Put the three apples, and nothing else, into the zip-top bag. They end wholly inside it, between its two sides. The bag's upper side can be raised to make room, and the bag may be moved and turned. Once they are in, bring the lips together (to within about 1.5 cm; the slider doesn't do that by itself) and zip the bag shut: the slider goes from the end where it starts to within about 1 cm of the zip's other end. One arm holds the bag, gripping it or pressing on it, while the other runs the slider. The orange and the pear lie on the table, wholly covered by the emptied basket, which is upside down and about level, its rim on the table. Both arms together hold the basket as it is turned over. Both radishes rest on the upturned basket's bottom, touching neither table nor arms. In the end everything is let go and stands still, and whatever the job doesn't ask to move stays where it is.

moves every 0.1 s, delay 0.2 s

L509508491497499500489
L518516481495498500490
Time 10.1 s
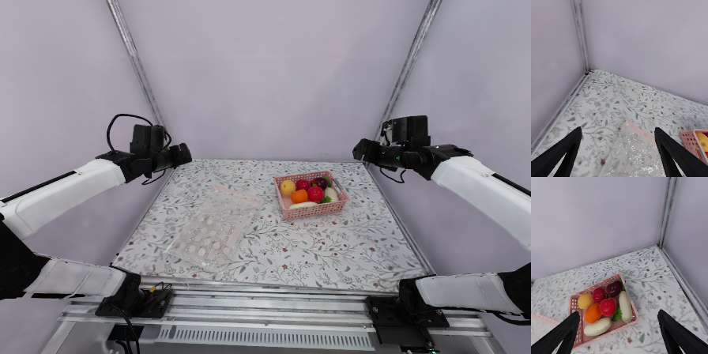C541 R586593388496552586596527489090 L417599395495547588596479517089

L525523473492497500493
L518518476494495500500
L512514475495492500489
L510514474495491500489
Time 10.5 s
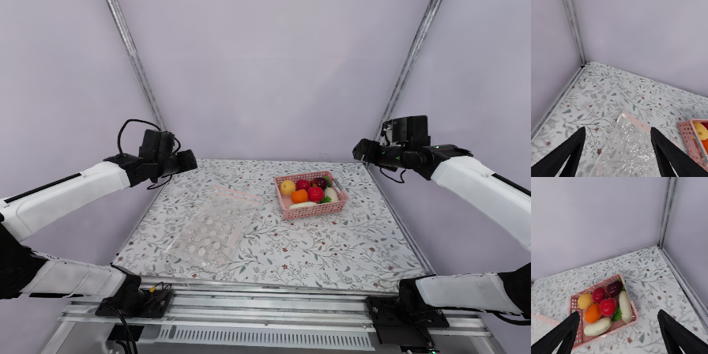C541 R586593388496552586596527489090 L426606389498554584597481515079

L514519469494491501493
L511515475495492501500
L509517475494491501489
L509519475494490501489
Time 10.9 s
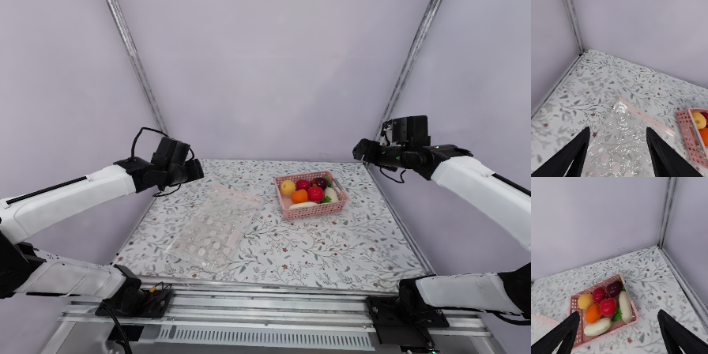C541 R586593388496552586596527489090 L433611381496559581597481518069

L514523472493490502493
L512518477494492502500
L510517477494491502489
L510515477495490502489
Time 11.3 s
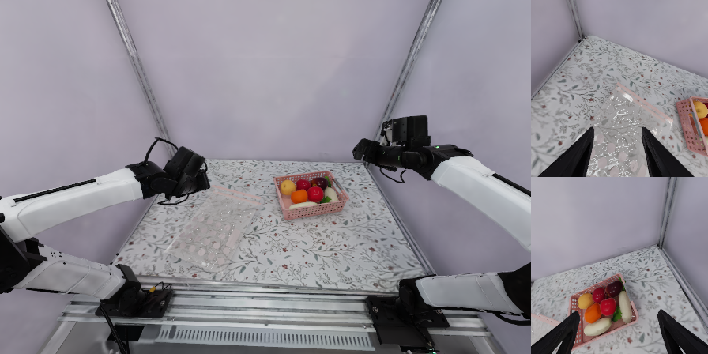C541 R586593388496552586596527489090 L440618373493566575596484523058

L516515474495490502493
L514509480497492501500
L513507481498491501489
L512507480498490500489
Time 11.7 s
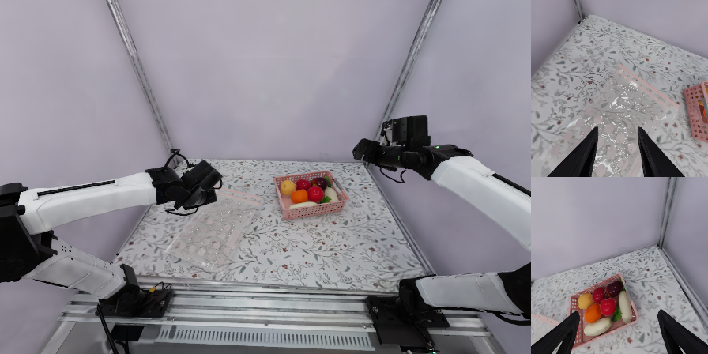C541 R586593388496552586596527489090 L445625365490571569595488527048

L518510477497491501493
L515507481497493501500
L514508481497492501489
L515508479496492501489
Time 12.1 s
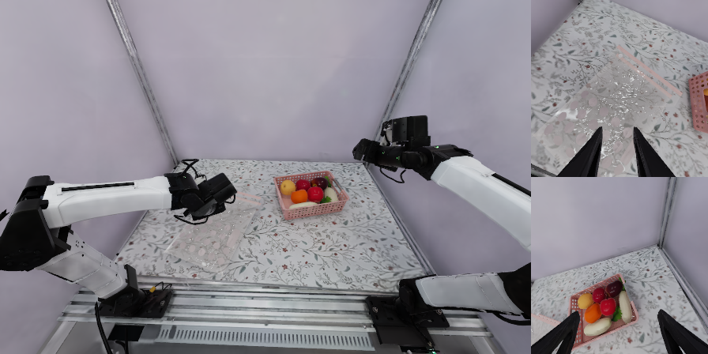C541 R586593388496552586596527489090 L453632357486576563594490532037

L521512475495492501492
L517511477496494501500
L516512477495493501489
L516512476494493500489
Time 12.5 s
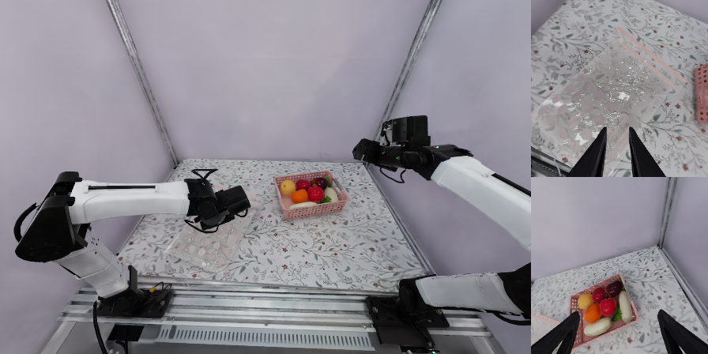C541 R586593388496552586596527489090 L458636351483579559593492536026

L522515473493493500493
L518513476494495501500
L517513475493495501492
L517513475493494501492
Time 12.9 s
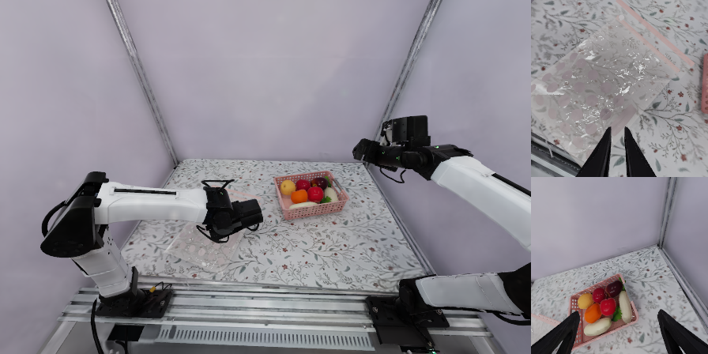C541 R586593388496552586596527489090 L465642344482582554591494540015

L522515472492494501500
L517513476494495502500
L512520479495495502496
L507525483496495502500
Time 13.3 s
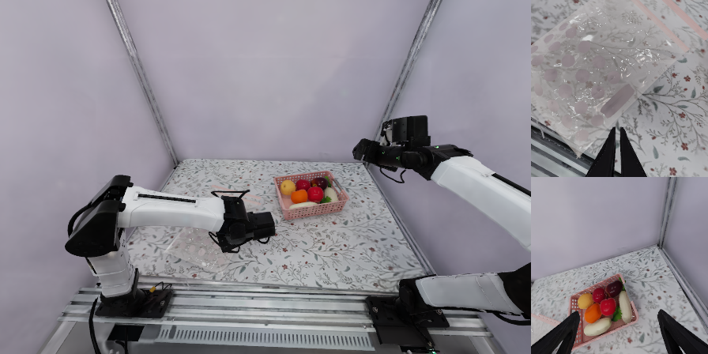C541 R586593388496552586596527489090 L472648337481586547590496544004

L506524487497496502500
L505526491498497501500
L503525495
L493524500
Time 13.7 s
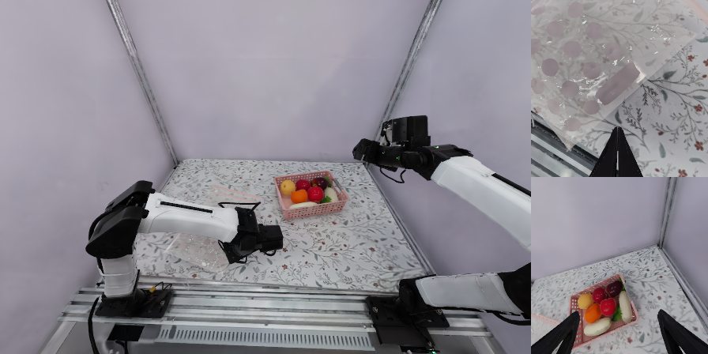C541 R586593388496552586596527489090 L475656332478588542588500547000

L483526503
L469518502500498502514
L461509500501496501505
L469498502501496500500
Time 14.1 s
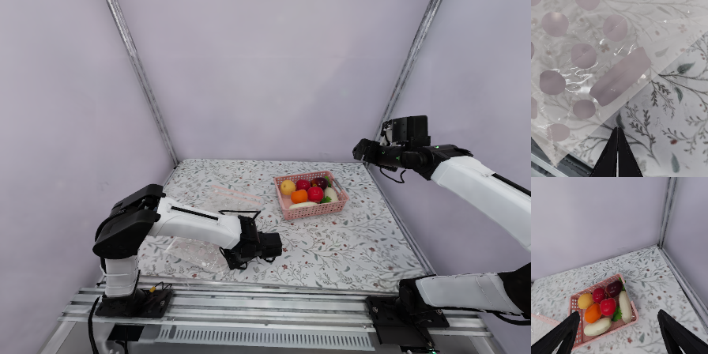C541 R586593388496552586596527489090 L472666330477588541588502547001

L469488508502492497519
L469486513503488496526
L469490512502489498517
L466491517502489500540
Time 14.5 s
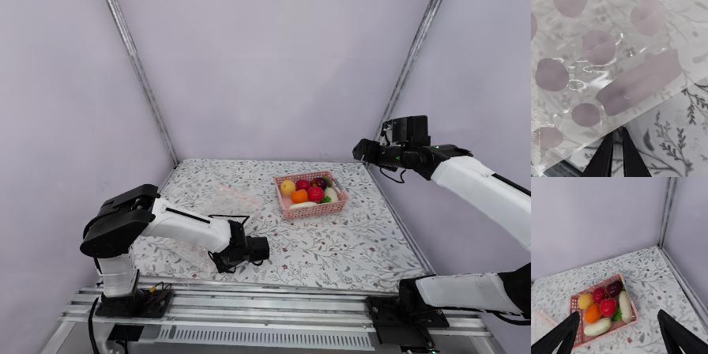C541 R586593388496552586596527489090 L463668330474588539586502551018

L468492522502491499540
L473492519502493500531
L474491521502505500525
L479491521502517500521
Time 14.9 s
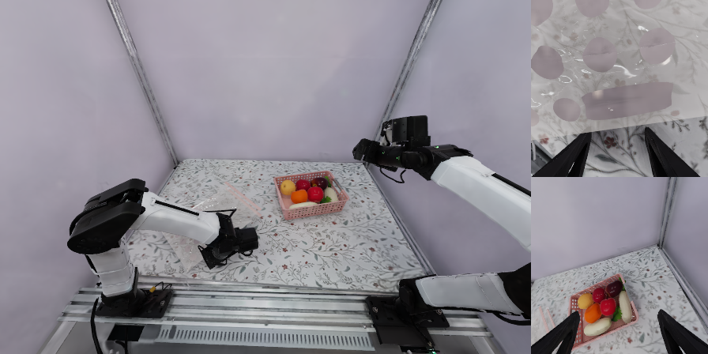C541 R586593388496552586596527489090 L452667336470588536578501562068

L475491523502526501512
L474489528503530501500
R496506502498493495500 L476490530503532501500
R491512503497487491500 L475491530504534501500
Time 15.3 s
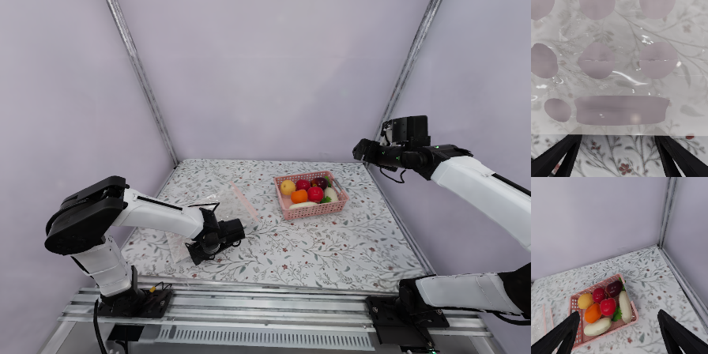C541 R586593388496552586596527489090 L444667340477590538587501550089

R487518504495481487500 L480487523504532501500
R485521505495477484500 L485482515503530501500
R485522505494475483500 L501472503504525504500
R485520505495474482500 L509467494505520508500
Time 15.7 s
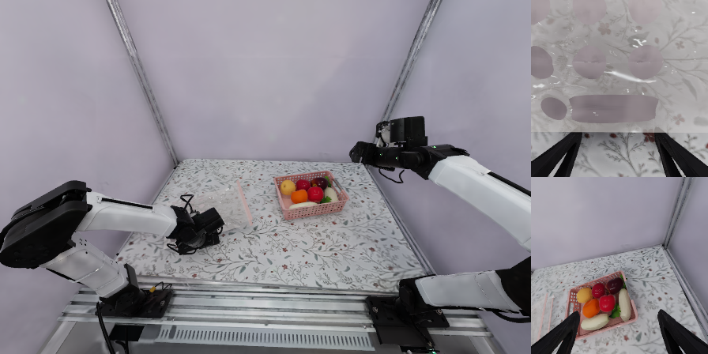C541 R583597389489555582598519501090 L435665346488589544597500526089

R484518505495474482500 L514469492506517515500
R483514506497474483500 L515469496508516521500
R484509507498474483500 L514467504512514524500
R483507507499473483500 L510471507513513527500
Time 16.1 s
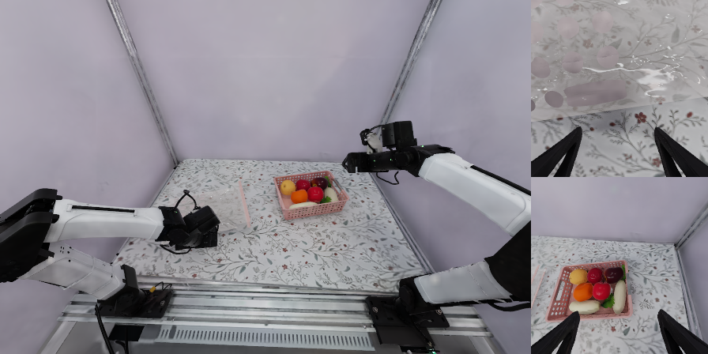C541 R579606390481564575598506519090 L439659343493588548600503508089

R483507506498473483500 L508471507514513529500
R483509505498473484500 L509469509515513529500
R484510505497473484500 L510467510515514528500
R483512504497473484500 L511467510516514528500
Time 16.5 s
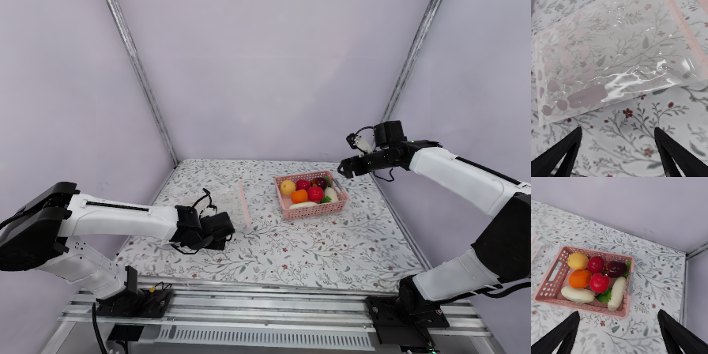C541 R575612392475572565589491544090 L447653343483579558596526493089

R481512504497472484500 L510468510516515528500
R480513502496472484500 L512469509516515529500
R479512501496471484500 L512471509516515529500
R479512501496472484500 L514472510516516529500
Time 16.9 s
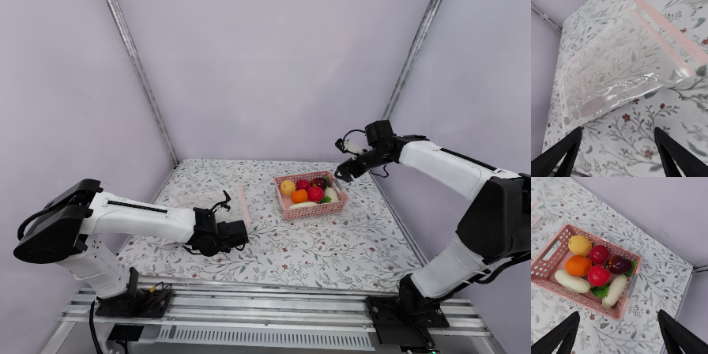C541 R572617394473578556577483561090 L452648344478570568589544484089

R480514501496472484500 L516474510516516529493
R480515500495472484500 L518475510517516528493
R482516500495472483500 L523478509517517528482
R484515500495473483500 L525481509517517528487
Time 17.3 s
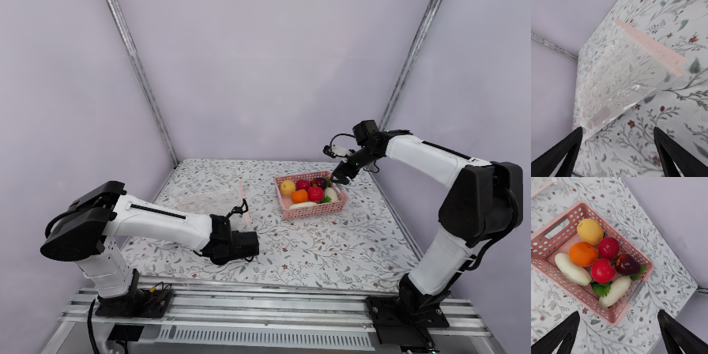C541 R567622395472585545557477579090 L457645345474557578573564478085

R485516499495473482500 L527486508517517528479
R486516499495473482500 L528489508517517527487
R487517499494473482500 L529492508517518527479
R488517499494474481500 L532493508517518525487
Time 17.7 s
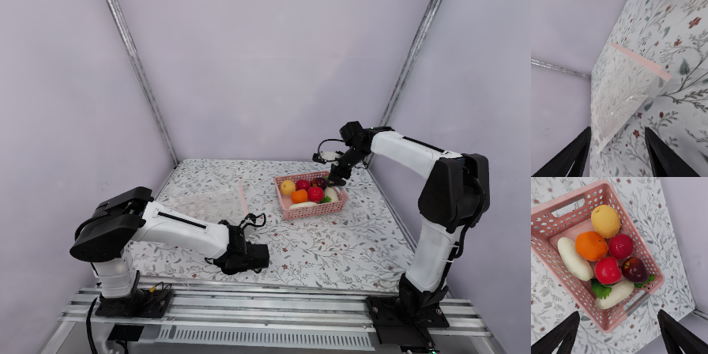C541 R562628396475591534532475591090 L464645346475542587552582476062

R488517498494474481500 L532495508518518524480
R489517497494475482500 L530497506517517524487
R493512495495480486500 L521496504515513519492
R496509494495484488500 L515498503512509513500
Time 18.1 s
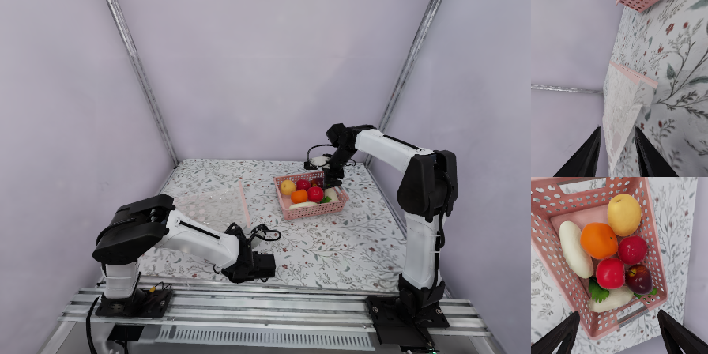C541 R557634398482595524506476597090 L471648348482528594528593477037

R499505494496488490500 L511499503510505507500
R497502496497490492500 L508501502508502504500
R496503495497491493500 L506502501507501503500
R496504495497491494500 L504502501507500503500
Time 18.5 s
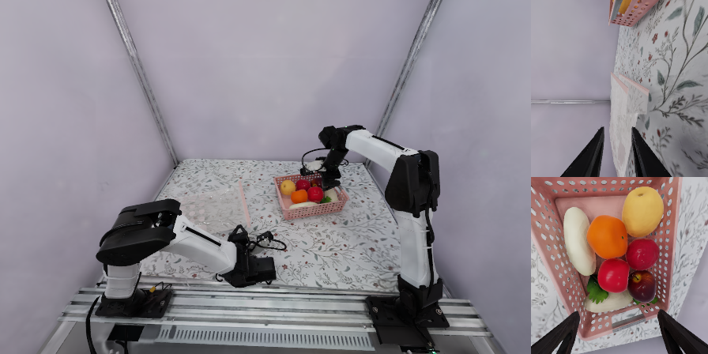C541 R556637398488597519490480597090 L475650349489521597516597480033

R496504496497492494500 L505499500507500502500
R496503496497492494500 L505498501507500501500
R496503496497493494500 L506496500507500500500
R497502495497494495500 L506492501507501499500
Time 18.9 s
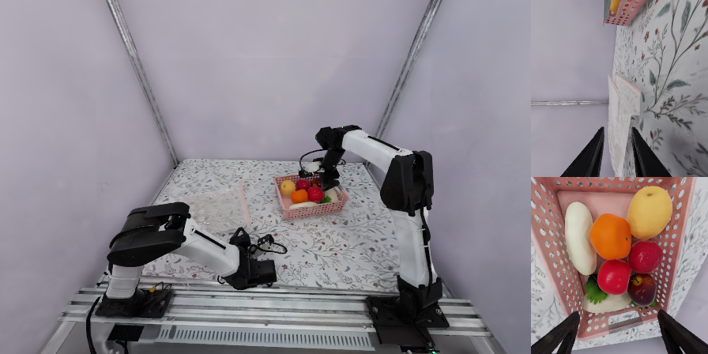C541 R555639398491598517483481597090 L475655349488521597512597481033

R498501495498496496500 L507489501507501498500
R499499495498497497500 L506488501507501499500
R499499495498497498500 L503488500506500500500
R498499495498498498500 L501489500506500501500
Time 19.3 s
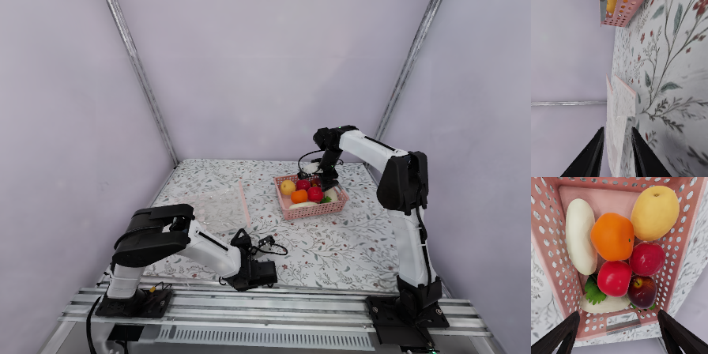C541 R554639398493598516479483596090 L476656349489521597514597481033

R498499496498498498500 L500490500506500501500
R498499496 L501492500504500501500
R499500497 L501494500
R500501497 L501497500
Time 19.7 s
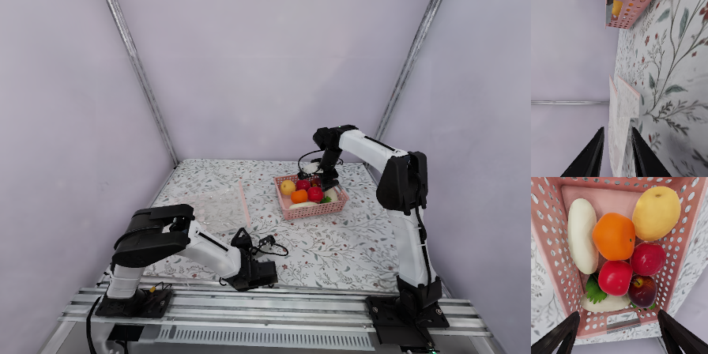C541 R554639398493599515478483596090 L476654349489517598513598485033

L501498500
hold
L502499500
L502499500
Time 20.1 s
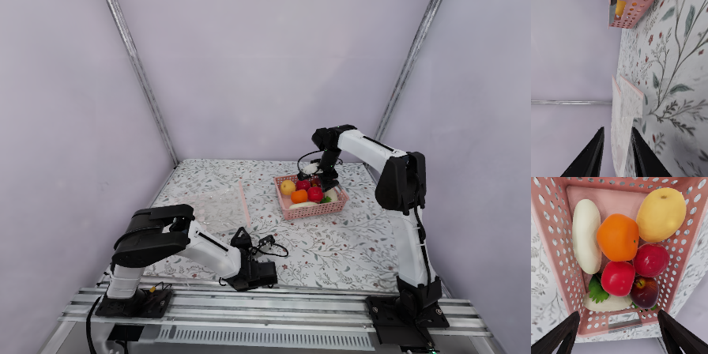C541 R554639397495599514477485596090 L476653349489515598512598487033

hold
hold
hold
hold
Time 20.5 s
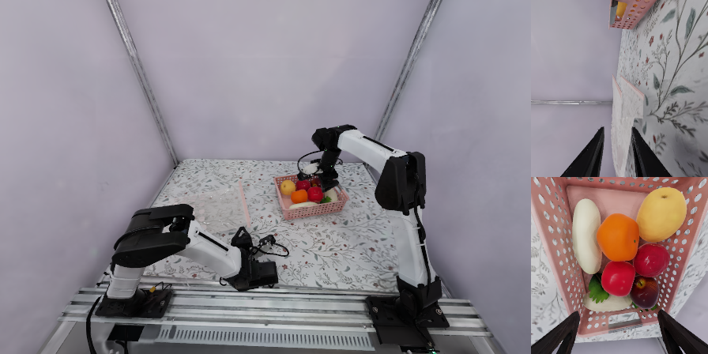C541 R554639397495599514477485596090 L476653349489515598512598487033

R502512501499493503500 L497504509500497498500
R505523501497486506500 L494506519500494497500
R505538500496487506500 L491508527500491496500
R503547501497490506500 L489511533501490496500
R502536504499495505500 L491512527500492498500
R498537506501497504500 L492512524500495499500
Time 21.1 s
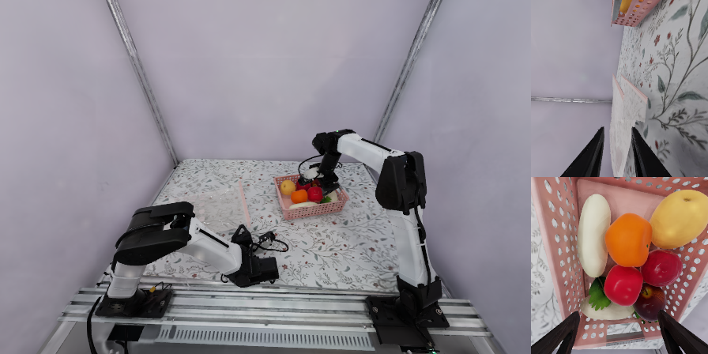C541 R555647395492599509467489594090 L475653354484515598517598488033

R496539507502498504500 L494510523500497500500
R498534505501499504500 L494510519
R498532504500500503500 L490510523
R499527504500500503500 L491510524
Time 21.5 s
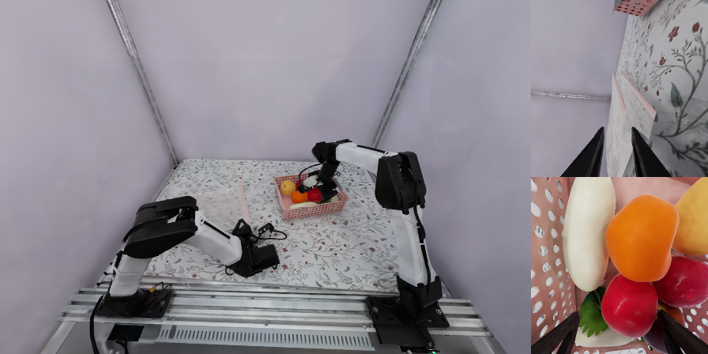C541 R555658396491599509464489593090 L474655360480514597519598490033

R499518502500500503500 L493509519
R501513500500501503500 L496507514
R501508499499501503500 L500507508
R501506498499501503500 L499509504497502501500
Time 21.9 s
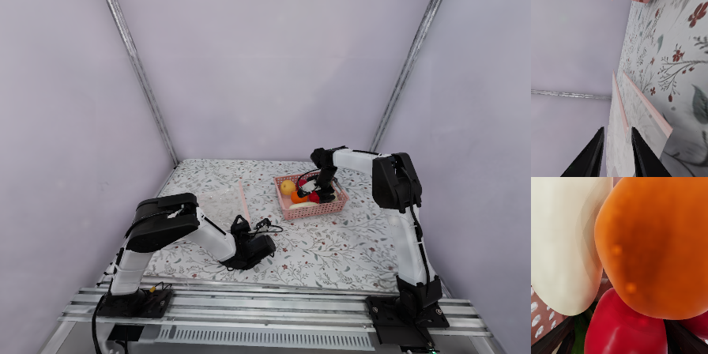C541 R554663397490599509464488592090 L472655365478513597519598491033

R501505498499501503493 L496511503497501502493
R501505498499501503493 L495512502496501502493
R501504498499500502486 L495511502497501502486
R502501499499501502486 L496509502498500501486
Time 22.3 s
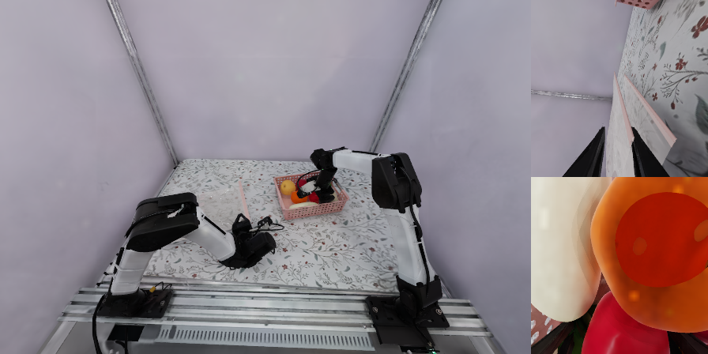C541 R554664397489599509464487592086 L473655366479513597520598491028

R502500500500501501486 L497506501499500501487
R502500500500500500486 L500502501500500500490
R502499499500500500486 L501499500500500499492
R502499499500500499486 L501498500500500499495
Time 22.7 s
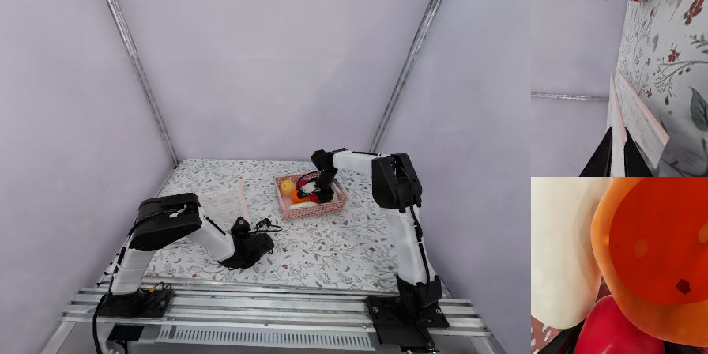C541 R554665397487599509465487593070 L471657366479515597517598489009

R502499499500500499486
R501498499500500499493
R501499499500500499493
R502490499500500499493 L499494499504499493499
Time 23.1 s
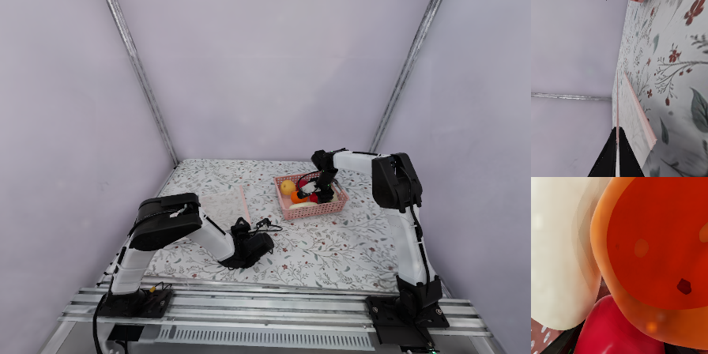C541 R554665397487599509465487593067 L471657366479514597518598489002

R502482499 L498490499508499487499
R502474499 L497486499510499480499
R503466499 L496481499512498476499
R502456501 L497476499512498473499
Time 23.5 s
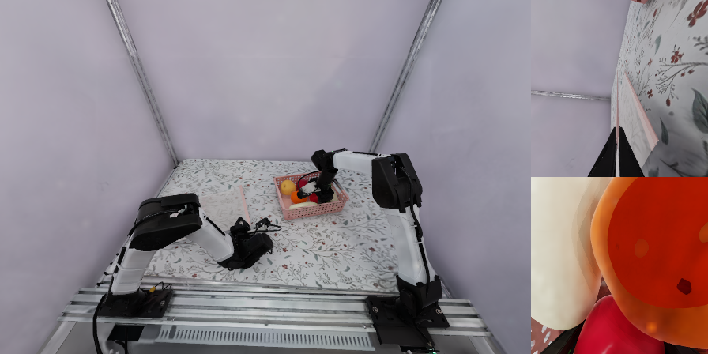C541 R554665396487599508465488593067 L471657366480514597522597491002

R501449504504500501490 L496472499511498470499
R500445504506500501490 L495471499511498470500
R500448502506500501490 L496471499510498471500
R500454501505500501490 L497473500509498473500
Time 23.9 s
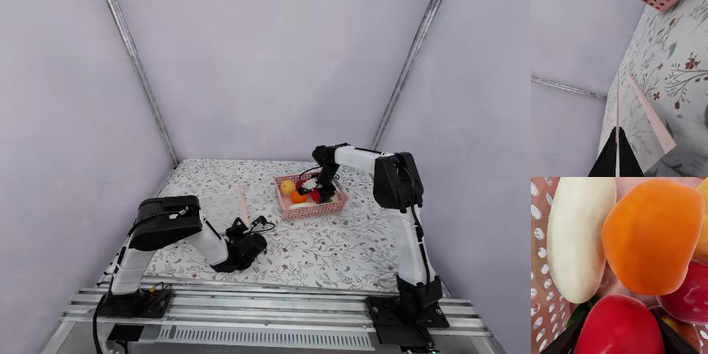C541 R554656396487599508465488593067 L469655366482510598543590498002

R500465502504500501490 L498478500507499479500
R500470501504500501490 L498479500506499482500
R500472501504500501490 L498481500506499484500
R500470502504500501490 L498481501505499485500
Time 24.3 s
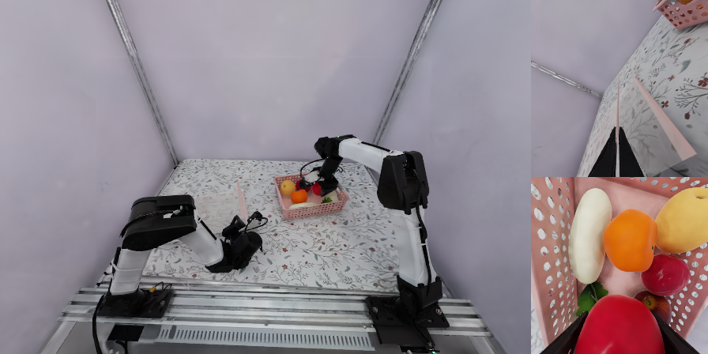C541 R554649396487599510465486593067 L468653365483509598556583502001

R499468504505500501490 L498482501505499485500
R499468505505500501490 L497482501505499486500
R500471504505500501490 L498482501505499486500
R500472503505500501490 L498483500505499487500
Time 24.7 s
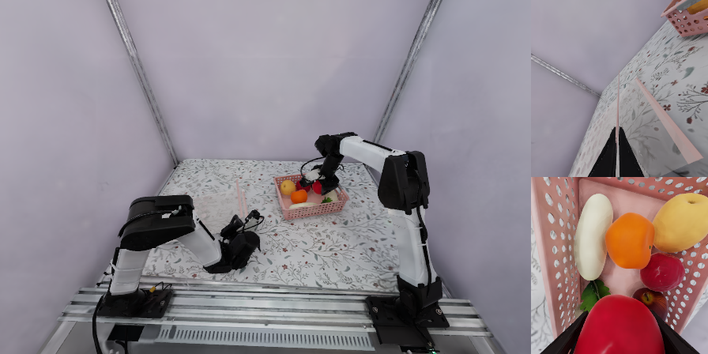C541 R554646396487599510465486593067 L467651365483508598563578504001

R500474502505500501490 L498483501504499488500
R500476503505500501490 L499484501503499490500
R499477504505500501490 L499484501503499492500
R499478504505500501490 L499486501503499493500
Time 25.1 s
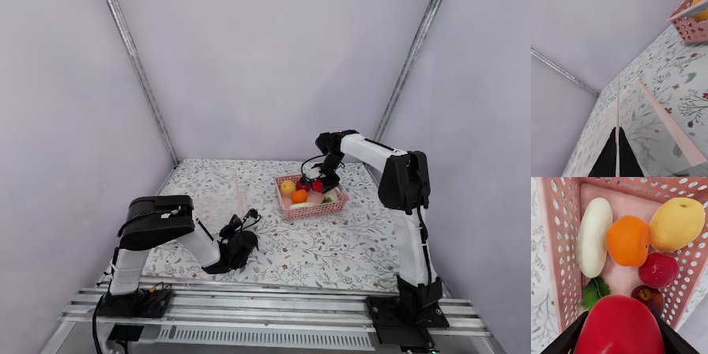C541 R555644396487599510465486593067 L467650365483507598568573506001

R499479504505500501490 L499488501502499495500
R499480504504500501490 L499489501502500496500
R499482504504500501490 L499491500502500497500
R500487503503500500490 L499496500
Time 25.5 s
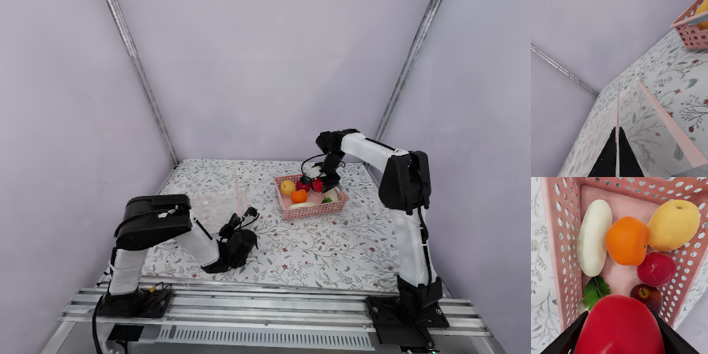C541 R554642396486598511465484592067 L467648365483507598571570507001

R501496500
hold
R500503500 L500502500
R499503500 L500503500
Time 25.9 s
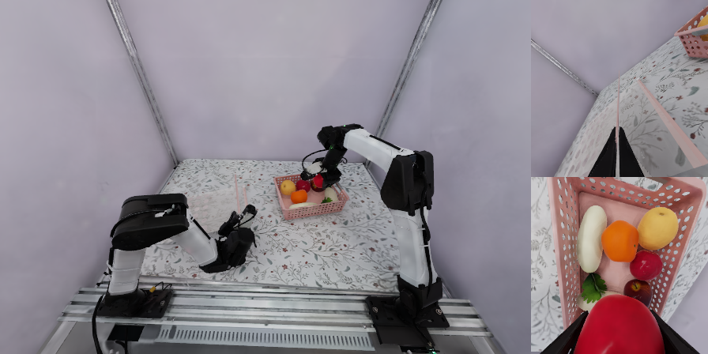C541 R554638397485598514465481592067 L467646365484506599574567508002

R499503500 L500503500
R499503501 L500503499
R499503501 L500503500
R499503501 L500503500
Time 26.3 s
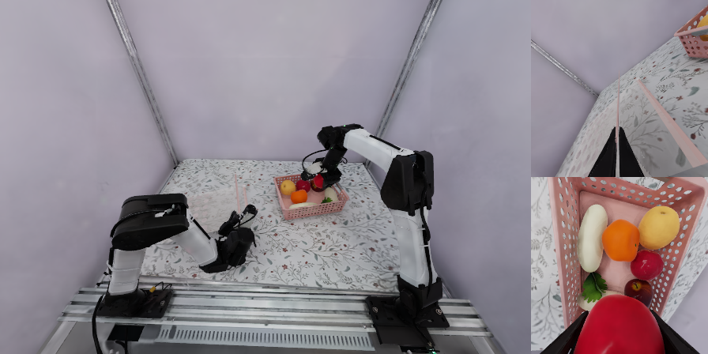C541 R555638397486598514465482592067 L467646365484505599573568508002

R499503501 L500503500
R499503501 L500503500
R499503501 L500503500
R500503501 L500503500
R500503500 L500503500
R500503500 L500502500
R500503500
R500503500
R500503500
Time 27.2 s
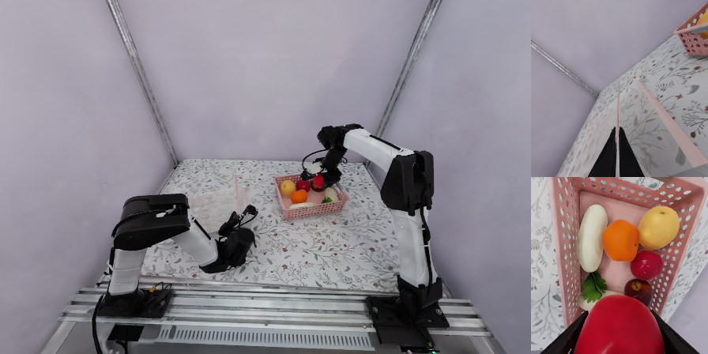C541 R554637397486598514465482592067 L467647365484506599573568508002

R500503500
R500502500
hold
hold
hold
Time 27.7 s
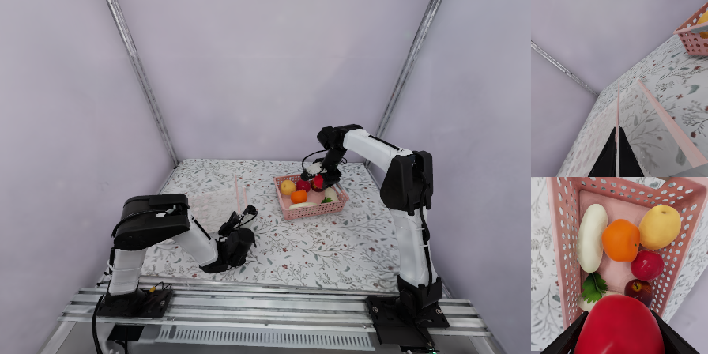C541 R554638397486598514465482592067 L467647365484506599572568508002

hold
R491493499498501508490 L500496500500500498500
R483487498497502517490 L499493500500500496500
R475481497495503524490 L499490501500500494500
R471479496493505528490 L500485501501501491500
R468476496492506531490 L500480502502501489500
R465475495492506532490 L501477502502501487500
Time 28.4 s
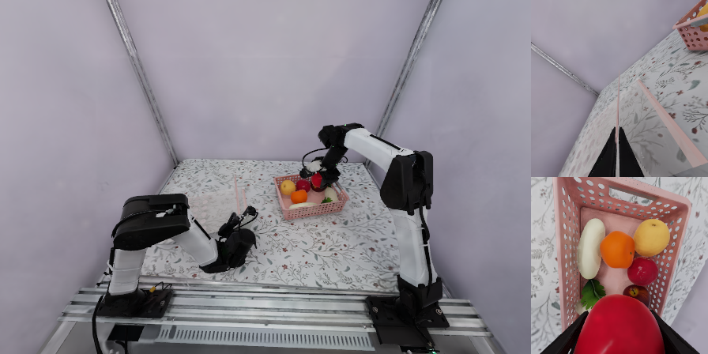C541 R551636397475596512468480593067 L466648365483507598571570507001

R464477494491506533490 L501479501502502488500
R463476495492506534490 L501480501501502488500
R461476495490506534490 L501481501501503488500
R459473494490506534490 L500482501501503488500
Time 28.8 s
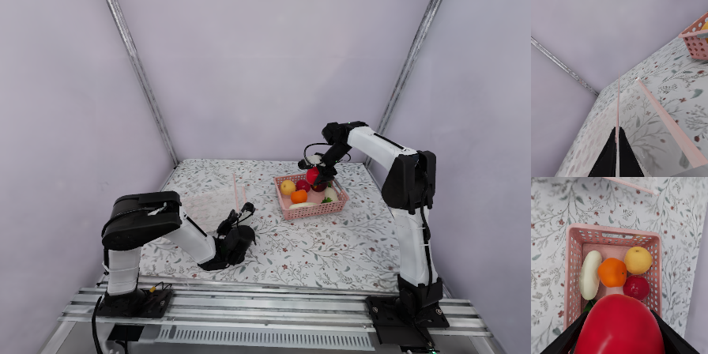C541 R543631396453588508478480595067 L466644366483506598575565509002

R457467496491506534490 L500482502501503488500
R456469495490506534490 L499484501501503489500
R456469494490506534490 L499486501501503489500
R455467494491505535490 L499487500500503489500
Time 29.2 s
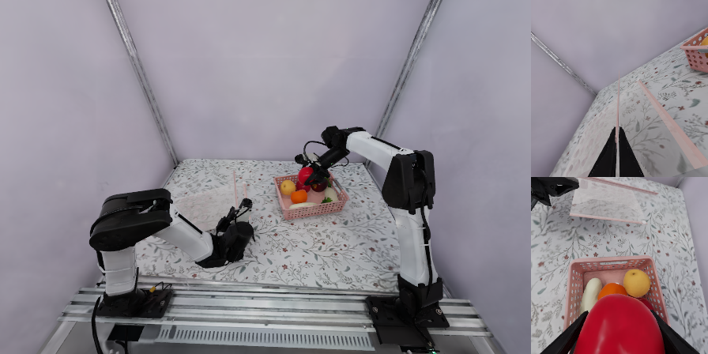C541 R534630396432574503490486599067 L466640366484507599580559509002

R451467493493504535490 L499487500500503489500
R448467493494503536490 L498487500500503489500
R446472494497502529490 L498488500500503489500
R445475495500500523490 L498490500500502490500
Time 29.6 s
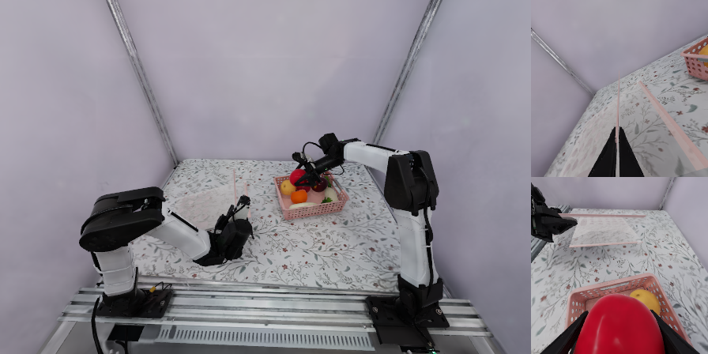C541 R524631396417555503502498600067 L466638366485508599584554508002

R446476496503499517490 L498491500500502491500
R448487495503498513490 L499491500500502491500
R452503494501498509490 L499490500501502491500
R454518495499499506490 L499489500501503490500
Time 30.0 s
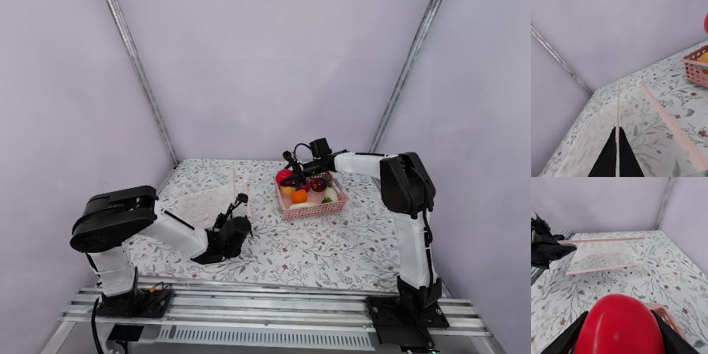C541 R507627395408538504504499600067 L465636367486509599586550508002

R466517497499500504490 L499489500501503491500
R466514498501501503490 L499489500501503491500
R464508499502501504490 L499488500501502490500
R458509500503501504490 L499488500501502490500
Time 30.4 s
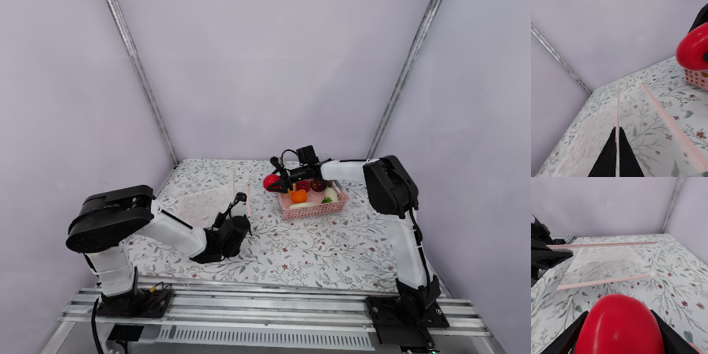C541 R497634393407537502503502600067 L465636367487509599588548507002

R463506500503500504490 L499489500501502491500
R461503498503500504490 L499490500501502492500
R460498499504501504490 L500492499501502494500
R466492501504501504490 L500493499500502494500
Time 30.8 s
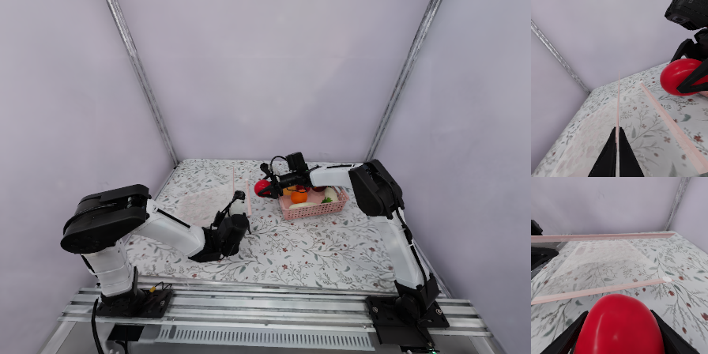C541 R487641392407537501503503600067 L465634367488509599590544507002

R462496498504501504490 L500493499500502494500
R459500496503501504490 L500493499500502494500
R458505496502501504490 L501492499501502494500
R457510491502500503490 L503494499501502495500
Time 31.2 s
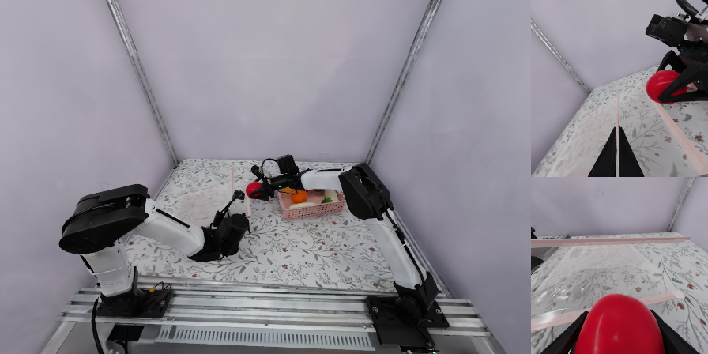C541 R478643392407537503503502600067 L465634367487510599590543507002

R470503492501500503490 L502490500500502499500
R481492497502501504490 L503484500500501502500
R489487498501501503490 L505474501501501503500
R491485498502501503490 L506468502501501504499
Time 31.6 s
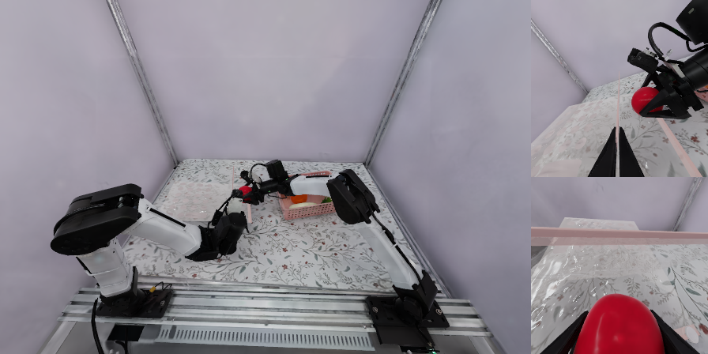C541 R468647391407537502503501600067 L465633367490510599591541505002

R491486497 L508466503501500504499
R491488496 L509466504501500504499
R492488496 L508467504
R493491495 L507472503
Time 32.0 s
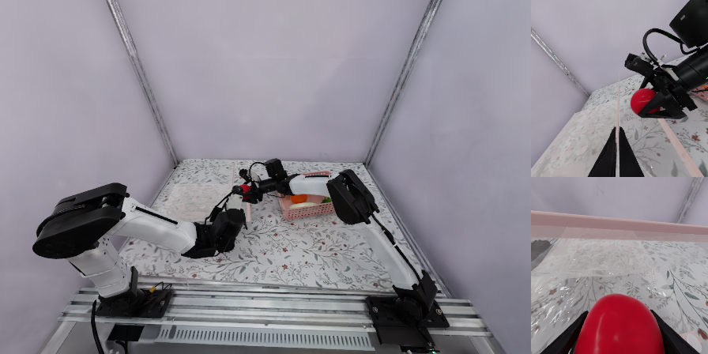C541 R467645391407535503503500600067 L465628367491511599589546503002

R493492494 L505474503503499499499
R493492493 L505475503503499499499
R494492493 L505473503503499499499
R494491494 L506471503503498498499
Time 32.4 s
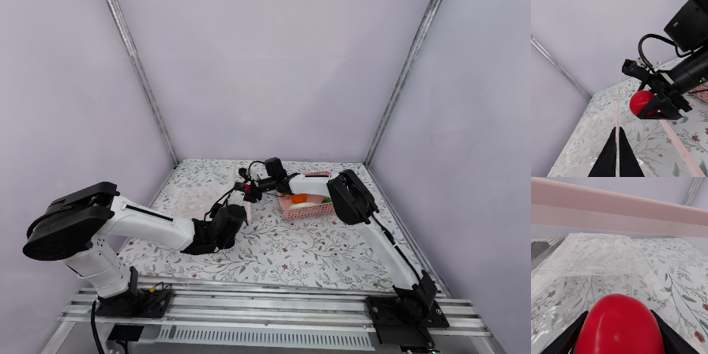C541 R466644391406535504504499600067 L466625367492512599587549501002

R494491494 L506469504503498498499
R494491494 L505470504504498497499
R495492493 L503474503504498497499
R495494493 L502478503504497497499
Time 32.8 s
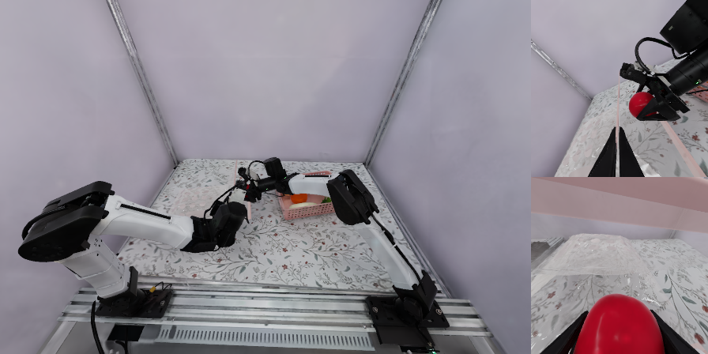C541 R465643391406534504504498600067 L467622367493513599586551499002

R496494493 L501480503504497497499
R496494493 L501480503504497497499
R496494494 L501480503504497497499
R497494494 L501481502504497496499
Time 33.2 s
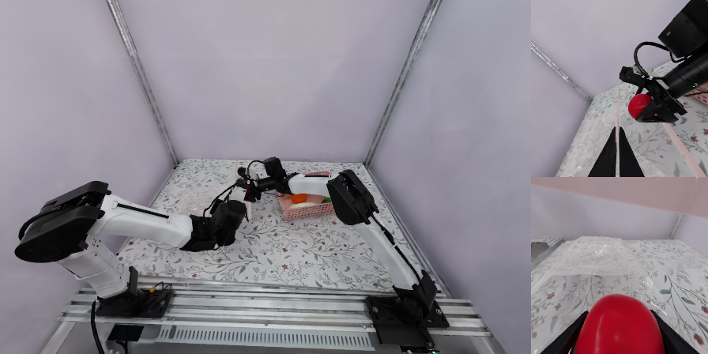C541 R465643391406535505504498600067 L467621367494513599586551499002

R498494495 L499484502503496496500
R499496496 L498488501503496496500
R499499496 L498491501502497496500
R499502496 L497494500502498496500
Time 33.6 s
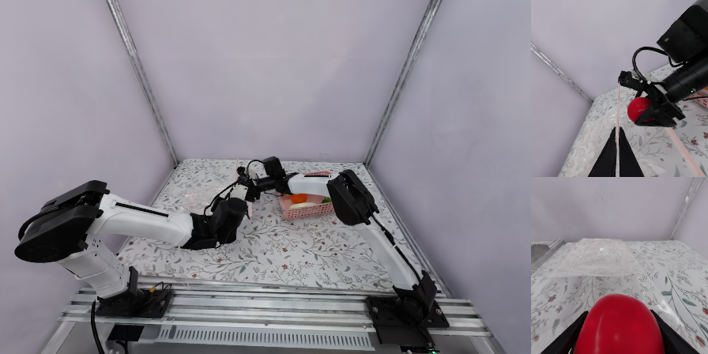C541 R464641391406534505505499600067 L468618368493511599586552500001

R500504496 L497496500502498497500
R500505496 L498496500502498497500
R500506496 L498497500501498497500
R500506497 L498497500501499497500
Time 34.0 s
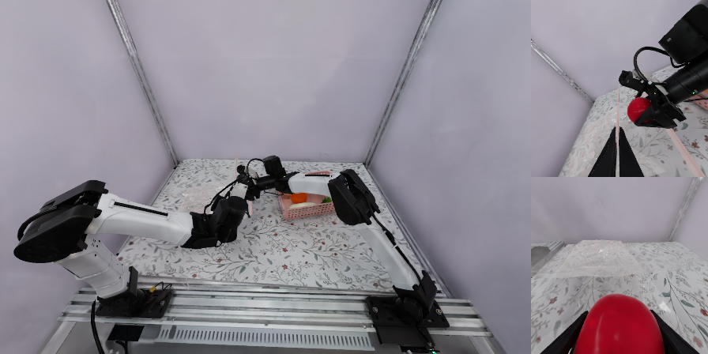C541 R464640391406533505505499600067 L468617368492511599586551501001

R501507498 L499498500501499497500
R502507499 L500498500
R501507499 L500498500
R501507499 L500498500
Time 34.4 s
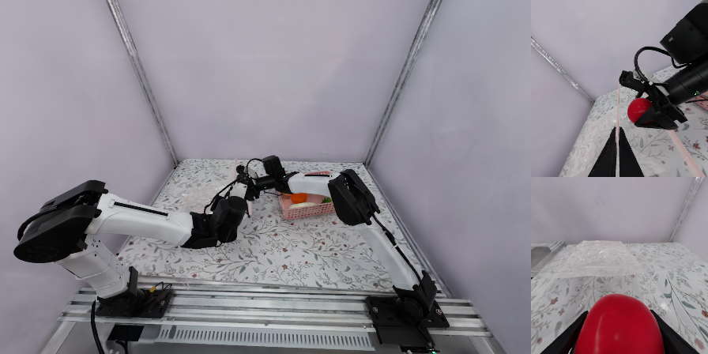C541 R464640390406533505505499600067 L468617368492510599586551502001

R501507499
R501507499
R501507499
R501508499
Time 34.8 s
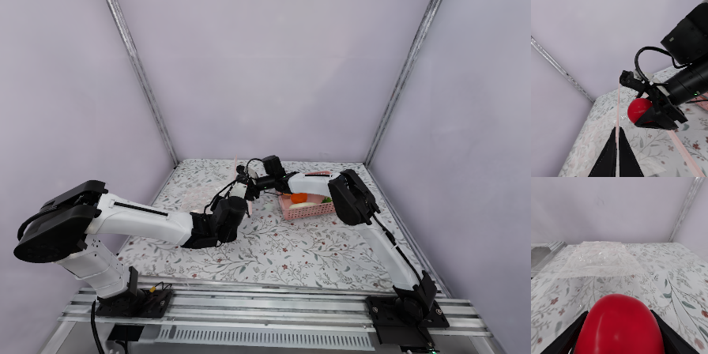C541 R464640390406533505505499600067 L468617368491510599586550502001

R497502499
R492498499
R492498499499499499523
R493498499499499499523
R495503501499500499519 L503501501
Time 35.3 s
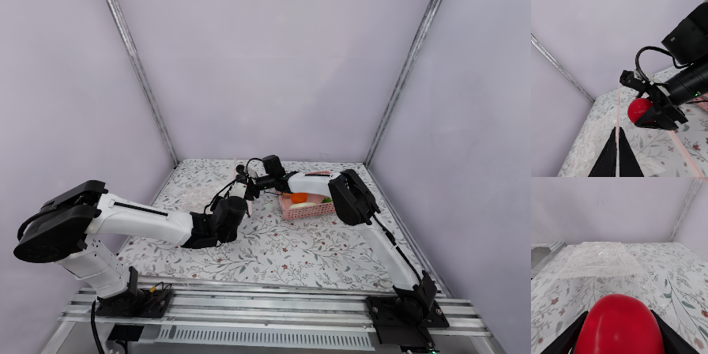C541 R463638390406534504504499600070 L467616368490509599587548505001

R498507502 L504502501499503502500
R498506503 L504503501499503502500
R498506503 L504503501499503502500
R513495503 L503503500499503502500
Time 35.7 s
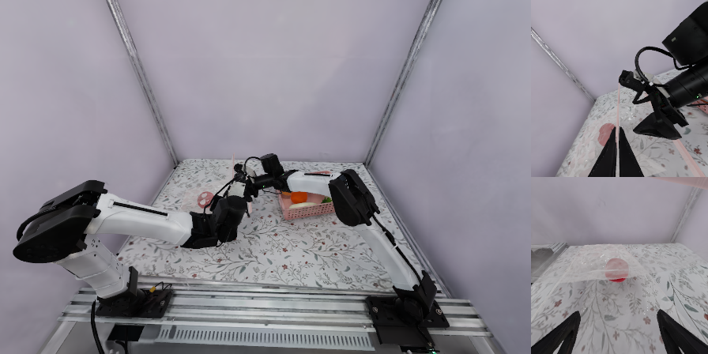C541 R462637389406534504504500600088 L467616368489509599588548505001

R529486502 L503504500498502502500
R543481504 L502505500498502503500
R551474505 L500505500498501504500
R547472509 L496505499499499505500
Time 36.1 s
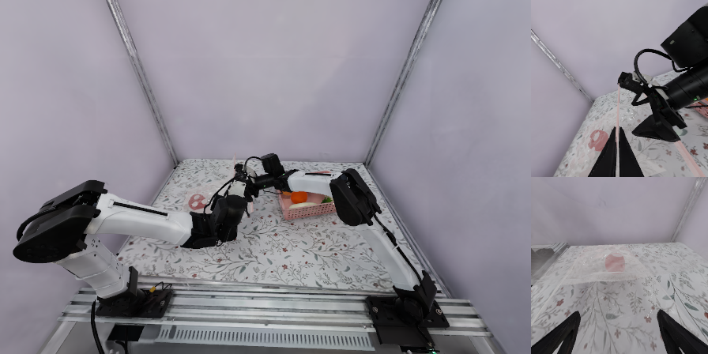C541 R464637388406535503504501600089 L468615368492509599589546503001

R550473517502504497500 L494507499498498506500
R550471518503507494500 L495509499498499507500
R546469515504508493500 L496510499498499507500
R549469518504510492500 L498511499497500507500
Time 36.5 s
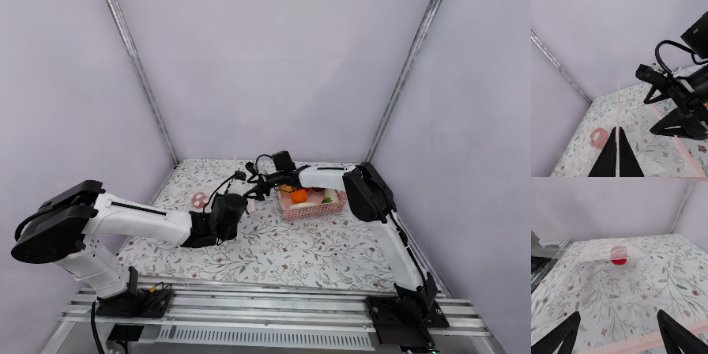C541 R476636388408540503505505600089 L468613368492508599590543504002

R551470522505511491500 L499512499497501506500
R552473524505511491500 L501511500497501506500
R555476525504513489500 L501510500498501505500
R556476525504515487500 L501508500498501504500
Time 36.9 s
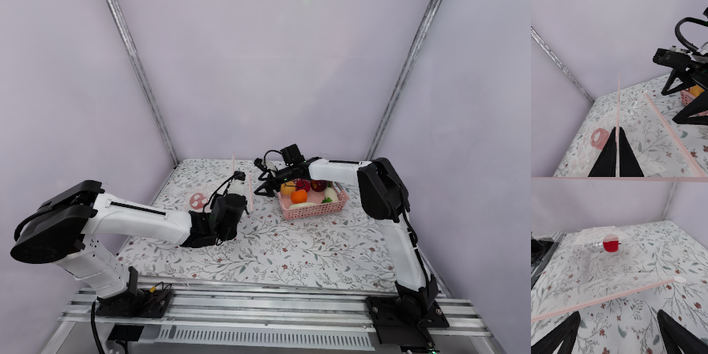C541 R488634391414551508513506599089 L467614368490508599589545505002

R544475521505512490500 L502507500499501502500
R544472522506512490500 L502507500
R546469525507512490500 L502506500
R544466526507512491500 L502506500
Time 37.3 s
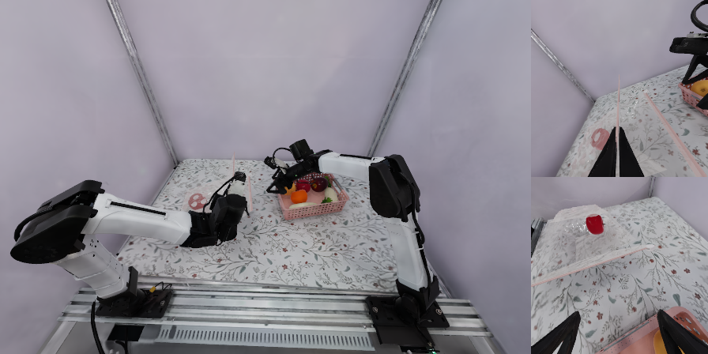C541 R502637395426565515525507596089 L467614368490509599588547505002

R549463529508513491500 L502506500
R551463529508514490500 L501505500
R548465526508512491500 L501504500
R550467527508513490500
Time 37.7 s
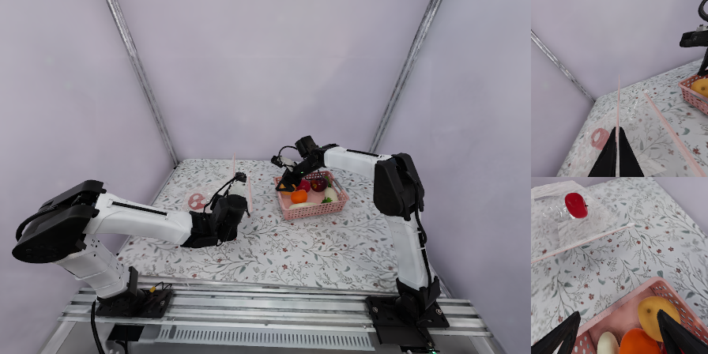C541 R512638398436574519534505594089 L467615368490509599588548504002

R552470527507513489500
R549470526507512490500
R551473527507513489500
R552480526506514488500
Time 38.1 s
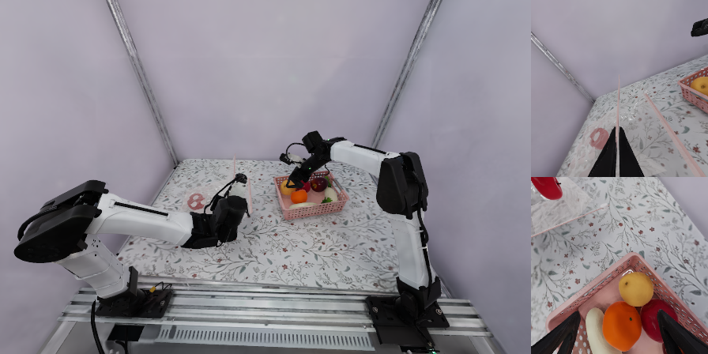C541 R526637403450583525545500589089 L467616368490509599587548504002

R549485524505513488500
R551490525505513487500
R550495526504513487500
R548500525504513488500
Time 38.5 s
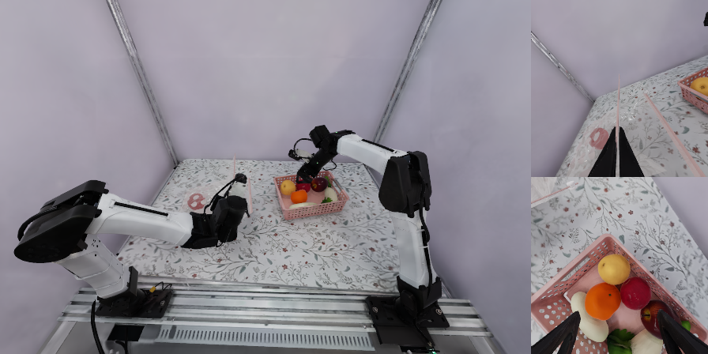C541 R537635407462588529552494585089 L467616368490509599588548504002

R538499522504510491500
R533497520504509493500
R529494520505508494500
R528493521505508495500
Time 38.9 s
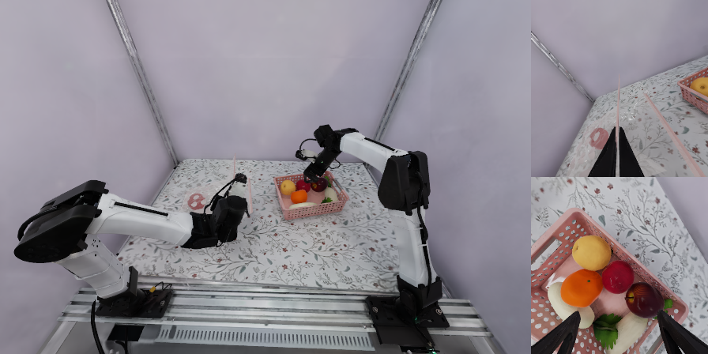C541 R548638410477592530559488580089 L467616368491509599588548504002

R528493520505508495500
R525492519505507496500
R523492518506507497500
R521491518506506497500
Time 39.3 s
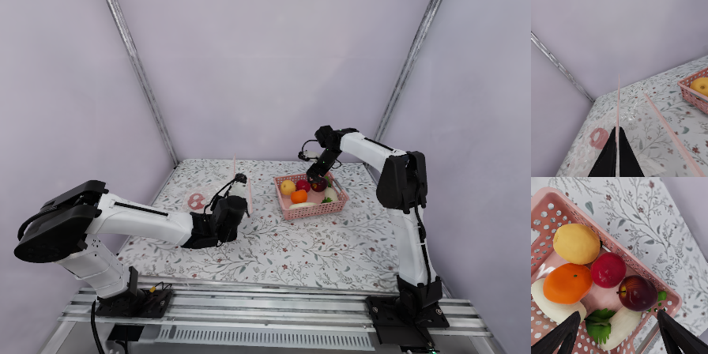C541 R552640411483594530561486578089 L467616368491509599588548504002

R521491518506506498500
R522492518506507498500
R520491518506506498500
R517490517506505499500
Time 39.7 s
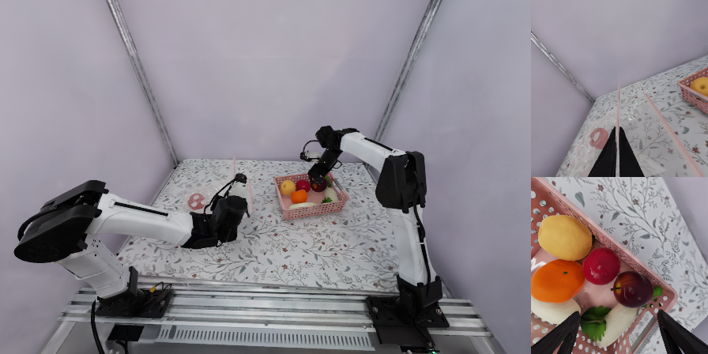C541 R555641412487594530562483577089 L467616368491509599588548504002

R514490516506505500500
R512489515506504501500
R512488515506504501500
R512488515506504501500
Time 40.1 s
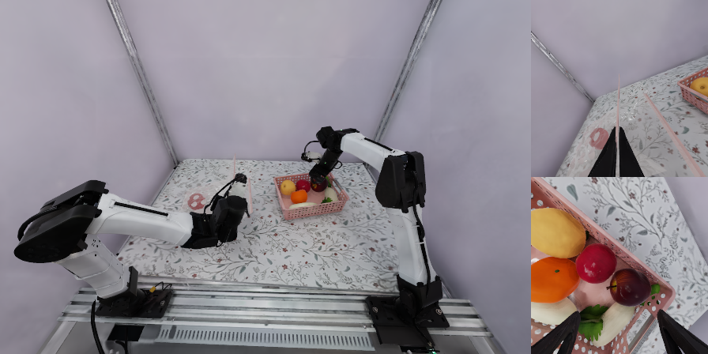C541 R556641413490595530562482576089 L467616368491509599588548504002

R510488515506504501500
R506490512505503501500
R500493508504501501500
R497496504
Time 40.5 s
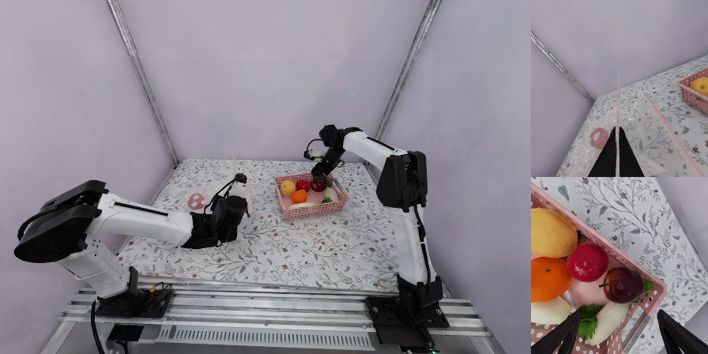C541 R560639415491594533565480574089 L467616368491509599588548504002

R497498502
R498499501
hold
hold
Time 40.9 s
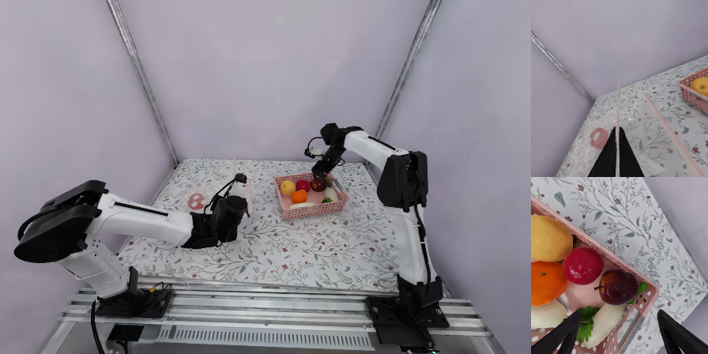C541 R560639417490593536565479573089 L467616368491509599588548504002

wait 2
R500500499500508503500
R501500500500516505500
R502500500500523507500
R503501499500527507500
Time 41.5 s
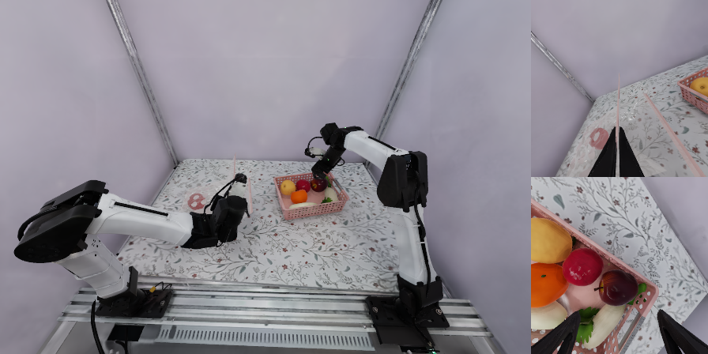C541 R560638418490593537569480570089 L467616368491509599588548504002

R504502498500529507500
R503500497500530507500
R502497497501530508500
R500496497501529508500
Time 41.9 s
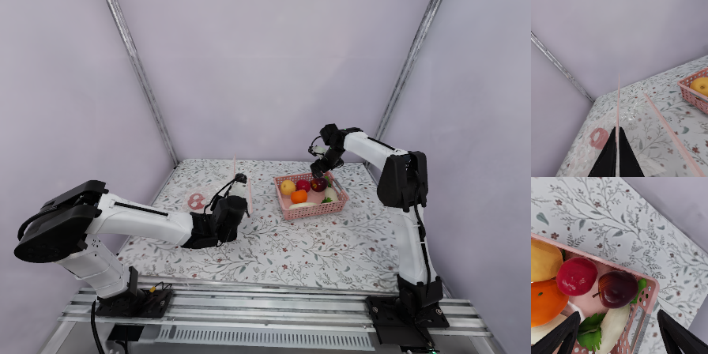C541 R561640419494592538584484552089 L467616368491509599588548504002

R499496496501529508500
R499496496502529508500
R500496496502530507500
R500497496501530507500
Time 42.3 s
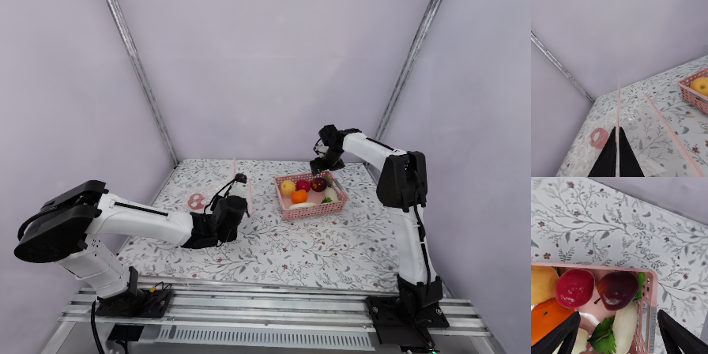C541 R562640419498592540597492523089 L467616368491509599588548504002

R501496496501530507500
R501497496501530507500
R501497497501530507500
R501499496500530506500
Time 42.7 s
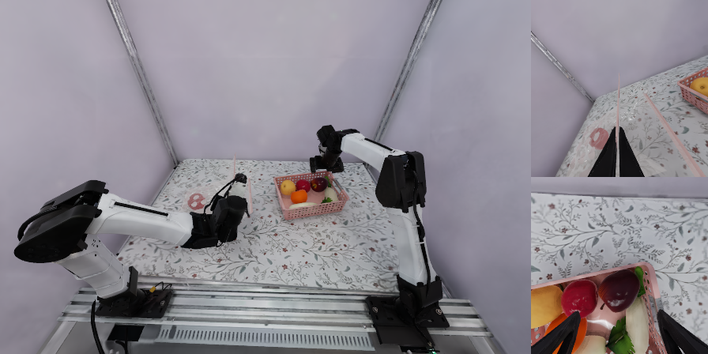C541 R563640420502591541600498499089 L467616368491509599588548504002

R502507496496527504500
R504516496492524502500
R505534496488517499500
R507547493486510496500
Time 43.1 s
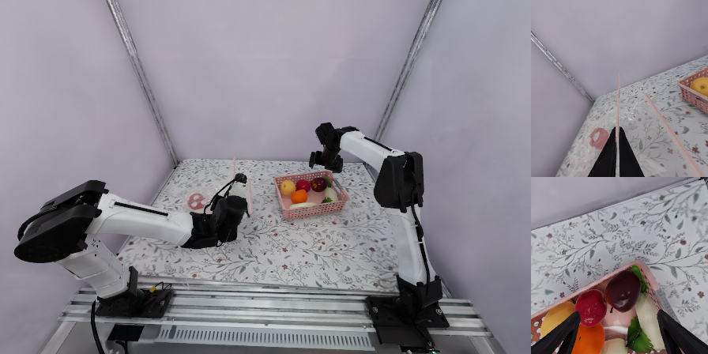C541 R563637422506590543595508470089 L467616368491509599588548504002

R507545490487505495500
R508546492491503495500
R508543496495502496500
R507539498497501497500
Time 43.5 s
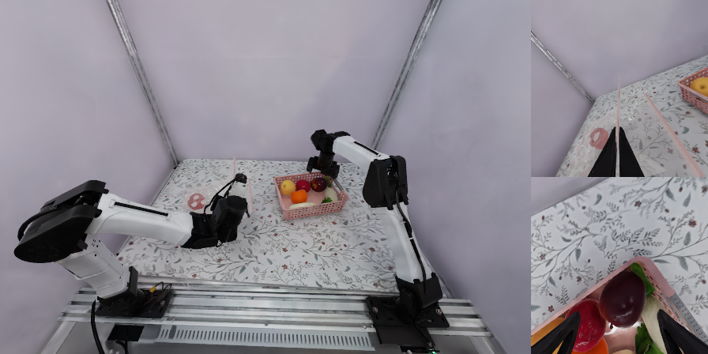C541 R564648422509594534592504462089 L467616368491509599588548504002

R507538500498501497500
R505534503
R504527502
R505522499498500497500
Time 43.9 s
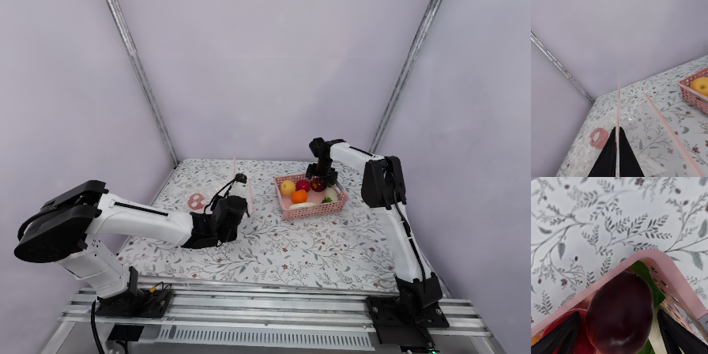C541 R564657422510594532592503461089 L467616368491509599588548504002

R505516497498500497500
R505514496498500497500
R506514495497500497495
R506513495497500497495
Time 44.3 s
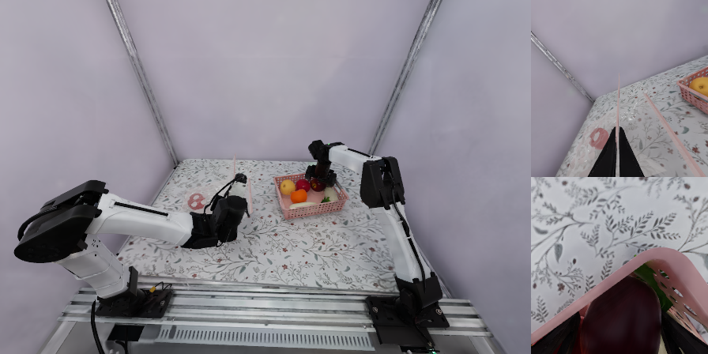C541 R563660423510594533592504461089 L467616368491509599588548504002

R505512494497500497490
R504510494497500497490
R504509494496499498490
R504508494496499498490
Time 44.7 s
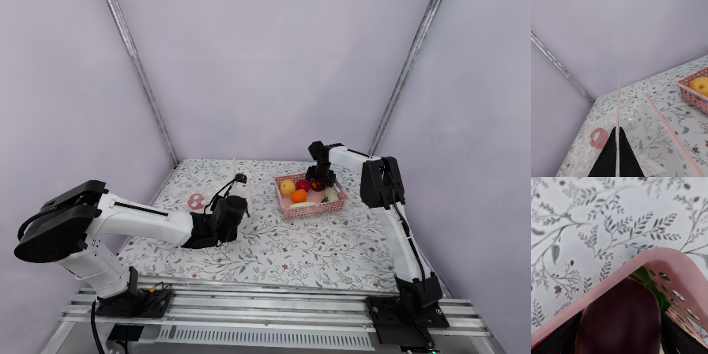C541 R564661423511594533592503461082 L467616368491509599588548504002

R504508494496500498490
R503508494497500498495
R503507495497500498495
R502493494497500498495
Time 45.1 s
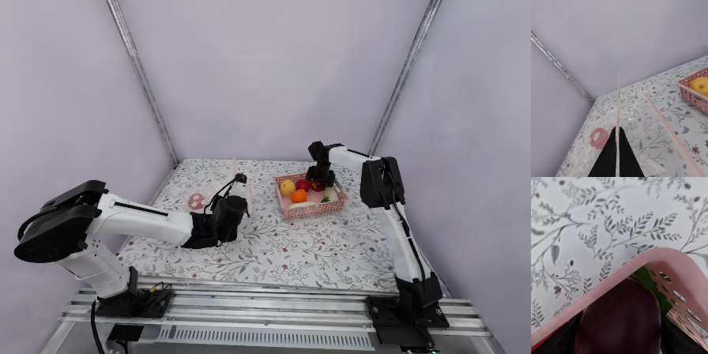C541 R564661423511594533592503461079 L467616368491509599588548504002

R502479492497500498505
R501461492502500499500
R500444492507500501500
R498425497516499505500
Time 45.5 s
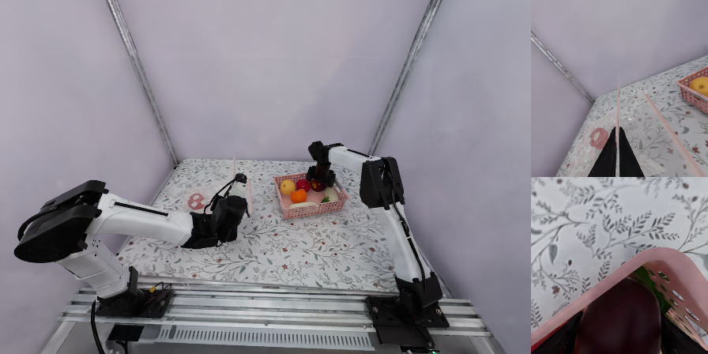C541 R565661422513594531592500461079 L467616368491509599588548504002

R497426500516499505500
R495412507524500507500
R492426515522499507500
R494445513518500506500
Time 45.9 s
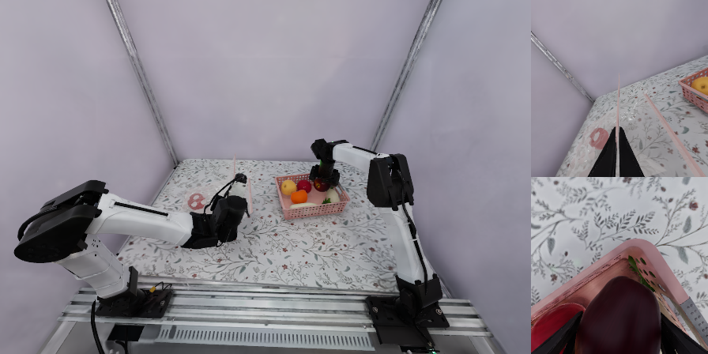C541 R567653417513594533592501460079 L467616368491509599588548504002

R493455514515499505500
R494463512512499504500
R494463511511499504500
R493461511512499504500
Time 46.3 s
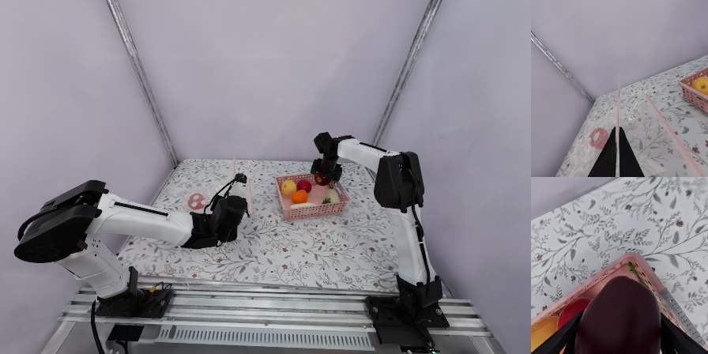C541 R567647418512591540592505460079 L467616368491509599588548504002

R494462511511499504500
R495466509510500504500
R496478506506500503500
R497492504503500501500
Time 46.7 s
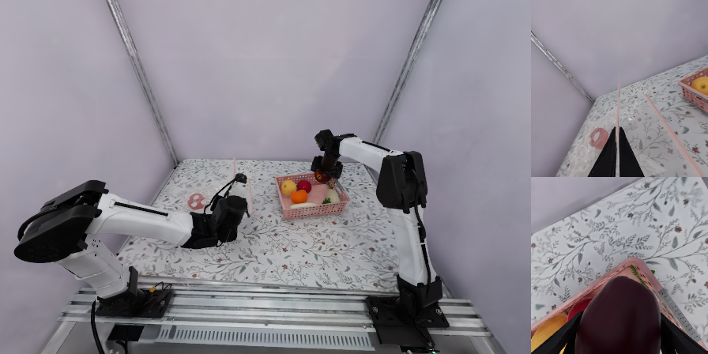C541 R566641420510589545592510461079 L467616368491509599588548504002

R497502502
R498506500
R498506500
R499506500
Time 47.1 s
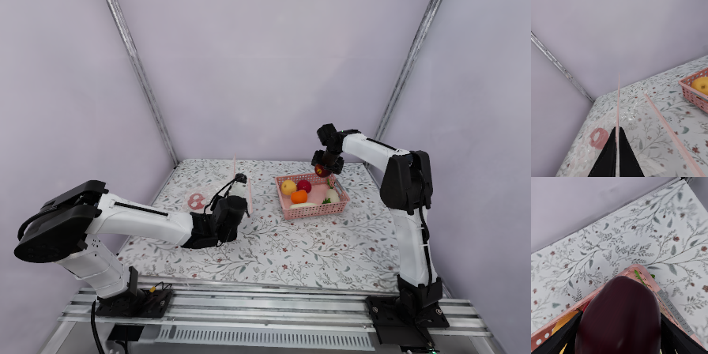C541 R565636421508586550591513462079 L467616368491509599588548504002

R499506499
R499508499
R499508499
R499508499
R499507499
R500505499
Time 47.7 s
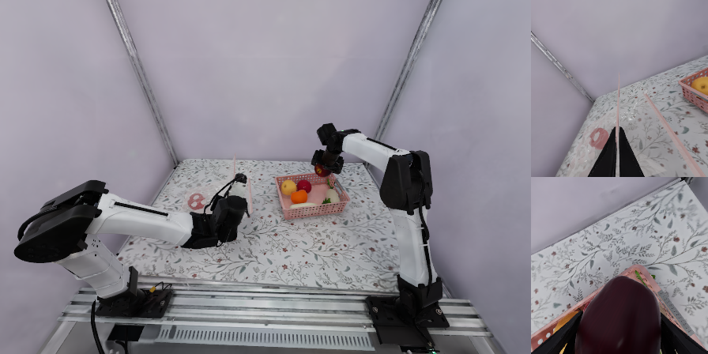C541 R565635422508586550591514462079 L467616368491509599588548504002

R501502499
hold
hold
hold
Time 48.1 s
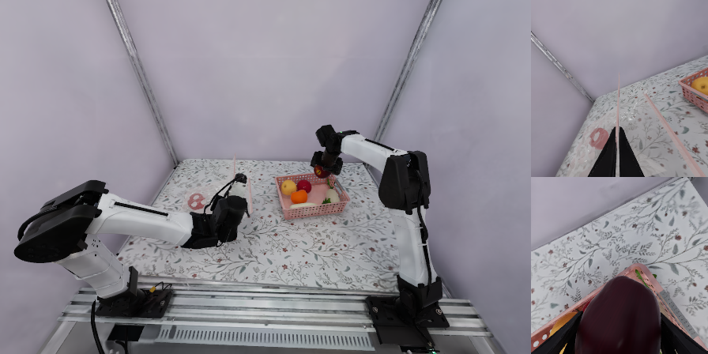C541 R565637421508587549592513462079 L467616368491509599588548504002

R490496496503492502500
R479491492506485503500
R468488489509478504500
R458477488513474507500
R453467492516471509500
R453466494518471510500
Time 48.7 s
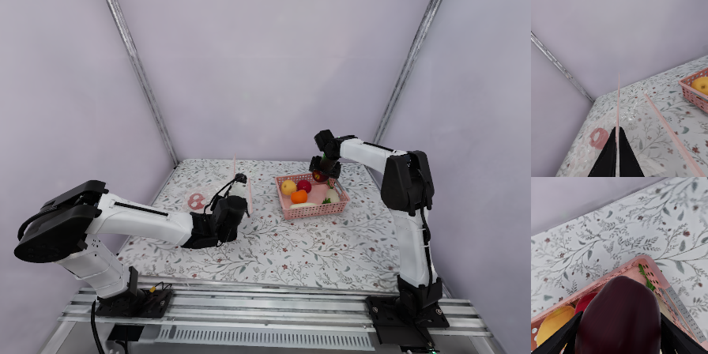C541 R560641417502587550596512474079 L467616368491509599588548504002

R454471494517470510500
R454477493516470509500
R453479492516469509500
R452478491517469509500
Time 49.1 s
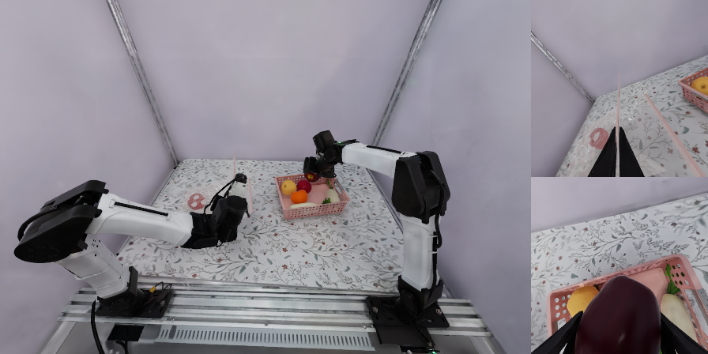C541 R550636415486581557598519497079 L467616368491509599588548504002

R451477489517469510500
R451475488518469510500
R451474488518469511500
R451475487518468511500
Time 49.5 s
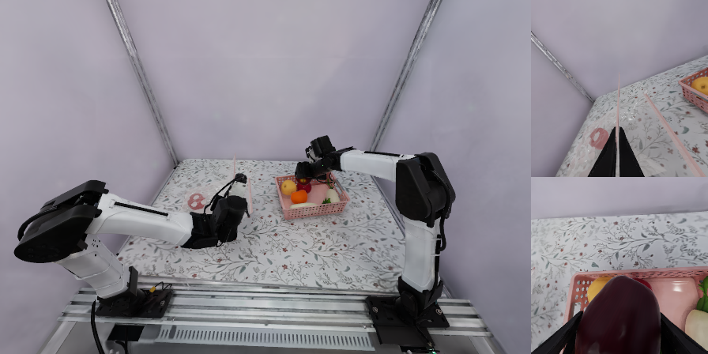C541 R536637412466574558594523526079 L467616368491509599588548504002

R451475486518468511500
R451475485518468510500
R452478483518468510500
R452483481517468509500
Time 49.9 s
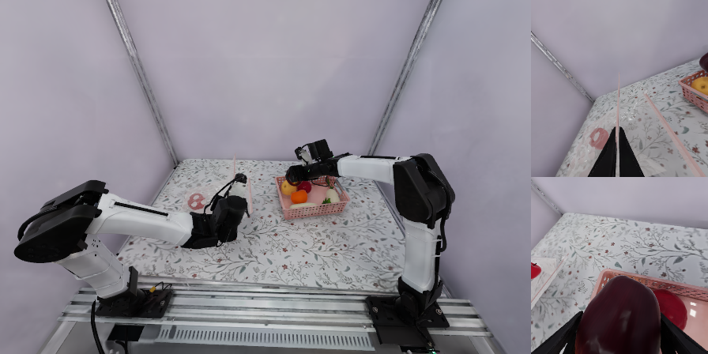C541 R526635409449566556584524548079 L467616368491509599588548504002

R454490480515468509500
R455495480514468508500
R457498480513467508500
R458494481514467508500
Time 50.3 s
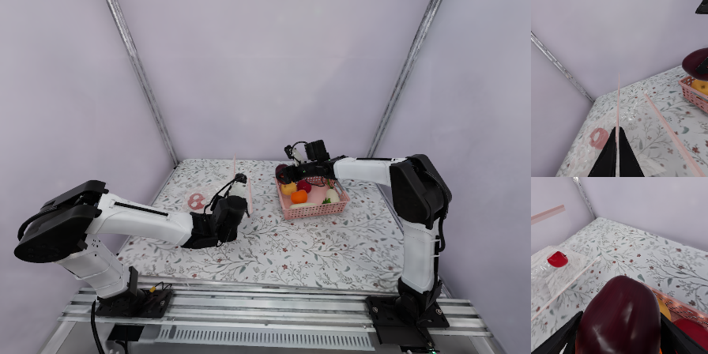C541 R513631405432555549568521571079 L467616368491509599588548504002

R458486483516467510500
R459481483517467511500
R454481480517467511500
R451484477516468510500
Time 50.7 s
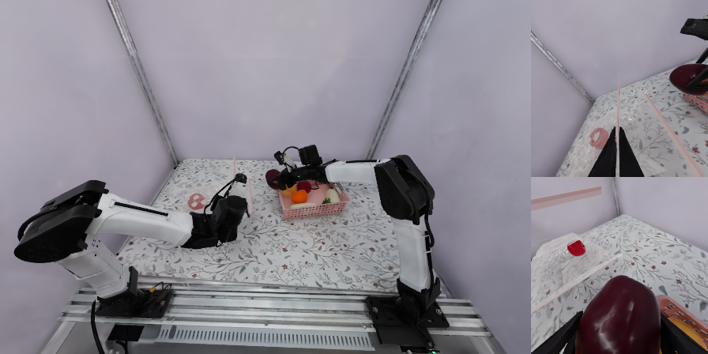C541 R502634401418548532544516588079 L467616368491509599588548504002

R459486478513474508500
R461488477512473508500
R464490479512472508500
R460495482509477507500
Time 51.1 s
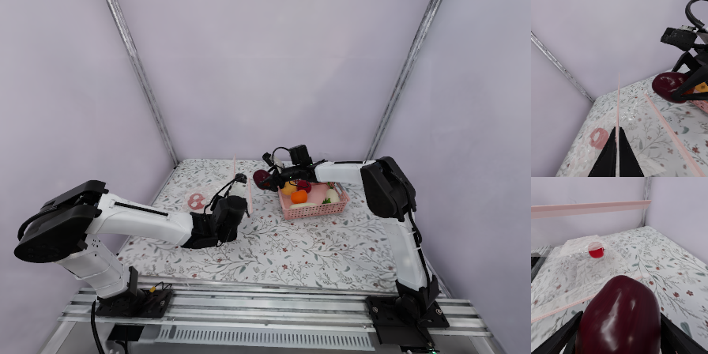C541 R490632398411541519524508597079 L467616368491509599588548504002

R457503480505483505500
R464507478501488503500
R463509479500491503500
R464510484500494503500
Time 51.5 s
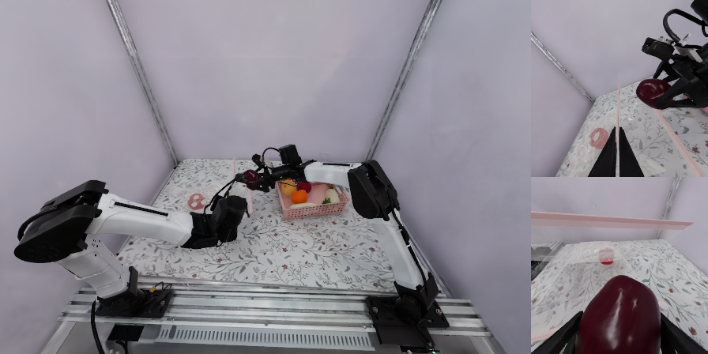C541 R477633394407536507507500600079 L467616368491509599587549504002

R471512488499496502500
R474520489498497501500
R479523491498498501500
R487515497499499502514
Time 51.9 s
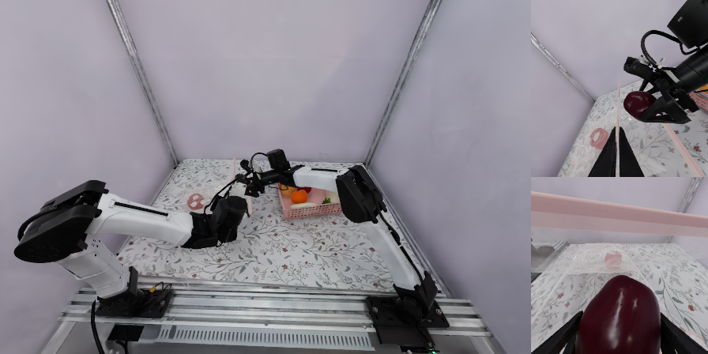C541 R468635391407535503503498600079 L467616368491510599587549503002

R494511498498499502511
R499506498498499501509
R500504498 L499497500
R500504497 L499497500
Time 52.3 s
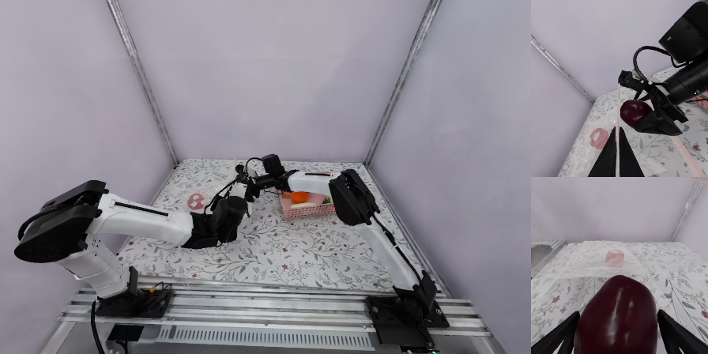C541 R464639390406535504503498600088 L468617368491510599587550503002

R500504497 L499497500
R515494497 L499497500
R531484497 L499498500
R543478498 L499498500
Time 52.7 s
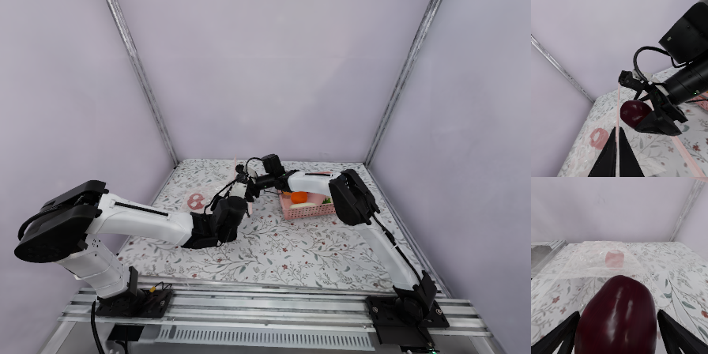C541 R464639390406534504503498600089 L468617368491510599587550503002

R550471498 L499497500
R544467502 L499498500
R544466503506495496500
R544466502511493491500 L500502499499501503499
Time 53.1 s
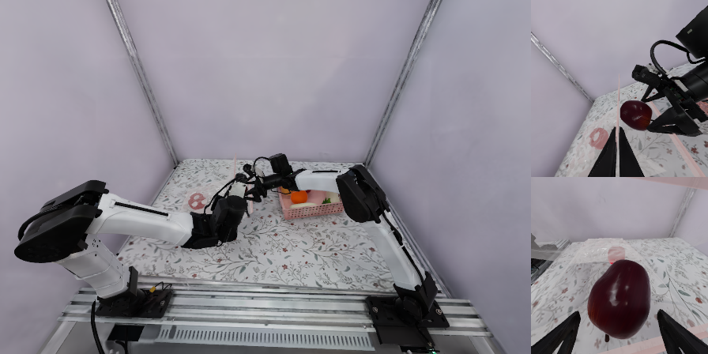C541 R473638390407536503504502600089 L468616368491509599588547504002

R538471499511492490500 L500502500498501503499
R542470502513492489500 L500502500498501503499
R545470504514492489500 L500502499498501503499
R545473504513492488500 L500502500499501503499
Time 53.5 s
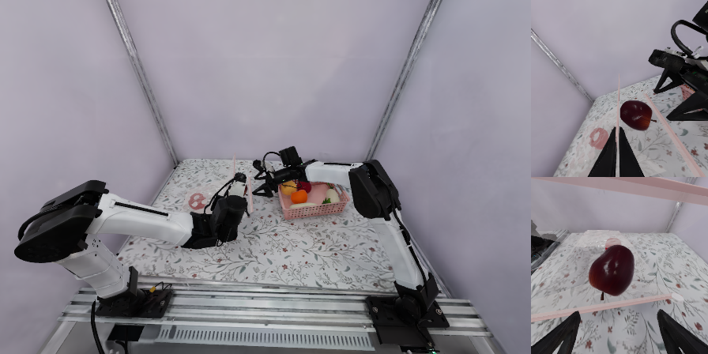C541 R485635393411545503501495600089 L467616368490509599589546505002

R549474507515493486500
R552476507518493484500
R554480507519492483500
R557482507519492482500
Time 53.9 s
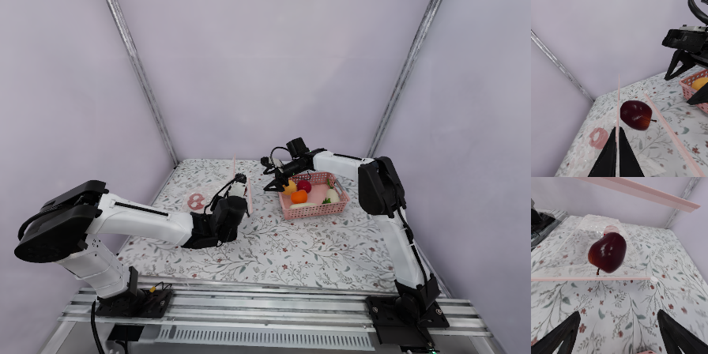C541 R497633397417555504494484598089 L467616368490509599588547504002

R546480504516493486500
R546482504515494487500
R547484503515493487500
R544482504515494488500
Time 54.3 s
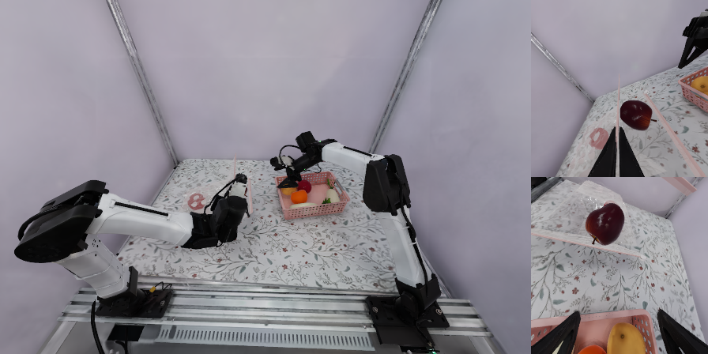C541 R509634401425566508486473595089 L468616368491509599587549503002

R548482508516494486500
R550483509516494484500
R540482505514494487500
R541485505513494486500
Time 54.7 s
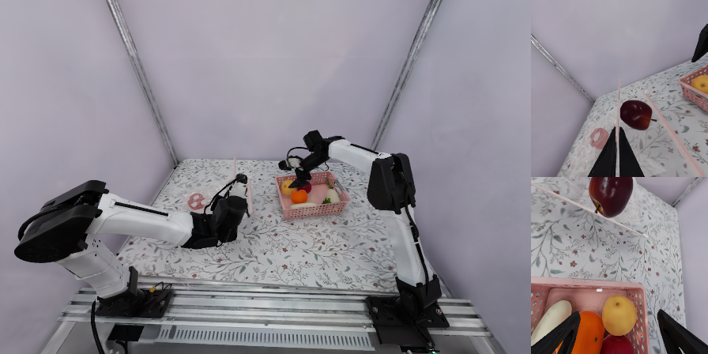C541 R520637404434574512477465591089 L468616368491509599587549503002

R539486504512494486500
R538486504511494486500
R536485504510495487500
R531484503509496489500
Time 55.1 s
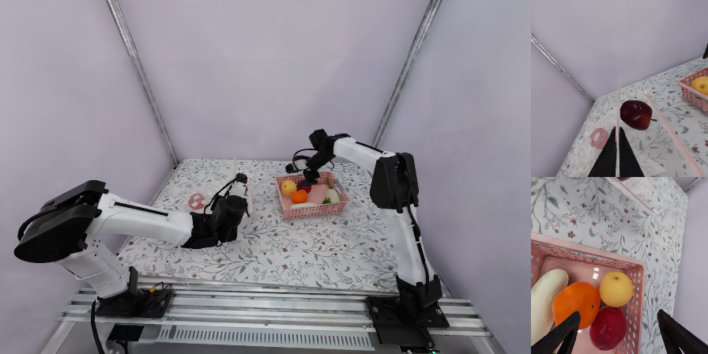C541 R530640407444581516468461586089 L468616368491509599587548503002

R527485501508496491500
R523485499506497493500
R521484498505497494500
R519484497504498495500
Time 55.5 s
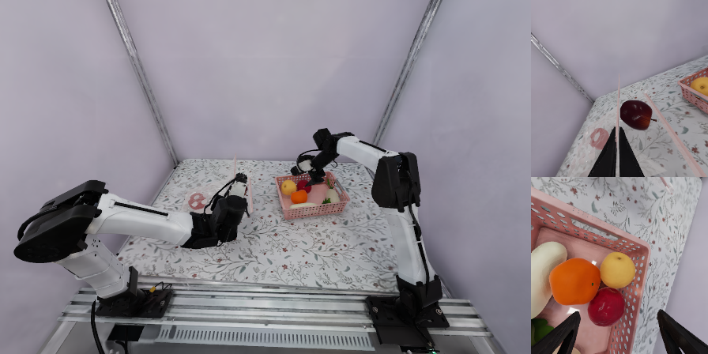C541 R537641409453586521460458581089 L468616368491509599588548503002

R519485496504498495500
R518485496504498495500
R518485496503499496500
R515485494502499497500
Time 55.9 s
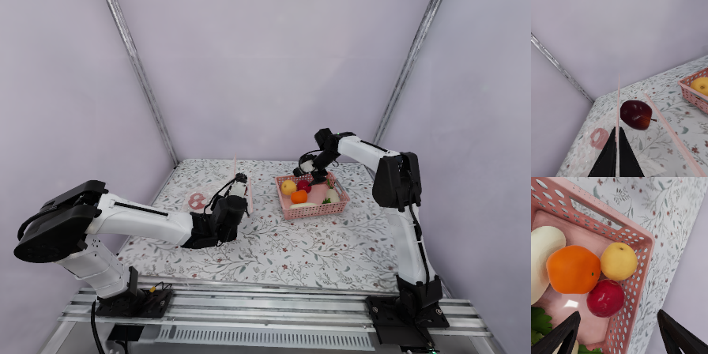C541 R540642411457587523456458579089 L468616368491509599588548503002

R513484493
R511484492
R510484492
R510483492
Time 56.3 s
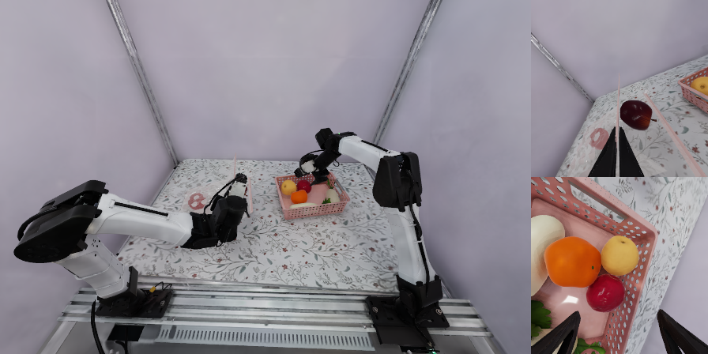C541 R542642411458588524455457579089 L468616368491509599587548503002

R510483492
R508485492
R505490494
R501498495
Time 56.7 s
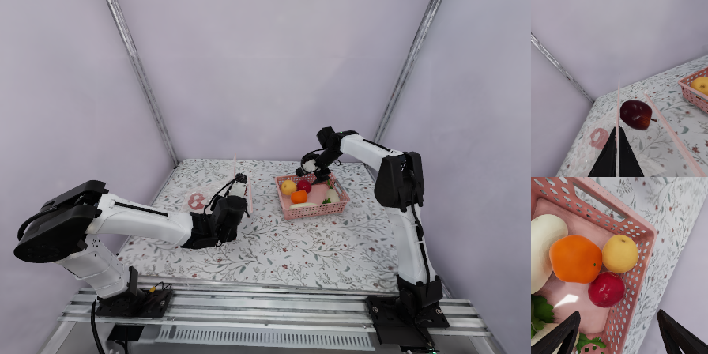C541 R544639410459588525455457578089 L468616368491509599587548503002

R499505497
R499507498
R499505500
R498503501
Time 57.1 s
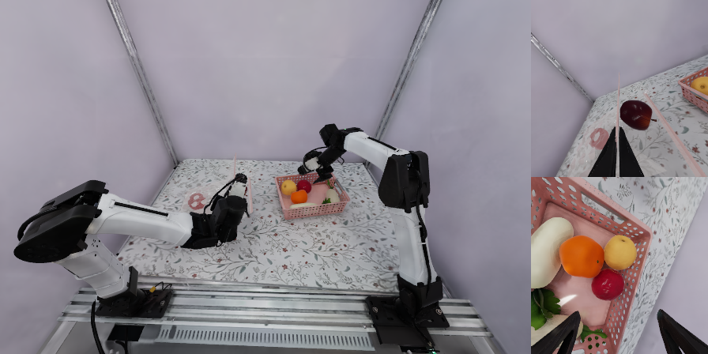C541 R545637409459588524455457578089 L468616368491509599587548503002

R498503501
R498503501
R498503501
R499503501
R499503501
R499503501
R499503501
R499502501
R499503501
R499502501
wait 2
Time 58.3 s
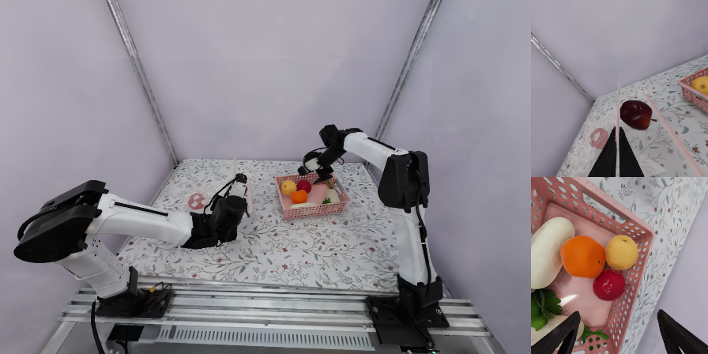C541 R545638409459588524455458578089 L468616368491509599587548503002

R499499501
R499498501
R501506503500495495500
R502514504499491490500
R504521505498487485500
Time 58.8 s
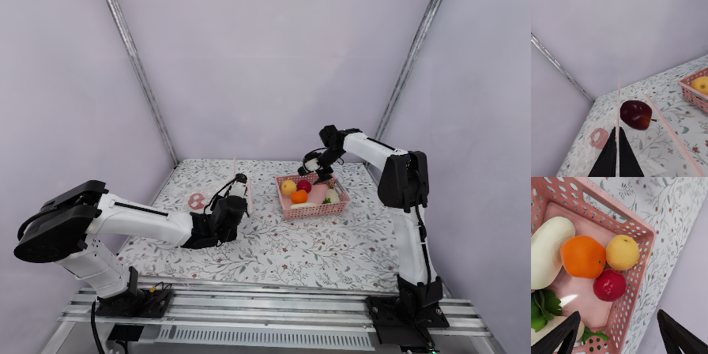C541 R545638409459588524454458578089 L468616368491509599587548503002

R508527501497486480500
R506534496497489483500
R502540493498492488500
R501530491498496492500
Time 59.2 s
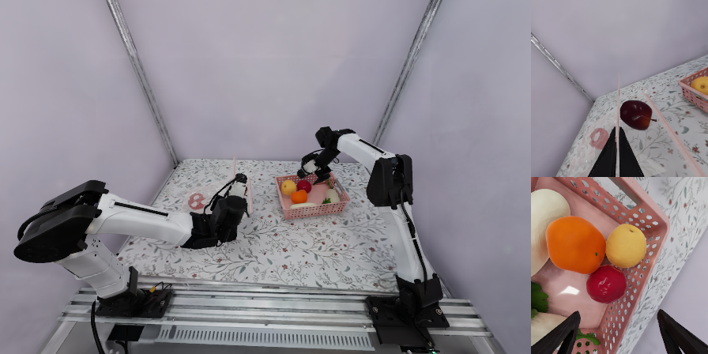C541 R545645414465592520444462574089 L468616368491509599587548503002

R499533496500498495500
R497532504503499496500
R496533504503499497500
R495529504503499497500
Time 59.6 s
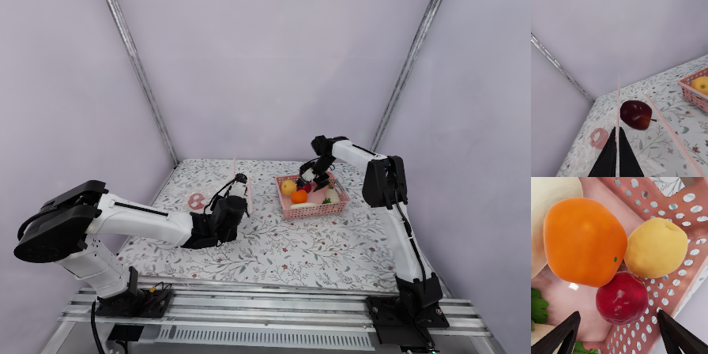C541 R546657411470594515438469572089 L468616368491509599587548503002

R497521502501499497500
R499517498499499496500
R501514496499500496500
R501509497500500496500
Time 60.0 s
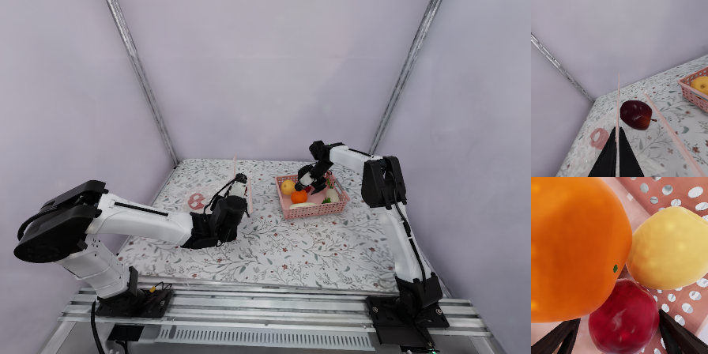C541 R544662413469594517438467571089 L468616368491509599587548503002

R501505498500500497495
R500502498501500497495
R500502498500500497490
R500502497500500498490
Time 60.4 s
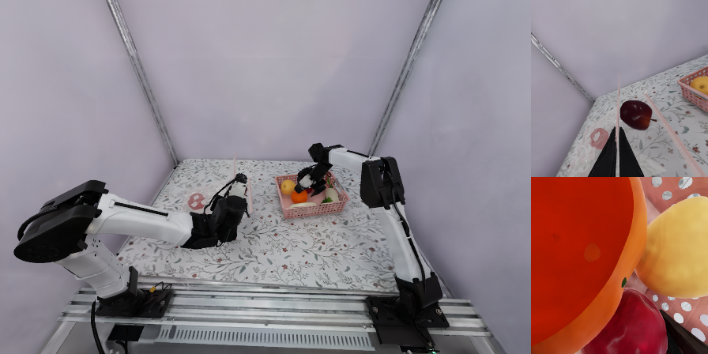C541 R545664413470594516438468571086 L468616368491509599587549503002

R501500498500500499490
R501500498499500499490
R502498499500500500490
R502498499499500500490
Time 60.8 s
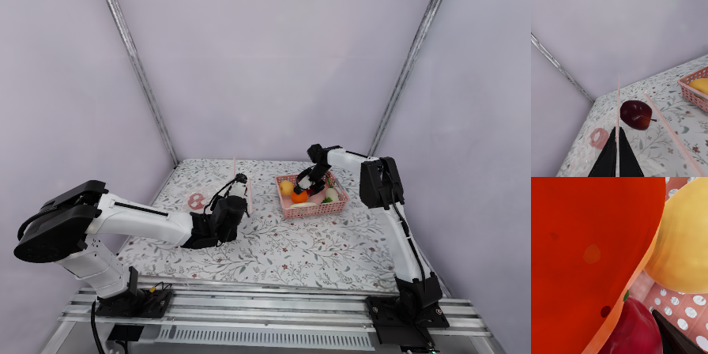C541 R544665412472595517437469571074 L468616368491509599587549503002

R501498499500500500490
R501498499499500500495
R501498500500500500495
R503483499500500500495
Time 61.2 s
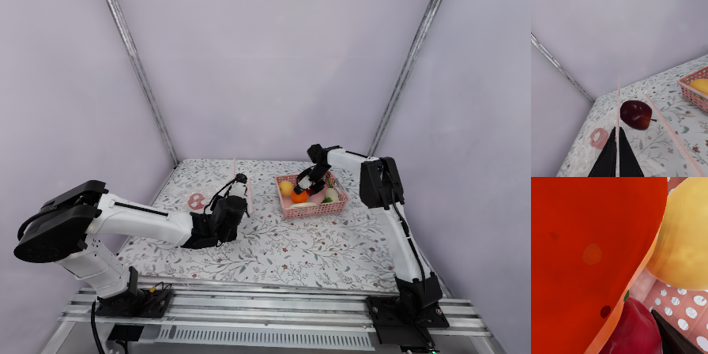C541 R544665412472595517437469571072 L467616368491509599587549503002

R504468498500500500505
R504460498505500502500
R503455501511500505500
R503458503519500508500
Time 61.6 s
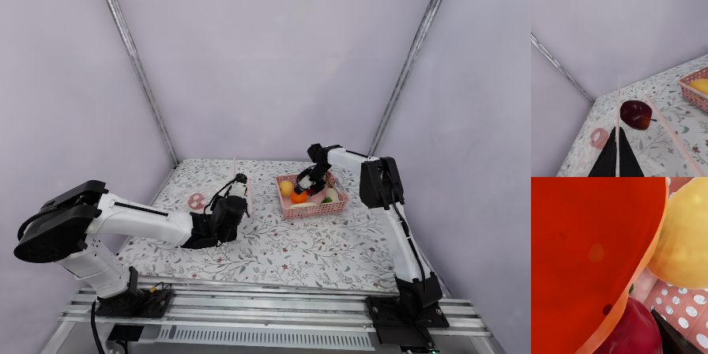C541 R545662411473595515436471571072 L467616368491509599587549503002

R500460509525500510500
R496464516531500513500
R493464523534499514500
R492464526535499515500
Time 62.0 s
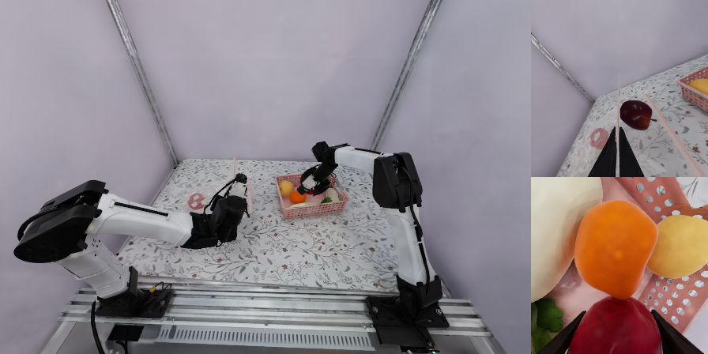C541 R547657406470593522437463569072 L467616368491509599587549503002

R491459529536499516500
R491456529537499517500
R492454527538499517500
R492452526538499517500
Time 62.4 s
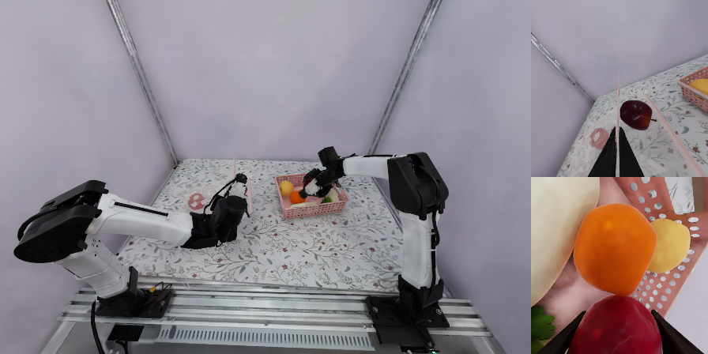C541 R546655406462581545441442556072 L467616368491509599587549503002

R492449525538499517500
R492446524539499517500
R493444523539499518500
R494443521539499518500
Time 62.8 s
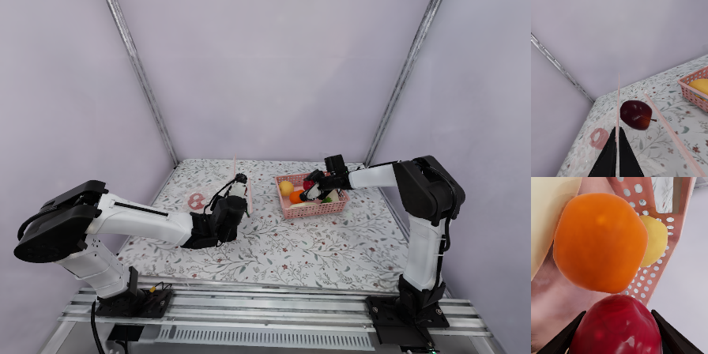C541 R546652408455564562447425539072 L467616368491509599587549503002

R495441519539500518500
R496446517532500515500
R497455514523500512500
R498465512516499509500
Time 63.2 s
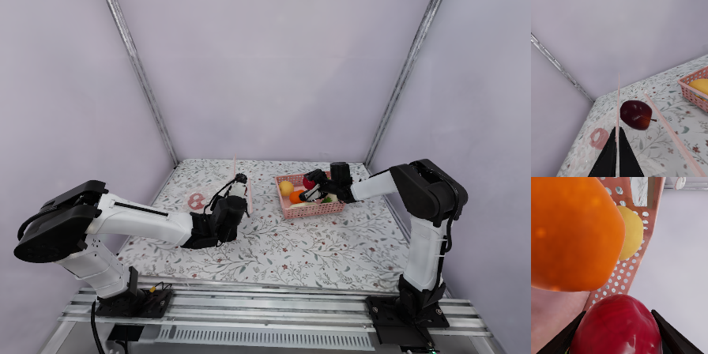C541 R544646411449541576455412517072 L467616368491509599587549503002

R499476508510499507500
R500482506508499506500
R501485505506500505500
R501488505505500505500
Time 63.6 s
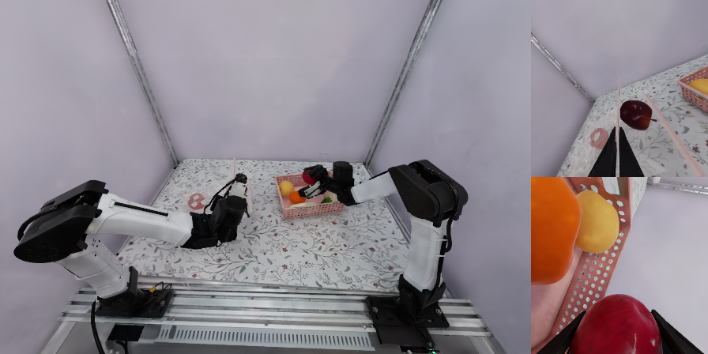C541 R544640413447531579459409509072 L467616368491509599587549503002

R500492503504500503500
R500496502502500502500
hold
hold
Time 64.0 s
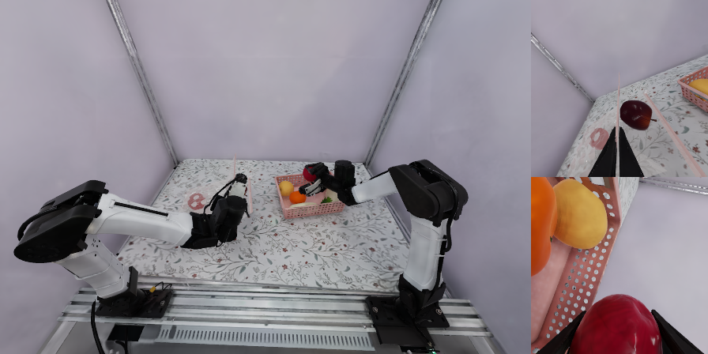C541 R544637414446526580462408505072 L467616368491509599587549503002

hold
R500502500
R501502500
R501502500
R501502500
R501502500
R500502500
hold
R500502500
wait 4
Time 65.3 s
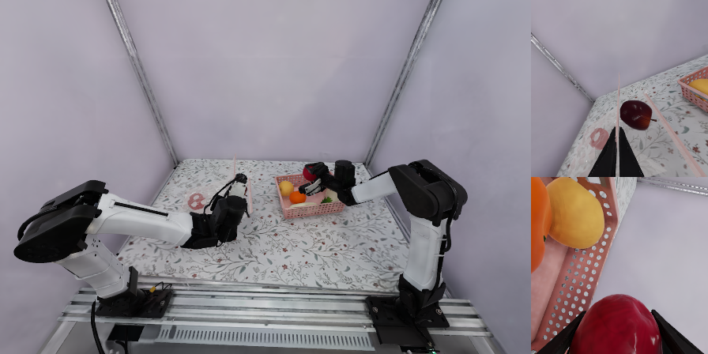C541 R544636414446525580463407504072 L467616368491509599587549503002

hold
hold
hold
hold
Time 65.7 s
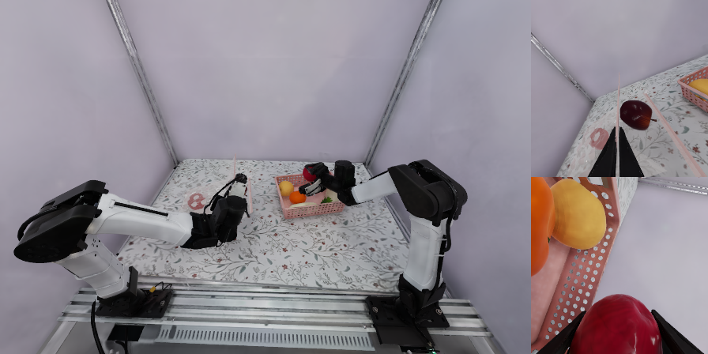C541 R544637414446526580463407505072 L467616368491509599587549503002

R490491496493499504500
R480482493486498507500
R470475490480497511500
R461462488479497514500
R457461484478497515500
R458470482476496516500
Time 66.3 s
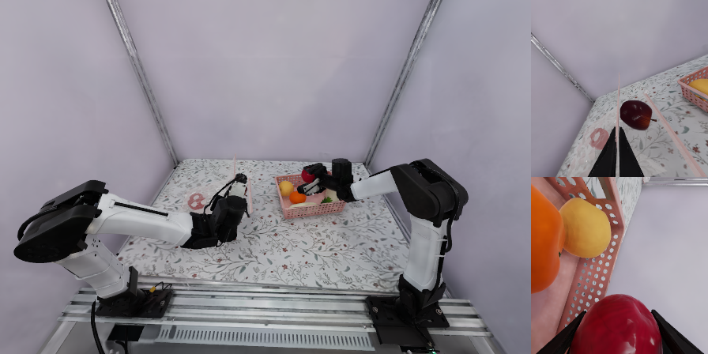C541 R541638413446535576466408519072 L467616368491509599587549503002

R459481480473496515500
R459486479472497515500
R456489478472496515500
R453493477472496515500
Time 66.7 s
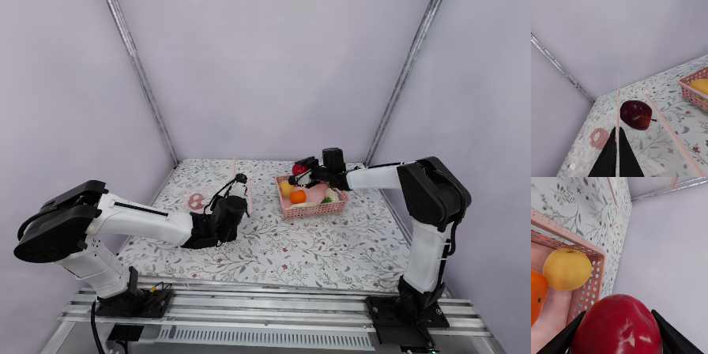C541 R528630409438544565479411540072 L467616368491509599587549503002

R453500477471496515500
R453504477470496515500
R453503477470496515500
R452499477470496515500
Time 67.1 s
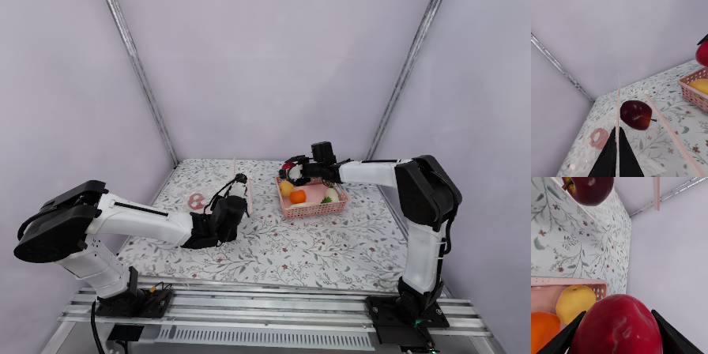C541 R515629405431549553489421560072 L467616368491509599587549503002

R452496477471496515500
R452494476471496515500
R454495476471495515500
R456495477471495516500
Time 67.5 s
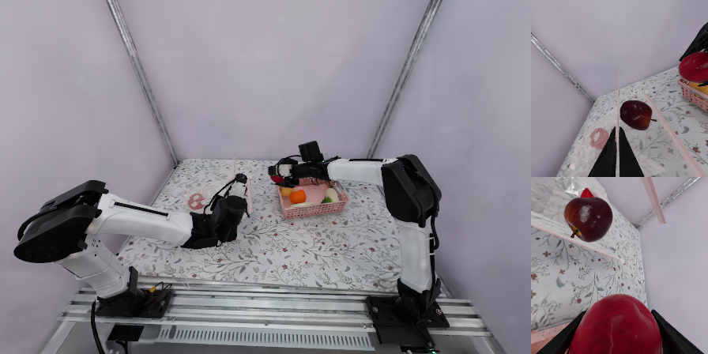C541 R502630400423552538497438578072 L467616368491509599587549503002

R460494478471495516500
R462493479471495516500
R462491479471495516500
R460490479472495516500
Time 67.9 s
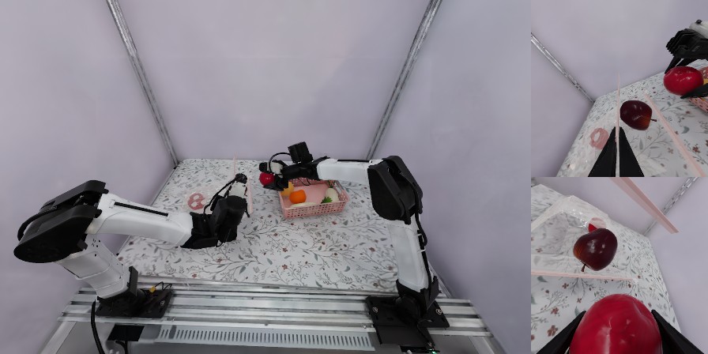C541 R493632397417549526502457590072 L467616368491509599587549503002

R466490481472494516500
R472489484473494517500
R467490487479495514500
R459492488486495512500
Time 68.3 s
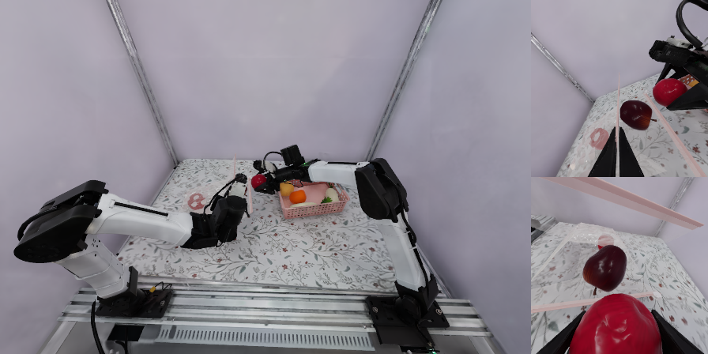C541 R484634394411544512505484599072 L467616368491509599587549503002

R463488490493496509500
R458492486497496507500
R455497484499496506500 L504499500
R458498484500495505500 L505499500500503498500
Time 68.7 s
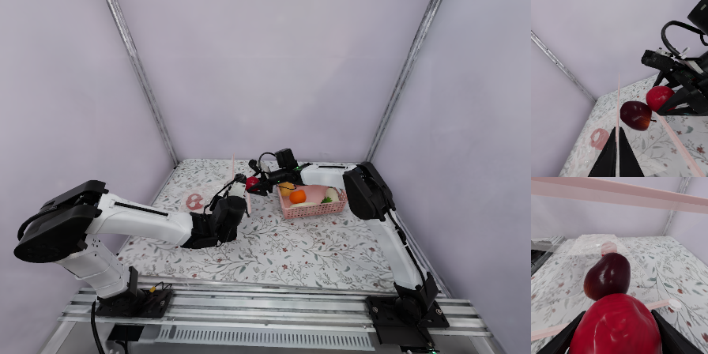C541 R477636394408538506506500600072 L466616368489509599586550505002

R461511482500496503500 L506498500500503497500
R469522483 L505498500500502497500
R480515492500500501518 L503498499
R488506499501501501518 L501497499
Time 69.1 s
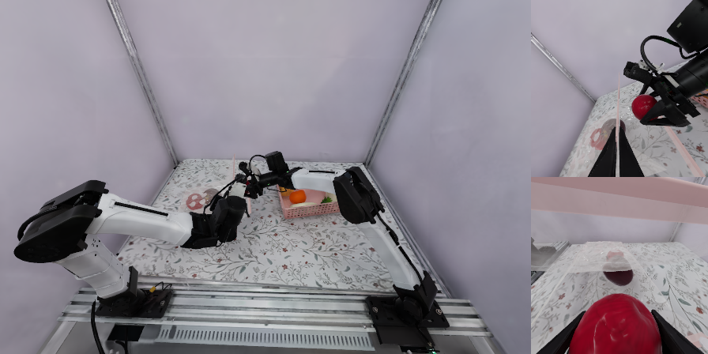C541 R466638389406535502502500600072 L467617368491510599586550503002

R493500500502501501514 L500496499501499497500
R494501498 L499495500501498497500
R494501498 L498496500501498497500
R494501497 L499496500
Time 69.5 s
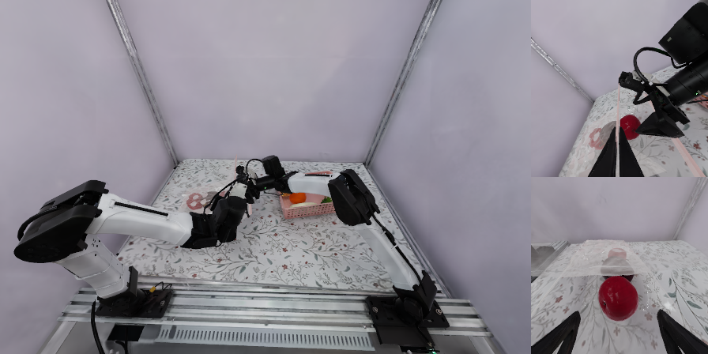C541 R464640389406534502503501600089 L468617368492510599586551502001

R510491497 L499495500
R526481496 L499496500
R541472496 L499496501
R552462497 L499495501
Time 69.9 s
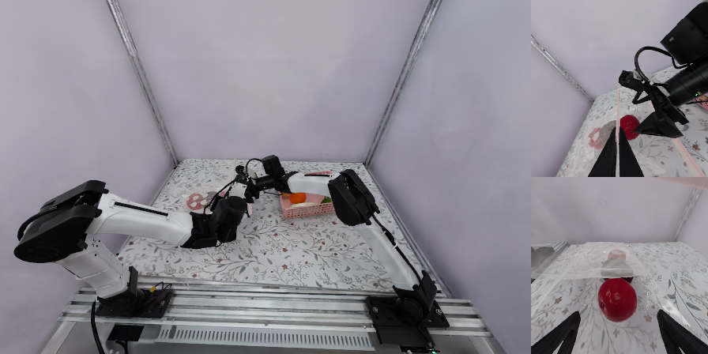C541 R464640388406534502503500600089 L467618368492511599587549502001

R542461501 L500495501
R528466501502498502500
R513473497502497502500 L498503499499501504499
R508481493501496502500 L499505499499501505499
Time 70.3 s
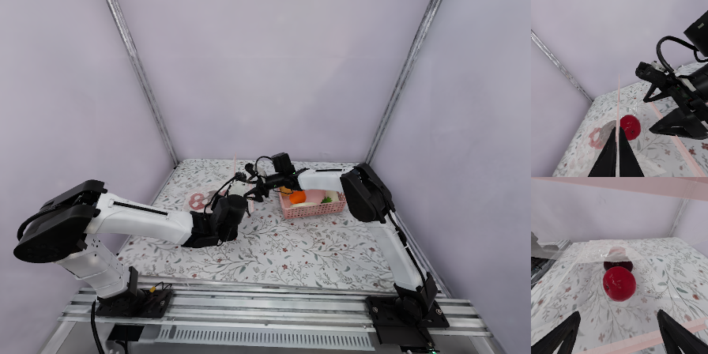C541 R475636389407536504505501600089 L468615368491509599589545504002

R506481491501496502500 L499506499499501505500
R505480493501496502500 L499506500499501505500
R505481494501497502500 L499507500498501504500
R504483497502498502500 L498508499498501504499
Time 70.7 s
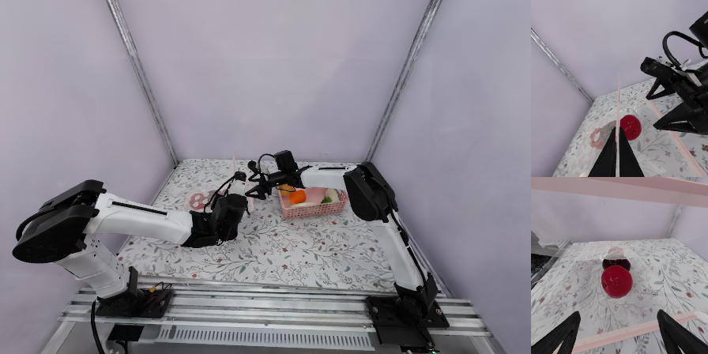C541 R476635389407536503504502600089 L468614368491508599589545505002

R503488498 L498508499498501503499
R502497500 L498507499499501503499
R501505500 L499506500
R500507502 L500503500
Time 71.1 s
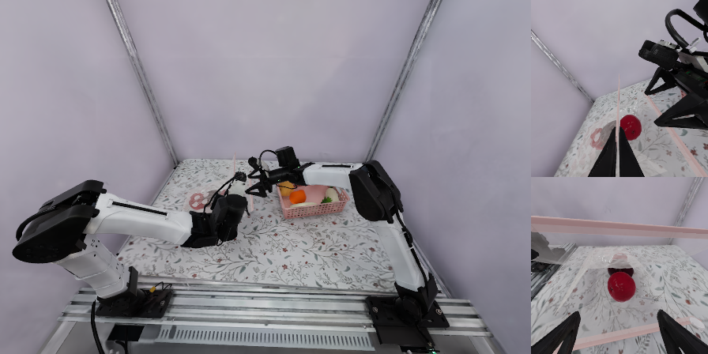C541 R477628387406533501501499600089 L468615368491509599588547504002

R500507502
R500506502
R500505502
R500505502
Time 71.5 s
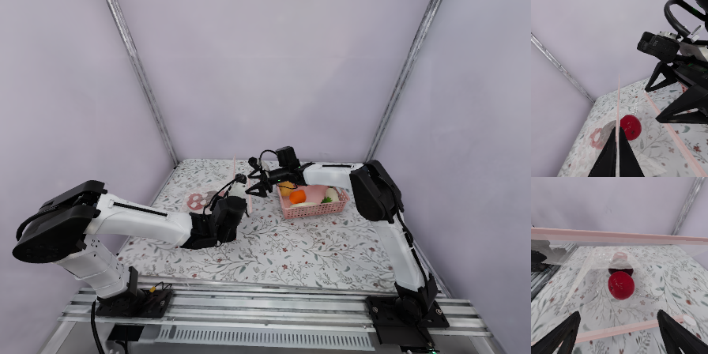C541 R477629387406533501501499600089 L467616368491509599587549503002

R500505502
R500505502
R500505502
R500505502
R500505502
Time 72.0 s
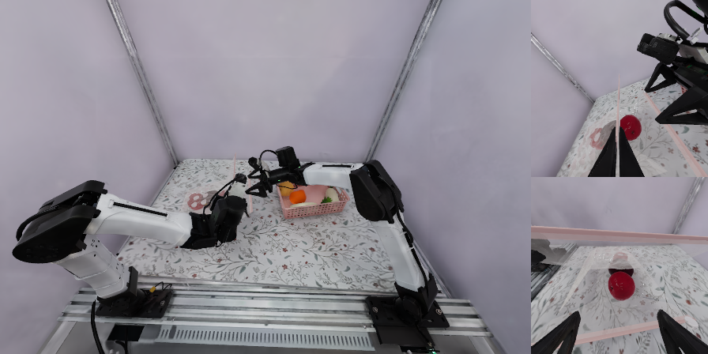C541 R477629387406533501501499600089 L467616368491509599587548503002

R500505502
R500505502
R500504502
R500502502
hold
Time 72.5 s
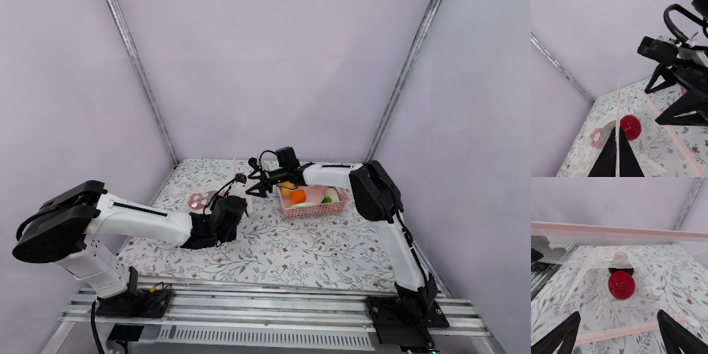C541 R477630387406534501501500600089 L467616368491509599588548503002

R500498501
R500498501
R504498504500501501495 L503500498499503507499
R509498508499501501495 L505500495498506514500
R512498511498502502491 L507500492498509521499
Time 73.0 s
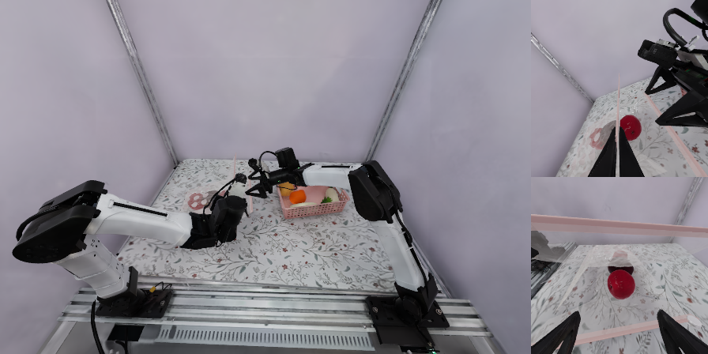C541 R477630387406534501501500600088 L468616368492509599587548503002

R514498512498502502494 L508500490498511524499
R514498510497501503490 L508498489499511526499
R512498507497500503493 L509496488500511526499
R512499505496499504490 L510496488501511526499
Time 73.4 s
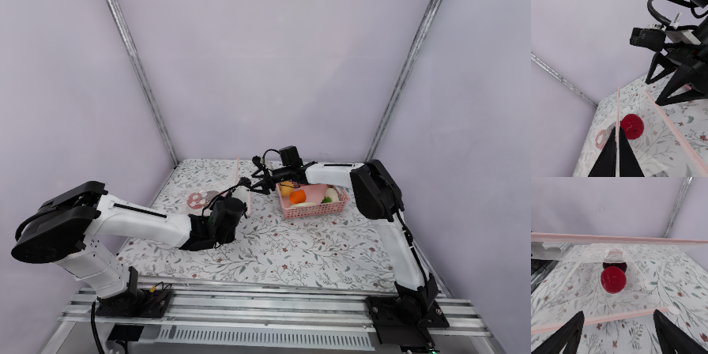C541 R481630392406534505506501600077 L468618367497511599575566495002

R512499505496499504494 L509498488501511526499
R512499505496498504490 L508499489501511526499
R512499506496498504494 L508499489501511525500
R511499506496498504490 L507500489502510525500
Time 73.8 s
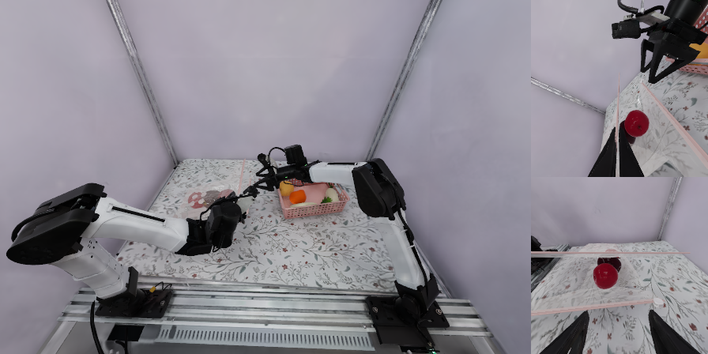C541 R485630396406532506508503600067 L470619365502511599558581489002

R511499506496499504494 L507501488502510525500
R511497506496499504490 L506503488503510525500
R511496506497499504494 L506503489503509526500
R511497506497499504490 L505503490503509525500
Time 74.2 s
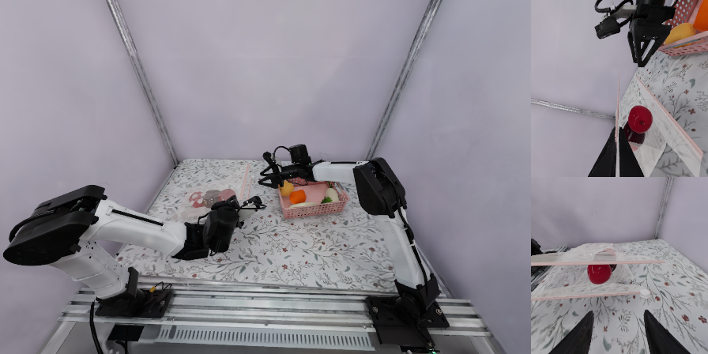C541 R490631400405531507510506599055 L470622362509513599531594485002

R511498507497498504494 L505503490503509525500
R510498506496498504490 L504505490503509524500
R509497505497498504494 L504505491503508522500
R506494504498498504500 L504503492503507518500
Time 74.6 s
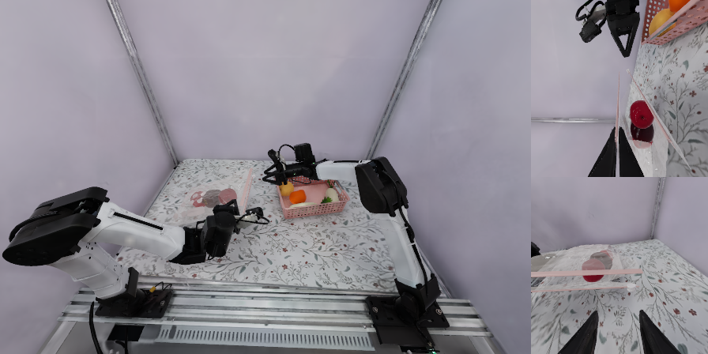C541 R495631403405529508511509599044 L470625360512514598505599485001

R502490501499498504500 L505500493503505512500
R501490500500497504495 L505500493503505511500
R502491501499497504495 L505502493502505511500
R504492503499498504495 L504504493502505513500
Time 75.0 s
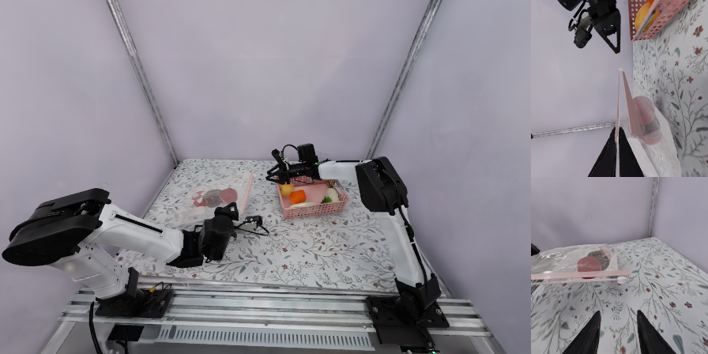C541 R497632405405529509512511599039 L470626359515514598489599488001

R505492504499498504500 L504506493502505513500
R502491503500498504500 L504504494501504510500
R499489500501498503500 L504503495501503506500
R497489498501497503500 L504502496501502504500
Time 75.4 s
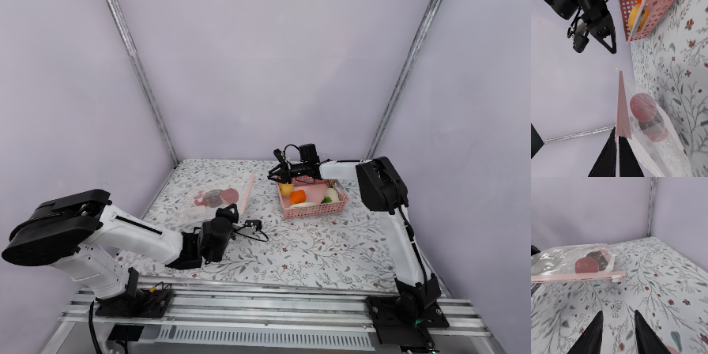C541 R499633406404528509513513598035 L470627358517514598478597490001

R496489498501497503500 L503502496500502502500
R496489498501497503500 L503502496
R496489498501497503500 L503502496
R496490498501498503500 L503502497
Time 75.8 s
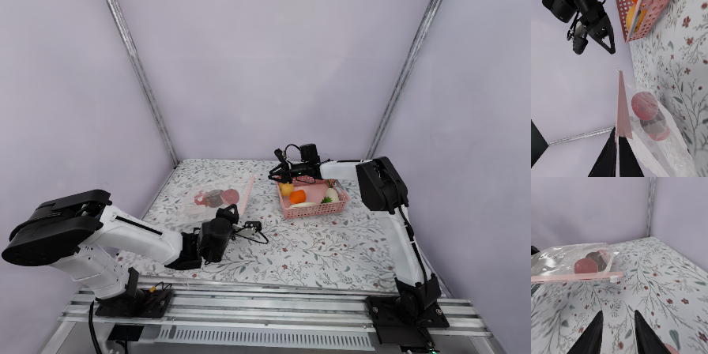C541 R499632407404527509513513598035 L470627358517514598476597490001

R497494498 L502501498
R498497498
hold
hold
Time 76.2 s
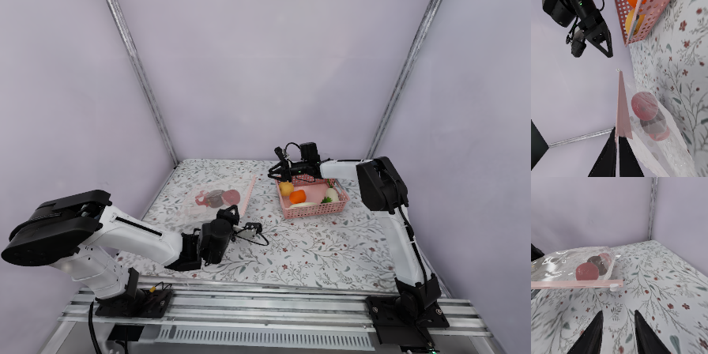C541 R499630407403525507511512599035 L471627357518514597476597490002

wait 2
R493505498
R484508497500499499500
R478512496
R471515495
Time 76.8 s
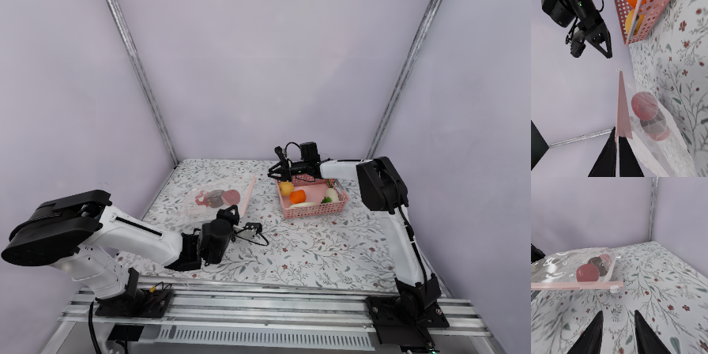C541 R499629407403524507511512599035 L471627357518514597476597490002

R471513496
R475508499
R479503504
R481502506
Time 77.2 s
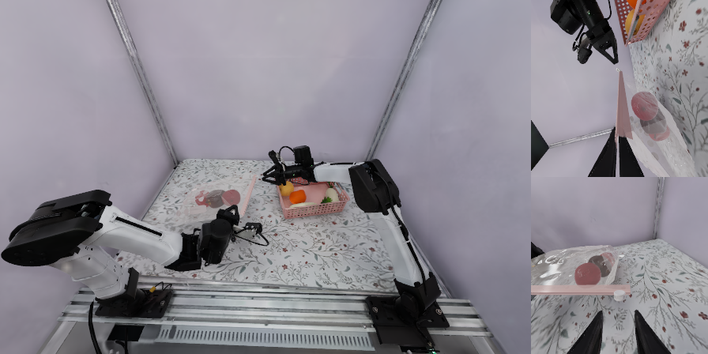C541 R491634404403525504508514599035 L471627357518514597476597490002

R486501505
R490502503
R494502501
R495502502
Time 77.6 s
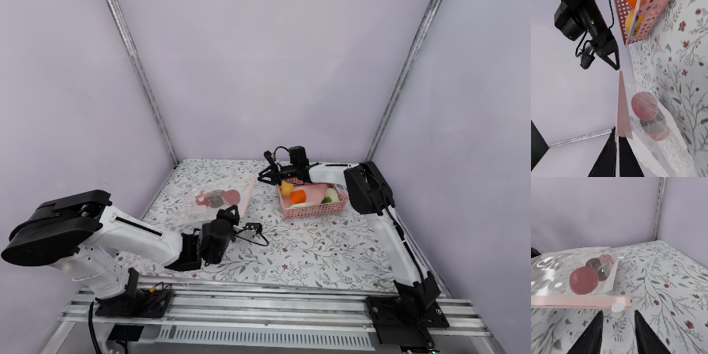C541 R487634405403525505508513599035 L471627357518514597475596490002

R495501502500501499495
R495501502500501499495
R496501501500501499494
R497503499499501499494
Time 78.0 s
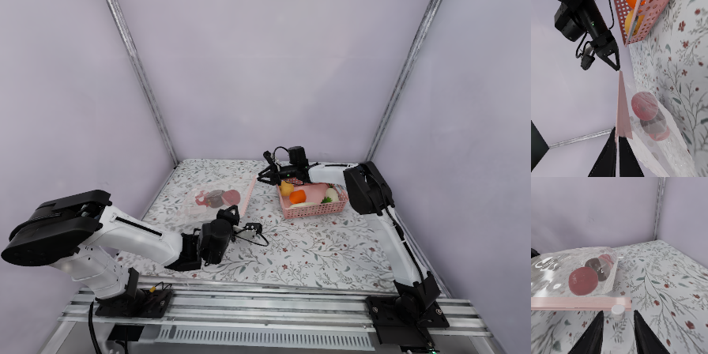C541 R487634406403524506509512599030 L471628357518514597475596490002

R499504499499501499494
R500503499499500499494
R501503500499500499494
R501503500499500500494
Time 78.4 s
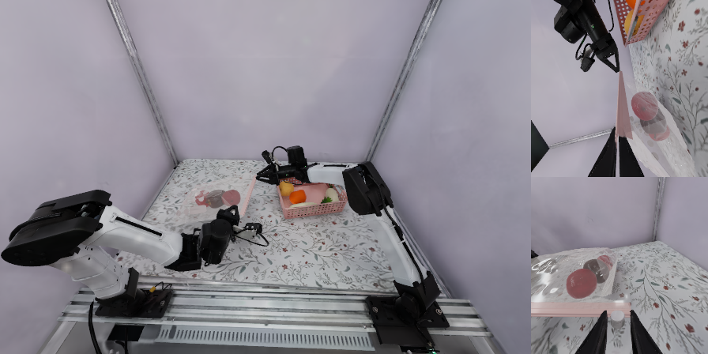C541 R486634406403525507510512599023 L471628357518514597475596490002

R501502500499500500494
R501502500499500500494
R502502500500500500494
R502502501500500500494
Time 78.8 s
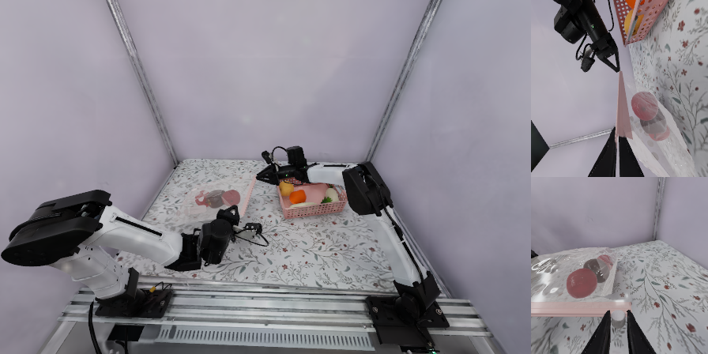C541 R486634406403525506510513599017 L471628357518515597475596490002

R502502501500500500495
R502502500500500500507
R500501492499500497500
R499500484499499494500
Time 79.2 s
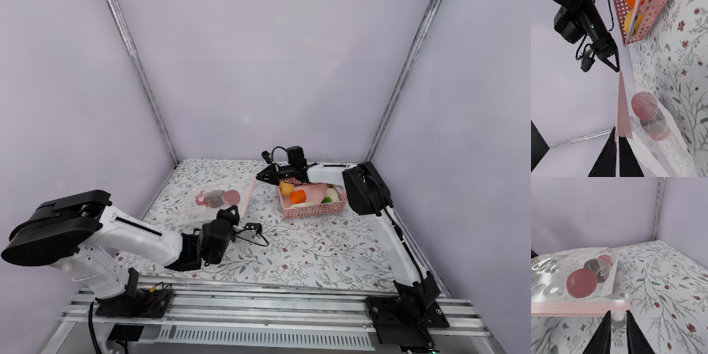C541 R486634406403525506510513599016 L471628357518515597475596490002

R498498469499499489500
R496494455498498484500
R493486445499497481500 L499499501
R492480441500496481500 L498498501
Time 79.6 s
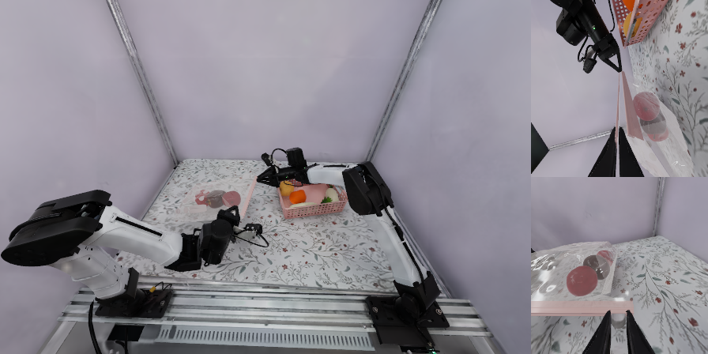C541 R486637403405530506511514598016 L472628357520515597474596490001

R493482440500496480500 L499499501
R496485440499496480500
R497487441499496480500
R498488439498495480500
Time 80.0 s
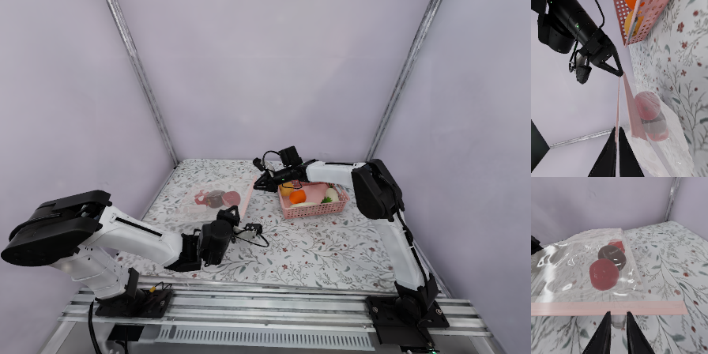C541 R483635389411546504511513598016 L471628357518514597475596491002

R497487436498495479500
R497487433497494479500
R497486435497494482500
R500483443498496487500
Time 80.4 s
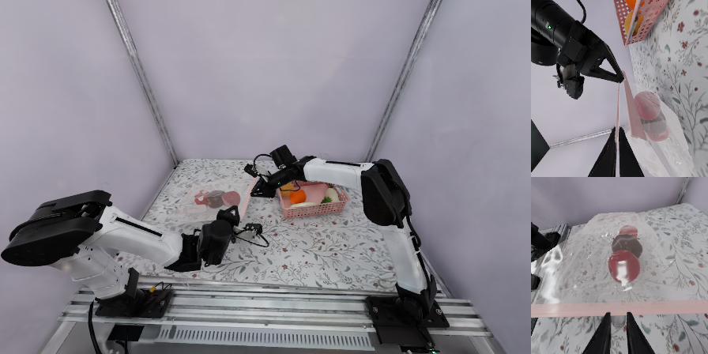C541 R480634373423564501511513599016 L471628357518514597475596491002

R503481458500498492500
R503480463500498496500
R503482464499498498500
R502483465
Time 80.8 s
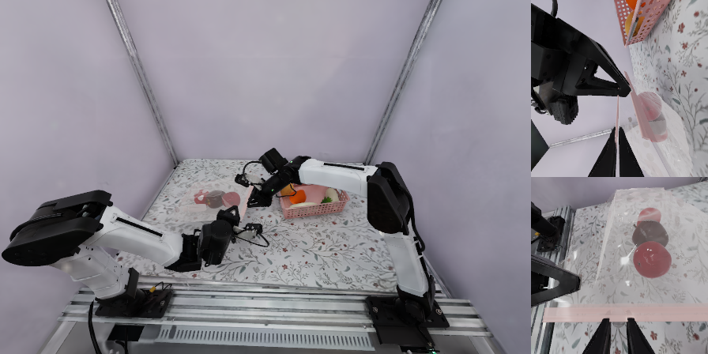C541 R479634363430572499511512599016 L471628357519514597476597491001

R501484468
R501485472499497500500
R501485474499497500500
R501485475499497501500
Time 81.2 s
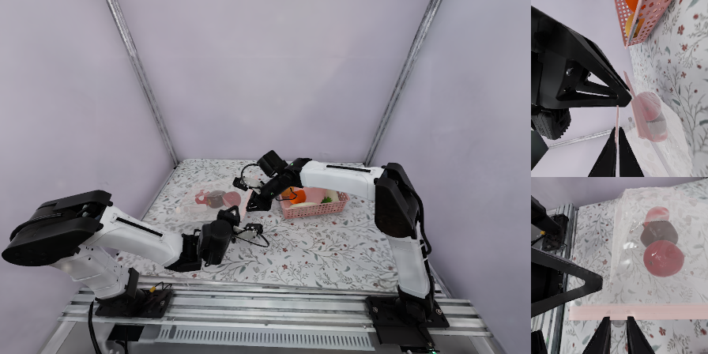C541 R479633358432573499512512599016 L472628357519514597476597491001

R501485474500497501500
R501485474500497501500
R502486477
R502486481
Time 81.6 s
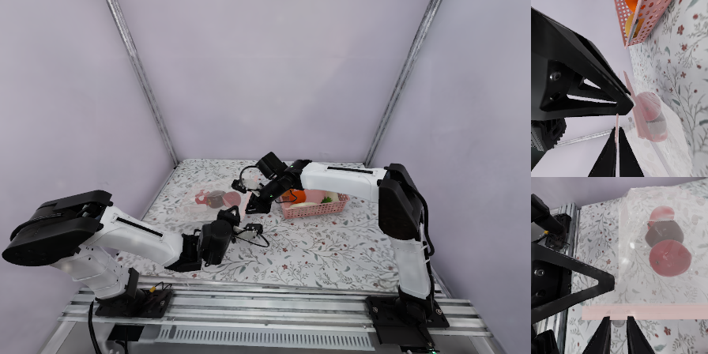C541 R478632354432573499511512599016 L472628357519514597476597491002

R502486484
R503486485
R503487486
R503487486
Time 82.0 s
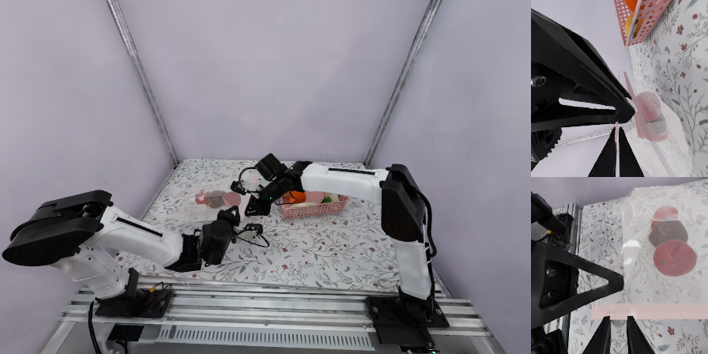C541 R478632353432573499511512599016 L472628357519514597476597491001

R503487488
R502489491
R502492495
R501495497
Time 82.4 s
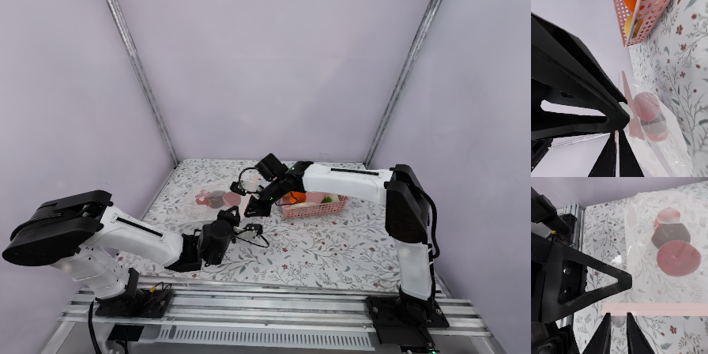C541 R478630350432573498510512599016 L472628357519515597475596490001

R500498497
R499499497 L498499501
R499500497 L498499501
R499499497 L498499501
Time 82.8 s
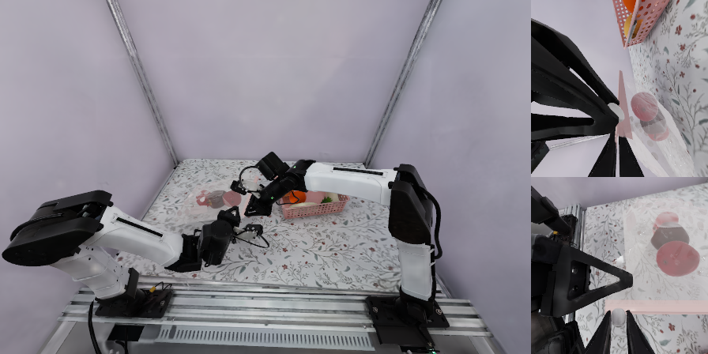C541 R479629350432573499510511599016 L472628356520515597475596491001

R499499497 L498499501
R499499497
R499500497
R499499497
R499500497
R499500497
R499500498
R499500498
R499499498499499500518
R499500498499499500518
R499500499499500500514
R499500505
R499500505
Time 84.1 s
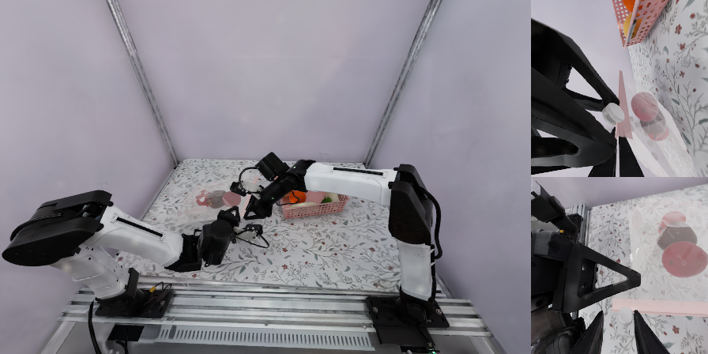C541 R479629348431573495507513599033 L472628357519515597474596490001

R499500505501503500500
R508491506
R517482506
R525473506
R532466506
R533474515501505498500 L496500513500500501500
R531491527501509495500 L494502524
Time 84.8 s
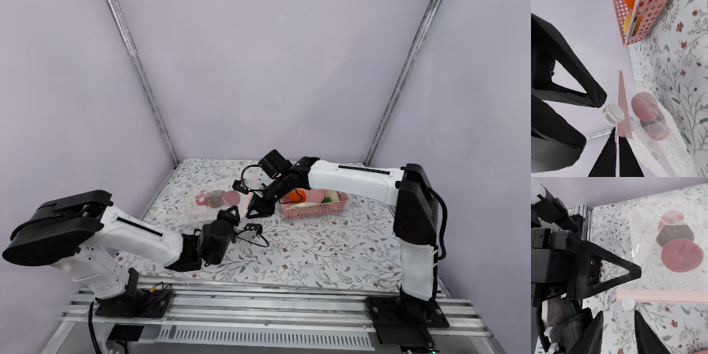C541 R482624346431572494507514599034 L471628357518514597475596490001

R530505538500513492500 L491504535500502502500
R522509534501511493500 L498504526500505501500
R521507534501512493500 L503507524500507503500
R522507537502513492500 L505508525499509503500
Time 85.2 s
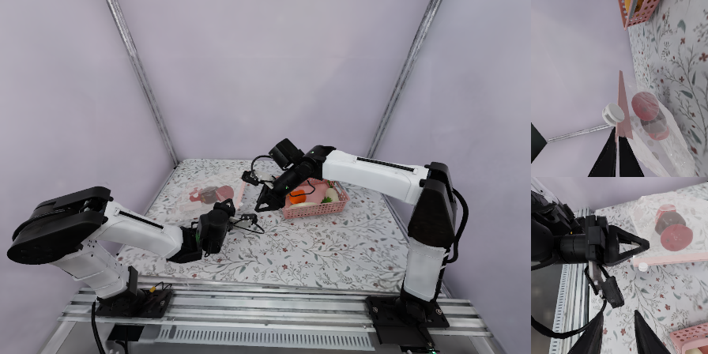C541 R491618348433574495511517598034 L463627368509514599476596488002

R525508542502516491500 L501509534499508503499
R521509539502514492500 L504506526500508502500
R523513539501515491500 L508505527500509501499
R525514540500515490500 L511502530501510501500
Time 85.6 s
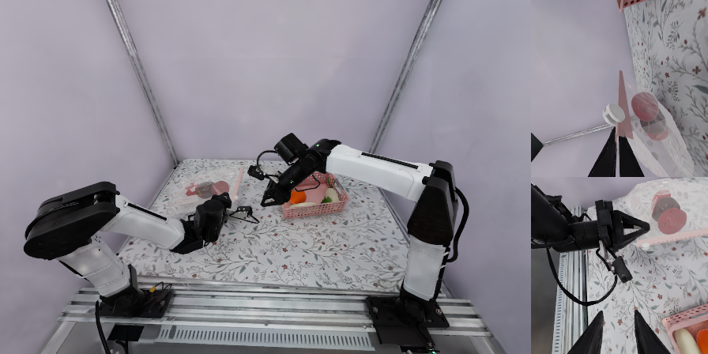C541 R495616353435576498518517597034 L458630377506516598472595486002

R529516545500517489500 L507500539502509500500
R525517541500515490500 L510497530502508499499
R526519540499515489500 L512498530503509500500
R527519540499515488500 L514498531504510501500
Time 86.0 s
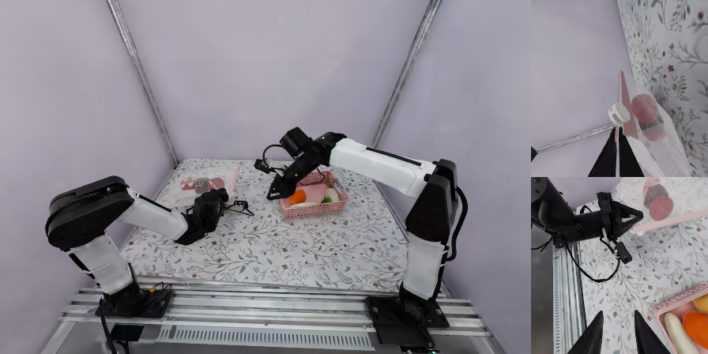C541 R500615358438579502526518595034 L454633386506518598470594485002

R529518543499517488500 L510500541505509502500
R527518539500515489500 L510498532504508501500
R529521538499515489500 L511498531505509501500
R529523539499515488500 L512497532505510501499
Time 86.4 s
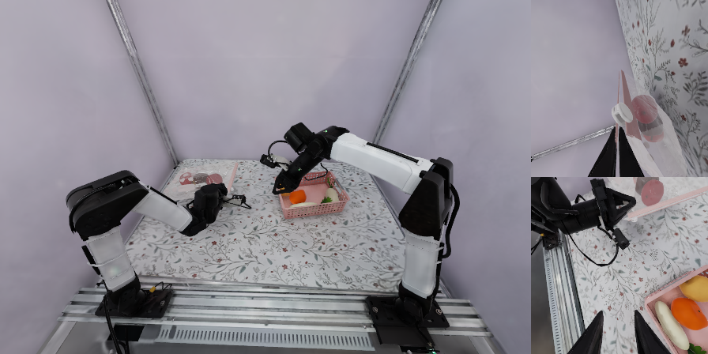C541 R506615366444582506536518592034 L450636398504518598467593484002

R532525544499516488500 L509499541506509502500
R528524540499515489500 L511498532506508501500
R530526539499515488509 L511500531506509503500
R531528538499516488509 L513502532506509504499
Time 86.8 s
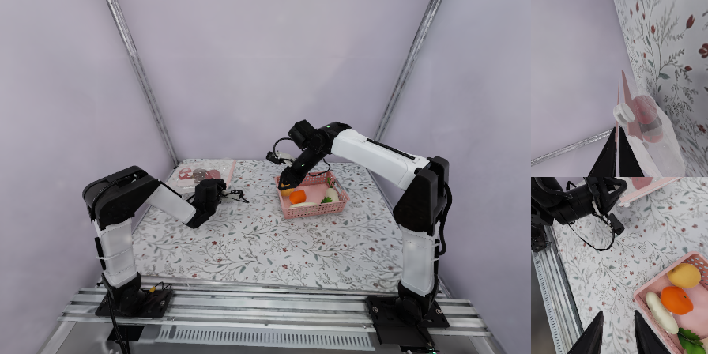C541 R512617372449586509545518588034 L447639408503518598464592484002

R530527537499516488506 L512501533506509503500
R535532541499519487516 L511506530506508505499
R537534544498521485516 L513509524506509506499
R539539546498522484526 L516512520507509507499
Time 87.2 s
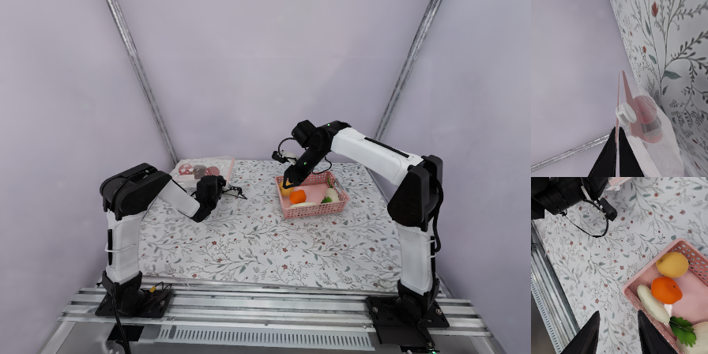C541 R516620376455589510552517584045 L445642415502517598461591485002

R542542548497523483516 L517515518506509507499
R536537538498519486511 L517508512506508504499
R537536537498519486517 L519509507504508503499
R538536537499519485516 L520510504503508502499
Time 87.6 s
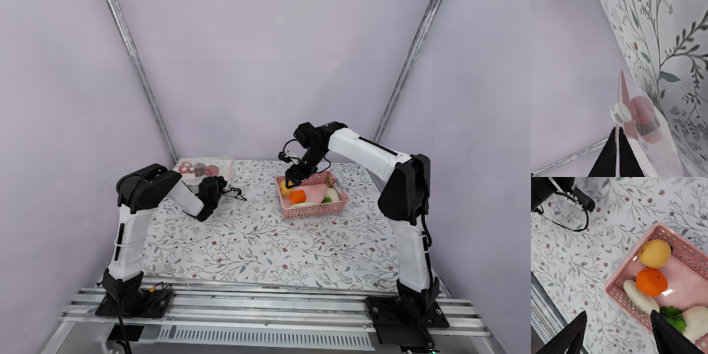C541 R523627385465593513565515575073 L443648421501516599454588487002

R533532534500516487510 L520508503503508501499
R530529529500513488500 L519506502503508501499
R524522521500510491500 L519504501502508501499
R519516517501508492500 L518503500502508501514
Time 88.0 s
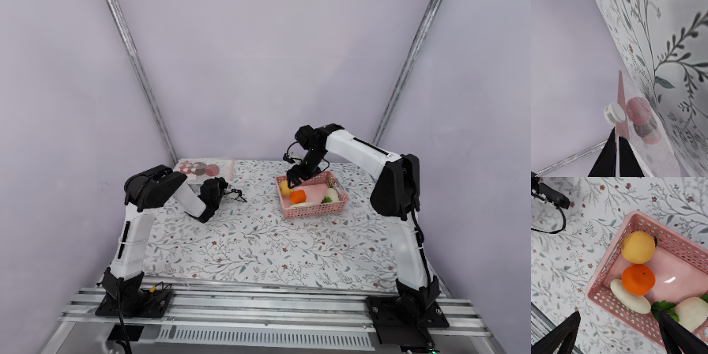C541 R529634391473596513574512566088 L444650422501514599453587488002

R517515517502507493500 L518504499502508501510
R517516517502506493500 L518507495499507497511
R517516517502506493500 L517507491497506493500
R515515515502506494500 L515508489495504488500
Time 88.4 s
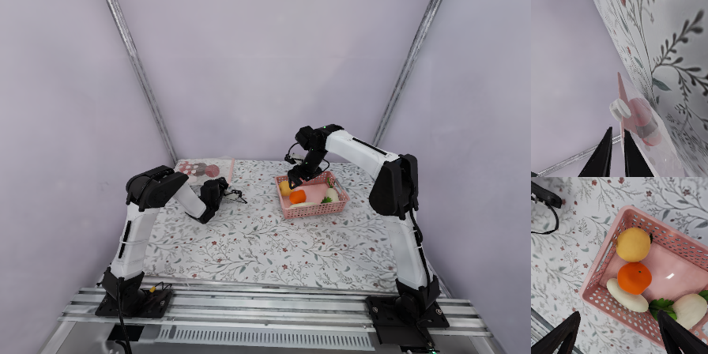C541 R530634392475596514576511565088 L444652422502515599451587488012

R511511513502504496500 L512513487492503485500
R505504509502502498500 L512517487489503483500
R501500504 L513517489488503482500
R498500502 L512512491491503486500
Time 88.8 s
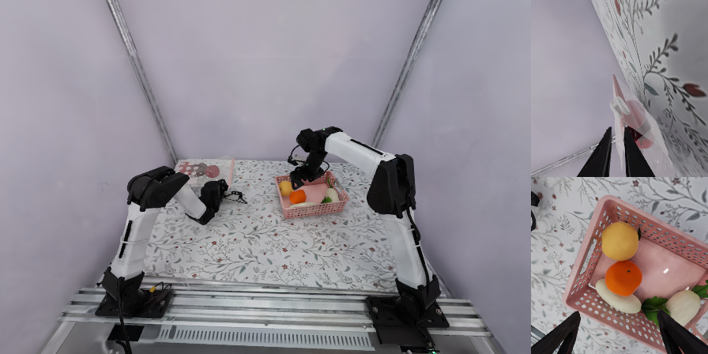C541 R534638395481597515579507561088 L444655421502518598459590485014

R498498501 L511509491493504491500
R498498500 L511506491494504495507
R498498500 L510503490495504497507
R498499499 L510501489495504498512
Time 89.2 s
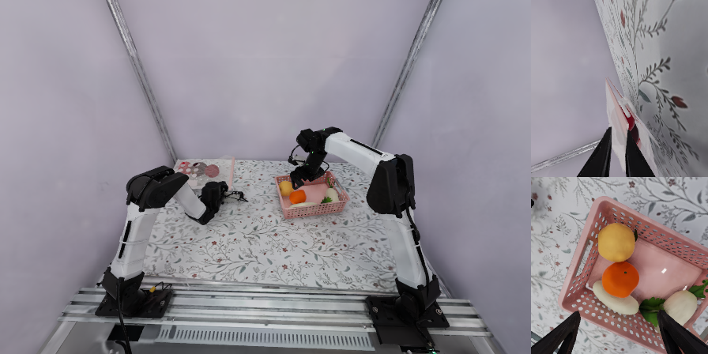C541 R535638396481597516579505561088 L445657420504522597471593480016

R498499499 L509498488496504498508
L509497478496504498507
L508496469497504499500
L508484463498504499500
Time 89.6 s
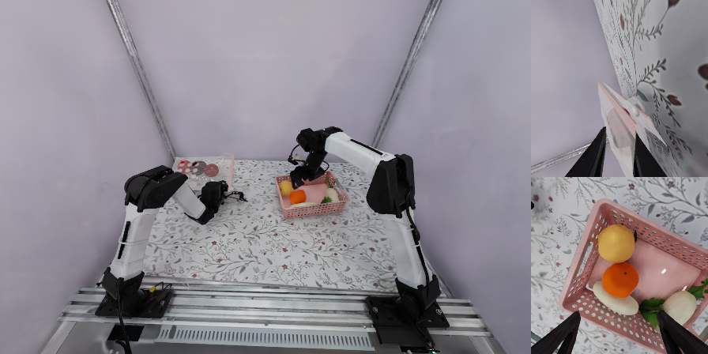C541 R535638396481597516579505561088 L444657419504524597471593478028

L508470464499504498500
L509465474501503497500
L504458480501504496500
L498460483500505496500
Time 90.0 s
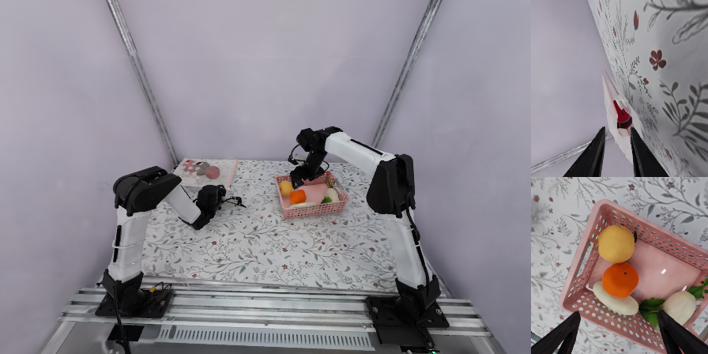C541 R535637396481597516579505561088 L444655410505527596469592476030

L495470483498505498500
L490473487496513495500
L481479493495519492500
L471486495493524491500
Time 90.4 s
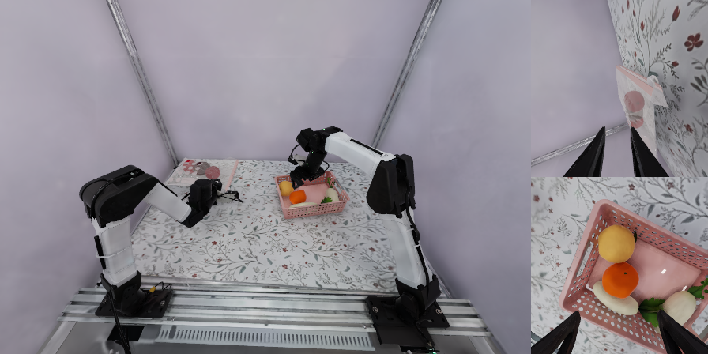C541 R535637396481597516579505561088 L443641406507524597472594479030

L471486496493527490500
L491491493494526491500
L498492491495529492500
L502493490495529492500
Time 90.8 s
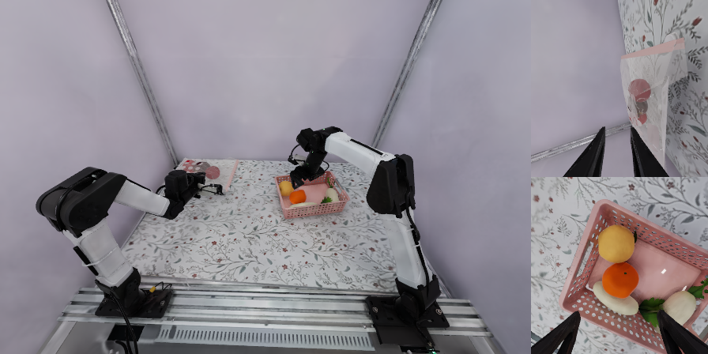C541 R535637396481597516579505561088 L425634409520526594479595478030

L499490491496528492500
L502486493498521494500
L508480494501521495500
L512480494501520495500
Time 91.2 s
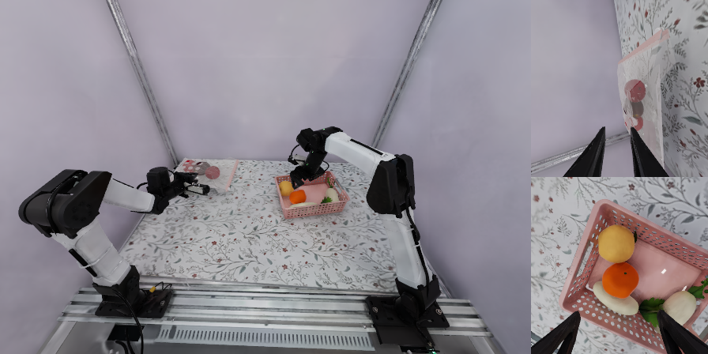C541 R535638396481597516579505561088 L418635408536530588482595475030

L507480495501518495500
L502481497501515496500
L504484496501514496500
L507485495501514496500
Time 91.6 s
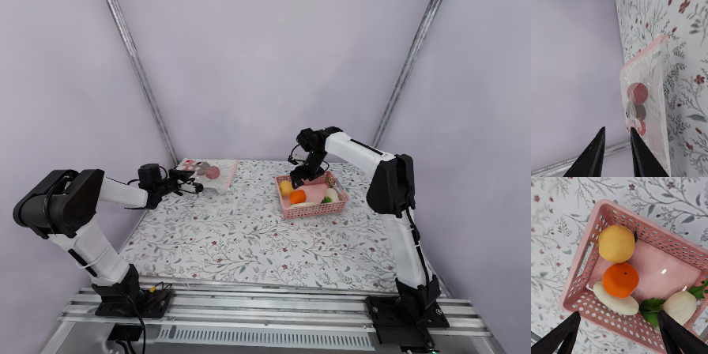C541 R534637396481597516579505561088 L417633408547529584483596476030

L506487495501513496500
L505488495501512497500
L506489496501511497500
L508492496500510498500
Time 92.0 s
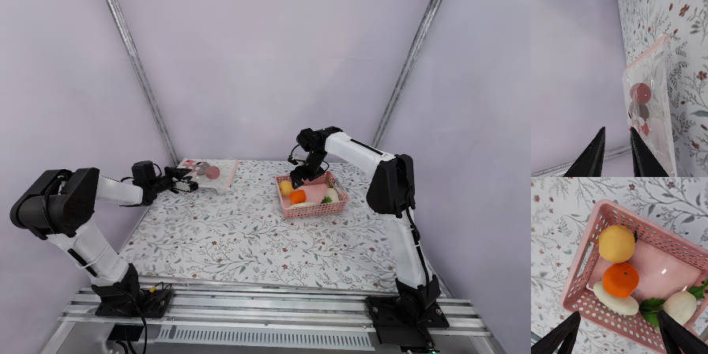C541 R534638396481597516579505561088 L415630408552527581484596477030

L510494496500509498500
L511495496500508499500
L510496496500507499500
L509496497500506499500
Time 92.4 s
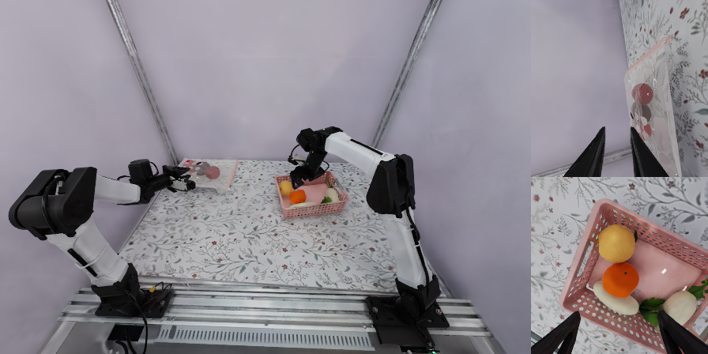C541 R535638396481597516579505561088 L414629408555527579484596478030

L509495497500506499500
L508496497501505499500
L506497498501504499500
L504499498
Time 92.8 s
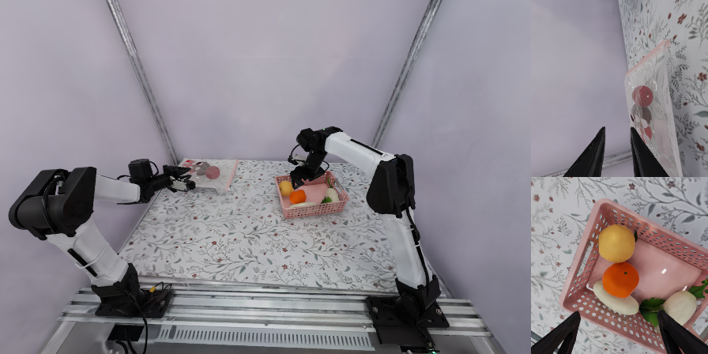C541 R535638396481597516579505561088 L415629408557527578484596478030

L503499499
hold
hold
hold
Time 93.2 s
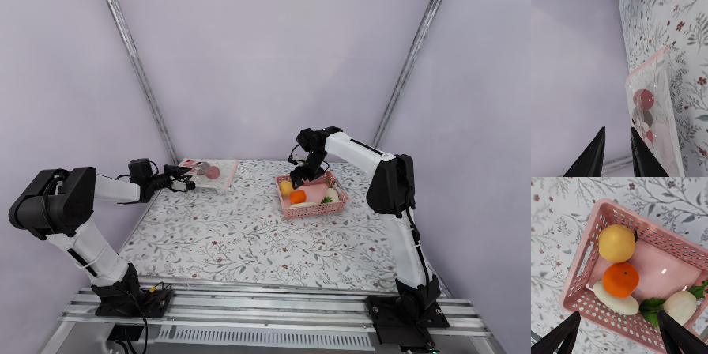C541 R535638396481597516579505561088 L417628407560526576484597479030

R498515503496500498500
R496529505491500495500
R496533506490500494500
R499542500491500495500
R503542494494500496500
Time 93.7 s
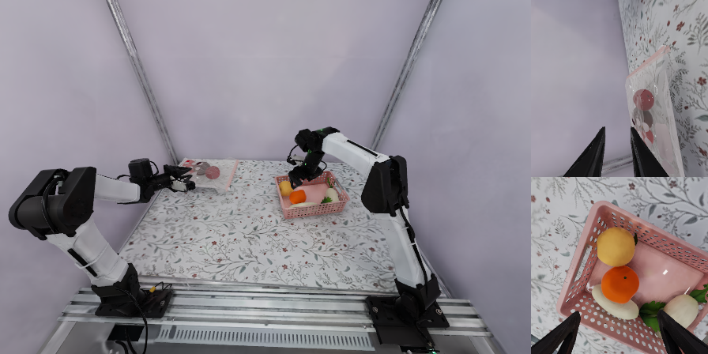C541 R533643399483598513579506561088 L417628407560526576484597479030

R502539494497500498500
R498538501
R495528507504500502500
R494523508505500502500
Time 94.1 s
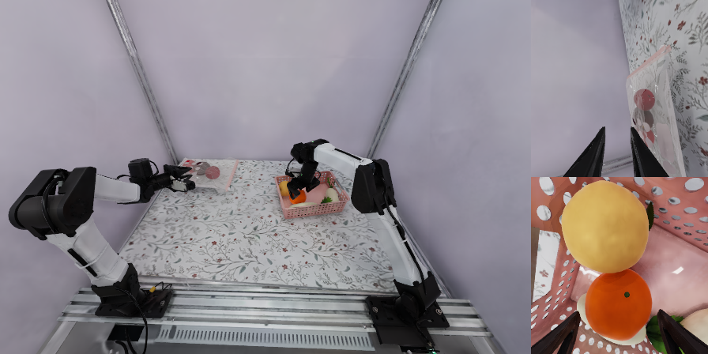C541 R535658396488599503580508560088 L417628408560526576484597480030

R494514506504500502500
R496508504504500502500
R497504502
R498504500
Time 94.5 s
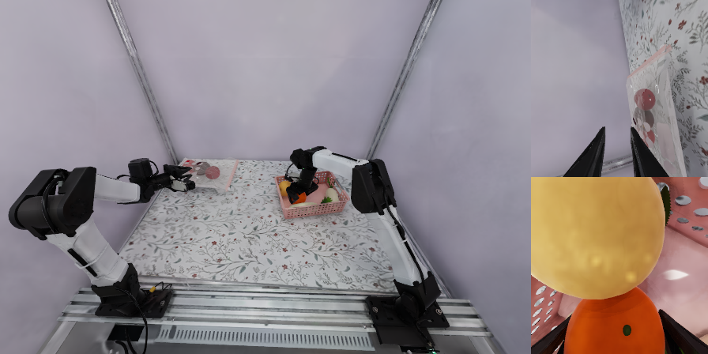C541 R534663398487599506580507560088 L416628408559525576484597480030

R498499500502500501495
R498497500502500501495
R498498499501500500490
R498495499501500500490
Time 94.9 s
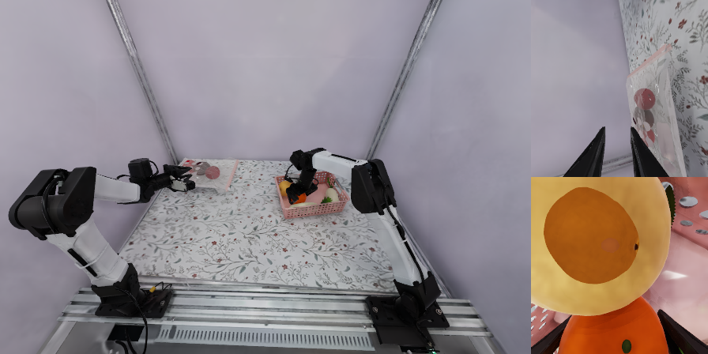C541 R534665398486599506580507560086 L416628408559526576484597480030

R498493501501500501490
R498493501501500501490
R498493500501500500490
R498493501501500500490
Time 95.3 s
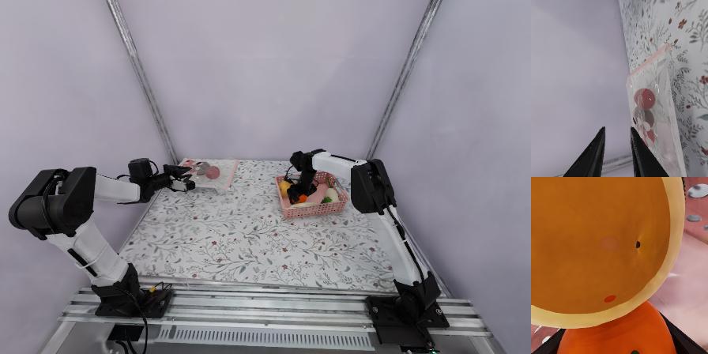C541 R534666398487599506580507560077 L416628408559526577484597480030

R498493501501500500495
R499494501501501500495
R501480501501501500495
R502467500501501500505
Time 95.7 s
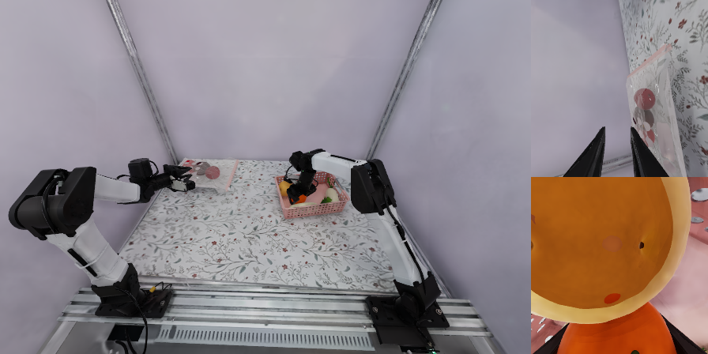C541 R533665397486599506579507560076 L416628408559526577484597480030

R502452500505500503500
R504444498508500504500
R505440496512500507500
R505442497514500508500
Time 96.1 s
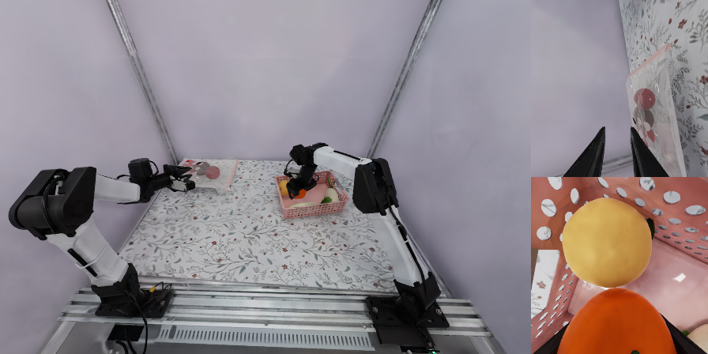C541 R532652399483598512580506560076 L416628408559526577484597480030

R504468499510500506500
R501491505506500503500
R501511506
R502522505
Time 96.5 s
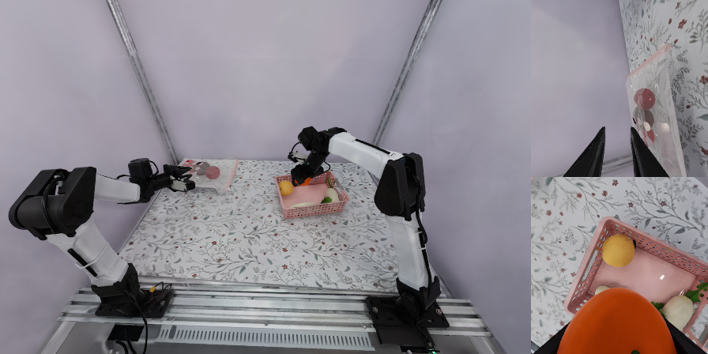C541 R533633397476594525579504561076 L416628408559526576484597480030

R502522504
R502520505
R502519504
R502517504
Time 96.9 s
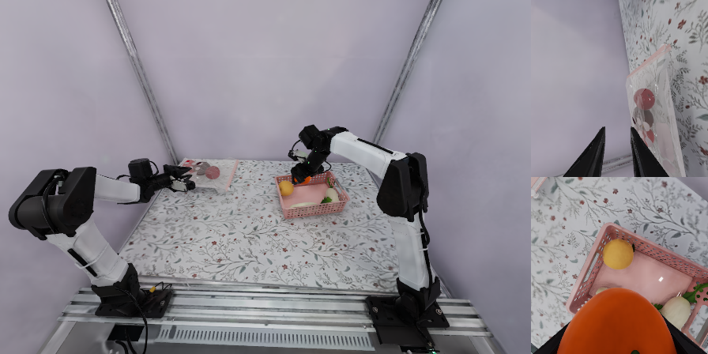C541 R533633397475593526579504561076 L416628408559526576484597480030

R501514502
R501508501
hold
R500498500
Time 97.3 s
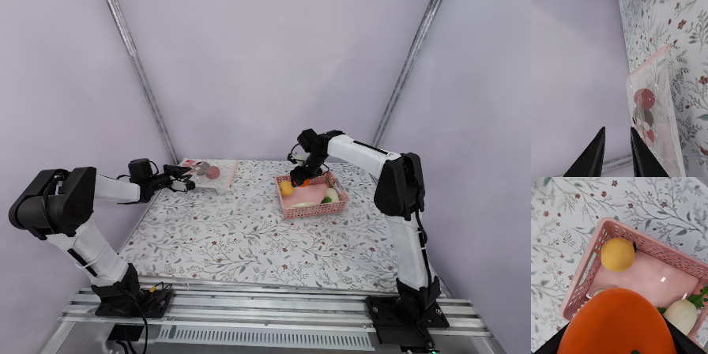C541 R532638398476594524579504561076 L416628408559526576484597480030

R500498499
R500497499
R500498499
R501498500
R501498500
R501498499
R500498499
R500498499
R500498499
R500498500
R501498500
R500498500
R500498499
R492493488499503500500
R483488477497505499500
R478484469496508499500
R471480461496509499500
R469476461497510499500
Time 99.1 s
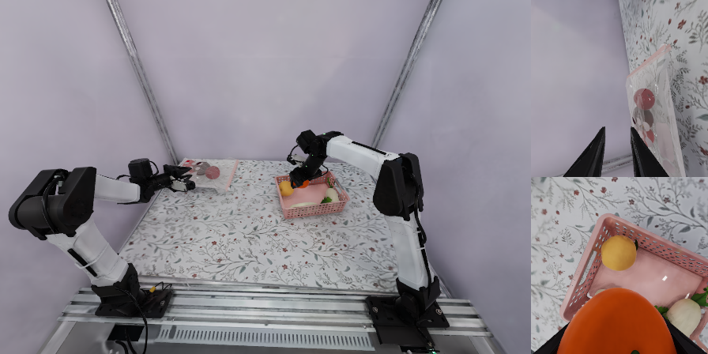C541 R531638396477595523580505560076 L416628408559526576484597480030

R473473464498512500500
R475477465499513499500
R476483464498514499500
R476488464498513498500
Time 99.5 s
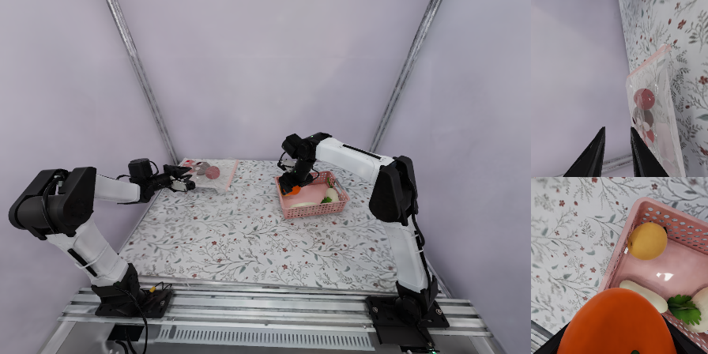C541 R520636383480596518583507555076 L416628408559526576484597480030

R476496466498514499500
R477503468498514499500
R480511470497514498500
R482522472496514497500
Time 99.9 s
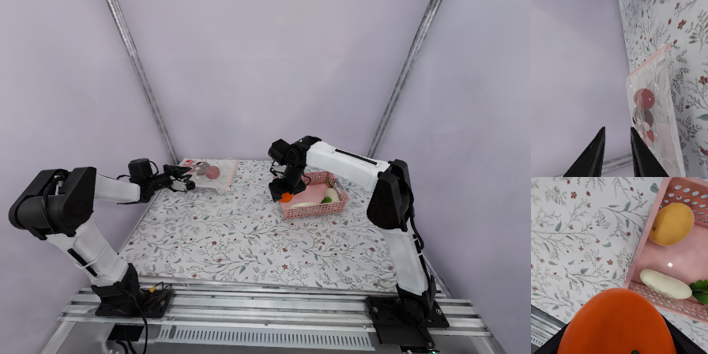C541 R512635373483597516587507549076 L416628408559526576484597480030

R484531474496514497500
R485538477496514496500
R485546482497513497500
R484549486498511497500
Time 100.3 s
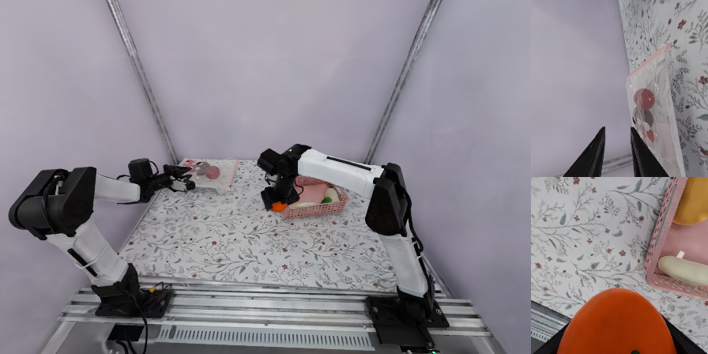C541 R506640362486598513592508539076 L416628408559526576484597480030

R487546490499510498500
R490548495500507498500
R493550499501506499500
R495541502502504499500
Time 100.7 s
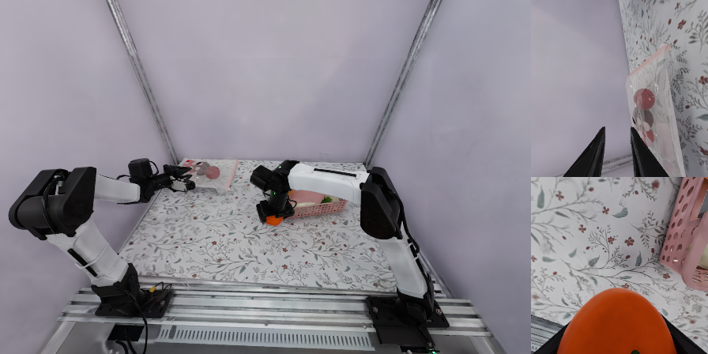C541 R503652357489599510594507532076 L416628408559526576484597480030

R496537503502503499500
R495530503502502500500
R496522502502502500500
R498518501502502499500
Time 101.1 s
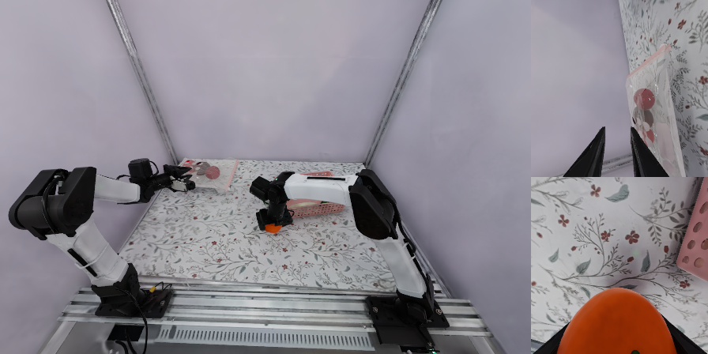C541 R502661357489599510595507531076 L416628408559526576484597480030

R499514500501502498500
R500512500501502498500
R501512499501502497514
R501512499501502497514
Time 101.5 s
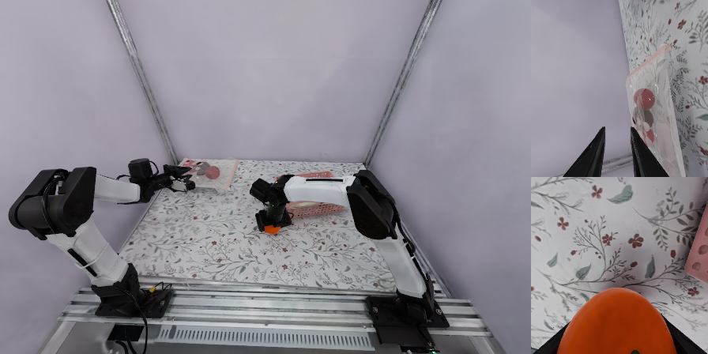C541 R501663358488599511595508531076 L416628408559526576484597480030

R501511498500502497511
R502508498
R501504499
hold
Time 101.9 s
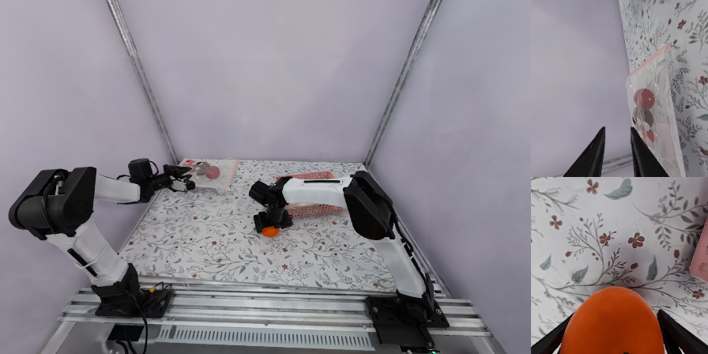C541 R501666358489599512595507529088 L416628408559526576484597480030

R502478500
R503458498
R505439503501502501500
R506423510502504504500
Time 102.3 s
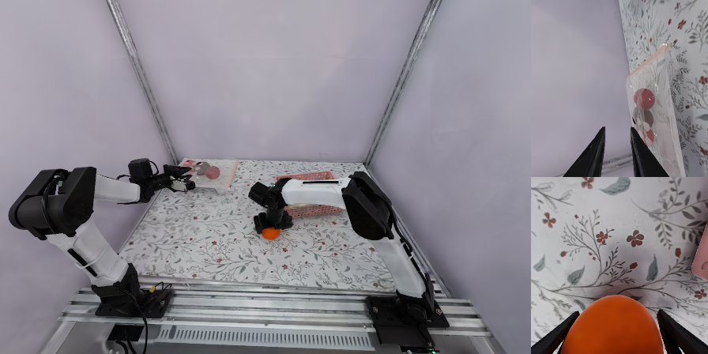C541 R502665358491599512596505528088 L416628408559526576484597480030

R512417521504511508500
R514433518503510507500
R520437525503515508500
R523444532503518509500
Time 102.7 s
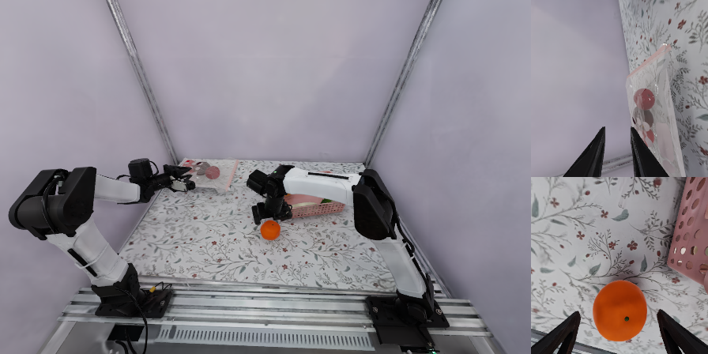C541 R501649361487598515597509524088 L416628408559526576484597480030

R523443538504522512500
R524449544505522513500
R524454544505520513500
R521460543505517512500
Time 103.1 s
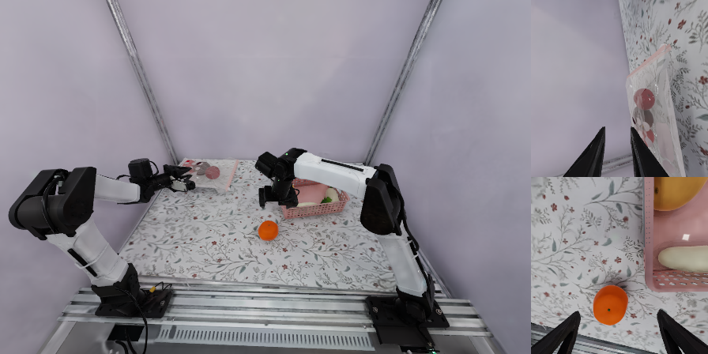C541 R508640372485597520599514506088 L416628408559526576484597480030

R519470542505515512500
R517478543505514512500
R516487542504512511500
R514492544505514513500
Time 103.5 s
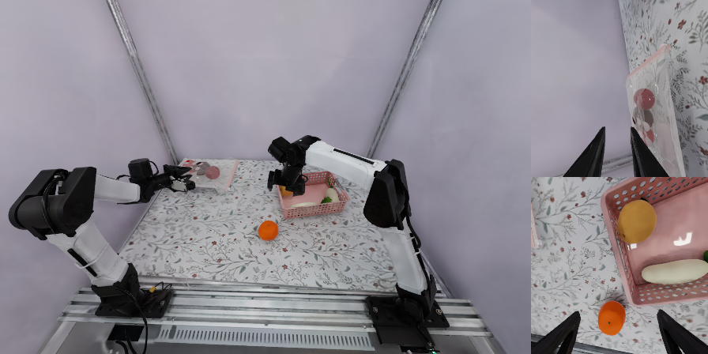C541 R515635384483595526597521489088 L416628408559526576484597480030

R511497544505515513500
R508501540505514513500
R507505534504512511500
R505507528503509510500
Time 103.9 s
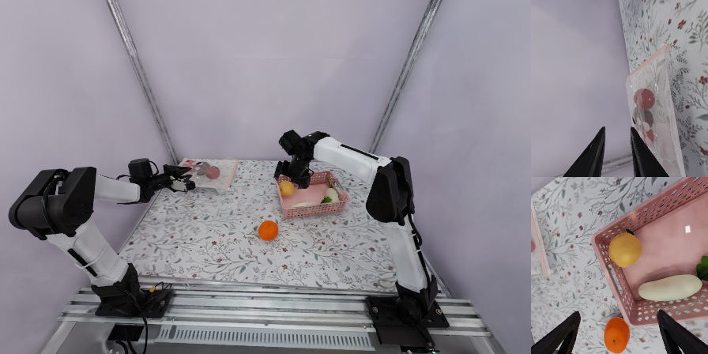C541 R520634395480592533593528478088 L416628408559526576484597480030

R504504525502508509500
R503502523502506508500
R503500520502505507500
R502499518502504507500
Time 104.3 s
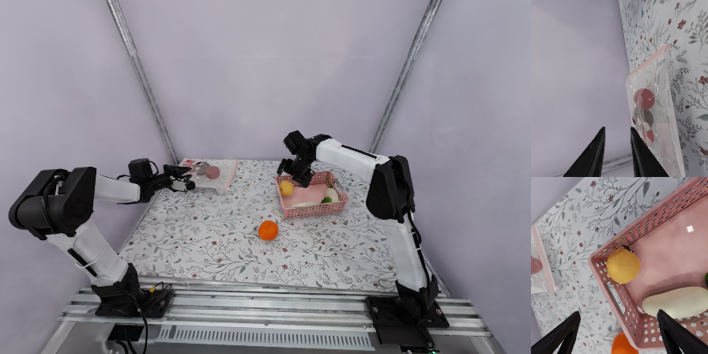C541 R523637402479590537589534469088 L416628408559526576484597480030

R502497516502504506500
R502497515502503506500
R503499515502503506500
R503498515502503506500
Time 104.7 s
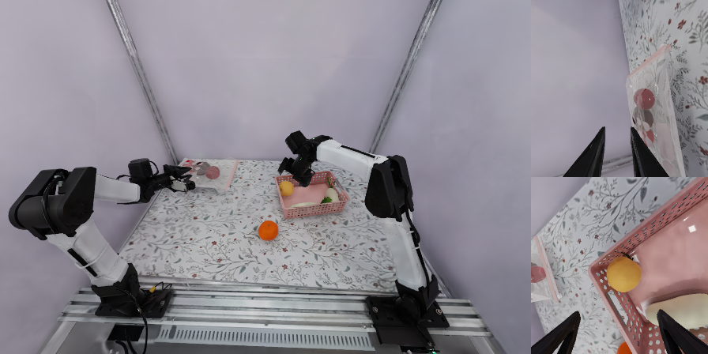C541 R524638405478589539586537465088 L416628408559526576484597480030

R503497512502502505500
R501497509501501504500
R500498506500500503500
R500498505500500503500
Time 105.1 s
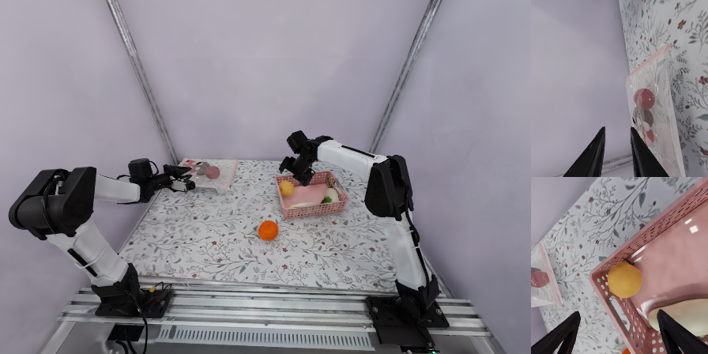C541 R525638408477588541584539463088 L416628408559526576484597480030

R500497505500500503500
R500494505501499504500
R500494505501499503500
R500494505501500503500
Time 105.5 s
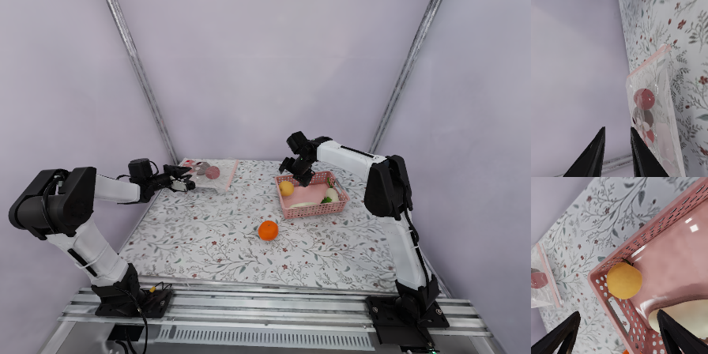C541 R525639408477589540584539462088 L416628408559526576484597480030

R500495503
R498495502
R498495502
R498495501
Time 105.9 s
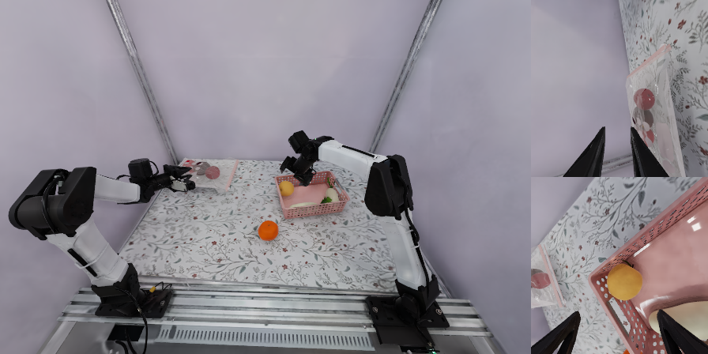C541 R526639408475588540583540462088 L416628408559526576484597480030

R499495501
R500497501
hold
hold
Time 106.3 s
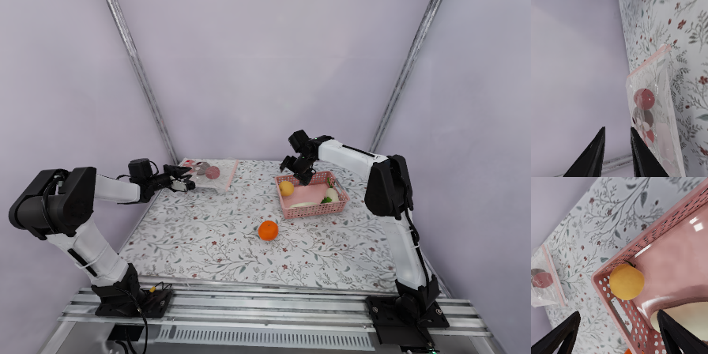C541 R525638409475588541583541462088 L416628408559526576484597480030

R498513503
R497528505
R497531505
R498546503
R498552504498500498500
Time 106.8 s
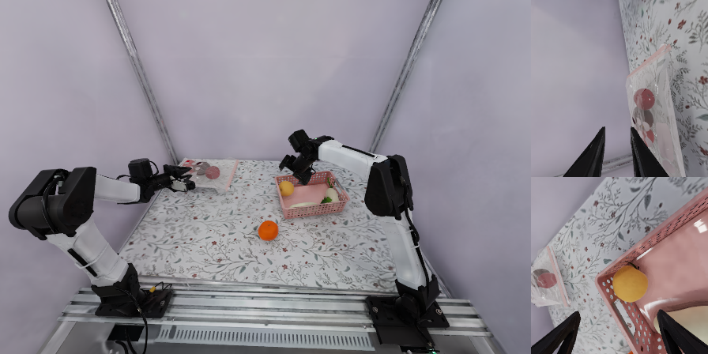C541 R524639410473586543582544463088 L416628408559526576484597480030

R497555504
R497556505
R497547504
R498539503
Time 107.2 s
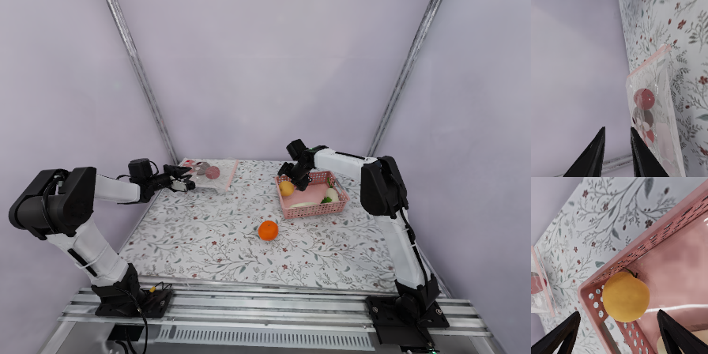C541 R523650412474587542582543463088 L416628408559526576484597480030

R499526500
R501519498
R502515496
R502516495497500498500
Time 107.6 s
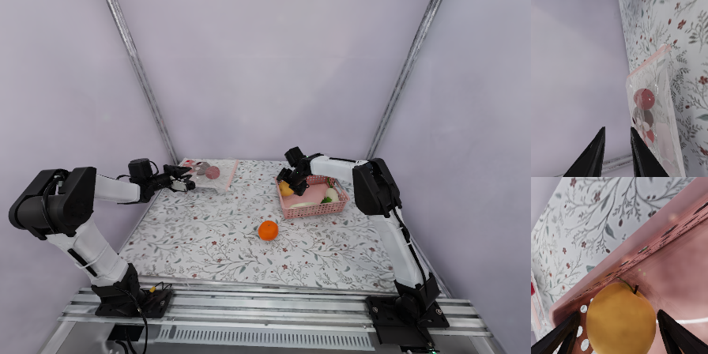C541 R522658414473586543582544463088 L416628408559526576484597480030

R503517494497500497495
R503517493497500497495
R503515494497500498490
R504511495498500498490
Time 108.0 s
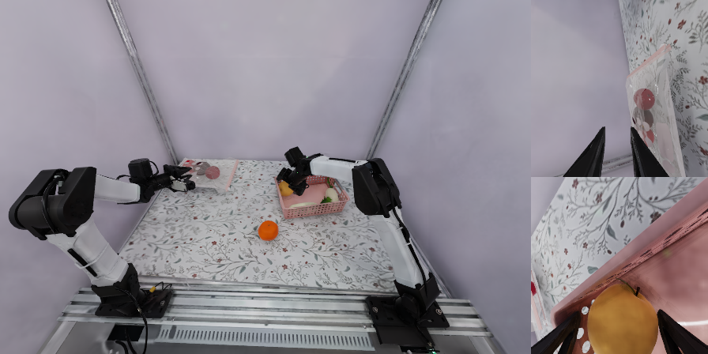C541 R522659414473586543582544463084 L416628408559526576484597480030

R503505498499500499490
R501502498499500499490
R501501499499500499490
R501501499499500499490
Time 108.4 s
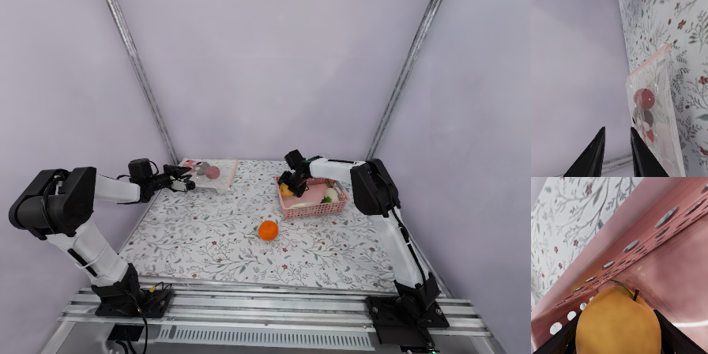C541 R523662413474587542583542463076 L416628408559526576484597480030

R502501499499500499495
R501501499500500499495
R503487496500500499495
R504473494500500499505
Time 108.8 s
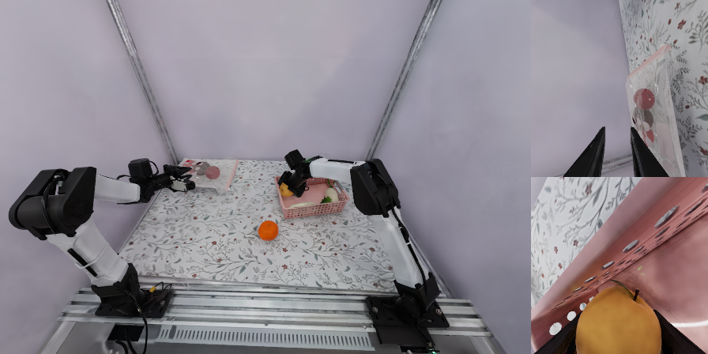C541 R523662413474587542583542463074 L416628408559526576484597480030

R506456494
R506439493502500500500
R504420495505500502500
R501425500507500504500
R499415503510500505500
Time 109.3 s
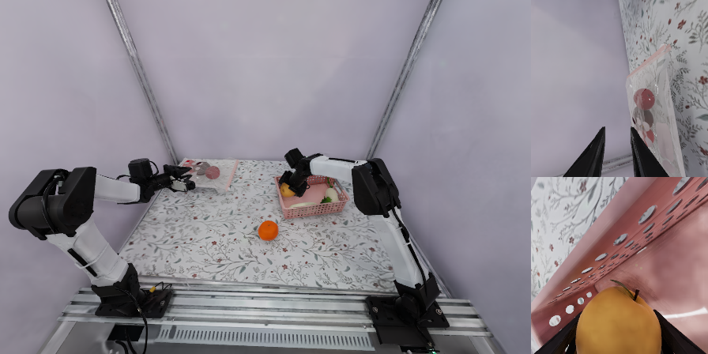C541 R524659411477590538584538461075 L416628408559526576484597480030

R499435503508500504500
R500452500506500503500
R501464500505500503500
R501469500505500503500
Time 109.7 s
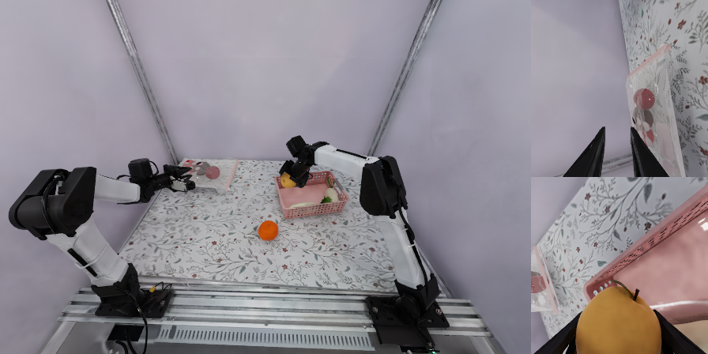C541 R524645412475587541583542462075 L416628408559526576484597480030

R500468501506500503500
R499467502506500503500
R499470502506500503500
R499478503504500502500
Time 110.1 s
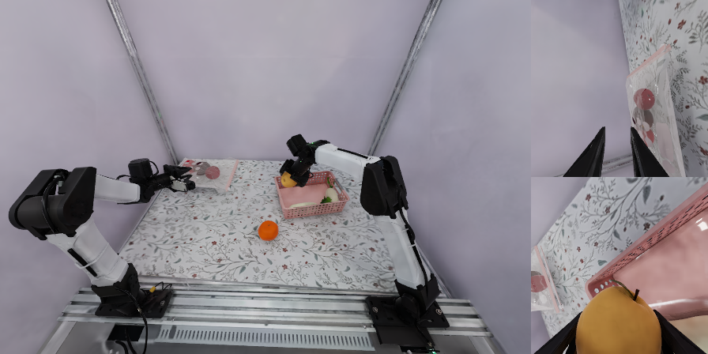C541 R524642411474587542583542463075 L416628408559526576484597480030

R499488503
R499498502
R500505500
R500507500
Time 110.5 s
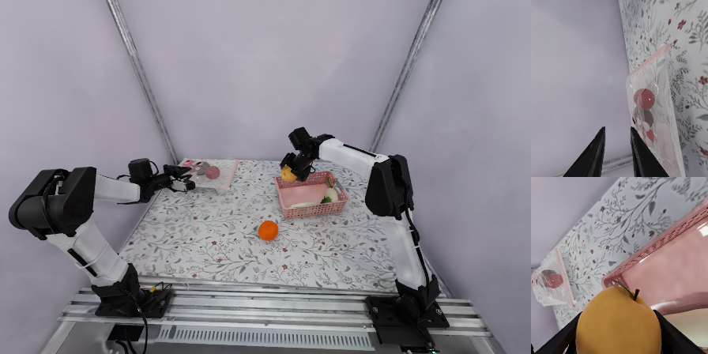C541 R524635412472585546581546465075 L416628408559526576484597480030

R501507500
R500506500
R500506500
R500506500
R500506500
R500506500
R499506500
R500506500
R500505500
R500505501
R500504500
R500503500
hold
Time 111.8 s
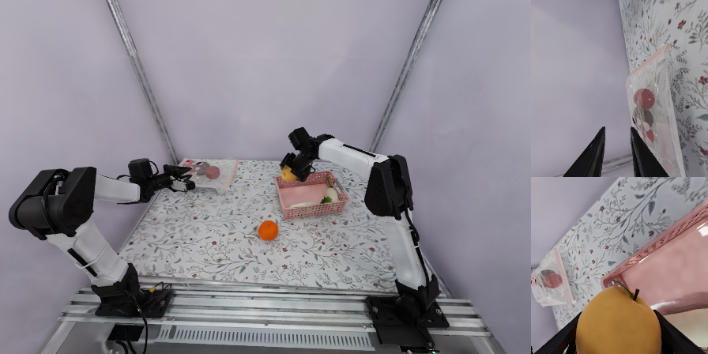C541 R524636412473585545582545464075 L416628408559526576484597480030

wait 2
R490495490501501501500 L508504505496497502493
R480492479 L515509510492494504493
R472488471500503502500 L522512515489492506495
R473483474501503503500 L516506515492493505500
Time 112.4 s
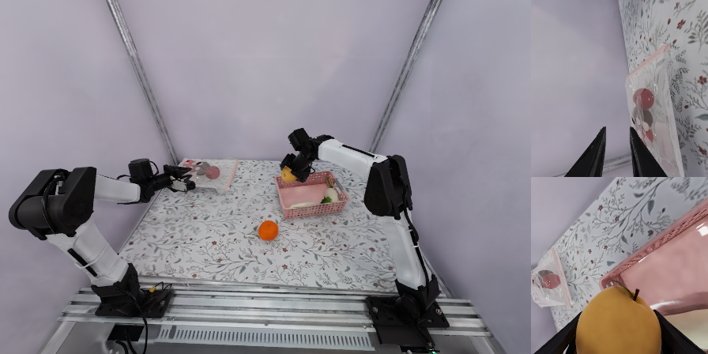C541 R524637411474586544582544464075 L417629408558528576484596478026

R471476472503504504500 L512507519491490505494
R475473471503506505500 L510512519489488505494
R474472467503507505500 L515515522487487506500
R478473474503506505500 L514510517491490505500
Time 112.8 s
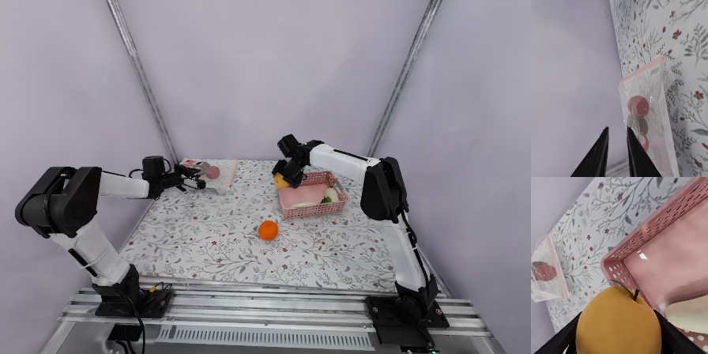C541 R514639403475587543583542463075 L424632411552539576480592467018

R476477472502505505500 L512510517491489506493
R477482472502506504500 L510511517490487506493
R474484468502507504500 L515511521489486507495
R479484472502506503500 L512507517491489505500
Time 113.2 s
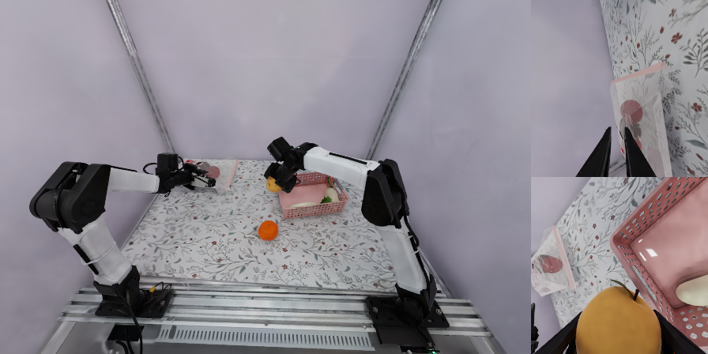C541 R507636396474586544581544462075 L431636414546548575478588458013

R478487470501506504500 L513509515491489505500
R480490472501507504500 L510512516489488506500
R477494469501508504500 L515512520488487507500
R482494474501506503500 L512509515491490506500
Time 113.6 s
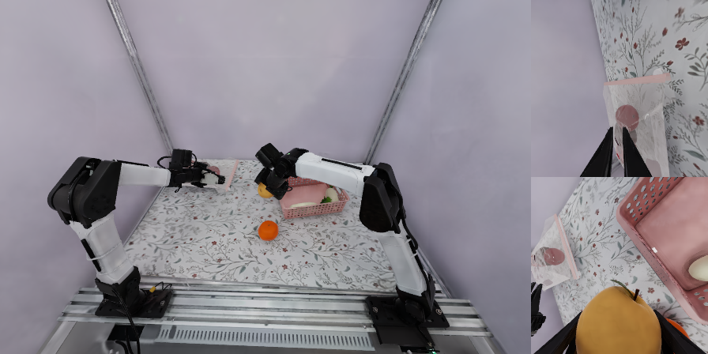C541 R498636387474585546579546460075 L436640418536559573477581446011

R479499473501506503500 L511512511492491505495
R480505474501507503500 L505515510493491504495
R477510472501508503500 L508517515493491504495
R480510477500506502500 L505512514496493503500
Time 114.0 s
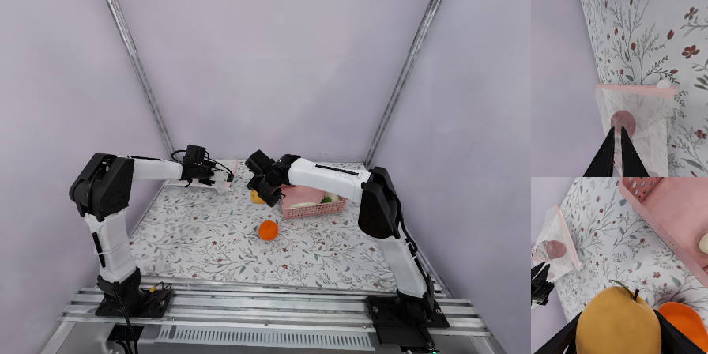C541 R491636379474584547578547459075 L442643421530566569476575438004

R478515476500506502500 L506513511498495502500
R478519478500507502500 L503513510500497502500
R474520475501508502500 L503515514502497501500
R478513480501506503500 L503510515503498500500
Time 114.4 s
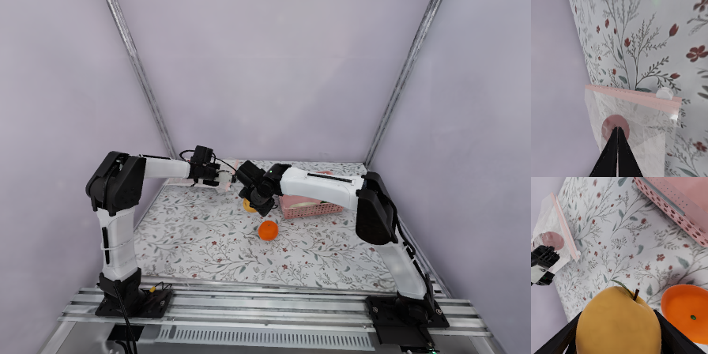C541 R485640371474584547577548457075 L443649423524571566478570432000

R476514480501505503500 L504505515504498500500
R477513483501506503500 L505499515506499499500
R476516484502507503500 L503502513505498499500
R481527486500506499500 L502507512505498499500
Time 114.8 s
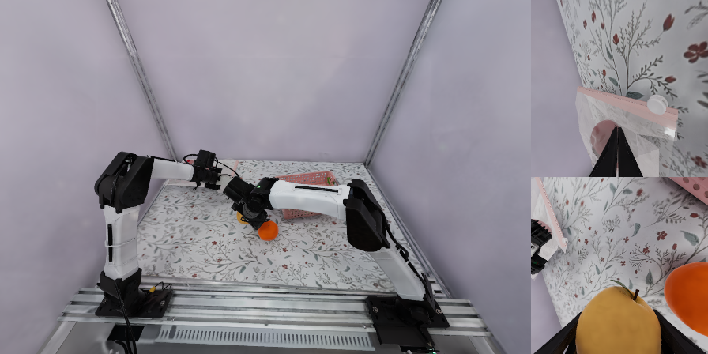C541 R479647363476585547576546454075 L444655424523573565477568431000

R488535488498504495500 L502511509503498500500
R494528495498504495500 L501512507
R501524499498504496500 L499511504
R504519499499504497500 L498510503
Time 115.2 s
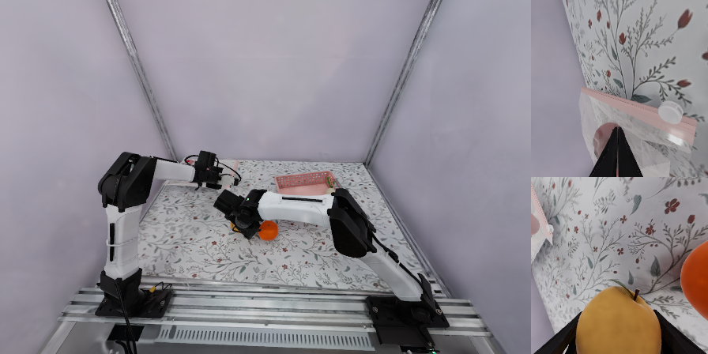C541 R473657360479586547576544452075 L445656426524570567478571433000

R502509499500503499500 L496493499
R502506499 L495478495
R502504499 L495476495
R502504499 L493462492
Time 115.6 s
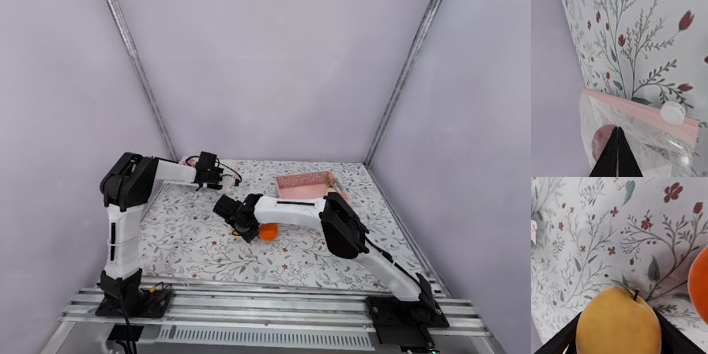C541 R473662359482587545576541451075 L445657426524570567478571433000

R502504499 L492449491
R502504499 L493450494503498500500
R502504499500502499515 L489445493508501498507
R502504499500501499515 L484445492512504496507
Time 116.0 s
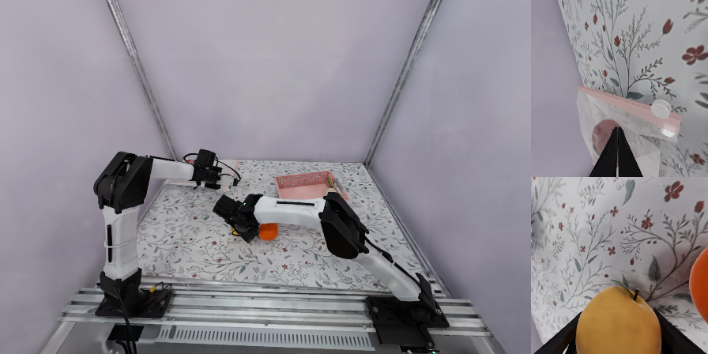C541 R473662360482587546576542450075 L444653423522573564477568430000

R503489496501501501512 L477454489515507494510
R504473493502500503500 L472462489517509493507
R503458491503500506500 L474466493519510493500
R506441493503499507500 L478466495520512493507
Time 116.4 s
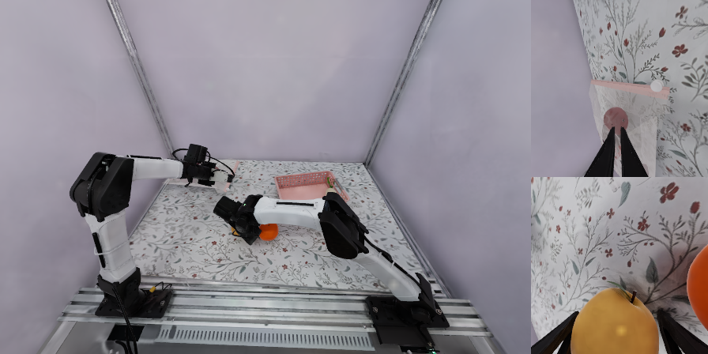C541 R475664359484587546576541449089 L437643417527568568478573435010

R508429498504498508500 L482463495522513492507
R512426501503497507500 L482460496523513492500
R522433505501496501500 L481460495524513492507
R531443509499495495500 L482460495524514493507
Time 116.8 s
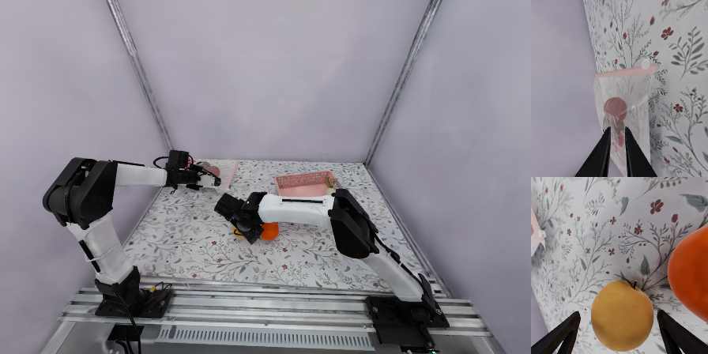C541 R476652357479585548573546450089 L429641413537559571480580444017

R538451512497494491500 L483461493524514493500
R531458512497494493500 L489464495521512495500
R535458512496493494500 L489464494521512495506
R537458509495492495500 L488464492521512495506
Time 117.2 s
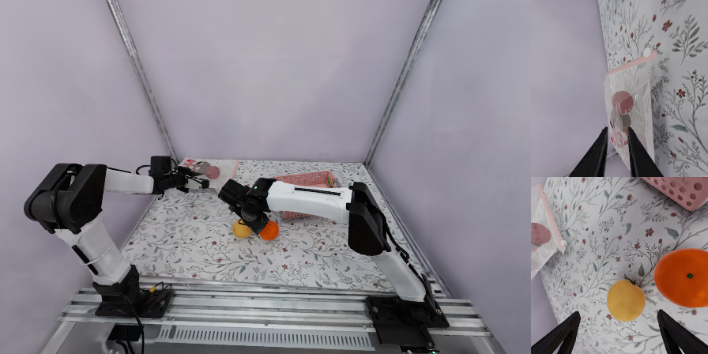C541 R482643360483586548577542451089 L422638411546548575482587455023

R542458510495491494500 L483465489522512495500
R534461509496492497500 L486468491519510496500
R536467509495492496500 L495471495516508498500
R538474508494491495500 L502473498513507500500
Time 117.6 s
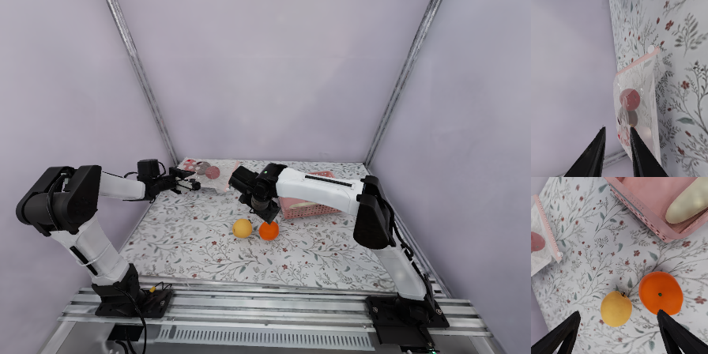C541 R492637364489589544581534452089 L417635409554536576485593466029

R544478510493491493500 L504478498510505501500
R538480507495492495500 L501482498508503501500
R540481507495492494500 L500484499507502501500
R540483506495491494500 L499484499507501501500
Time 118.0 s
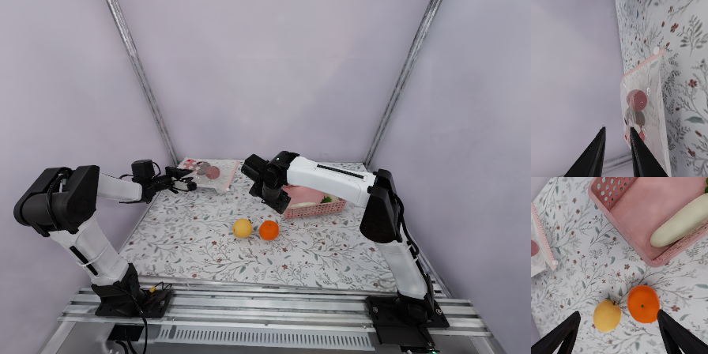C541 R502634370493591541585527454089 L417632408559530575486595473029

R545484509494490494500 L499486499506501501500
R537485505494491496500 L498490500505500501500
R540484507495492495500 L498496500
R538483507495491495500
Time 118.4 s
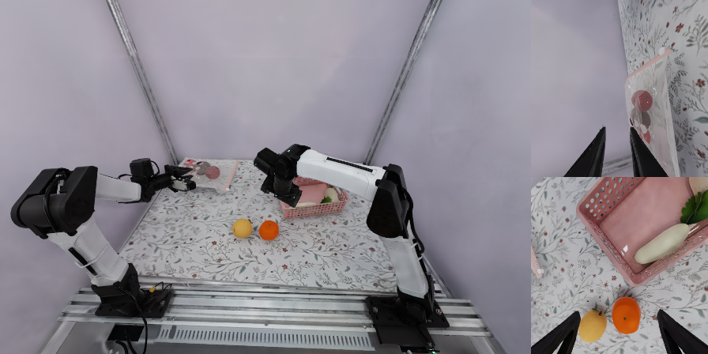C541 R513633374499593537588518457089 L417628408560527576485596478029

R544485508494491494500 L499503500
R535485504495492496500 L499502501
R539485506495492496500 L499502501
R539486505495491495500 L499502501
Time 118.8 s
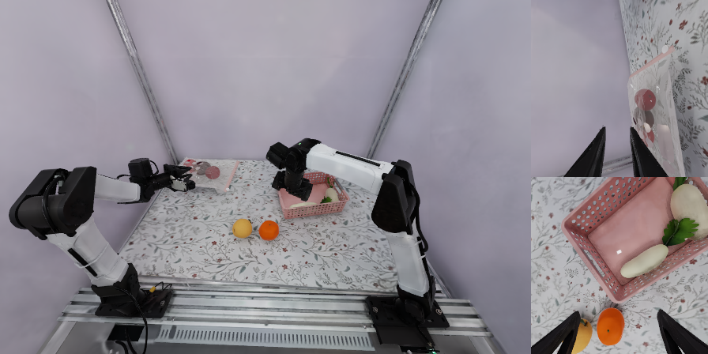C541 R526633380505594534591510460089 L417627408560525576484597480029

R544486508494491494500 L500502501
R536486504495492496500 L500502501
R538488506495492495500
R538490506495491495500
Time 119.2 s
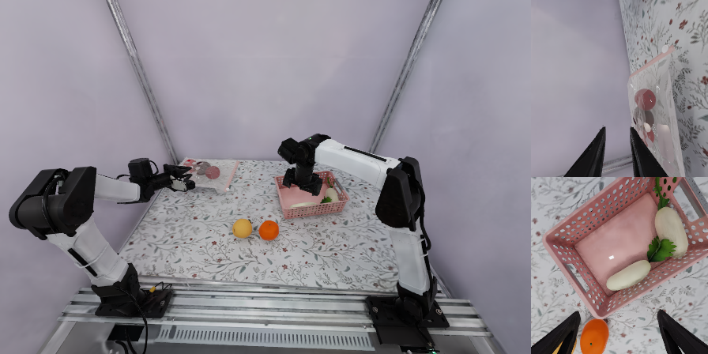C541 R535633383509595531593503463089 L416627408560525576485597480029

R544492508495491494500
R536491505496492495500
R539494506496493495495
R538494507496492494495
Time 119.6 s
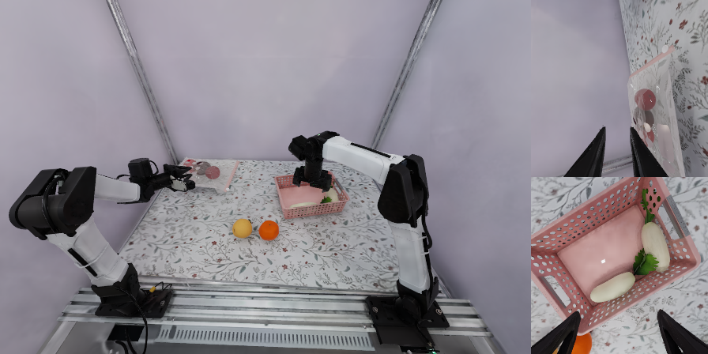C541 R546635387514595527594496467089 L416627408560525576485597480029

R541497509496492493492
R535495508497493494495
R533498508498493494490
R527501505497493495490
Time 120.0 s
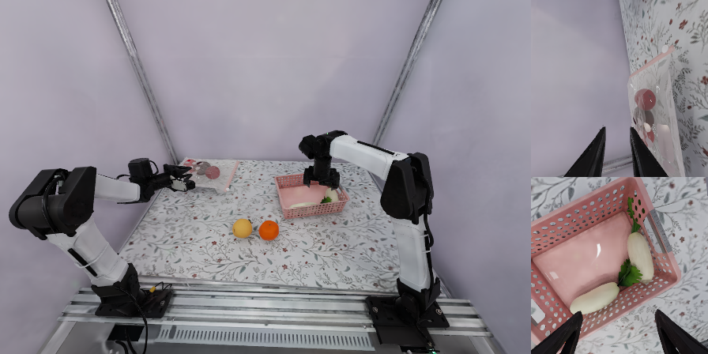C541 R558637391519595524595488472080 L416627408560525576485597480029

R524502505498494495493
R520499507499495497500
R518499507499496497500
R515499506499496498500
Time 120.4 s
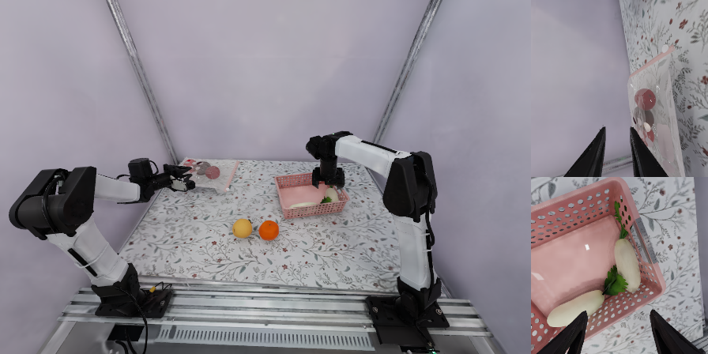C541 R564639392523595521595482476071 L416627408559525576484597480029

R514500505499496498500
R513502505499497498500
R513502504499497498500
R513502505499497498500
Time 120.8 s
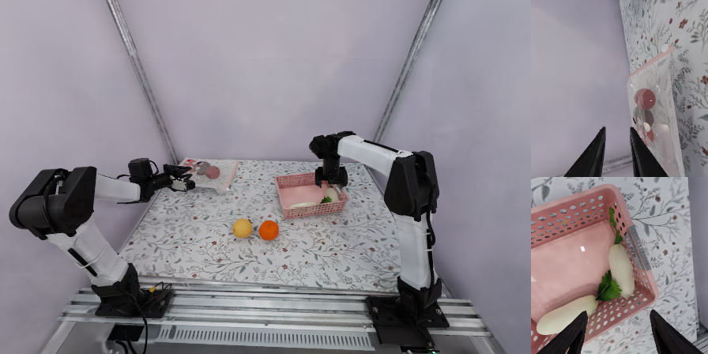C541 R567639394525594522595480478071 L416628408559525576484597480029

R511502503498498498500
R509501503
R506500501
R505499501
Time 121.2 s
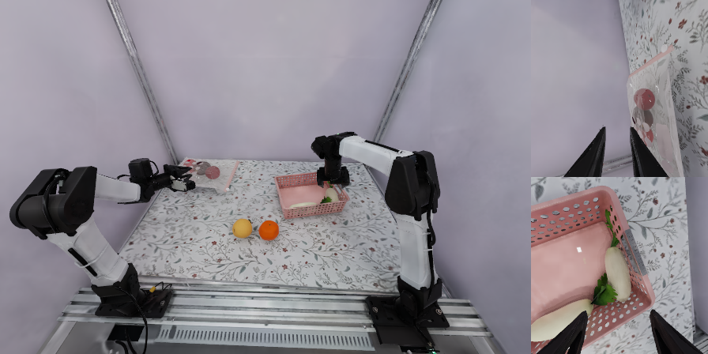C541 R569640395526594522595479479071 L416628408559526576485597480029

R505497501
R505496501
R505496501
R503496501
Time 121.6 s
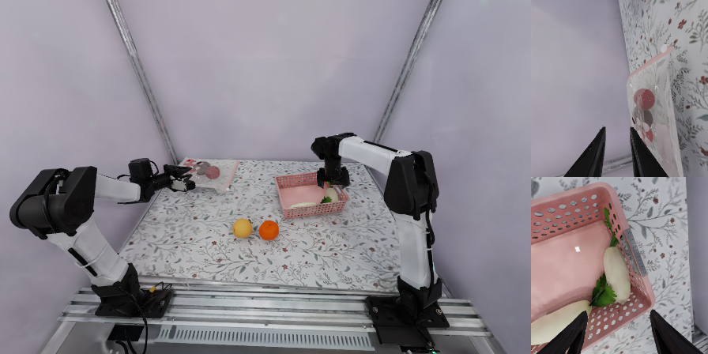C541 R570641395527594521595478480071 L416628408559526576485597479029

R500496501
R498497501
R498498499
R499500498
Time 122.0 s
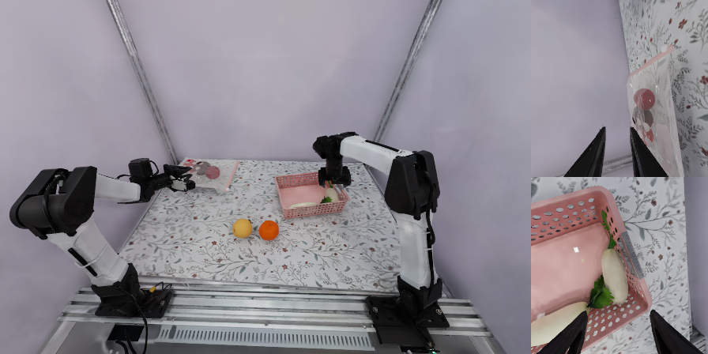C541 R571640396527594521595478480071 L416628408559526576484597480029

R499500498
hold
hold
hold
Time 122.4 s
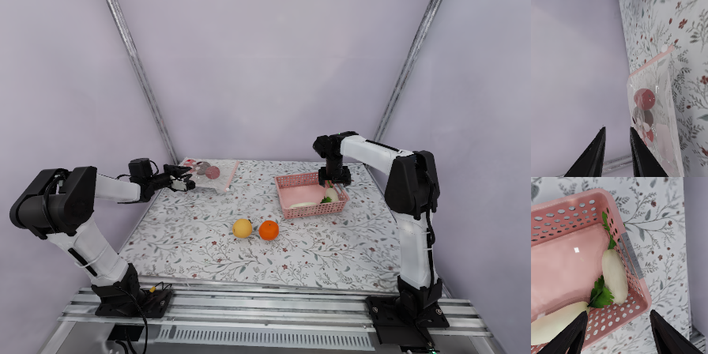C541 R571640396527594521595478480071 L416628408559526576485597480029

hold
R501513499502493503500
R504527499503485504500
R504540500503485505500
R502537510507488506500
R496520519510493506500
R494522520510495505500
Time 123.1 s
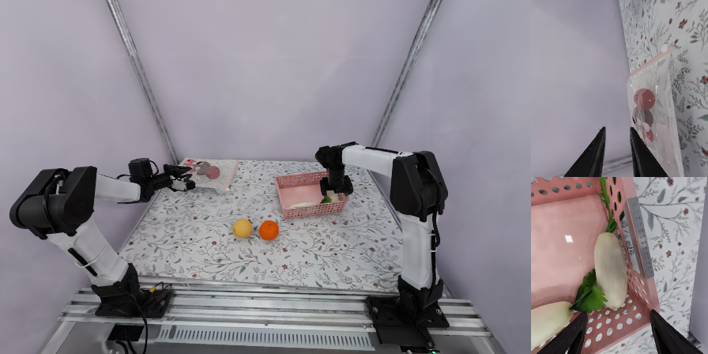C541 R574653391525595518597477491071 L416628408559526576485597480029

R495527518508497504500
R497526513506498504500
R500528510503499503500
R500527508502500502500
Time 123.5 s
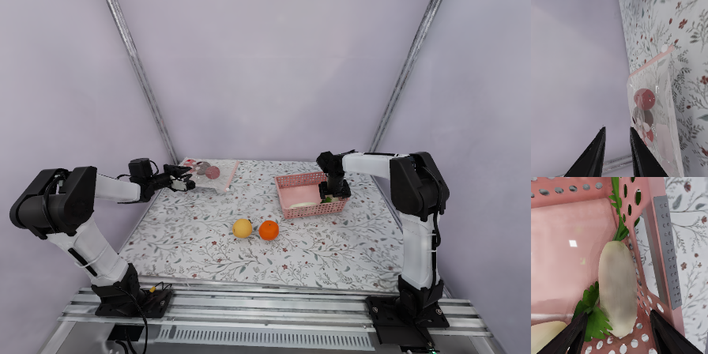C541 R573659395521594525598480494071 L416628408559526576485597480029

R500521507
R501516503
R501511502
R501509500
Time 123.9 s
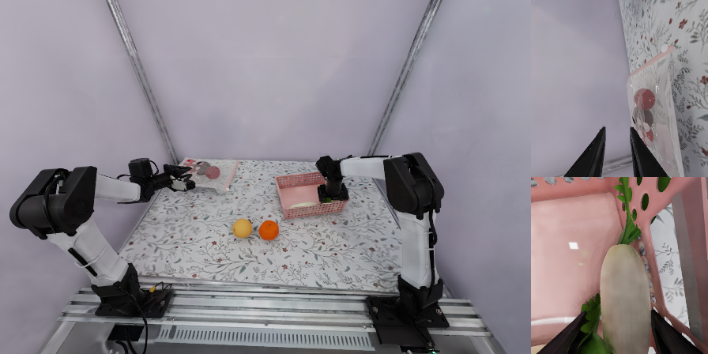C541 R573664397520594527598481494071 L416628408559526576485597480029

R502508500500500501495
R502508500500500501495
R502507499500500501490
R500506498500500501490
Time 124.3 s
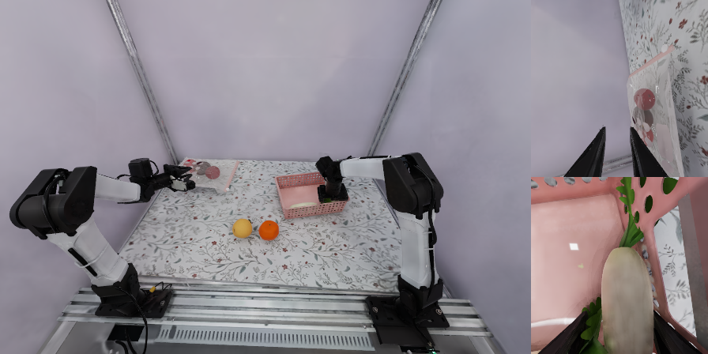C541 R573665397520594527598481493069 L416628408559526576485597480029

R499505498499500501490
R499502498499500501490
R499500500500500500490
R499498500500500500490
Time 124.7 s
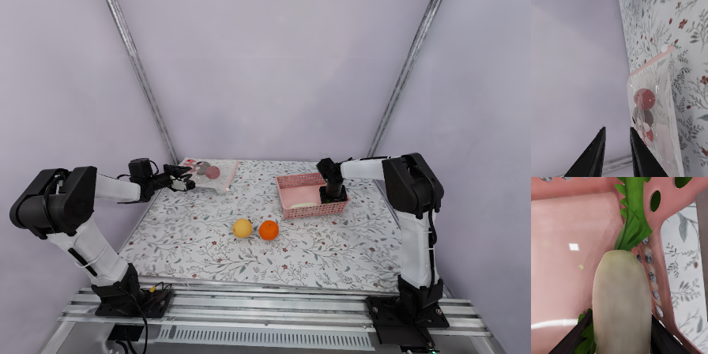C541 R573666397519594527598482493055 L416628408559526576485597480029

R499498501500500500490
R500498501500500500490
R499498501500500500495
R499498501500500500495
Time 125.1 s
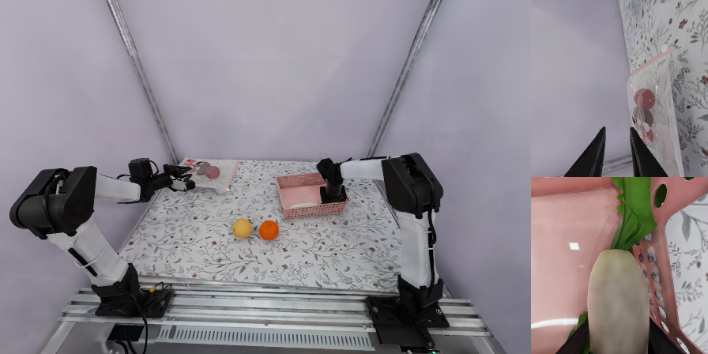C541 R573667396519594527598482494048 L416628408559526576485597480029

R499484499500500500495
R498470498500500500505
R497453498
R497438498
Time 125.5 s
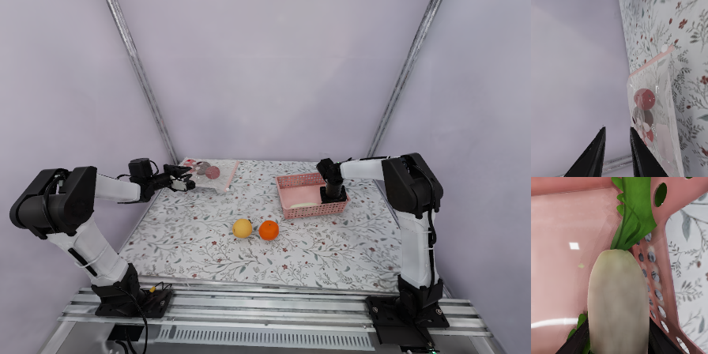C541 R573666396519595525598482494048 L416628408559526576485597480029

R498425498
R500417497503500501500
R500436495
R502460492
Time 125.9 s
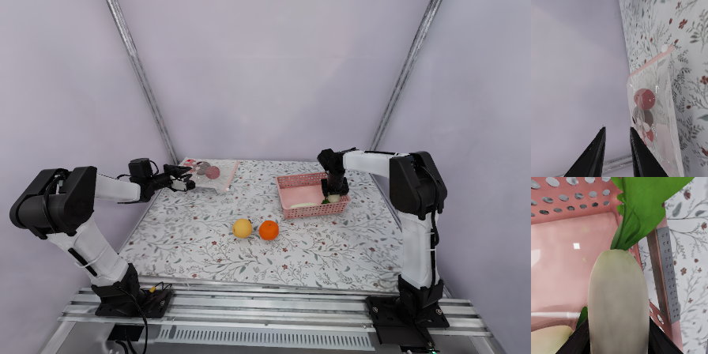C541 R573650398519595526598482494048 L416628408559526576485597480029

R503481489
R502489491
R501488496
R500488498
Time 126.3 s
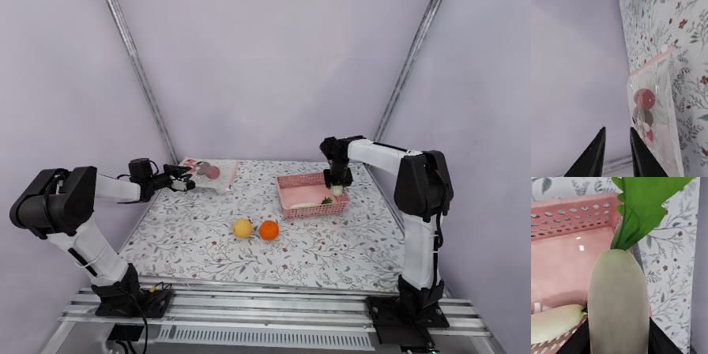C541 R573643397519595525598482494048 L416628408559526576485597480029

R499488500
R499488501503501501500
R499490501
R499494502
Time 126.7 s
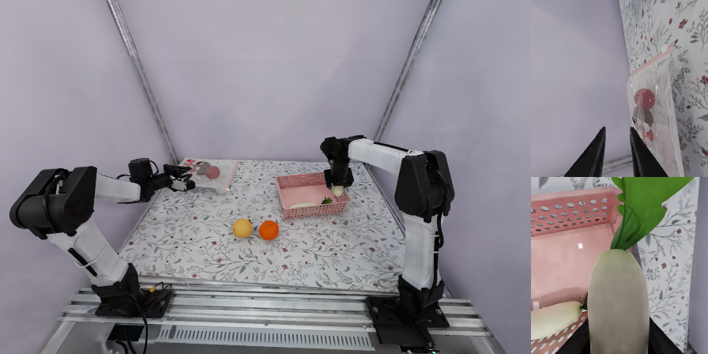C541 R573642396520595525598481494048 L416628408559526576485597480029

R499498502
hold
hold
R499502500
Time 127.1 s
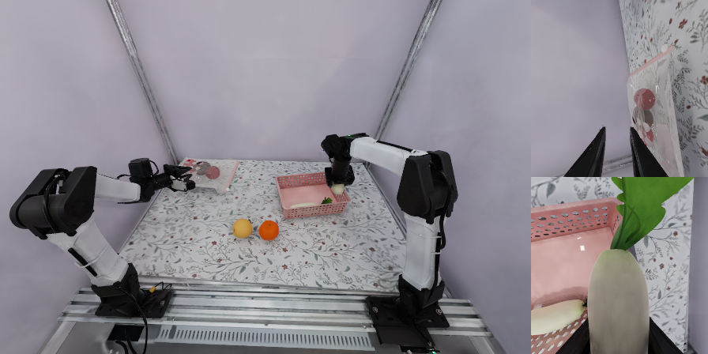C541 R573640396519595527598482493048 L416628408559526576485597480029

hold
hold
R499502500
hold
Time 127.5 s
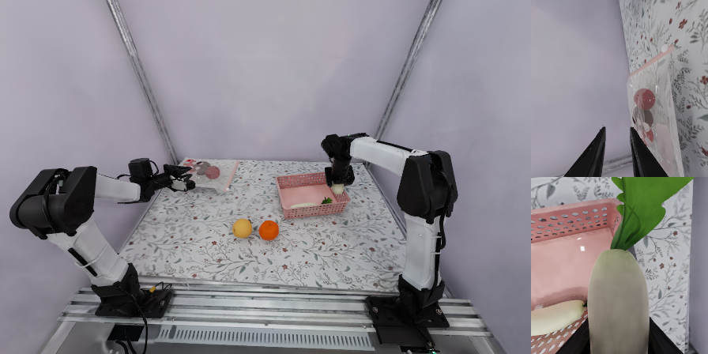C541 R573640396519595527598483492048 L416628408559526576485597480029

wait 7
R489497492500494499500
R477493484500489499500
R467489476500484499500
R474488478500486499500
R477488477500486500500
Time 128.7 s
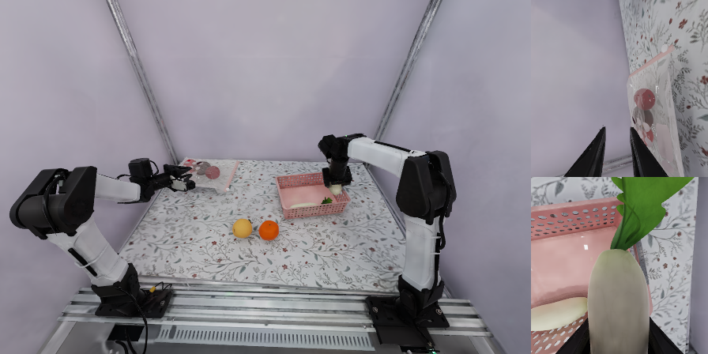C541 R568640394518594528598482497048 L416628408559526576485597480029

R477491475499485499500
R472494469498482499500
R476496474498485499500
R475497474498485500500
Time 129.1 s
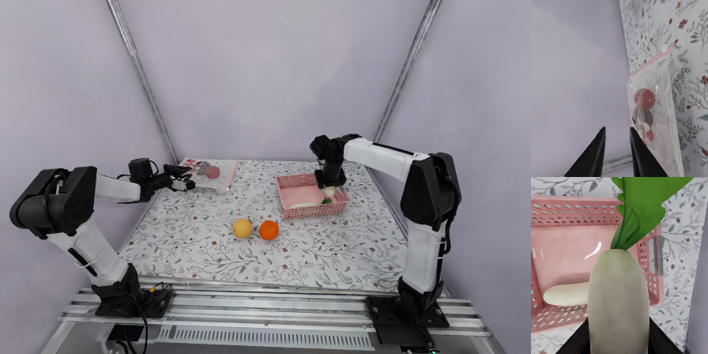C541 R557636388513594532598482513048 L416628408559526576485597480029

R475498475498485500500
R470500470498482500500
R474500474498485500500
R473500474498485501500
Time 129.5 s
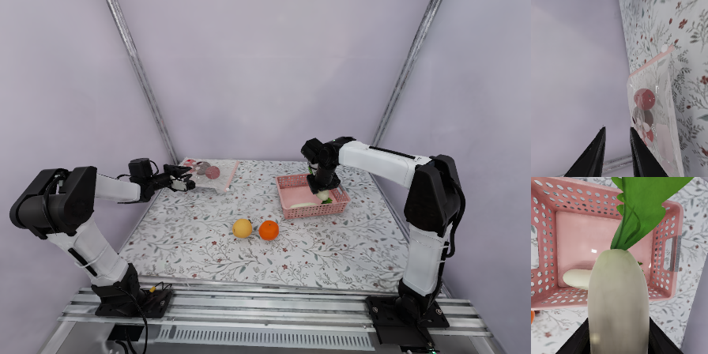C541 R548635381510594533595481526048 L416628408559526576485597480029

R473500476499485501500
R467500472499482501500
R473500476499485501500
R472500477499485502500
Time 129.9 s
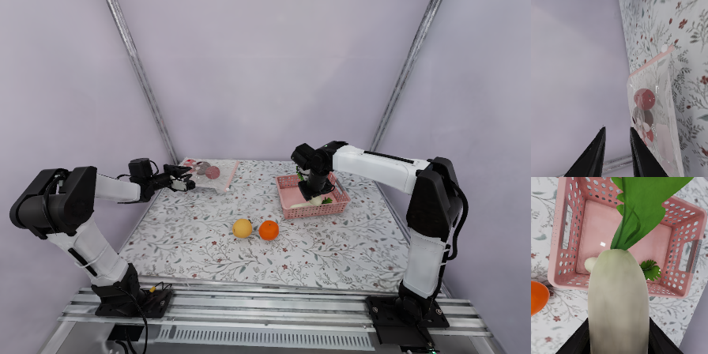C541 R540635375506594533591481538048 L416628408559526576485597480029

R472500478499485502500
R466500474499482502500
R471500477499484502500
R470501478500484502500
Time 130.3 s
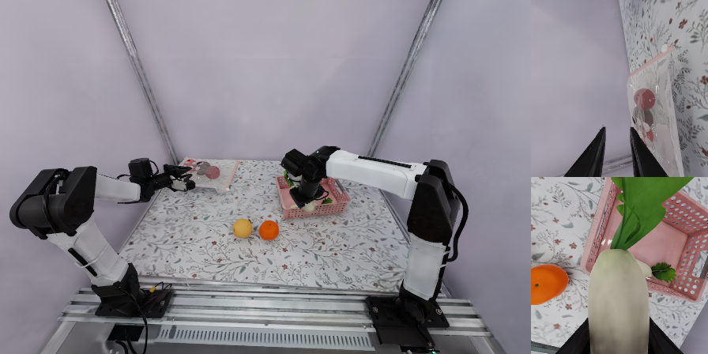C541 R531635368502594533584481550048 L416628408559526576485597480029

R469503480500484502500
R463504476500482502500
R469505480499485502500
R468508481499485501500
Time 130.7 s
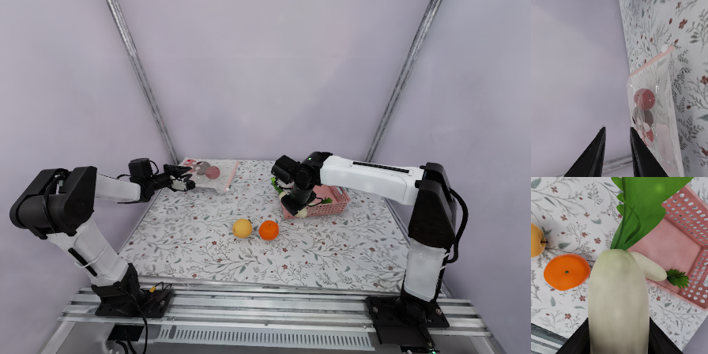C541 R520635359496594533574481564048 L416628408559526576485597480029

R466511483499484501500
R460514479499482501500
R466512482499485501500
R465512482499484502500
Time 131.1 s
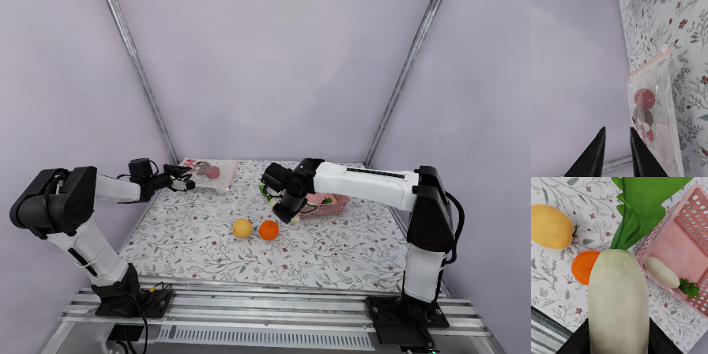C541 R513636353492594532566481573048 L416628408559526576485597480029

R464512483499484502500
R459514479499482502500
R466513482499484502500
R466514480498484501500
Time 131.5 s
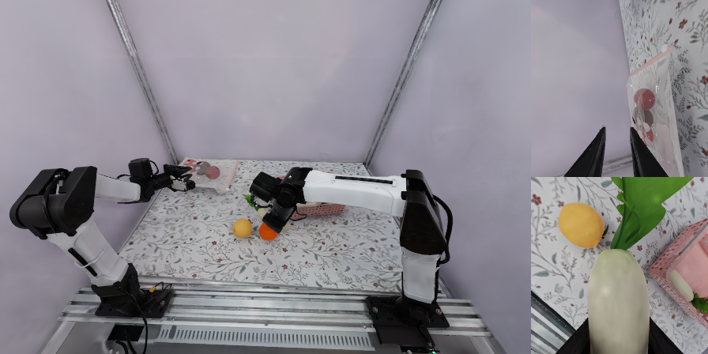C541 R502639346487594530553481582048 L416628408559526576485597480029

R465514481499483501500
R459515478499481502500
R467515480498484501500
R467515479498484501500
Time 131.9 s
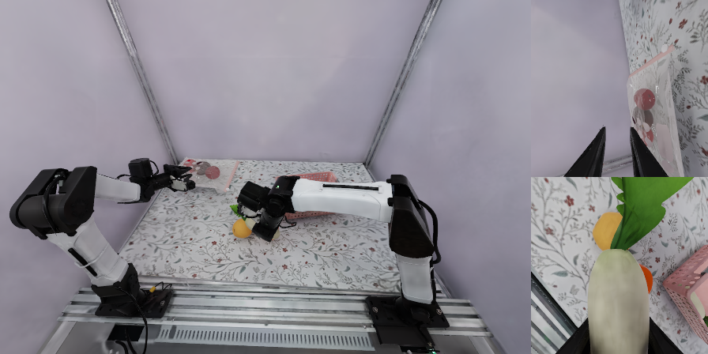C541 R494642341483594529543481588048 L416628408559526576485597480029

R465513480498483502500
R459515477499481502500
R467514480499484501500
R468519479498483501500
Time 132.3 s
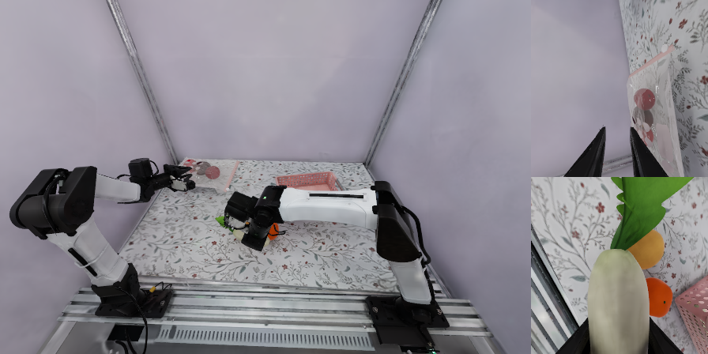C541 R483646333479595525528481594048 L416628408559526576485597480029

R469522480498483501500
R470521483498484501500
R475532485499487501500
R483540489499491502500
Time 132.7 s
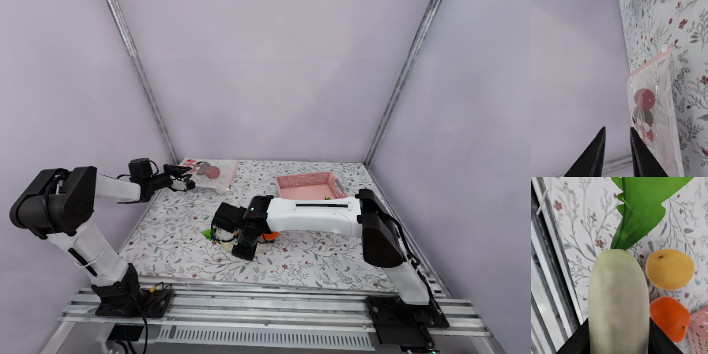C541 R476650328477595522516482597048 L416628408559526576485597480029

R488538494499495502500
R494539497498496501500
R494538498498497501500
R497530497498497501500
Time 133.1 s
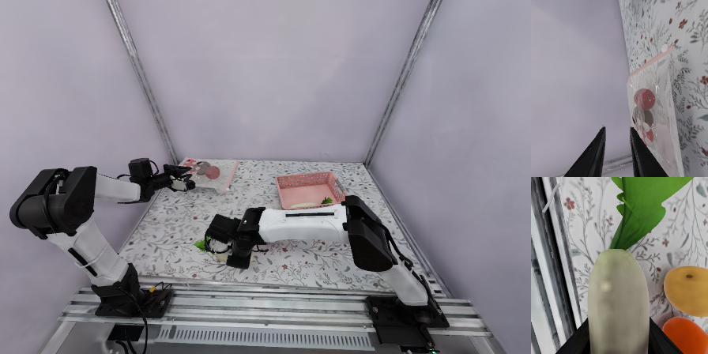C541 R471658325474594521510481598048 L416628408559526576485597480029

R497522497498497500500
R498515497498497500500
R498512497498497500500
R498511497498497500520
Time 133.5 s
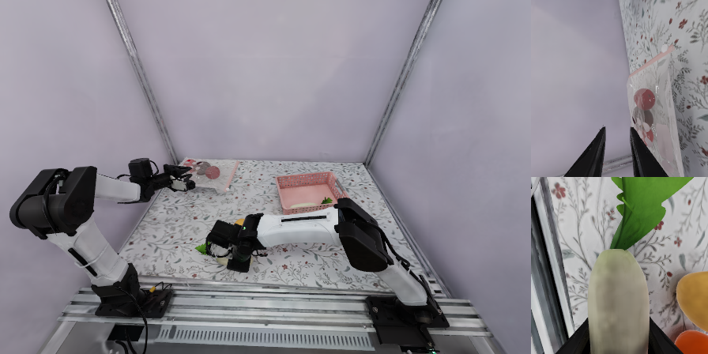C541 R471664325474594521510481598048 L416628408559526576485597480029

R499511497498497500520
R500511497498498499516
R502510498
R503507499
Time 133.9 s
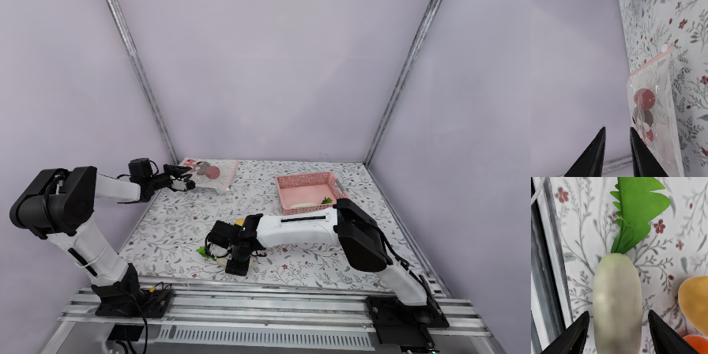C541 R470664325473594520509482598067 L416628408559526576485597480029

R502503500
R504479499
R506457498
R512438502500499501500
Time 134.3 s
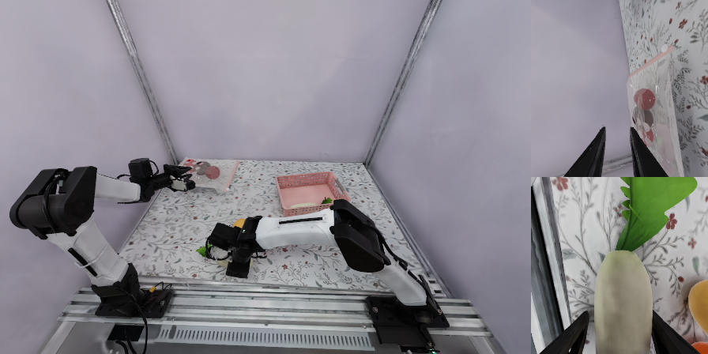C541 R470667324474595518507483598068 L416628408559526576485597480029

R515418506500498503500
R511424507501499505500
R519423515500497506500
R529429525499496505500
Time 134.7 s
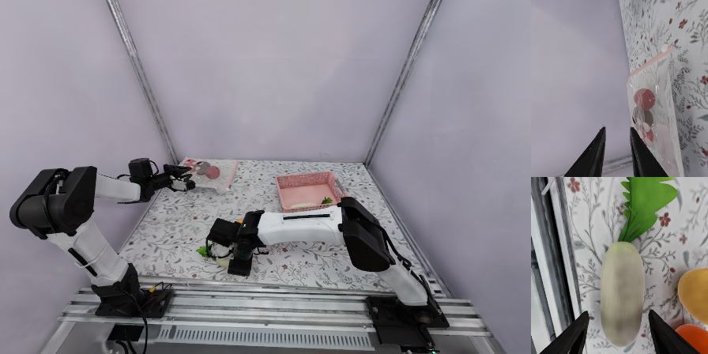C541 R473658323475596516505484599068 L416628408559526576485597480029

R538440531498496503500
R540445533499495503500
R540453528499494503500
R530469514499494501500
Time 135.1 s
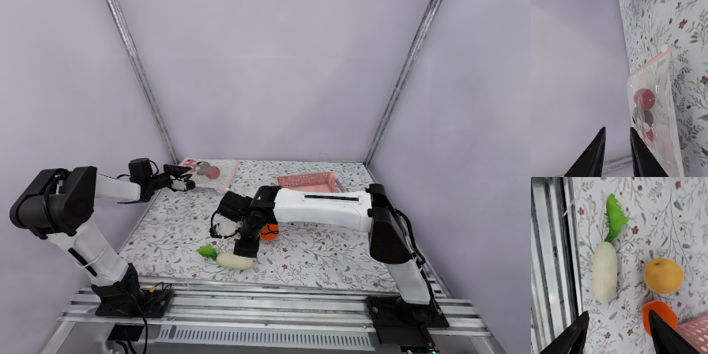C541 R478641330470594515503485599068 L416628408559526576485597480029

R531478514498494501500
R533481518498494501500
R540480524498494502500
R532477521499496504500
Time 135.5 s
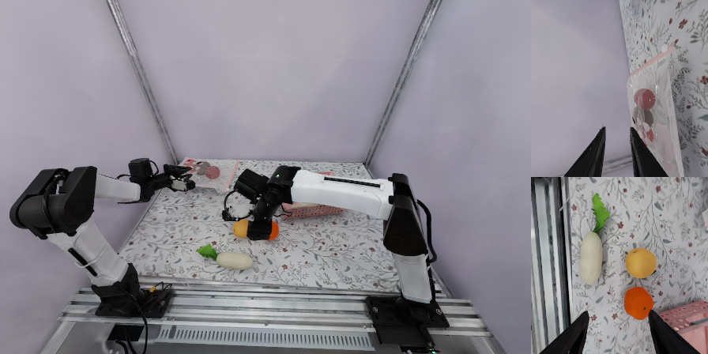C541 R487635337468594513498486599068 L416628408559526576485597480029

R532477521499495504500
R531481519499494505500
R535484522499493504500
R529486517499495504500
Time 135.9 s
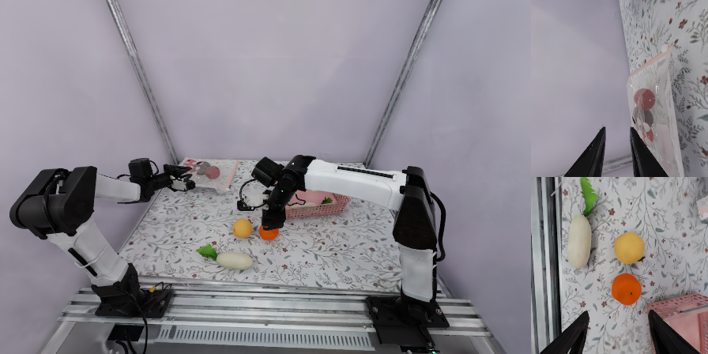C541 R496633345467594510496488599068 L416628408559526576485597480029

R529483521500495505500
R529483519500493505500
R534484522499493505500
R528484517500495505500
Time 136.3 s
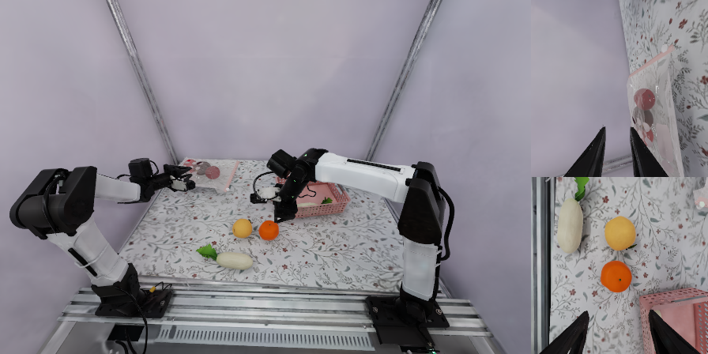C541 R505633353465594507492490599068 L416628408559526576485597480029

R531485517499495504500
R531485514499493504500
R534484518498492505500
R528484513498494504500
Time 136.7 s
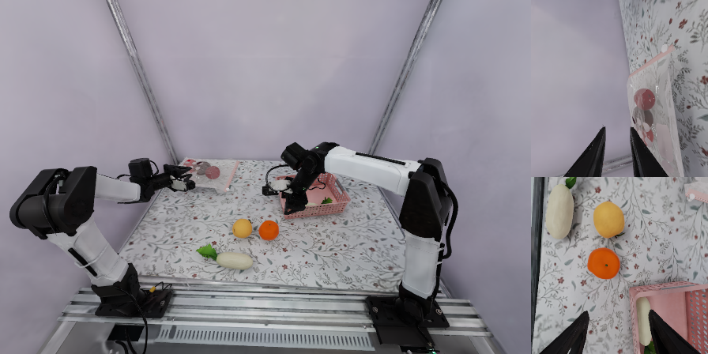C541 R514633361462592504488490599068 L416628408559526576485597480029

R530485516499494504500
R527486517499493504500
R530488521498492505500
R524490517498495504500
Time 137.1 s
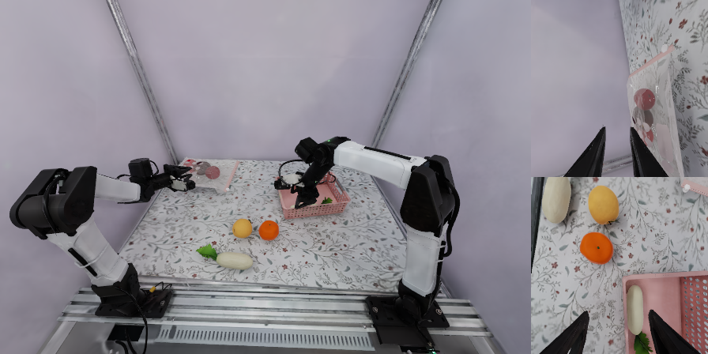C541 R524632367460592502484491598068 L416628408559526576485597480029

R527497517497495503500
R527500515496493503500
R530500520496492504500
R524499515496494504500
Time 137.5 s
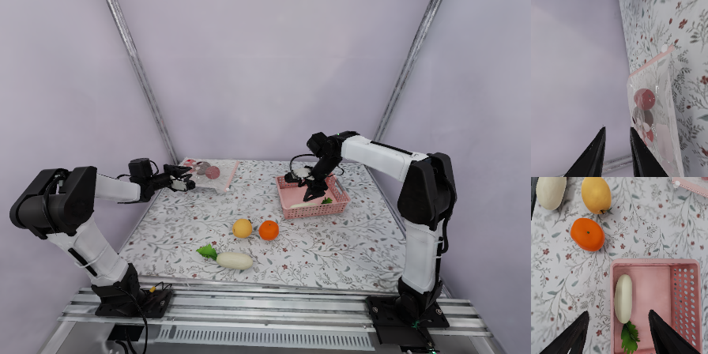C541 R532632375458591500480491598068 L416628408559526576485597480029

R527501515496495504500
R525502512496494504500
R525503516497493504500
R522502512497495504500
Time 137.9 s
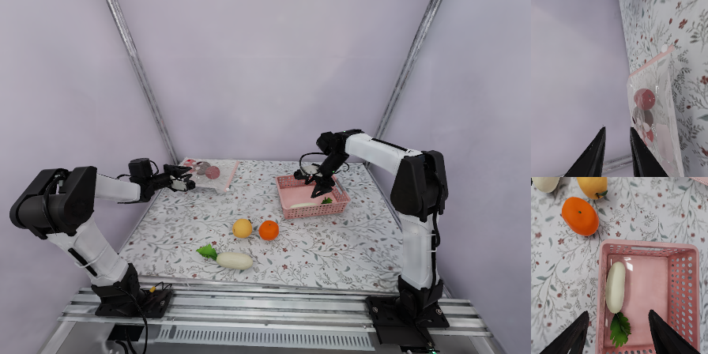C541 R540635382456590498477491597068 L416628408559526576485597480029

R522503510496496503500
R517500505496496504500
R514499506497496504500
R512500503496496504500
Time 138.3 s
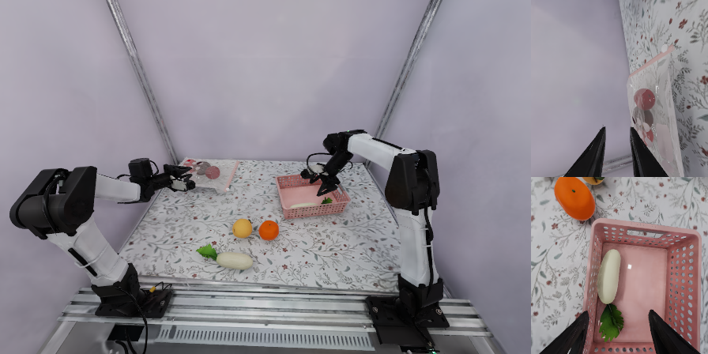C541 R547639389455589495473492596068 L416628408559526576485597480029

R512498502496498503500
R510496501496499503500
R508495499496499503500
R508495499496499503500
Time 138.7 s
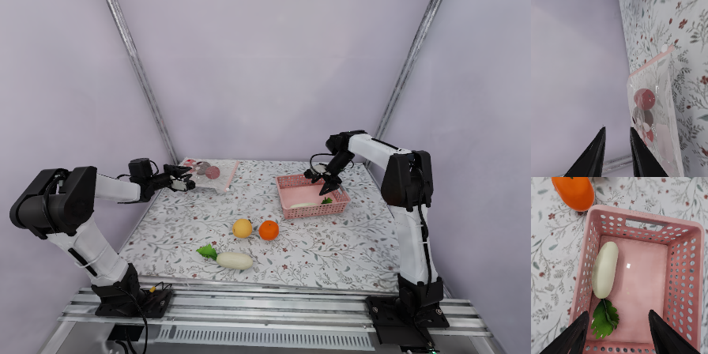C541 R551642392454589493469492595068 L416628408559526576485597480029

R508495499496499503500
R509496499496500503500
R507494497496500503500
R505493496496501503500
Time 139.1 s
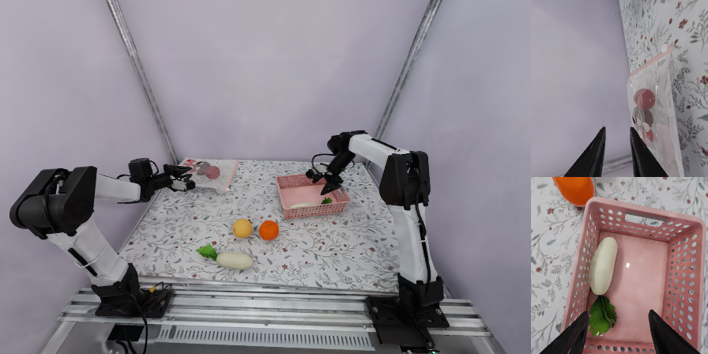C541 R552643393454588492468492594068 L416628408559526576485597480029

R502491495496501503500
R501490495497501502500
R502491495497501502500
R502491495496501502500
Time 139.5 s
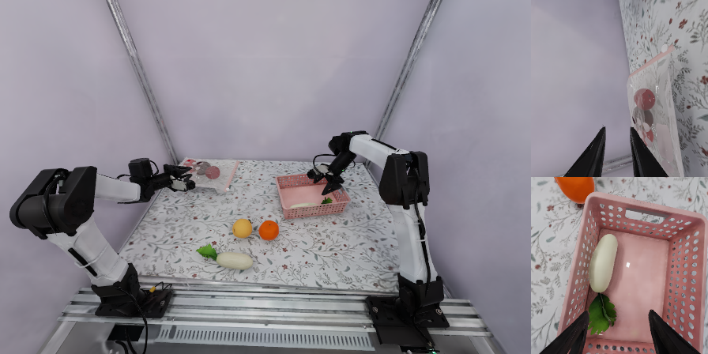C541 R553644393454588491467492594068 L416628408559526576485597480029

R502492495497501502500
R502495496497501502500
R501499496
R500499497
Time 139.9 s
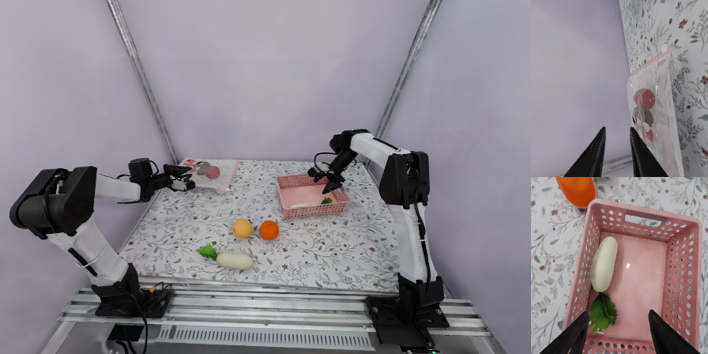C541 R554642393452587490468493595068 L416628408559526576485597480029

hold
hold
hold
hold
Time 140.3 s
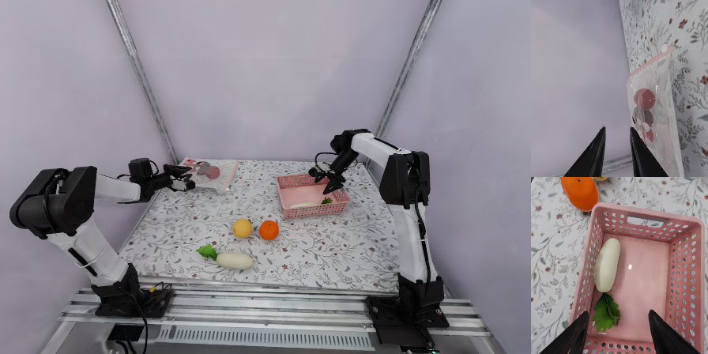C541 R554641392451587489468495595068 L416628408559526576485597480029

R502501499500505494500
R504501497500510489500
R506502495498514484500
R508501495498517480500
R503504496495512481500
R501511495489508483500
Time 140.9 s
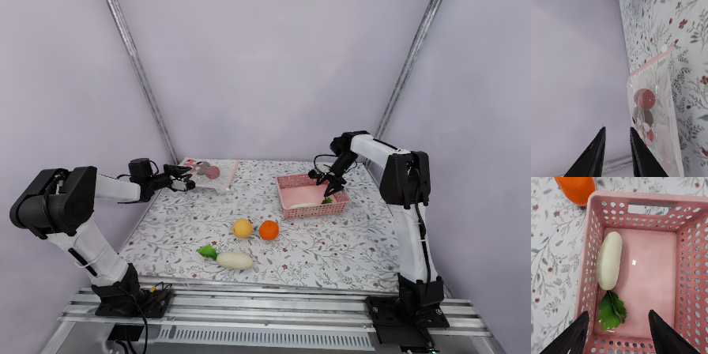C541 R556645391459590488477503597068 L416628408559526576485597480029

R500524496490505488500
R501541494491504490500
R502539488492502492500
R498539493497501494500
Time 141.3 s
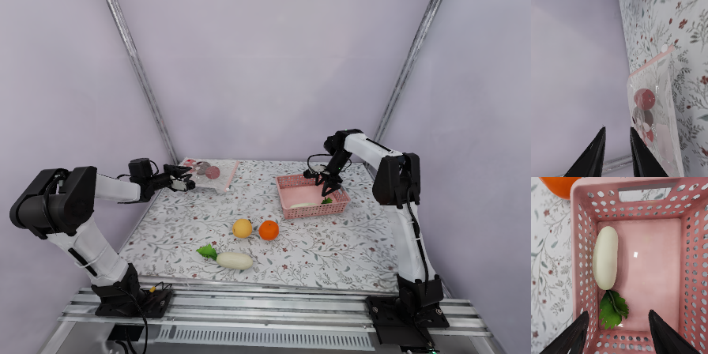C541 R555649391467593483483512598068 L416628408559526576485597480029

R495541500502500496500
R496536500502501496500
R494531502503501496500
R492524506504501497500
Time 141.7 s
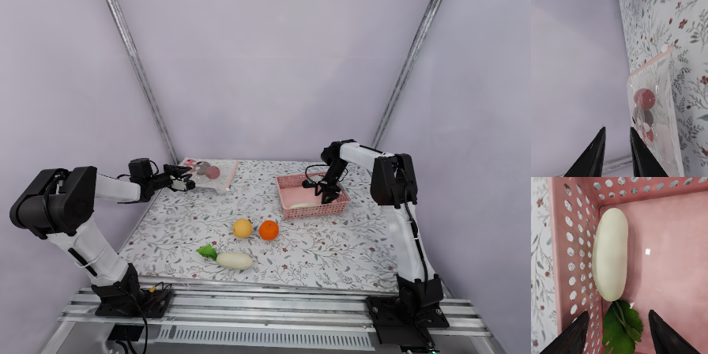C541 R555658387469592478484518597068 L416628408559526576485597480029

R485520506503500497500
R478517505502500496500
R473513504501500496500
R469506505503501497500
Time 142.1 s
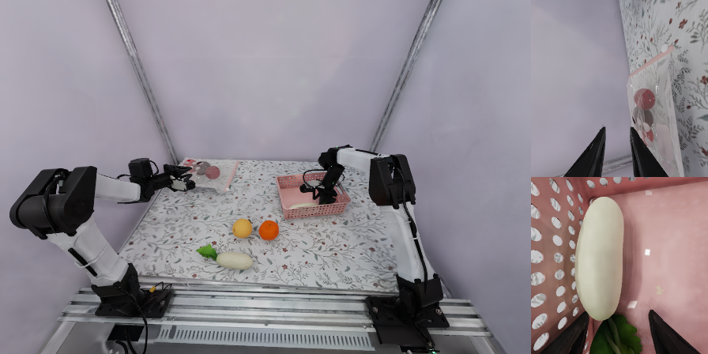C541 R552664388469593479484517597068 L416628408559526576485597480029

R469501504503501497500
R470501502503502497500
R479502503502502497500
R488504502501502497500
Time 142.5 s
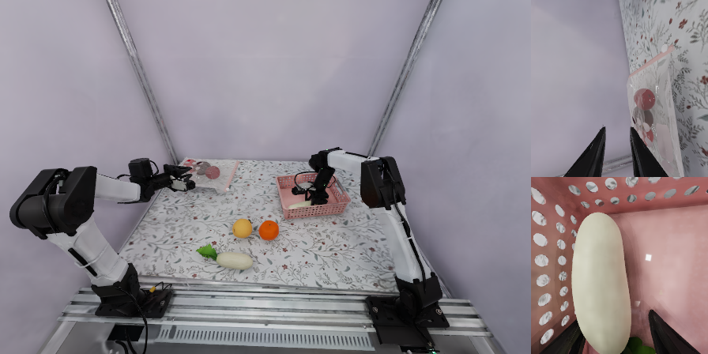C541 R543665388470593480482516597068 L416628408559526576485597480029

R496504503501502497500
R499503503501502497500
R500502502501502497495
R500502502501502497495
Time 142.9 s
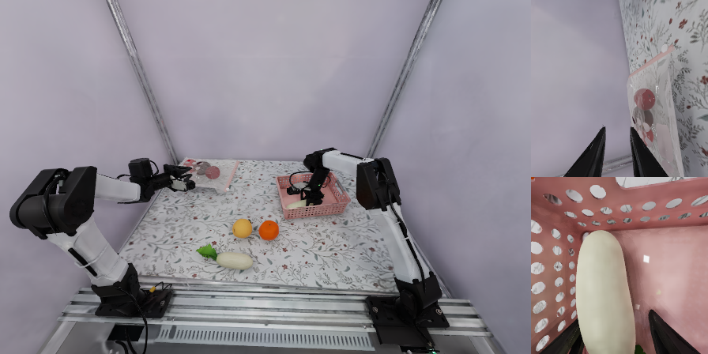C541 R540666388470593479483516597068 L416628408559526576485597480029

R500502502501501498490
R499502502502501498490
R499502501501500499490
R498501501501500499490
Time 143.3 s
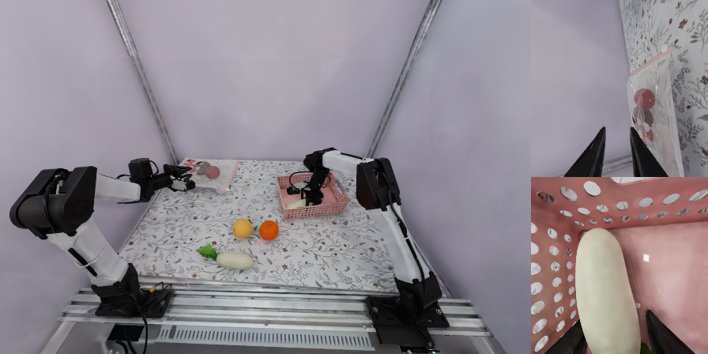C541 R540666388471593480485516597059 L416628408559526576485597480029

R499501501501500500490
R499500502501500500490
R499500502501500501490
R500500501501500501490
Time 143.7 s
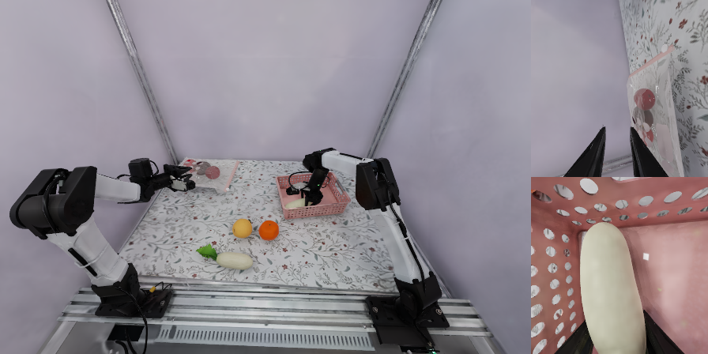C541 R540666388472594481485516598049 L416628408559526576485597480029

R500500500500499500490
R500500499500500500490
R500500499499500500495
R500500499499500500495
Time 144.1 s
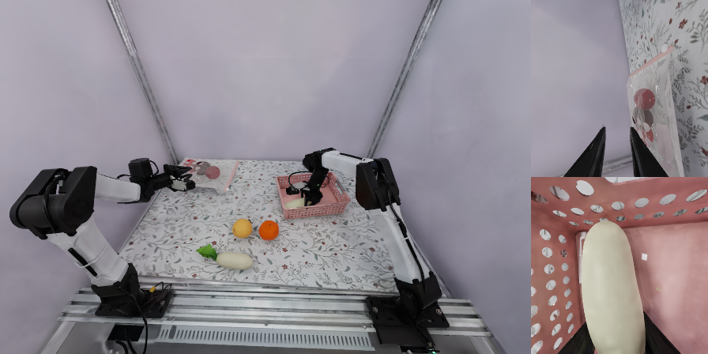C541 R540666389472594482485515598046 L416628408559526576485597480029

R502486500499500500495
R504472501499500500505
R504455501503500502500
R506444499506499504500
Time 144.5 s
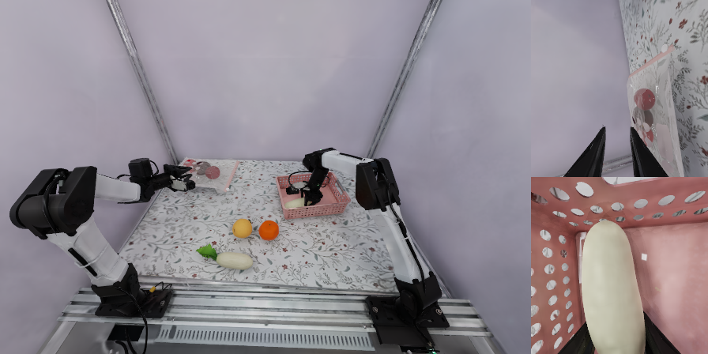C541 R539664390471594482485514598046 L416628408559526576485597480029

R507436495511500507500
R506421496518499510500
R504434497516499509500
R501453503513499508500
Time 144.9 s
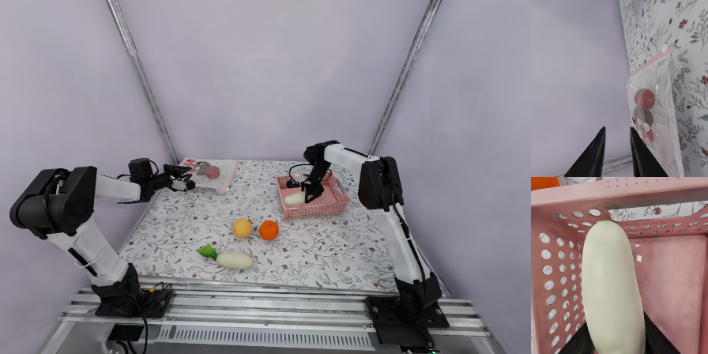C541 R539654389470594486485509598046 L416628408559526576485597480029

R500480506507499505500
R502497503501499503500
R502498501
R502498501
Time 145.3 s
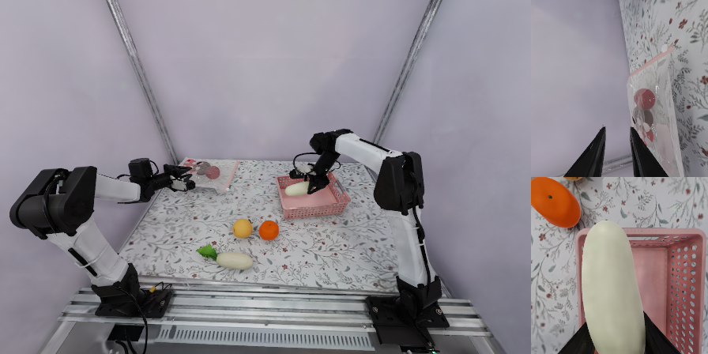C541 R539640389465594498484497599046 L416628408559526576485597480029

R502498501
R502499501
hold
hold
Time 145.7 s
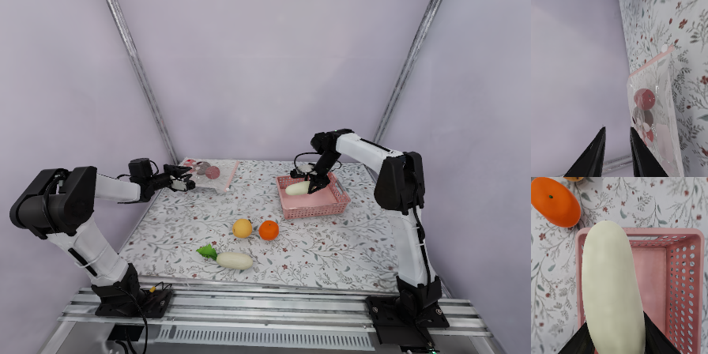C541 R540640389464593497484496599046 L416628408559526576485597480029

hold
hold
hold
R502493486499502500500
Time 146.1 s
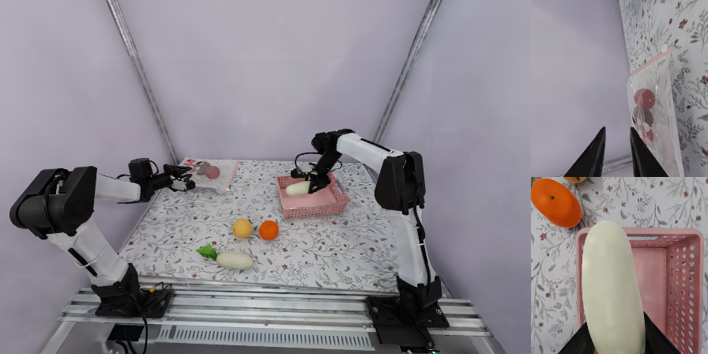C541 R540640389463593497483497599046 L416628408559526576485597480029

R504487472498503499500
R506480460498504499500
R505469459500505500500
R504468458501505500500
R502475456500504499500
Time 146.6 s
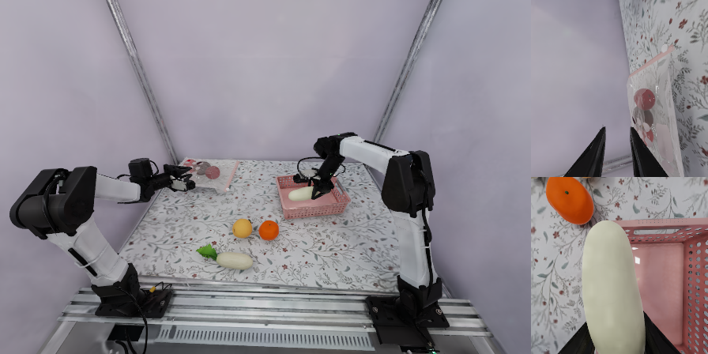C541 R544639380464593493486502599046 L416628408559526576485597480029

R502486454498504498500
R503492454498505498500
R504494455498505498500
R504498456499506498500
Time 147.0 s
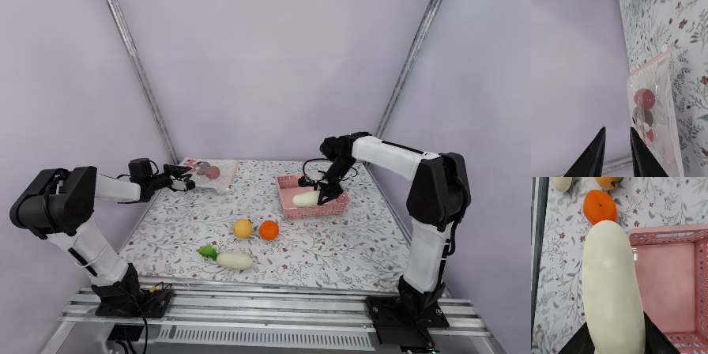C541 R545634367464593492487504599046 L416628408559526576485597480029

R504501458499506498500
R504506458499506497500
R504510460499506497500
R504513461499506497500
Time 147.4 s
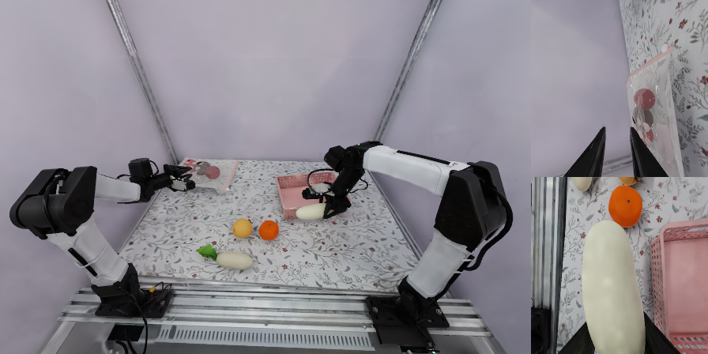C541 R547635350466593489491508599046 L416628408559526576485597480029

R505516463499506497500
R505517464499506497500
R505519465499506497500
R505519466500506497500
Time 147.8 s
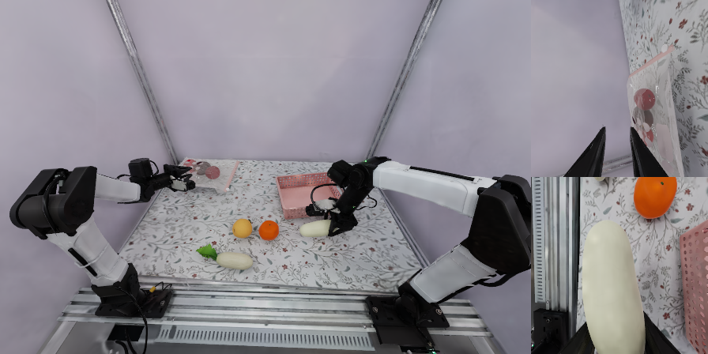C541 R549640337467593487494512599046 L416628408559526576485597480029

R504523469500506497500
R504527472500506497500
R503527478500506497500
R501533488501505498500
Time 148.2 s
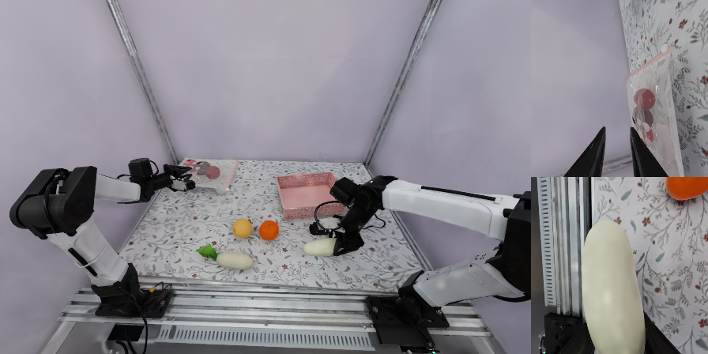C541 R551648323468593484497516599046 L416628408559526576485597480029

R499537498503505499500
R497531504504504499500
R496527507504503499500
R494522509505502499500
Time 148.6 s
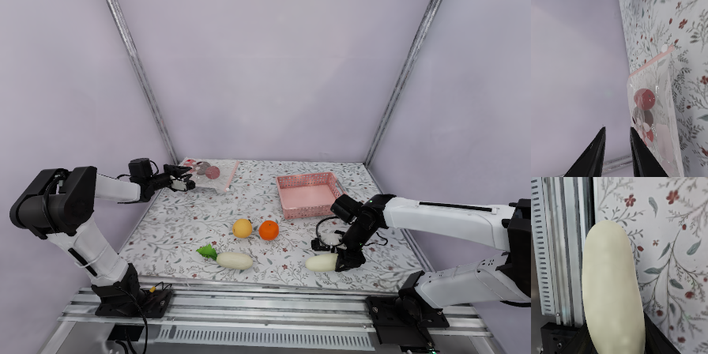C541 R553657317469593482500519598046 L416628408559526576485597480029

R496517508504501499500
R498511506503501498500
R498505506503501498500
R499503505502501498500
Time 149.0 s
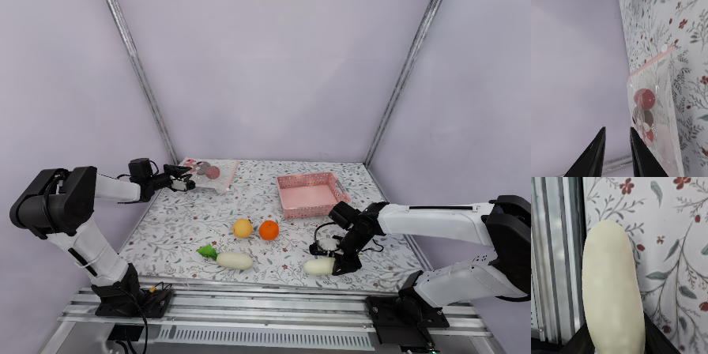C541 R552664318468593484501517599046 L416628408559526576485597480029

R501503503502501497520
R502503502501501497520
R501503502501501497516
R501502501
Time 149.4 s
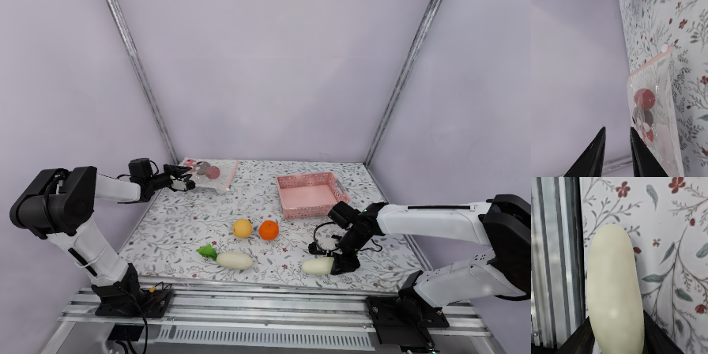C541 R551664319468594486501515599064 L416628408559526576485597480029

hold
hold
R502484502 L509499499500502500500
R503469503 L518498498500503500500
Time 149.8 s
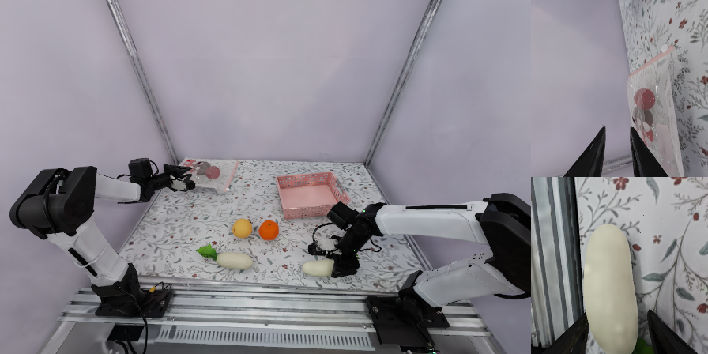C541 R552665319470594486502515599065 L416628408559526576485597480029

R504456505 L524498497500504500500
R503449512503499504500 L531496497500505499500
R505451514503499505500 L532495497501505499500
R506462510502498504500 L525495498501504499500
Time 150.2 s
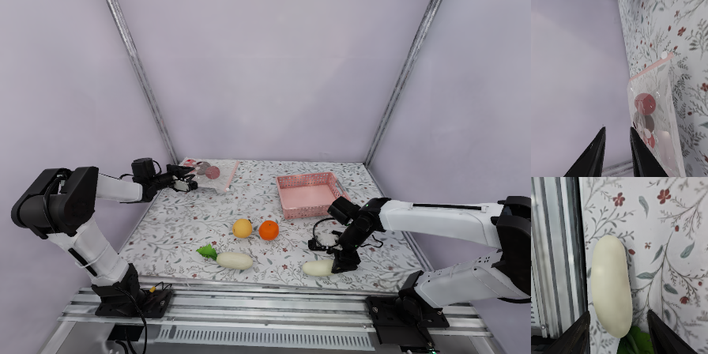C541 R550655322468594490502512599065 L422628407563526573484597480029

R501467516505497509500 L527493499501504499500
R496469522509495515500 L529492499502504499500
R495474520508496515500 L524492501502503499500
R490472527511495518500 L527491502503503499500
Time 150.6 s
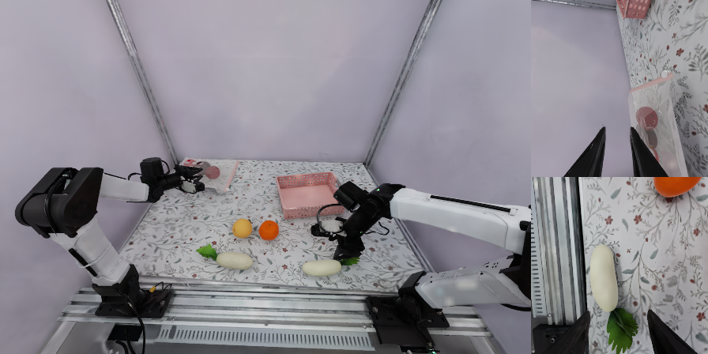C541 R552647328463593494503507600065 L431628405567526569483597481029

R486470534514494520500 L527490503503503498500
R486472533514494519500 L523490504503502498500
R488472539518494519500 L529491503502503498500
R488472542521493518500 L530492503502503498500
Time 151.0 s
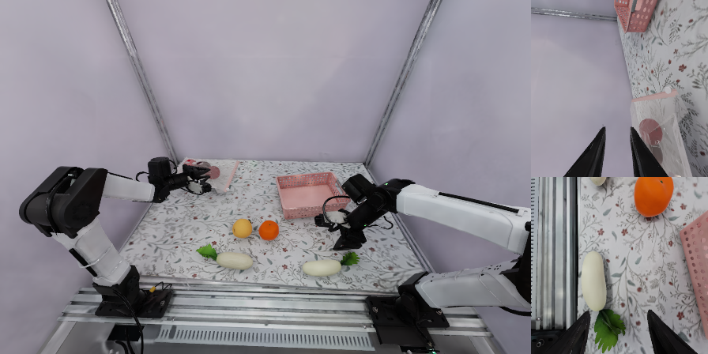C541 R551642336452588502503499600065 L440627404572525565482597483029

R490476535518494515500 L524493504502502499500
R493475540521494515500 L528494504502503499500
R495475543523493516500 L528495504502503498500
R496477538520494514500 L524494505502502498500
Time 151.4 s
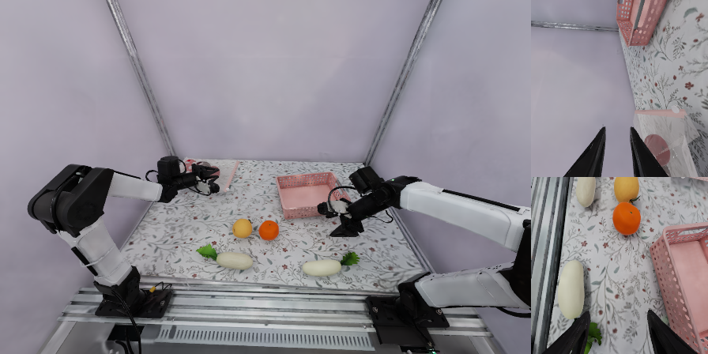C541 R550639344443582511501487599065 L448626403575524562482597484029

R499478541522494514500 L528496503503504498500
R500477541524493514500 L530496503503504498500
R500480533521493512500 L524494505503503498500
R506481535524494510500 L527495503503503498500
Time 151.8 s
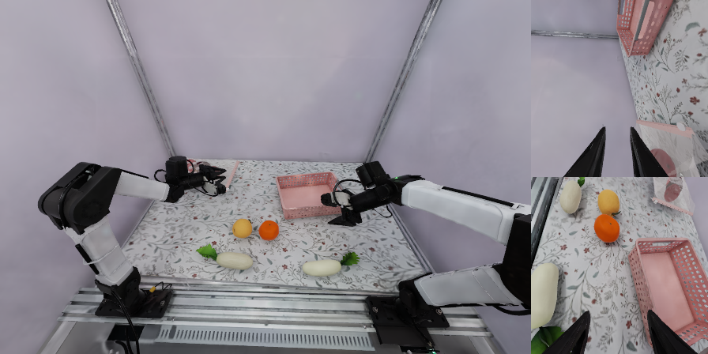C541 R551635354436573523502471596065 L456627402578524558482597485029

R507482534526493508500 L527495503503504498500
R514483538529493508500 L531497504503505498500
R519483542532494507500 L535500503503506498500
R522483540534493506500 L535501503503506497500
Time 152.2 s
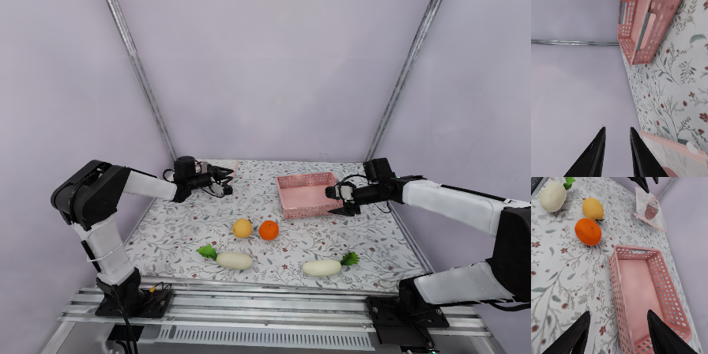C541 R554631366430561536503451587065 L466628402582523553481597487029

R522482537535492505500 L534501503503506497500
R524482534536492503500 L534501503503506497500
R527483531536492501500 L535501502503506497500
R529486526537493499500 L535501502503507497500
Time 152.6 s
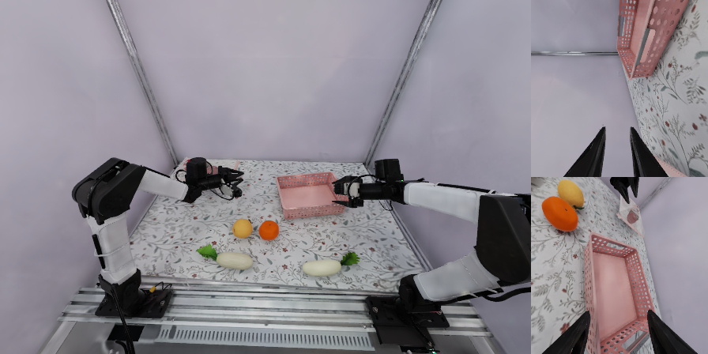C541 R561630377427549548504433574065 L475631402585522547481598489029

R531487523537493497500 L535502501503507497500
R532491518537494495495 L535503501503507497505
R533493516537494494495 L535503500503508497505
R534497511537494492490 L536503499503508497500
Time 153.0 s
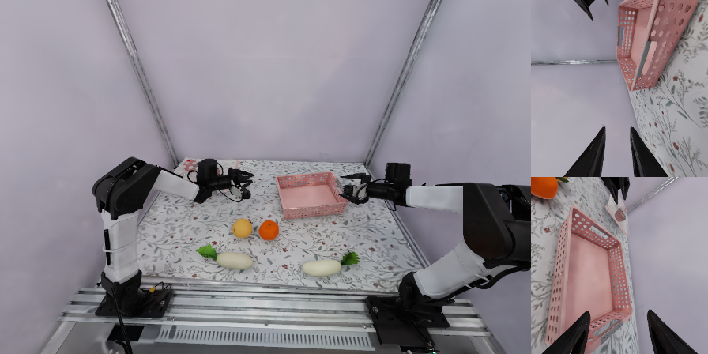C541 R573630386427533560501414550064 L486634402589521541481598492031

R535500508537494490490 L536503499503508496500
R534503505537495488490 L535506498503509497500
R532505503538495487490 L533509498502509497500
R523509500530495489490 L526512498502507497500
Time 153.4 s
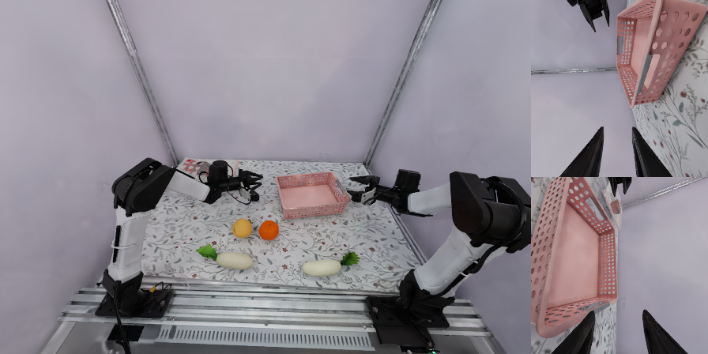C541 R583634390428523566496404529052 L496637402592519535482598494034

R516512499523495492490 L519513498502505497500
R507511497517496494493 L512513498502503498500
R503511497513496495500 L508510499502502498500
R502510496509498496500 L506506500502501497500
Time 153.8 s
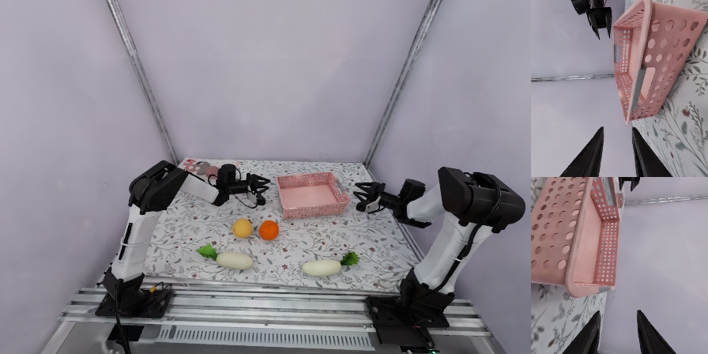C541 R590642391428513568489401507038 L503644401594519529482598495034

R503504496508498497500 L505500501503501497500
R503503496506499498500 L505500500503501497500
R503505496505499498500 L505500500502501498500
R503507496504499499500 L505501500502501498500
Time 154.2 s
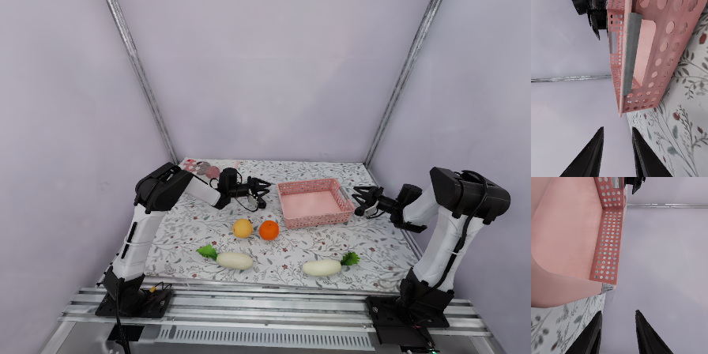C541 R590645391428512568487401502037 L503647401594518529482598496034

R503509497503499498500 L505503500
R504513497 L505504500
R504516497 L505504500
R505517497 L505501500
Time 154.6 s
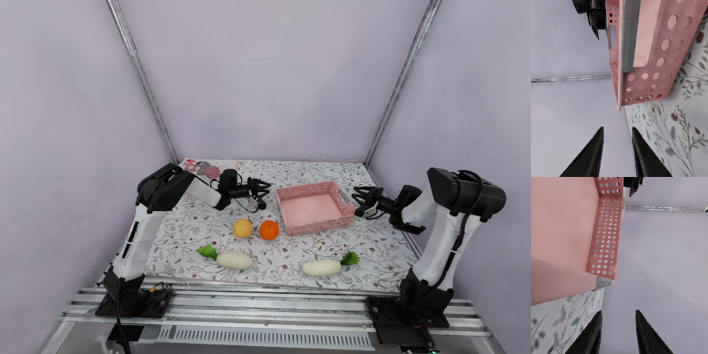C541 R589645391427509567488401500037 L503649401594518529482598496034

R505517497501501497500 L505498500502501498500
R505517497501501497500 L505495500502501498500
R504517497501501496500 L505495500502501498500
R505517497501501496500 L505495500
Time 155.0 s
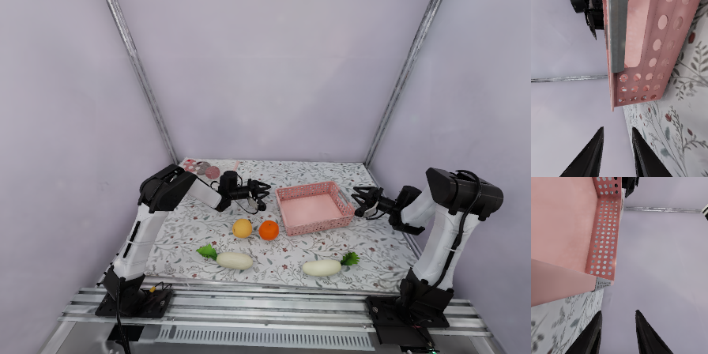C541 R589645391426508567489401500037 L503650401594518529482598496034

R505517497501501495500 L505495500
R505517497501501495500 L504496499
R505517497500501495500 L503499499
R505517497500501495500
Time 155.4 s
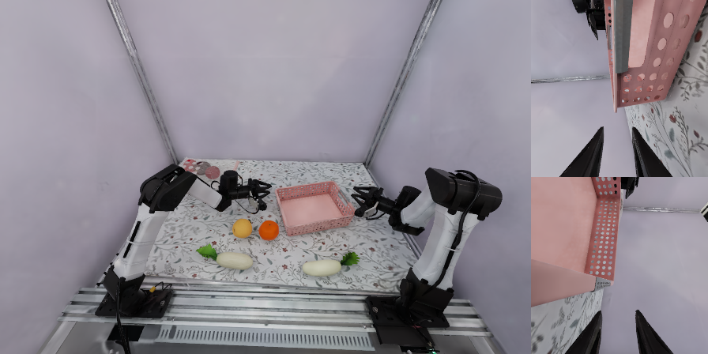C541 R589645391426507567490401499037 L504649401594516529484599498034

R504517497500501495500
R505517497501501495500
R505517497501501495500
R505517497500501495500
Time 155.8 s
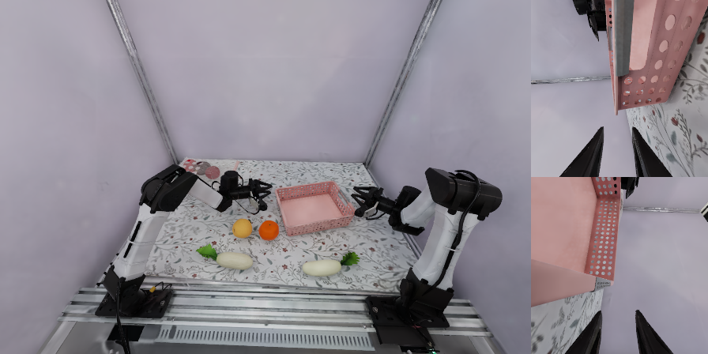C541 R589645391426507567490401499037 L504649401594516529484599498034

R504509497500501495500 L500499497499503500500
R505501497500501495500 L500500493499507500500
R505493497501501495500 L501500490498510500500
R505486497501501496500 L500501489497512500500
R505486497501501497500 L500504491497509501500
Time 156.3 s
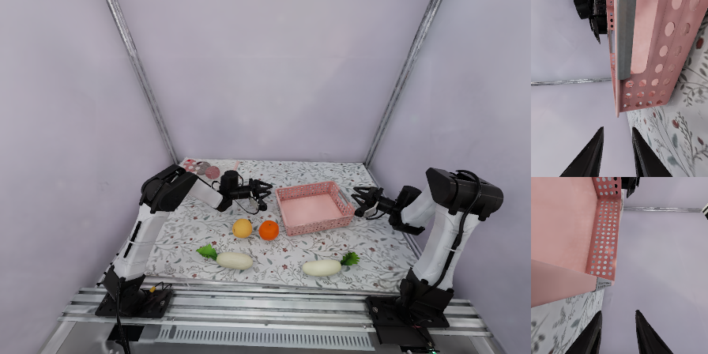C541 R589645391426509567488401500037 L505648399596515524485599498034

R504484494 L498507491497508502500
R504486492 L496510492496507502500
R503486490 L496510494496507502500
R503488489 L495509496497506502500
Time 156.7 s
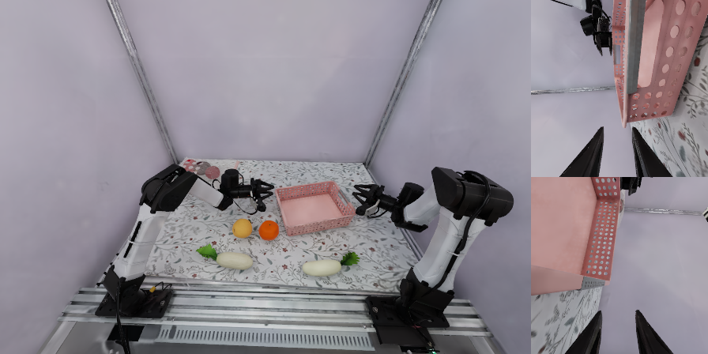C541 R589641390426510566487401499037 L507647396598513516487599499034

R504490489 L494508497497505502500
R504493489 L493508498497504503500
R504494490 L493508499497504503500
R503493490 L493508500497504503500
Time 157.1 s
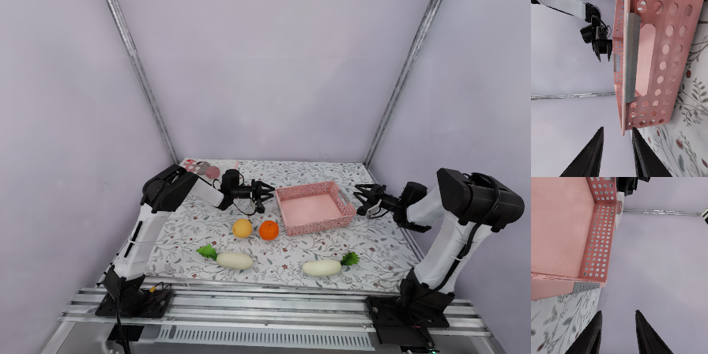C541 R588639387426510567486401500037 L508647393599513508487599499034

R504493492 L493508501498503503500
R505494494 L493508502498501503500
R505495496 L492509503498500503500
R505496496 L492509504498499503500
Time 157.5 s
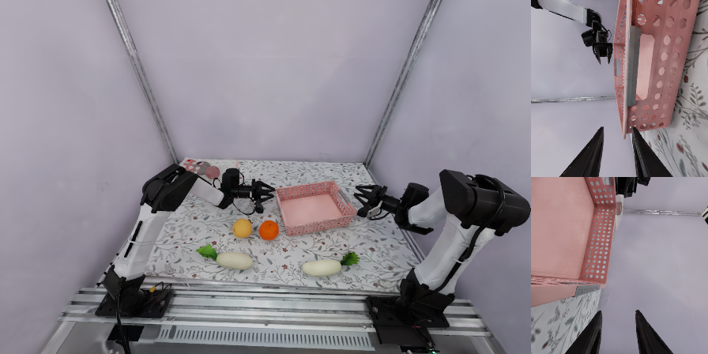C541 R588638385426510567486401500037 L508647392599513504487599498034

R504496497 L492509504498499503500
R505495497 L492509505499499502500
R504496498 L493508504
R502498498 L495506503
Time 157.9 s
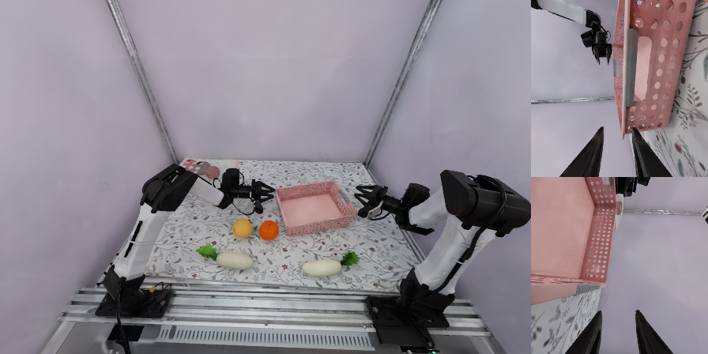C541 R588638385427510567486401500037 L507647392599514503486599498034

L499504500
L501502498
L501501498
hold
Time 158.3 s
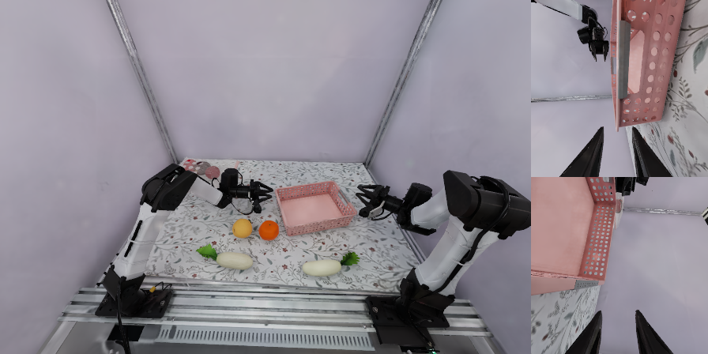C541 R589637385427510568485401499037 L506649393599515504485599497034

L501501498
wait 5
L506500500
L511501501
L515501502500501500500
L519498504
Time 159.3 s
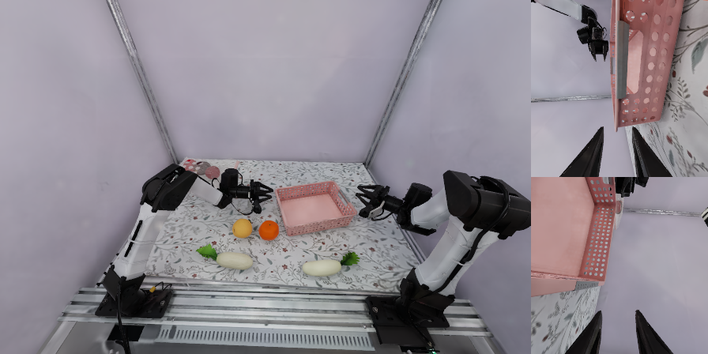C541 R589637384427510568485401499037 L506650393599516504485599497034

L521496504
L521496505500500500500
L514498505
L508500505
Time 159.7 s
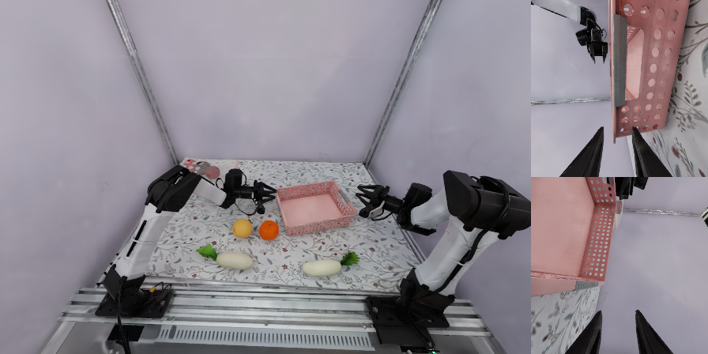C541 R589637384427510568485401499037 L511650393599515502485599499034

L504499504498498501494
L504498504499498501494
L504497504499498501488
L504497504499498500488
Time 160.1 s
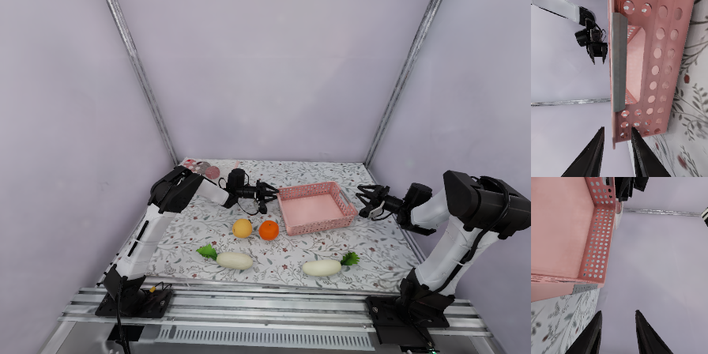C541 R589637384427510568485401499037 L512651394599515501485599498030

L503496504500499500488
L503497502500499500490
L502498501500500500491
L501500500499500500493
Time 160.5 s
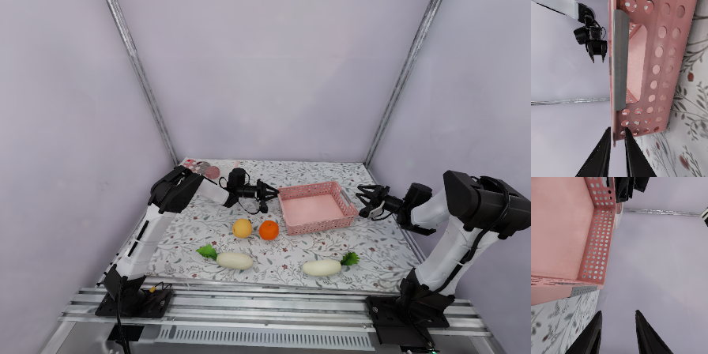C541 R589637384427510568485401499037 L513650395599516502484599497014

L500500499499500500495
hold
L499501499
L499502499
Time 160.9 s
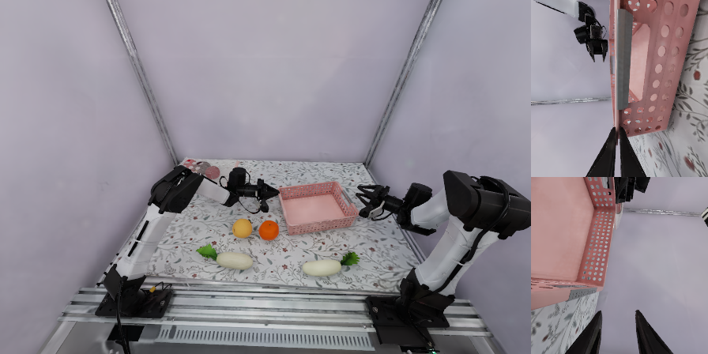C541 R589637384427510568485401499037 L513649395599515503485599498004

L499501509499504500504
L499500520499507500500
L498499529499510500500
L494500531499512501500
L487501531499512501500
L485503528499511501500
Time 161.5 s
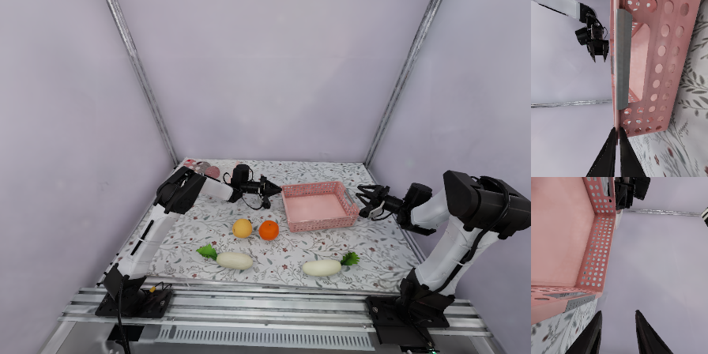C541 R589637384427510568485401499037 L516649400599515497485599499004

L485504522498510501500
L487504512498507501500
L487504509498506502500
L488504508498505502500
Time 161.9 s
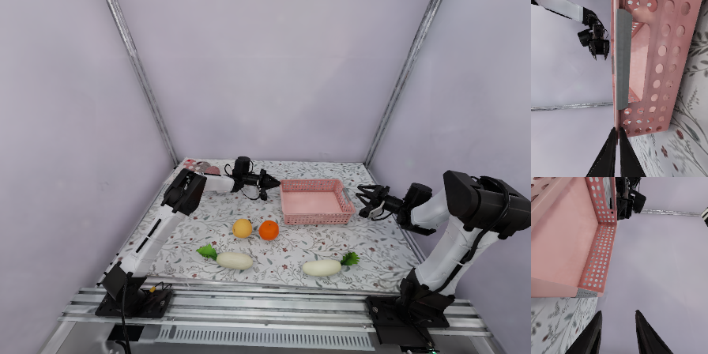C541 R589637384427510568485401499037 L515649409598514488486599501004

L488505510498506501500
L487507510498505501500
L486507509498505501500
L486506509498505501500
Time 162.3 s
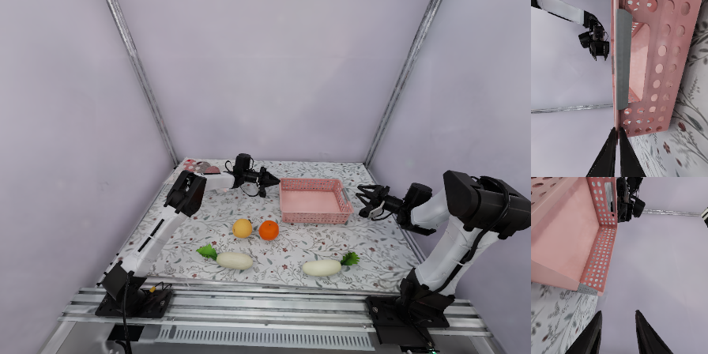C541 R589637384427510568485401499037 L515648412598515484485599501004

L486506509498504501500
L487507506498503501500
L487506504498502501500
L488506503
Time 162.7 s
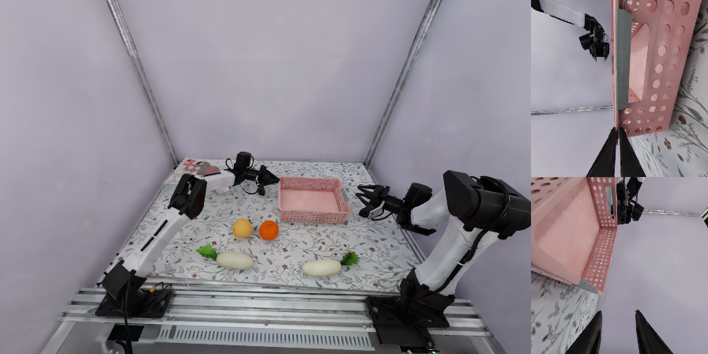C541 R589637384427510568485401499037 L514648414597515481485599502004

L488506503
L488507502
L488507502
L490506502
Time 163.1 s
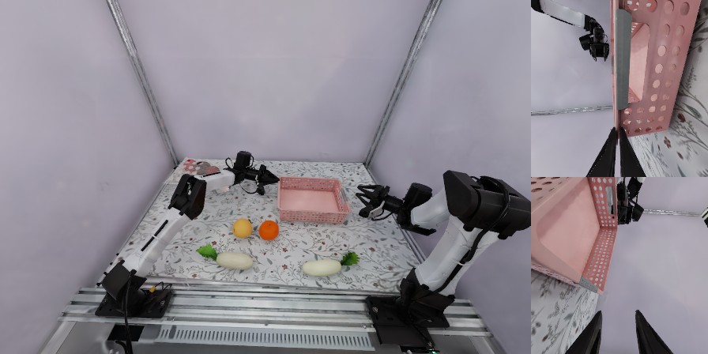C541 R589637384427510568485401499037 L514648414597515480485599502004

L493506501
L497505501
L500504500
L501503500
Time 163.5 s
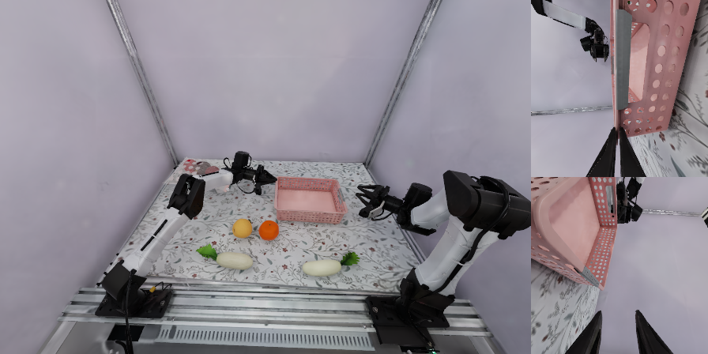C541 R589637384427510568485401499037 L511649415597515479486599502004

L501503499
L501503499
L501503499
L501502499
L501503500
L501503500
L501502500
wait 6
R493508498499498500500
R487515496498496500500
R486515496498496500500
R485518495498496500500
R484517494499495499500
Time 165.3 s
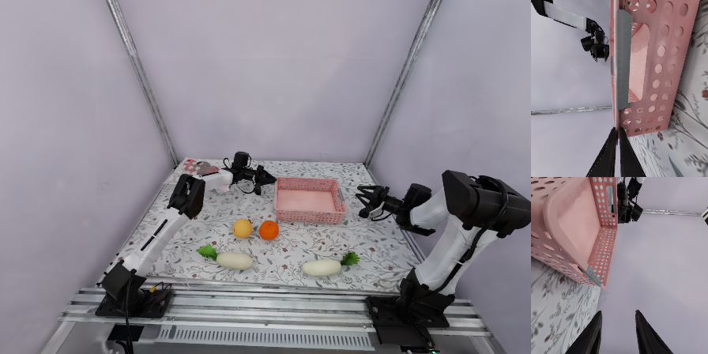C541 R589640384427511567486401501037 L511649415597515479485599501004

R485517494499496499500
R488514495499496499500
R490512495501497498500
R493511497502498498500
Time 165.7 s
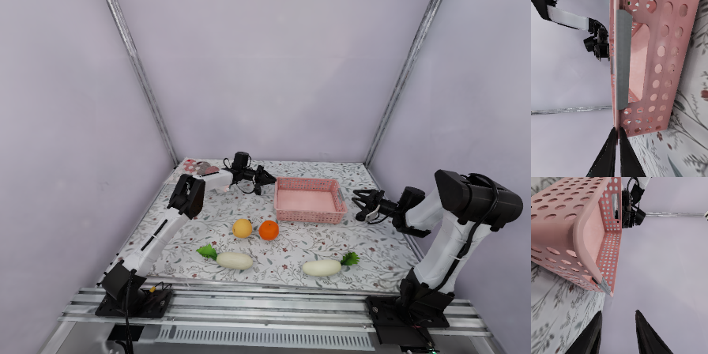C541 R586644383425512564487401503037 L511649415597515479485599501004

R493512497502498498500
R493513497
R493512497
R493509497
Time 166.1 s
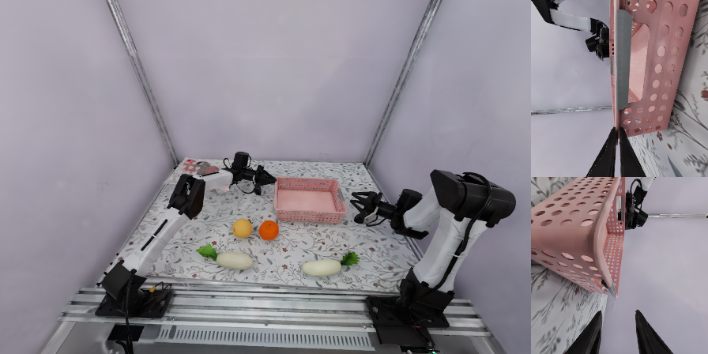C541 R586646383424512564486401503037 L511649415597515479485599501004

R493506497
R494503497
R494503497
R494504497
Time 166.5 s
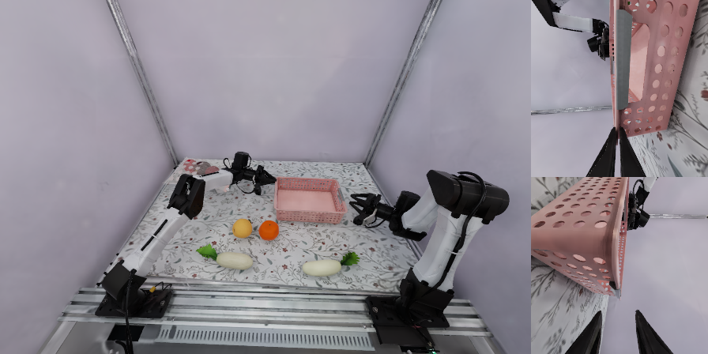C541 R585648383424512564486401502037 L511649415597515479485599501004

R494504497
R495504497
R497502498
hold
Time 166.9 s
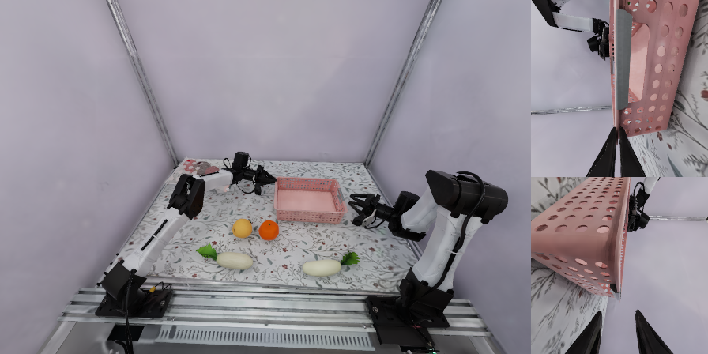C541 R584649383424512563486401502037 L511649415597515479485599501004

hold
hold
hold
R498500502
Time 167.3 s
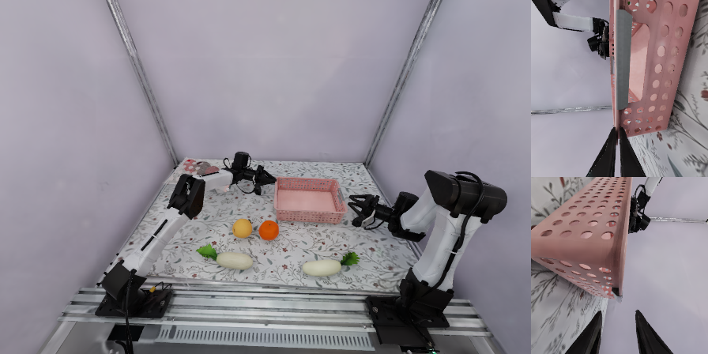C541 R584649382423513563485401501037 L511649415597515479485599501004

R496500504
R495501505
R494501506
R495500508
R496498508
R496497509
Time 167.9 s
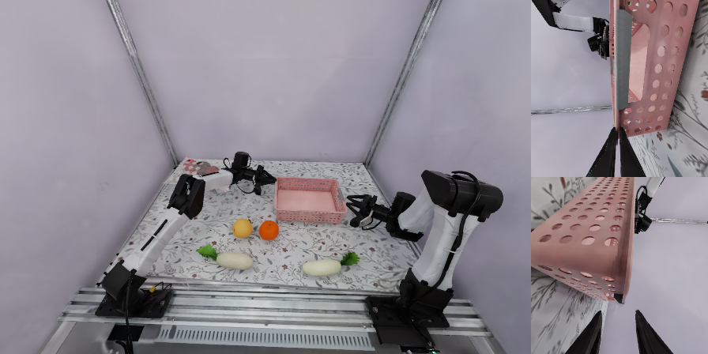C541 R581650383423513562484401501037 L511649415597515479485599501004

R497496509
R496496510
R496496510
R496495510
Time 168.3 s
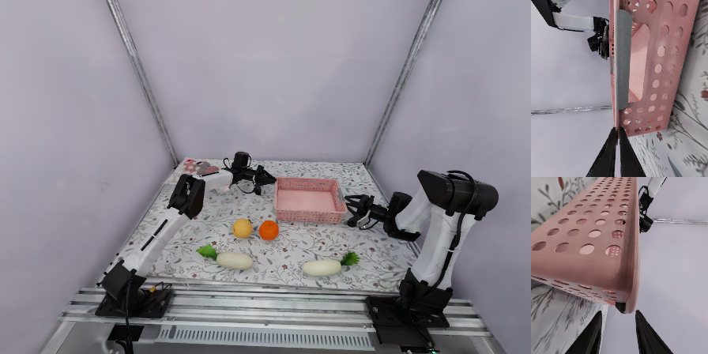C541 R579651383423514562484401502037 L511649415597515479485599501004

R496495510
R495495511
R495495511
R496495509500500502494
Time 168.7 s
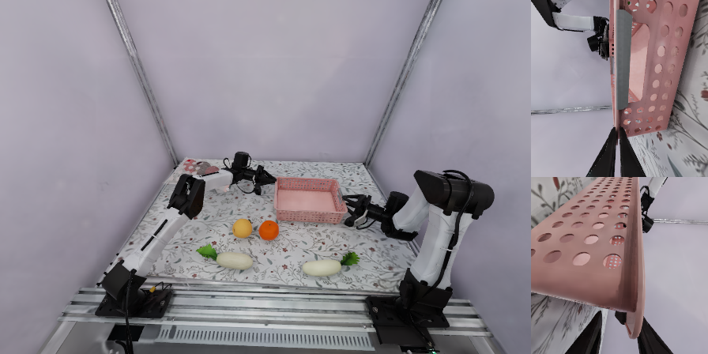C541 R577651384423514563484401502037 L511649415597515479485599501004

R496494507501499502494
R496493506501499502488
R496492505502498502488
R496491505502498501488
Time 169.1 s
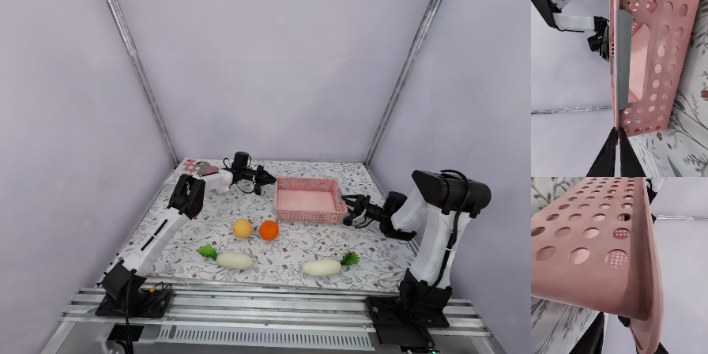C541 R577652385425515564484401504030 L511649415597515479485599501004

R496493504500497502488
R496495502500497502489
R496497500499498502491
R496500498498498501493
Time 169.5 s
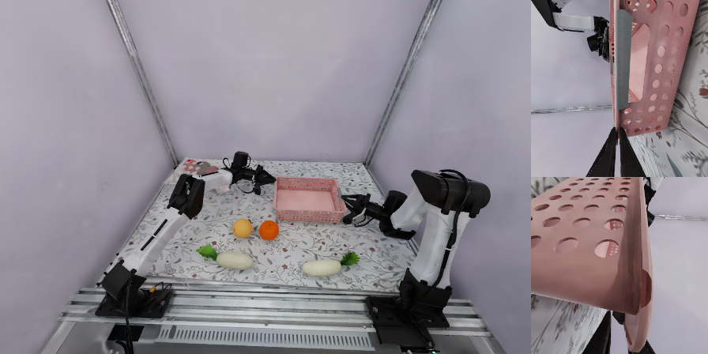C541 R577650387425513565484401501011 L510649416597515480485599501004

R497501497498498501495 L502500498
R497502497 L502500498
R497502497 L502500498
R497502497 L502500498
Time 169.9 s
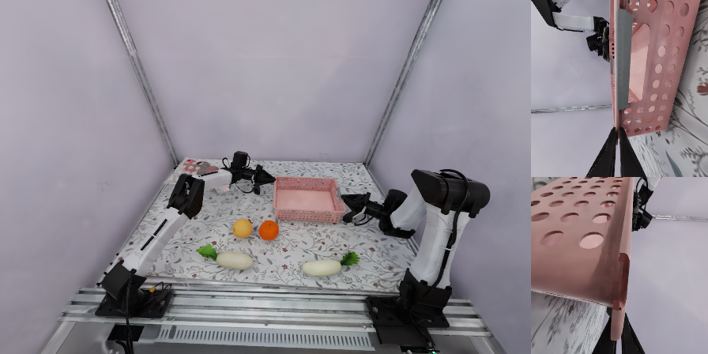C541 R577649387425512565485401500004 L510650416597515480485599501004

R500500500500500500504 L502500498
L502500498
L502500498
L502500498
R500486499498499501500 L501487498499499499500
R499472499497499501500 L499474498498498499500
R498454498492498502500 L498458497494494498500
R498438498491498503500 L498443497493490498500
R493430497489498503500 L493433496491486497500
R489430496487498503500 L489423496491483497500
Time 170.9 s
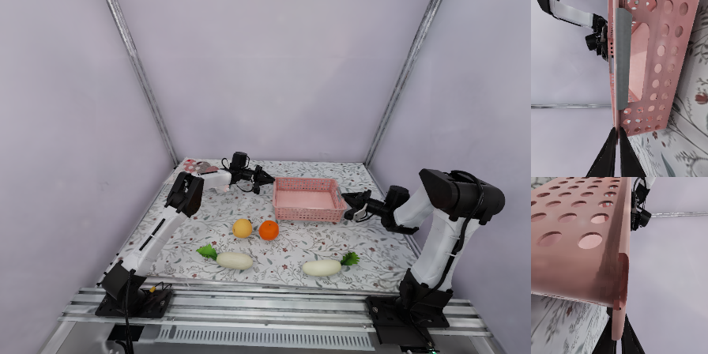C541 R576644386424516563487401510004 L509649414597515481483598491004

R484443492482495504500 L483426495489482497500
R480455489479493505500 L480434495487481498500
R477465487476491506500 L477445495485482498500
R474470483475490507500 L474453494483484498500
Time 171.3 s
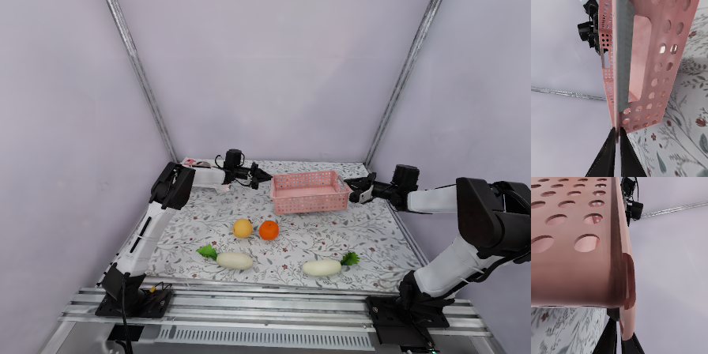C541 R573623386422523558492404527004 L505638408598515491483593469005

R469471479475489508500 L471455492484486498500
R465469475477488510500 L467455490484487498500
R462471474477488511500 L464459488485488497500
R461472473478489512500 L463463485485490496500
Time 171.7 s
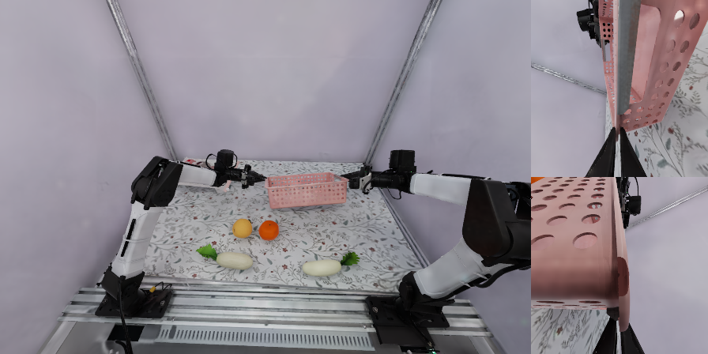C541 R566618384417534545495416553004 L497635401598519498483581443004

R462475474478489514500 L464469482485493496500
R462477475479490515500 L464473480484494495500
R464477478480490516500 L465474478484496495500
R464476481480490517500 L466474477484497494500
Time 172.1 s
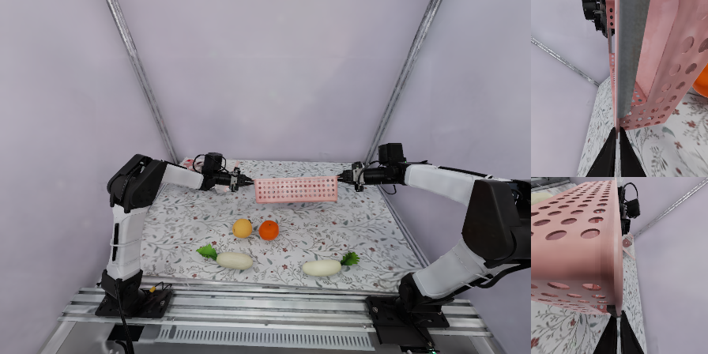C541 R557616378413538533497431572003 L488635394598521502487566426004

R467474484481491519500 L469474476484498494500
R469474487481491519500 L471474475483498494500
R472475489482492519500 L473474475483499494500
R474476491482493519500 L475474475483500494500
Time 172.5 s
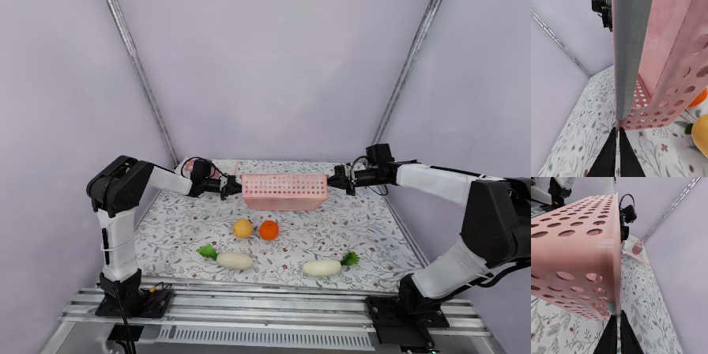C541 R547615372409536520501453588003 L478637386597523503492545411003

R476478493482496516500 L476475473482501494500
R476481492480497513500 L476476471481501494500
R477485492479498510500 L475476471479500495500
R477488492478499508500 L475476471479500495500
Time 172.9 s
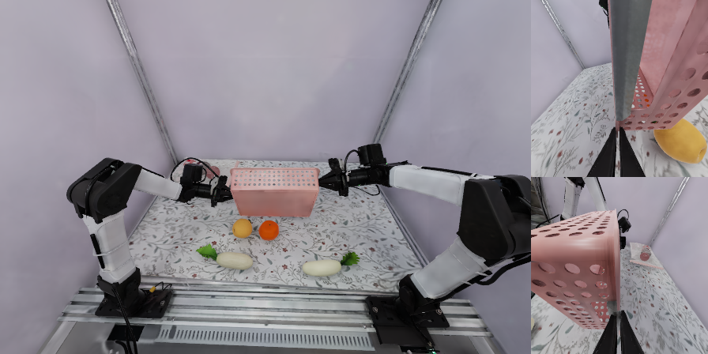C541 R539612370405528511505477597003 L471638378597522501496521402003

R477491493478500507500 L475476472479499496500
R477493493477501506500 L474476472478499496500
R481498496477501505500 L478478475478499496500
R485502499476502504500 L481481477478499496500
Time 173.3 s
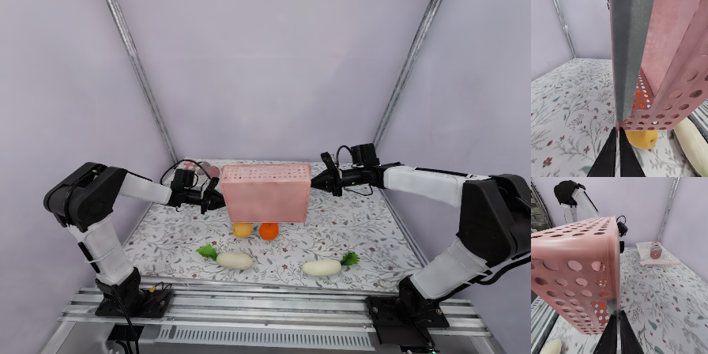C541 R531609366403525505506507600003 L463637366598522497499490400003

R489508502475502503500 L485484479477499497500
R491510503475503503500 L487485480477499496500
R493511503476503503500 L489483482478499496500
R493511503477503502500 L489483483478498496500
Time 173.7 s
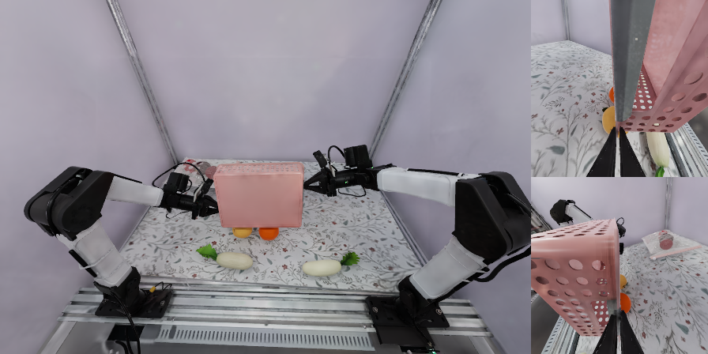C541 R528611365403524500508532594003 L459638360597522494502466406003

R494514504477503502500 L490484485479498496500
R494517505477503502500 L490486486479498497500
R496522505477503501500 L491489488479497497500
R497525506477504500500 L492492489479497498500
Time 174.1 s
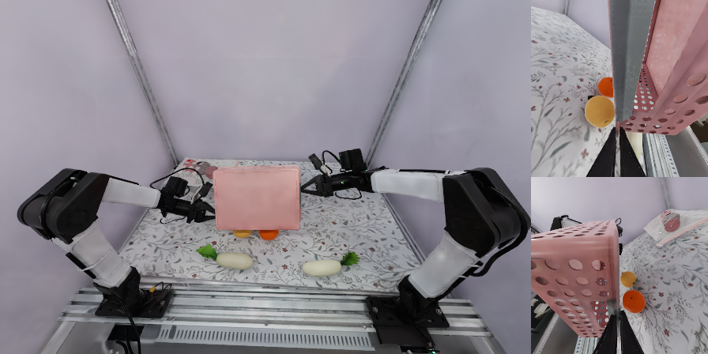C541 R526615365403523496510557581003 L457639353597522490505441420004

R498528506477504499500 L494494492479496498500
R500531507477505498500 L495496495479496499500
R501533508476505497500 L496497497479496499500
R501535507476505496500 L497499499479496500500
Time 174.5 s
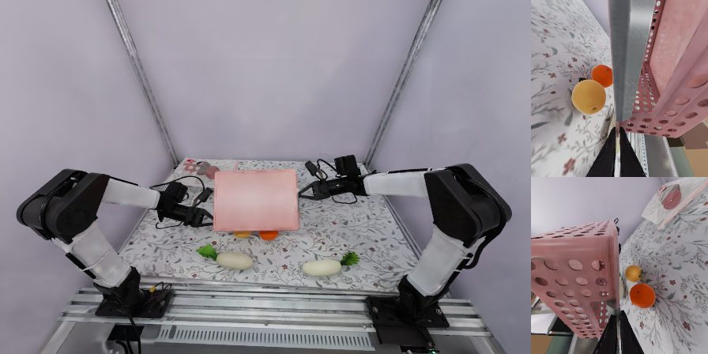C541 R525623366403521491512580559003 L455641347596523486511419442004

R502536507476505495500 L497500501479496500500
R503535506476505495500 L498500503479496500500
R503536506477504495500 L498502505480496501500
R503538506477504495500 L499504507480497502500
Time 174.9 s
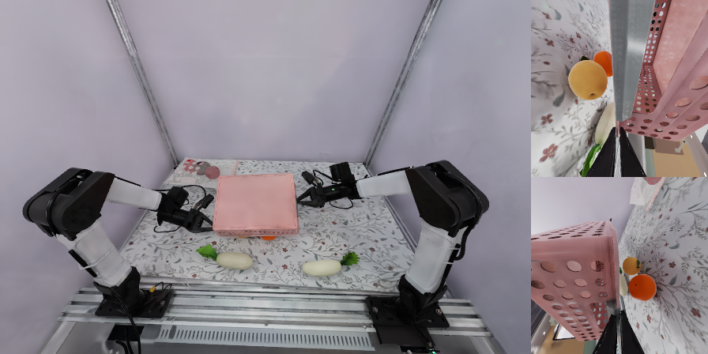C541 R524632367403522488516591538004 L455644344596524483516408464004

R503542507479504494500 L499510509483497502500
R504541508483503494500 L499513512487497502500
R503530509490503496500 L499509514494497501500
R503525509494503496500 L499508516499498501500
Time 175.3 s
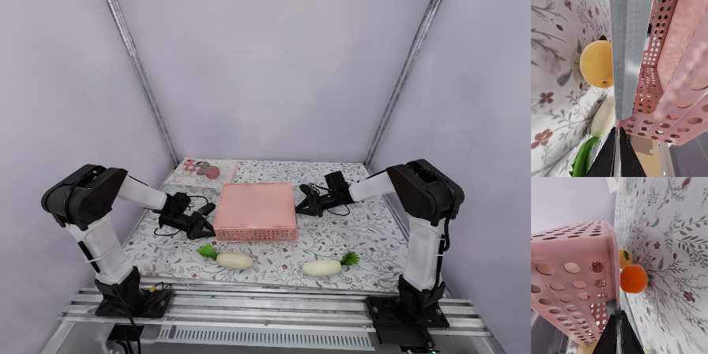C541 R524645366404523484521597511004 L454650342595524479523403491004

R504521510498503496500 L500507517502498501500
R504520511500502497500 L500508517503499501500
R504520511500502496500 L500507517505499501500
R504514511503502497500 L500503517507499500500
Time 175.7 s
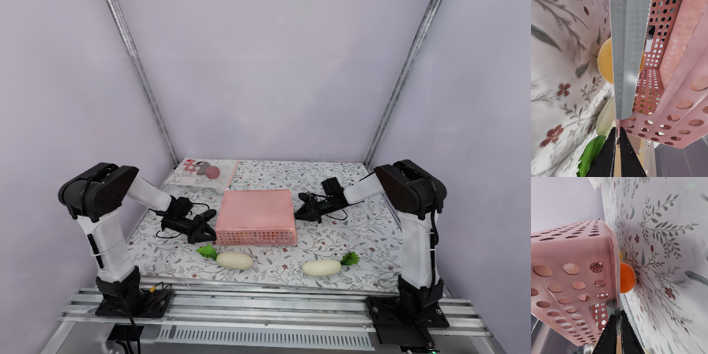C541 R524654365405525481525597497004 L454655342594525477527404504004

R504512510505502497500 L500502517509499500500
R504511510507502497500 L500502517510500500500
R504513510507502497500 L500505516510500501500
R504515510507502496500 L500506516510500501500
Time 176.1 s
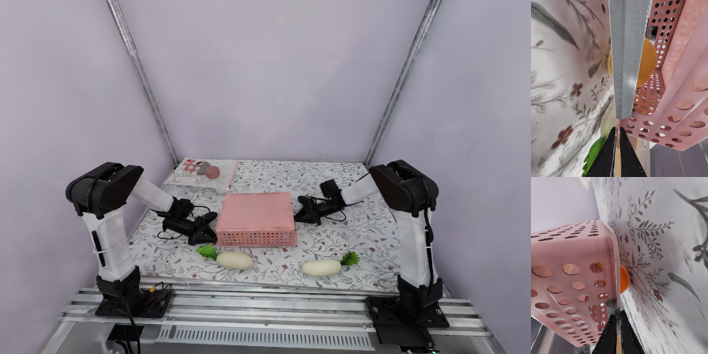C541 R524657365405525480527596493004 L454658342593527476529405508004

R504515510508502496500 L500506517511500501500
R504514511508502496500 L500505517511500500500
R504511511508502496500 L500503516511500499500
R504509511508502497500 L500500516511499499500
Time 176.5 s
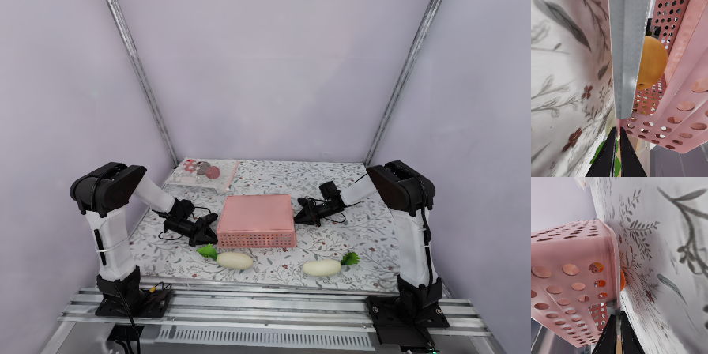C541 R524660365406527480529596493004 L454661342593529476532405508005

R504507511508502497500 L500497516511499498500
R504507511508502498500 L500496516511499498500
R504506511508502498500 L500495515510500497500
R504506510508502498500 L500494514510500497500
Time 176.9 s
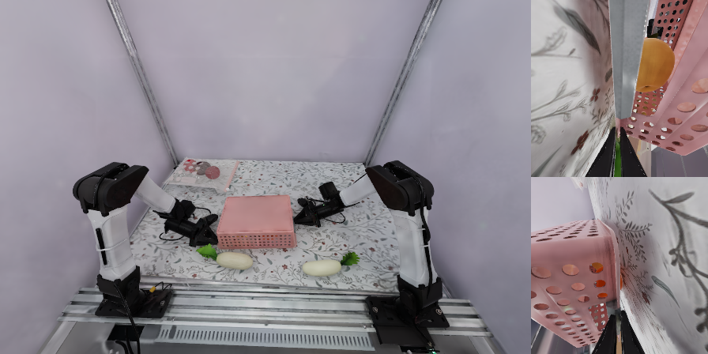C541 R524661365406528480530595493004 L454662342592530476533406508005

R504505510507502498500 L501494514510500497500
R503504509506502498500 L501493512509500497500
R503503508505501499500 L502493510507500496500
R503503506503501499500 L502492507505500496500
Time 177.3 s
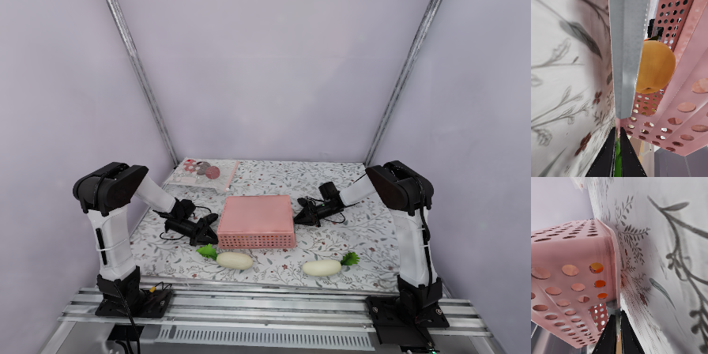C541 R524662366406529481530595496004 L454663343592532477534406505005

R502503504 L502492505504500496500
R502503502 L501492502502500496500
R501502500 L501492502502500496500
R501502500 L501492501502500496500
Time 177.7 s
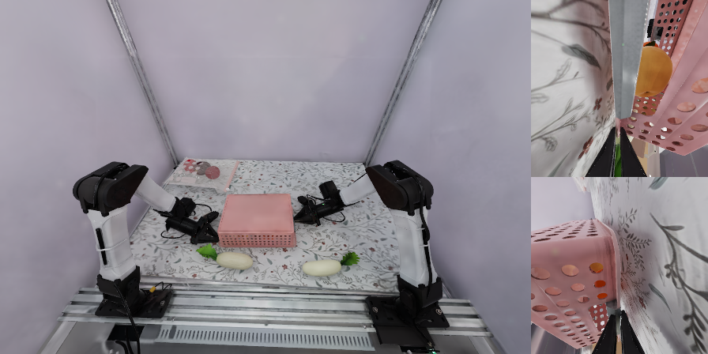C541 R525662367406530482530595500004 L454663345592533478534406501005

R501502499 L501492501501500496500
R501502499 L501493501501500497500
R501502499 L501493501500499497500
R500502499 L501494501
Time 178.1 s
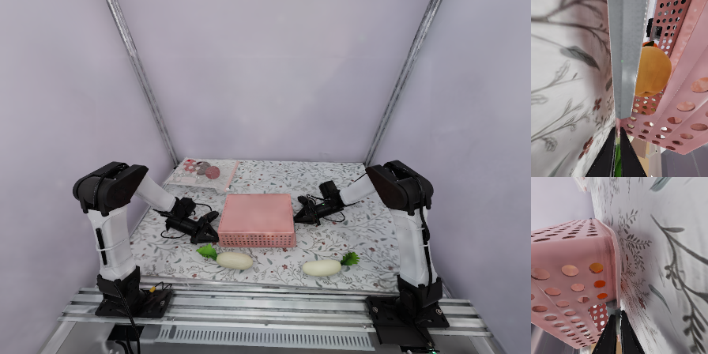C541 R525662368406530482530595501004 L454663345592533478534406499005

R500502499 L501494501
L501496500
hold
hold
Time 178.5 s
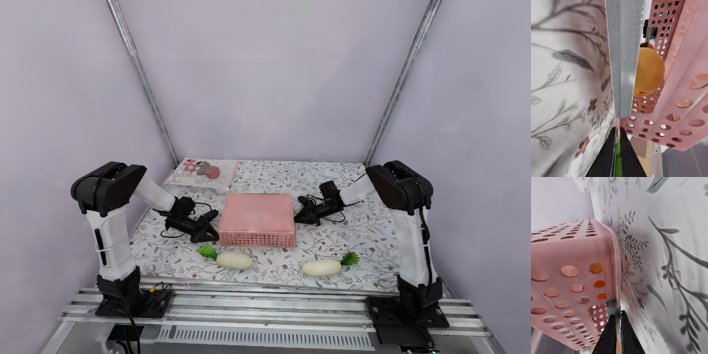C541 R525662368406530482530595501005 L454661346592532478532405498004

hold
hold
L500502498
L500502498
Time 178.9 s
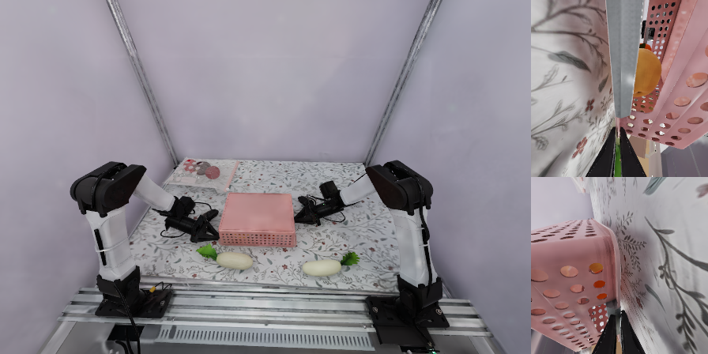C541 R525662368406530483531595500005 L454660346593531479531405499004

L500502498
L500502498
L500502498
R500499499500500500508 L499502498500501501508
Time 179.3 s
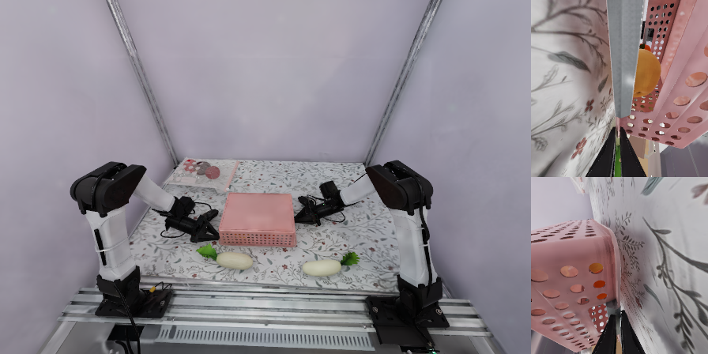C541 R525662368406531483531595500005 L454660346593530479531405500004

L499502498
R501499499 L498502498
R501498499 L498503498
R501497499500500501533 L498503499500501502534
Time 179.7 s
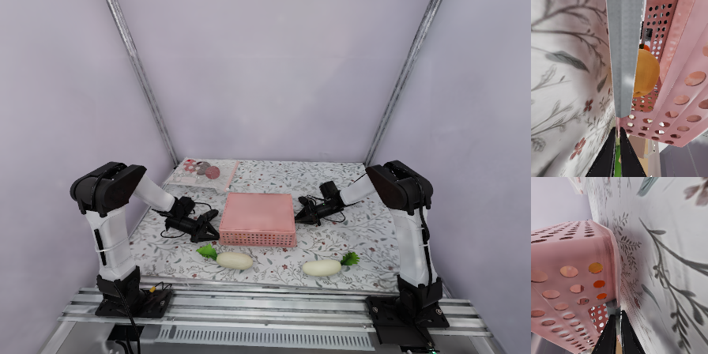C541 R525663368407532483532595499005 L454660346593529479530405500004

R501497499500500502533 L498503499500501502534
R501496499500499502523 L498504499500500503523
R500495498500499503500 L498505500500500503500
R500495498500499503500 L498506501500500503500
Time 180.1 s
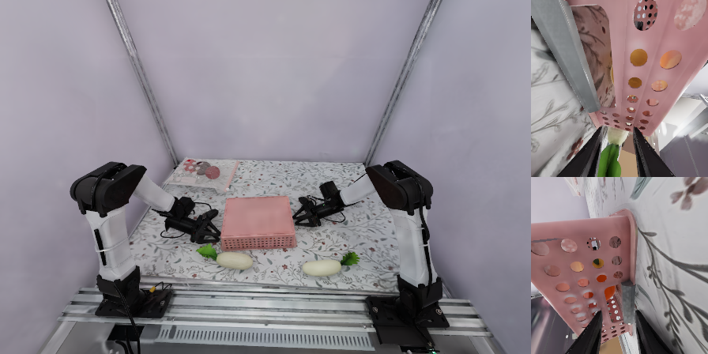C541 R526664368407533484534594499037 L454659345594528479528404499037

R500495498500499503500 L498506500499500503500
R508493498500499503500 L488503501500500503500
R517491498 L479501502500500503500
R523486497 L473491501499500503500
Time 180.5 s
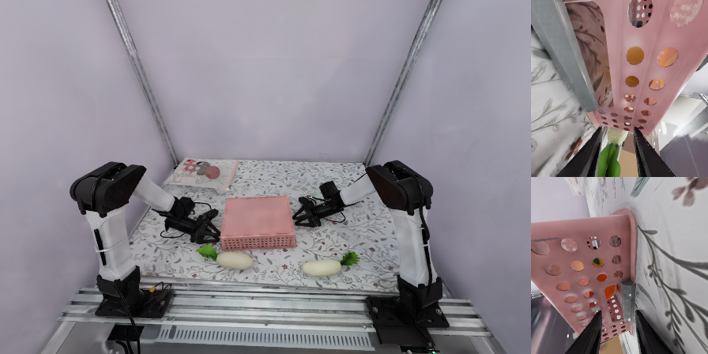C541 R526663368407532483533594498037 L454659345594528478528404499037

R527479499 L473485496498501503500
R520458500503499501500 L481469488495503503500
R512440500504498502500 L488453485495503503500
R507429494504497502500 L496445484499505504500
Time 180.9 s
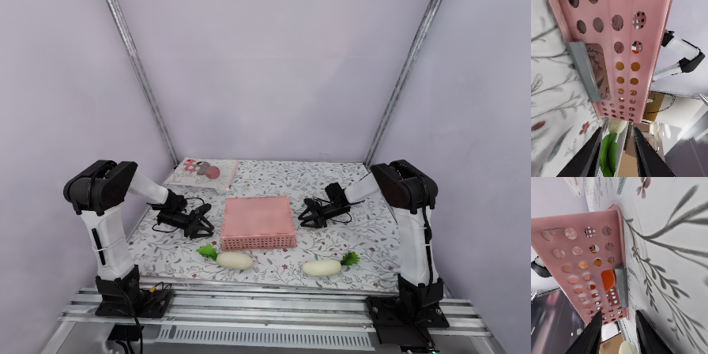C541 R532663367407532483533594495037 L447655349594529482529404496037

R506428488503497502500 L502445483502506504500
R507447482506494498500 L505463482506509508500
R508464480509490494500 L507481481508512511500
R507478480513487491500 L508493481512515513500
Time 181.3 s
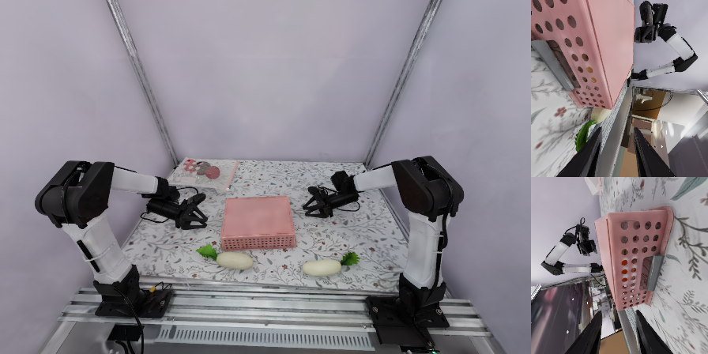C541 R534644366407531483532595502037 L446638348593531482530405490037

R507485479516485489500 L508497484515515514500
R509489474518483487500 L508499485517515514500
R509488472520482487500 L509499486519515515500
R507489470521481487500 L510501487520515515500
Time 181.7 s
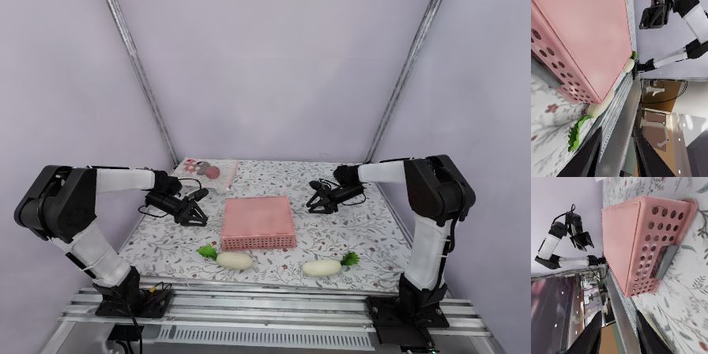C541 R536637361411539477536592516037 L449633342586544475536411471037

R507490469522481487500 L511503490521515515500
R508492470522481487500 L511505491521514514500
R509495470521481486500 L511506494522513514500
R510499469520482486500 L512507494523512514500
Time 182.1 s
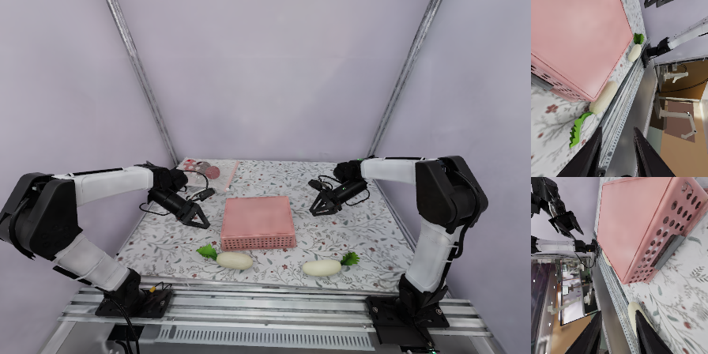C541 R537634354418550473540584536037 L452631337577557471539422451037

R511503468519482485500 L513507495523512514500
R512506467519482485500 L513508498524511514505
R512507469519482485500 L512509500523511514505
R513509471519482485510 L511509503524510513509
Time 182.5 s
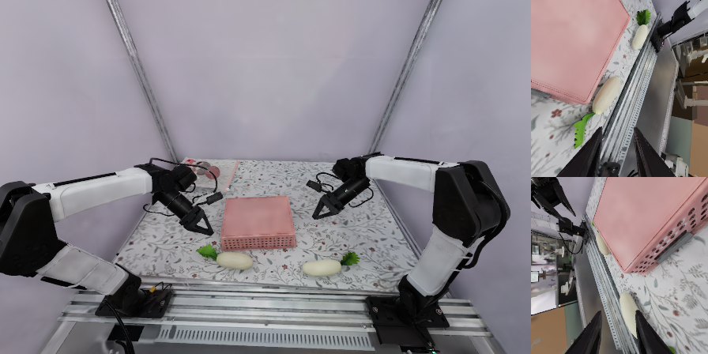C541 R538632345429565472539569561037 L456632331564572472535441428039

R513510473519483485510 L511508505525510513506
R513511474519483485513 L511507505526510512510
R513511476520483485507 L511506506526510512506
R513512478521483485510 L512506506527510511510
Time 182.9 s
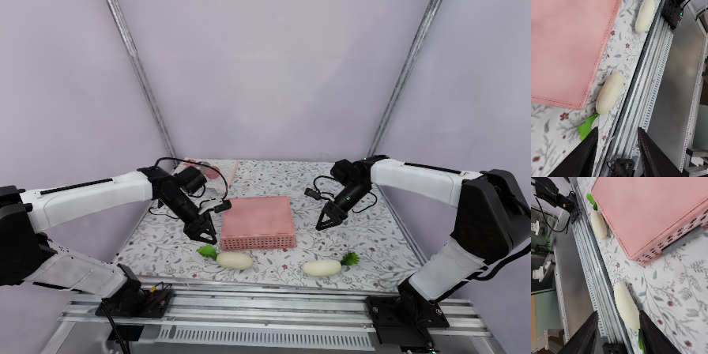C541 R539633337440575473535555576047 L458634328553582478530458415049

R513513480521484486506 L513505507527511510506
R513514482522484486510 L514505507528511510510
R512514484522484486507 L515505507528511510506
R511513487522485487511 L515505508527510509510
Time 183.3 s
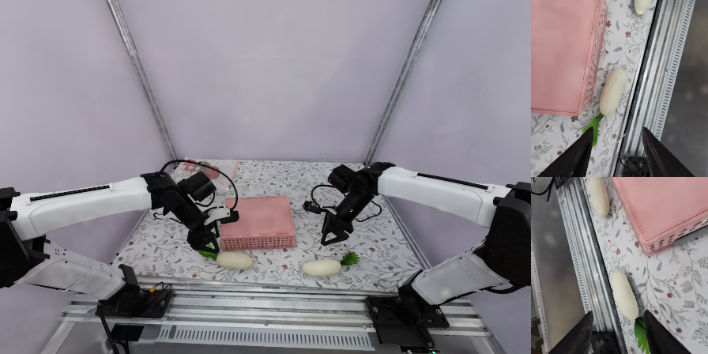C541 R542636328453585477526539588059 L461636324541590488520479404060

R510512490520487488507 L515504509525509507506
R509511494518490490500 L514503511523507505500
R507508500514493492500 L512502513517504503500
R506506502512495493506 L511502512515503503506
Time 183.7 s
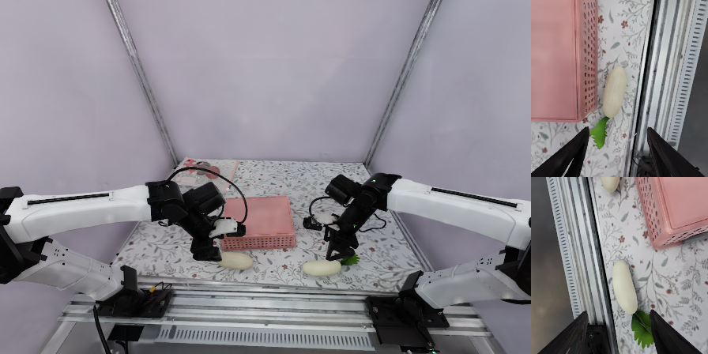C541 R544639320465593486513520597070 L464638322531595503505502400071

R506505502511495494506 L510503511513502503506
R506506499512494494500 L512504509514503503500
R506506497512494494500 L514505507513504503500
R505505498512494494500 L514505507513504503500
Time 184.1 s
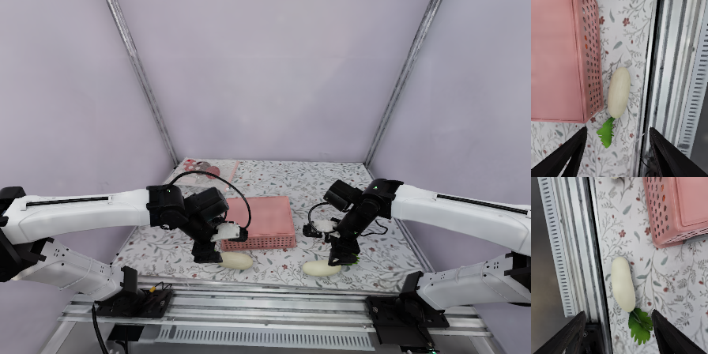C541 R545641318470595491509512599075 L464638322529595510500511401076

R504504501510496494500 L512505508512502503500
R504503504508498495500 L511504509510501502500
R504502506507499497500 L510503510508499500500
R504502506505500497500 L509503510506499500500
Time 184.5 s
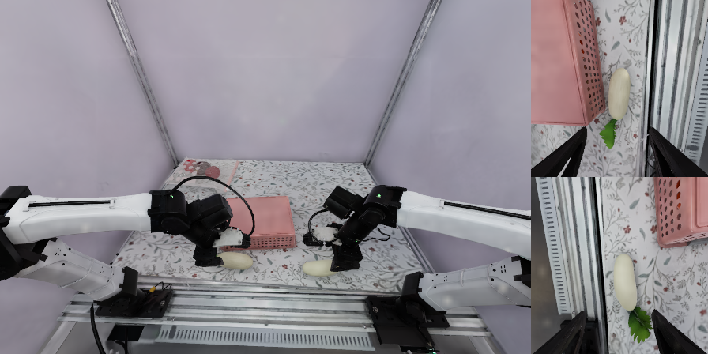C541 R545642316473596495503506600075 L465639321526595515494517402076

R503501506505500498500 L510503509505499499500
R502501506505500498500 L509503508505499499500
R502501505504500498500 L508502507504499499500
R501500503503500499500 L506500505503499499500
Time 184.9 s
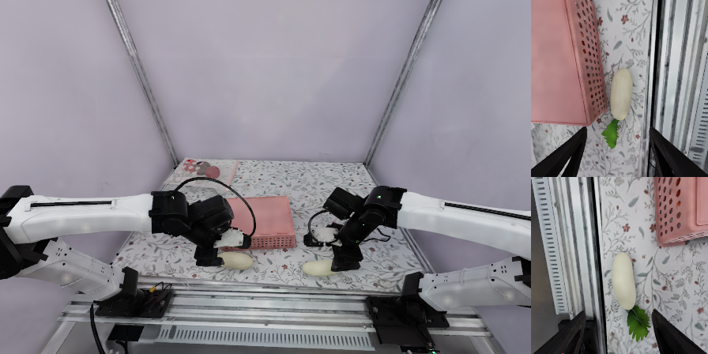C541 R546642317474597497503504600075 L466640322526595517495520402076

L503500503
hold
hold
hold
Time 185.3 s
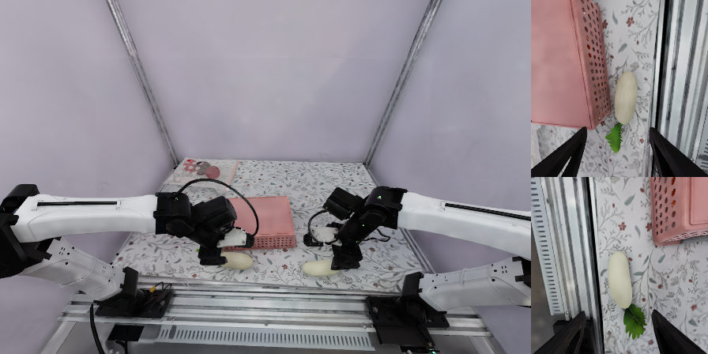C541 R546642318475597500503501600075 L468640324527594521495523403076

hold
R498515500499496500500 L502515500500495500495
R496529501499492500500 L504529501500491500495
R496533502499491500500 L503534501499490500495
R492537503500492500500 L500544503499491502500
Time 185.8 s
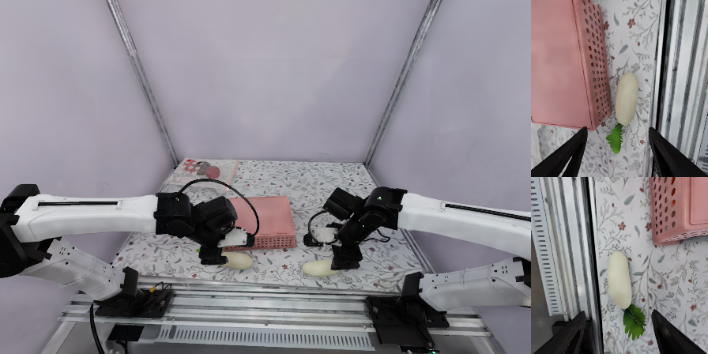C541 R546644318476597500502501600075 L469641324527594522496524403073

R489537504500494503500 L500545505500493501500
R488540504500497503500 L502547506500496500500
R488541503500497503500 L502549505
R487532503501498504500 L502539505
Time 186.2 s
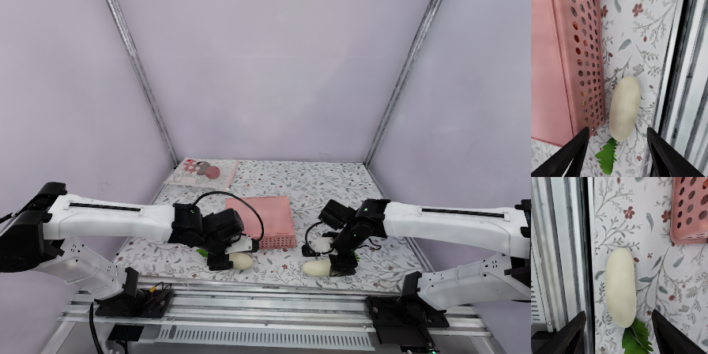C541 R547656317479598497496502600075 L470652324524594523503523403070

R487524504501498505500 L503531504501498497500
R488513504501499505500 L501518503501499497500
R490506503500499504500 L499511502
R493503501 L496507501
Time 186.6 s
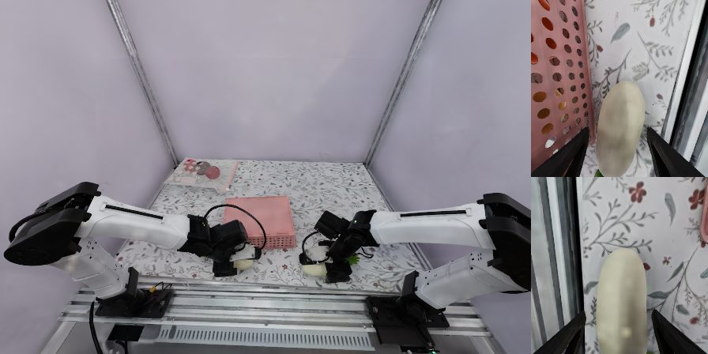C541 R545667318478597498495501600075 L472664325524594523503523403070

R496502499 L494507500
R498502498498499500495 L491508499499499502495
R499503497498499500495 L490508499499499503495
R499502497498499500490 L491507498499499503490
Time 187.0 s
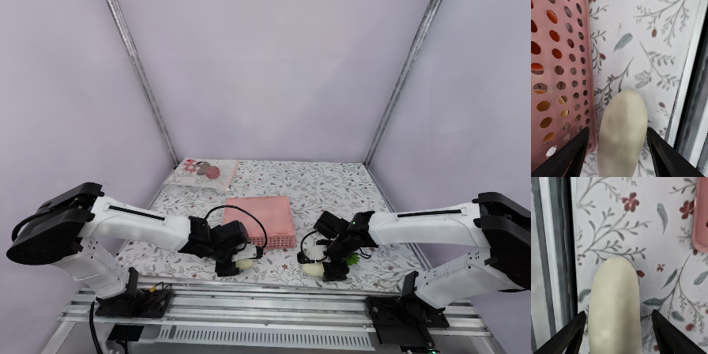C541 R544667319476597499494499600075 L473664326527593524504524403070

R499501498499500500490 L494505499499499502490
R499500499499500500490 L496503500499499501490
R499500499499500500490 L497501500500499501490
R499500500500500500490 L498500501500499501490
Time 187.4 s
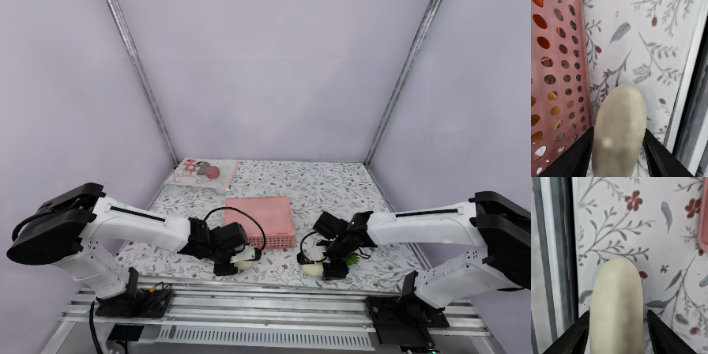C541 R544667318476597498494501600063 L471666325525594523504523403057

R499499500500500500490 L499500501500499500490
R500499501500500500490 L499500501500500500490
R500499501500500500490 L499500501500500500495
R500499501500500500490 L499500500500500500495
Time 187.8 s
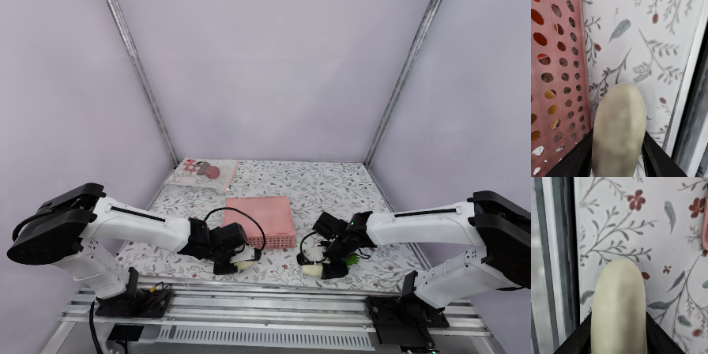C541 R544668318476597497494501600048 L471666325525594523504523403051

R500499501500500500490 L499500500500500500495
R500499501500500500490 L499500500500500500505
R500499501500500500495
R500499501500500500495
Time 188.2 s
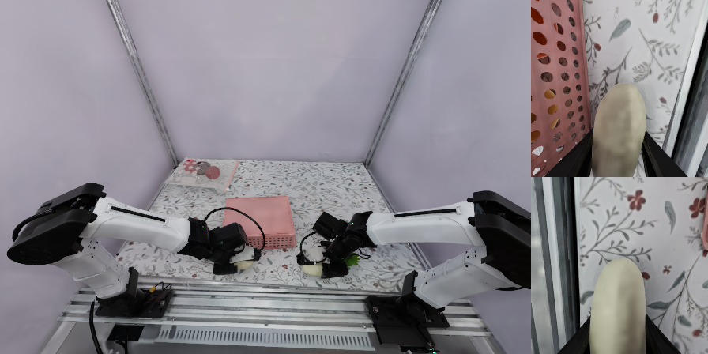C541 R544668318476597497494501600046 L471666325525594523504523403051

R501483501500500500495 L498484499
R503468501500501500505 L497469497
R502448502 L496448497
R503434501 L500429498
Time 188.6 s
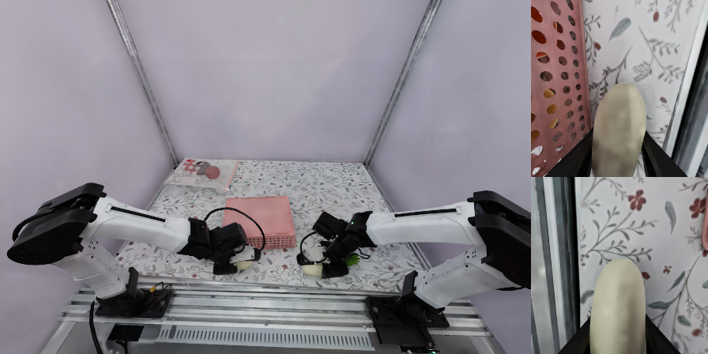C541 R544666318476597497493502600045 L470666325524594523504523403051

R506428498 L505416500
R511428494498500497500 L501415499
R514453492497501496500 L495442497
R516476491496501495500 L490468496499500504500
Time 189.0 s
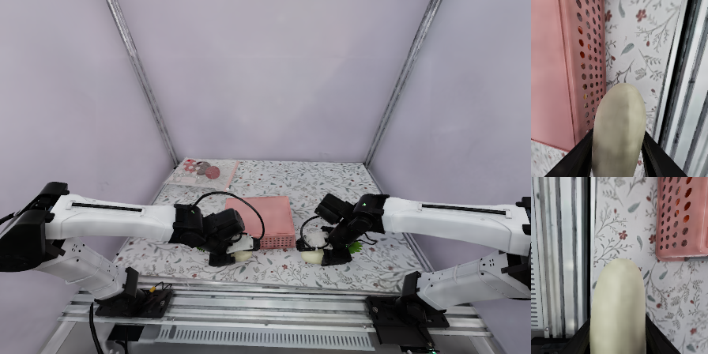C541 R540646320472596500493498600046 L472647325526593524505524403051

R516497491496501494500 L489488495498500504500
R512500494497501496500 L492492496
R506499498 L499489499
R504498499 L502488500
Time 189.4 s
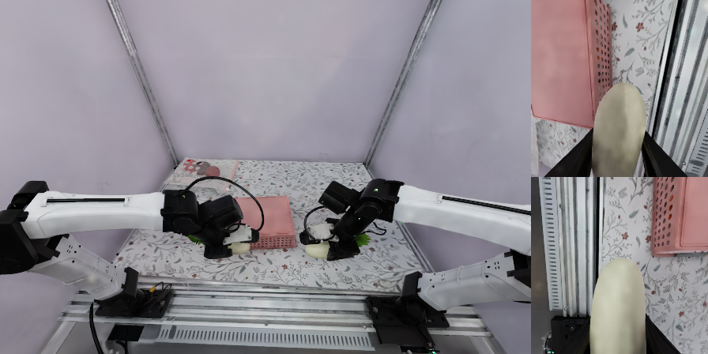C541 R543638318475597498492500600046 L470639325523594523504523403051

R503498500 L504488500
R502498500 L505489500501500497500
R501498501 L503493500
L502496499
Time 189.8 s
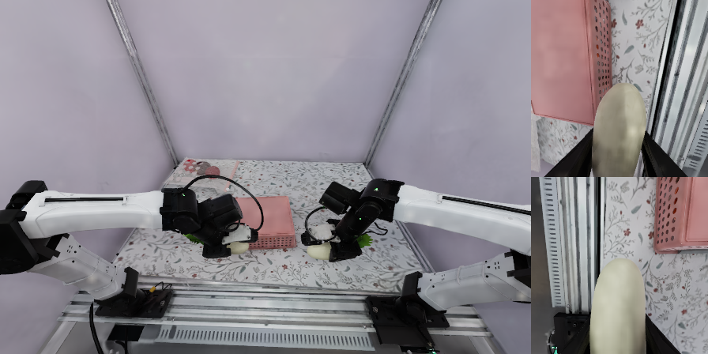C541 R544638318476597497493502600046 L470637325522595523504523403051

hold
hold
hold
R493495508499508500500 L501496506498493498500
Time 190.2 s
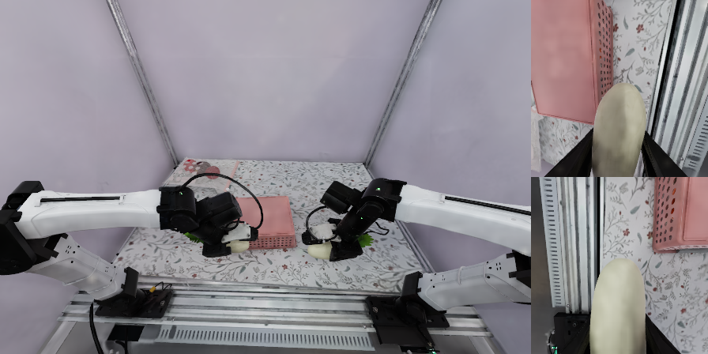C541 R544637318476597497493501600046 L470636325524594523505523403051

R487491517498515501500 L502492513497486496500
R481488524498522502500 L502489520495479495500
R478489528497527502500 L501492523494476495500
R478492528496529501500 L500497523492475496500
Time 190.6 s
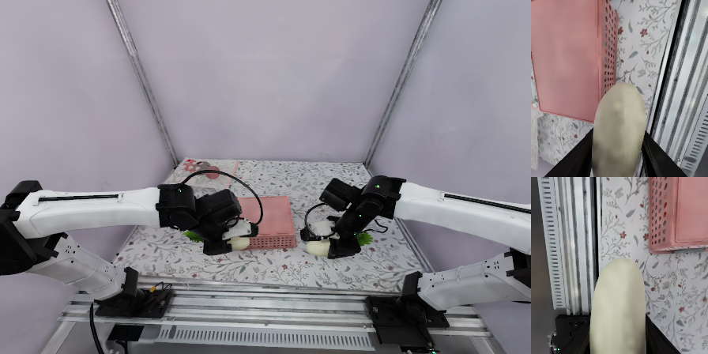C541 R542635320474597499499501600046 L471633327525594525512522403051

R477493531497530501500 L500504522490474497500
R477495533497531501500 L500506521490474497500
R478497534498532501500 L501507521490474497500
R477499535498532502500 L501507521490474496500
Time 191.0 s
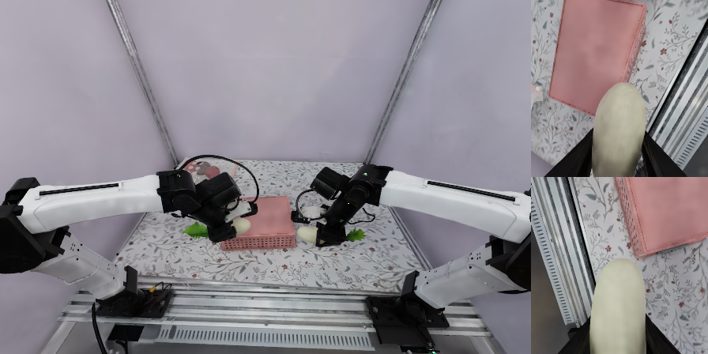C541 R535632328473596501525506597046 L471629335525593527540515410051

R476500536499532502500 L502508522490474496500
R475501537499532502500 L501510523490474496500
R474502538500532502500 L502510523491474496500
R474502539500532503500 L502512523491474496500
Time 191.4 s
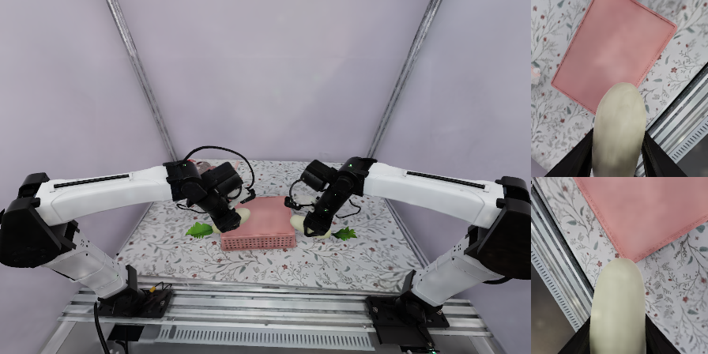C541 R530631336473596504547510588046 L472628341524593527559507420051

R475503539500532503500 L502512523491473496500
R475503539500532503500 L502513524490473496500
R475503540500532502500 L502513525490473495500
R476503539500532502500 L502513525490473495500
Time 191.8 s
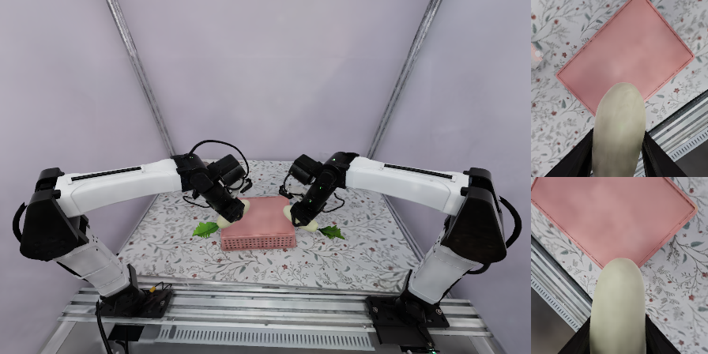C541 R523632345473596509568513572046 L473628348523594527578499437051

R477504539500533502500 L502514525490474495500
R479505537500533501500 L502514523491474495500
R481506535500533501500 L502516522491474496500
R484511532499530500500 L501520520491476496500
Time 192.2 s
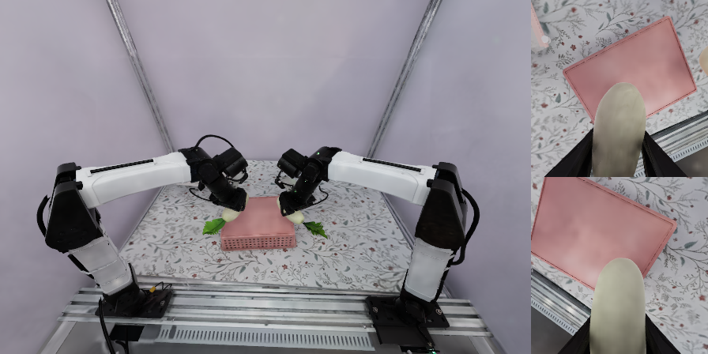C541 R515632355474596514584516551046 L474628357522594527591490460051

R487517528499528499500 L502523520491478496500
R493529520499520498500 L500536514493484498500
R497539514500514498500 L502545511495490499500
R500537510502509498500 L503545506497496499500
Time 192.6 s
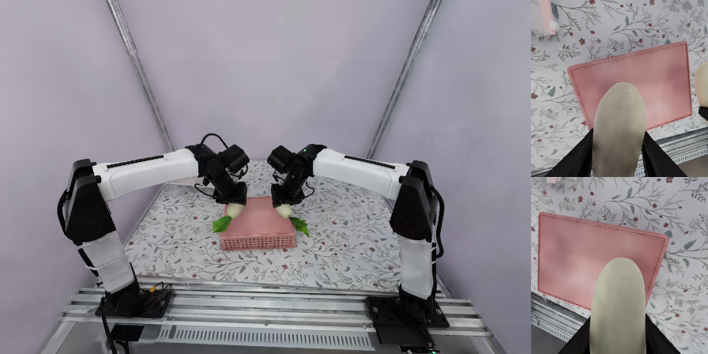C541 R509635364477596518595518526046 L473632363520595525597484484051

R500535509503506499500 L502544503497498500500
R498523510504505499500 L502534503
R497516510504504500500 L502524504
R498511510504504499500 L501520503
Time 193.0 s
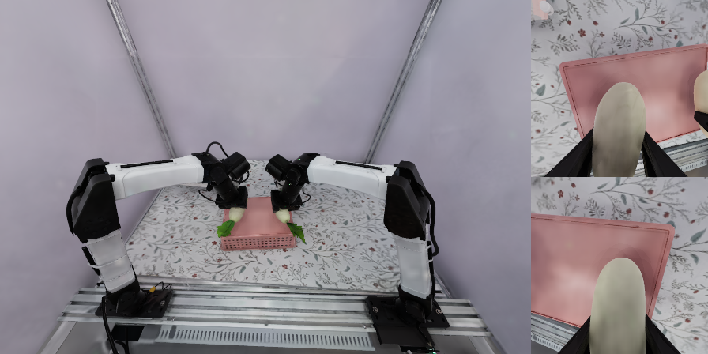C541 R510643364478596517596518522046 L474639363520595525598483488051

R499511508503504498500 L499520501
R501511507502504498522 L497521500497500502523
R501512506502503498522 L497521500497500503523
R501510505502503498517 L497519499497500503516
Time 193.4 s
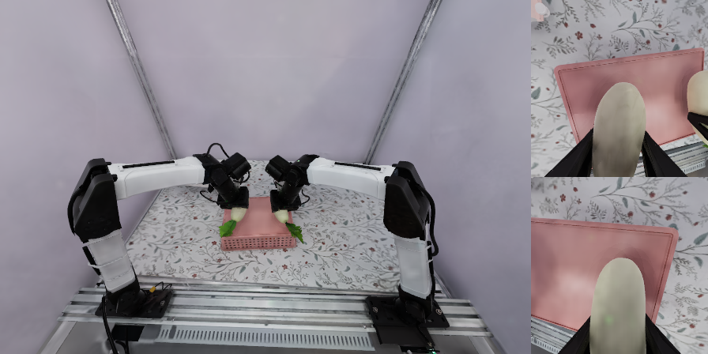C541 R509643365477596519596519522048 L475639365522594526597481488053

R501508503 L498513500
R501504502 L499505500
hold
R502485498 L498482499
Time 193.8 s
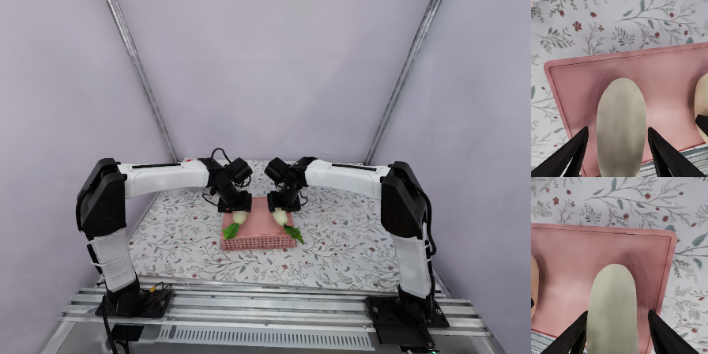C541 R509646367480595522597517519067 L474645364519595523598483489073

R503469495 L497467496
R508455491 L493452492
R511441488 L490439490
R523440479 L478437481
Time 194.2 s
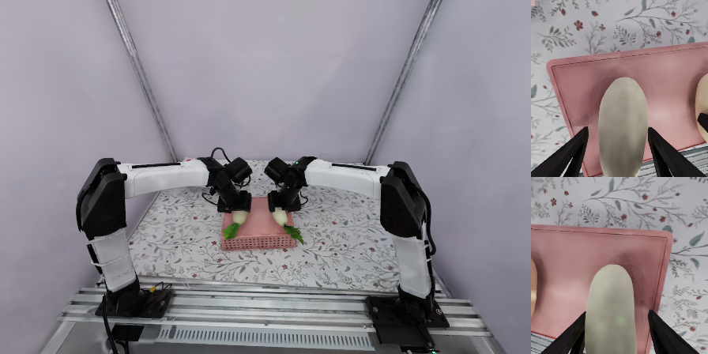C541 R510644367480596521597516518067 L474643364518596523598484489073

R532437470 L467437472
R539437464 L458440466
R543443461 L455444464
R535465469 L466461472
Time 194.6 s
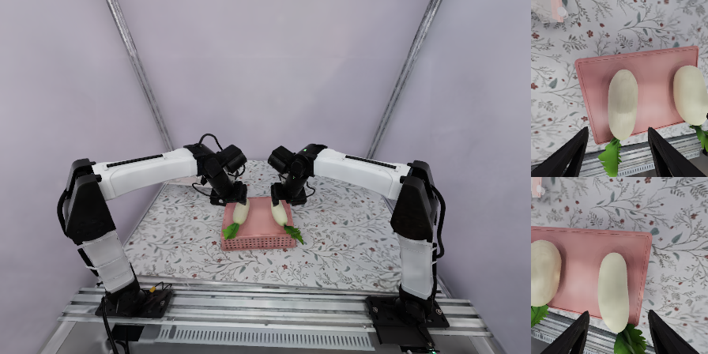C541 R515628362479595523597517519067 L468627360519595524598482490073

R523482479497499498500 L477479479
R513494488497499497500 L488492487498502503500
R508499491497499497500 L493497491498502502500
R507498492498499498500 L494496493
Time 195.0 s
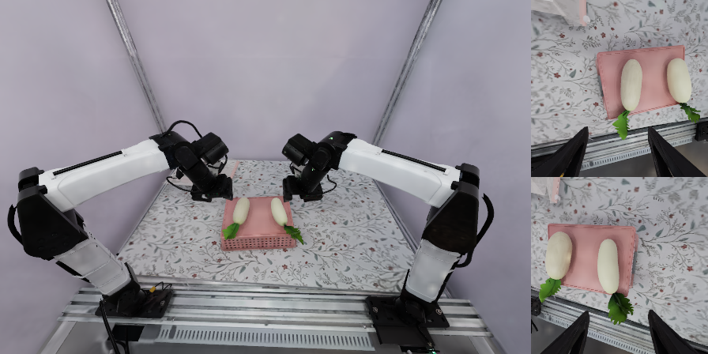C541 R521619356478595524597518519067 L462618355521595525598481490073

R506498493 L495496494
R505497495 L496496495
R504497496 L497495496
R502496497 L498495498
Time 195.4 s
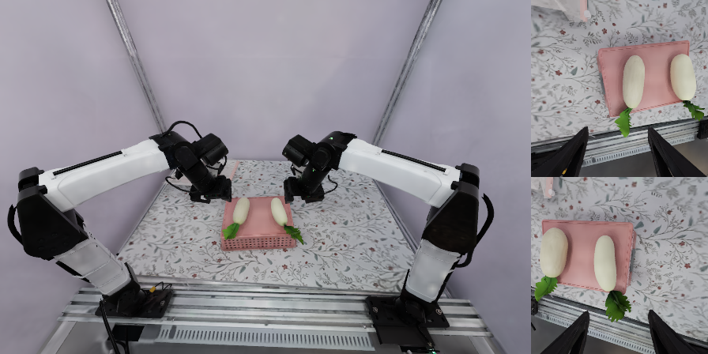C541 R523620355480596522597516518067 L460618353519596523598483490073

R500495498 L499494499
R500495499 L500495500
R500496499 L501497501
R499497500 L501499502
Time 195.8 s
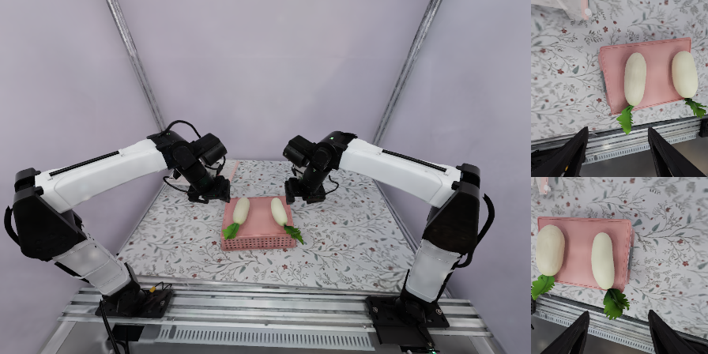C541 R523620354481596521597515518067 L460617353519596523598483489073

L502499502
L502499502
L501499502
L501499502
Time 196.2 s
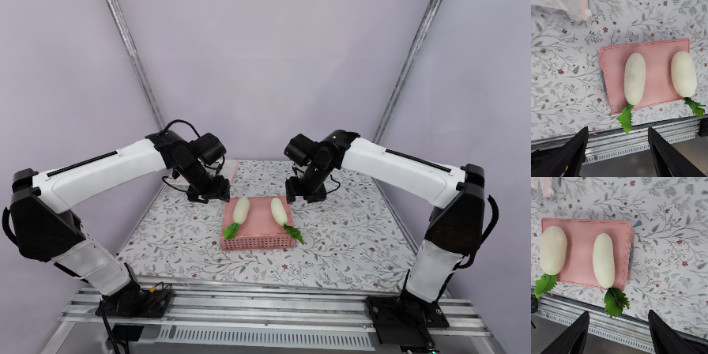C541 R524619354480596522597516519067 L460617353519595523598483489073

L501499502
L502499501
L502499501
hold
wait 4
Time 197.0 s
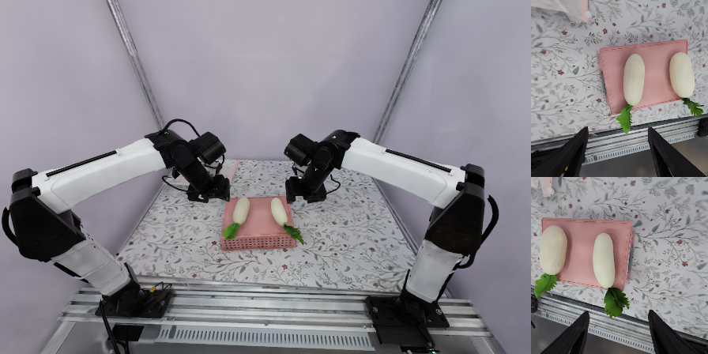C541 R524619354480596522597516519067 L460617353520595523598483489073

hold
hold
hold
hold
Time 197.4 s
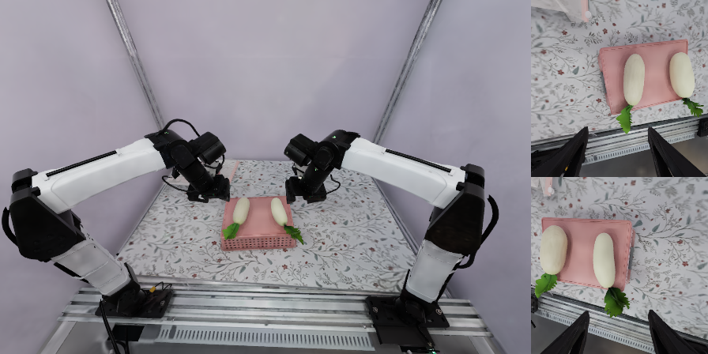C541 R523619354480596521597516519067 L460617353520595523598482489073

hold
hold
hold
hold
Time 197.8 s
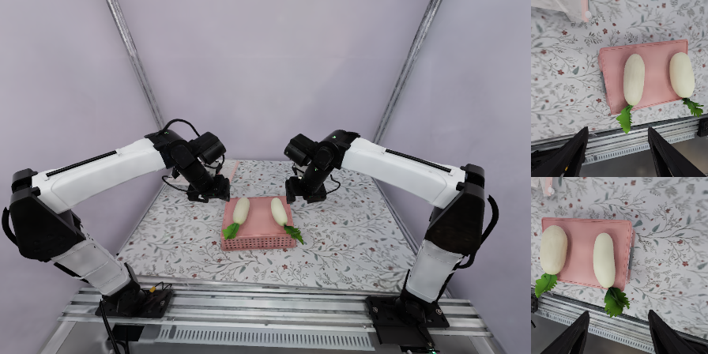C541 R523619354480596521597516519067 L460617353520595523598482489073

hold
hold
hold
hold
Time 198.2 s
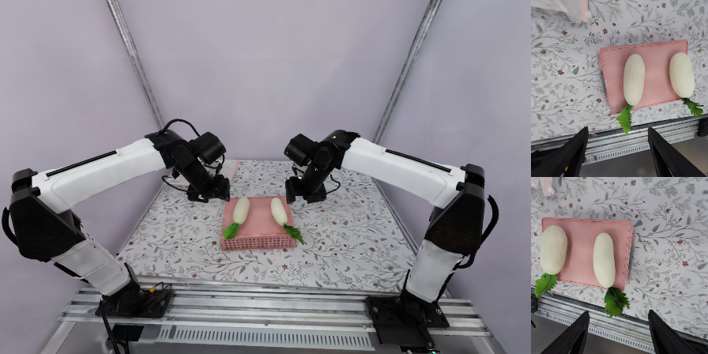C541 R523619354480596521597516519067 L460617353520595523598482489073

done
